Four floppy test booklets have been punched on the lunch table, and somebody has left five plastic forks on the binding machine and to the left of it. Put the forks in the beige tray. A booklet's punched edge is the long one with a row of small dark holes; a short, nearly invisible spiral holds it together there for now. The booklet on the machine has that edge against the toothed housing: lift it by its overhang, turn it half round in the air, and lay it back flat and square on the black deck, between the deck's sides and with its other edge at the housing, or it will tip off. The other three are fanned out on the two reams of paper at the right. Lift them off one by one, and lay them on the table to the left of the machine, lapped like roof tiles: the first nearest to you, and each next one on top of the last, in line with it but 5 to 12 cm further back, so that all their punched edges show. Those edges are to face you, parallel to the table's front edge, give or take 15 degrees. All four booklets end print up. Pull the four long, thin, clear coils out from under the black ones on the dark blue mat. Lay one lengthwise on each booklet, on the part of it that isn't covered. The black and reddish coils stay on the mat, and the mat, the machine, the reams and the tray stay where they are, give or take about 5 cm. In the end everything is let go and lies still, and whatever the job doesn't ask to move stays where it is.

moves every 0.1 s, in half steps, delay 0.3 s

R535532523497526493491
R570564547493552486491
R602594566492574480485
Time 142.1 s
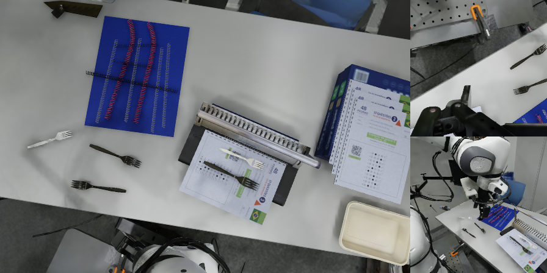C583 R473665209468595495423477560089e445562111

R617614573487584477492
R620622576487586477486
R621622578485586476492
R622616584485588476485
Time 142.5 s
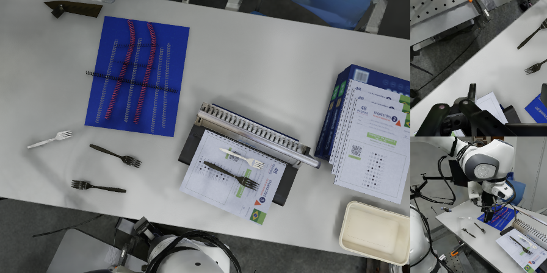C583 R482672216474597501439483577074e447560118

R624612588485588476491
R625612591487588477485
R625614593488588478492
R625618593490588479486
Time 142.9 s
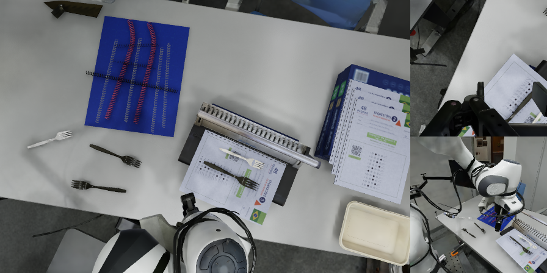C583 R499689225487599504478493597057e456558139

R625618593491588477492
R595588571494564484494
R561556548495538489500
R530524530499518494500
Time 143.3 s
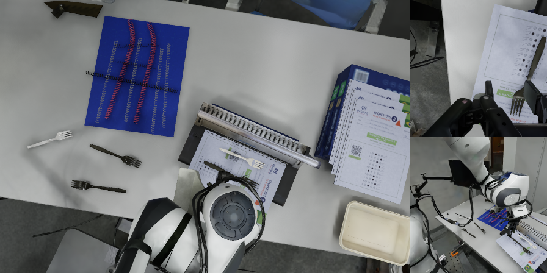C583 R516705237500600500522500598039e469562159

R517502518502508494500
R511492509502504494500
R507492504
R504494501
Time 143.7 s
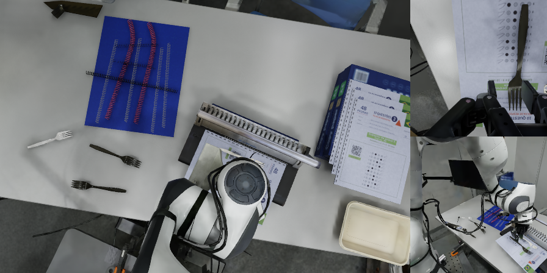C583 R524715243504600496542502591036e477569172

R503496499
R501496498
R499496497
R498496496
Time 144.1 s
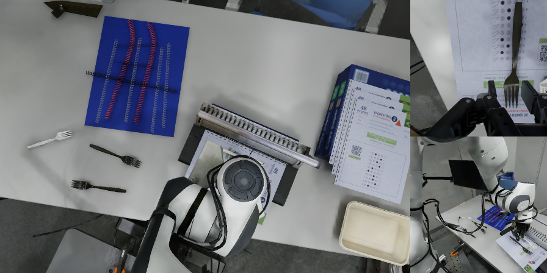C583 R525714244506600497543501590036e477570172

R498498496
R498498496
R496500495
R496500495
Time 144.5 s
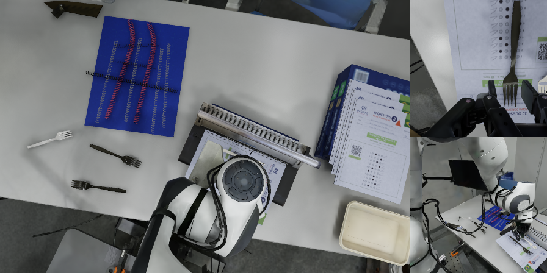C583 R526714244506600497543500590036e477570172

R498500496
hold
hold
hold
hold
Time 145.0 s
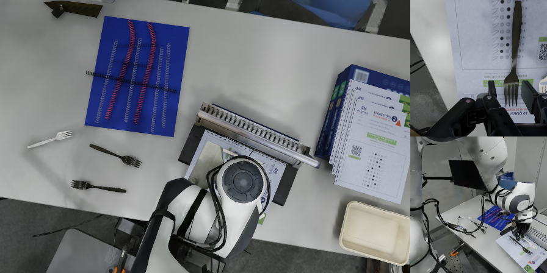C583 R526714244506600497543500590036e477569172

R500528514
R500556532
R500580539499498502500
R504598544
R510602538
R515598532
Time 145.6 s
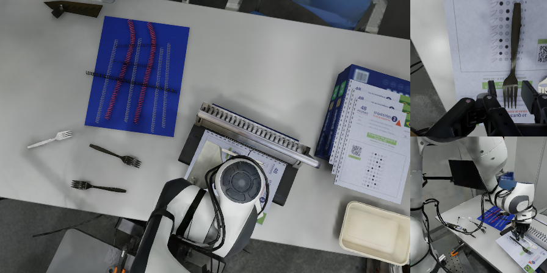C583 R525715245507600498543499590036e477570172

R515582524
R514566519
R512546518
R511534517
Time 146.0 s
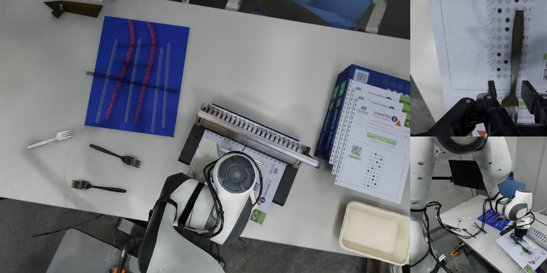C583 R524728248506600497542500591036e481577181

R511526517
R509524516
R508526513
R508528513
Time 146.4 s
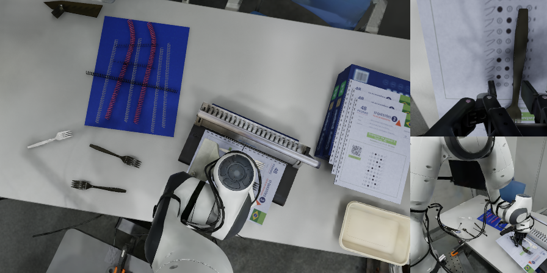C583 R525733248506600497542500591036e483580185

R508526513
R508522513
R508520513
R508518513
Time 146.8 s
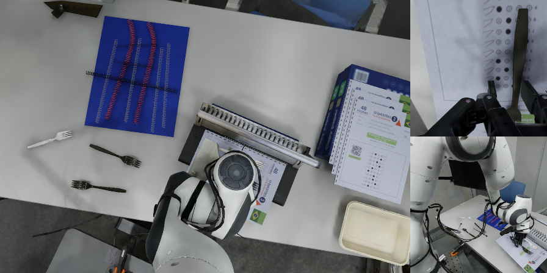C583 R525734248506600497542500591036e483581185

R507518512
R504516508
R504516505
R504516505
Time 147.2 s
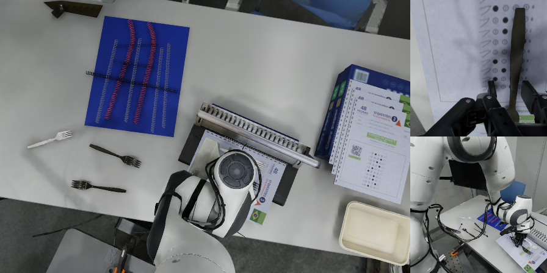C583 R525735249506600497542500591036e483582186

R502516504
R502516504
R502516504
R502516504
R502516504
R502516504
R502516504
R502516504
R502506504
R502498504
R502498504
hold
R500500500497500501464
R498500496497500501464
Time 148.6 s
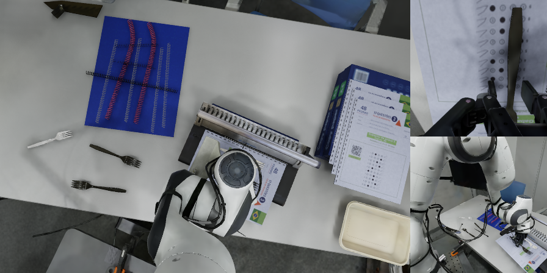C583 R526735250506600498542500591036e484582186

R496500495497500501468
R496502492497500501478
R497502491497500501488
R497502491497500501491
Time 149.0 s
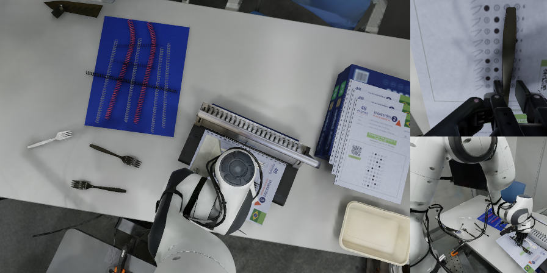C583 R526734251507600498542499591018e484582187

R497502493499500502491
R497502493499500502491
R497502493
R497502493
R497502493
R497502493
R499502494
R499500494
R498500496
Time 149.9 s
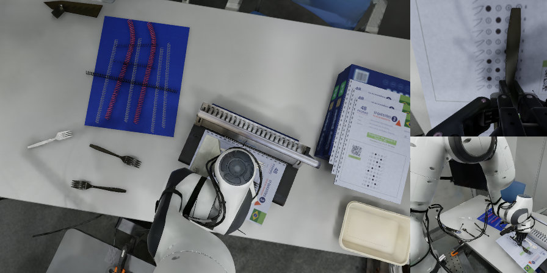C583 R526734251507600497542500591010e483582186

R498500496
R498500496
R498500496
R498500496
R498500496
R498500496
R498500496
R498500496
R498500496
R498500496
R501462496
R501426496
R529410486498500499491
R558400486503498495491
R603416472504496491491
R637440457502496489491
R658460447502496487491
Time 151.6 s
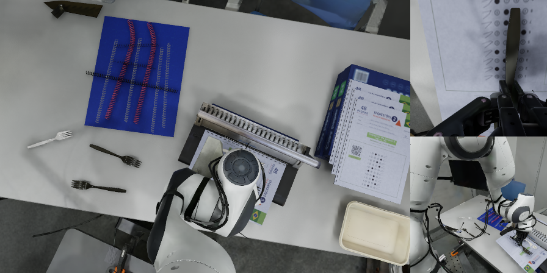C583 R528730247506600494543503590010e483580184

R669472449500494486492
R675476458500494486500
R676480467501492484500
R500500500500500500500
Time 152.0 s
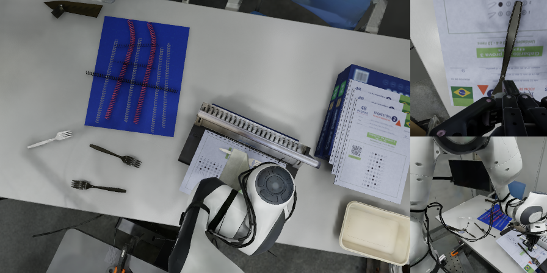C583 R546723237509599493543503590001e486577178

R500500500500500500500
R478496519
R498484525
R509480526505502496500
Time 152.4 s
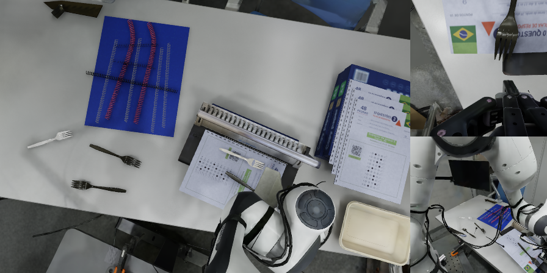C583 R562723227511599491543504590001e491578176

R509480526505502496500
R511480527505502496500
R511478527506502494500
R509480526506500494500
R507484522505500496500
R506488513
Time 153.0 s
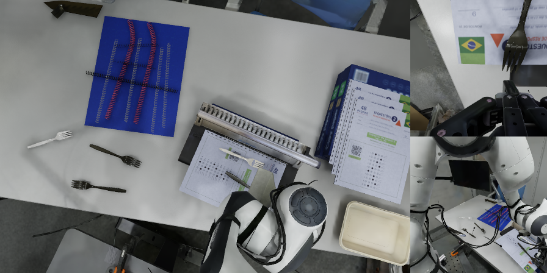C583 R559724227510599489543505590001e490578177

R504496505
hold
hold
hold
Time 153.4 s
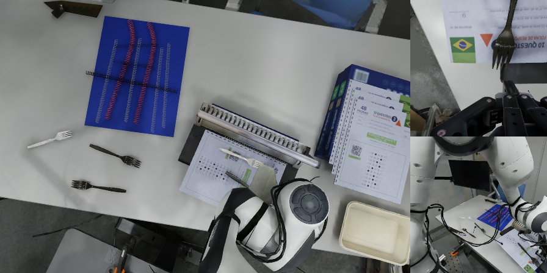C583 R560721230511599491543503590001e489578177

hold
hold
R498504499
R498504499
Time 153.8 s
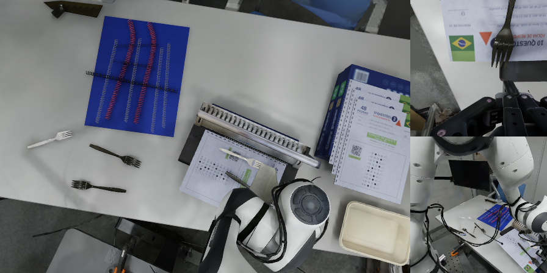C583 R560721229511599492543503590001e489577176

R453496531503508502526
R407488563509514504526
R369482588513520506523
R351478597514522507514
R382504572511518505500
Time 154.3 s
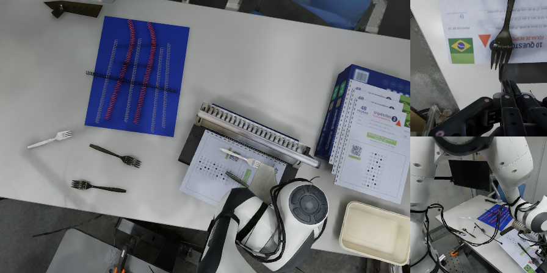C583 R560721230511599492544502590004e489577177

R422532544507512504500
R464534514503508502500
R492528502
R503516499
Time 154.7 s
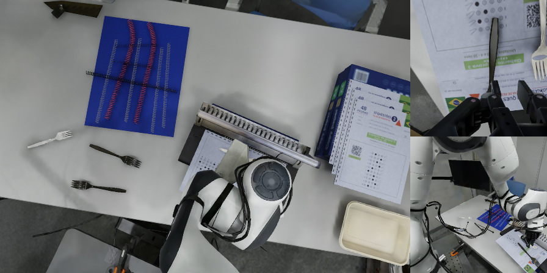C583 R539721245508600498552498585028e482576180

R503506502
R503502502
R503502502
R503502502
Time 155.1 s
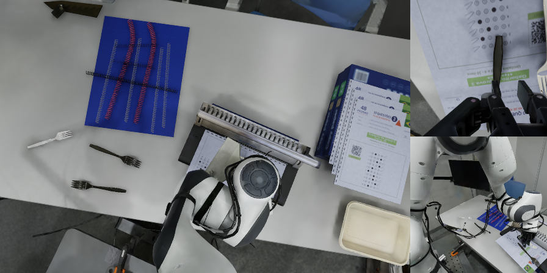C583 R536725246508600498554497584028e481577182

R502502504
R499502504
R498502506
R498502506
R499502504
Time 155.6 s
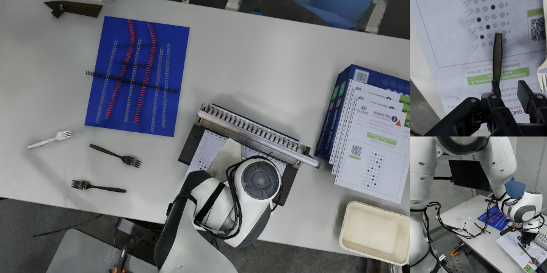C583 R536725246508600498555497584028e482577182

R502502504
hold
hold
hold
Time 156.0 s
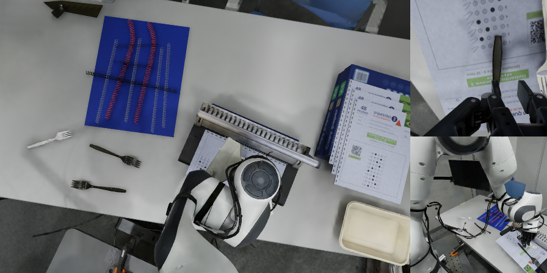C583 R536725246507600499555497584028e482577181

hold
hold
hold
R498476499
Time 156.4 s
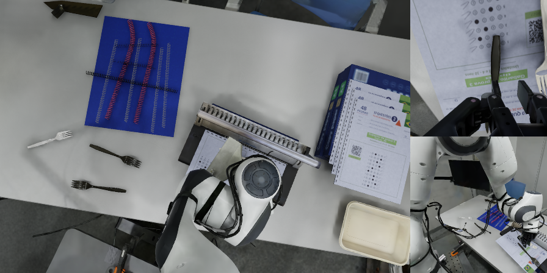C583 R536725247507600499555497584028e482577181

R498454499
R498416496
R496384492
R492360487
R489348483
R487386479
R487430477
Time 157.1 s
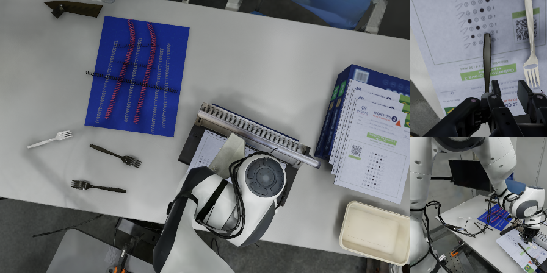C583 R537717249508600500555496583028e480574178

R488470475494496501500
R488494475494496501500
R488500475494496501500
R490498476494496501500
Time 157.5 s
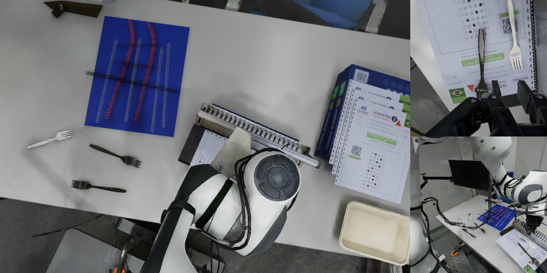C583 R538700250508600501556495583028e476568170

R492494480494496501500
R494492487
R498490492
R499492494
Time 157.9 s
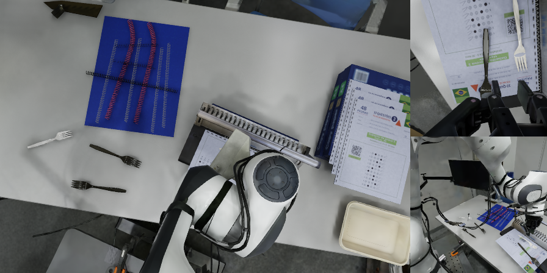C583 R537701248507600499556497583028e475568170

R499494497
hold
hold
hold
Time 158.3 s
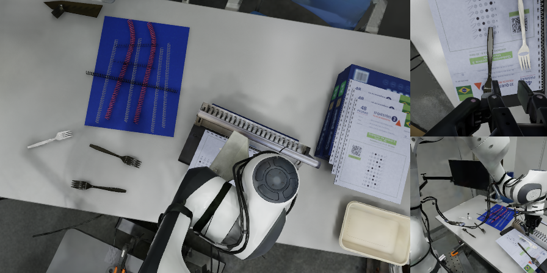C583 R536700246507600498555498584028e475567169

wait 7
R500534500
R497566498
R495596497
R496614499500500500500
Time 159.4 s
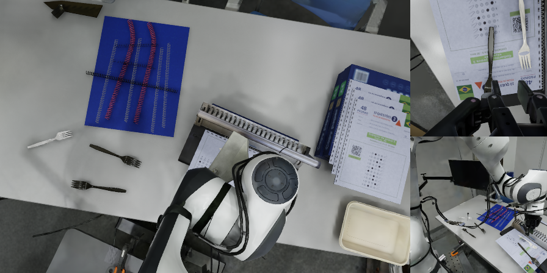C583 R536700246507600498554498584028e475567169

R496620502
R498618506
R497616508
R496614509503502499500
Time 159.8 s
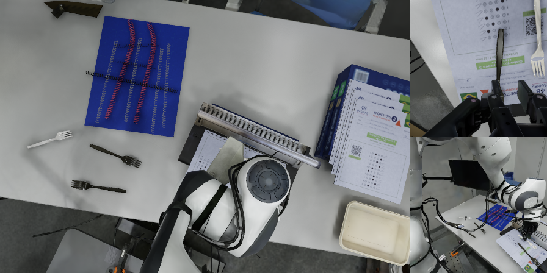C583 R534711244506600496554500584028e477570173

R497594512
R501576517
R503546524506504502500
R507526526507506500500
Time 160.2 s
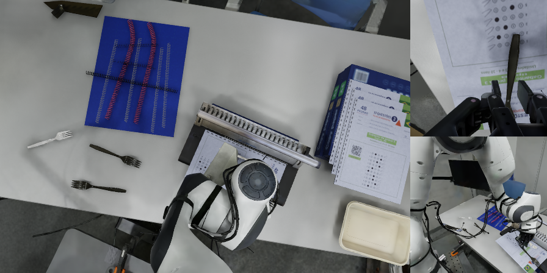C583 R533727241506600494553502585028e481577182

R505512525507504500500
R503510524507504500500
R503510521507504500500
R501510520507504500500
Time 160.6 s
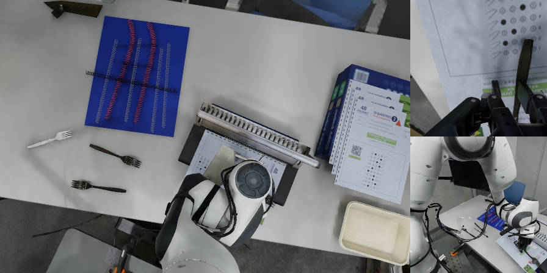C583 R533734241506600493553503585028e483581186

R501510517504504501500
R501508510
R500508507502502501473
R501508503502500501473
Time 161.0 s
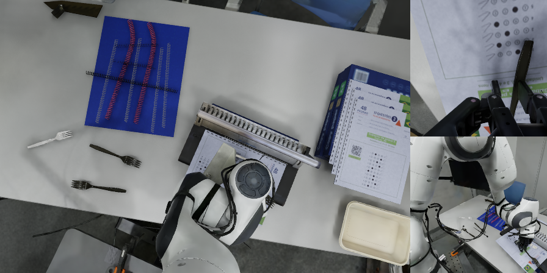C583 R533734243506600495554501584028e483581186

R498508499499500502477
R496508492499500502487
R495508489
R495508489
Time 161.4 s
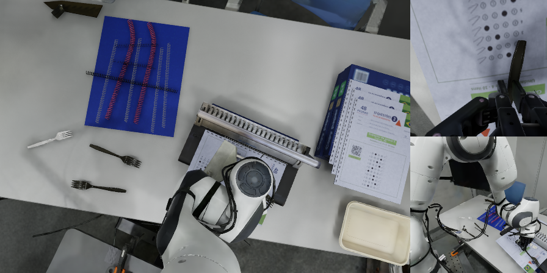C583 R534734245507600497555499584009e483582187

R495508489
R495508489
R495508489
R495508489
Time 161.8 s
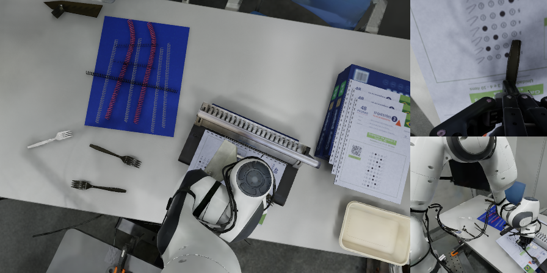C583 R534734245507600497555499584001e483582186

R495508489
R495508489
R495508489
R495508489
R495508489
R495508489
R495508489
R495508489
R495508489
R495508489
R495508489
R495508489
R495508489
R495508489
R495508489
R495494489
R495478489
R495450489497500501514
R495420489496500502513
R494392487496500502524
R493370486496498502514
R492392483497498501513
R491422477
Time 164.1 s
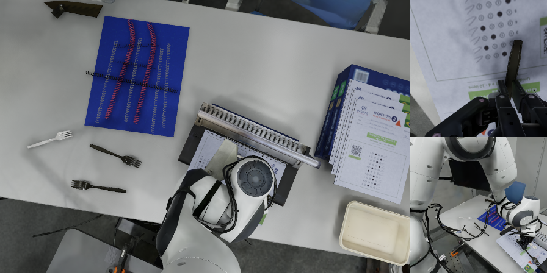C583 R534732246507600498555498584013e483581186

R490456469
R489476466494498501500
R490482469494498501500
R494480477
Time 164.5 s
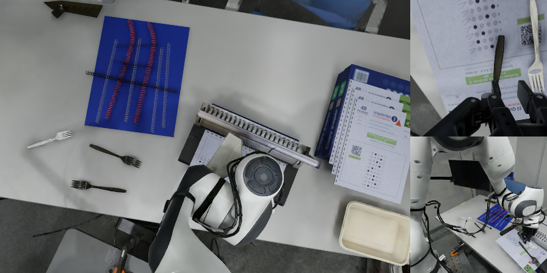C583 R535719248506600499555497583028e480575179

R496480485
R498484492
R499492497
hold
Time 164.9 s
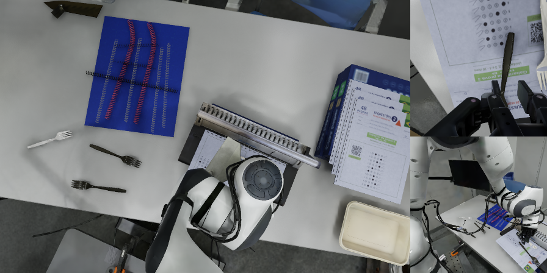C583 R534718245505600497555500583028e478573178

R503504502
R503506502
R503504502
R503504502
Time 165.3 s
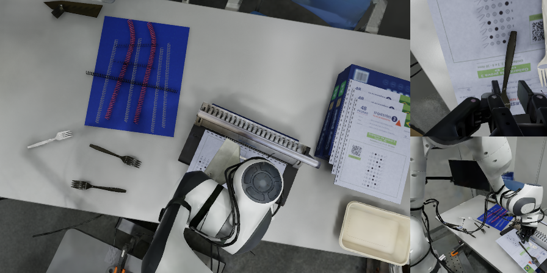C583 R533716244506600497555500584028e477572176

R502504504
R502504504
R502504504
R502504504
R502504504
R502504504
R504502505
R504502505
R504500505
R504500505
hold
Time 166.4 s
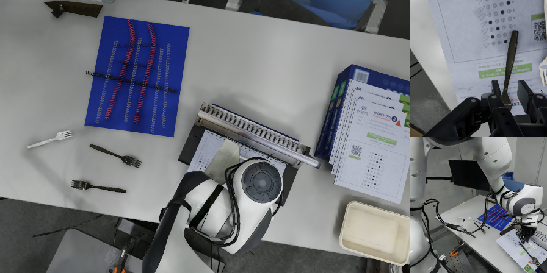C583 R533716243505600496554500584028e477572176

hold
hold
hold
hold
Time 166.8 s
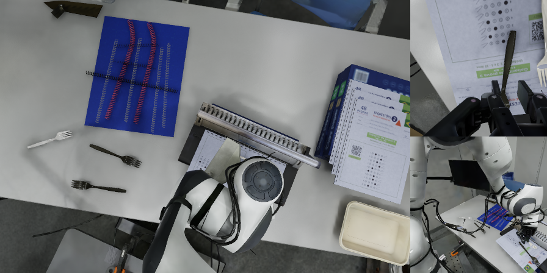C583 R534716244506600497554500584028e478572177

R503478499
R507458497504502498500
R523494494513508492500
R538534487520516485500
R532572485519514486500
R518600481514510490500
R505578489508506496500
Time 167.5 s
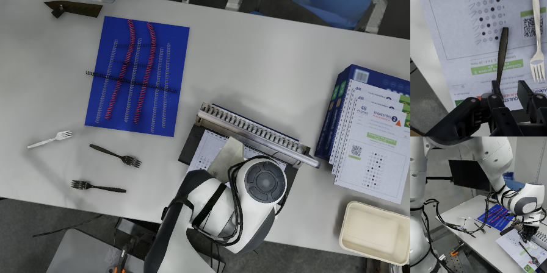C583 R535714245507600498555498583028e478572176

R501548496507506497500
R499516502506506499500
R501496506506504499500
R501490506506504499500
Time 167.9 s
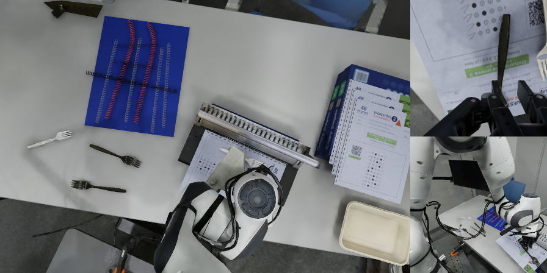C583 R540725243513599504558489580028e481577181

R499492504504504501500
R497494501
R496494499
R496494499
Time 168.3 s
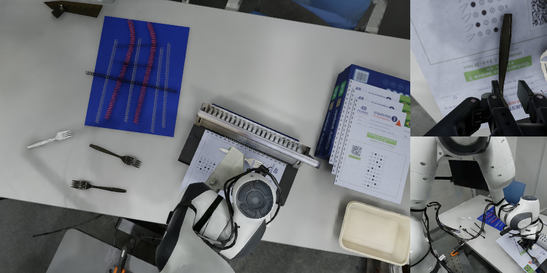C583 R540728243514599505559488580028e482578183

R496496499
R494496498
R495498497
R493500496
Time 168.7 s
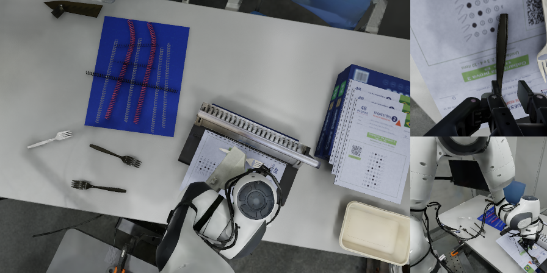C583 R540727243514599506560487579028e482578183

R496500495
R498500496
hold
hold
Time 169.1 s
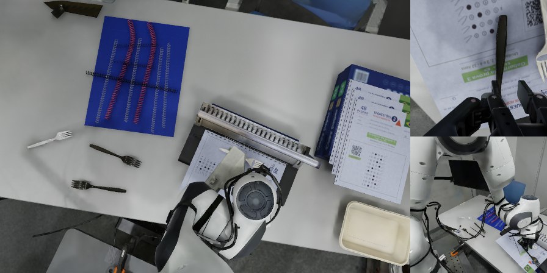C583 R540727244514599506560486579028e481578182

hold
hold
hold
R500476500498500496500
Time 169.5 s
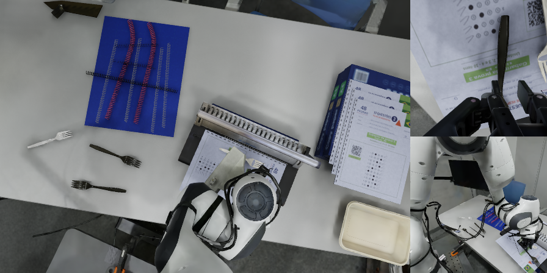C583 R540727243514599506561487578028e481577182

R500450500496500492500
R497476501488502485500
R492512497480504477500
R491528496482506481500
R497530498487504487500
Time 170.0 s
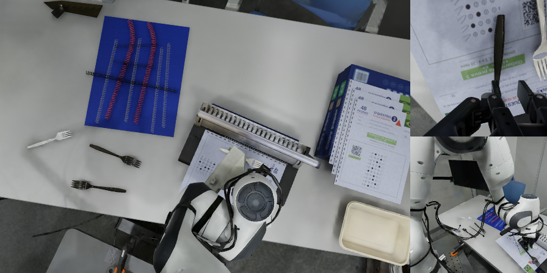C583 R540724244516599507560485579028e480577182

R509522497491504492500
R522510496494502491500
R526504498496502492500
R522504503496502492500
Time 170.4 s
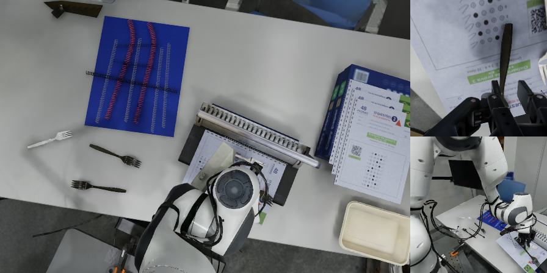C583 R536726244521598501559487579028e474577185

R514506507497502493500
R508506510
R503506507
R502504504
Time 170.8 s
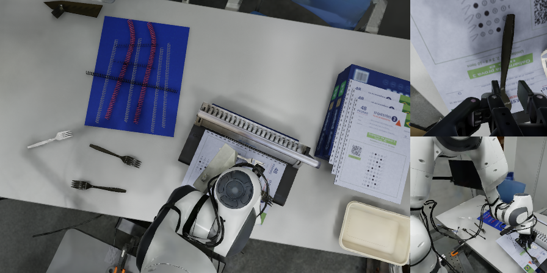C583 R539726242523597499560486579028e473578186

hold
hold
R499496497
R499498497
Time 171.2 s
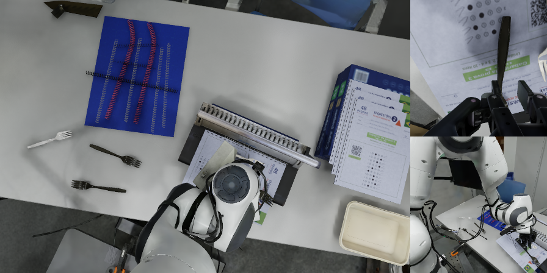C583 R539727244525597498560486579028e473579188

R497498498
R497498498
R497498498
R497498498
R497498498
R498512496501496503500
R499528494501494503500
R499538494501494503500
R498544496501494503500
R501538503
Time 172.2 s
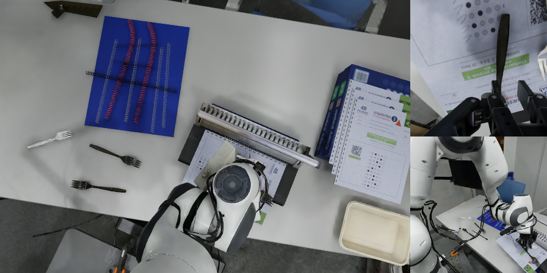C583 R540727244525597498560486579028e473579188

R502530508503494499500
R502524511504496501500
R504520512504496501500
R506520513504496501500
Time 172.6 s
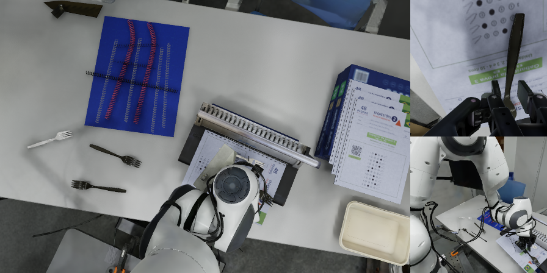C583 R539732241524597496559488580028e474581190

R506520513506496499500
R506518513506496499500
R506516513
R504514512
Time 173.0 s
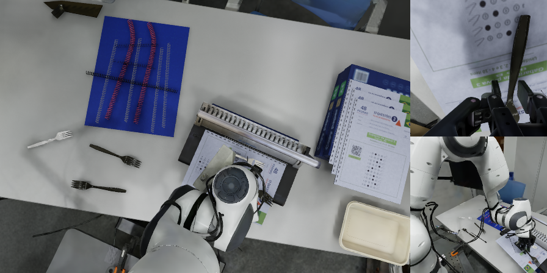C583 R539733241524597496559488580028e474582191

R504512512
R503512509
R503510507
R503510507
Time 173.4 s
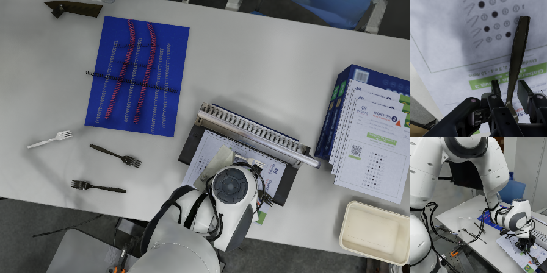C583 R539734242525597497558487580028e474583191

R503508507
R503508507
R503508507
R503508507
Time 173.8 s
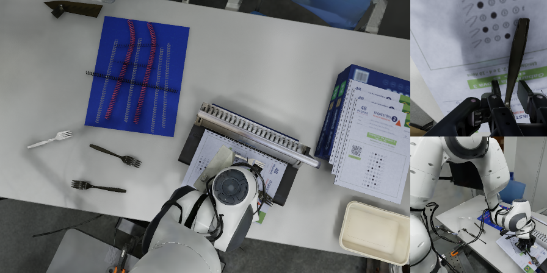C583 R539734242525597498557487581028e475583192

R503508507
R503508507
R503508507
R503508507
R503508507
R503504507
R503498507
R503498507
R501498506
R501498506502502501473
R501498506502502501473
R501500506500502500477
R501502506500500500487
R499502502500500500493
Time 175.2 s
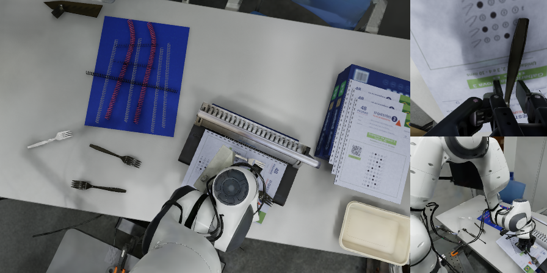C583 R540734242525597499557487581019e475583191

R498500499500500500493
R497500498500500500493
hold
hold
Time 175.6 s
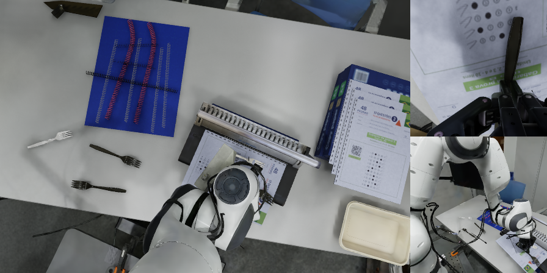C583 R540734243525597499558486580008e475583192

hold
hold
hold
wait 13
R502462497
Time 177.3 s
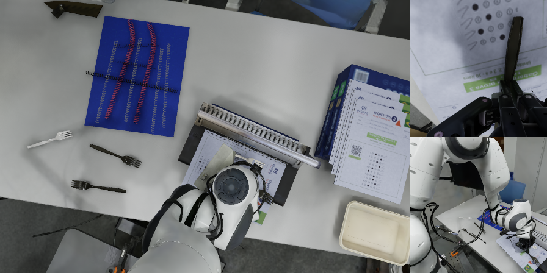C583 R540734243525597499557486581008e475583192

R502426497
R530410484499500502493
R557400473496498502493
R603420451495494504493
R637444435492492504493
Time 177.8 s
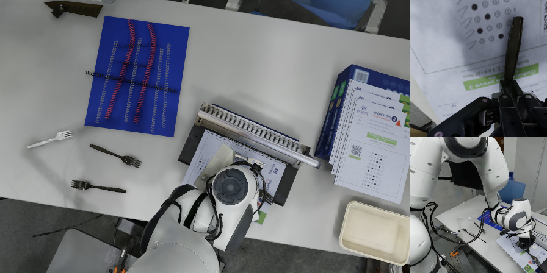C583 R540733243525597500557485581008e474583191

R662464428492492504493
R672478434492490504493
R672484444492490504493
R673492450492488504493
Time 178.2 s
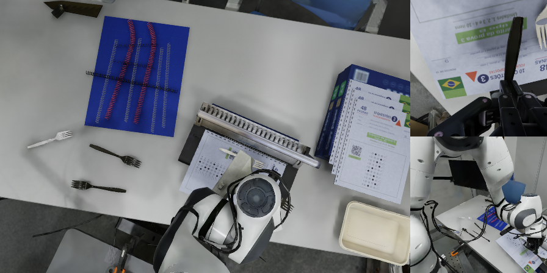C583 R553722237525597499555487583008e478578184

R674496453492488504493
R675498454492488504493
R678498453491488506493
R679498452491490506493
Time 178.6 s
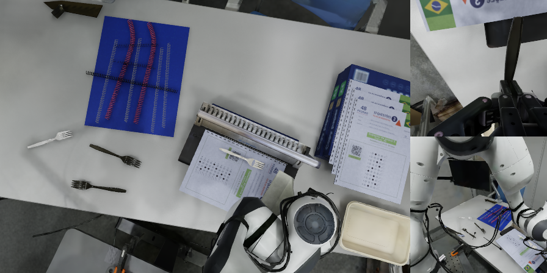C583 R577720225525597497550490586008e489580180

R681498453492490504493
R684498452492490504493
R679502452492488504493
R679506452492488504493
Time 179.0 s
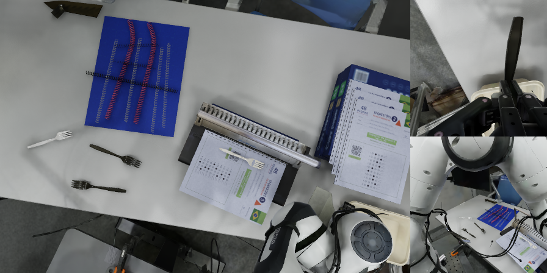C583 R598719216524597494546494589008e500586178

R654526461495490504493
R631544470498494503493
R592576485
R561600495
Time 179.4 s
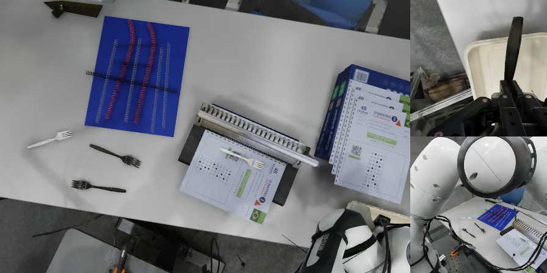C583 R624720206523597491540499592008e513598175

R540604501
R531598504
R532576502
R535558502
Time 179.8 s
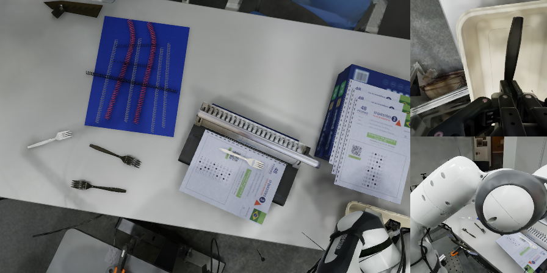C583 R634731203522597490538501592008e521612174

R534532499
R531514497
R525510495503502499519
R522504496503502499519
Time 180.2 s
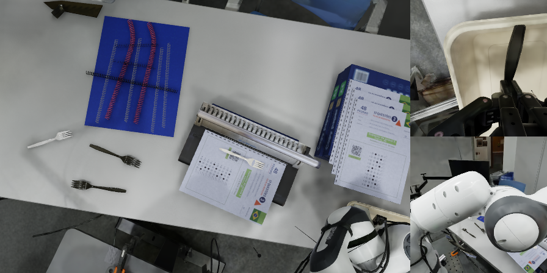C583 R634744204521597490537502593008e524622175

R519502496503502499517
R521496494503502499508
R521492494
R513492494
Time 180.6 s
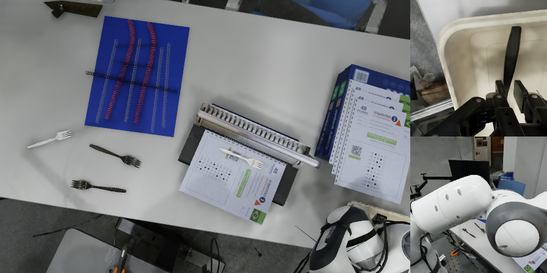C583 R635746204521597490537502593023e524625175

R505496496
hold
R494500501
R496500499
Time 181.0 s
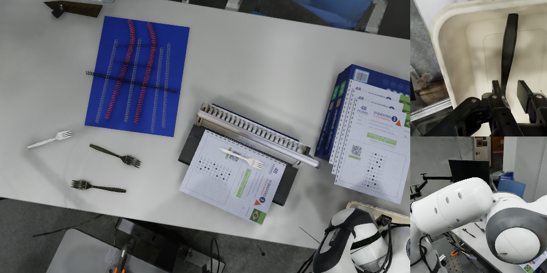C583 R638745203522597492538499592027e525626174

hold
hold
hold
hold
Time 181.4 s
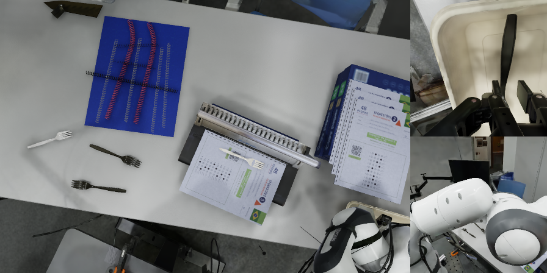C583 R638745204522597491538500592027e526626173

hold
R498454499
R498408499
R489374502
R476354503498500499500
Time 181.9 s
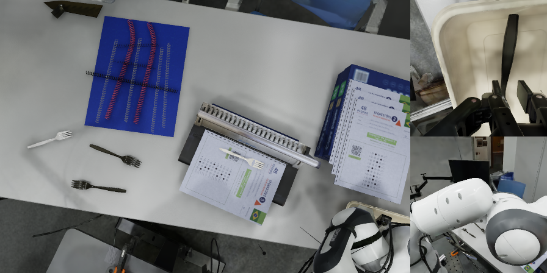C583 R638745204522597491538500593027e525626173

R433376518498496499500
R392408531498494496500
R351448550496492495500
R329472561498492492500
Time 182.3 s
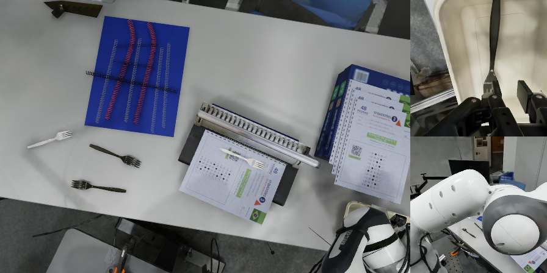C583 R641733205523597492537499593027e524620173

R320484565501492488500
R316486562502494487500
R320482557503494485500
R323478555503494485500
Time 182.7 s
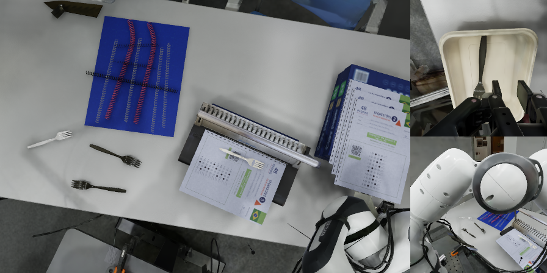C583 R624723217526596492531500595027e513603179

R326474555504494486500
R330474557506494484500
R334474557507494486500
R336476558507492486500
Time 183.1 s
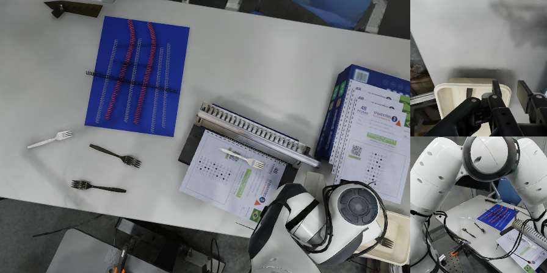C583 R600723231533594492525499597027e499594187

R339478561507492486500
R500500500500500500500
R500500500
R509500497
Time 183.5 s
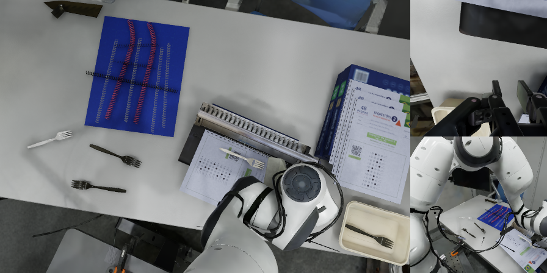C583 R582723239537593492520500598027e486589192

R511498498
R507498500
hold
hold
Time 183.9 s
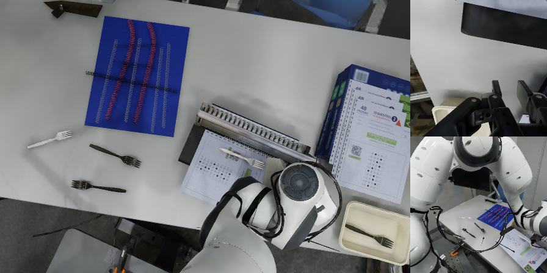C583 R582723239537592491520501598027e486590192

hold
hold
hold
hold
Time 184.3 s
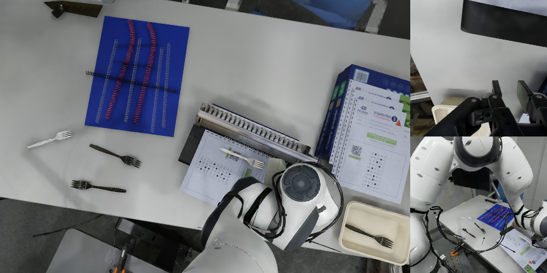C583 R582723239537593492520501598027e486590192

hold
hold
hold
hold
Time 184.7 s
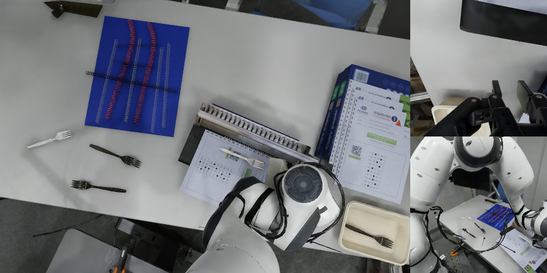C583 R583723239537593492520500598027e487590192

hold
R479496474
R461492447
R424490459502496494500
R395484480505492489500
R365482518508490484500
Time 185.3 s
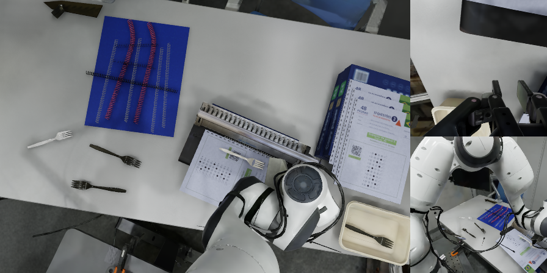C583 R582724238536593492520501598027e486589192

R345484545509488482500
R341486557511488481500
R349488560511488481500
R371492563511492483500
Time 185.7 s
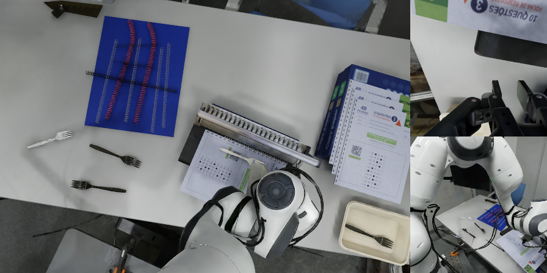C583 R570724237540591494516500599027e477586193

R396498565510494485500
R419504571508496488500
R435506575507500490500
R466502554506502492500
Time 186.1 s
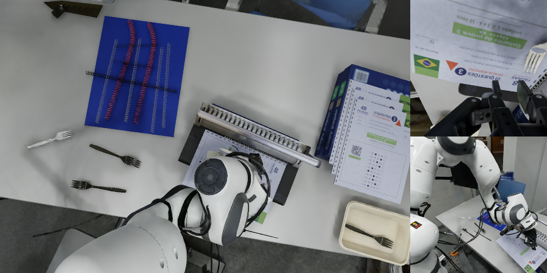C583 R545723249546589499510496599027e458585197

R490498532504504493500
R506496513503504495500
R512496503502504497500
R511494502
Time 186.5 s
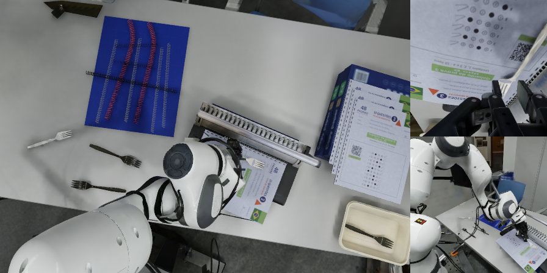C583 R534725259548588502507493600027e449588199

R511494502
R509494501
R504496501
hold
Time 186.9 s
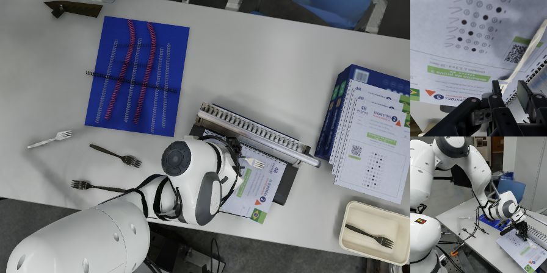C583 R534725259549587502508493599027e448589200

hold
hold
hold
R502500518498490496500
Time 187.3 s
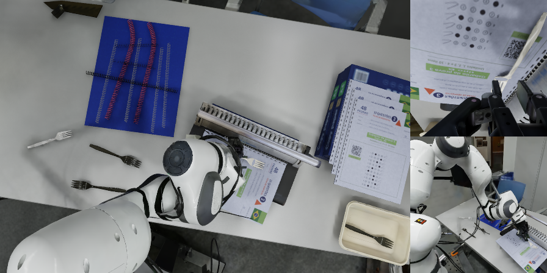C583 R535724260549587502510492599027e448589200

R506502538496480495500
R507522536496482495500
R508544524497486498500
R506552513498490499500
R503554509501492503500
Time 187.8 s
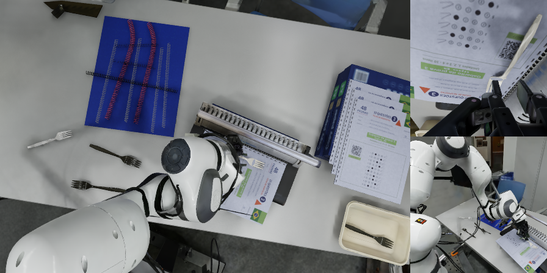C583 R535724262551586503506493600027e447590201

R502542511503494502500
R502530511505496503500
R499522512507498504500
R497518512506498506500
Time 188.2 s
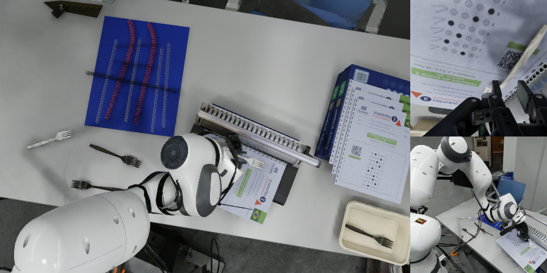C583 R536730263552585502502496600027e447595204

R497518512506498506500
R498520511506498506500
R496518509507498504500
R496516509507498504500
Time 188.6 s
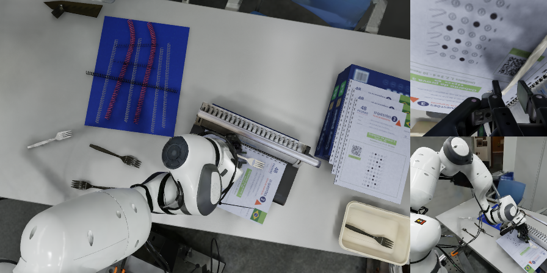C583 R536732263553585502502496600027e447597205

R496512509507498504500
R496510509507498504500
R496510509506498506500
R494508508506500506500
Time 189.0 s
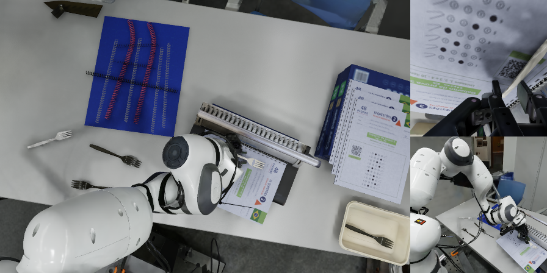C583 R536733263553585502501496600027e447598206

R496508507506500506500
R497506505504498505500
R495506504
R493508503
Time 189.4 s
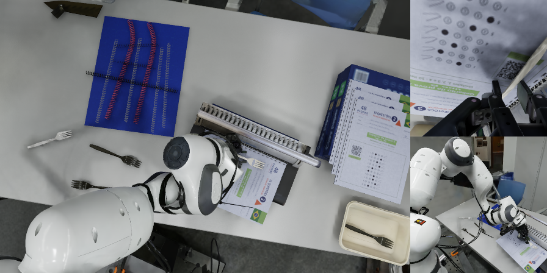C583 R536734264552585503502495600027e447598206

R492508502
R492508502
R493508500
R493508500
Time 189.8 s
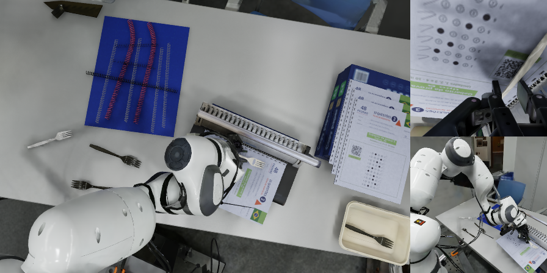C583 R537733264552585505502493600027e448598206

R491508499
R491502499
R491498499
R490498501
R491498499
R491498499499498504474
R490498501499498504474
R490498501499498504478
R488498499498496503488
R490498501499496502491
R490498501499498502491
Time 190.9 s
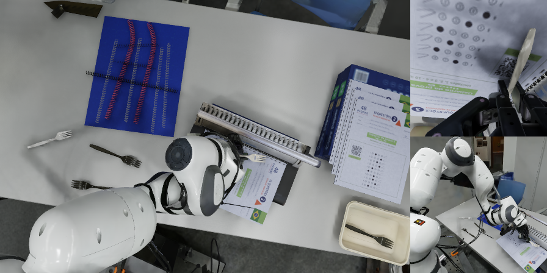C583 R537733264552585505503493600011e449598206

R491498499499498502491
R494498498
R495498497
R498498496
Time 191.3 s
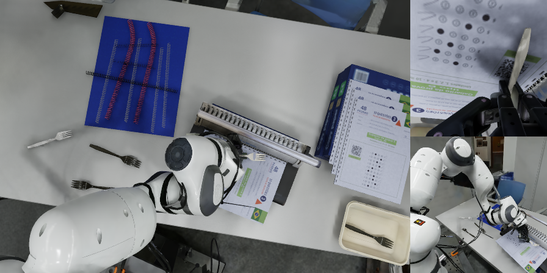C583 R537733265551586505501493600010e449598206

R499498497
R501498496
R503498495
R503498495
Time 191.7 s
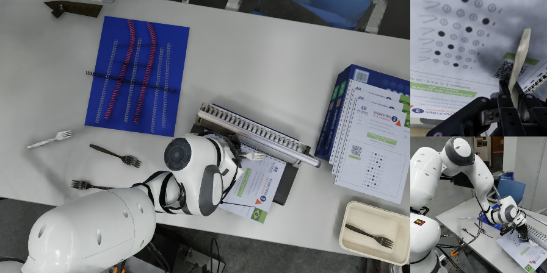C583 R536733265551586505500494600010e449597206

R503498495
R503498495
R503498495
R503498495
R505498496
R504498498
R504498498
R504498498
R504498498
R504498498
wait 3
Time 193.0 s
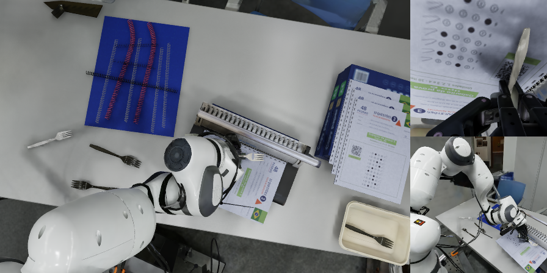C583 R536733264550586505501494600010e449597205

hold
R499472494
R497444486
R512424450
R522418416
R546428391
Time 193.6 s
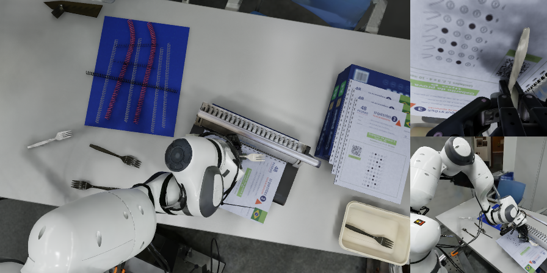C583 R536732264551586505501494600010e449596205

R566440380
R592456388
R613470395505496503491
R630478407506496502491
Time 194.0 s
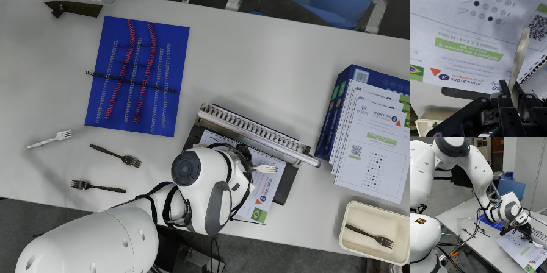C583 R543721253552585502502496600010e450588199

R640480413506496502491
R643486427508498503491
R645490441507498504491
R655490459505500503491
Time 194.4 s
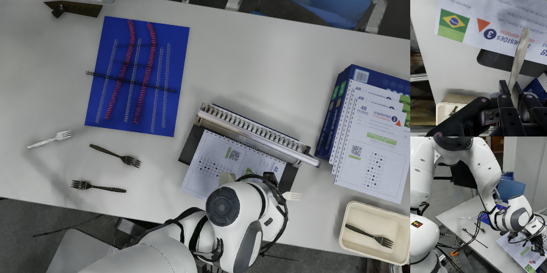C583 R558717236551586501503497600010e459583195

R665492469505500503491
R671500478502504504491
R676508481498506506491
R680516486497510508491
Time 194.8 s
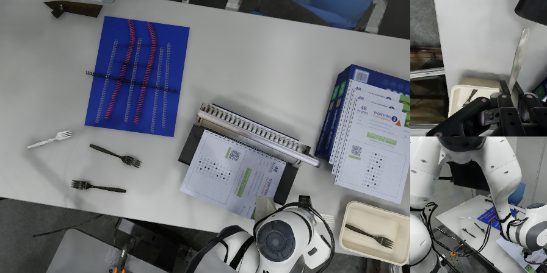C583 R583716220549587501506496600010e480582187

R685526489497510508491
R686540492497512508491
R685552494497512508491
R661574500497510508491
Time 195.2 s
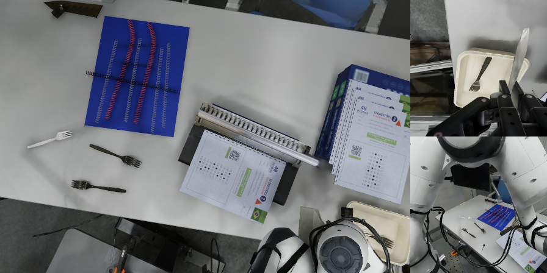C583 R604713214546589499509497600010e496584179

R638594506498510506491
R596624514501506503491
R563646521
R537652524
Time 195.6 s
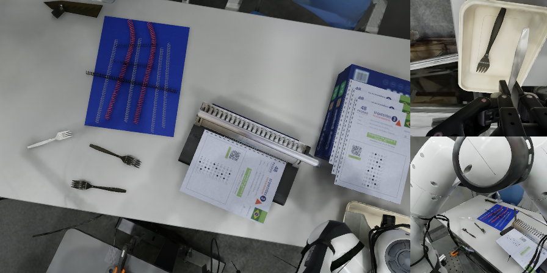C583 R629713208542590493515500599010e511595175

R523648523
R520624523
R520604521507502497491
R519572518507502497491
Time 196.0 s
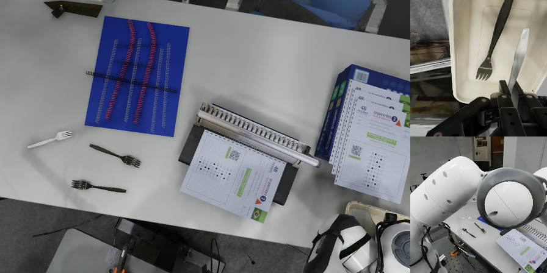C583 R639730207540591490517503598010e520612176

R518548517508502496491
R515534517508504496517
R511528517508504496517
R506528516507504497516
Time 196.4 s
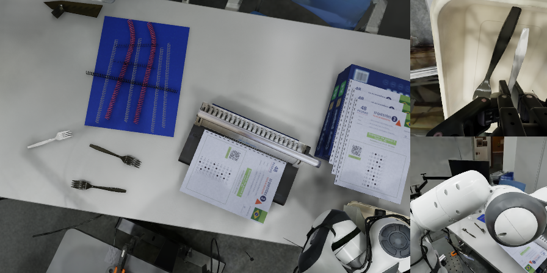C583 R640741207539591490516504599010e522622177

R506530513507504497506
R504530512507502497500
R504522508
R502512504
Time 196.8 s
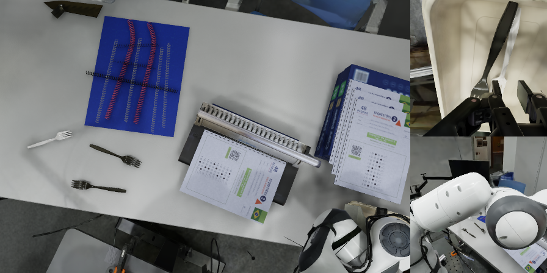C583 R641742208540591490517503599027e523623177

hold
R502494501
R499492502
R497494501
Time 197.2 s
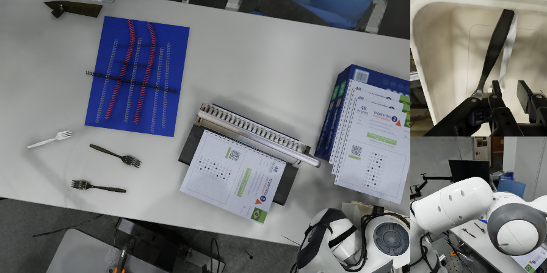C583 R642746209541591492518500598027e524627177

R494498498
R495498497
R495498497
R495498497
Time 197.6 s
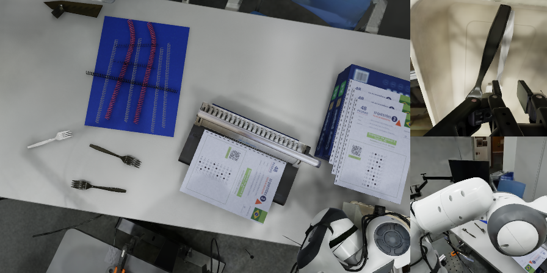C583 R642745210541591493518500598027e524627177

R495498497
R495498497
R495498497
R495498497
R495498497
R495498497
R495498497
R497498498
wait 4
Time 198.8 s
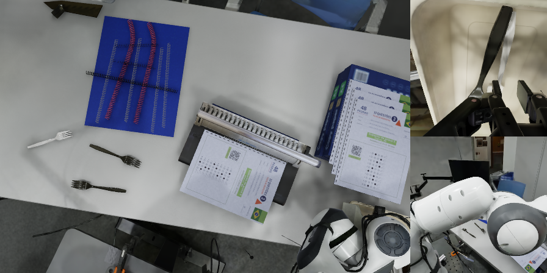C583 R642745209541591493518500598027e524627177

hold
R500454500
R500406500
R486372503499496502500
R471356504498492503500
R421384514496476507500
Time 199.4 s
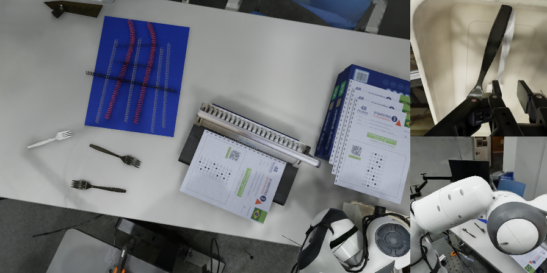C583 R642745210541591493518500598027e523626177

R379420522493462510500
R336458530492448512500
R316476533492438509500
R307482532493434507500
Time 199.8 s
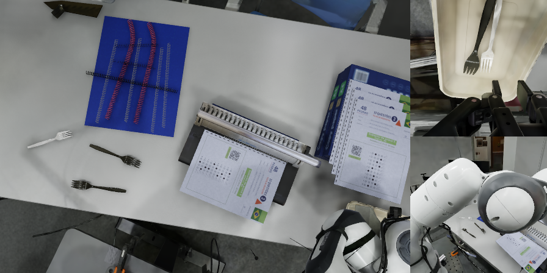C583 R639724212541591495510500599027e519610175

R308482528494432506500
R314478527496432507500
R319474526496432507500
R325472527497432505500
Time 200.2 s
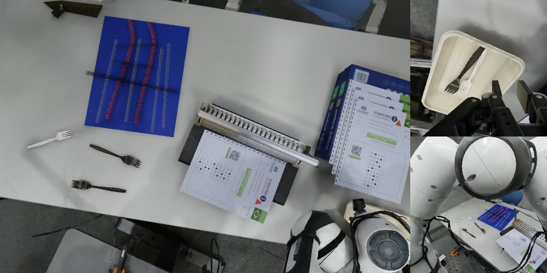C583 R614721220534594503479504598027e510593173

R332470525498432503500
R336472525498432503500
R340474527498432503500
R346474529498434503500
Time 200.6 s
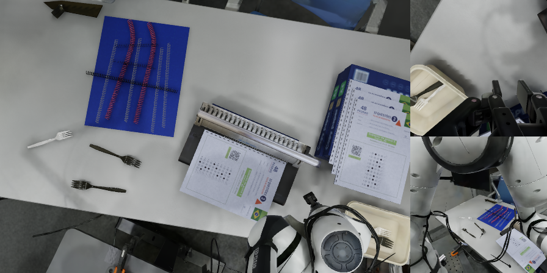C583 R583720227525596510445505583027e502581168

R348474533499434504500
R352480534499436504500
R354484535501436506500
R356494536504438505500
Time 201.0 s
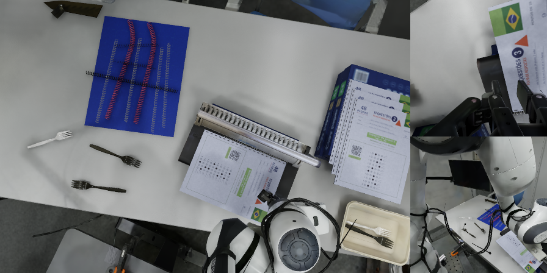C583 R554718233514598515418503557027e494573163

R358500540506438506500
R359508545508438506500
R363514553513438506500
R366522560517438507500
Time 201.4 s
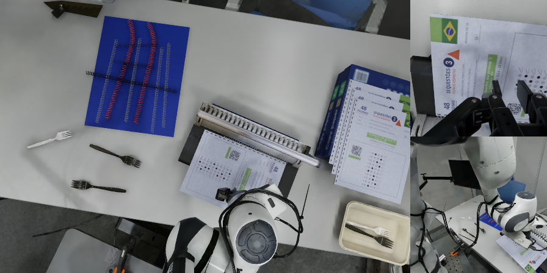C583 R527717238503598517403499523027e489569160

R365530568522438507500
R362542576525438509500
R361550582525438512500
R354554588526438515500
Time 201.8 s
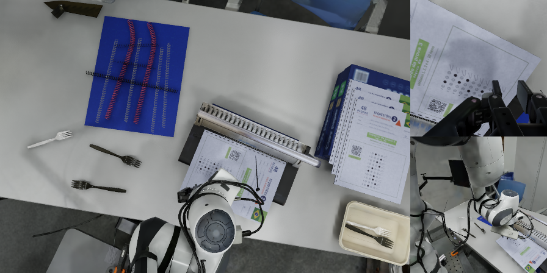C583 R501720242493598517401496485027e488569162

R352556591528438516500
R352556598528438516500
R353558601527438518500
R353562604525438517500
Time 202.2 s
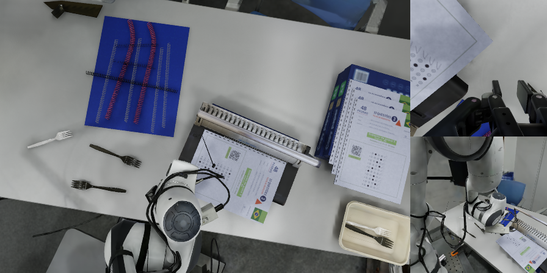C583 R476727246481596519414493450027e492575169

R355564605525440517500
R363572601523444516500
R371578596522448514500
R421566579515466510500
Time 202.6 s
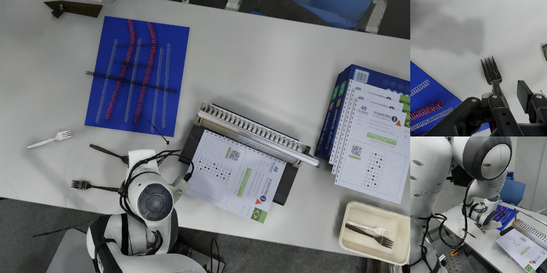C583 R450733253467593518439494421027e497586180

R468554563510486507500
R507538550505498503500
R525528541
R529524539503506499500
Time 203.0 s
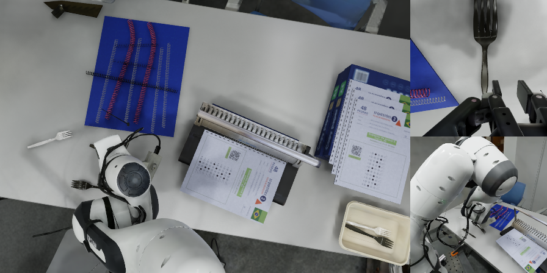C583 R428739260457589514464498407027e498598191

R527520535503508499500
R522518529502508501500
R511514519500506500500
R502508511
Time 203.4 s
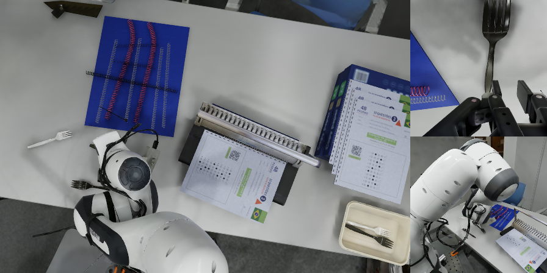C583 R428741263456588514467499406027e499602193

R497502505
R496498502
R497496501
R498496499
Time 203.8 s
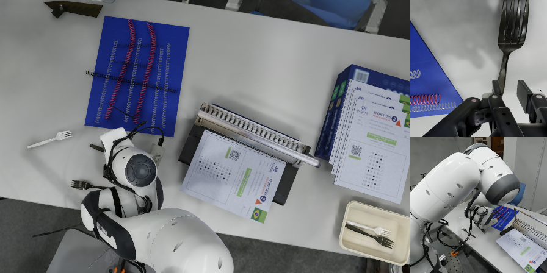C583 R431744266456588516465499406027e500605194

R498496499
R501496498
R504496498
R506496499
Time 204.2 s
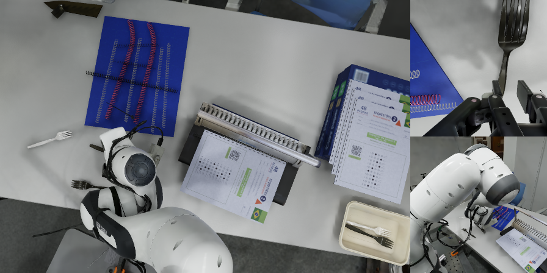C583 R430744266456588516464499407027e500606194

R506496499
R506496499
R504498498
R502498497
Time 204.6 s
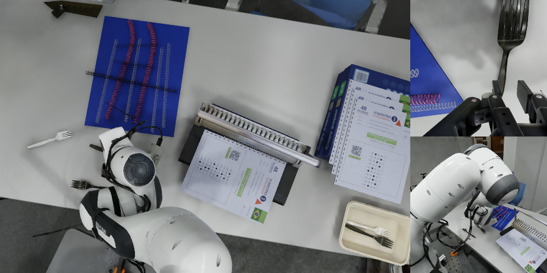C583 R430744266456588516464499407027e500605194

R501500496
R499500494
R499500494
R498500496
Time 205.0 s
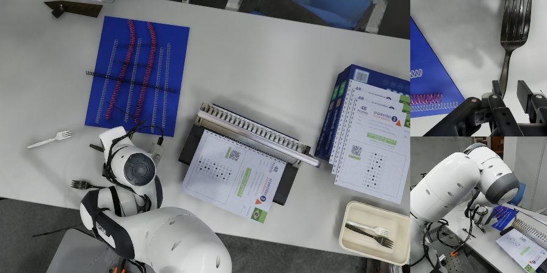C583 R431744267457589516464499407027e500605194

hold
hold
hold
hold
R502506501502502501500
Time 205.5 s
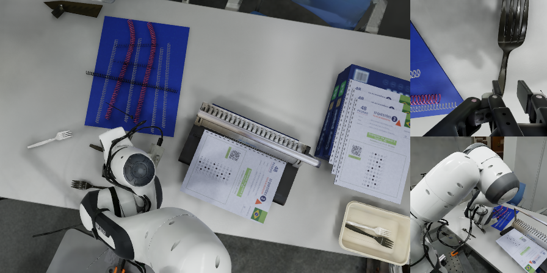C583 R430744266457589516464499407027e500605194

R503516499502504501500
R504522501
R504526501501506503500
R499530502
R495532504
R491532506
R487528508
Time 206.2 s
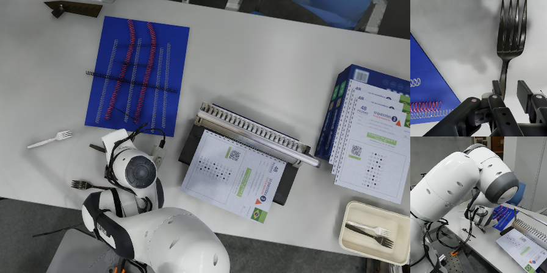C583 R432746265458589516462499407027e499605195

R487526513
R488524514
R490524515
R490526515
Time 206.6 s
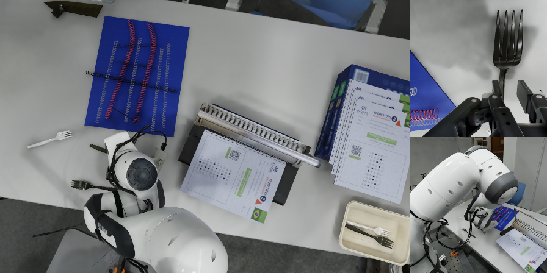C583 R433749264458589516462499408027e498606196

R490522515
R490520515
R490518515
R490516515
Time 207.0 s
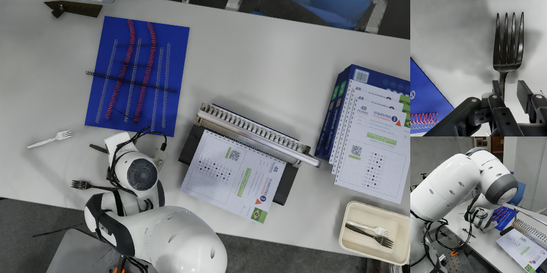C583 R433750264458589516462499408027e498607196

R490516515
R489514512
R492510509
R497506505
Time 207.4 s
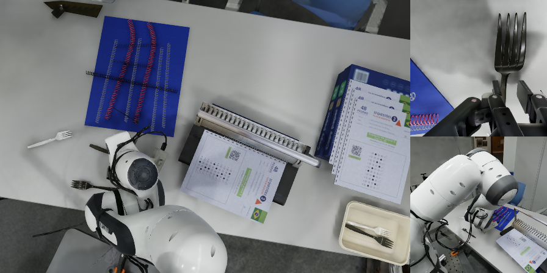C583 R432751265458589517461499408027e498608197

R500506500
R500506500
R499506497
R499506497
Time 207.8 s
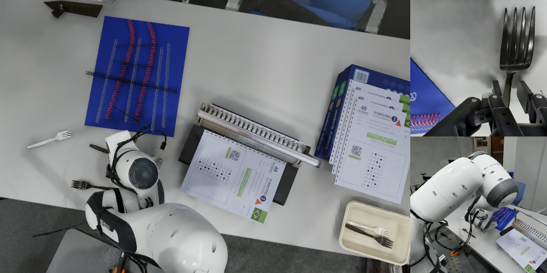C583 R431752266457588518460499408027e499610198

R499506497
R499506497
R499506497
R499506497
R499506497
R499506497
R499500497
R499496497
R499496497
R499496497
R499496497498498499474
R499496497498498499474
R501498496498498499478
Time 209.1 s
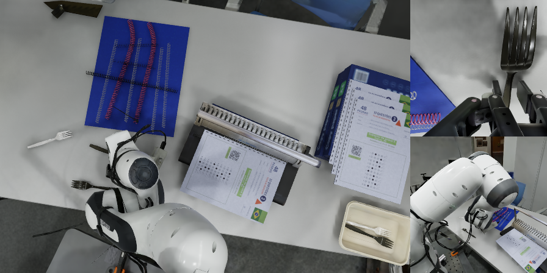C583 R431752266456588518461500408027e499610198

R501498496498498499488
R501498496498500499491
R501498496498500499491
R501498496498500499491
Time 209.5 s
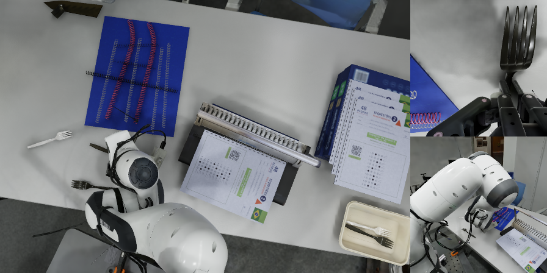C583 R431752267456588518461500408009e499610198

R501498496
R501498496
R501498496
R501498496
R502498497
R502498497
R502498497
R502498497
R502498497
R502498497
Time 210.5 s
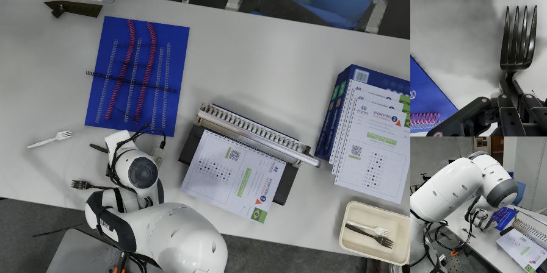C583 R431752266456588518461499408009e499610198

R502498497
R502498497
R501498498
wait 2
R503498502
R503498502
R502498504
R502498504
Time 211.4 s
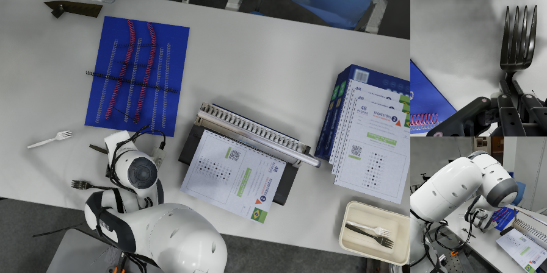C583 R431752266457588517461499408009e499610198

R501460503
R501422503
R521398494497508501491
R547388483494518498491
R597406464491536496491
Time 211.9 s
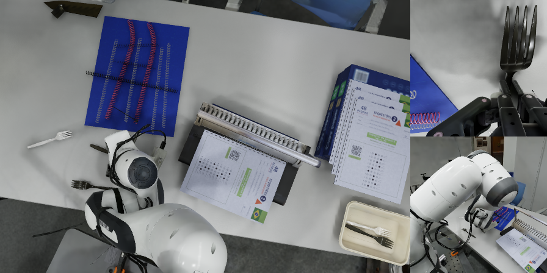C583 R431750266457589518461499408009e499608196

R633426449487552494491
R655440440484562492491
R663444440485566490491
R660442444487568491491
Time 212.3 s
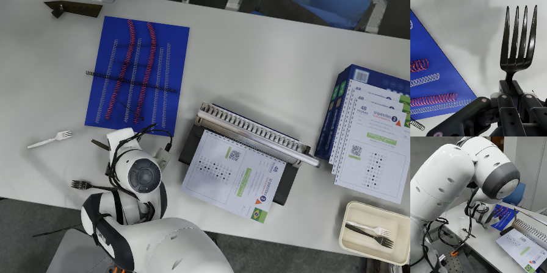C583 R439737266460589520450498413009e500597188

R660442448488570489491
R659444450488570489491
R658444452488570489491
R659448450487568491491
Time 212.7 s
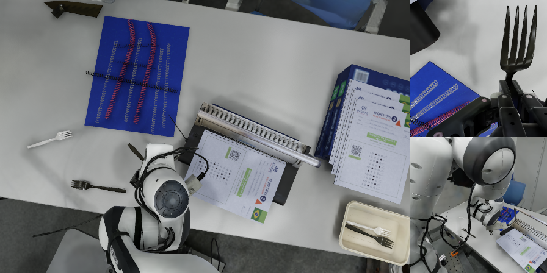C583 R465730257472593523424493436009e499584175

R660452448485568490491
R663456448487568491491
R662460449488570492491
R660468451490570493491
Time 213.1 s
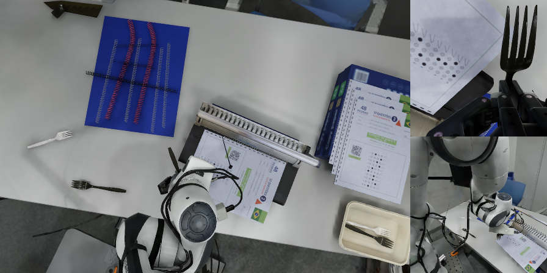C583 R490723250486596525405494469009e494574165

R663474455492570494491
R664480460494568494491
R662488467496568495491
R661496468498568496491
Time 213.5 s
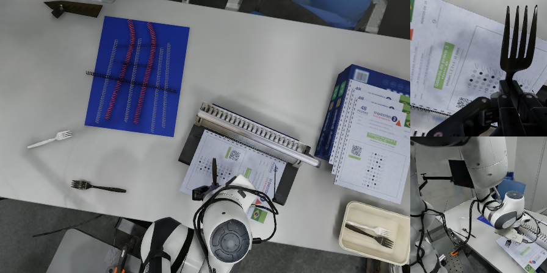C583 R513718242498598522400498502009e489569160

R661504468498568496491
R662514467501568496491
R665526466501568496491
R668538465501566496491
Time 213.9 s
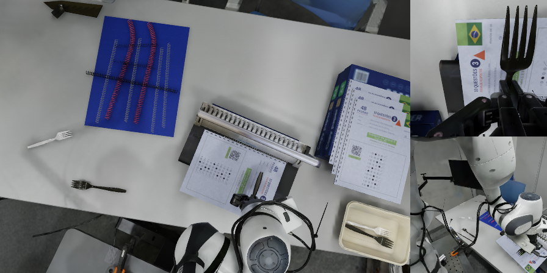C583 R543714232512597519410503544009e488568160

R672546466501566496491
R676550467501566496491
R676552467501566496491
R678554468501568496491
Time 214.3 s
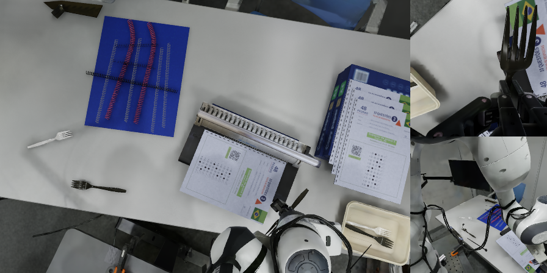C583 R564711226521596516430504571009e490570161

R679554466501568496491
R681556467501568496491
R682556465501568496491
R681560467499566494491
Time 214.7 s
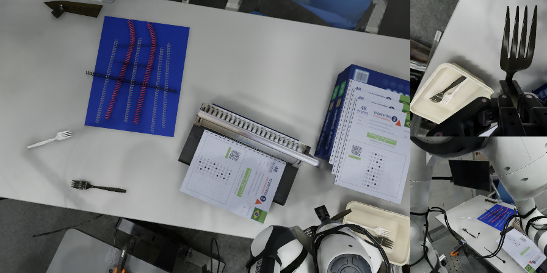C583 R593712217531595508466503594009e498578167

R679564466498566496491
R655584474498556496491
R632602483497544498491
R588636494496526499491
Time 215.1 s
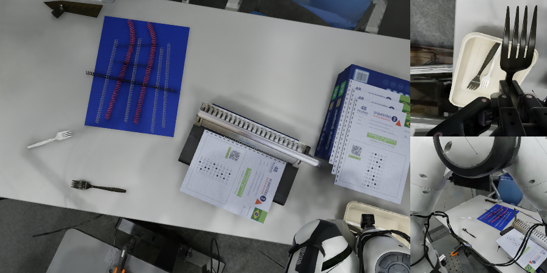C583 R619712209535594499503500600009e506589173

R556662499494514501491
R532670500495506504491
R518666498
R516644498
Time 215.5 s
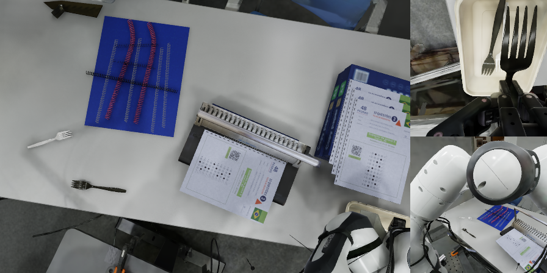C583 R635717206537593492526498597009e514602177

R513624499
R512594501
R509570501
R507556500500494500517
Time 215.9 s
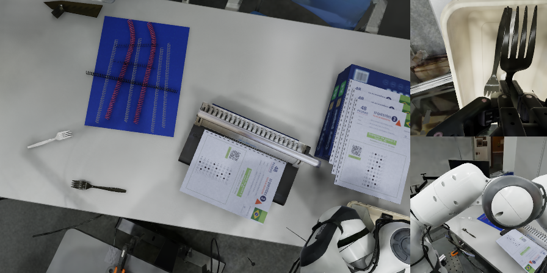C583 R637736205535593489530500595009e519617180

R504550498500494500517
R501550496499494502516
R499552494499496502506
R498548496
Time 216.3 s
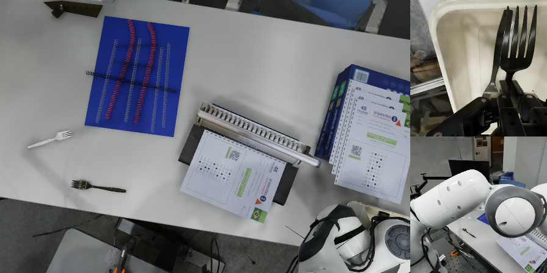C583 R639740206536593488530500595010e520621181

R498538499
R499522502
R501506503
R499496502
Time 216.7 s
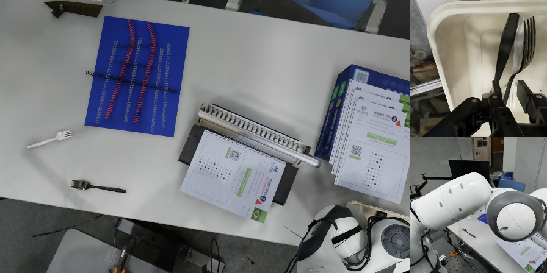C583 R639744205536593488530501595026e521624181

R497494501
R496494499
R494496498
R494496498
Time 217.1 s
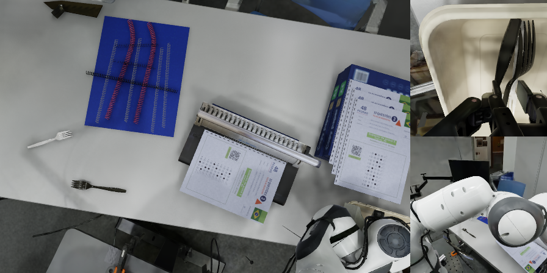C583 R639747205536593489529500596026e522627180

R494496498
R494496498
R494496498
R494496498
R494496498
R492498497
R494498498
R495500497
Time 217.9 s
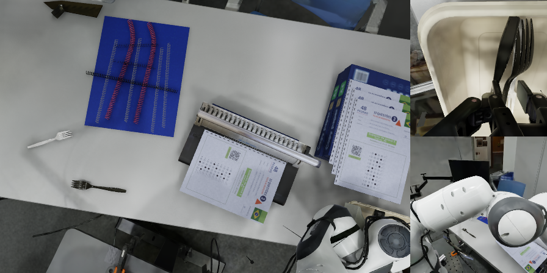C583 R639747206536593489528500596026e522627180

R495500497
R495500497
hold
hold
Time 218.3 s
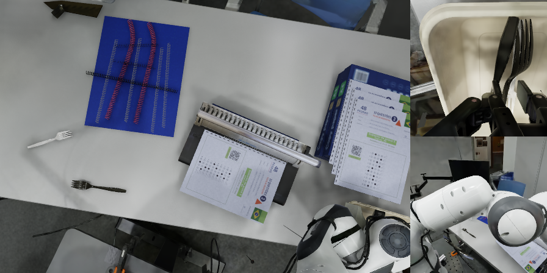C583 R639746206536593489529500596026e522626180

hold
hold
hold
hold
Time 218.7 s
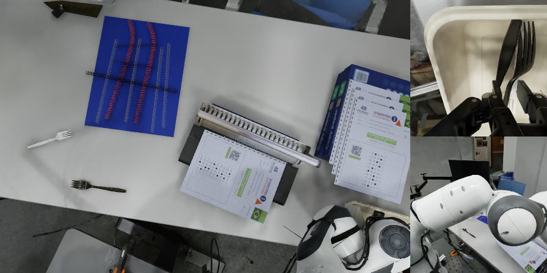C583 R639746205535593489529501596026e521626180

R502452501
R502406501
R489372502500494500500
R471356500498490503500
R421384503494472506500
R380416506493456507500
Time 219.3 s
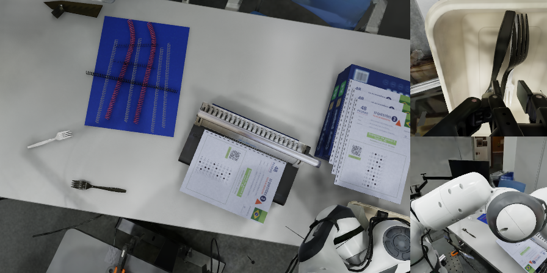C583 R639743206536593490528500596026e521624180

R338454512492440509500
R314474515493430507500
R304480516493424507500
R304478513494420506500
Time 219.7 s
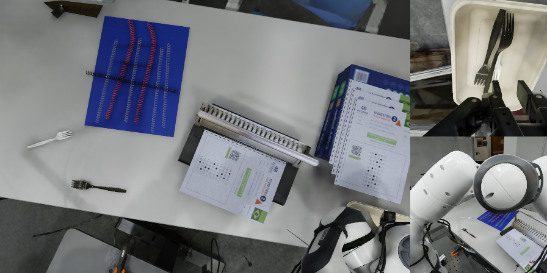C583 R631723209535594494513501599026e514604178

R308472513495420504500
R315468511497420505500
R323466509497420505500
R330466509498420503500
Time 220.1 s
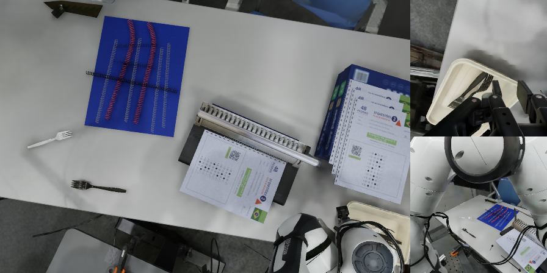C583 R602723215530595503474505596026e505588173

R336466511497422501500
R339468510497422501500
R341470514497424501500
R345472516499424502500
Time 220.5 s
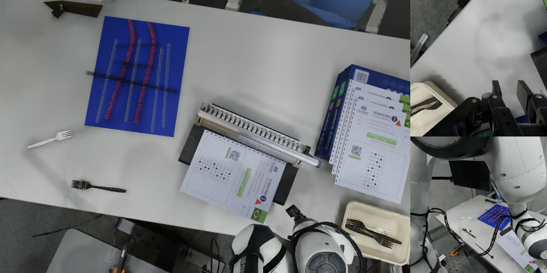C583 R576721219521597511440504580026e498577166

R349474517501424503500
R352478519501426503500
R355486519503428502500
R357490522505430503500
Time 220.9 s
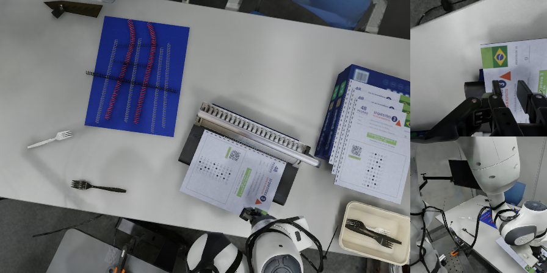C583 R543718223510598516410502543026e489569158

R357498527508430503500
R361502532511430505500
R361508539516432506500
R362512547519434508500
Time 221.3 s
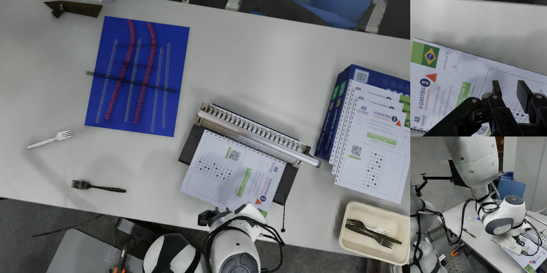C583 R514718225498598518400497502026e483565154

R357520558524436511500
R352524567526436515500
R345528574527434518500
R340530578527434518500
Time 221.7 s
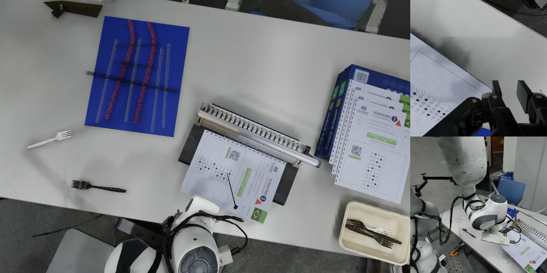C583 R488721224487598515407494463026e482565155

R340532578527436518500
R340536578524436518500
R342538582523436520500
R341540586523436520500
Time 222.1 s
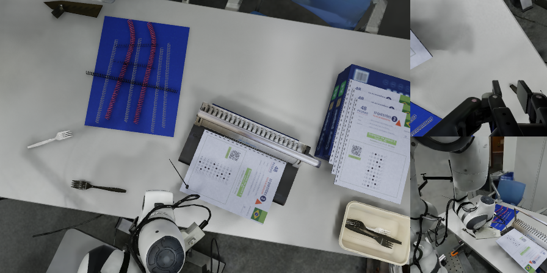C583 R462726227475596514429492430026e489570161

R346546587523440520500
R347552585521442519500
R387572576518458517500
R426592571513474513500
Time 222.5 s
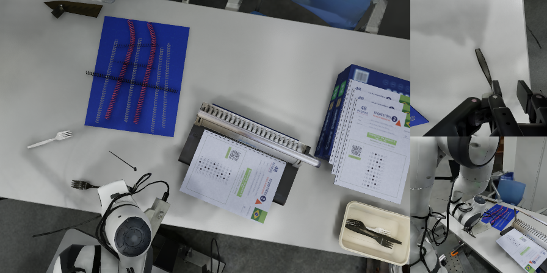C583 R439730229464593509458493410026e491577173

R469578564511492509500
R494558559507502507500
R507536555508506506500
R512522554508508503500
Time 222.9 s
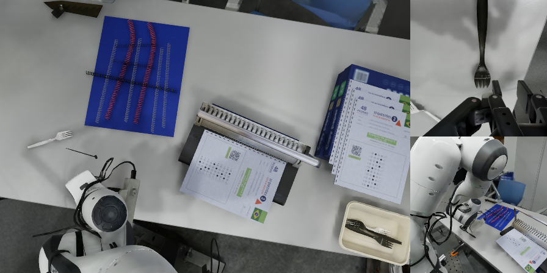C583 R417738232456590502488497401026e490588189

R513514552508508503500
R513512549508508503500
R509512540506508502500
R504510527502508501500
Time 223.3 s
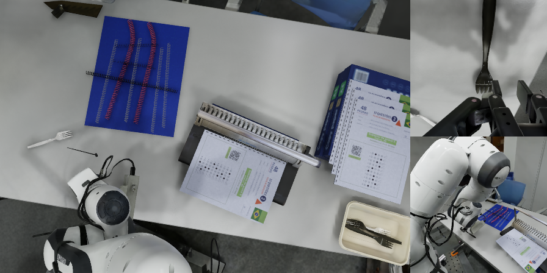C583 R416742234454589502490497401026e491594193

R498508513
R495502504
hold
R499496497
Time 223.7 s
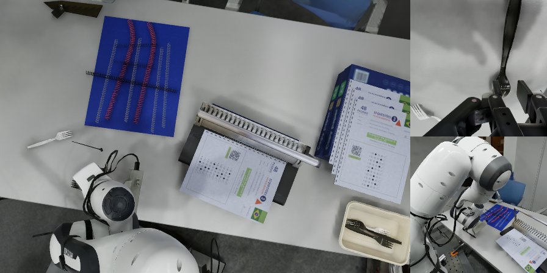C583 R418744239453588506487500401026e492596194

R504496498
R506496499
R507496497
R507496497
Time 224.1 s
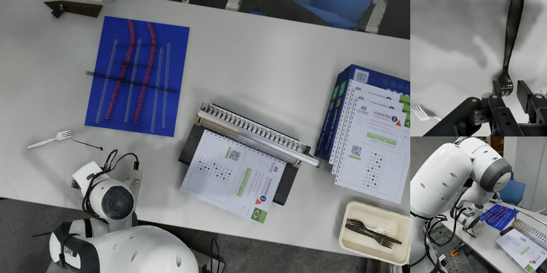C583 R416744240453588506486499401026e492598195

R506496499
R506496499
R504496498
R503498495
R502498494
R500500493
R500500493
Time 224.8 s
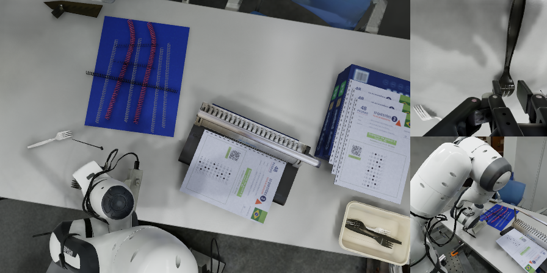C583 R417744240453588506486500401026e492597195

R499500494
hold
hold
hold
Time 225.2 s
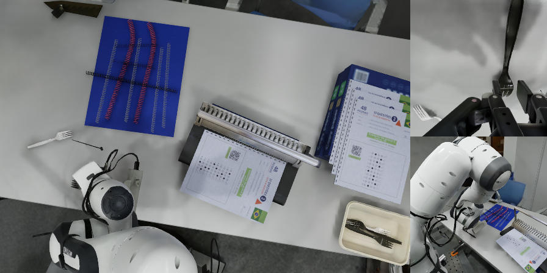C583 R417744240454588506486500401026e492597195

hold
R503508499
R506518499500502500500
R506524499
R504530501502504501500
R498536503
R493544507
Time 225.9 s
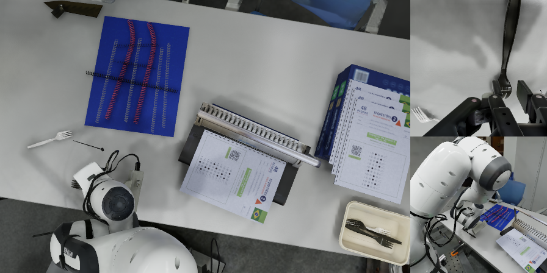C583 R418744239454589506486499401026e492597195

R487538508502502504500
R485530512503502507500
R486522514503502507500
R487516516504500505500
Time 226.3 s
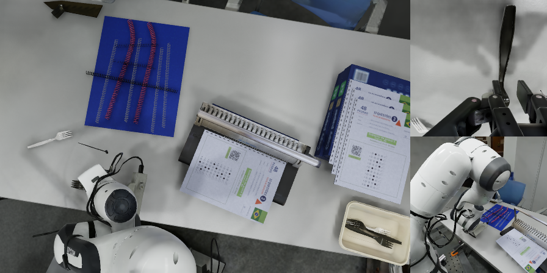C583 R420748238456590506484499401026e491598196

R488514514504500505500
R489514512
R491514511
R493512507
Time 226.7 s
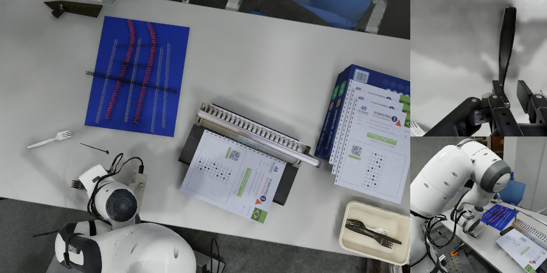C583 R419750238455589506484498401026e491600197

R495508504502500501474
R499502502502500501474
R500498500500500500478
R502498497500498500488
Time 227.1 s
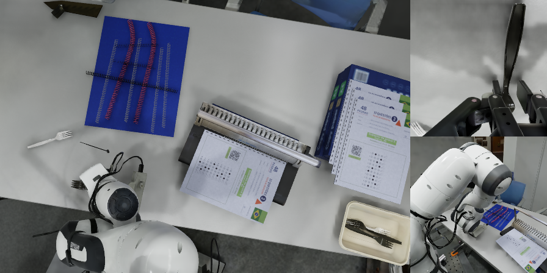C583 R418751239454588507484499401024e492603198

R502498497498498499490
R502498497498500499490
R502498497498500499490
R502498497
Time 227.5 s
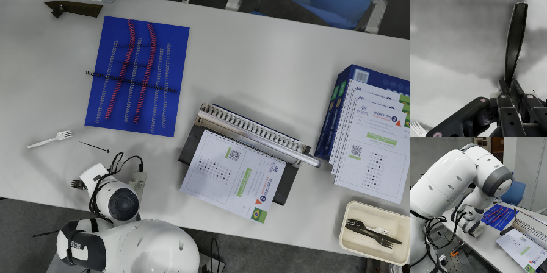C583 R418752240453588508484500401011e492604199

R502498497
R502498497
R502498497
R502498497
R502498497
R502498497
R502498497
R502498497
R502498497
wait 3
R500458500
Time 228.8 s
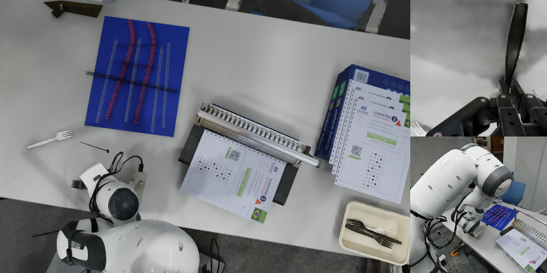C583 R418752239453588507484499401011e492603199

R500418500
R527394496498512499490
R559386491498522496490
R615406479494542491490
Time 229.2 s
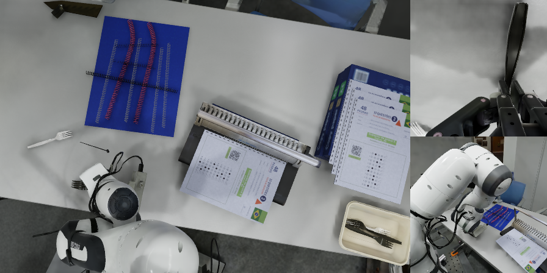C583 R418750239454588507484499401011e492601197

R654428471489558488490
R675442465486568488490
R679446466486572488490
R677446469488574489490
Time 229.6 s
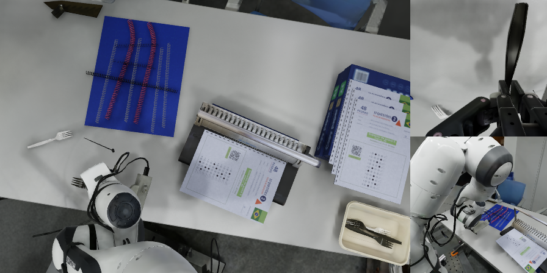C583 R427736240456589511471498404011e495589186

R675446473489574488490
R674446474487574487490
R674446477487574487490
R675446480487574487490
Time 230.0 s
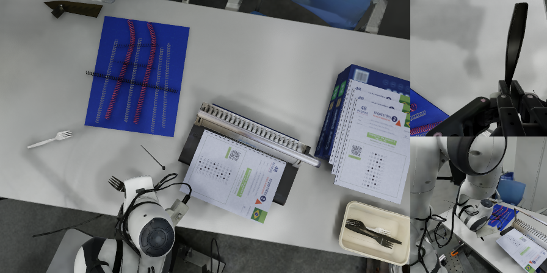C583 R455730235467593518438493422011e497578169

R676448481488572485490
R676452481490572486490
R678454487492574487490
R681458492493574488490
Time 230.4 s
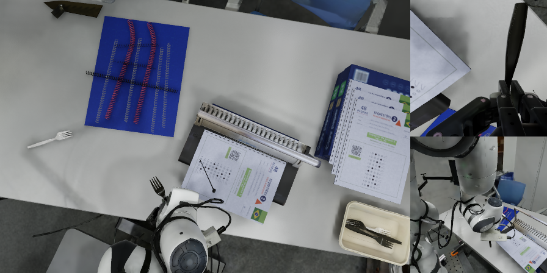C583 R482724230481596521412493452011e492570156

R685462494495574489490
R685470497498574492490
R681476499500574493490
R679486499503574492490
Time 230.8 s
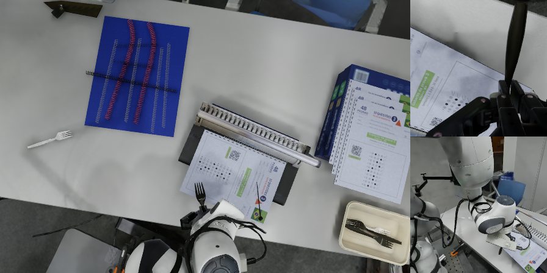C583 R509719225495598520401498489011e485565152

R680496498504574493490
R679508495506572494490
R682522494505572496490
R686532492505572496490
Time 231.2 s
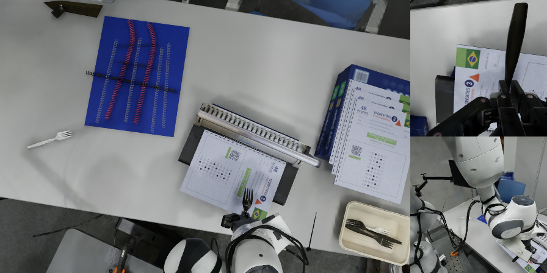C583 R537713222509598519405504530011e484565154

R689540492505572496490
R691544491505572496490
R694546488505572496490
R695548486503572495490
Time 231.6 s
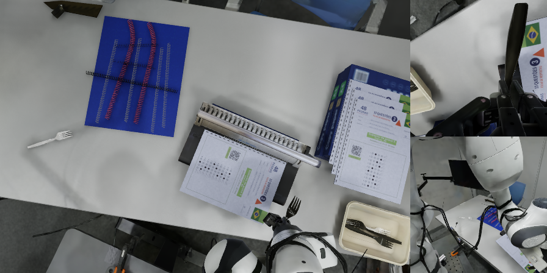C583 R564710218521596517424505565011e489568157

R698548485503574495490
R696550487503574495490
R698552488503574495490
R699554487502572494490
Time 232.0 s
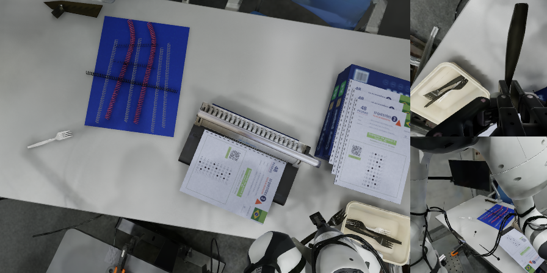C583 R591711214530595511455504589011e497576164

R700558485502572494490
R679576488499562494490
R657596492499552494490
R609630499498532496490
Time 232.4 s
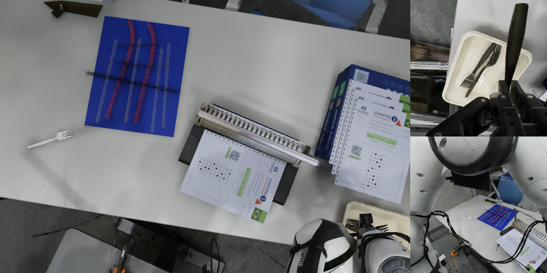C583 R614710211534594503489501599011e505585171

R573658503497518498490
R542670502496506499490
R527668499
R522644496
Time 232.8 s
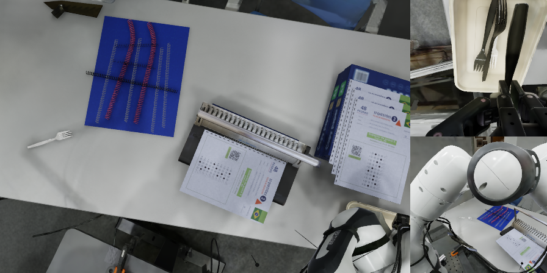C583 R636714209536593494520498598011e514602178

R521624494
R518592495
R516568494
R513552494501498498516
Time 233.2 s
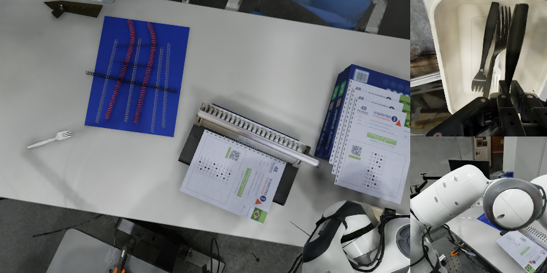C583 R639734210535593491524501597011e519618181

R510544492500498500516
R507544490500498500515
R503548488500498500506
R502548489
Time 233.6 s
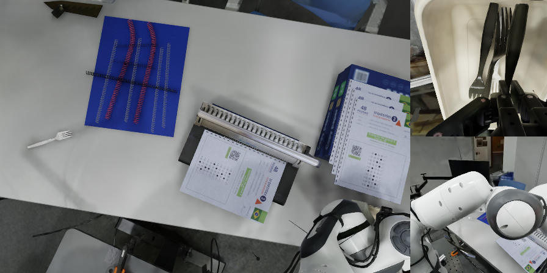C583 R641738210536593491524500597016e520623181

R502536494
R503520499
R502504504
R501494506
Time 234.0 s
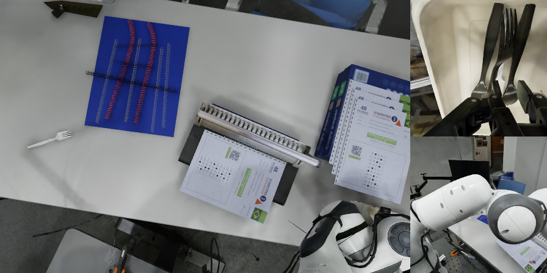C583 R641743209536593490525500597027e521626181

R499490504
R496494502
R494496498
R492498497
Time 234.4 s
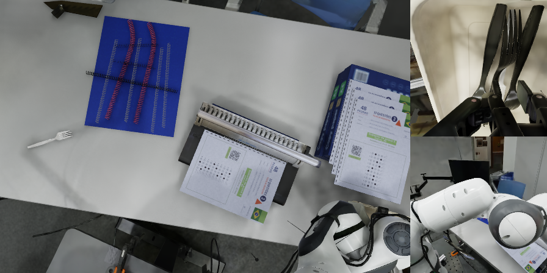C583 R642745209537593491524500597027e522629180

R492498497
R492498497
R492498497
R492498497
R492498497
R494498498
R494498498
R497498498
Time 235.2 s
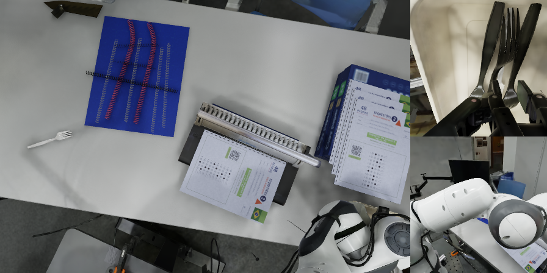C583 R642744209537593492523500597027e522629180

hold
hold
hold
hold
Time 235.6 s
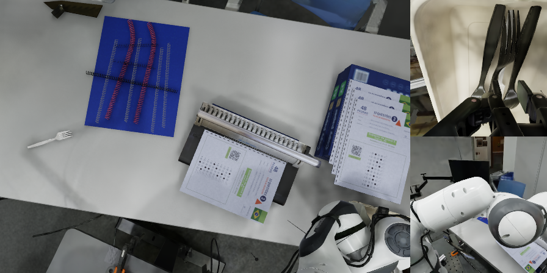C583 R642744209536593492523500597027e522628180

hold
R500452500
R500404500
R488372504499496502500
R469356503497492505500
R421386510493476507500
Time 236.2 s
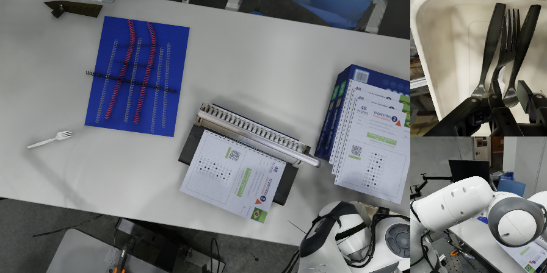C583 R642742209537593492523499597027e521625180

R379420515492462509500
R336458522491448511500
R314478527492438509500
R304486527493434507500
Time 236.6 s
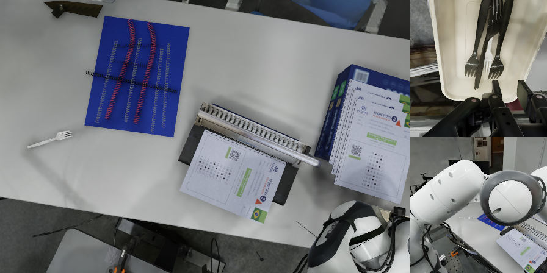C583 R641725211537593495518498598027e518613180

R303484525494432506500
R309478523494432506500
R315474521494432506500
R322472521495432504500
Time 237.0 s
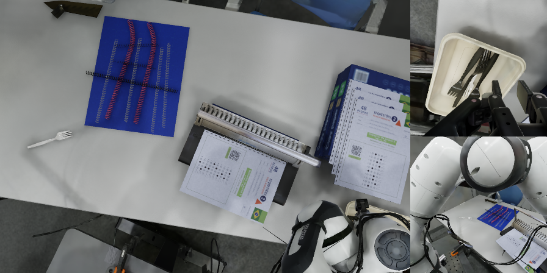C583 R614721219531595502484503599027e508594178

R327472521497432505500
R333474523497432505500
R339474522498432503500
R345474524498434503500
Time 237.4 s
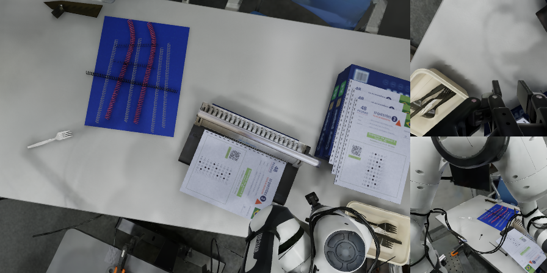C583 R583720226524597509449504586027e498581173

R349476524498434503500
R351480528499434502500
R353484529501436503500
R355490533502436504500
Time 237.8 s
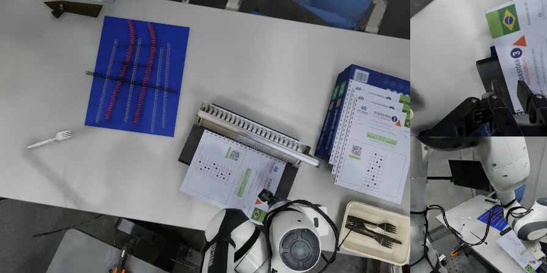C583 R558718231515598514424502565027e491573167

R357494537504436505500
R360500541507436504500
R361504546508436506500
R362510552510436507500
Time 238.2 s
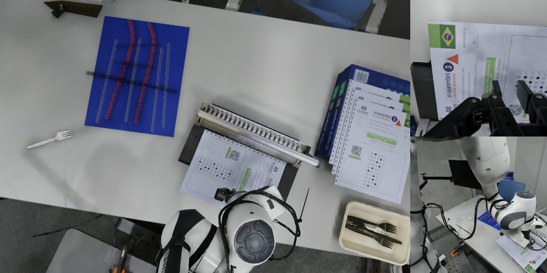C583 R529717237505599516405500532027e484568164

R363514557514436507500
R361520563515438510500
R360526570517438511500
R357532577517438514500
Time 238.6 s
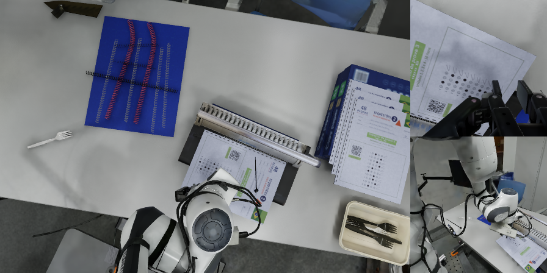C583 R502718241494599516400495493027e481567163

R353534582517436514500
R350536587516436516500
R347534595518436517500
R344534600517436518500
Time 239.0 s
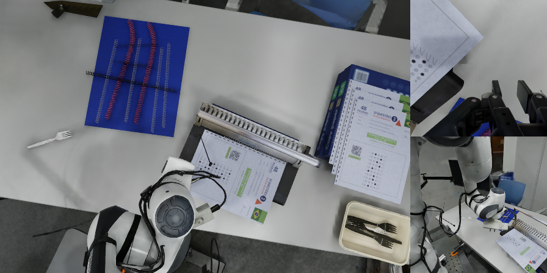C583 R474722246483597515412492453027e482569168

R343536602515436517500
R341540601512436518500
R342542599511436517500
R343546597509436518500
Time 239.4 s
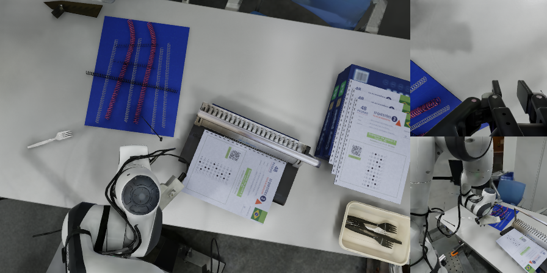C583 R448726252472595511438491422027e485576177

R343548597508436517500
R343550597508436517500
R343552597507436514500
R342556599507436514500
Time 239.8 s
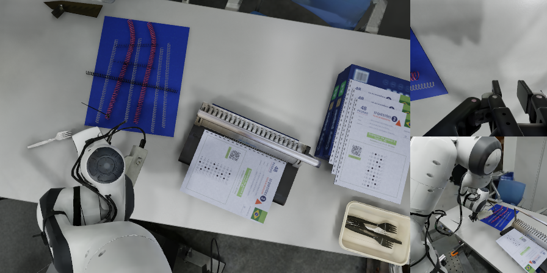C583 R421729259463593503472492404027e484586190

R342558599507436514500
R366572593506448513500
R390588585505458511500
R440580571503478507500
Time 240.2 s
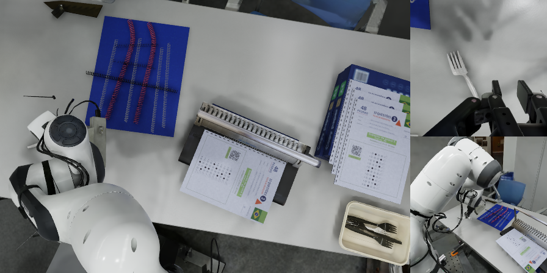C583 R398733265458591493507495400027e480598201

R483568558501492503500
R514552551
R530540544498506496500
R531532540498508496500
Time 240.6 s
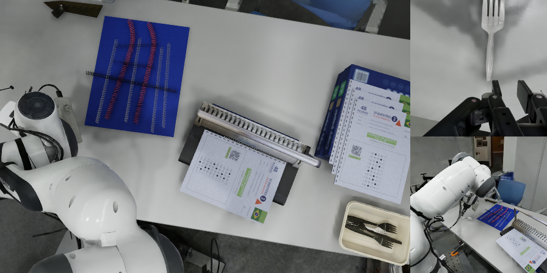C583 R376738271456588483536500407027e471613211

R529530536498508496500
R525528531499508497500
R516522523499506497500
R507512514
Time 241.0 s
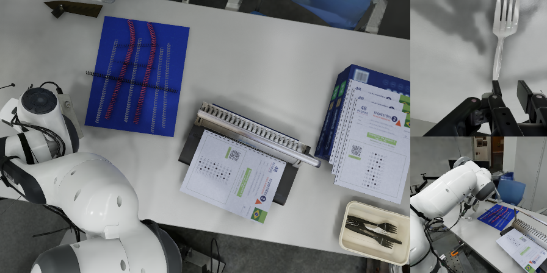C583 R375741274456588482538500407027e470618213

R500502507
R496496502
R496494499
R498494496
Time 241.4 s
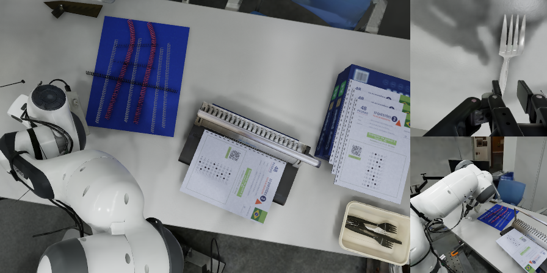C583 R378745277456588483535500406027e470622214

R502496497
R504496498
R506496499
R506496499
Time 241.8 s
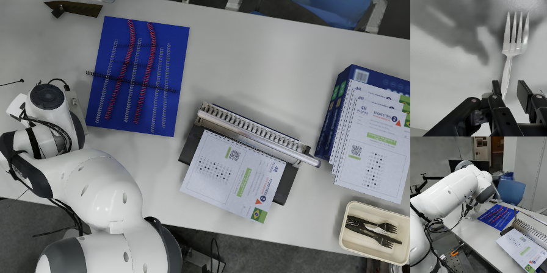C583 R377745277456588483535499406027e470622214

R506496499
R507496497
R505498496
R505500496
R503500495
R502500494
R502500494
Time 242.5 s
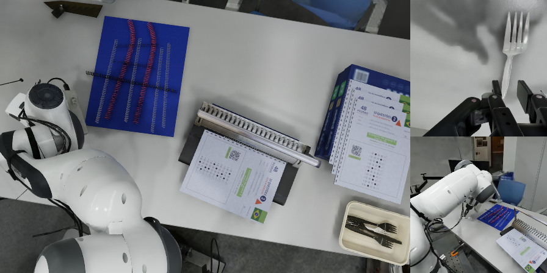C583 R377744278456588483535499406027e469621214

R501500496
hold
hold
hold
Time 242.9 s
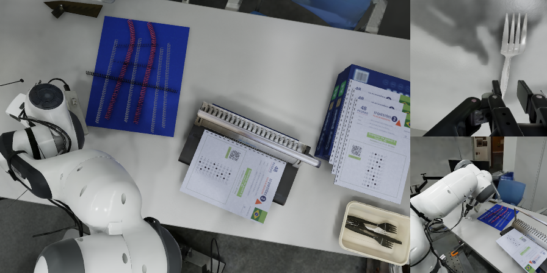C583 R378744277457588483535499406027e469621214

hold
R501482503
R502464504
R521436509
R534412513
R547398512
R554390512
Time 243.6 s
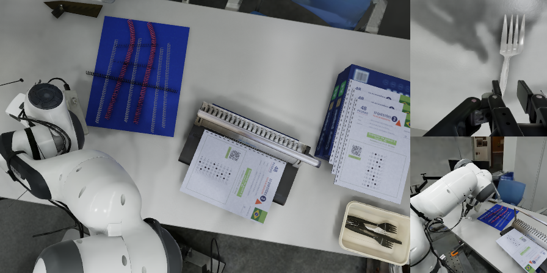C583 R378744278457589483535499406027e470620213

R555390511
R553392511497498505500
R531424504498496506500
R513454499498496506500
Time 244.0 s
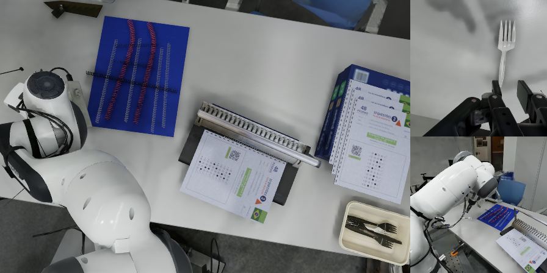C583 R386729282458589485533499406027e475611210

R496478492498494506500
R486490493498494506500
R483492496500496507500
R486490500500496507500
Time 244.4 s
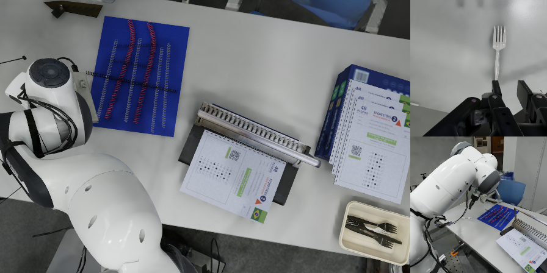C583 R393719284458590485532499405027e479605206

R489490502500496507500
R492492504
R497496505
R499498504
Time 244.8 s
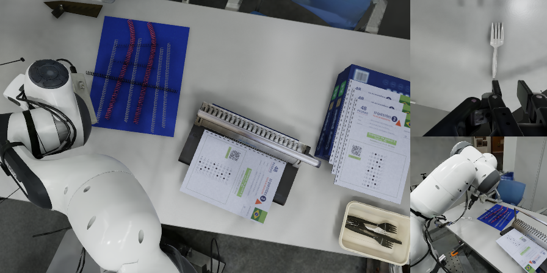C583 R392719282458589483534498406027e479604205

R499500504
R499502504
R498502503
R498502503
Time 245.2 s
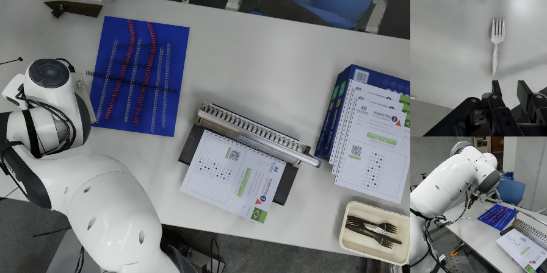C583 R392718282456588483535499406027e479604205

R496502502
R496502502
hold
hold
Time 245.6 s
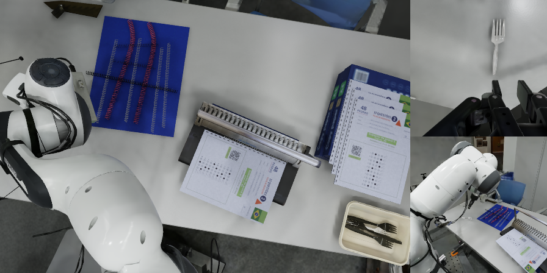C583 R392718282456588483535499406027e479604205

hold
hold
hold
hold
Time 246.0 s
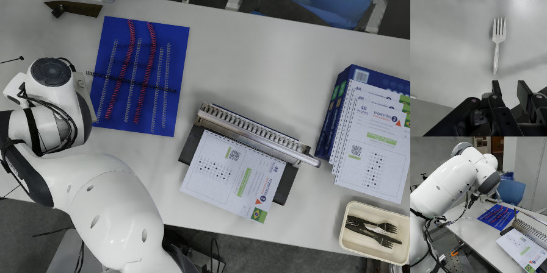C583 R391718283456588483535499406027e479605206

R497482498
R491464496499500502500
R469510489497500508500
R453562480494502513500
R438616473493502517500
R426650477494502520500
R437658489496504517500
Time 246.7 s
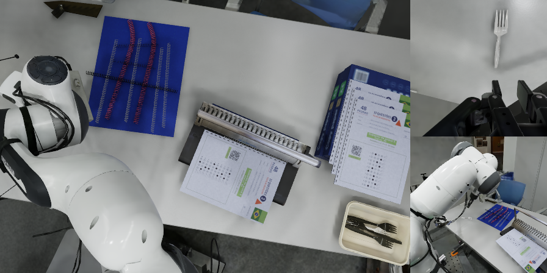C583 R389716282454587482535499406027e479606206

R453648502499504512500
R472600513503504507500
R487556520505504503500
R497522522506504499500
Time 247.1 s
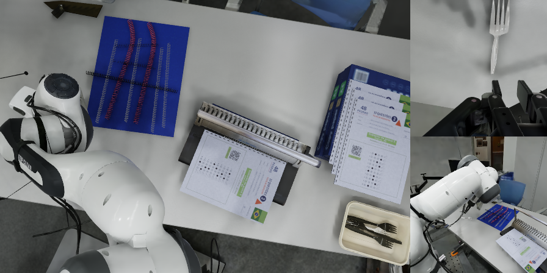C583 R380734276447582477536497407027e478618211

R501506520507504497500
R502504516508502496500
R499504509505502496500
R499506504505500496500
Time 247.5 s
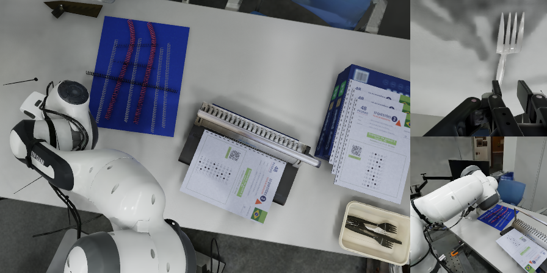C583 R378744276444579476535497407027e477628213

R503506502
R506506502
R509504501
R507500500
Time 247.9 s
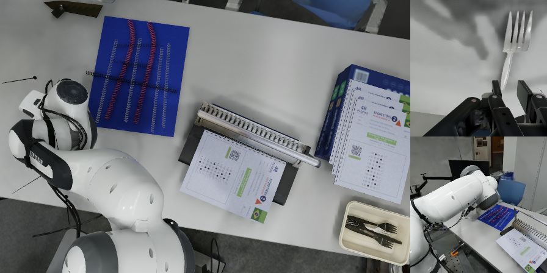C583 R377744278443580478535499406027e476628213

R506498499
R502498497
R501500496
R499500494
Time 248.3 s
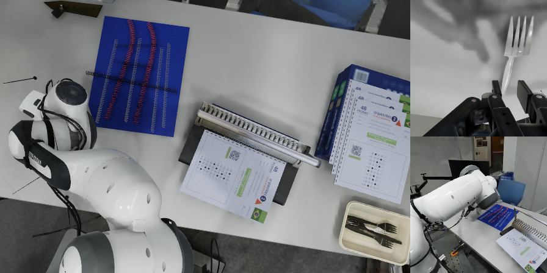C583 R378744278445581479535500406027e475627214

R499500494
R499500494
R501500496
R501500496
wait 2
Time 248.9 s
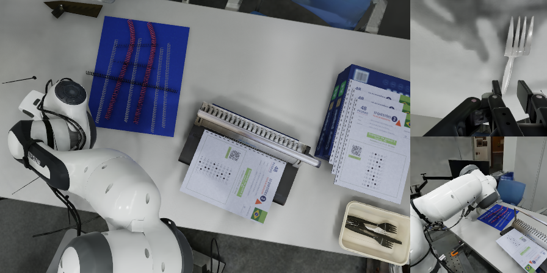C583 R378744278445581479535500406027e475627214

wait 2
R506506499
R508514498
R511520498500502500500
R511526498
R504532501
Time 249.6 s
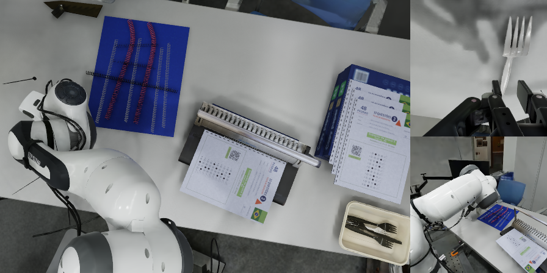C583 R378745278445581479535499406027e475627214

R499540502
R492532504
R488526504
R486518507
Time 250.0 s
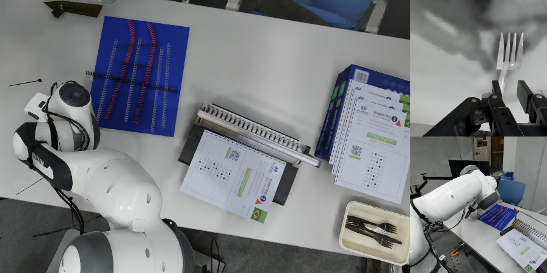C583 R381748277446582479534498406027e475627214

R484514509
R486512510
R486512510
R489512509
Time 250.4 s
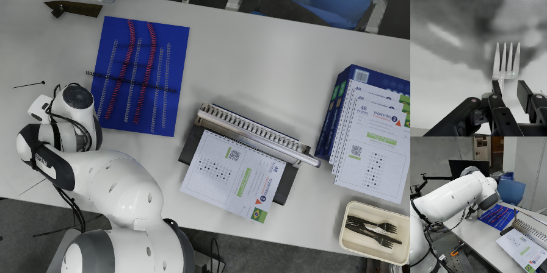C583 R381750276446582479534498406027e475629214

R492510509
R494506508501502503474
R496502507499502502474
R499500502500500500478
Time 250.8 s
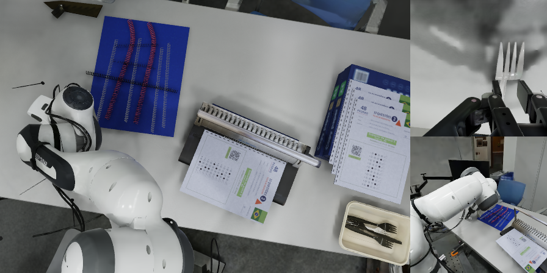C583 R380751277445581479534499406027e475630214

R498500499500500500487
R499500497498500499488
R499500497498500499488
hold
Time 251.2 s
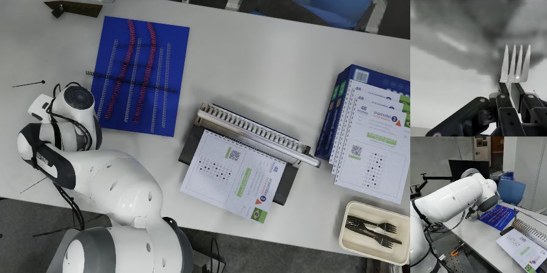C583 R380751278445581480534500406012e475631214

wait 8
R511460495498504499490
R517422492498506499490
R567406480496526495490
R619402462492544490490
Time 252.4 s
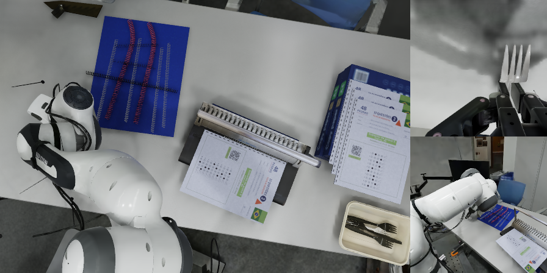C583 R379751278445581480533499406012e475630214

R673416443490562486490
R704430425487572484490
R716440411486578481490
R717446407486582478490
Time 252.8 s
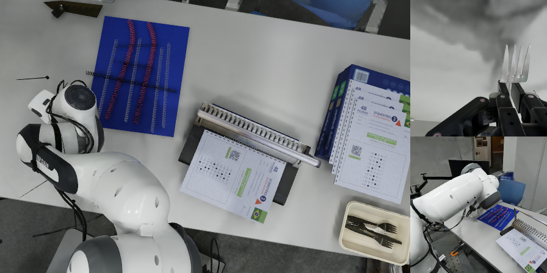C583 R386743279444581485520496402012e481623211

R713448405485582476490
R711448408483582474490
R710448409485582473490
R712448413485582473490
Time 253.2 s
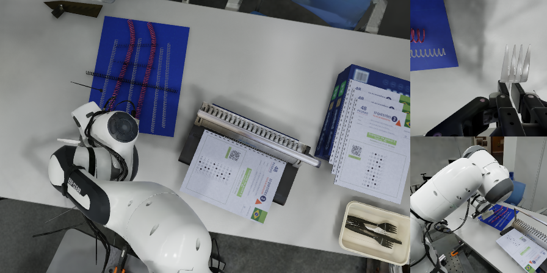C583 R415736273445584500481488402012e495606198

R712448413486584471490
R712448413486584471490
R709450414485584473490
R709450414485584473490
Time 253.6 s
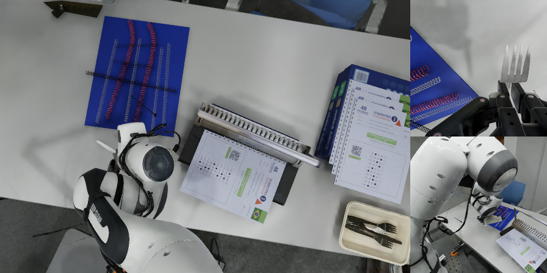C583 R444730264455588513443483419012e498590183

R708450416485584473490
R705450416486584474490
R703450417488584475490
R699452419488584475490
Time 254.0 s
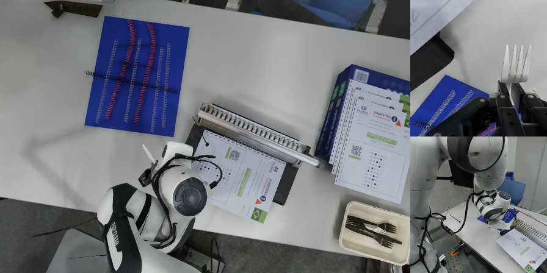C583 R474725256471594520414484451012e494577171

R696456419491584477490
R690458425493584478490
R688464431497584479490
R689468437501584481490
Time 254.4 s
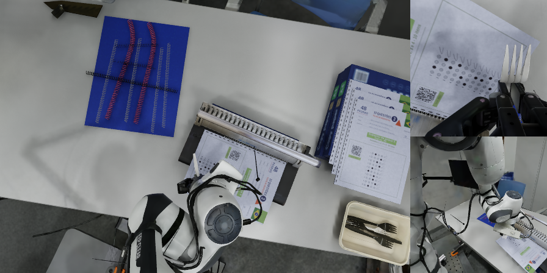C583 R501721248487597521401490486012e488571166

R689476441503584481490
R690484442506582480490
R691494448509582479490
R693504449511582481490
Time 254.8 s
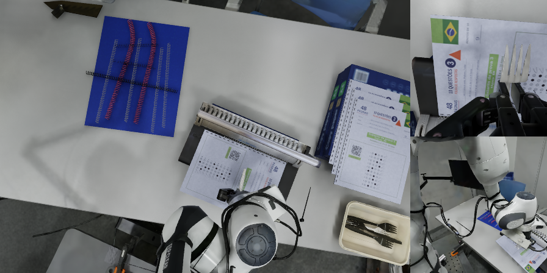C583 R534716236508598518406501535012e484569165

R695512450511582481490
R700514449512582479490
R702514450512582479490
R704514451512584479490
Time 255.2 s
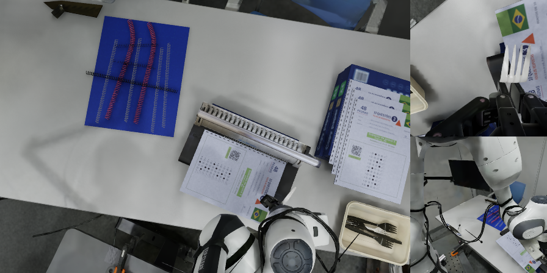C583 R563714227523596513429507571012e486572169

R706514451512584479490
R705516449511584481490
R706518448509584482490
R707518446509584482490
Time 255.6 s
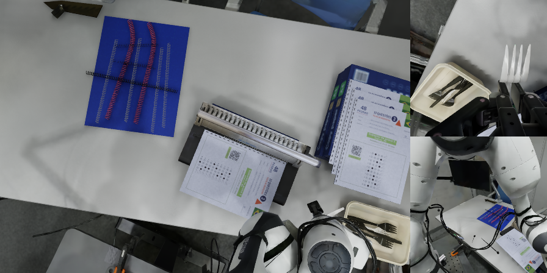C583 R588714220535593507461508592012e491579177

R688534453507574483490
R668550458506566484490
R620588472505546489490
R581620480503530492490
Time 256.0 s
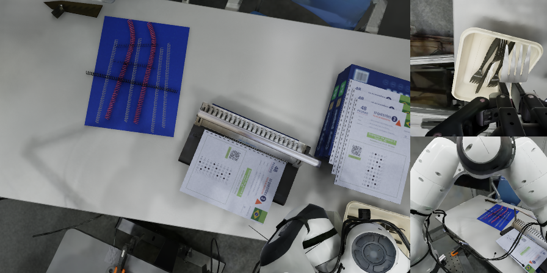C583 R617715211544590494503505600012e499593186

R549632485502516497490
R530630484503510499490
R522604488506506499490
R521580490506504499490
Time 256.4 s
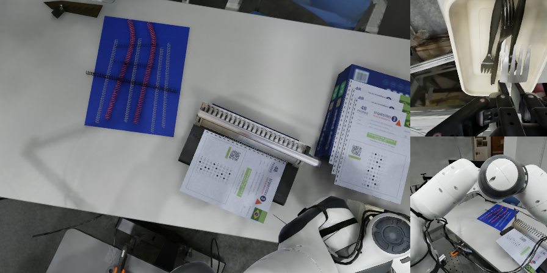C583 R636726207547587483530502595012e507614192

R520546492507502497490
R520522492508502498490
R518508491508504498514
R515502488508504498514
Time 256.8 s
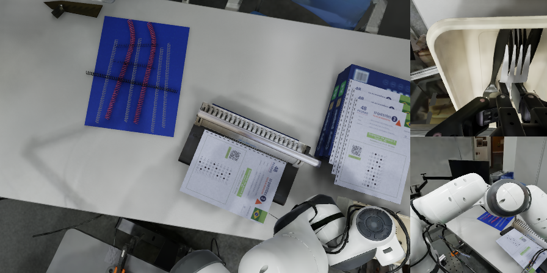C583 R637742207546586480532504595012e510627194

R512502486508504498514
R510504485507504500505
R507504486507502500500
R506504492
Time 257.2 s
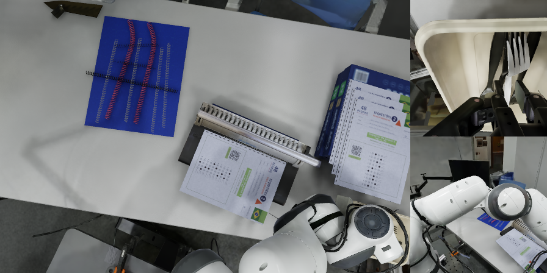C583 R638743207547586481532503595024e511630193

hold
hold
R497498505
R495496504
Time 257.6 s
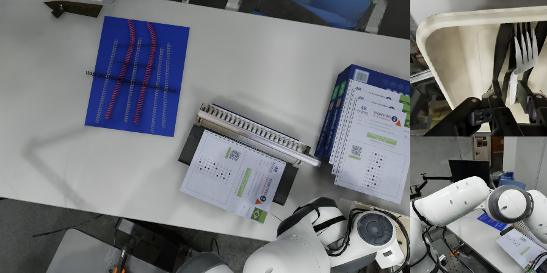C583 R640744205547586483534500594027e513630192

R496496502
R496496499
R497496498
R497496498
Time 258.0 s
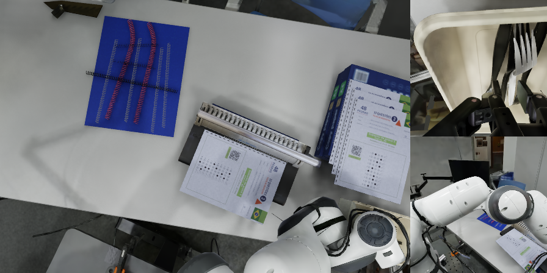C583 R640744206547587484533500594027e513630192

R497496498
R497496498
R497496498
R497498498
R495500497
R495500497
R495500497
R497500498
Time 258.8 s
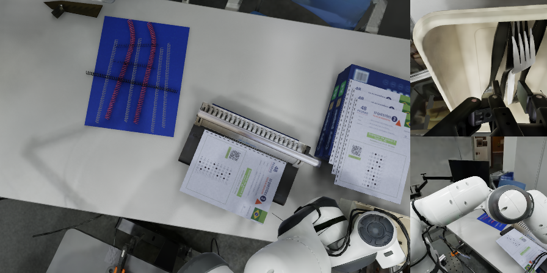C583 R640743206547587484533500594027e513630192

hold
hold
hold
hold
hold
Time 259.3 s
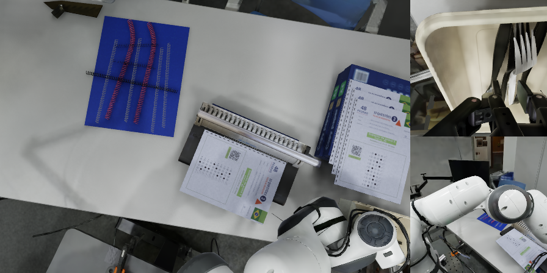C583 R639744206547587484533500594027e513629192

R500452500
R500404500
R498362499
R493340496
R486382493
R482434491497502505500
R483480489495502504500
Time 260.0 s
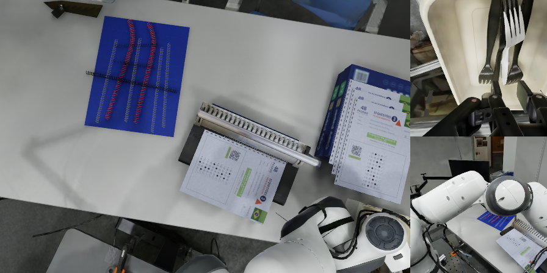C583 R641731207549586485533499595027e511622192

R492504487493500503500
R498510489494500501500
R504504491
R506500494
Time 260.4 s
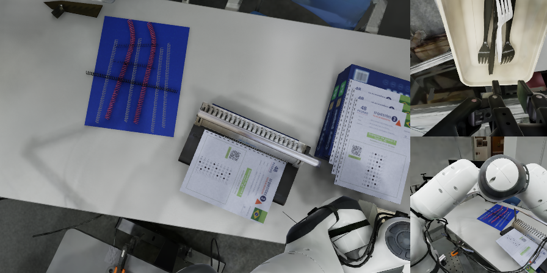C583 R640719207547587486533497594027e508612191

R507498497
R508498498
R507500500
R506500502
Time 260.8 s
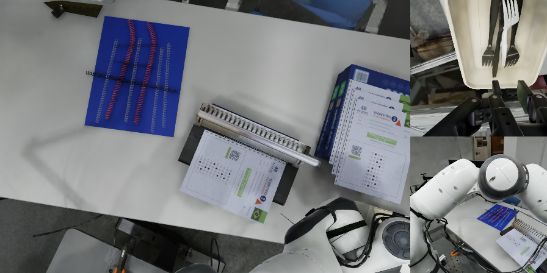C583 R638720206547587484533500595027e507612191

R505500503
R505500503
R505500503
R505502503
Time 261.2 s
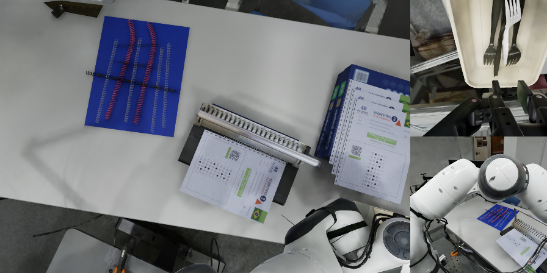C583 R639720205547587484533500594027e507612191

R504502501
R503502499
hold
R501502498e501502498
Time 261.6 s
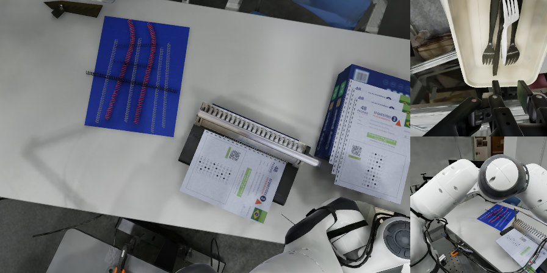C583 R639719206547587484533500594027e507612191

R496504495502500504500e502498497
R489510491506502509500e506494492
R482516488512502515500e509490487
R473520487519500522500e511484481
R464524493525498527500e514478476
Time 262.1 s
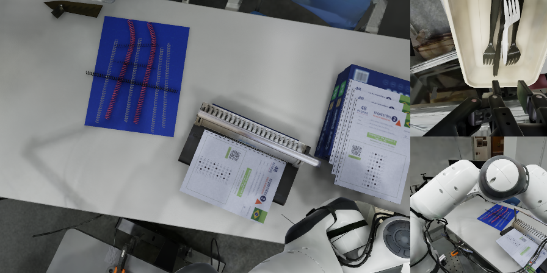C583 R639720205546587483534500594027e508613191

R453526502533494529500e516472470
R447522515539492531500e515464464
R441514528547490531500e515456460
R437502540553488528500e513450456
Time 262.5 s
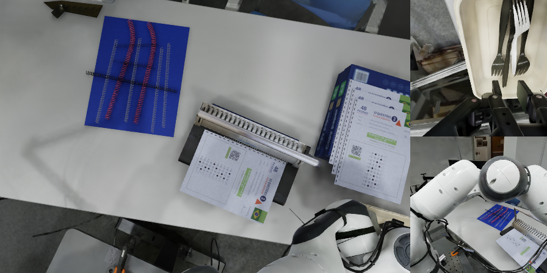C583 R636724202538592487536498593027e509612190

R438490553558484525500e510446453
R439478563561484517500e507442454
R443466570563484511500e504442455
R448456574562484505500e501440455
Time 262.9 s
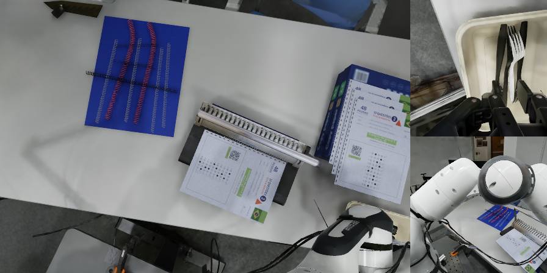C583 R631729203526597504536487592027e512611187

R455446574560484500500e500442457
R463436569559486494500e497444457
R470432562554490491500e496446459
R476432554548492486500e494448462
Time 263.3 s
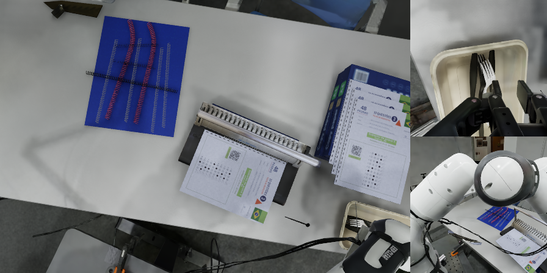C583 R625727214517592537531460586027e514607181

R480436544541496486500e493452467
R481444533532498488500e492458473
R481456521523498491500e491462477
R479468510514498493500e491468482
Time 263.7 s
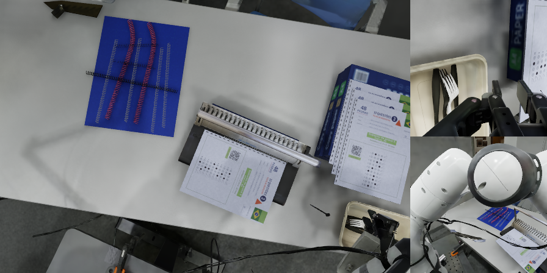C583 R624720223518579559525438575027e515603177

R479478503511500495500
R478484500507500497500
R478486500507502497500
R479486498507502497500
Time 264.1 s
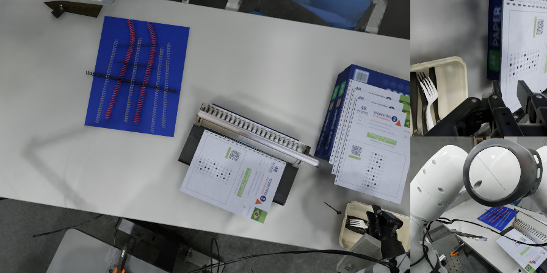C583 R625715227520572567521430569026e515601175

R479486498506502499500
R482488495
R487492494
R492496494
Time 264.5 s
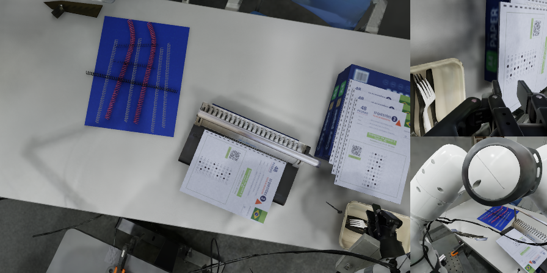C583 R624714227520570568521429567026e515601175

R498502496
R502506497
R506508499
R507506500
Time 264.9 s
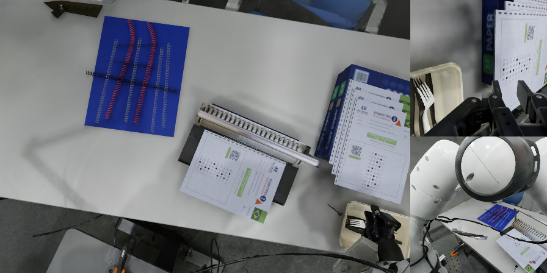C583 R622712227520569569521428566026e514598173

R507504500
R507504500
R506504502
R506504502
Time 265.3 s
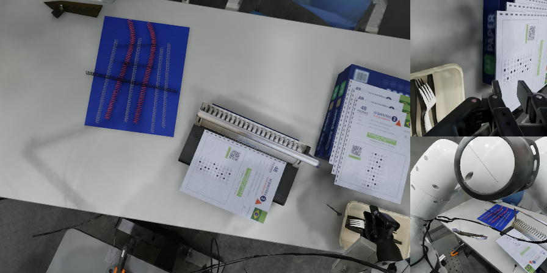C583 R621713227520569569521428566026e514598173

R506504502
R506504502
R513534516519498493500
R523564530539496488500
R526576537539494488500
R529576536530494491500
R530558542518494495500
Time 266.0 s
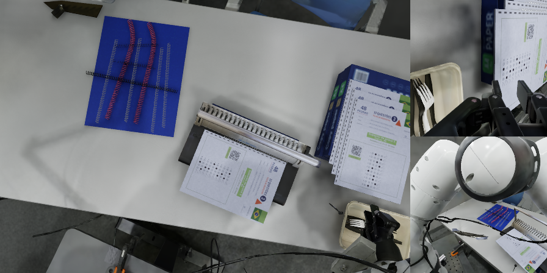C583 R622714228522566571520425563026e515599173

R527538557511494495500
R524526564507494497500
R521526562507496497500
R517522543
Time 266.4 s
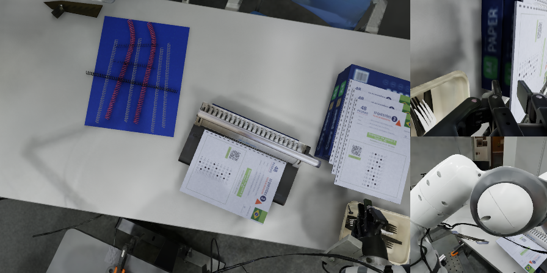C583 R624725231524556579517417553026e522610171

R512518525
R508512513
R507506507
R506496506499500502489
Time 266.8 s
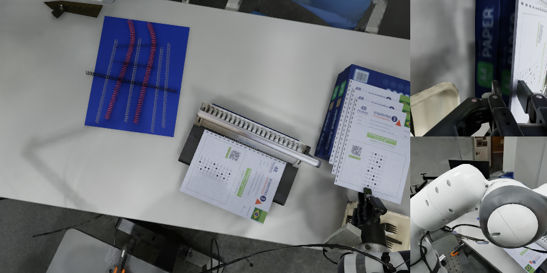C583 R626728239523553582515415551026e523616173

R504492505499500502489
R502486504499500502482
R499486502498500503490
R496482499498500503488
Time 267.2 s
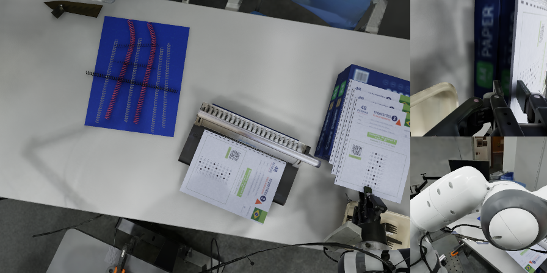C583 R627728240523552582514415550019e524617173

R494480498498500503490
R491478496496498502491
R489476495495498504491
R489442495494498506492
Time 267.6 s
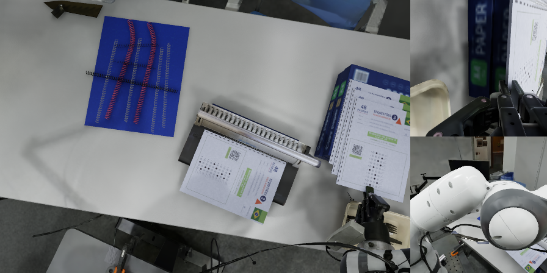C583 R629726241524551582514414549010e524617173

R486410496491498506493
R483380496489498505494
R477364494488498507500
R472358491488500507500
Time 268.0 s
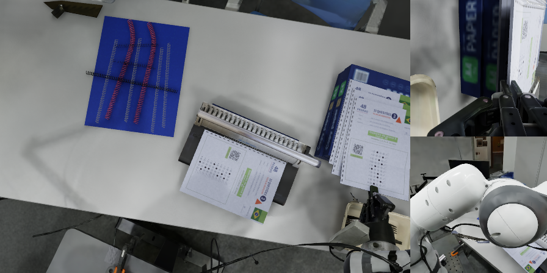C583 R630721242524551583514414549006e523614173

R471358490490500508500
R469358489490500508500
R469362489490500508498
R469364489490500508498
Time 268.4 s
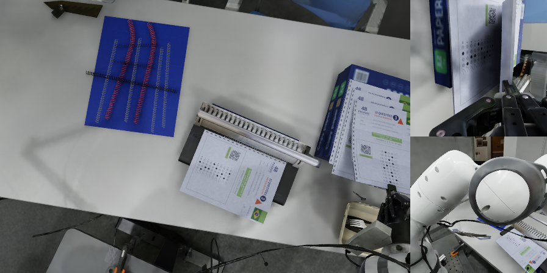C583 R632702243524553581514415551002e518605173

R468364490490500508498
R469406489493500507498
R470448487494500506498
R470484484496500507498
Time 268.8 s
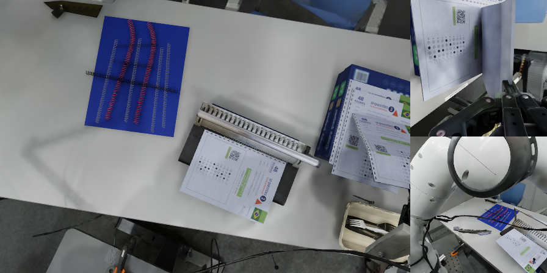C583 R632684244524556580514417554002e513595172

R472504484496500507498
R476506486496498507498
R476500489494498506498
R479494491
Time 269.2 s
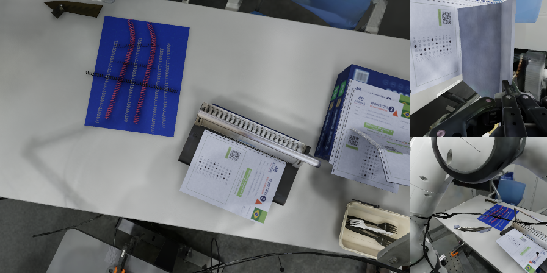C583 R631671244524557579515418555002e509589171

R483490496
R487490498
R493496500
hold
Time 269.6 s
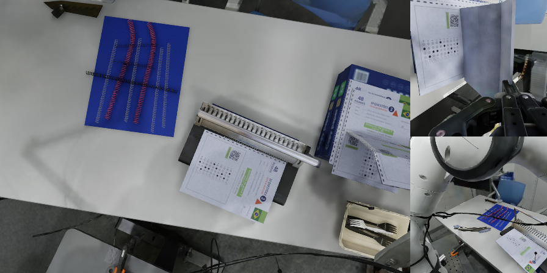C583 R630673243523559577516419557002e508588171

hold
hold
hold
R503500502
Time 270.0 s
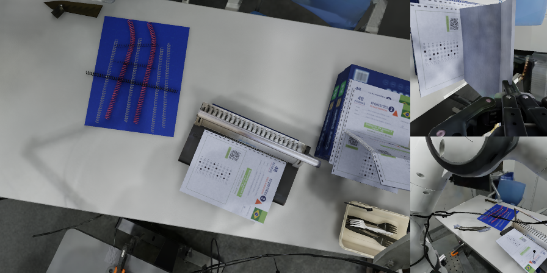C583 R628672243522560577517420557002e507587170

R504500501
R504500501
R504500501
R504502501
R504502501
R453482469488476499498
R404464438477454499498
R360444411468436500498
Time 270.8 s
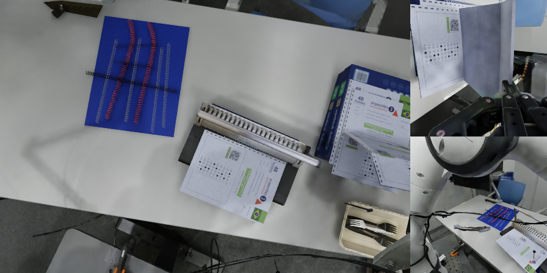C583 R628672243521560577517420557002e506586170

R333428398468430500498
R308432405478426500498
R294442420487424501498
R282464441502420504498
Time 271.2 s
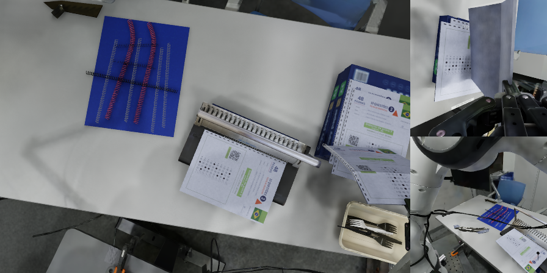C583 R619670236506568573506427568002e505583168

R275480455513418506498
R272492467521420509498
R273500473527422511498
R273504487527428511498
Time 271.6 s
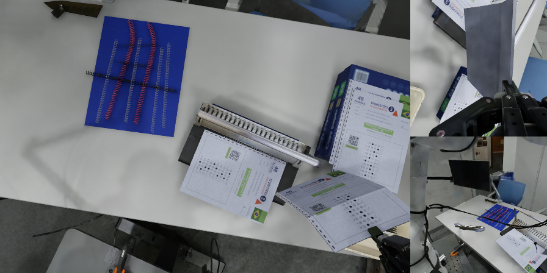C583 R592661222477575561479434573002e495572159

R276506497527434511498
R278510512525444509498
R279514521523452508498
R280520531519464508498
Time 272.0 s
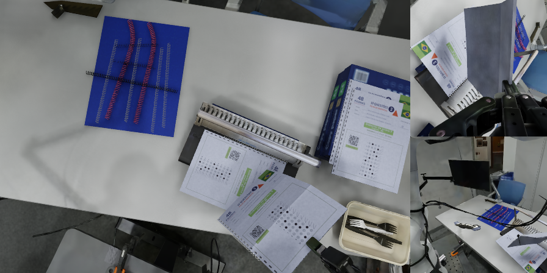C583 R559661216447566552459426553002e489567154

R280526538516474506498
R284534546514482504498
R290540554513490502498
R294542559513494502498
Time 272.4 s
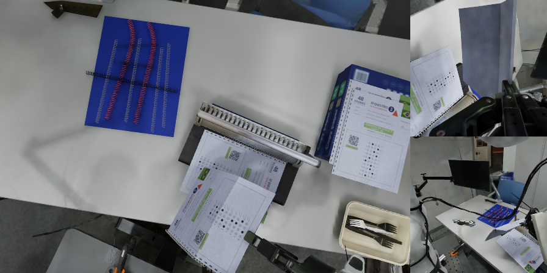C583 R523664219427555539455417532002e480563151

R296544561512496501498
R299544560512496501498
R301544559512498501498
R304544559511498502498
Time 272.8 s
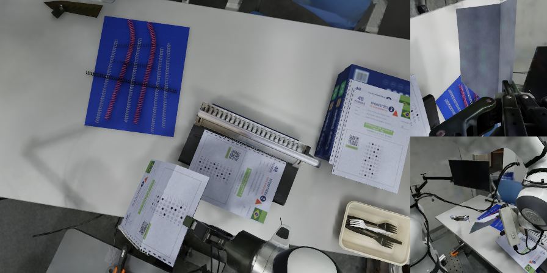C583 R491670226420549533457413525002e472560149

R307546558511496502498
R310548558511496502498
R311552559509496501498
R313558560508496503498
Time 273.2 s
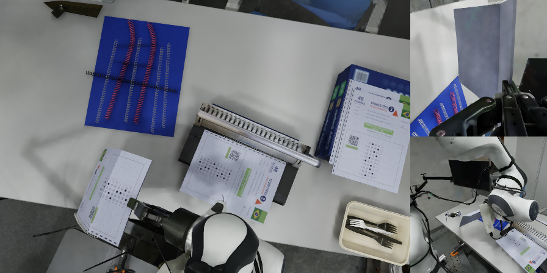C583 R458677235416544530460410520002e465559150

R313562563508494503498
R314566566507494504498
R314566573507494504498
R312566579507494504498
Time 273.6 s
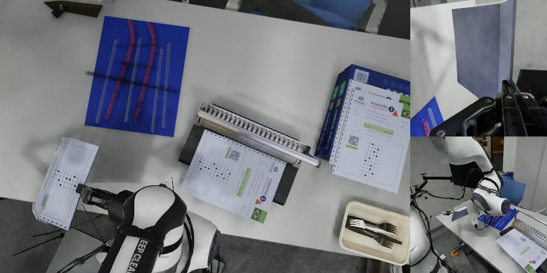C583 R431681242413540528463408516002e461560155

R310568582508494506498
R313572582507494507498
R316576581506494506498
R366594567505498503498
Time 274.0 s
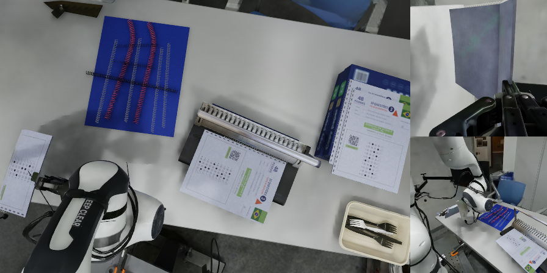C583 R401688248410535524467407512002e457564168

R416610554
R489616534
R544616520504506498498
R573614513502506494498
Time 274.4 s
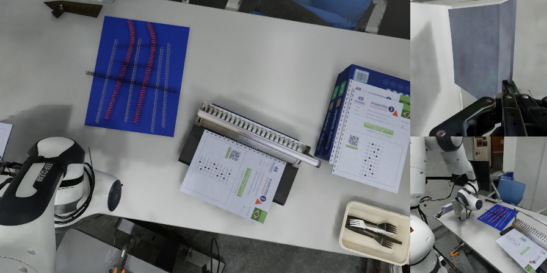C583 R372697256407531519470405508002e452575186

R581610508501506491498
R570608503501502488498
R558610500502500487498
R544614498501500488498
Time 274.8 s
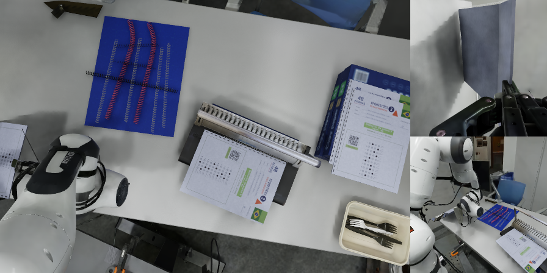C583 R376714257408533520468406509002e452585196

R536620500501500491498
R529618500497500472498
R525612502493500452498
R513578506493498457520
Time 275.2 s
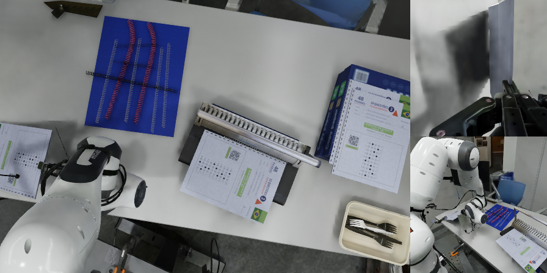C583 R385728256409537520464407510002e455592202

R500540507497498469520
R497518508498502482517
R506512506498504489508
R511510505498506492500
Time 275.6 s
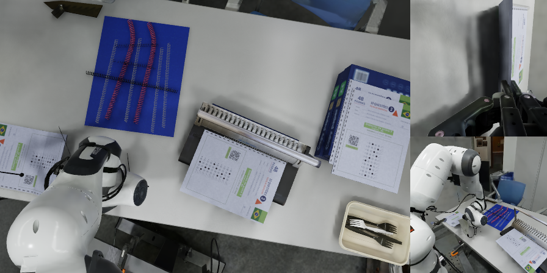C583 R389742255416551518451414512010e453598206

R513508506498506492500
R507506504499504494500
hold
hold
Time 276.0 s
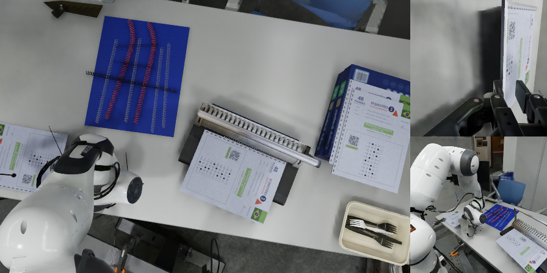C583 R389744256418554518447416512023e451598206

hold
hold
hold
hold
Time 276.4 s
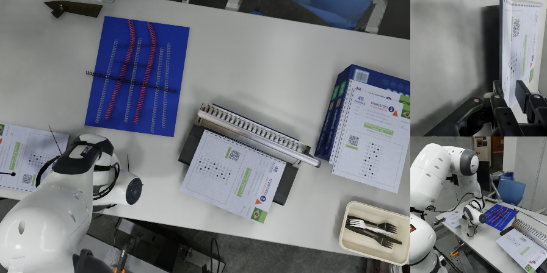C583 R389745256419555519446417513023e451598206

hold
hold
hold
R531496494
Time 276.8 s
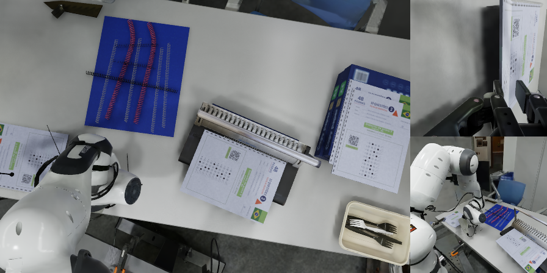C583 R389744256419556518446417513023e450598206

R558492488
R583466484499496494500
R596440475497492491500
R604402471495492482500
R607376466494492477500
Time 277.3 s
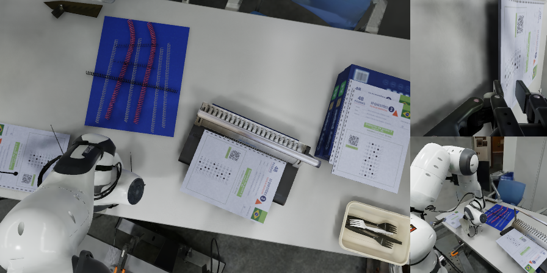C583 R393745257420557519444418514023e451596205

R625376456492502476500
R640386449490512476500
R661408439489526481500
R676428435488536485500
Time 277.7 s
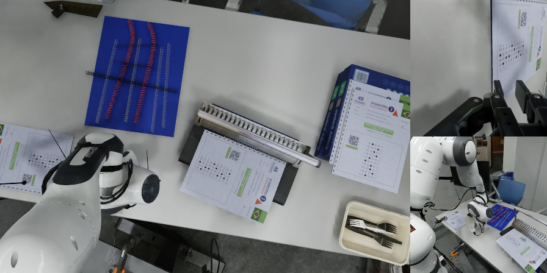C583 R407737257424563516438423514023e454588199

R683440432489542488507
R683446435491544489507
R681446438491544489506
R676446442491544489500
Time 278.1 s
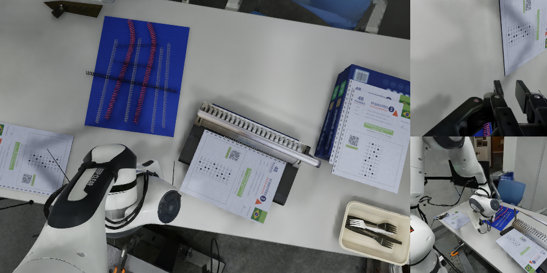C583 R433721253436573524432432528024e457572182

R674446445492544490500
R673448450492544490500
R675454451493542493505
R677460455493542493505
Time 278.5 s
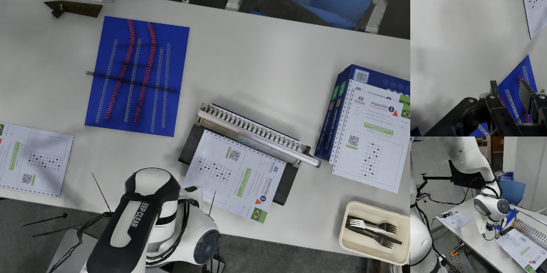C583 R462714247449578535438438547031e463565169

R679466459494542494505
R680472462494542494500
R684478469496540495500
R688482474496538495500
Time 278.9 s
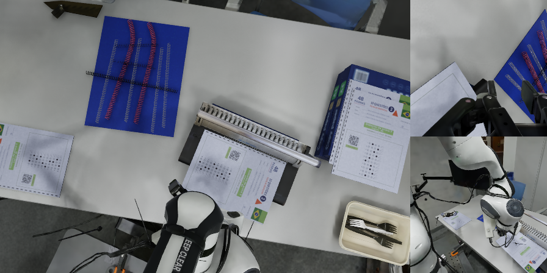C583 R487707242460581544448441562037e466562160

R692490479498538496500
R695500482497538498500
R696512484497536501500
R696520487497534501500
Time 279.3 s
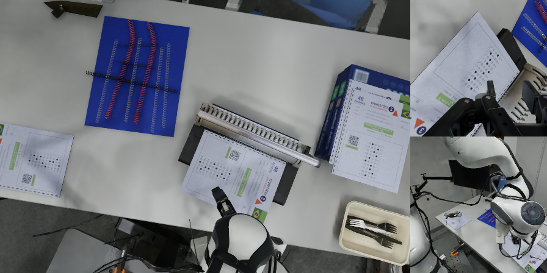C583 R518700237476581553465442573039e470562156

R699526491501534503500
R701528495502534504500
R701530498504534505500
R703532499504534505500
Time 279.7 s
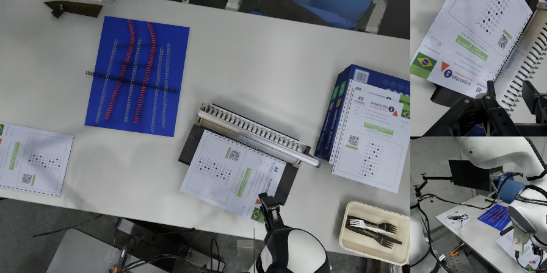C583 R547697234490581557481442579039e477564159

R703534499506534506500
R703536499506534506500
R704536497506534506500
R706538498506534506500
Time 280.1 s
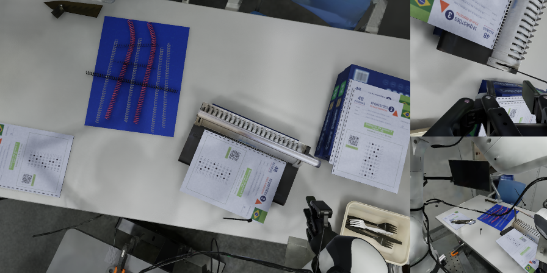C583 R572696232501580560496440580039e485570166

R682554504509528504500
R659574510511524502500
R608610522516512501500
R567638533520504499500
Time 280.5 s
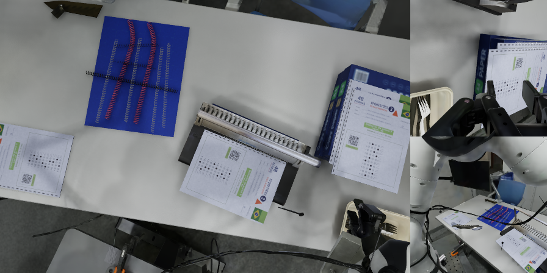C583 R601695231513577562513437576039e497580172

R534620528516496498500
R520588516510494499500
R514550507506492499500
R511522505506492499500
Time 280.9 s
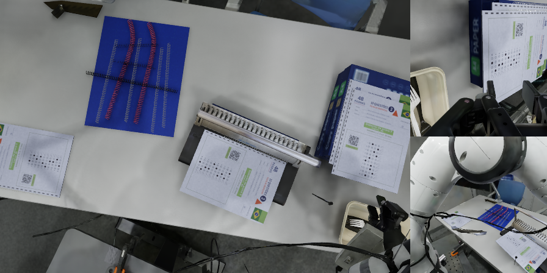C583 R620705233522572566523430568039e508593177

R507516504506492499500
R502520501504492501500
R501524496503494499500
R501522496
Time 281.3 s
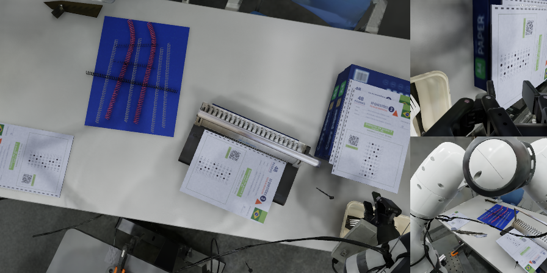C583 R622711235522571567523429567039e512599178

R499516497
R499506504
R499498504
R499494504
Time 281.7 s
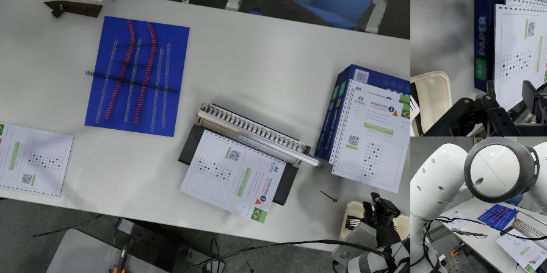C583 R622713234521569569521428566039e513601177

R498496499
hold
R497498498
R497500498
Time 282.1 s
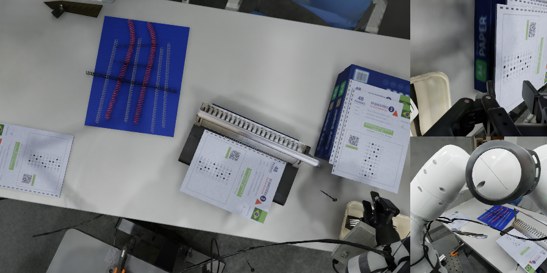C583 R622714235520569569520428566039e514602177

R497500498
R497500498
R497500498
R502530508518500495500
R508560520538500490500
R512574529537498488500
R519578529527496492500
R528560538516496494500
R532540553511496495500
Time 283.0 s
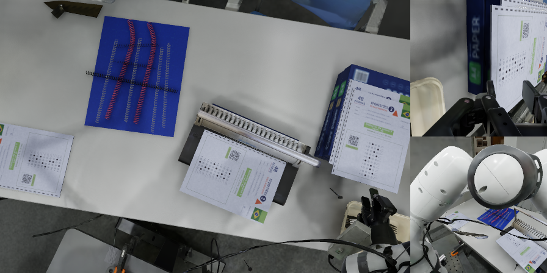C583 R622717238523562575519421559039e516604176

R532532560507498497500
R530532559
R527528539
R523524523
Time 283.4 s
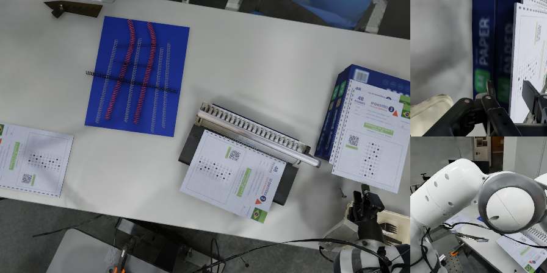C583 R623726242523555580516416552039e520613176

R519516511
R518510505
R515500503500504500484
R513494502500504500484
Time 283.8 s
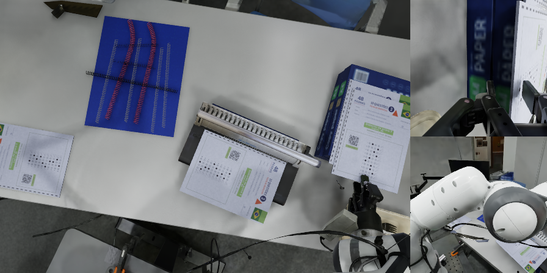C583 R624729247522553582514415551039e522619177

R512488501499504502473
R510486499499502502482
R506482499499502502478
R502480497499502502486
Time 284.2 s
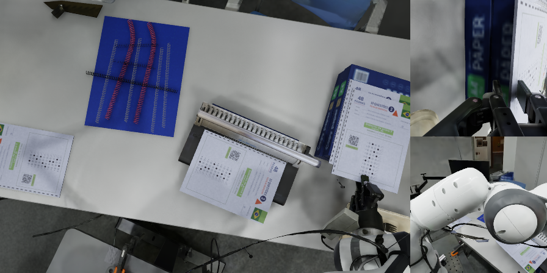C583 R626729248523553582514415551023e522619177

R500480493496502502489
R497482491496502502490
R494450491493500503491
R491418492492500504492
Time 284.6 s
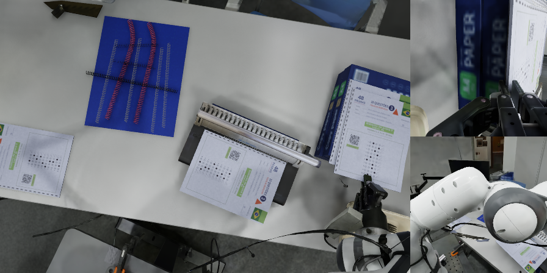C583 R627726249523552582514414550011e522619177

R489390491489500505494
R484372487487500506500
R480364487487502506500
R478360490488502507500
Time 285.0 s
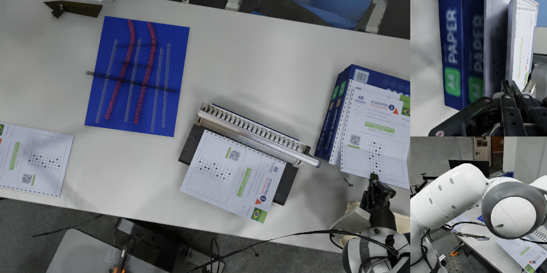C583 R629717251524551583514414549003e520615177

R476362489488500507500
R475364488489500505498
R476368486489500505498
R477368487491502506498
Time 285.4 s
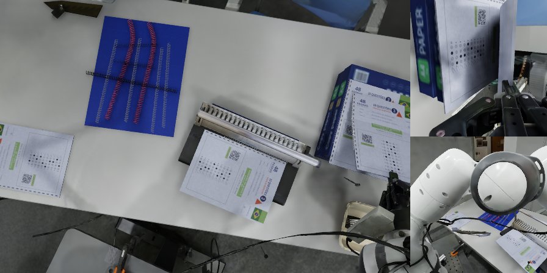C583 R630697252524554581514416552003e515603176

R477410487491502506498
R477450487494500506498
R477486484494500506498
R480506484494500506498
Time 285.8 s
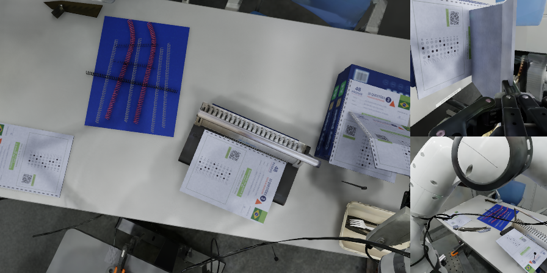C583 R630677252523556579515417554003e510594175

R481508485495500504498
R484502487
R487496491
R490492493
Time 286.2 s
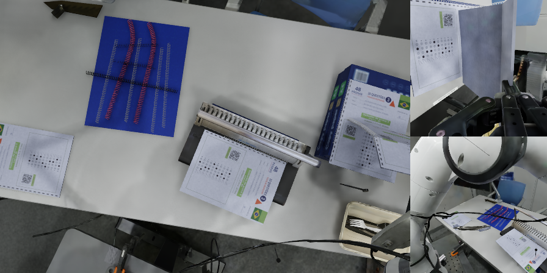C583 R629672252523557579516418555003e508591174

R493490496
R497494498
hold
hold
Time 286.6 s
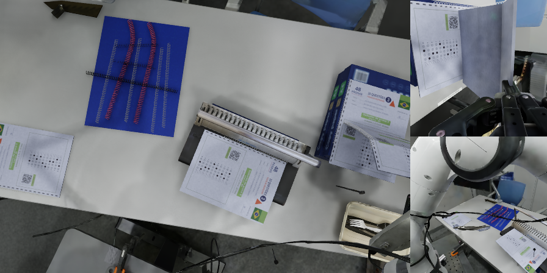C583 R628673251523559578517419556003e507590174

R503504502
R503504502
R503502502
R503502502
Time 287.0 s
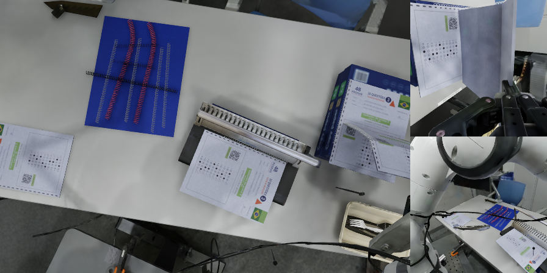C583 R627672250522559578517419556003e506589173

R503502502
R503502502
R503502502
R457486464488480499498
R409470424478460500498
R364450390472442503498
R337430369471436504498
R316426369476430503498
R303434380482428505498
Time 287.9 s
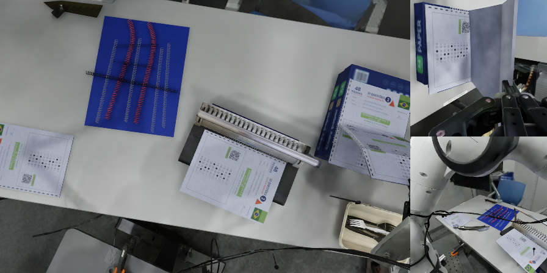C583 R622673245514566574510425565003e504586172

R286452407496422507498
R274466428508416510498
R267480450517412514498
R264488460525410517498
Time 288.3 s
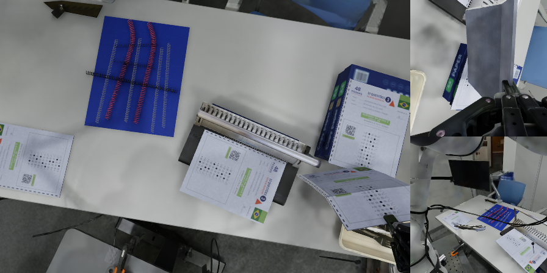C583 R599663226488576563487436575003e496574162

R268494477528416516498
R271498489529422517498
R273504509526434515498
R275506520524444514498
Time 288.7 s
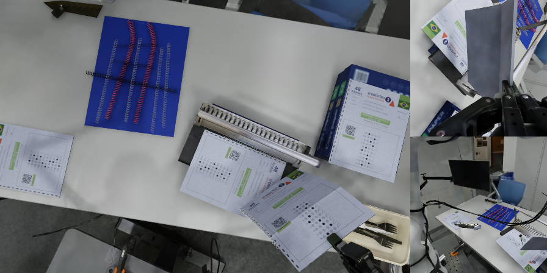C583 R566661218455571555462429560002e488567155

R278512537520458513498
R280516548517468511498
R285522558513478509498
R295526569514486507498
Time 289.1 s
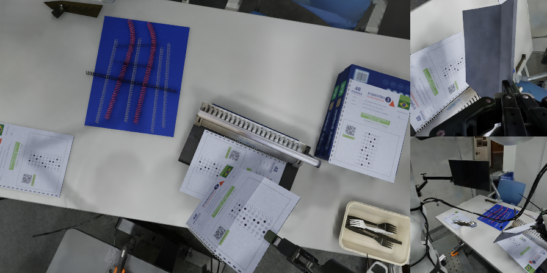C583 R538664219434561544453421539003e484565153

R297528576514490507498
R301530578513492506498
R303532578512494508498
R306534577512494508498
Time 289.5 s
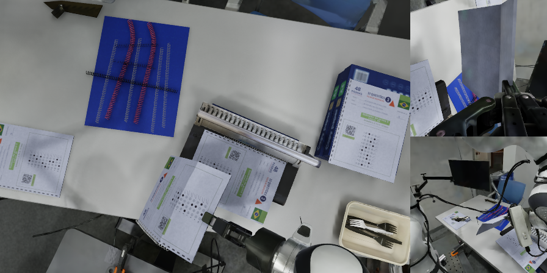C583 R505669227423554534454416528003e475562152

R310534579512494508498
R311536581512494508498
R315538583511494509498
R317542587509492508498
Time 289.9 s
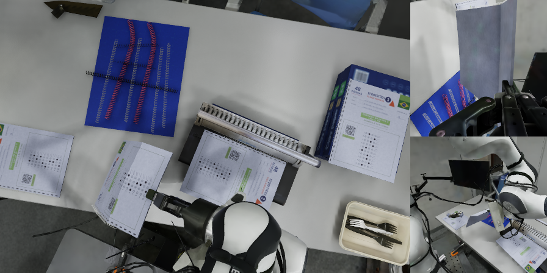C583 R469676241418548530457413522002e469561154

R317546589508492510498
R318548595509492511498
R317548604509492511498
R317550608509492511498
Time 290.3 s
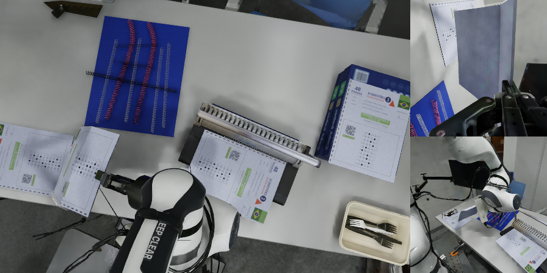C583 R442681250415544527459410518002e464561160

R313550613508492513498
R312552615510492514498
R313554618510492514498
R313556618510492514498
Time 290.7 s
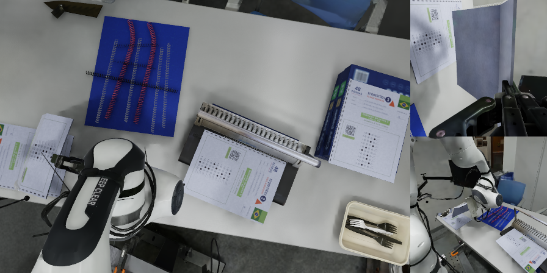C583 R409688261411540522463408514002e459567174

R358572600508496513498
R401588583508500510498
R477596559506504509498
R537596542504506508498
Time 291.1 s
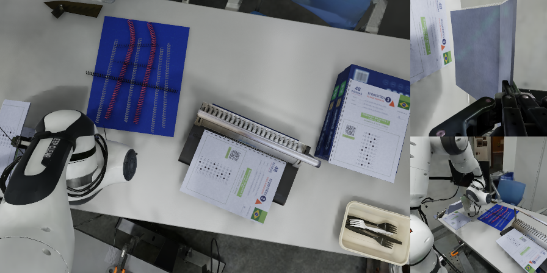C583 R380696272408535516466406509002e454578189

R571596531505508503498
R584592525506506499498
R575592517503504495498
R563596513503500492498
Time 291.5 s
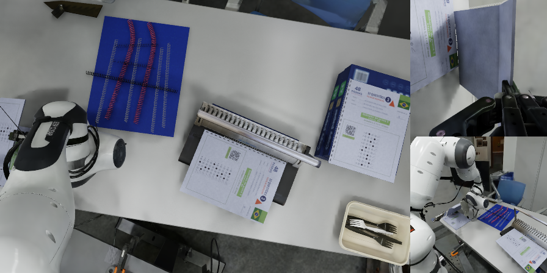C583 R373709275407534514467406508002e451589200

R547600512
R539606514
R530604516500500478498
R525600517496500459498
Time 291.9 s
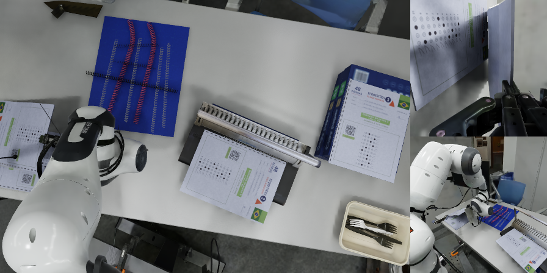C583 R387726275410539517462408510002e455597206

R512564518497500464520
R499528519499500476520
R498508518501500488516
R504500515501502496507
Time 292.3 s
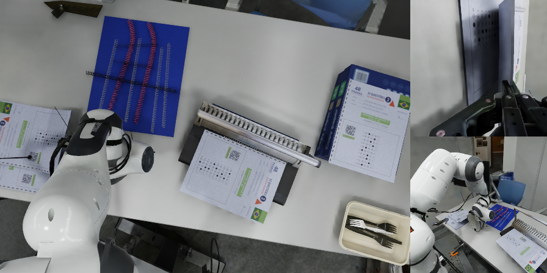C583 R392740274413547516454412511002e455604209

R512498515
R512498515
R507496512
R500496507
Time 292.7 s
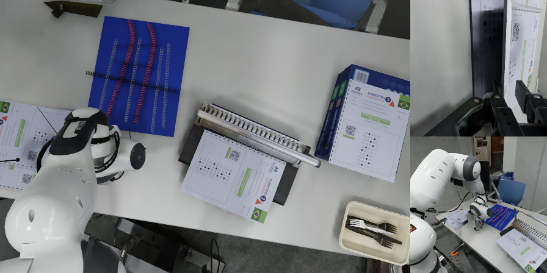C583 R391744275418556515445417510023e451604209

R498498503
hold
hold
hold
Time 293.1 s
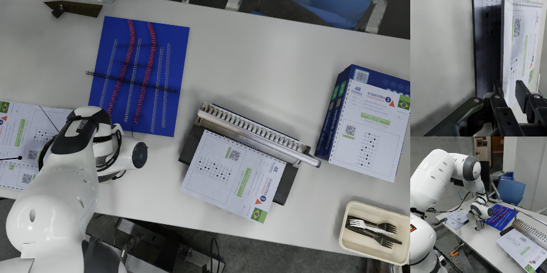C583 R392744277419556516445417511023e451604209

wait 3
R528496495
R555492489
R585466485497498493500
R604438478496496488500
R614398470493498481500
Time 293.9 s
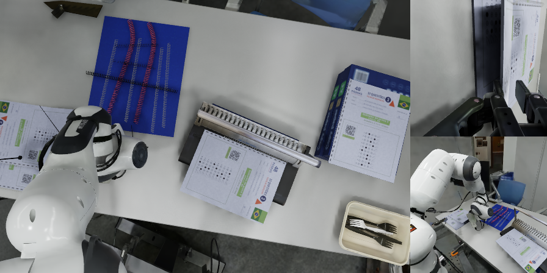C583 R393744277419556516445417511023e451604209

R613370460491500474500
R625366442486516471500
R637376425481530471500
R652396407477546473505
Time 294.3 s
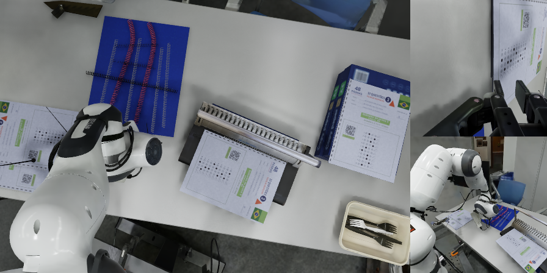C583 R406741277423562515440421512023e454599207

R661410393475556473505
R666420389473562475505
R664420391472566477500
R662418394472568477500
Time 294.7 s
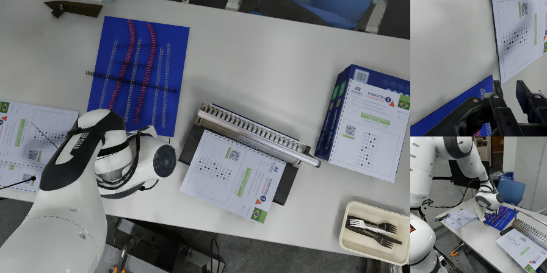C583 R429722273436574520432433530026e456579191

R660418398474568478500
R658420404477566480505
R659426407481564482505
R662436413484562484506
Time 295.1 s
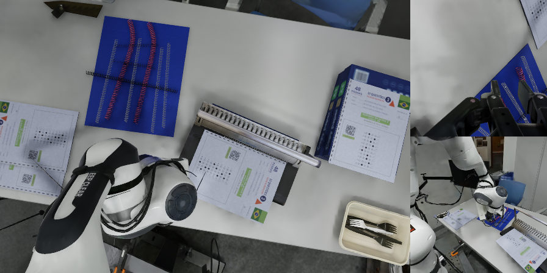C583 R457711261456586528439449561029e458567173

R665444418487560484500
R667454427490556486500
R669462435492552490500
R672472444496548492500
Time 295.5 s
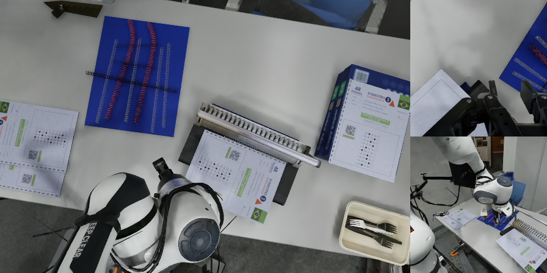C583 R483701250476593530459463583036e460561157

R676482452498544492500
R681490463502540494500
R686498473504536493500
R693510485508532496500
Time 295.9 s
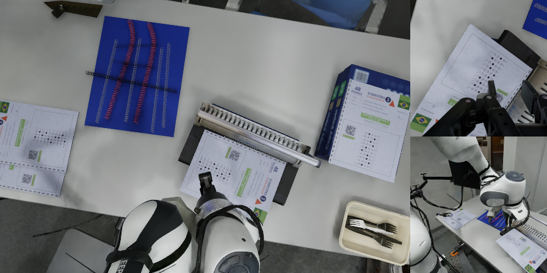C583 R509694242491594532481467593037e464559149

R699524494511528495500
R705536500513522494500
R707544507515518496500
R710548510518514498500
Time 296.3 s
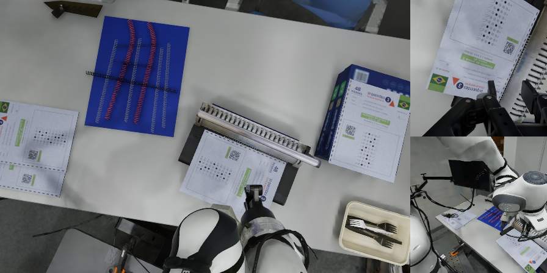C583 R536690237501593537500463593037e468560151

R709550515519512501500
R710548518522512500500
R709548522524512499500
R707548525524512499500
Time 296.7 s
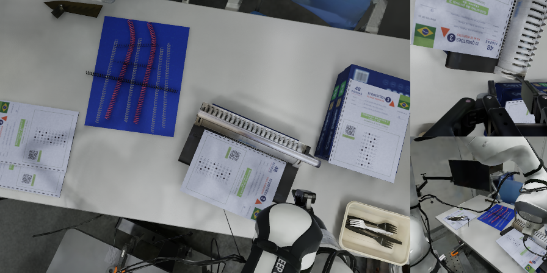C583 R562692236509589544510455589037e476565162

R709550527526512498500
R686562531526510498500
R664576535527508496500
R613606544529502496500
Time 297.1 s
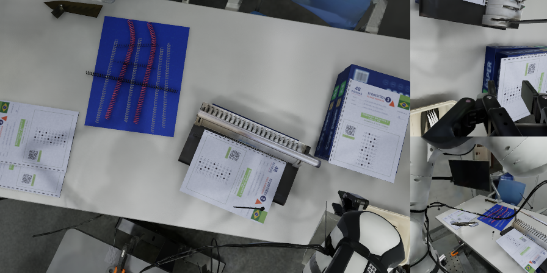C583 R595695236515583554520444581037e492577172

R572628551531496494500
R540604541523494494500
R524568528513494494500
R518528519511494495500
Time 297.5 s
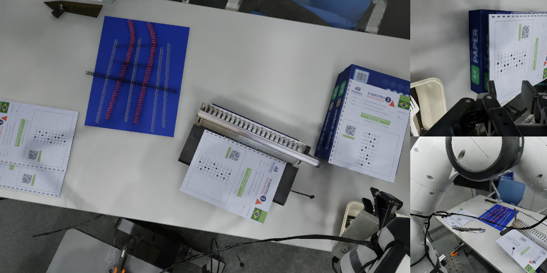C583 R616704239521576562524434571037e507591176

R513504516508494496500
R509498511508496496500
R506504506507496497500
R502508501506496499500
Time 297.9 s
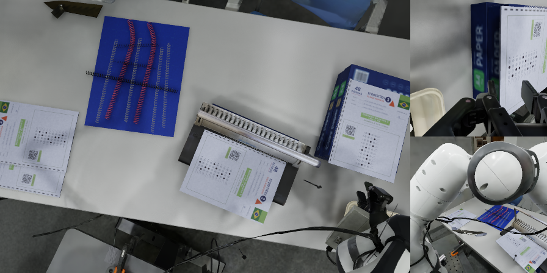C583 R619715242521572566523431568037e513601178

R500510500
R500510500
R501506503
R499502504
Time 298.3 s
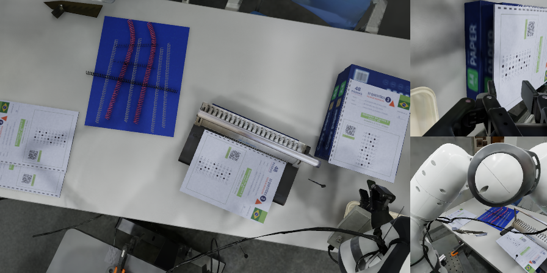C583 R620714243521570568521428567037e514601177

hold
hold
hold
hold
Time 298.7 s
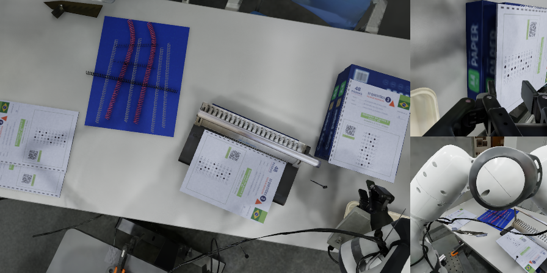C583 R620715243521569569521428566037e514602177

hold
R507532514506500499500
R515564532512498496500
R517574543512498496500
R520576542509498497500
R523562542
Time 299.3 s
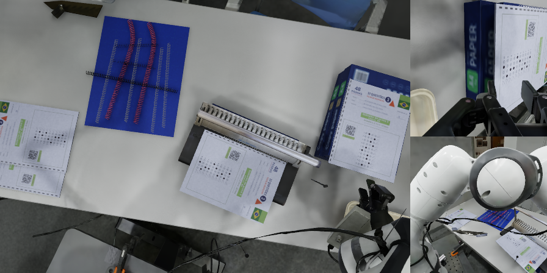C583 R621716244521568570521427565037e515604177

R527546542
R527538542
R527536542
R522528529
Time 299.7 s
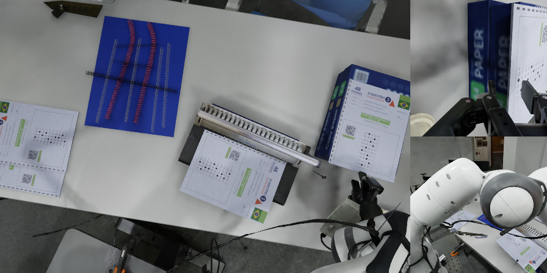C583 R621726250521565573520424562037e518613179

R518518517
R514510507
R511508502
R507502500497504501486
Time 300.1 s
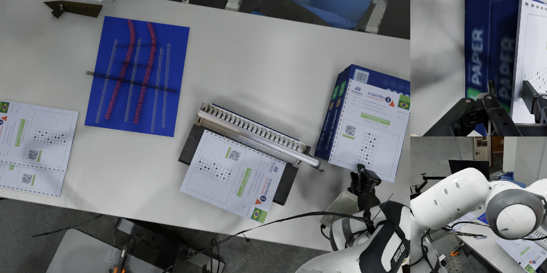C583 R623731255520564574517423561037e520620180

R507496497496504502486
R505490496496504502474
R501492491494504501484
R499488490494502501478
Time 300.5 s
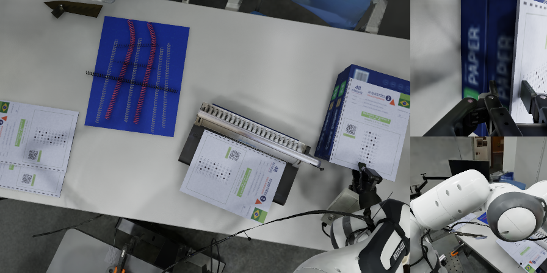C583 R624730257521563575517422561028e520622181

R496488488493502503485
R496486485493502503486
R494484484493502503487
R491450484491502503487
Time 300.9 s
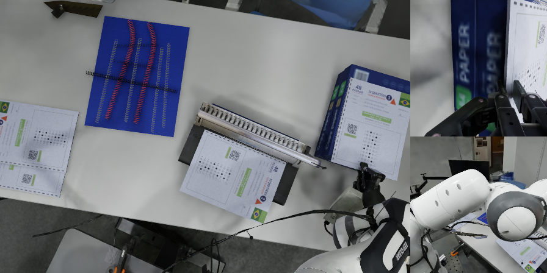C583 R626727258521562575518422560014e520621181

R490414486488502504489
R487384487487502506490
R481366485487502506493
R476362482487502506500
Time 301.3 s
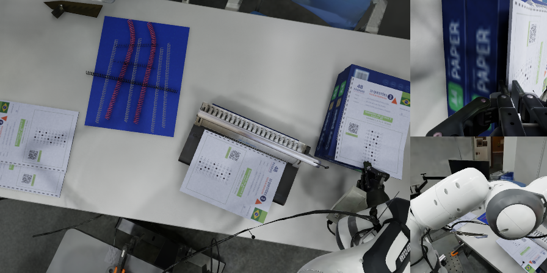C583 R627723259522562576518421559009e519619180

R473362482487500506500
R471362483488500507500
R471362483490500508500
R468362483490500508498
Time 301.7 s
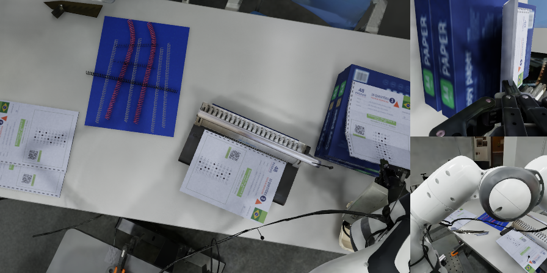C583 R629704260523564573518423562002e515609181

R470364484490500508498
R468404483492498509498
R469446482493498507498
R470482480494500508498
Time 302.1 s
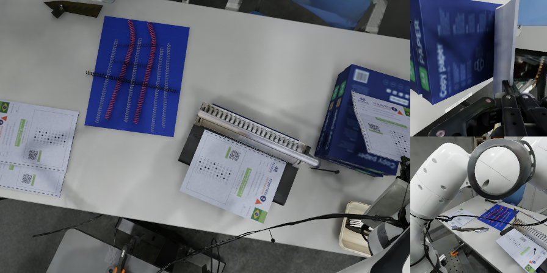C583 R630683261523567571518426564002e510600180

R473502479494500506498
R476504482494500506498
R477500484494498506498
R479496488
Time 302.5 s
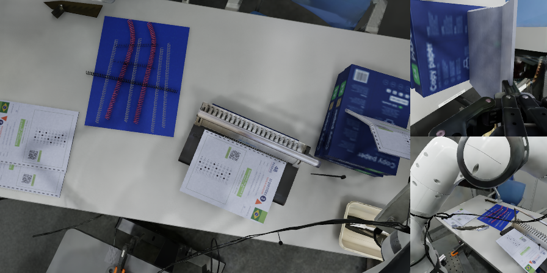C583 R629674261522568570519426565002e508595179

R483492493
R491492496
R495494497
hold
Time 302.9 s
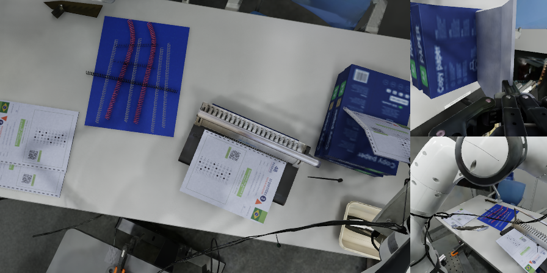C583 R627675259521570569520428567002e507594179

hold
R504502501
R505502503
R505500503
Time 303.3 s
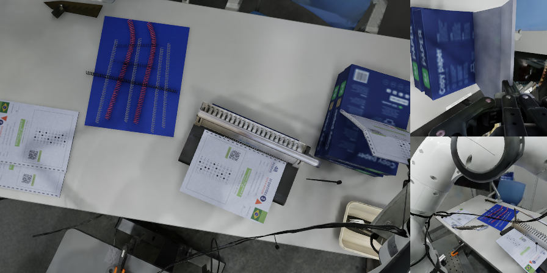C583 R625674258520570568521429567002e506592178

R505500503
R505500503
R505500503
R505500503
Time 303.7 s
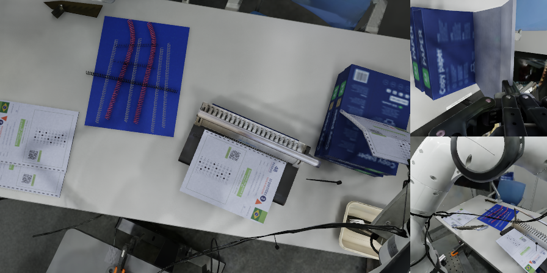C583 R625674258520570568521429567002e506592178

R505500503
R505500503
R505500503
R505502503
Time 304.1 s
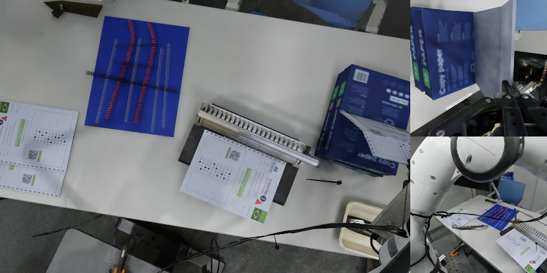C583 R625674258520570568521429567002e506592178

R503502502
R504504501
R504504501
R503504499
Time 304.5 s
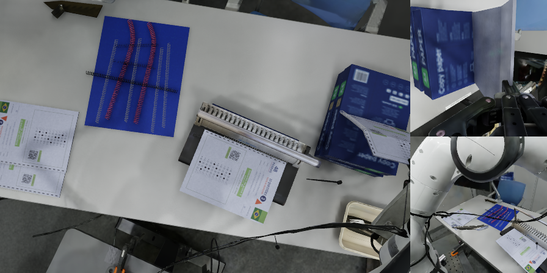C583 R625674258520570569520429567002e506592178

hold
hold
hold
hold
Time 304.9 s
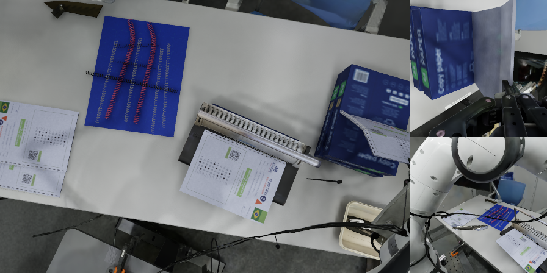C583 R625674259520570569520429567002e506592178

hold
hold
hold
hold
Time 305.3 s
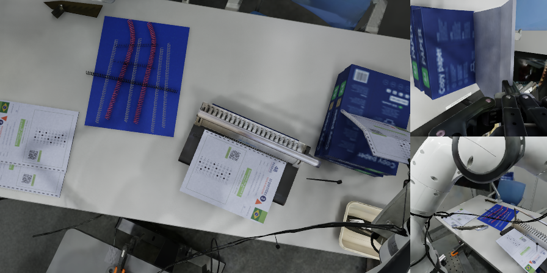C583 R626674258520570568520429567002e506592178

hold
hold
R449476461496478499498
R399456420488454499498
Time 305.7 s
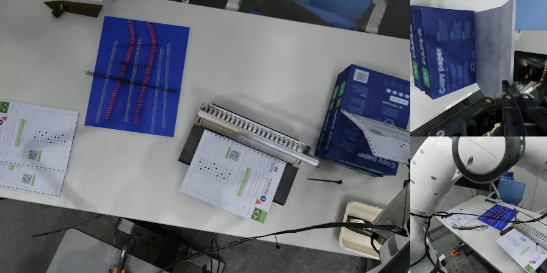C583 R626674258520570568520429567002e506592178

R353434382484436502498
R320416355484426502498
R294418355492422504498
R274428363501418506498
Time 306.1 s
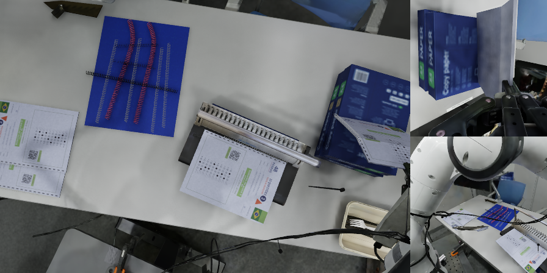C583 R623674256514572567514431571002e506591177

R256454380511416509498
R245474392520414513498
R242488407526416515498
R246496416529416514498
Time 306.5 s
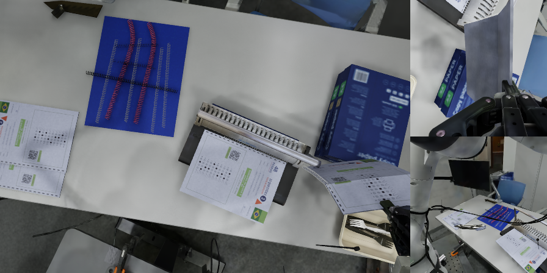C583 R597662233483578561483437576002e497576164

R252502440529424514498
R254504461527432513498
R258510494525442512498
R259514519521450512498
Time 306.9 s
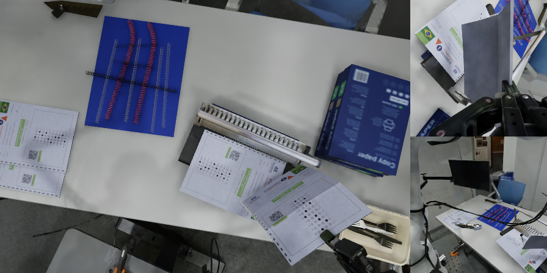C583 R562661219450568553460427556002e489568155

R260522549518462509498
R263528570514470507498
R270536589511480505498
R277542603511488505498
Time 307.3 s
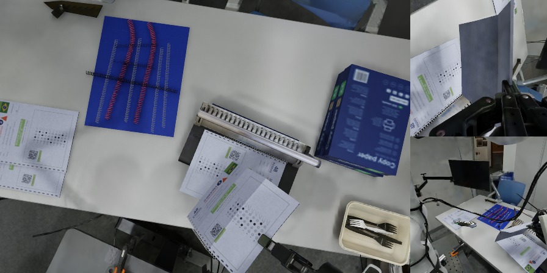C583 R530663218430558542454418535002e482564151

R282544607511492505498
R286546604509492504498
R291548603508492506498
R294548603508492506498
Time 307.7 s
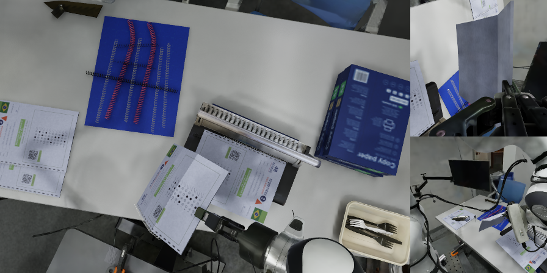C583 R497669232421551534455414525002e474561152

R298552603508492506498
R302558606508492506498
R303562607506492506498
R307564612506492506498
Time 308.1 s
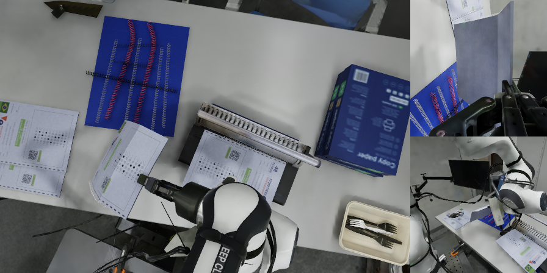C583 R464674250416546530459411520002e469562158

R310562618506492506498
R309564623507490507498
R310564626507490507498
R309566627507490507498
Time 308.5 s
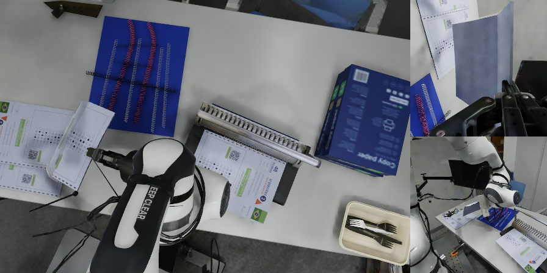C583 R433681265413541526462409516002e465566170

R307568630506492509498
R306568632506492509498
R330582617504494508498
R354594602503496507498
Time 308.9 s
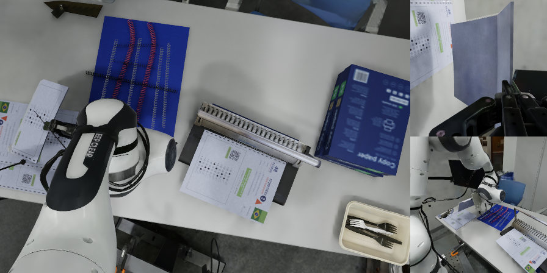C583 R407687279409536522465407512002e462574185

R428606568
R492612540
R548614518499506497498
R579612505502506494498
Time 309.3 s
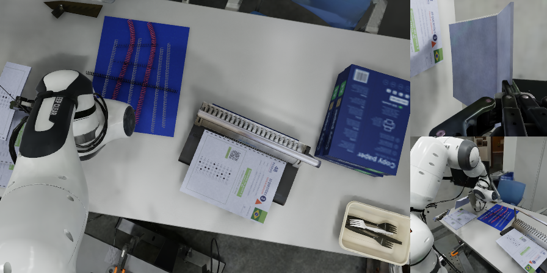C583 R378698295406531516469405506002e456592202

R580614496502502487498
R570616489501500484498
R551618486500498486498
R536622486501496488498
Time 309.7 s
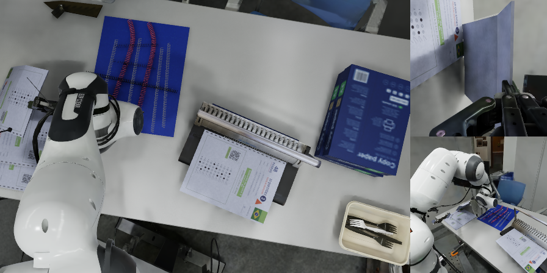C583 R384715298407532518469405509002e456604209

R524618490498496470498
R519612493495496451498
R508576496496496456520
R495538497496496466520
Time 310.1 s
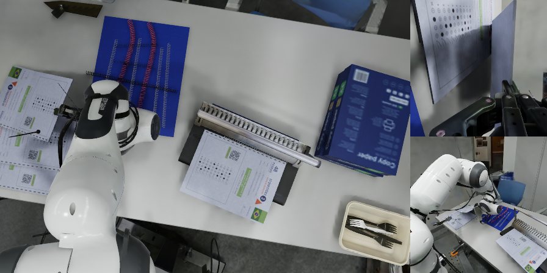C583 R393731297409538518464407510002e458611212

R495516497497498479516
R502510494497500486507
R508506491498500489500
R509506489497500491500
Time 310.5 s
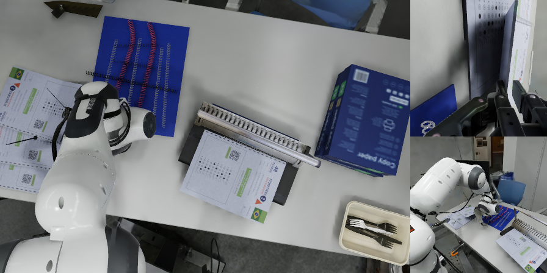C583 R394742297416551516450414510019e454615214

R505504489498500492500
R501500488497500493500
R498498489
R498496489
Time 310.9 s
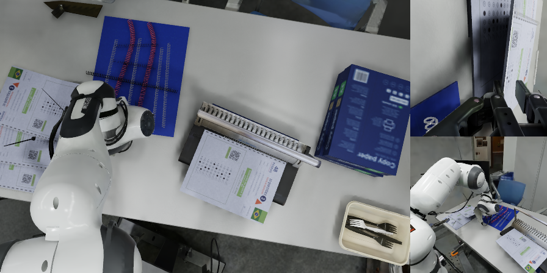C583 R395743297417554516447416511023e453615214

R499496490
R502498494
hold
hold
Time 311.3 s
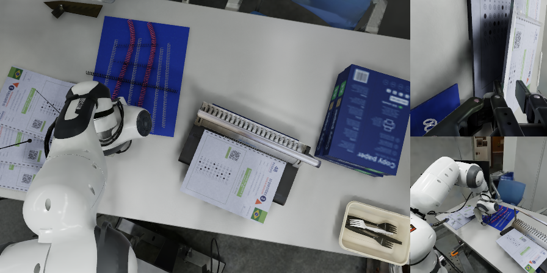C583 R395743297419556515445417511023e452614213

hold
hold
hold
hold
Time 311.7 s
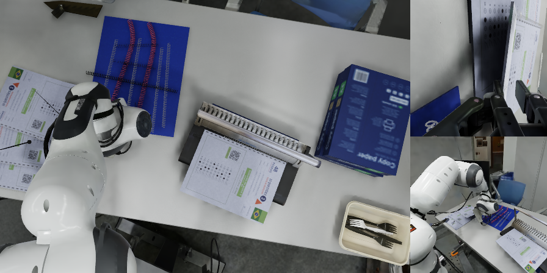C583 R395743296419557515444418512023e452613213

hold
hold
R528496497
R558492493
R585466487501498496500
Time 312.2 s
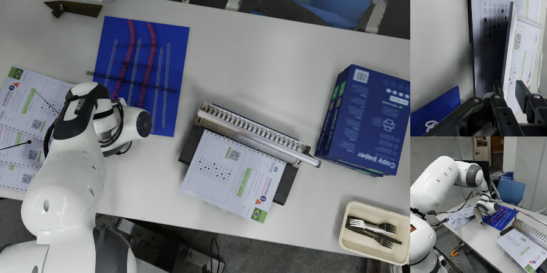C583 R395743296419557515444418512023e452613213

R599438482499496490500
R603402472496498485500
R602376463490500479500
R603372439481520485500
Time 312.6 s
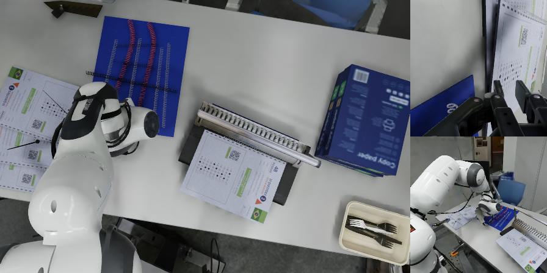C583 R403743296421559516442419512023e454611212

R606378417474536492500
R614396391467558502500
R623412378464572507500
R628420374463584512505
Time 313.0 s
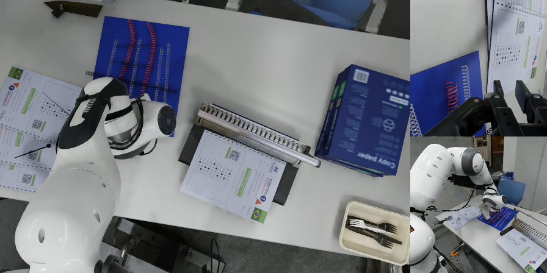C583 R420728294427566516436425519023e457596205

R628420374462588513505
R625416379462590513505
R621412384464590514500
R621408388467590514500
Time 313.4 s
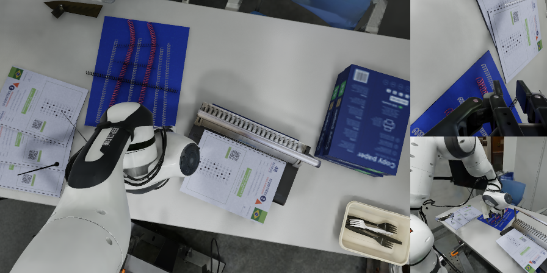C583 R440716279433569528451431553026e460579190

R620406390467592514500
R622410394466592515500
R622414397466590518500
R625426403463586519506
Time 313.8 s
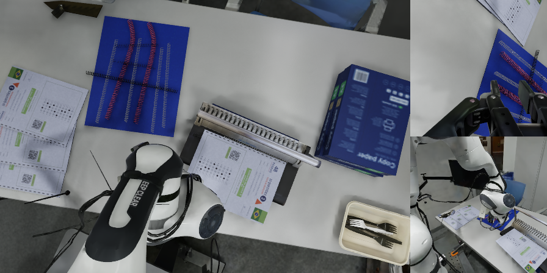C583 R461707262446573542485443581030e462567172

R629436408461582522506
R632452418459580525505
R637464425458578527500
R640480435454576532500
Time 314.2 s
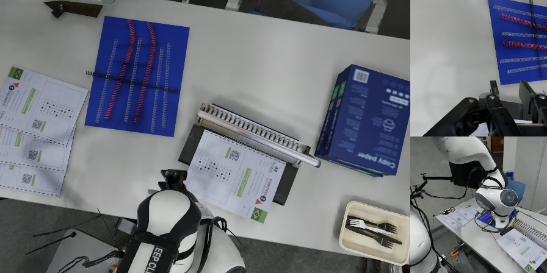C583 R481697247461579548529461588034e462559152

R637492443453574538500
R641506455453572545500
R652520464451570549500
R660540473450566553500
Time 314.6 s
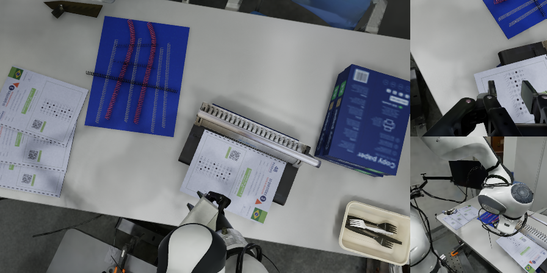C583 R502692233469585543566486574036e463558143

R668556480448564556500
R671568482446562560500
R674576484443560560500
R674580484443558560500
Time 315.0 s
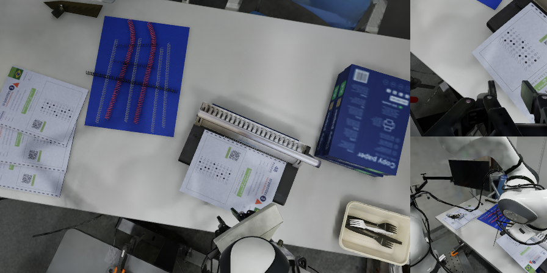C583 R519692225464586537586515549036e468559146

R676580485444558561500
R655588491452550561500
R636594498462542561500
R589614511481526557500
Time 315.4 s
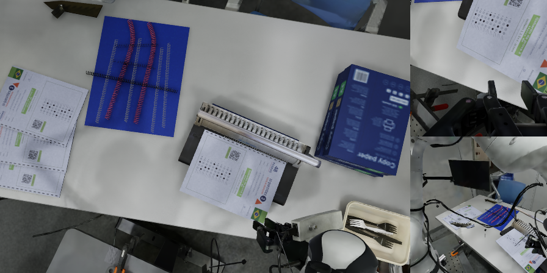C583 R544699219449581530585552504036e489572165

R549630523497512555500
R523602530505502539500
R512566532507498526500
R512528532506498513500
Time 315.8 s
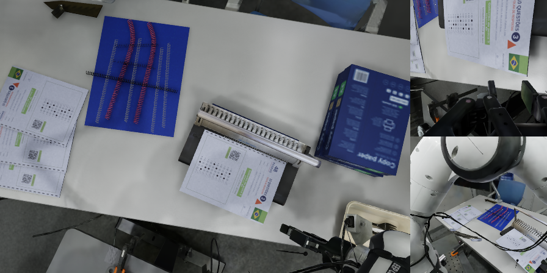C583 R561711214434569529565572475036e509593174

R512498532506498506500
R510488531507500504500
R507490526507500504500
R502498518504500505500
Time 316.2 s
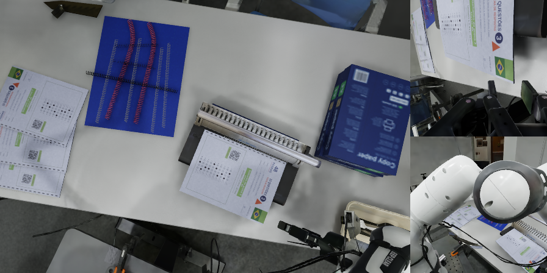C583 R562723215426561530555579475036e519609176

R501506510
R501510503
R500510500
R500504500
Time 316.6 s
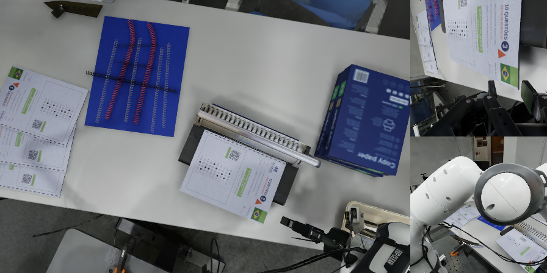C583 R563720218426560530555580476036e519610176

hold
R500494500
R500494500
R498496499
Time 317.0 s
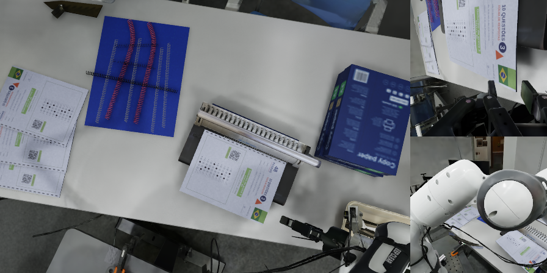C583 R563722218425558531553581476036e520612175

R498496499
R498496499
R498496499
R498496499
R498496499
R503516507506496516500
R507536514512490532500
R511558519515488539500
R514580519516488537500
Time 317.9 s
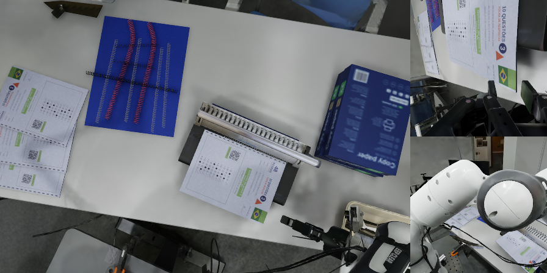C583 R563722218424558531553582477036e521614175

R499582516511490527500
R488572518508492513500
R476550522505494503500
R468532527501494498500
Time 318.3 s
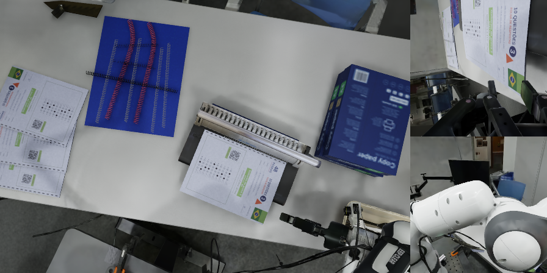C583 R562725220414541531538591484036e527629171

R463526526
R458530523
R467530514
R477524506
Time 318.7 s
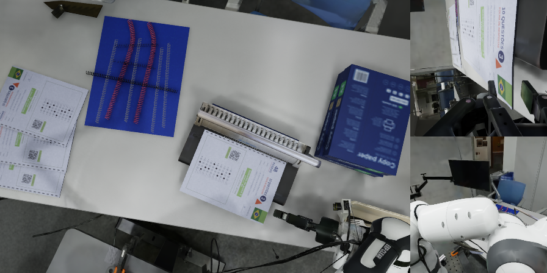C583 R558732223412536530534593487036e529641169

R490516501
R497512498
R498500499504502498485
R498490499505502503485
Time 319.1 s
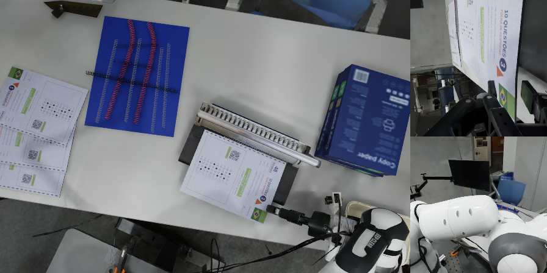C583 R554734225411536528533593487036e527640172

R497478498506502506474
R495470497505500511484
R494462494506500513480
R495460497506500516489
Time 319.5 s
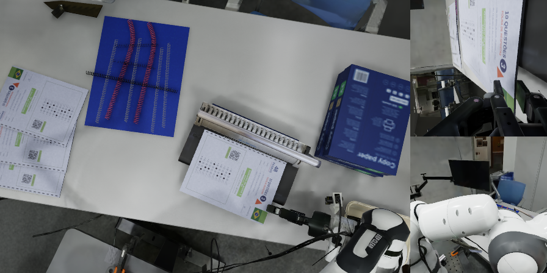C583 R554733225411535529533594488022e527640172

R498460499506500516500
R500460500504500515500
R491450496499504504500
R486456493
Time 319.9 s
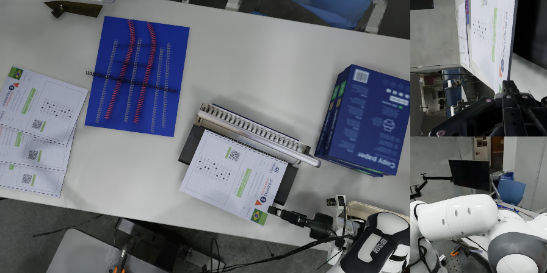C583 R554728225410530530528595490002e528639171

R471434486493508488499
R457414481490510479499
R442398475488512471499
R422378472487510469499
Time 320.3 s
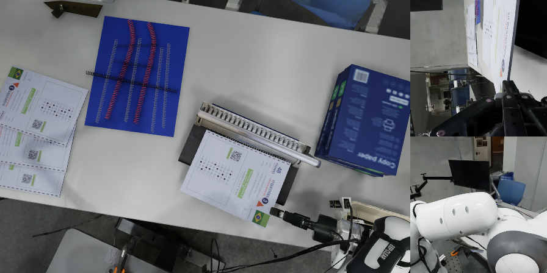C583 R554722224409527532526596491001e527634171

R396376461486508474499
R370388449485506480499
R356402442484506484499
R358406443484506484499
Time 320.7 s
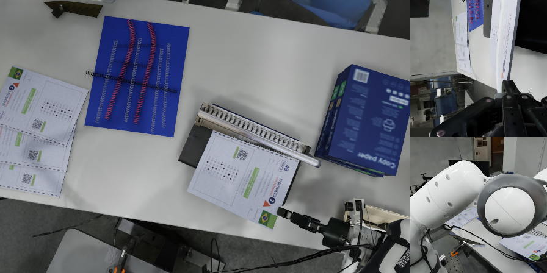C583 R555705226416543534541590487001e519610174

R373398453486504481499
R392382464487504477499
R405370473487504472499
R434404480491504477499
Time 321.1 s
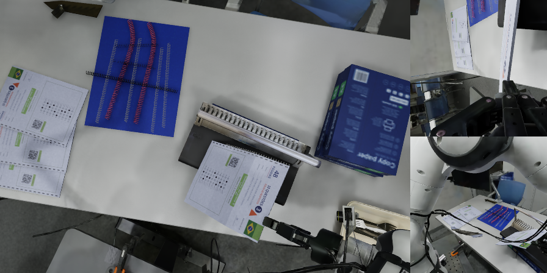C583 R540688222421553532549585480002e501583171

R458442484496504485499
R481482485497504491499
R497508486496504495499
R507518490496502495499
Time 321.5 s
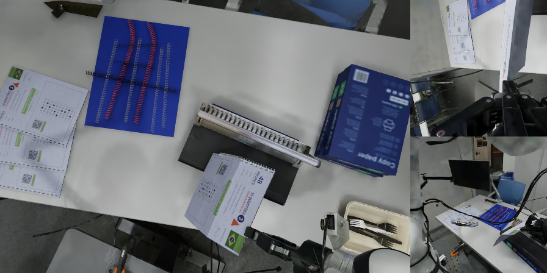C583 R528672219426561529556579476002e485568160

R511514495496500495499
R510508499496500495499
R509502501
R506500502
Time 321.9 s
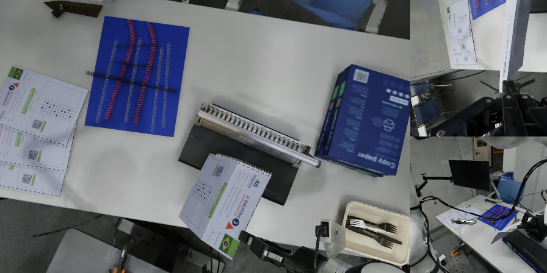C583 R525669217428562531557578475002e481564155

R504498501
R504496501
R504496501
R504496501
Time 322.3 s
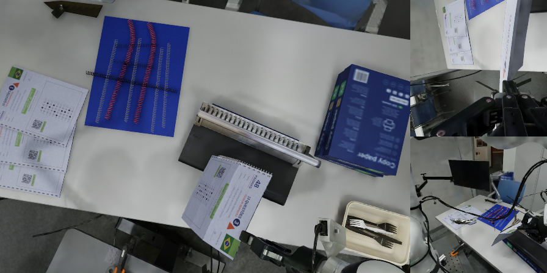C583 R525670217429564530559577475002e481564155

R503496502
R502498501
hold
hold
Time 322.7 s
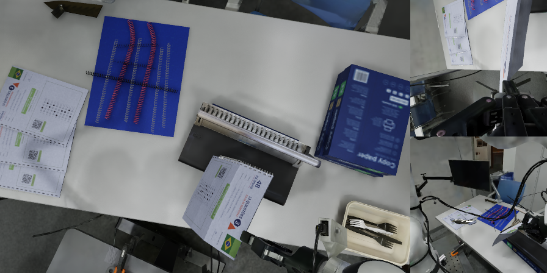C583 R526670217430564530559577474002e481564155

hold
hold
hold
hold
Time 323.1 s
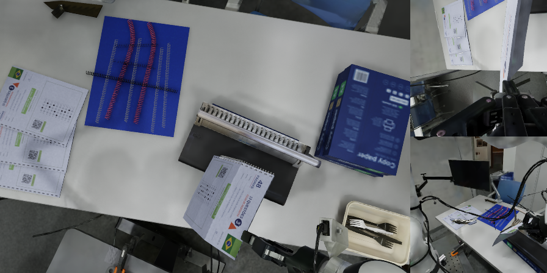C583 R526670217430565530559576474002e481564155

hold
hold
hold
hold
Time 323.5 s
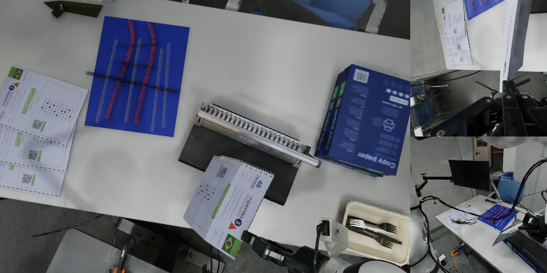C583 R526670217430565530559576474002e481564155

R499498512501466496499
R502496523501434488499
R505496539501408484499
R509502552501394481499
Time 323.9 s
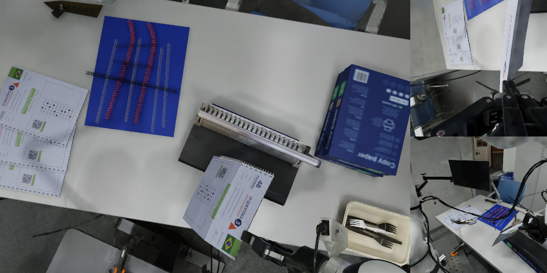C583 R526670217429565529560576475002e481565157

R509508554501390484499
R510510553501388488499
R513510549502388494499
R513508549501388498499
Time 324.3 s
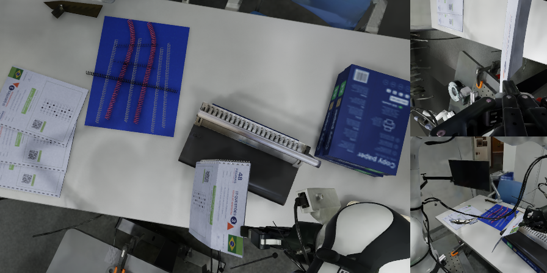C583 R525668220429570503570571498002e483568163

R510508550502388501499
R507508550502388504499
R504510551501388506499
R504510551500388507499
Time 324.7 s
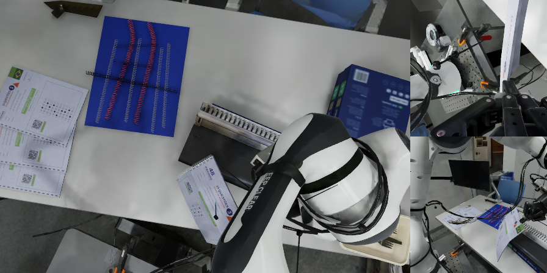C583 R525669228446575460562567542002e483575178

R503512550500388507499
R504514551500388507499
R507520550499388504499
R507524548498390503499
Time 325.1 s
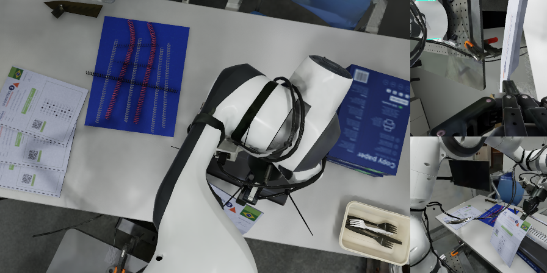C583 R525670235472574439535567566002e479580186

R508526539492392502499
R506524531488394499499
R508518524484396494499
R506516521481400489499
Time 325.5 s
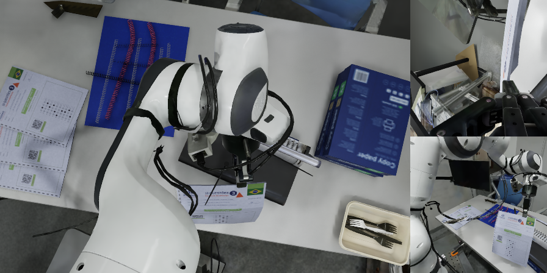C583 R526672245514572432491569572002e471580190

R505516518476402486499
R505516518474402485499
R503522517472404484499
R501526513472408484499
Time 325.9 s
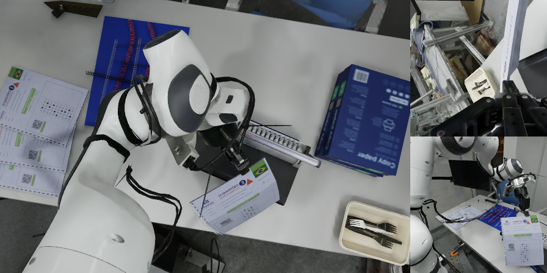C583 R529675252552563442465577553002e464578189

R488548507477422487499
R474568502482436491499
R453582505489460495499
R436588513495476497499
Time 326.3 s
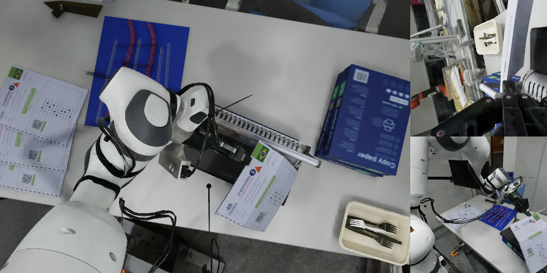C583 R531678258581547465459588524002e459575187

R427592523497488498499
R424596531498496499499
R434602538497502498499
R444606537495508497499
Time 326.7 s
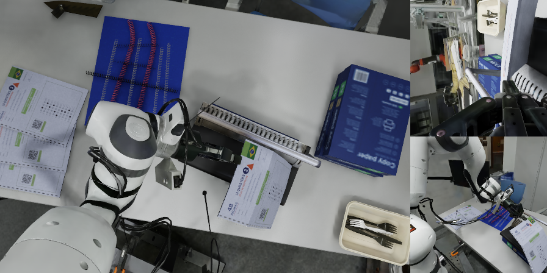C583 R525688259589541478461591511002e456577188

R451608537495512497499
R456612538495514497499
R464610536494514494499
R469608532494514494499
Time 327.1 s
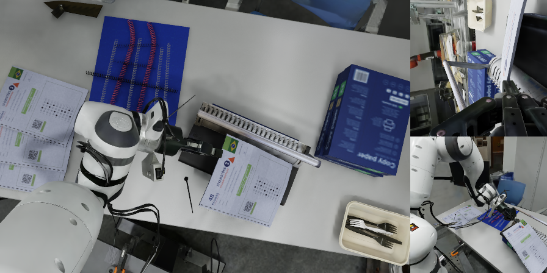C583 R516701264590539479462592510001e452586197

R474602531496514495499
R477598530495512497499
R486570529497504498499
R492544526497498501499
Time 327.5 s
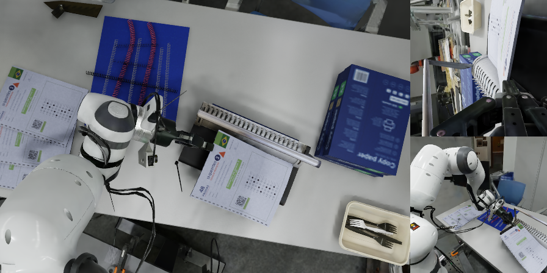C583 R511715269590536474466593511001e449600207

R495522518
R498510511
R498504506
R499506502
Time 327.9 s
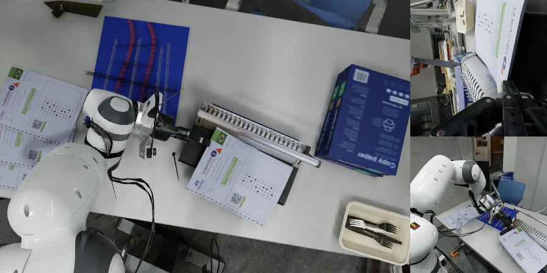C583 R510725273590534472468594511001e448612212

R497506501
R498508499
R498508499
R498508499
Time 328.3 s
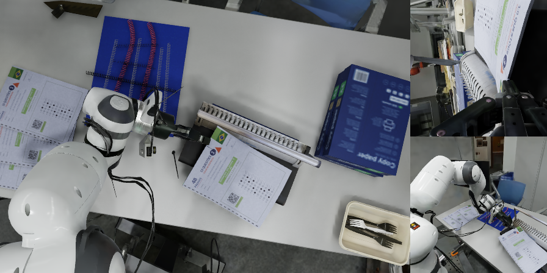C583 R509725274590534472468594512001e448613213

R498508499
R498506499
R500506500
R500506500
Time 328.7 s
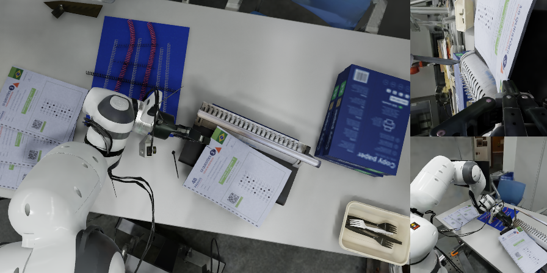C583 R509725274590534472468594511001e448613213

R499504502
R499504502
hold
hold
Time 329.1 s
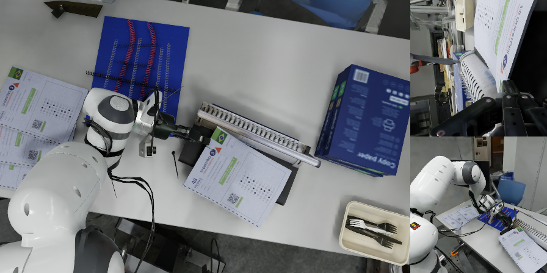C583 R509725274590534472468594510001e448613213

hold
hold
hold
hold
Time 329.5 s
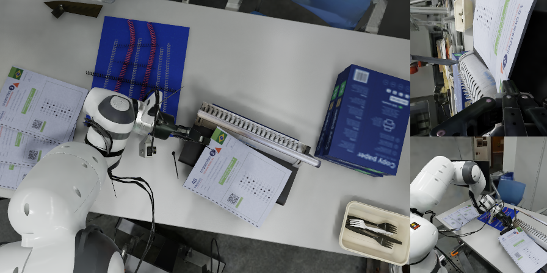C583 R509725274590534472467594510001e448613213

hold
hold
hold
hold
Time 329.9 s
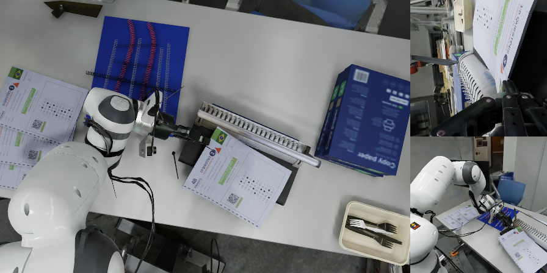C583 R509726274590534472467594510001e448613213

hold
hold
hold
hold
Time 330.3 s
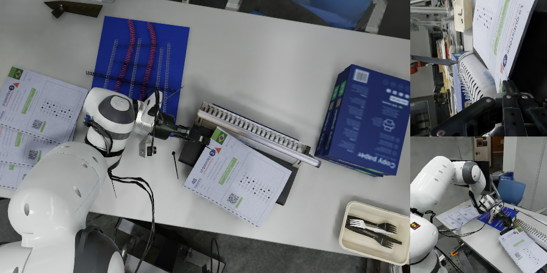C583 R509726274590534472467594510001e448613213

hold
hold
hold
hold
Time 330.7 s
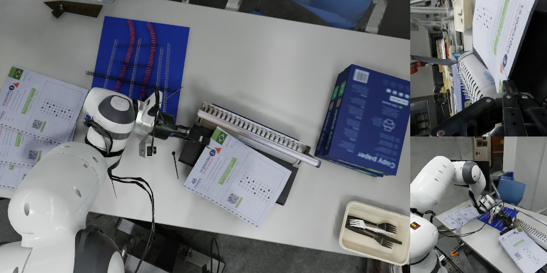C583 R509726274590534472467594510001e448613213

hold
hold
hold
hold
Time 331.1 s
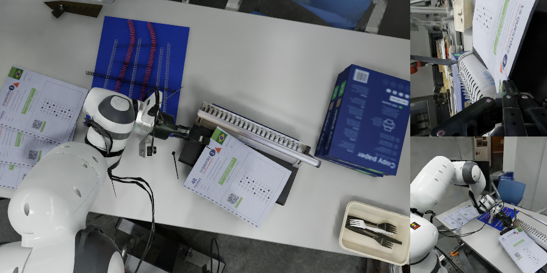C583 R509726274590534472467594510001e448613213

hold
hold
hold
hold
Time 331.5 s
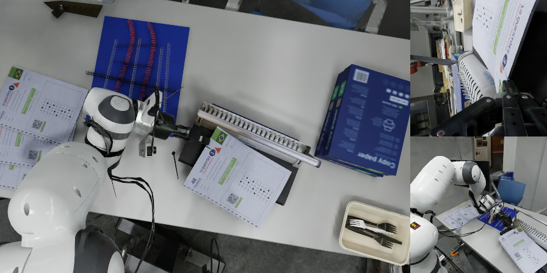C583 R509726274590534472467594510001e448613213

hold
hold
hold
hold
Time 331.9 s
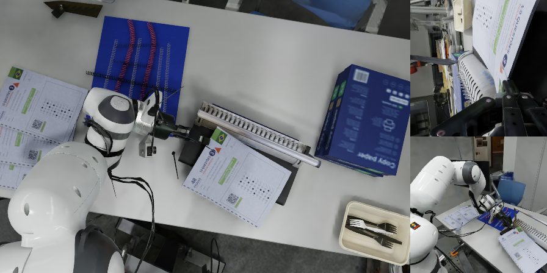C583 R509726274590534472467594510001e448613213

hold
hold
hold
hold
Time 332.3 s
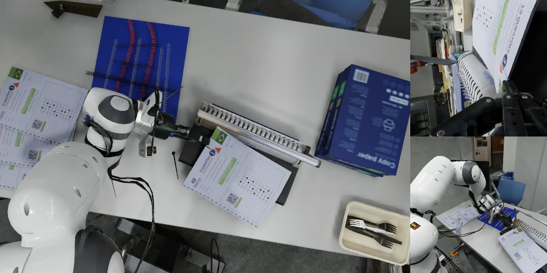C583 R509726274590534472467594510001e448613213

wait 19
R502500501498494499499
R502500501498490499499
R502500501498486499499
R502500501500482500499
R502498501500480500499
R502498501502478501499
R503498502503478502499
R502498504504476501499
R502498504504480501499
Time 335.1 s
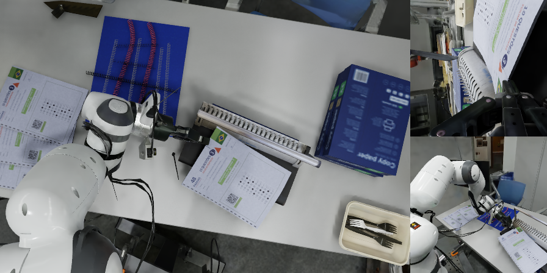C583 R509726274591533476467594507002e447612212

R501496506504484501499
R501496506503490502499
R501496506503492502499
R501496506504492501499
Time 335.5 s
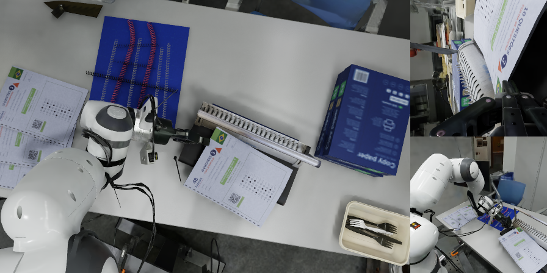C583 R509726274593533482467594504002e446610211

R501496506504492501499
R501496506504492501499
R501496506504492501499
R501496506504492501499
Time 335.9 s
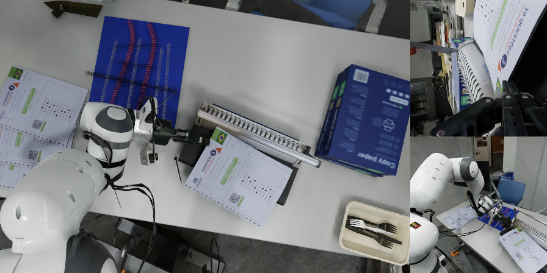C583 R509726274593533483467594504002e446609211

R501496506504492501499
R501496506504492501499
R501496506504492501499
R501496506504492501499
R501496506504492501499
R501496506504492501499
R501496506504492501499
R501496506504494501499
R501496506504494501499
R501496506504494501499
R501496506504494501499
R501496506504494501499
R501496506504494501499
R501496506504494501499
R501496506504494501499
R501496506504494501499
R501496506504494501499
R501496506504494501499
R501496506504494501499
R501496506504494501499
R501496506504494501499
R501496506504494501499
R501496506504494501499
R501496506504494501499
R501496506504494501499
R501496506504494501499
R501496506504494501499
R501496506504494501499
R501496506504494501499
R501496506504494501499
R501496506504494501499
R501496506504494501499
R501496506504494501499
R501496506504494501499
R501496506504494501499
R501496506504494501499
R502496504504494501499
R502496504504494501499
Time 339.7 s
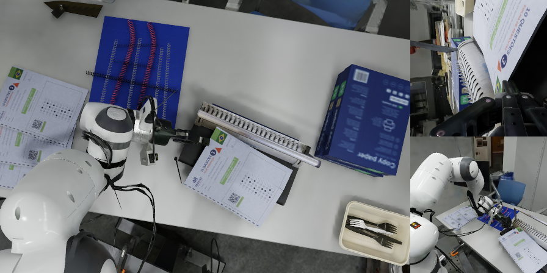C583 R509726274593534484467594504002e446609211

R502496504504494501499
R502496504504494501499
R502496504504494501499
R497496505504492501499
R493496507504490501499
R488496507504488501499
R483496508504486501499
R480496508504484501499
R479496510504484501499
R479494510504484501499
R479492510506486502499
R484490509506488502499
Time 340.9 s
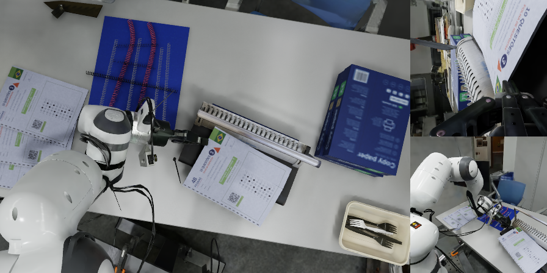C583 R508726274593533486467594502002e446608211

R490486508504490501499
R494486508506492499499
R496486507506492499499
R497484508506492499499
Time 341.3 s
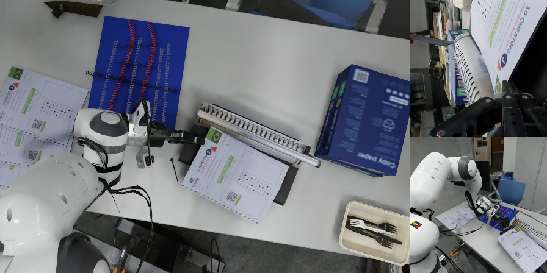C583 R505728275593534490466594501002e444608210

R497484508506492499499
R497486508506492499499
R497486508506494499499
R497486508506494499499
R497486508506494499499
R497486508506494499499
R497486508506494499499
R497486508506494499499
R497486508506494499499
R497484508506494499499
R498484506506494499499
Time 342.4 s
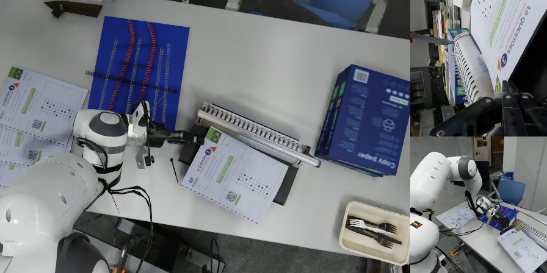C583 R505728275593534490466594501002e444608210

R498484506506494499499
R498484506506494499499
R498484506506494499499
R498484506506494499499
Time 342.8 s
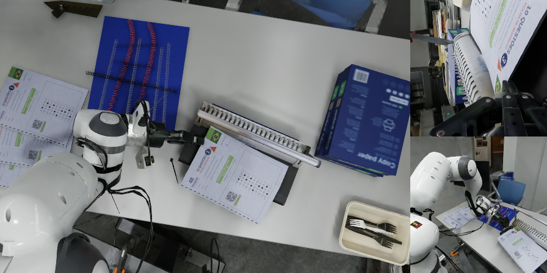C583 R505728275593534490465594501002e444608210

R498484506506494499499
R498484506506494499499
R498484506506494499499
R498484506506494499499
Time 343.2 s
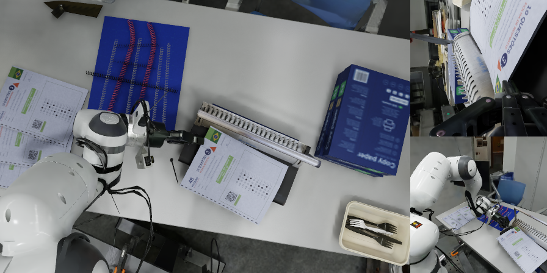C583 R505728275593535490465594501002e444608210

R498484506506494499499
R498484506506494499499
R498484506506494499499
R498484506506494499499
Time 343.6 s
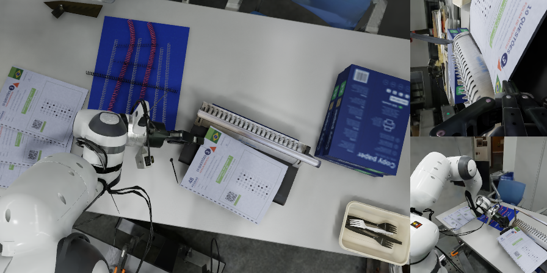C583 R505728275593535490465594501002e444607210

R498484506506494499499
R498484506506494499499
R501484506506494499499
R501484506506494499499
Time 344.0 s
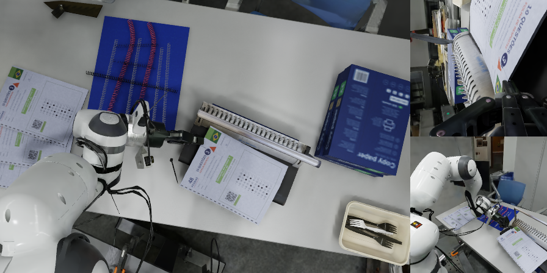C583 R505728275593535490465594501002e444607210

R501484506506494499499
R501484506506494499499
R501484506506494499499
R501484506506494499499
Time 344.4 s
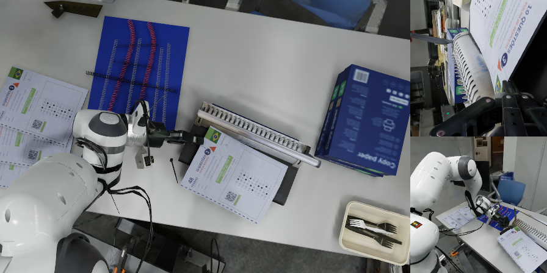C583 R505728275593535490465594501002e444607210

R501484506506494499499
R501484506506494499499
R501484506506494499499
R501484506506494499499
R501484506506494499499
R501484506506494499499
R501484506506494499499
R501484506506494499499
R501484506506494499499
R501484506506494499499
R501484506506494499499
R501484506507494497499
R501484506507494497499
R501484506506494499499
R501484506504494498499
R501484506504494498499
R501484506504494498499
R501484506504494498499
R501484506504494498499
R501484506504494498499
R501484506504494498499
R501484506504494498499
R501484506504494498499
R501486506506500499523
R502488504506506502523
R503490502505510503520
R507492490503518502511
R487494484503526514500
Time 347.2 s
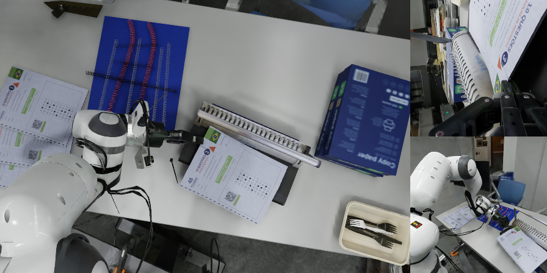C583 R504728276593536492464593501009e444607210

R464496485502532526500
R436486477506528545500
R419474467509524559500
R407452448511518573500
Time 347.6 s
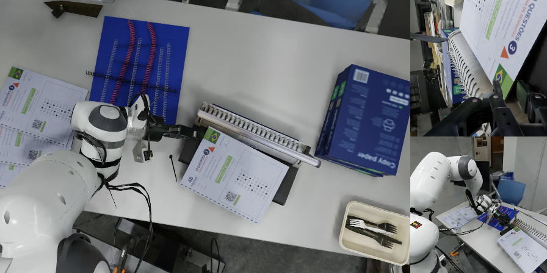C583 R503727279590541488460591507025e445607210

R401434424515512582500
R432438418509508559500
R463450415502506533500
R481474420497506512500
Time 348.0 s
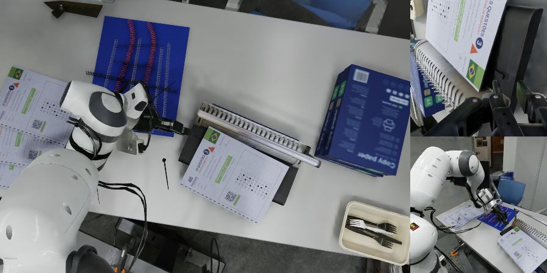C583 R490727282572567485435574516025e450599207

R485496430494506506500
R486506438493508503500
R495502451494506501500
R502498465497506501500
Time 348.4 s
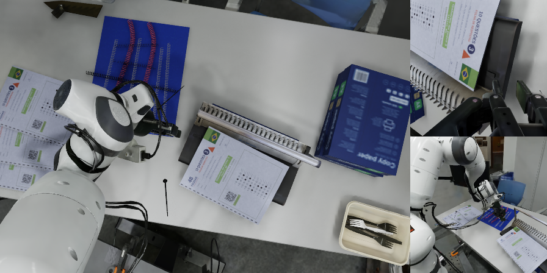C583 R485720280558580489422559520025e456587198

R506494480
R506494492
R503496499
hold
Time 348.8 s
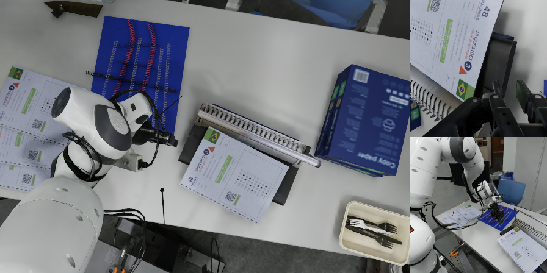C583 R483721272556581485421558520025e456584196

hold
hold
hold
hold
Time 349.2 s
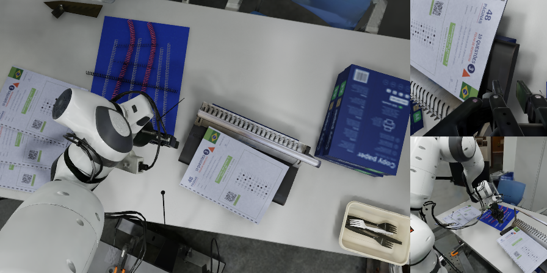C583 R483720272556581485421558521025e456583195

hold
R541500489513504516511
R582496478529510536511
R620492465543512555520
R644482450548512561512
R643476444550510562522
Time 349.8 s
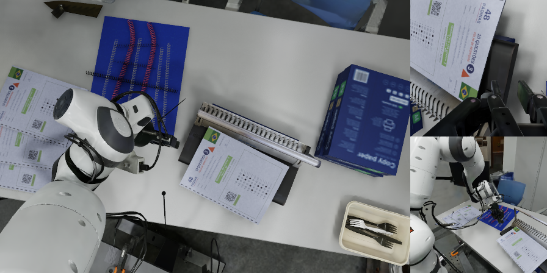C583 R484721272553584486420555523032e459583194

R629476444550510558512
R597500459537504542512
R576522476528500526500
R553546492516496513500
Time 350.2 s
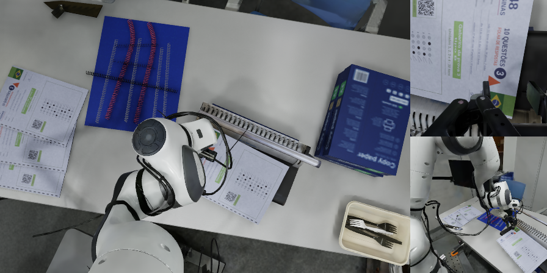C583 R504721268528596501412525539048e473577185

R540564508510494507500
R523566516507494504500
R515558520506494502500
R515550520506494499500
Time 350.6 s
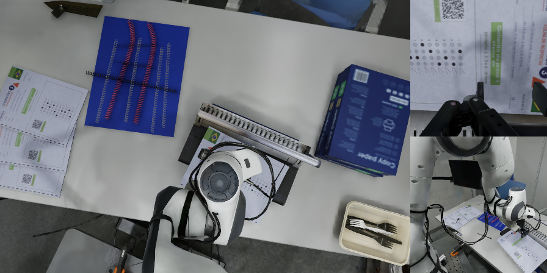C583 R520722260511598515411503546061e486576177

R515544517506494499500
R514534514505494496500
R514526514505494496500
R513520516503494495500
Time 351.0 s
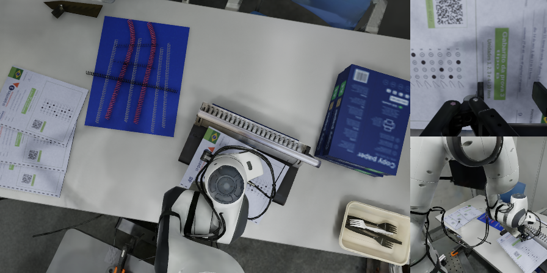C583 R522731260508598516411500546061e491581181

R512518515503494495500
R512518515503494495500
R513518513503494495500
R513518513502496497500
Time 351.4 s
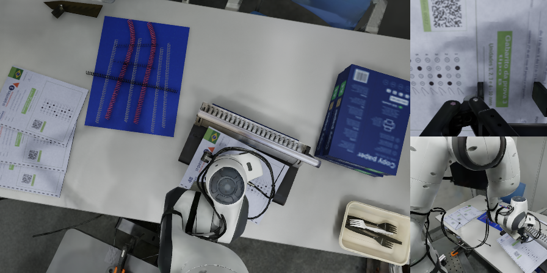C583 R522734260507598516411499546061e492583182

R513516513502496497500
R513514513502492497500
R513512513504490498500
R513512513504486498500
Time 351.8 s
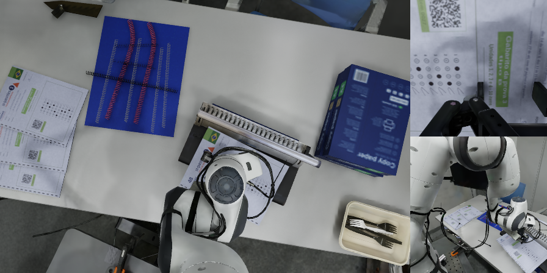C583 R522735260508598516411499546061e492584183

R513512513504486498500
R511512512504484498500
R511512512504484498500
R512512515504486498500
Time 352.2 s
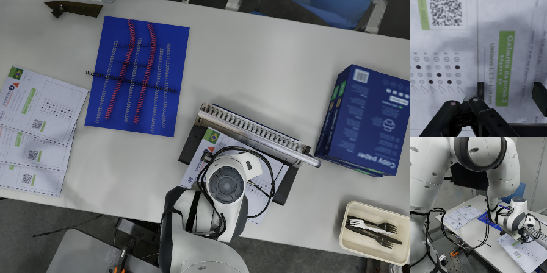C583 R522735260508598517410500544061e492584183

R514510519504488498500
R514510522504490498500
R516510523504490498500
R513510523504490498500
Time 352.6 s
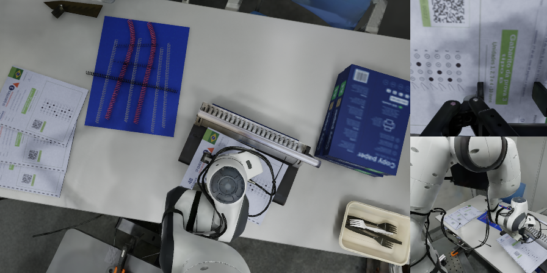C583 R522735260507598517408500540061e492585183

R513512523503490499500
R512512518503490499500
R512512515503492499500
R512512511501492498500
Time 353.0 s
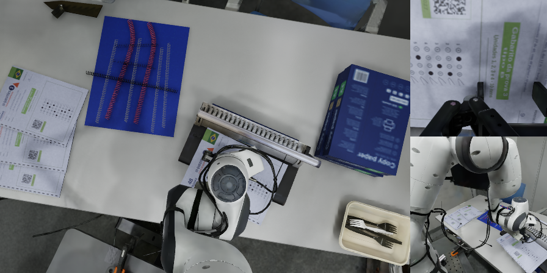C583 R523735262507598518408500538061e493585183

R511510509501494498500
R511500509501494498500
R511488509501494498500
R509478508501494498500
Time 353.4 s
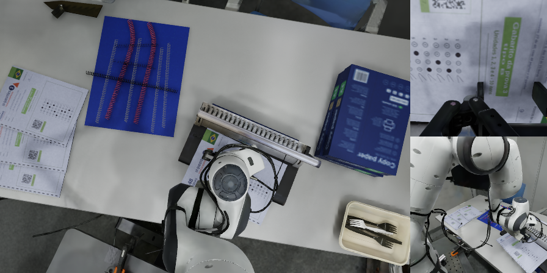C583 R523735262507598518407499537061e494586183

R507470504
R506474499
R505478496
R502484494
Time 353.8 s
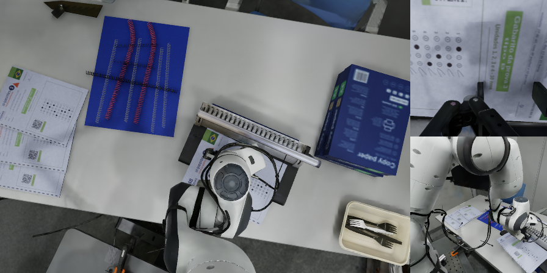C583 R523734264507598519407499536061e494586183

R500488493
R500490493
R501490491
R500490493
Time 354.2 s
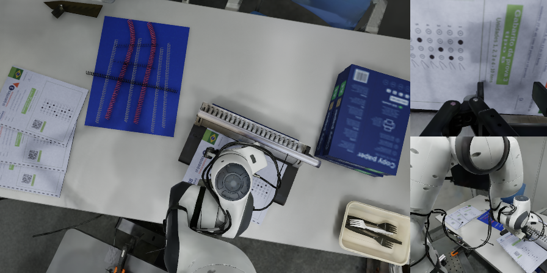C583 R524732264507598520407499536061e494585182

R500492493
R499494494
R496498495
R498500496
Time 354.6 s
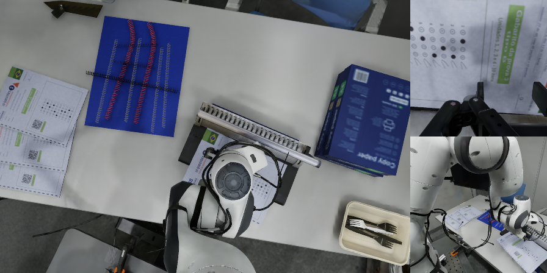C583 R524732264507598519406500535061e494584182

hold
hold
hold
hold
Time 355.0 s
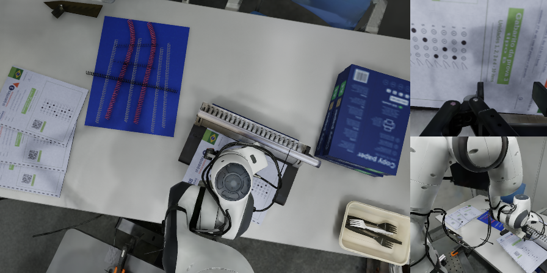C583 R524731263507598519406500535061e493584181

hold
R469472496
R438444488
R398434497496498502493
R373434506491498506493
R351454528484496509486
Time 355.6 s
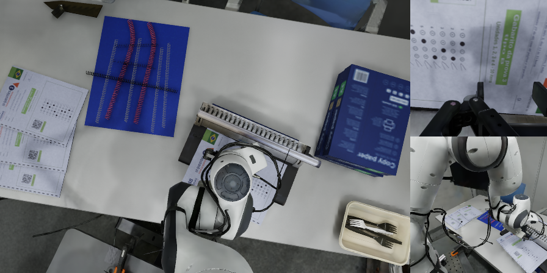C583 R522730263507598519406500534061e492582181

R339472546481496511490
R336490561479496513483
R338500572479496513490
R346510580482496512483
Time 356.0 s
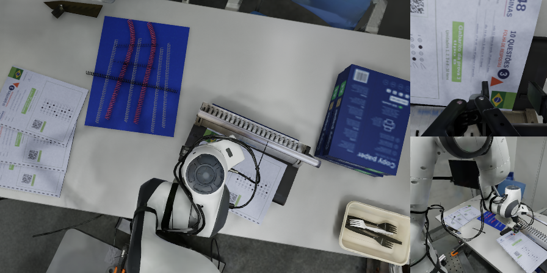C583 R504722265502599515405497531047e484576178

R348522586486498510490
R351538590492498509492
R349548592496498507500
R349560592502500504500
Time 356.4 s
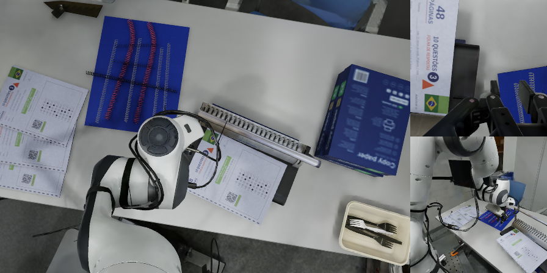C583 R480719271496600505404495526030e477576182

R349568592507500500500
R351574593514500497500
R356578596519500493500
R359582598522498493500
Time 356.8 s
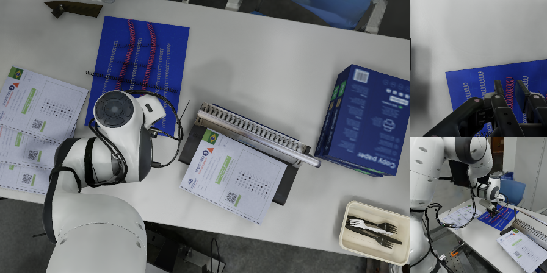C583 R453723282491600502403491522022e470582192

R361584600523498491500
R397594585520500492500
R432604570516500494500
R472586553512502493500
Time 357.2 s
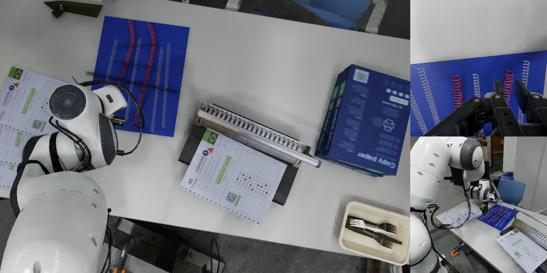C583 R428730292491599508402490519022e460590201

R500562543511502495500
R509538537508504496500
R509522533508504496500
R504516527508502496500
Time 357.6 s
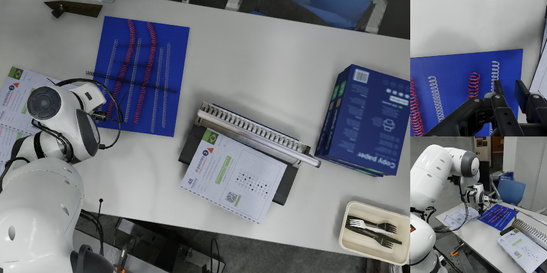C583 R416740297492599512402490517022e451599207

R503518521506502494500
R502520516505502496500
R498518511
R497512508
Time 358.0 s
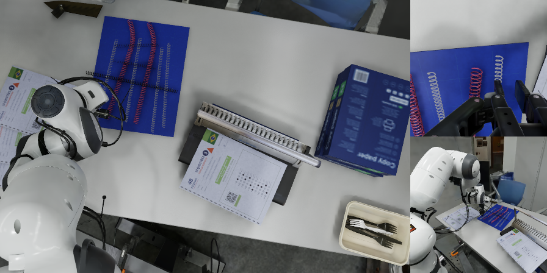C583 R417742300493599514402491518022e450602208

R499504504
hold
R503494499
R502494497
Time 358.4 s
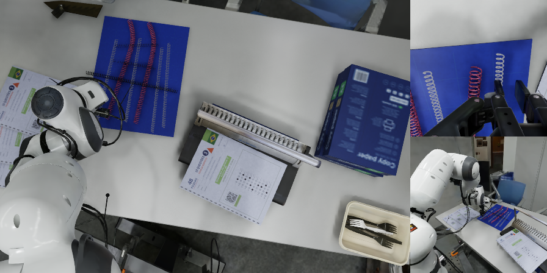C583 R417745301494599516402491518022e449604209

R501496496
R502496494
R502496494
R502496494
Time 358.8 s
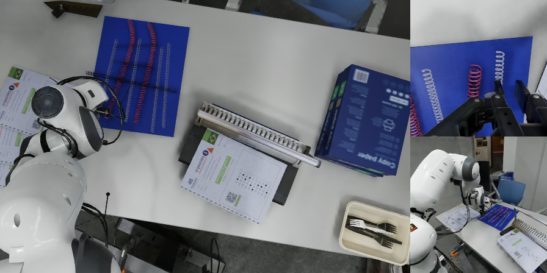C583 R417745302495598517402491518022e449605210

R502496494
R502496494
R503502492
R505510489
R506516487
R509522487
R506532492
R503542495
R498536499
R496530502
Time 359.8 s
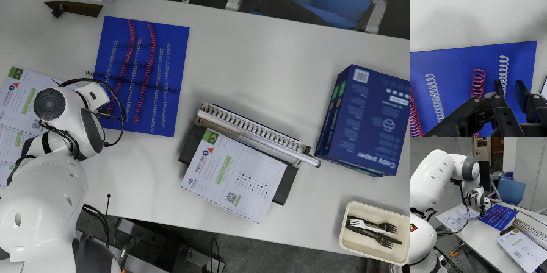C583 R418746301495599516402492519022e449605210

R495520504
R496512507
R496510509
R497510508
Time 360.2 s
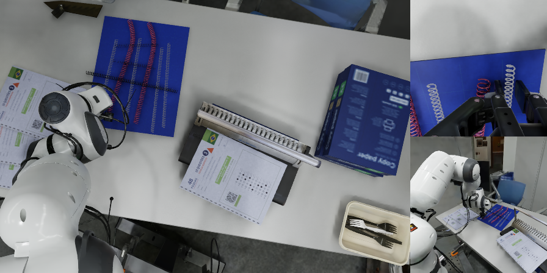C583 R419750299495599515402492519022e449607210

R497510508
R497508508
R497506508502498501479
R498504506500498500479
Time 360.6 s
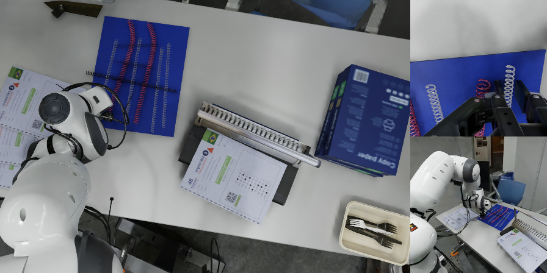C583 R418750299495599516402492519022e448607210

R501502503500498500483
R500500500500498500490
R501500498500498500491
R499500497500500500491
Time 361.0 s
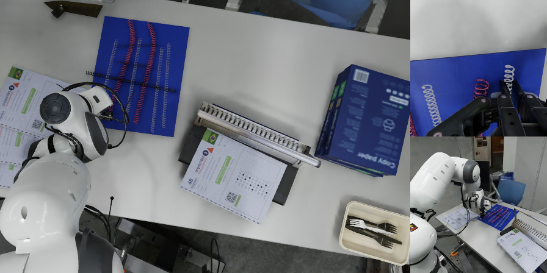C583 R418751300494598517402491518010e448608211

hold
hold
hold
hold
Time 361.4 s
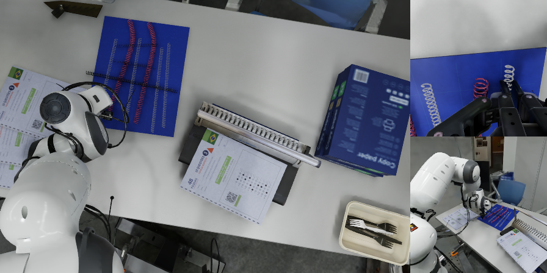C583 R418751301494598517402491518009e448608211

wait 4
R496488473493500503492
R493478450489500502492
R486468413483498503492
R480458383481498504492
R479450363481498504492
R481442355479498503492
R485438353483498503492
R486438356487498501492
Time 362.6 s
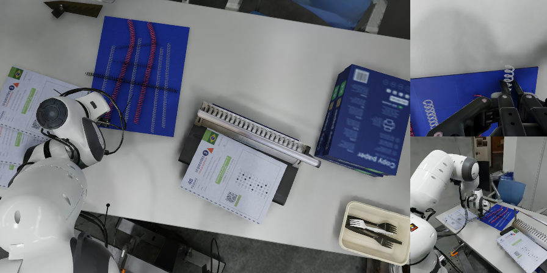C583 R416751295493599513402491518009e448605210

R489438370504500498492
R490440385521500497492
R485448418526486498492
R482454444524468499492
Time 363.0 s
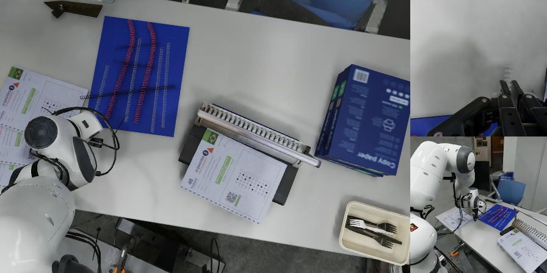C583 R412746277492600506402491518009e447595204

R476464489512442503492
R476472525503420507492
R477478552497406508492
R478486572496400507492
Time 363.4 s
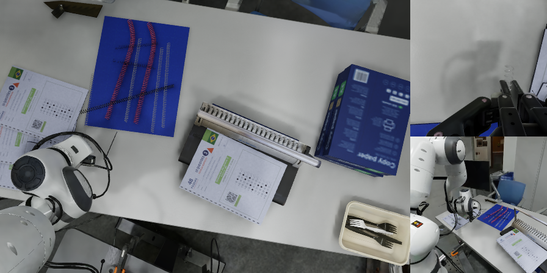C583 R408741264491598516401490507009e442587197

R471496586496398502492
R457504589498396499492
R446508591504396493492
R442510594508396488492
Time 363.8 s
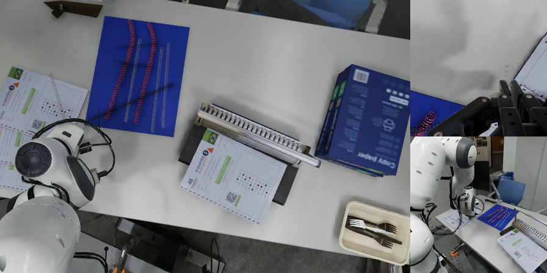C583 R405738268483598510408488462009e455589200

R448516588512404486492
R458520585513414484492
R474538564509440487492
R486552546506464492492
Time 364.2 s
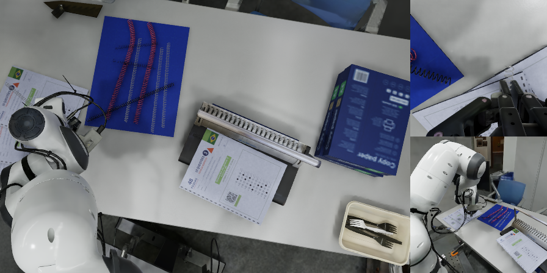C583 R399739279483599503440492420009e460598206

R499552533502482494492
R509546526501492496492
R510524524502496497492
R509506526
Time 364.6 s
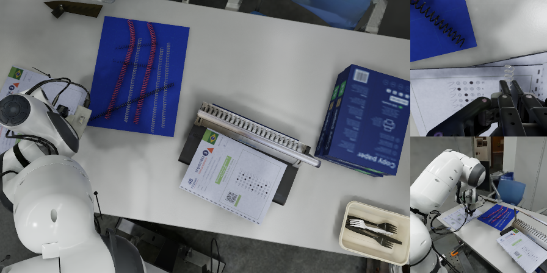C583 R393744285487599503466498406009e457607210

R508494524503498495514
R506490523503498495513
R506490521503498495512
R508490517
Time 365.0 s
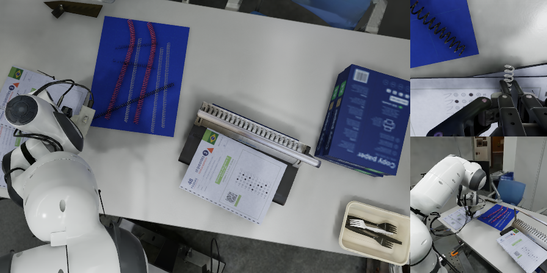C583 R394750286487599502468497405009e456612212

R510492514
R509496508
R506498502
hold
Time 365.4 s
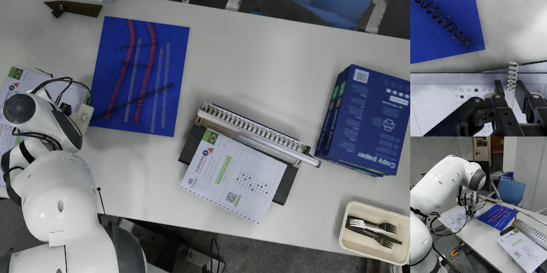C583 R393749288487599503469499405021e456612212

hold
hold
hold
hold
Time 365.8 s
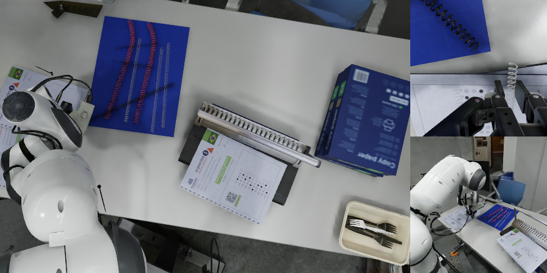C583 R394749289489599503469500405021e456612212

hold
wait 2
R513474494
R526450491
R557442490499516502500
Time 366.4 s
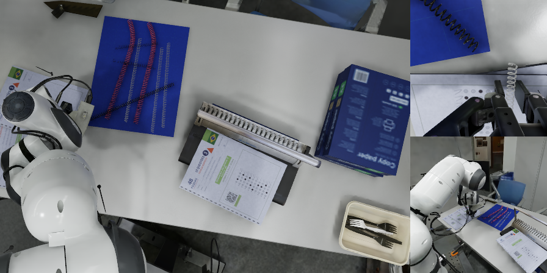C583 R394749289489599503469500405021e456612212

R585440487498532503500
R602454491497558508500
R608468497498578511500
R604482507499592512500
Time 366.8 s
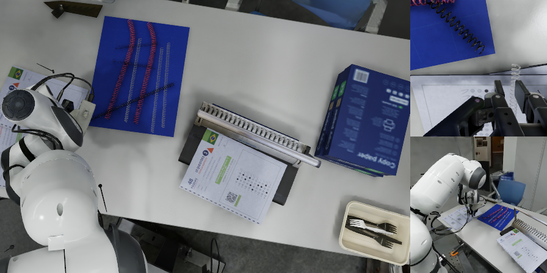C583 R396746290490599504467501406021e457610212

R599490511501598510500
R594490515501600510500
R590490520501602510500
R588488520502602511500
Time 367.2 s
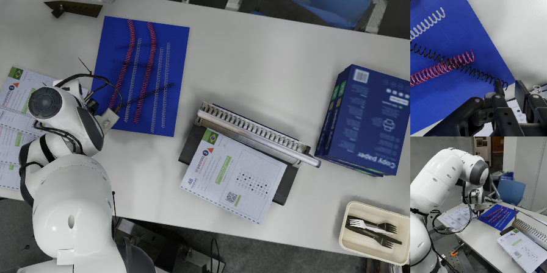C583 R414742293489599507432498427021e462603209

R588488523503602509500
R580498517502592508500
R572508515502584508500
R543508507503556507500
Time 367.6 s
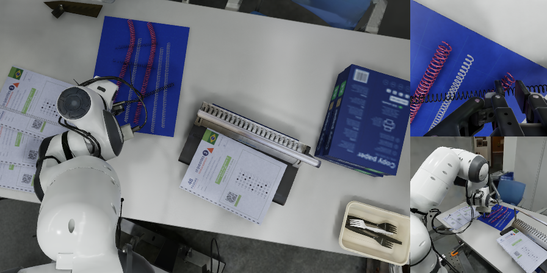C583 R430743297491599512405495471021e462602208

R521504504502532504500
R503500499502514504500
R496500499502508504500
R496498499503504502500
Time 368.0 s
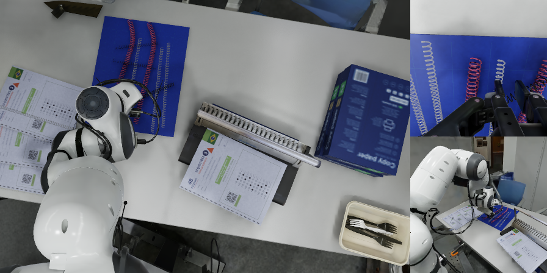C583 R441744300494599514401493508021e460601208

hold
hold
R501500496
R502500494
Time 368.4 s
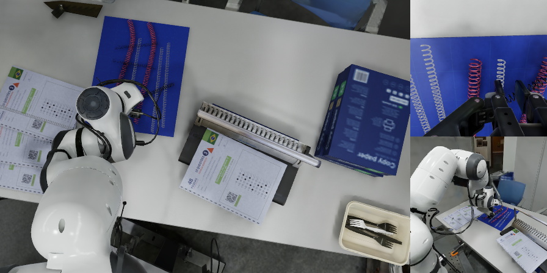C583 R440744300494599515401492513021e460601208

R502500494
R501498496
R499498497
R501496498
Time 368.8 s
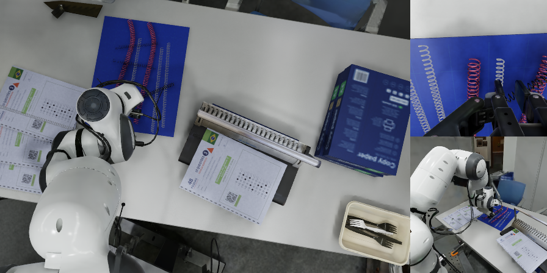C583 R440744300494598516401491514021e459601208

R501496498
hold
hold
hold
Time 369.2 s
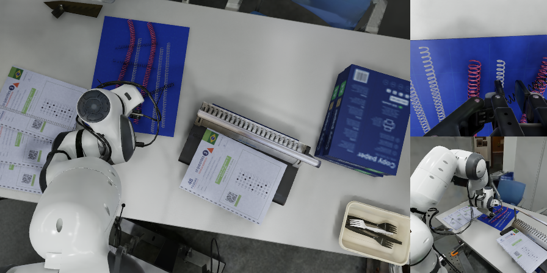C583 R440744300494598516401491514021e459601208

hold
hold
R501508498
R503514495
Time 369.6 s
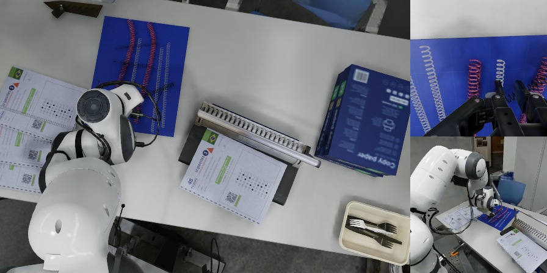C583 R440744300494598516401491513021e459601208

R503522495
R503526495
R501536498
R498546503
R497542508
R496534509
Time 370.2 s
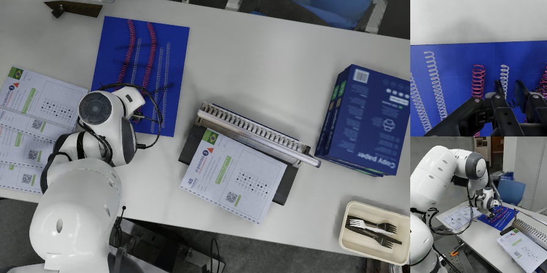C583 R441745298494599515401492513021e459601208

R496524514
R496516517
R495514518
R496514517
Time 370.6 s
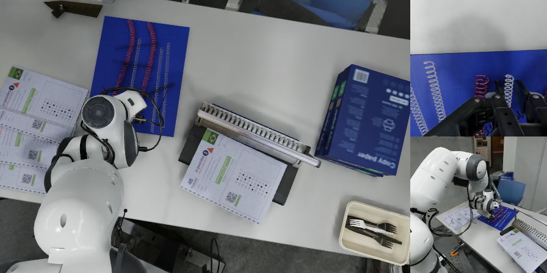C583 R442749296494599515401492513021e459603209

R494514516
R497512512
R497508508502500501479
R499504504500500500479
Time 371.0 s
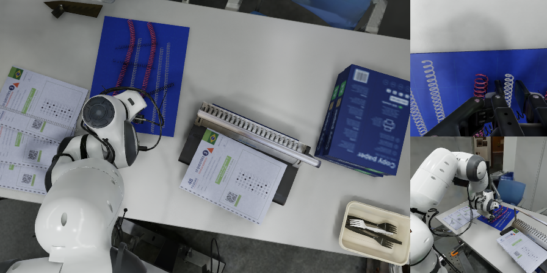C583 R442750297494599516401492513021e459604209

R502500501500500500484
R501498498500500500490
R501498496500500500491
R501498496500500500491
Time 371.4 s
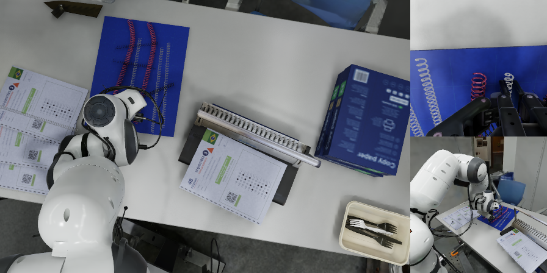C583 R441751299493598516401491513010e459606210

R499498497
R501498496
R501498496
R501498496
R499498497
R499498497
R499498497
R501498496
R501498496
R501498496
R501498496
R501498496
R501498496
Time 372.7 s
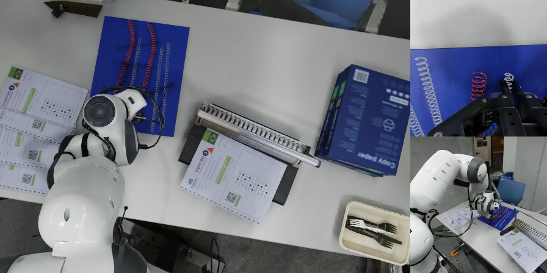C583 R441751299493598517401491513009e459606210

R501498496
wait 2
R498496484496500499492
R497492472493500500492
R494492448493500500492
R492492430494500501492
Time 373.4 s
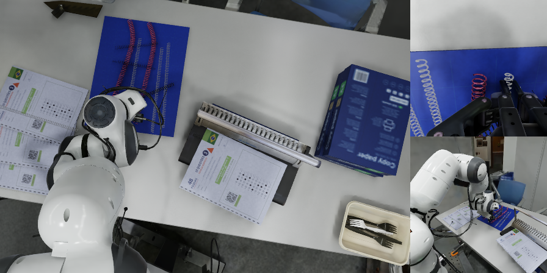C583 R441751298493598516401491513009e459605210

R488492417
R489490413
R490488411
R489488413
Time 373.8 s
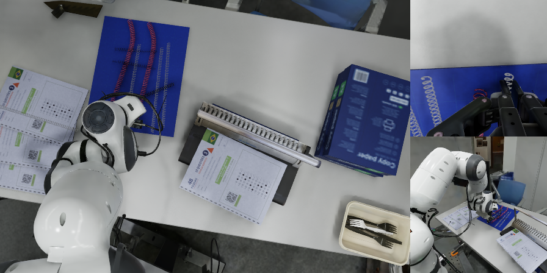C583 R440751292493599514401491513009e458602208

R488486410498500499492
R487484412
R485480408497502501492
R484478405
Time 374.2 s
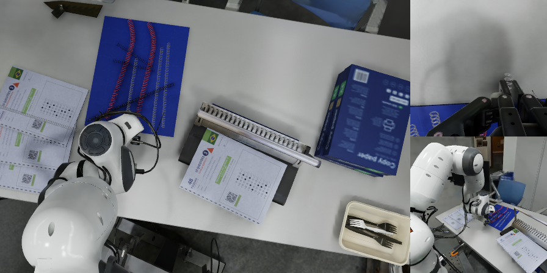C583 R439751278493599513401491512009e457597205

R484476402497504501492
R484474402497504501492
R482470401494502501492
R481466403493502503492
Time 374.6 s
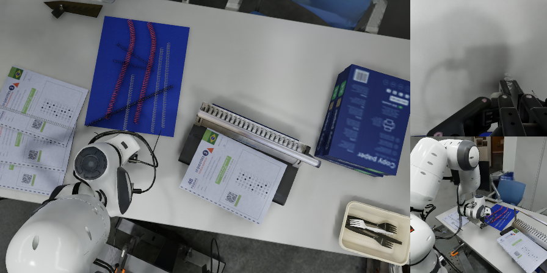C583 R437750264493599511401491511009e455591202

R481462403493502503492
R476460402493502503492
R474448410509502501492
R472438419524502499492
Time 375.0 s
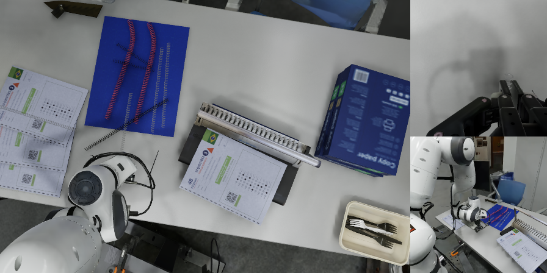C583 R436748248493599507401492511009e453585197

R457442452528482502492
R442450483524462504492
R425466529512436508492
R419480564502416511492
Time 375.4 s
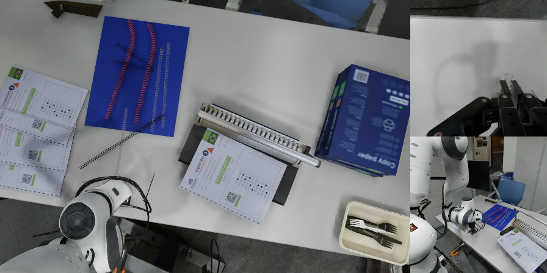C583 R434743234493599511401491510009e450579191

R416490586496404509492
R421496604494400508492
R414504614496398507492
R400512616496396507492
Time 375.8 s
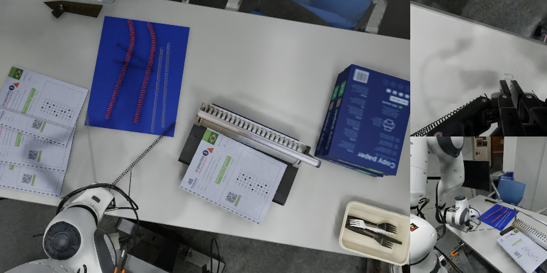C583 R423738232485598513403488478009e451577188

R384516620497396505492
R376518624498396503492
R383524621499406502492
R395530617502414501492
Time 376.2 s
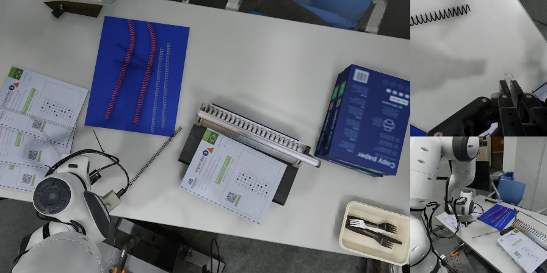C583 R413736242482598500428486432009e464581192

R429550592502444501492
R456566569501468503492
R480566552501486503492
R497560544
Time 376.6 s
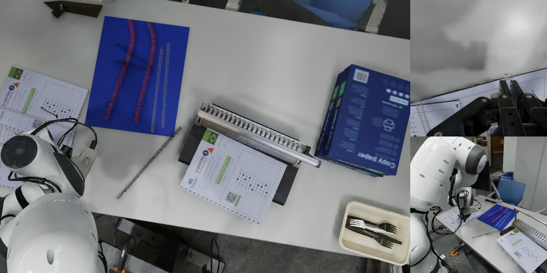C583 R398738254485598490468486406009e464591201

R502540544
R499520545
R497508544506500499514
R497502544506500499513
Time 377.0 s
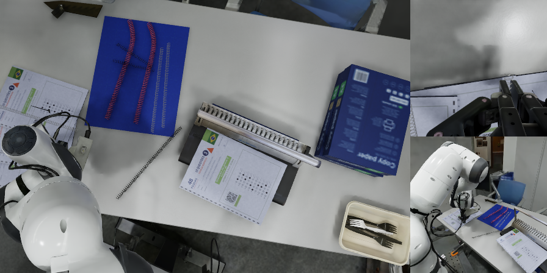C583 R394746256485598487477484404009e463600207

R498502539506500499512
R500502539506500499500
R500504532
R500504522
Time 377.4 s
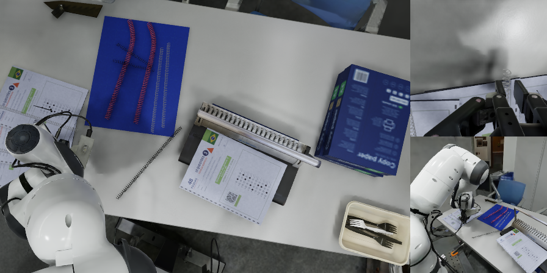C583 R394748257484598487478483404021e463602208

R501504510
hold
hold
R499498497
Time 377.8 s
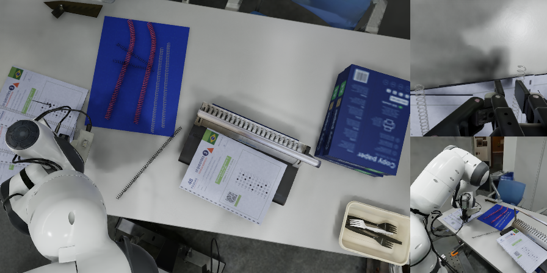C583 R394748261485598489479486403021e463603209

R499496497
R499496497
R499496497
R501496498
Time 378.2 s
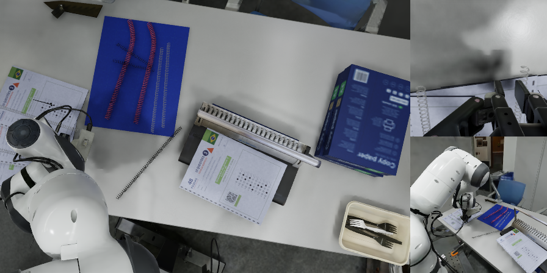C583 R394749261485598489478486404021e463604209

R501496498
R501496498
R501496498
R501496498
R501496498
R501496498
R501496498
R501496498
R501496498
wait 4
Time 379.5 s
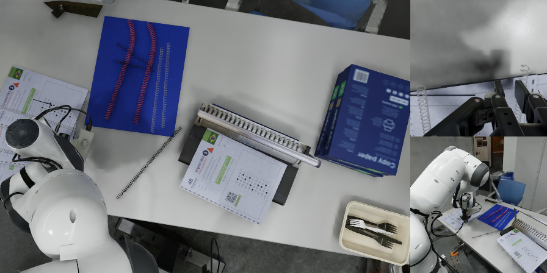C583 R394749262485598489478486404021e463604209

hold
hold
hold
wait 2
R514476497
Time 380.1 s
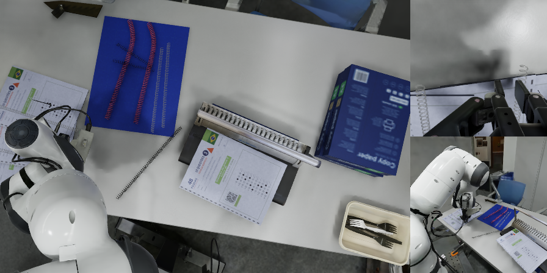C583 R394749261485598489478486404021e463603209

R526452493
R565444503503516499500
R602444513503528499500
R637460536507554500500
R651474558512572501500
R657488574516584501500
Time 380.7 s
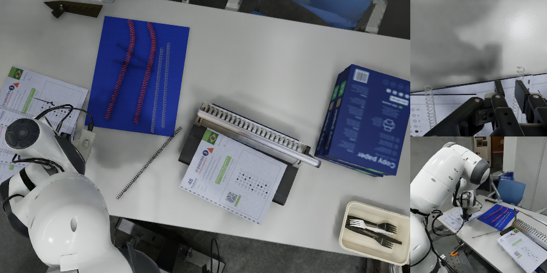C583 R398744262485598490474487404021e465600206

R654494579516590501500
R649494583516592501500
R647494586516592501500
R647494589517592499500
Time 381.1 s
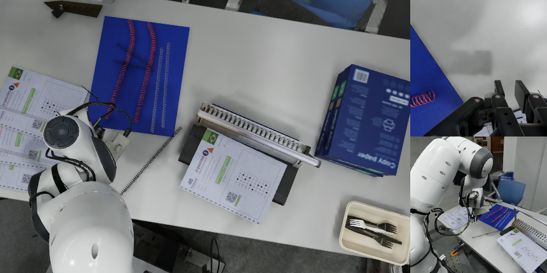C583 R422740271485599500442491419021e471593201

R648494595518592498500
R645496600518592498500
R643498603518590498500
R606526583516570498500
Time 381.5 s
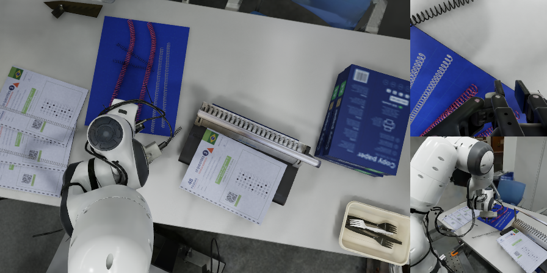C583 R444739281488599511414496450021e473591199

R571554567513548499500
R530560544507526500500
R509556533504512501500
R501542527504504501500
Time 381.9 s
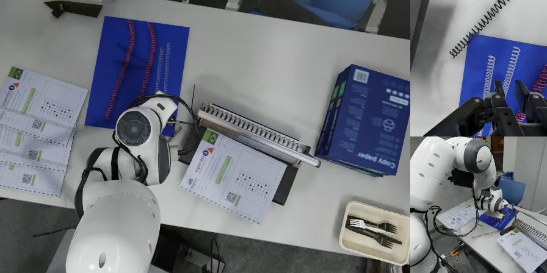C583 R467736292498598522400500494021e470592200

R499528526
R502522523
R501522520
R499522516
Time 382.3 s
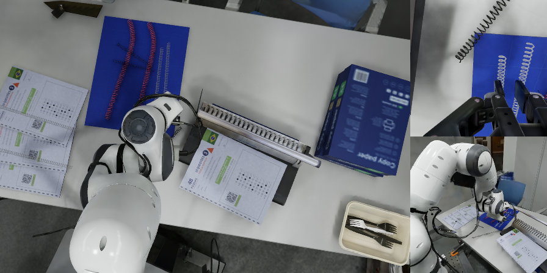C583 R471741295501597523400500505021e469596203

R499518512
R500512507
R502504504
R503498499
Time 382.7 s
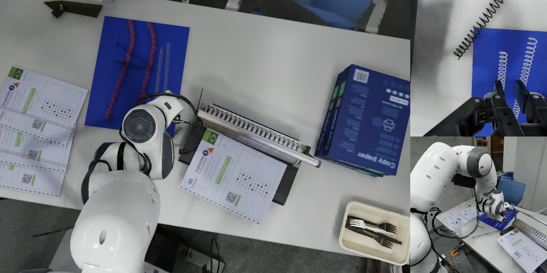C583 R471743297501597525400500506021e469598205

R502494497
R501494496
R501494496
R501494496
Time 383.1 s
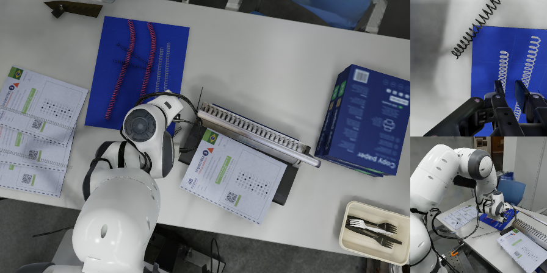C583 R471745298501597525400500505021e468600206

R499494494
R499494494
R499494494
R499494494
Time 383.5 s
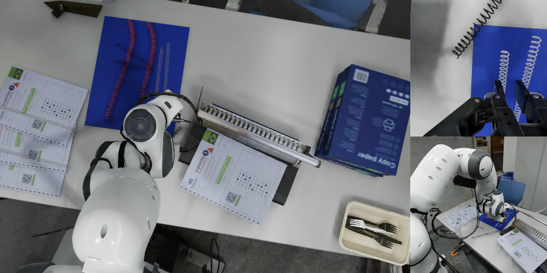C583 R471745298501597526400500505021e468600206

R499496494
R499498494
R500500493
R499500494
R499500494
hold
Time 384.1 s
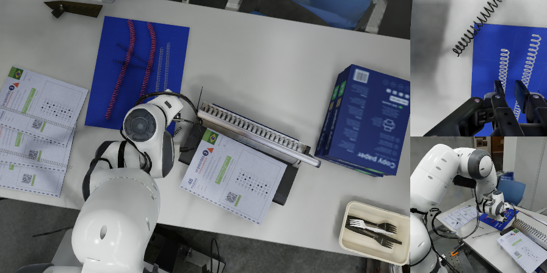C583 R471744299501597526400500505021e468600206

hold
hold
hold
hold
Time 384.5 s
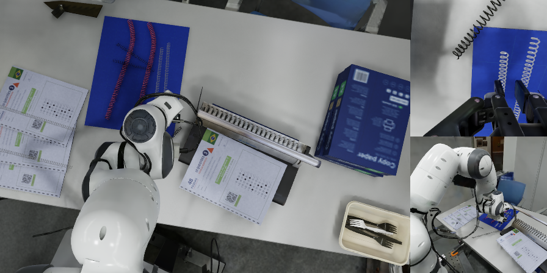C583 R471744298501597525400500505021e468599205

R501508498
R502514497
R503522495
R506528494
R506538499
R505548503
R504542508
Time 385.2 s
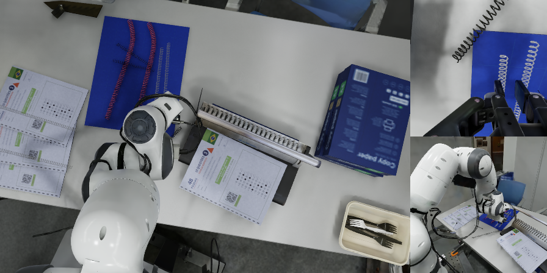C583 R471745297501597525400500505021e468599206

R504534512
R504524515
R504516519
R504514519
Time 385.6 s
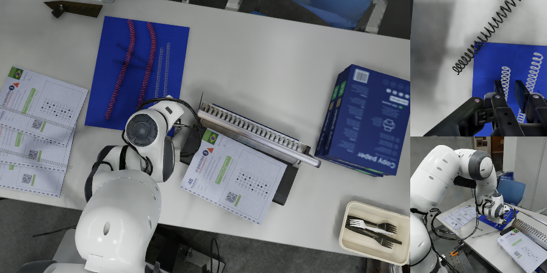C583 R471748295501597524400499505021e469601206

R504514519
R503514517
R501514513
R500510507501500498479
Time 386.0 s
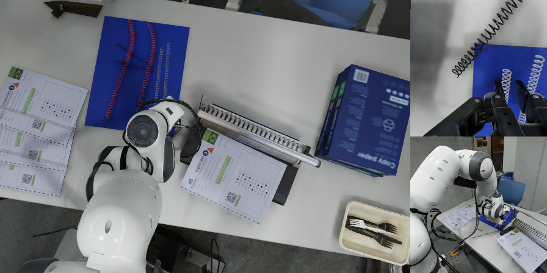C583 R471749295501597524400499505021e469601207

R499504504501500498479
R499498502500500500484
R498498499500500500491
R499498497500502500491
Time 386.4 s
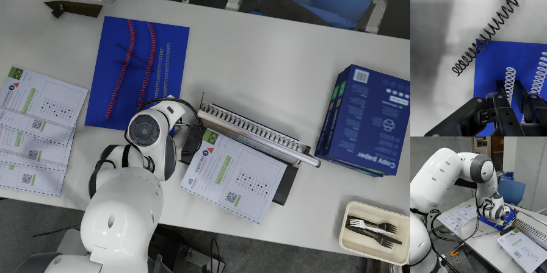C583 R472751296501597525400500505017e469604208

R499498497500502500492
hold
hold
hold
hold
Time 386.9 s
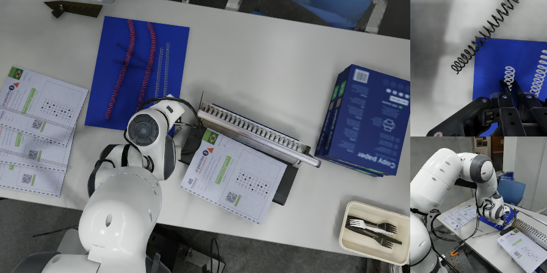C583 R472751297501597526400500505009e468604208

hold
hold
hold
hold
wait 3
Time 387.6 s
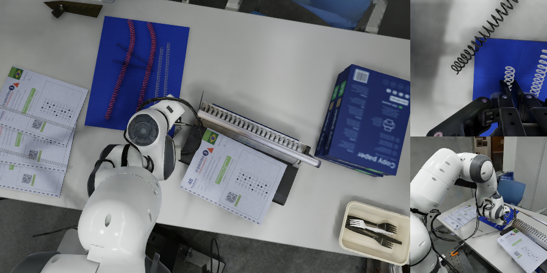C583 R472751297501597526400500505009e468604208

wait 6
R499480487
R498464477
R497444450504500501492
R498428424507500500492
R492424403510496499492
R484424391508492498492
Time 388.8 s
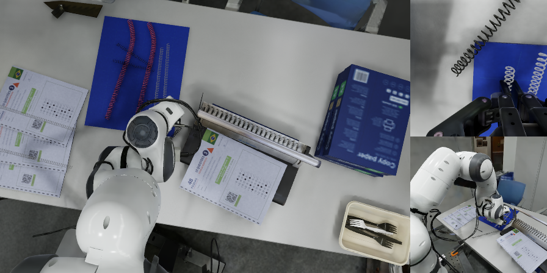C583 R472750296501597526400500505009e468603208

R443438394506470499492
R407452402503450499492
R369468412501428498492
R348478422500414500492
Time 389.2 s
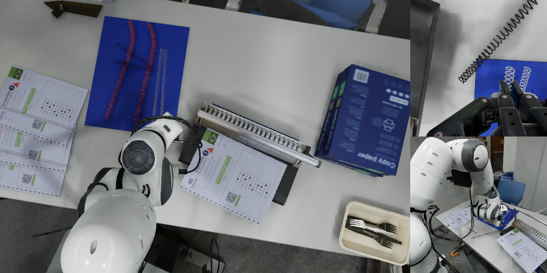C583 R471742286501595530400499505009e467593202

R339484428500408500492
R341486435500404500492
R346490438500406500492
R350494440498410499492
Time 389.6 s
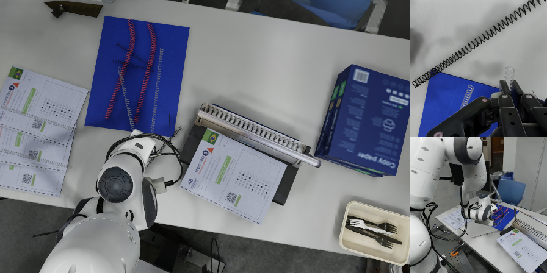C583 R450737269491595528404499471009e464585196

R351502441493414496492
R351506446492416494492
R347512448492418494492
R345516454492420494492
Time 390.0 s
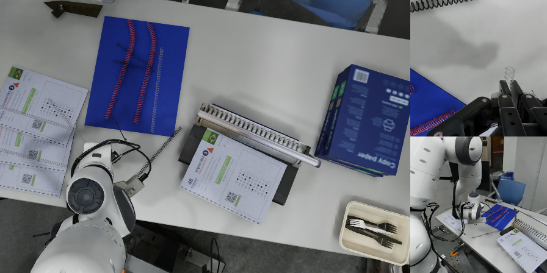C583 R425737257478596520427498431009e464584195

R354526467493426496492
R361532477492432497492
R405548499496452499492
R446562519499472502492
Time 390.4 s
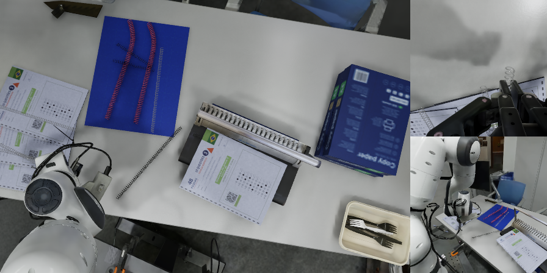C583 R402738243476597505460495409009e460584196

R478564533502486501492
R494560537502492501492
R493540539503494502492
R488522540505494503492
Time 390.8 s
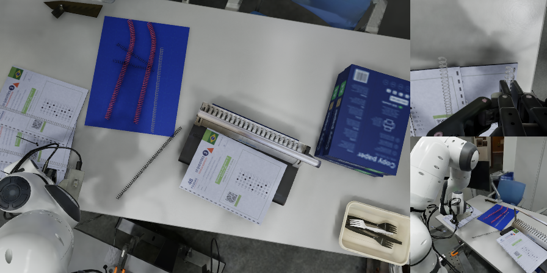C583 R388742237477597496480492402009e455589200

R486510539507494504514
R487504537508494503513
R488504535508494503512
R488504535507496504500
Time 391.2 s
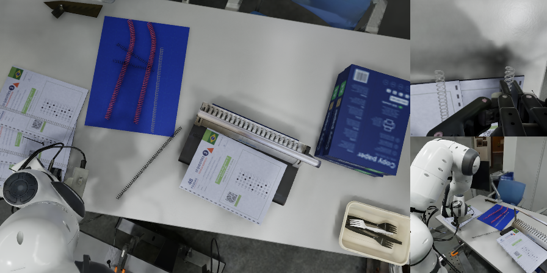C583 R389749237478597494482490402009e454594204

R490504529505496503500
R494504520
R496504509
hold
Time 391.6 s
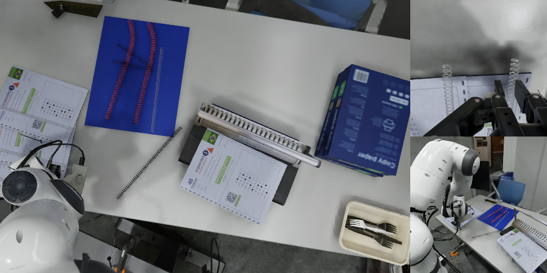C583 R388749240478597496483492402021e454595204

hold
R502502497
R502502497
R502502497
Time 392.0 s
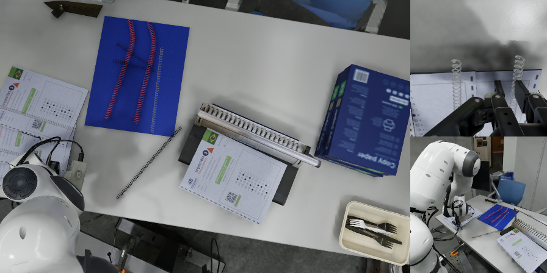C583 R387750242477597497484493401021e454596205

R502502497
R502502497
R502500497
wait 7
R502500497
R502500497
R513478494
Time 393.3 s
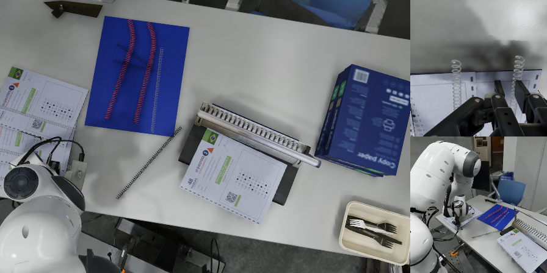C583 R387750242477597497484493402021e454596205

R527454492
R565444507498514496500
R599436525497528493500
R629446560493552486500
R643456581491570482500
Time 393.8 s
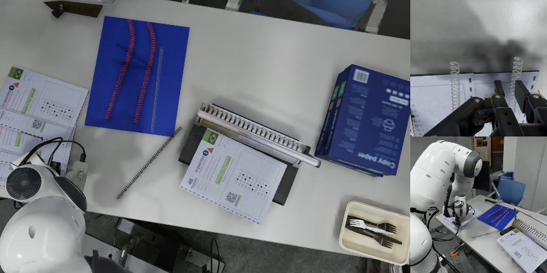C583 R388749242475597496484492402021e457596205

R643464598487582479500
R640470608488590478500
R634474616488592478500
R632474620487594479500
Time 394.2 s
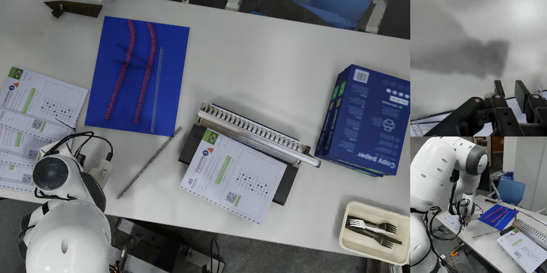C583 R407745250478598498459489409021e465592201

R628476622487594479500
R625476627487596479500
R619478628486596481500
R615484630488596482500
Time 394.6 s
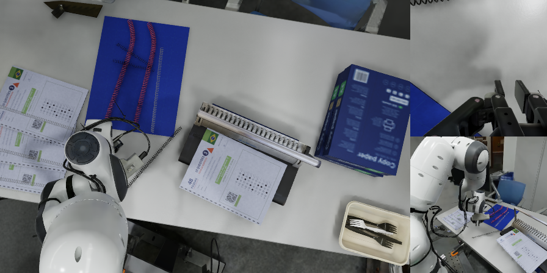C583 R431745265487599500423490438021e467591200

R599498622488586485500
R585512614490578486500
R543512584494554491500
R506506559496532495500
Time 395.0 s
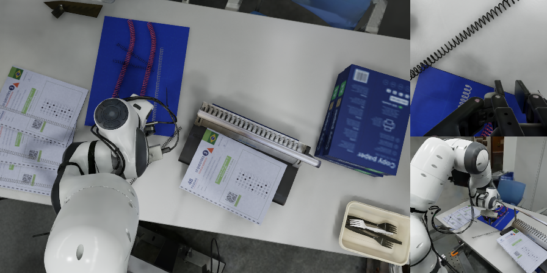C583 R455743281496600497402496480021e466594202

R482496538497518498500
R472484527498512499500
R473478523498508499500
R475474519498506499500
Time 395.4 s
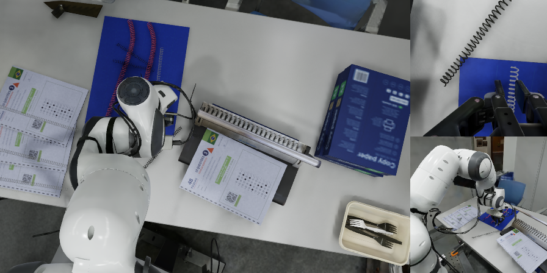C583 R466747290499600495400500505021e466601207

R480478515
R487484508
R497490501
R503494495
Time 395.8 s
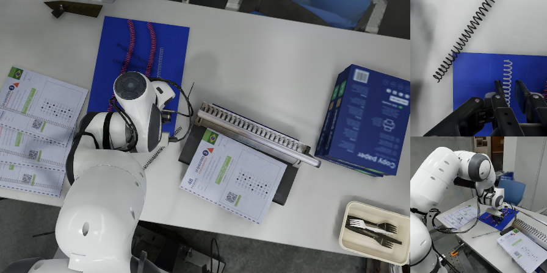C583 R463746293499600494400500508021e465603208

R506496494
R504496493
R501496496
R499496494
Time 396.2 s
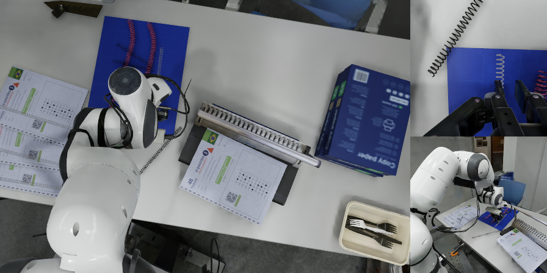C583 R462745294500600494400500509021e463602208

R499498494
R497500493
R497500493
R498500496
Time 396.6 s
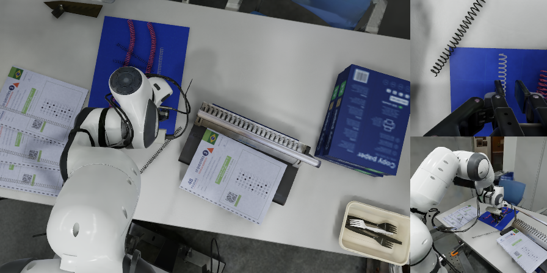C583 R463744294500600494400501509021e463602208

hold
hold
hold
hold
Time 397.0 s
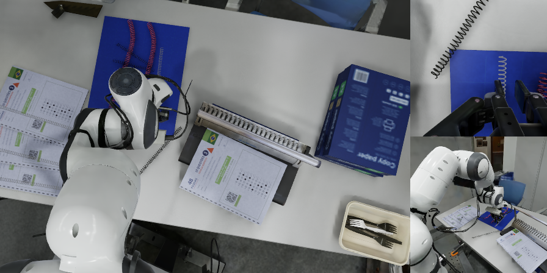C583 R463744293500600493400501509021e463602208

hold
R501508498
R502516497
R503524495
R503530495
R502540501
R501548506
R502544511
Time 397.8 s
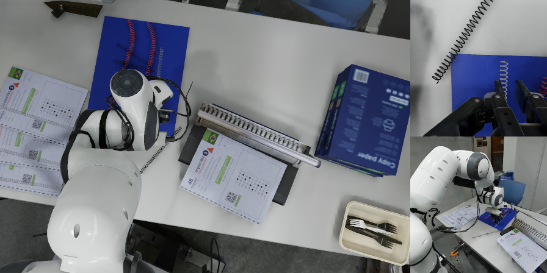C583 R463745292500600492400501509021e463602208

R503536514
R503526517
R504518519
R504516519
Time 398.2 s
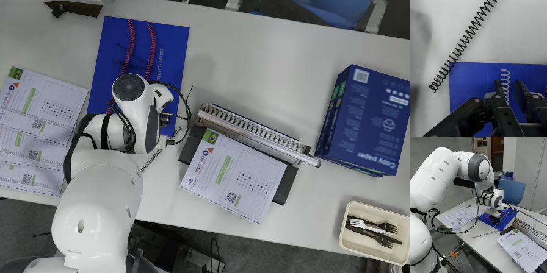C583 R463748290499600492400500509021e463603208

R505514518
R506514513
R503510509
R503504507501500498479
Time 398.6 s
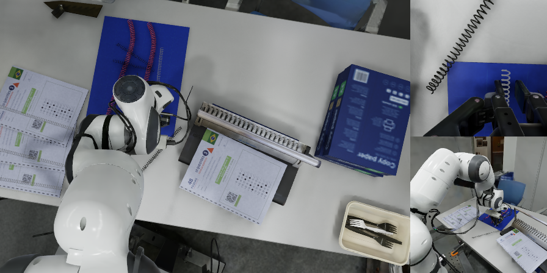C583 R463750291499600493400500509021e464604209

R501500503501500498479
R500500500500500500484
R499500497500500500490
R499500497500500500491
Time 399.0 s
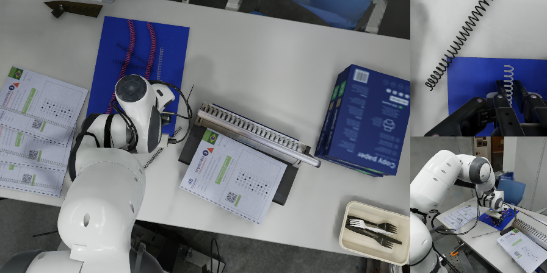C583 R463751292499600494400500509014e464606210

R499500497500500500491
hold
hold
hold
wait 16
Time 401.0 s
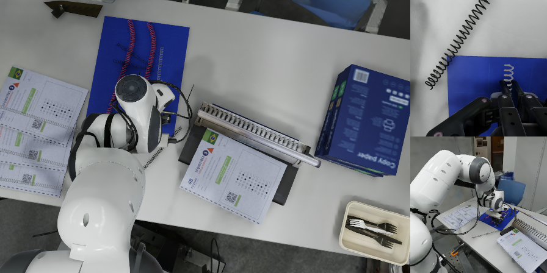C583 R463752292499600494400500509009e464606210

R497482486
R497464476501500498491
R495444446504500498491
R495424422508500498491
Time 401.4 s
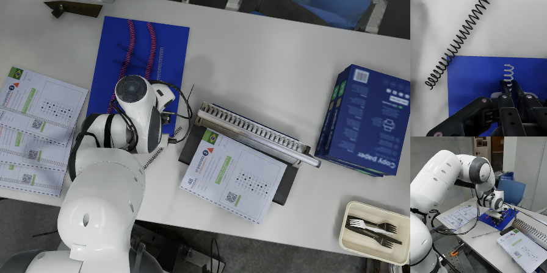C583 R463752292499600495400500509009e464606210

R496410406508494498491
R498402395508488498491
R505402402507468500491
R513406412506448499491
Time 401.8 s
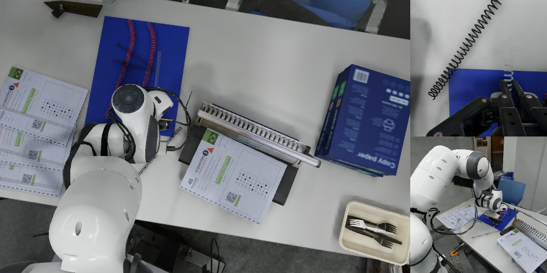C583 R462748286499600497400500508009e463599206

R522412428503428499491
R526418440503414499491
R532422449501406498491
R536426454501404498491
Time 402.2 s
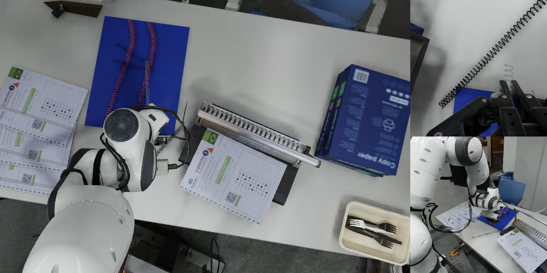C583 R463738273500600500400500491009e463586197

R554434455499412497491
R573440452498420496491
R606450450496436495491
R631458448496450495491
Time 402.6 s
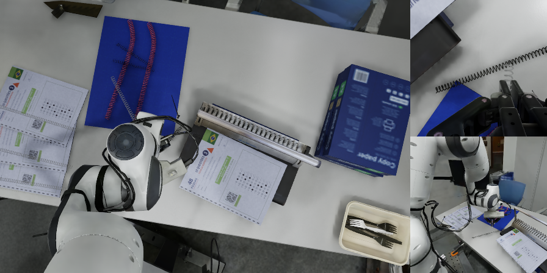C583 R467729264499600500415499448009e468578188

R655468448494462494491
R667474448496470492492
R673478450496474492492
R678480450496476492492
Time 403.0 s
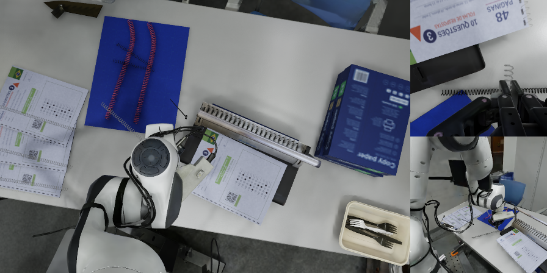C583 R482725256500600500435500424009e473573180

R678480453496478492491
R680480457496478492492
R683482461496478492492
R685486465493476493492
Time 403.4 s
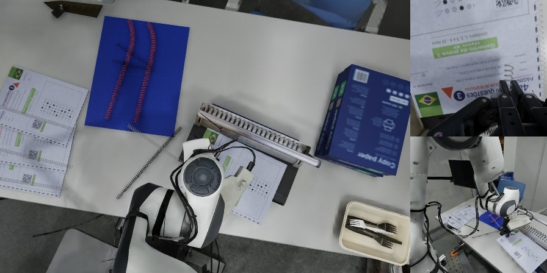C583 R507725247502600499444500417009e481573175

R683492468493478493492
R680500472493478496492
R649518494493482496491
R620534515495486497492
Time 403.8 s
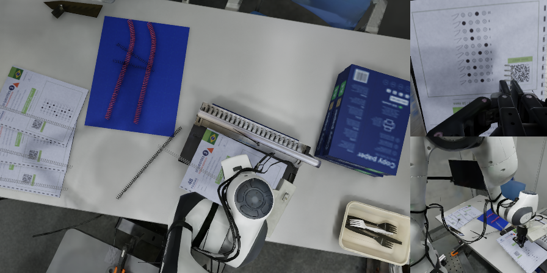C583 R533723238506600499453501412009e488573171

R581548537494492498491
R555558551496494499492
R539554546496496499492
R532544536
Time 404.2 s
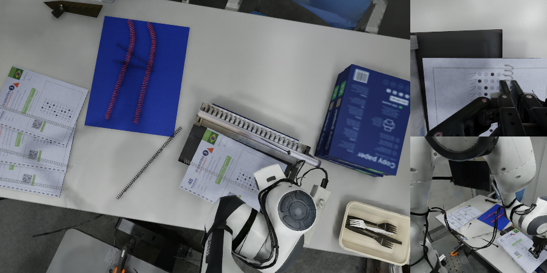C583 R553725233508600498459502409009e495578171

R528526526
R530510520
R528498519498498496514
R528494516498498496513
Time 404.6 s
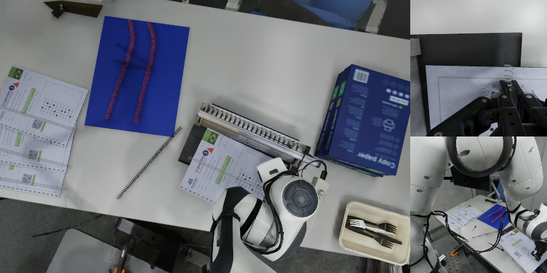C583 R555733237506600497460500408009e500584175

R526494515498498496512
R524494514
R521496512
R513500506
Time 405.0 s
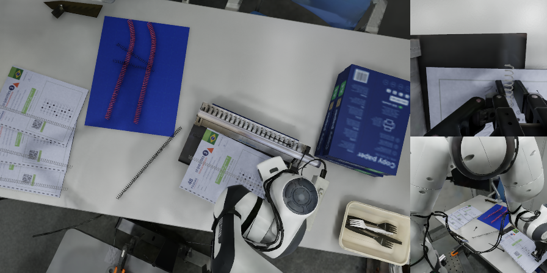C583 R555734238506600497461500408021e501586176

R506500502
hold
hold
hold
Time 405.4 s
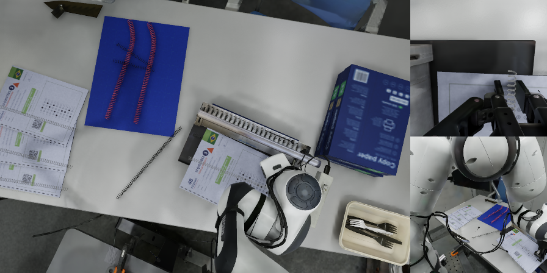C583 R558734240508600497462500407022e502587177

hold
hold
hold
hold
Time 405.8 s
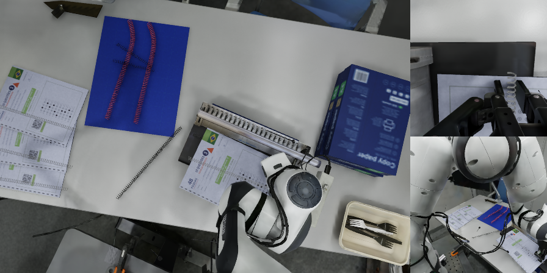C583 R559734240508600496461499408022e502587177

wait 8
R510474492
R522452488
R511436476502514501500
R495428468503526502500
R432432462507550507500
R374440459509570511500
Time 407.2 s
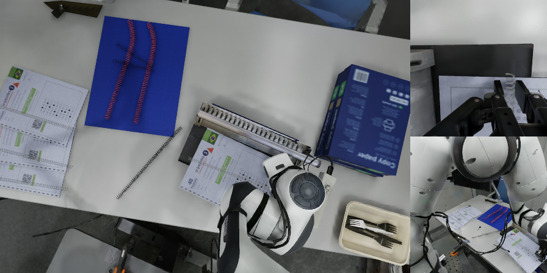C583 R560731239508600496460499408022e502586175

R329450467509582511500
R313456481506588509500
R311466506505588503500
R315474525504588498500
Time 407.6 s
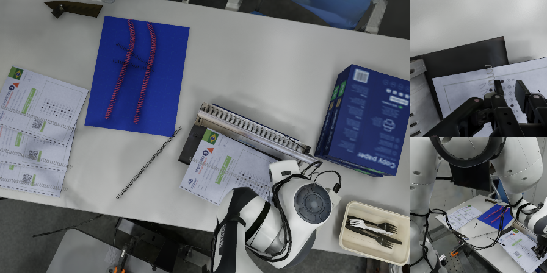C583 R553723234503600497438500422022e496578171

R321482537503588495500
R329488544502588494500
R336494547502588494500
R343500551502588494500
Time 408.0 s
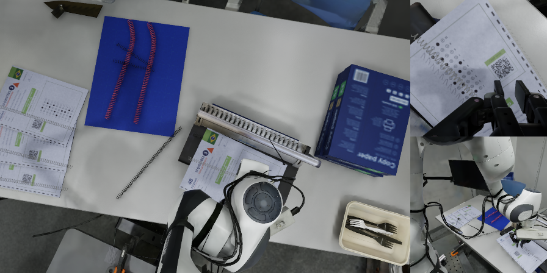C583 R524719235499600495410497456022e482570169

R350516556503588495500
R356530557503586495500
R362554562504582498500
R369580566504580498500
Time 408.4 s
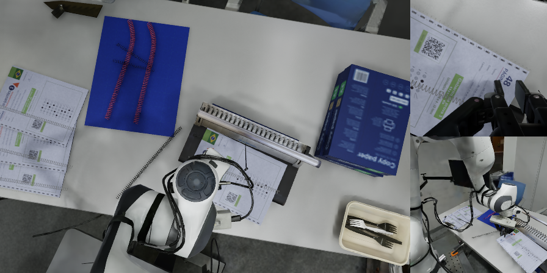C583 R496719242499600493400499499022e471568172

R376602574506576499500
R383616581504574498500
R419622571504556498500
R454624558504538498500
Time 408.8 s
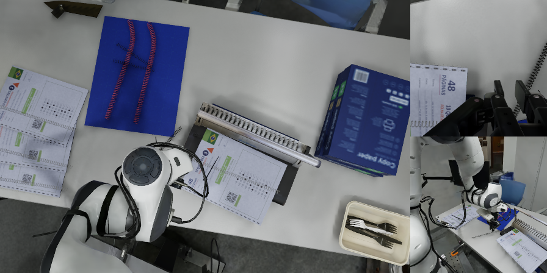C583 R472724248498600493408501539022e464570179

R490594544504522498500
R513562535504512498500
R518532531504508498500
R514514529507506497500
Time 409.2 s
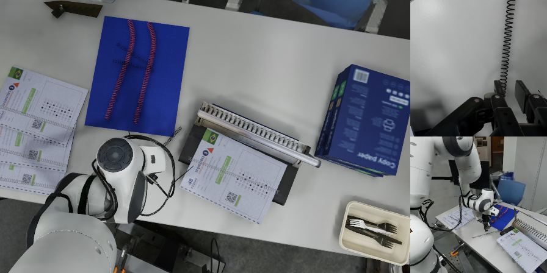C583 R457737254496600494421501561022e458579191

R509506526506504499500
R508506520506502499500
R506508516
R505510511
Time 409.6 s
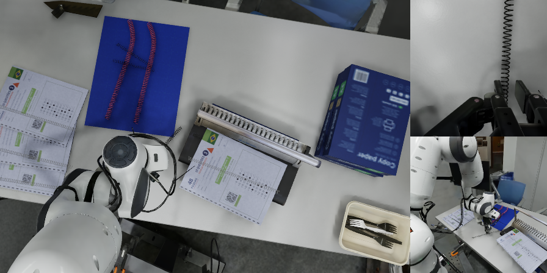C583 R458744256496600494424501564022e458584196

R501510506
R502506501
hold
hold
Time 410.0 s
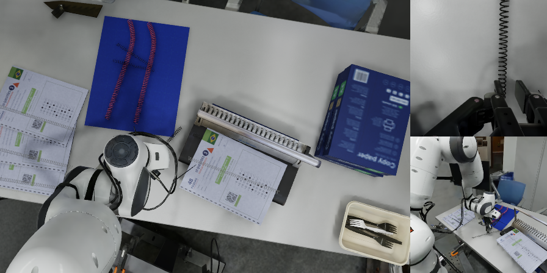C583 R459744258496600496425500566022e458585196

hold
hold
hold
hold
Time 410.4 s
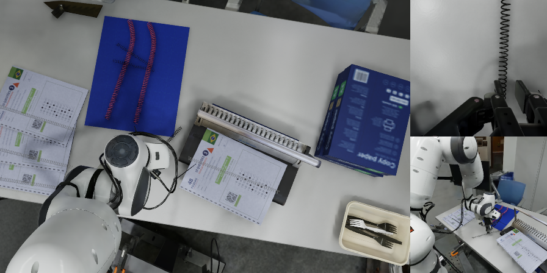C583 R459745258496600496424500565022e458586197

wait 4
R499512494
R500526493
R500538493
R499550494
R499542497
R499532502
R499520504
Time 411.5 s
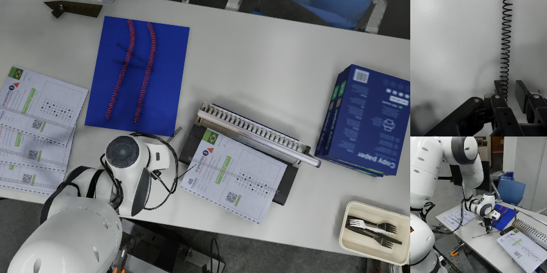C583 R459747258496600496424500565022e458587198

R498512506
R498508506
R498508506
R499508504
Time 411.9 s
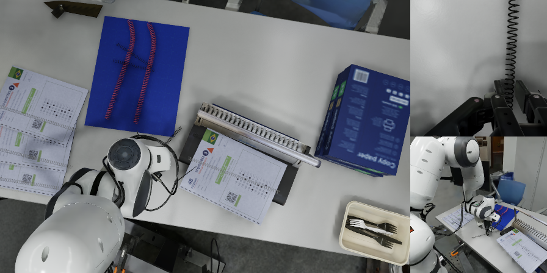C583 R459751257496600496424500565022e458589200

R498508503
R499506502500498500478
R497504501500498500478
R497500501500500500483
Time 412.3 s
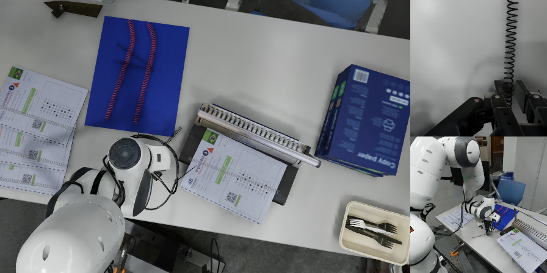C583 R459751257496600496424500565022e458589200

R498498499500500500491
R498498499500500500491
R498498499500500500491
hold
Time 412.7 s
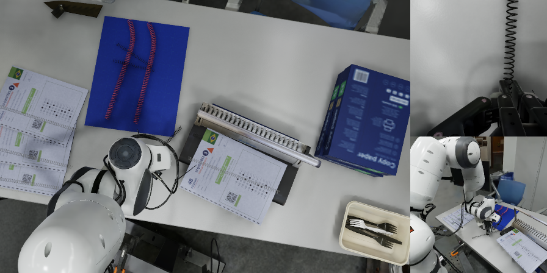C583 R459752258496600496423500564009e458590201

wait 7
R494470508
R489440517
R479418534498504499491
R474402543497508501491
R463414574496520499491
R457432601496530499491
R451454626494540498491
R450472642494546498491
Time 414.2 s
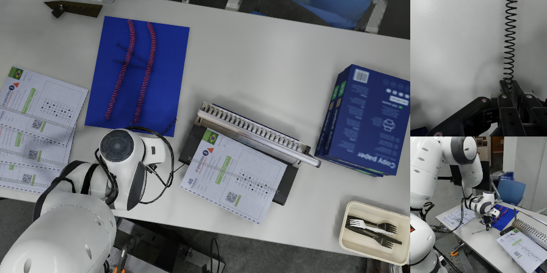C583 R455743264496600498424498565009e455586198

R461492652494554498491
R471508659492560497491
R489524661492570497491
R498532665492578497491
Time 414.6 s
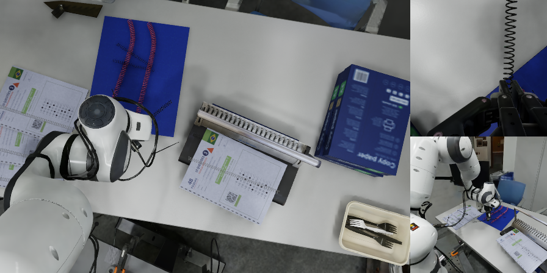C583 R447733282495600499438497578009e450587198

R509538667494586498491
R512540669494590498491
R511550645494576498491
R509560619495562497491
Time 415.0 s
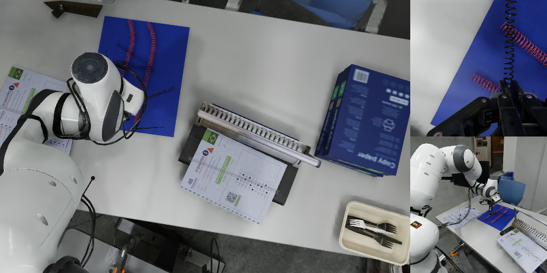C583 R443732305494600500469498595009e445600206

R505570578495540497491
R503574545495522497491
R504562522497512498491
R508548513496506499491
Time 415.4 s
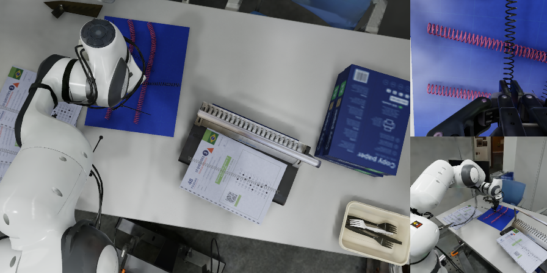C583 R444737324493600502506499600009e445620214

R510526507496506499491
R511510505496504499491
R512502501496504499514
R511498498496504499513
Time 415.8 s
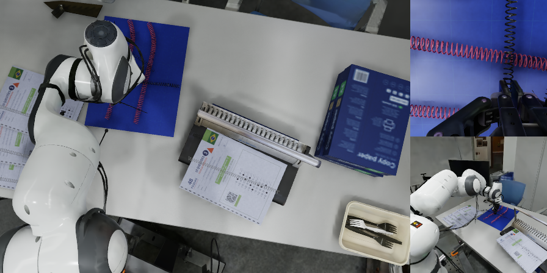C583 R443746328494600502511499599009e445632216

R511500495494504498513
R510502492494504498500
R509502494496504499500
R507504497
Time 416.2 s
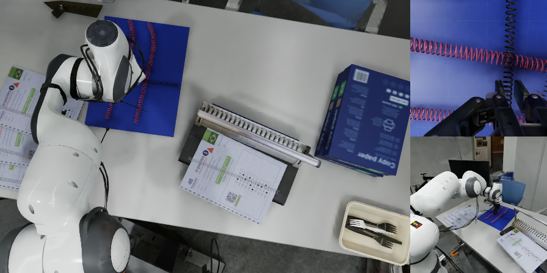C583 R443747329494600503511498599021e445635217

R504502498
hold
hold
hold
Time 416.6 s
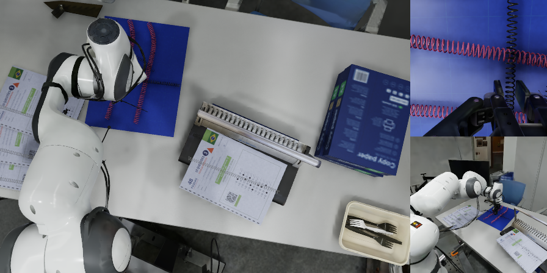C583 R444747328495600501513500599022e446636217

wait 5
R501476496
R503450492
R514416468
R525388442
R539380396497498501507
R547384361497496501507
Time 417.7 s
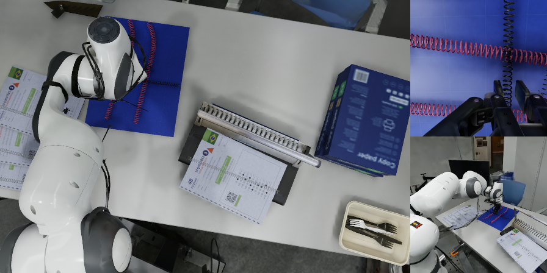C583 R445746329495600501513500599022e446636217

R556398323497496501512
R563426280492498502508
R570460241487498501513
R575492208482500502508
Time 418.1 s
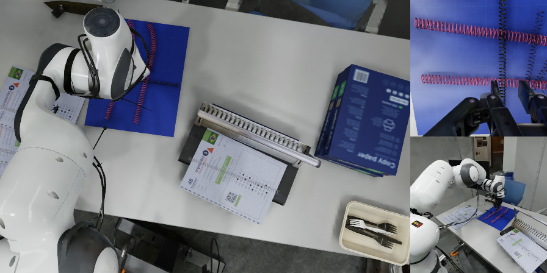C583 R450729327495600504514497599030e445618214

R575508194480500501512
R569508192480498501507
R562492207484496502513
R555466238492494502508
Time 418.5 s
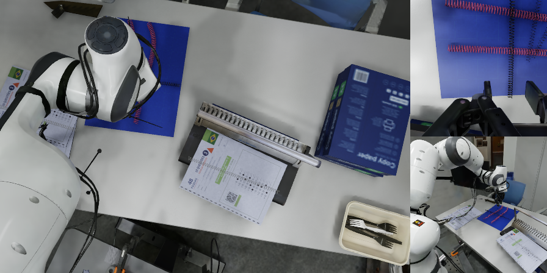C583 R461707311495600508514493599047e446590200

R526454325500492500505
R501456397506490502500
R486472449507490500500
R485488476507490497500
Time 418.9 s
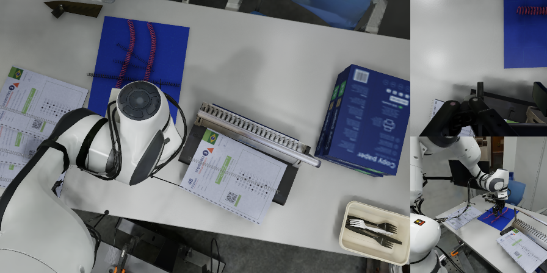C583 R474707274495600498517503598061e450574184

R492498487506490494500
R497500493506490494500
R499498494505492496500
R501494496504496498500
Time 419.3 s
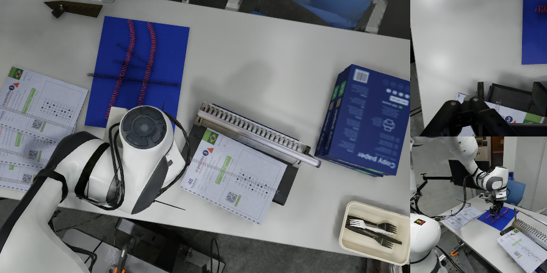C583 R474703266492600498517503598060e452567175

R502492497
R503492499
R502496501
hold
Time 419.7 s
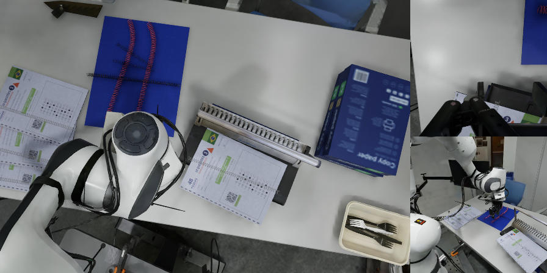C583 R473704265495600500513501599060e452567174

hold
hold
hold
hold
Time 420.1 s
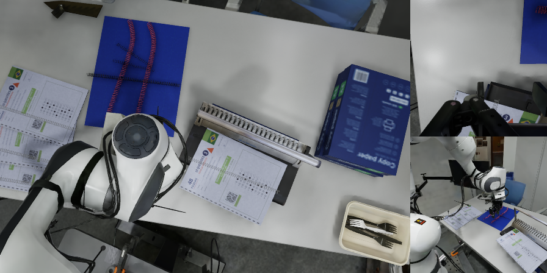C583 R473702265495600501513500599060e452566172

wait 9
R499498504
R499498504
hold
hold
hold
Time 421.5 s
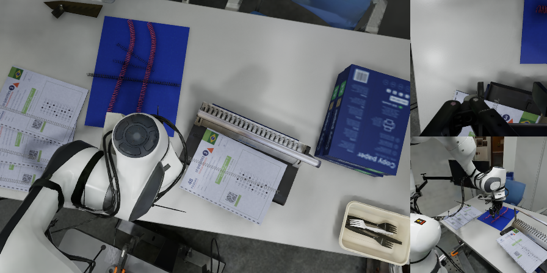C583 R474703265495600501513500599060e452566173

done
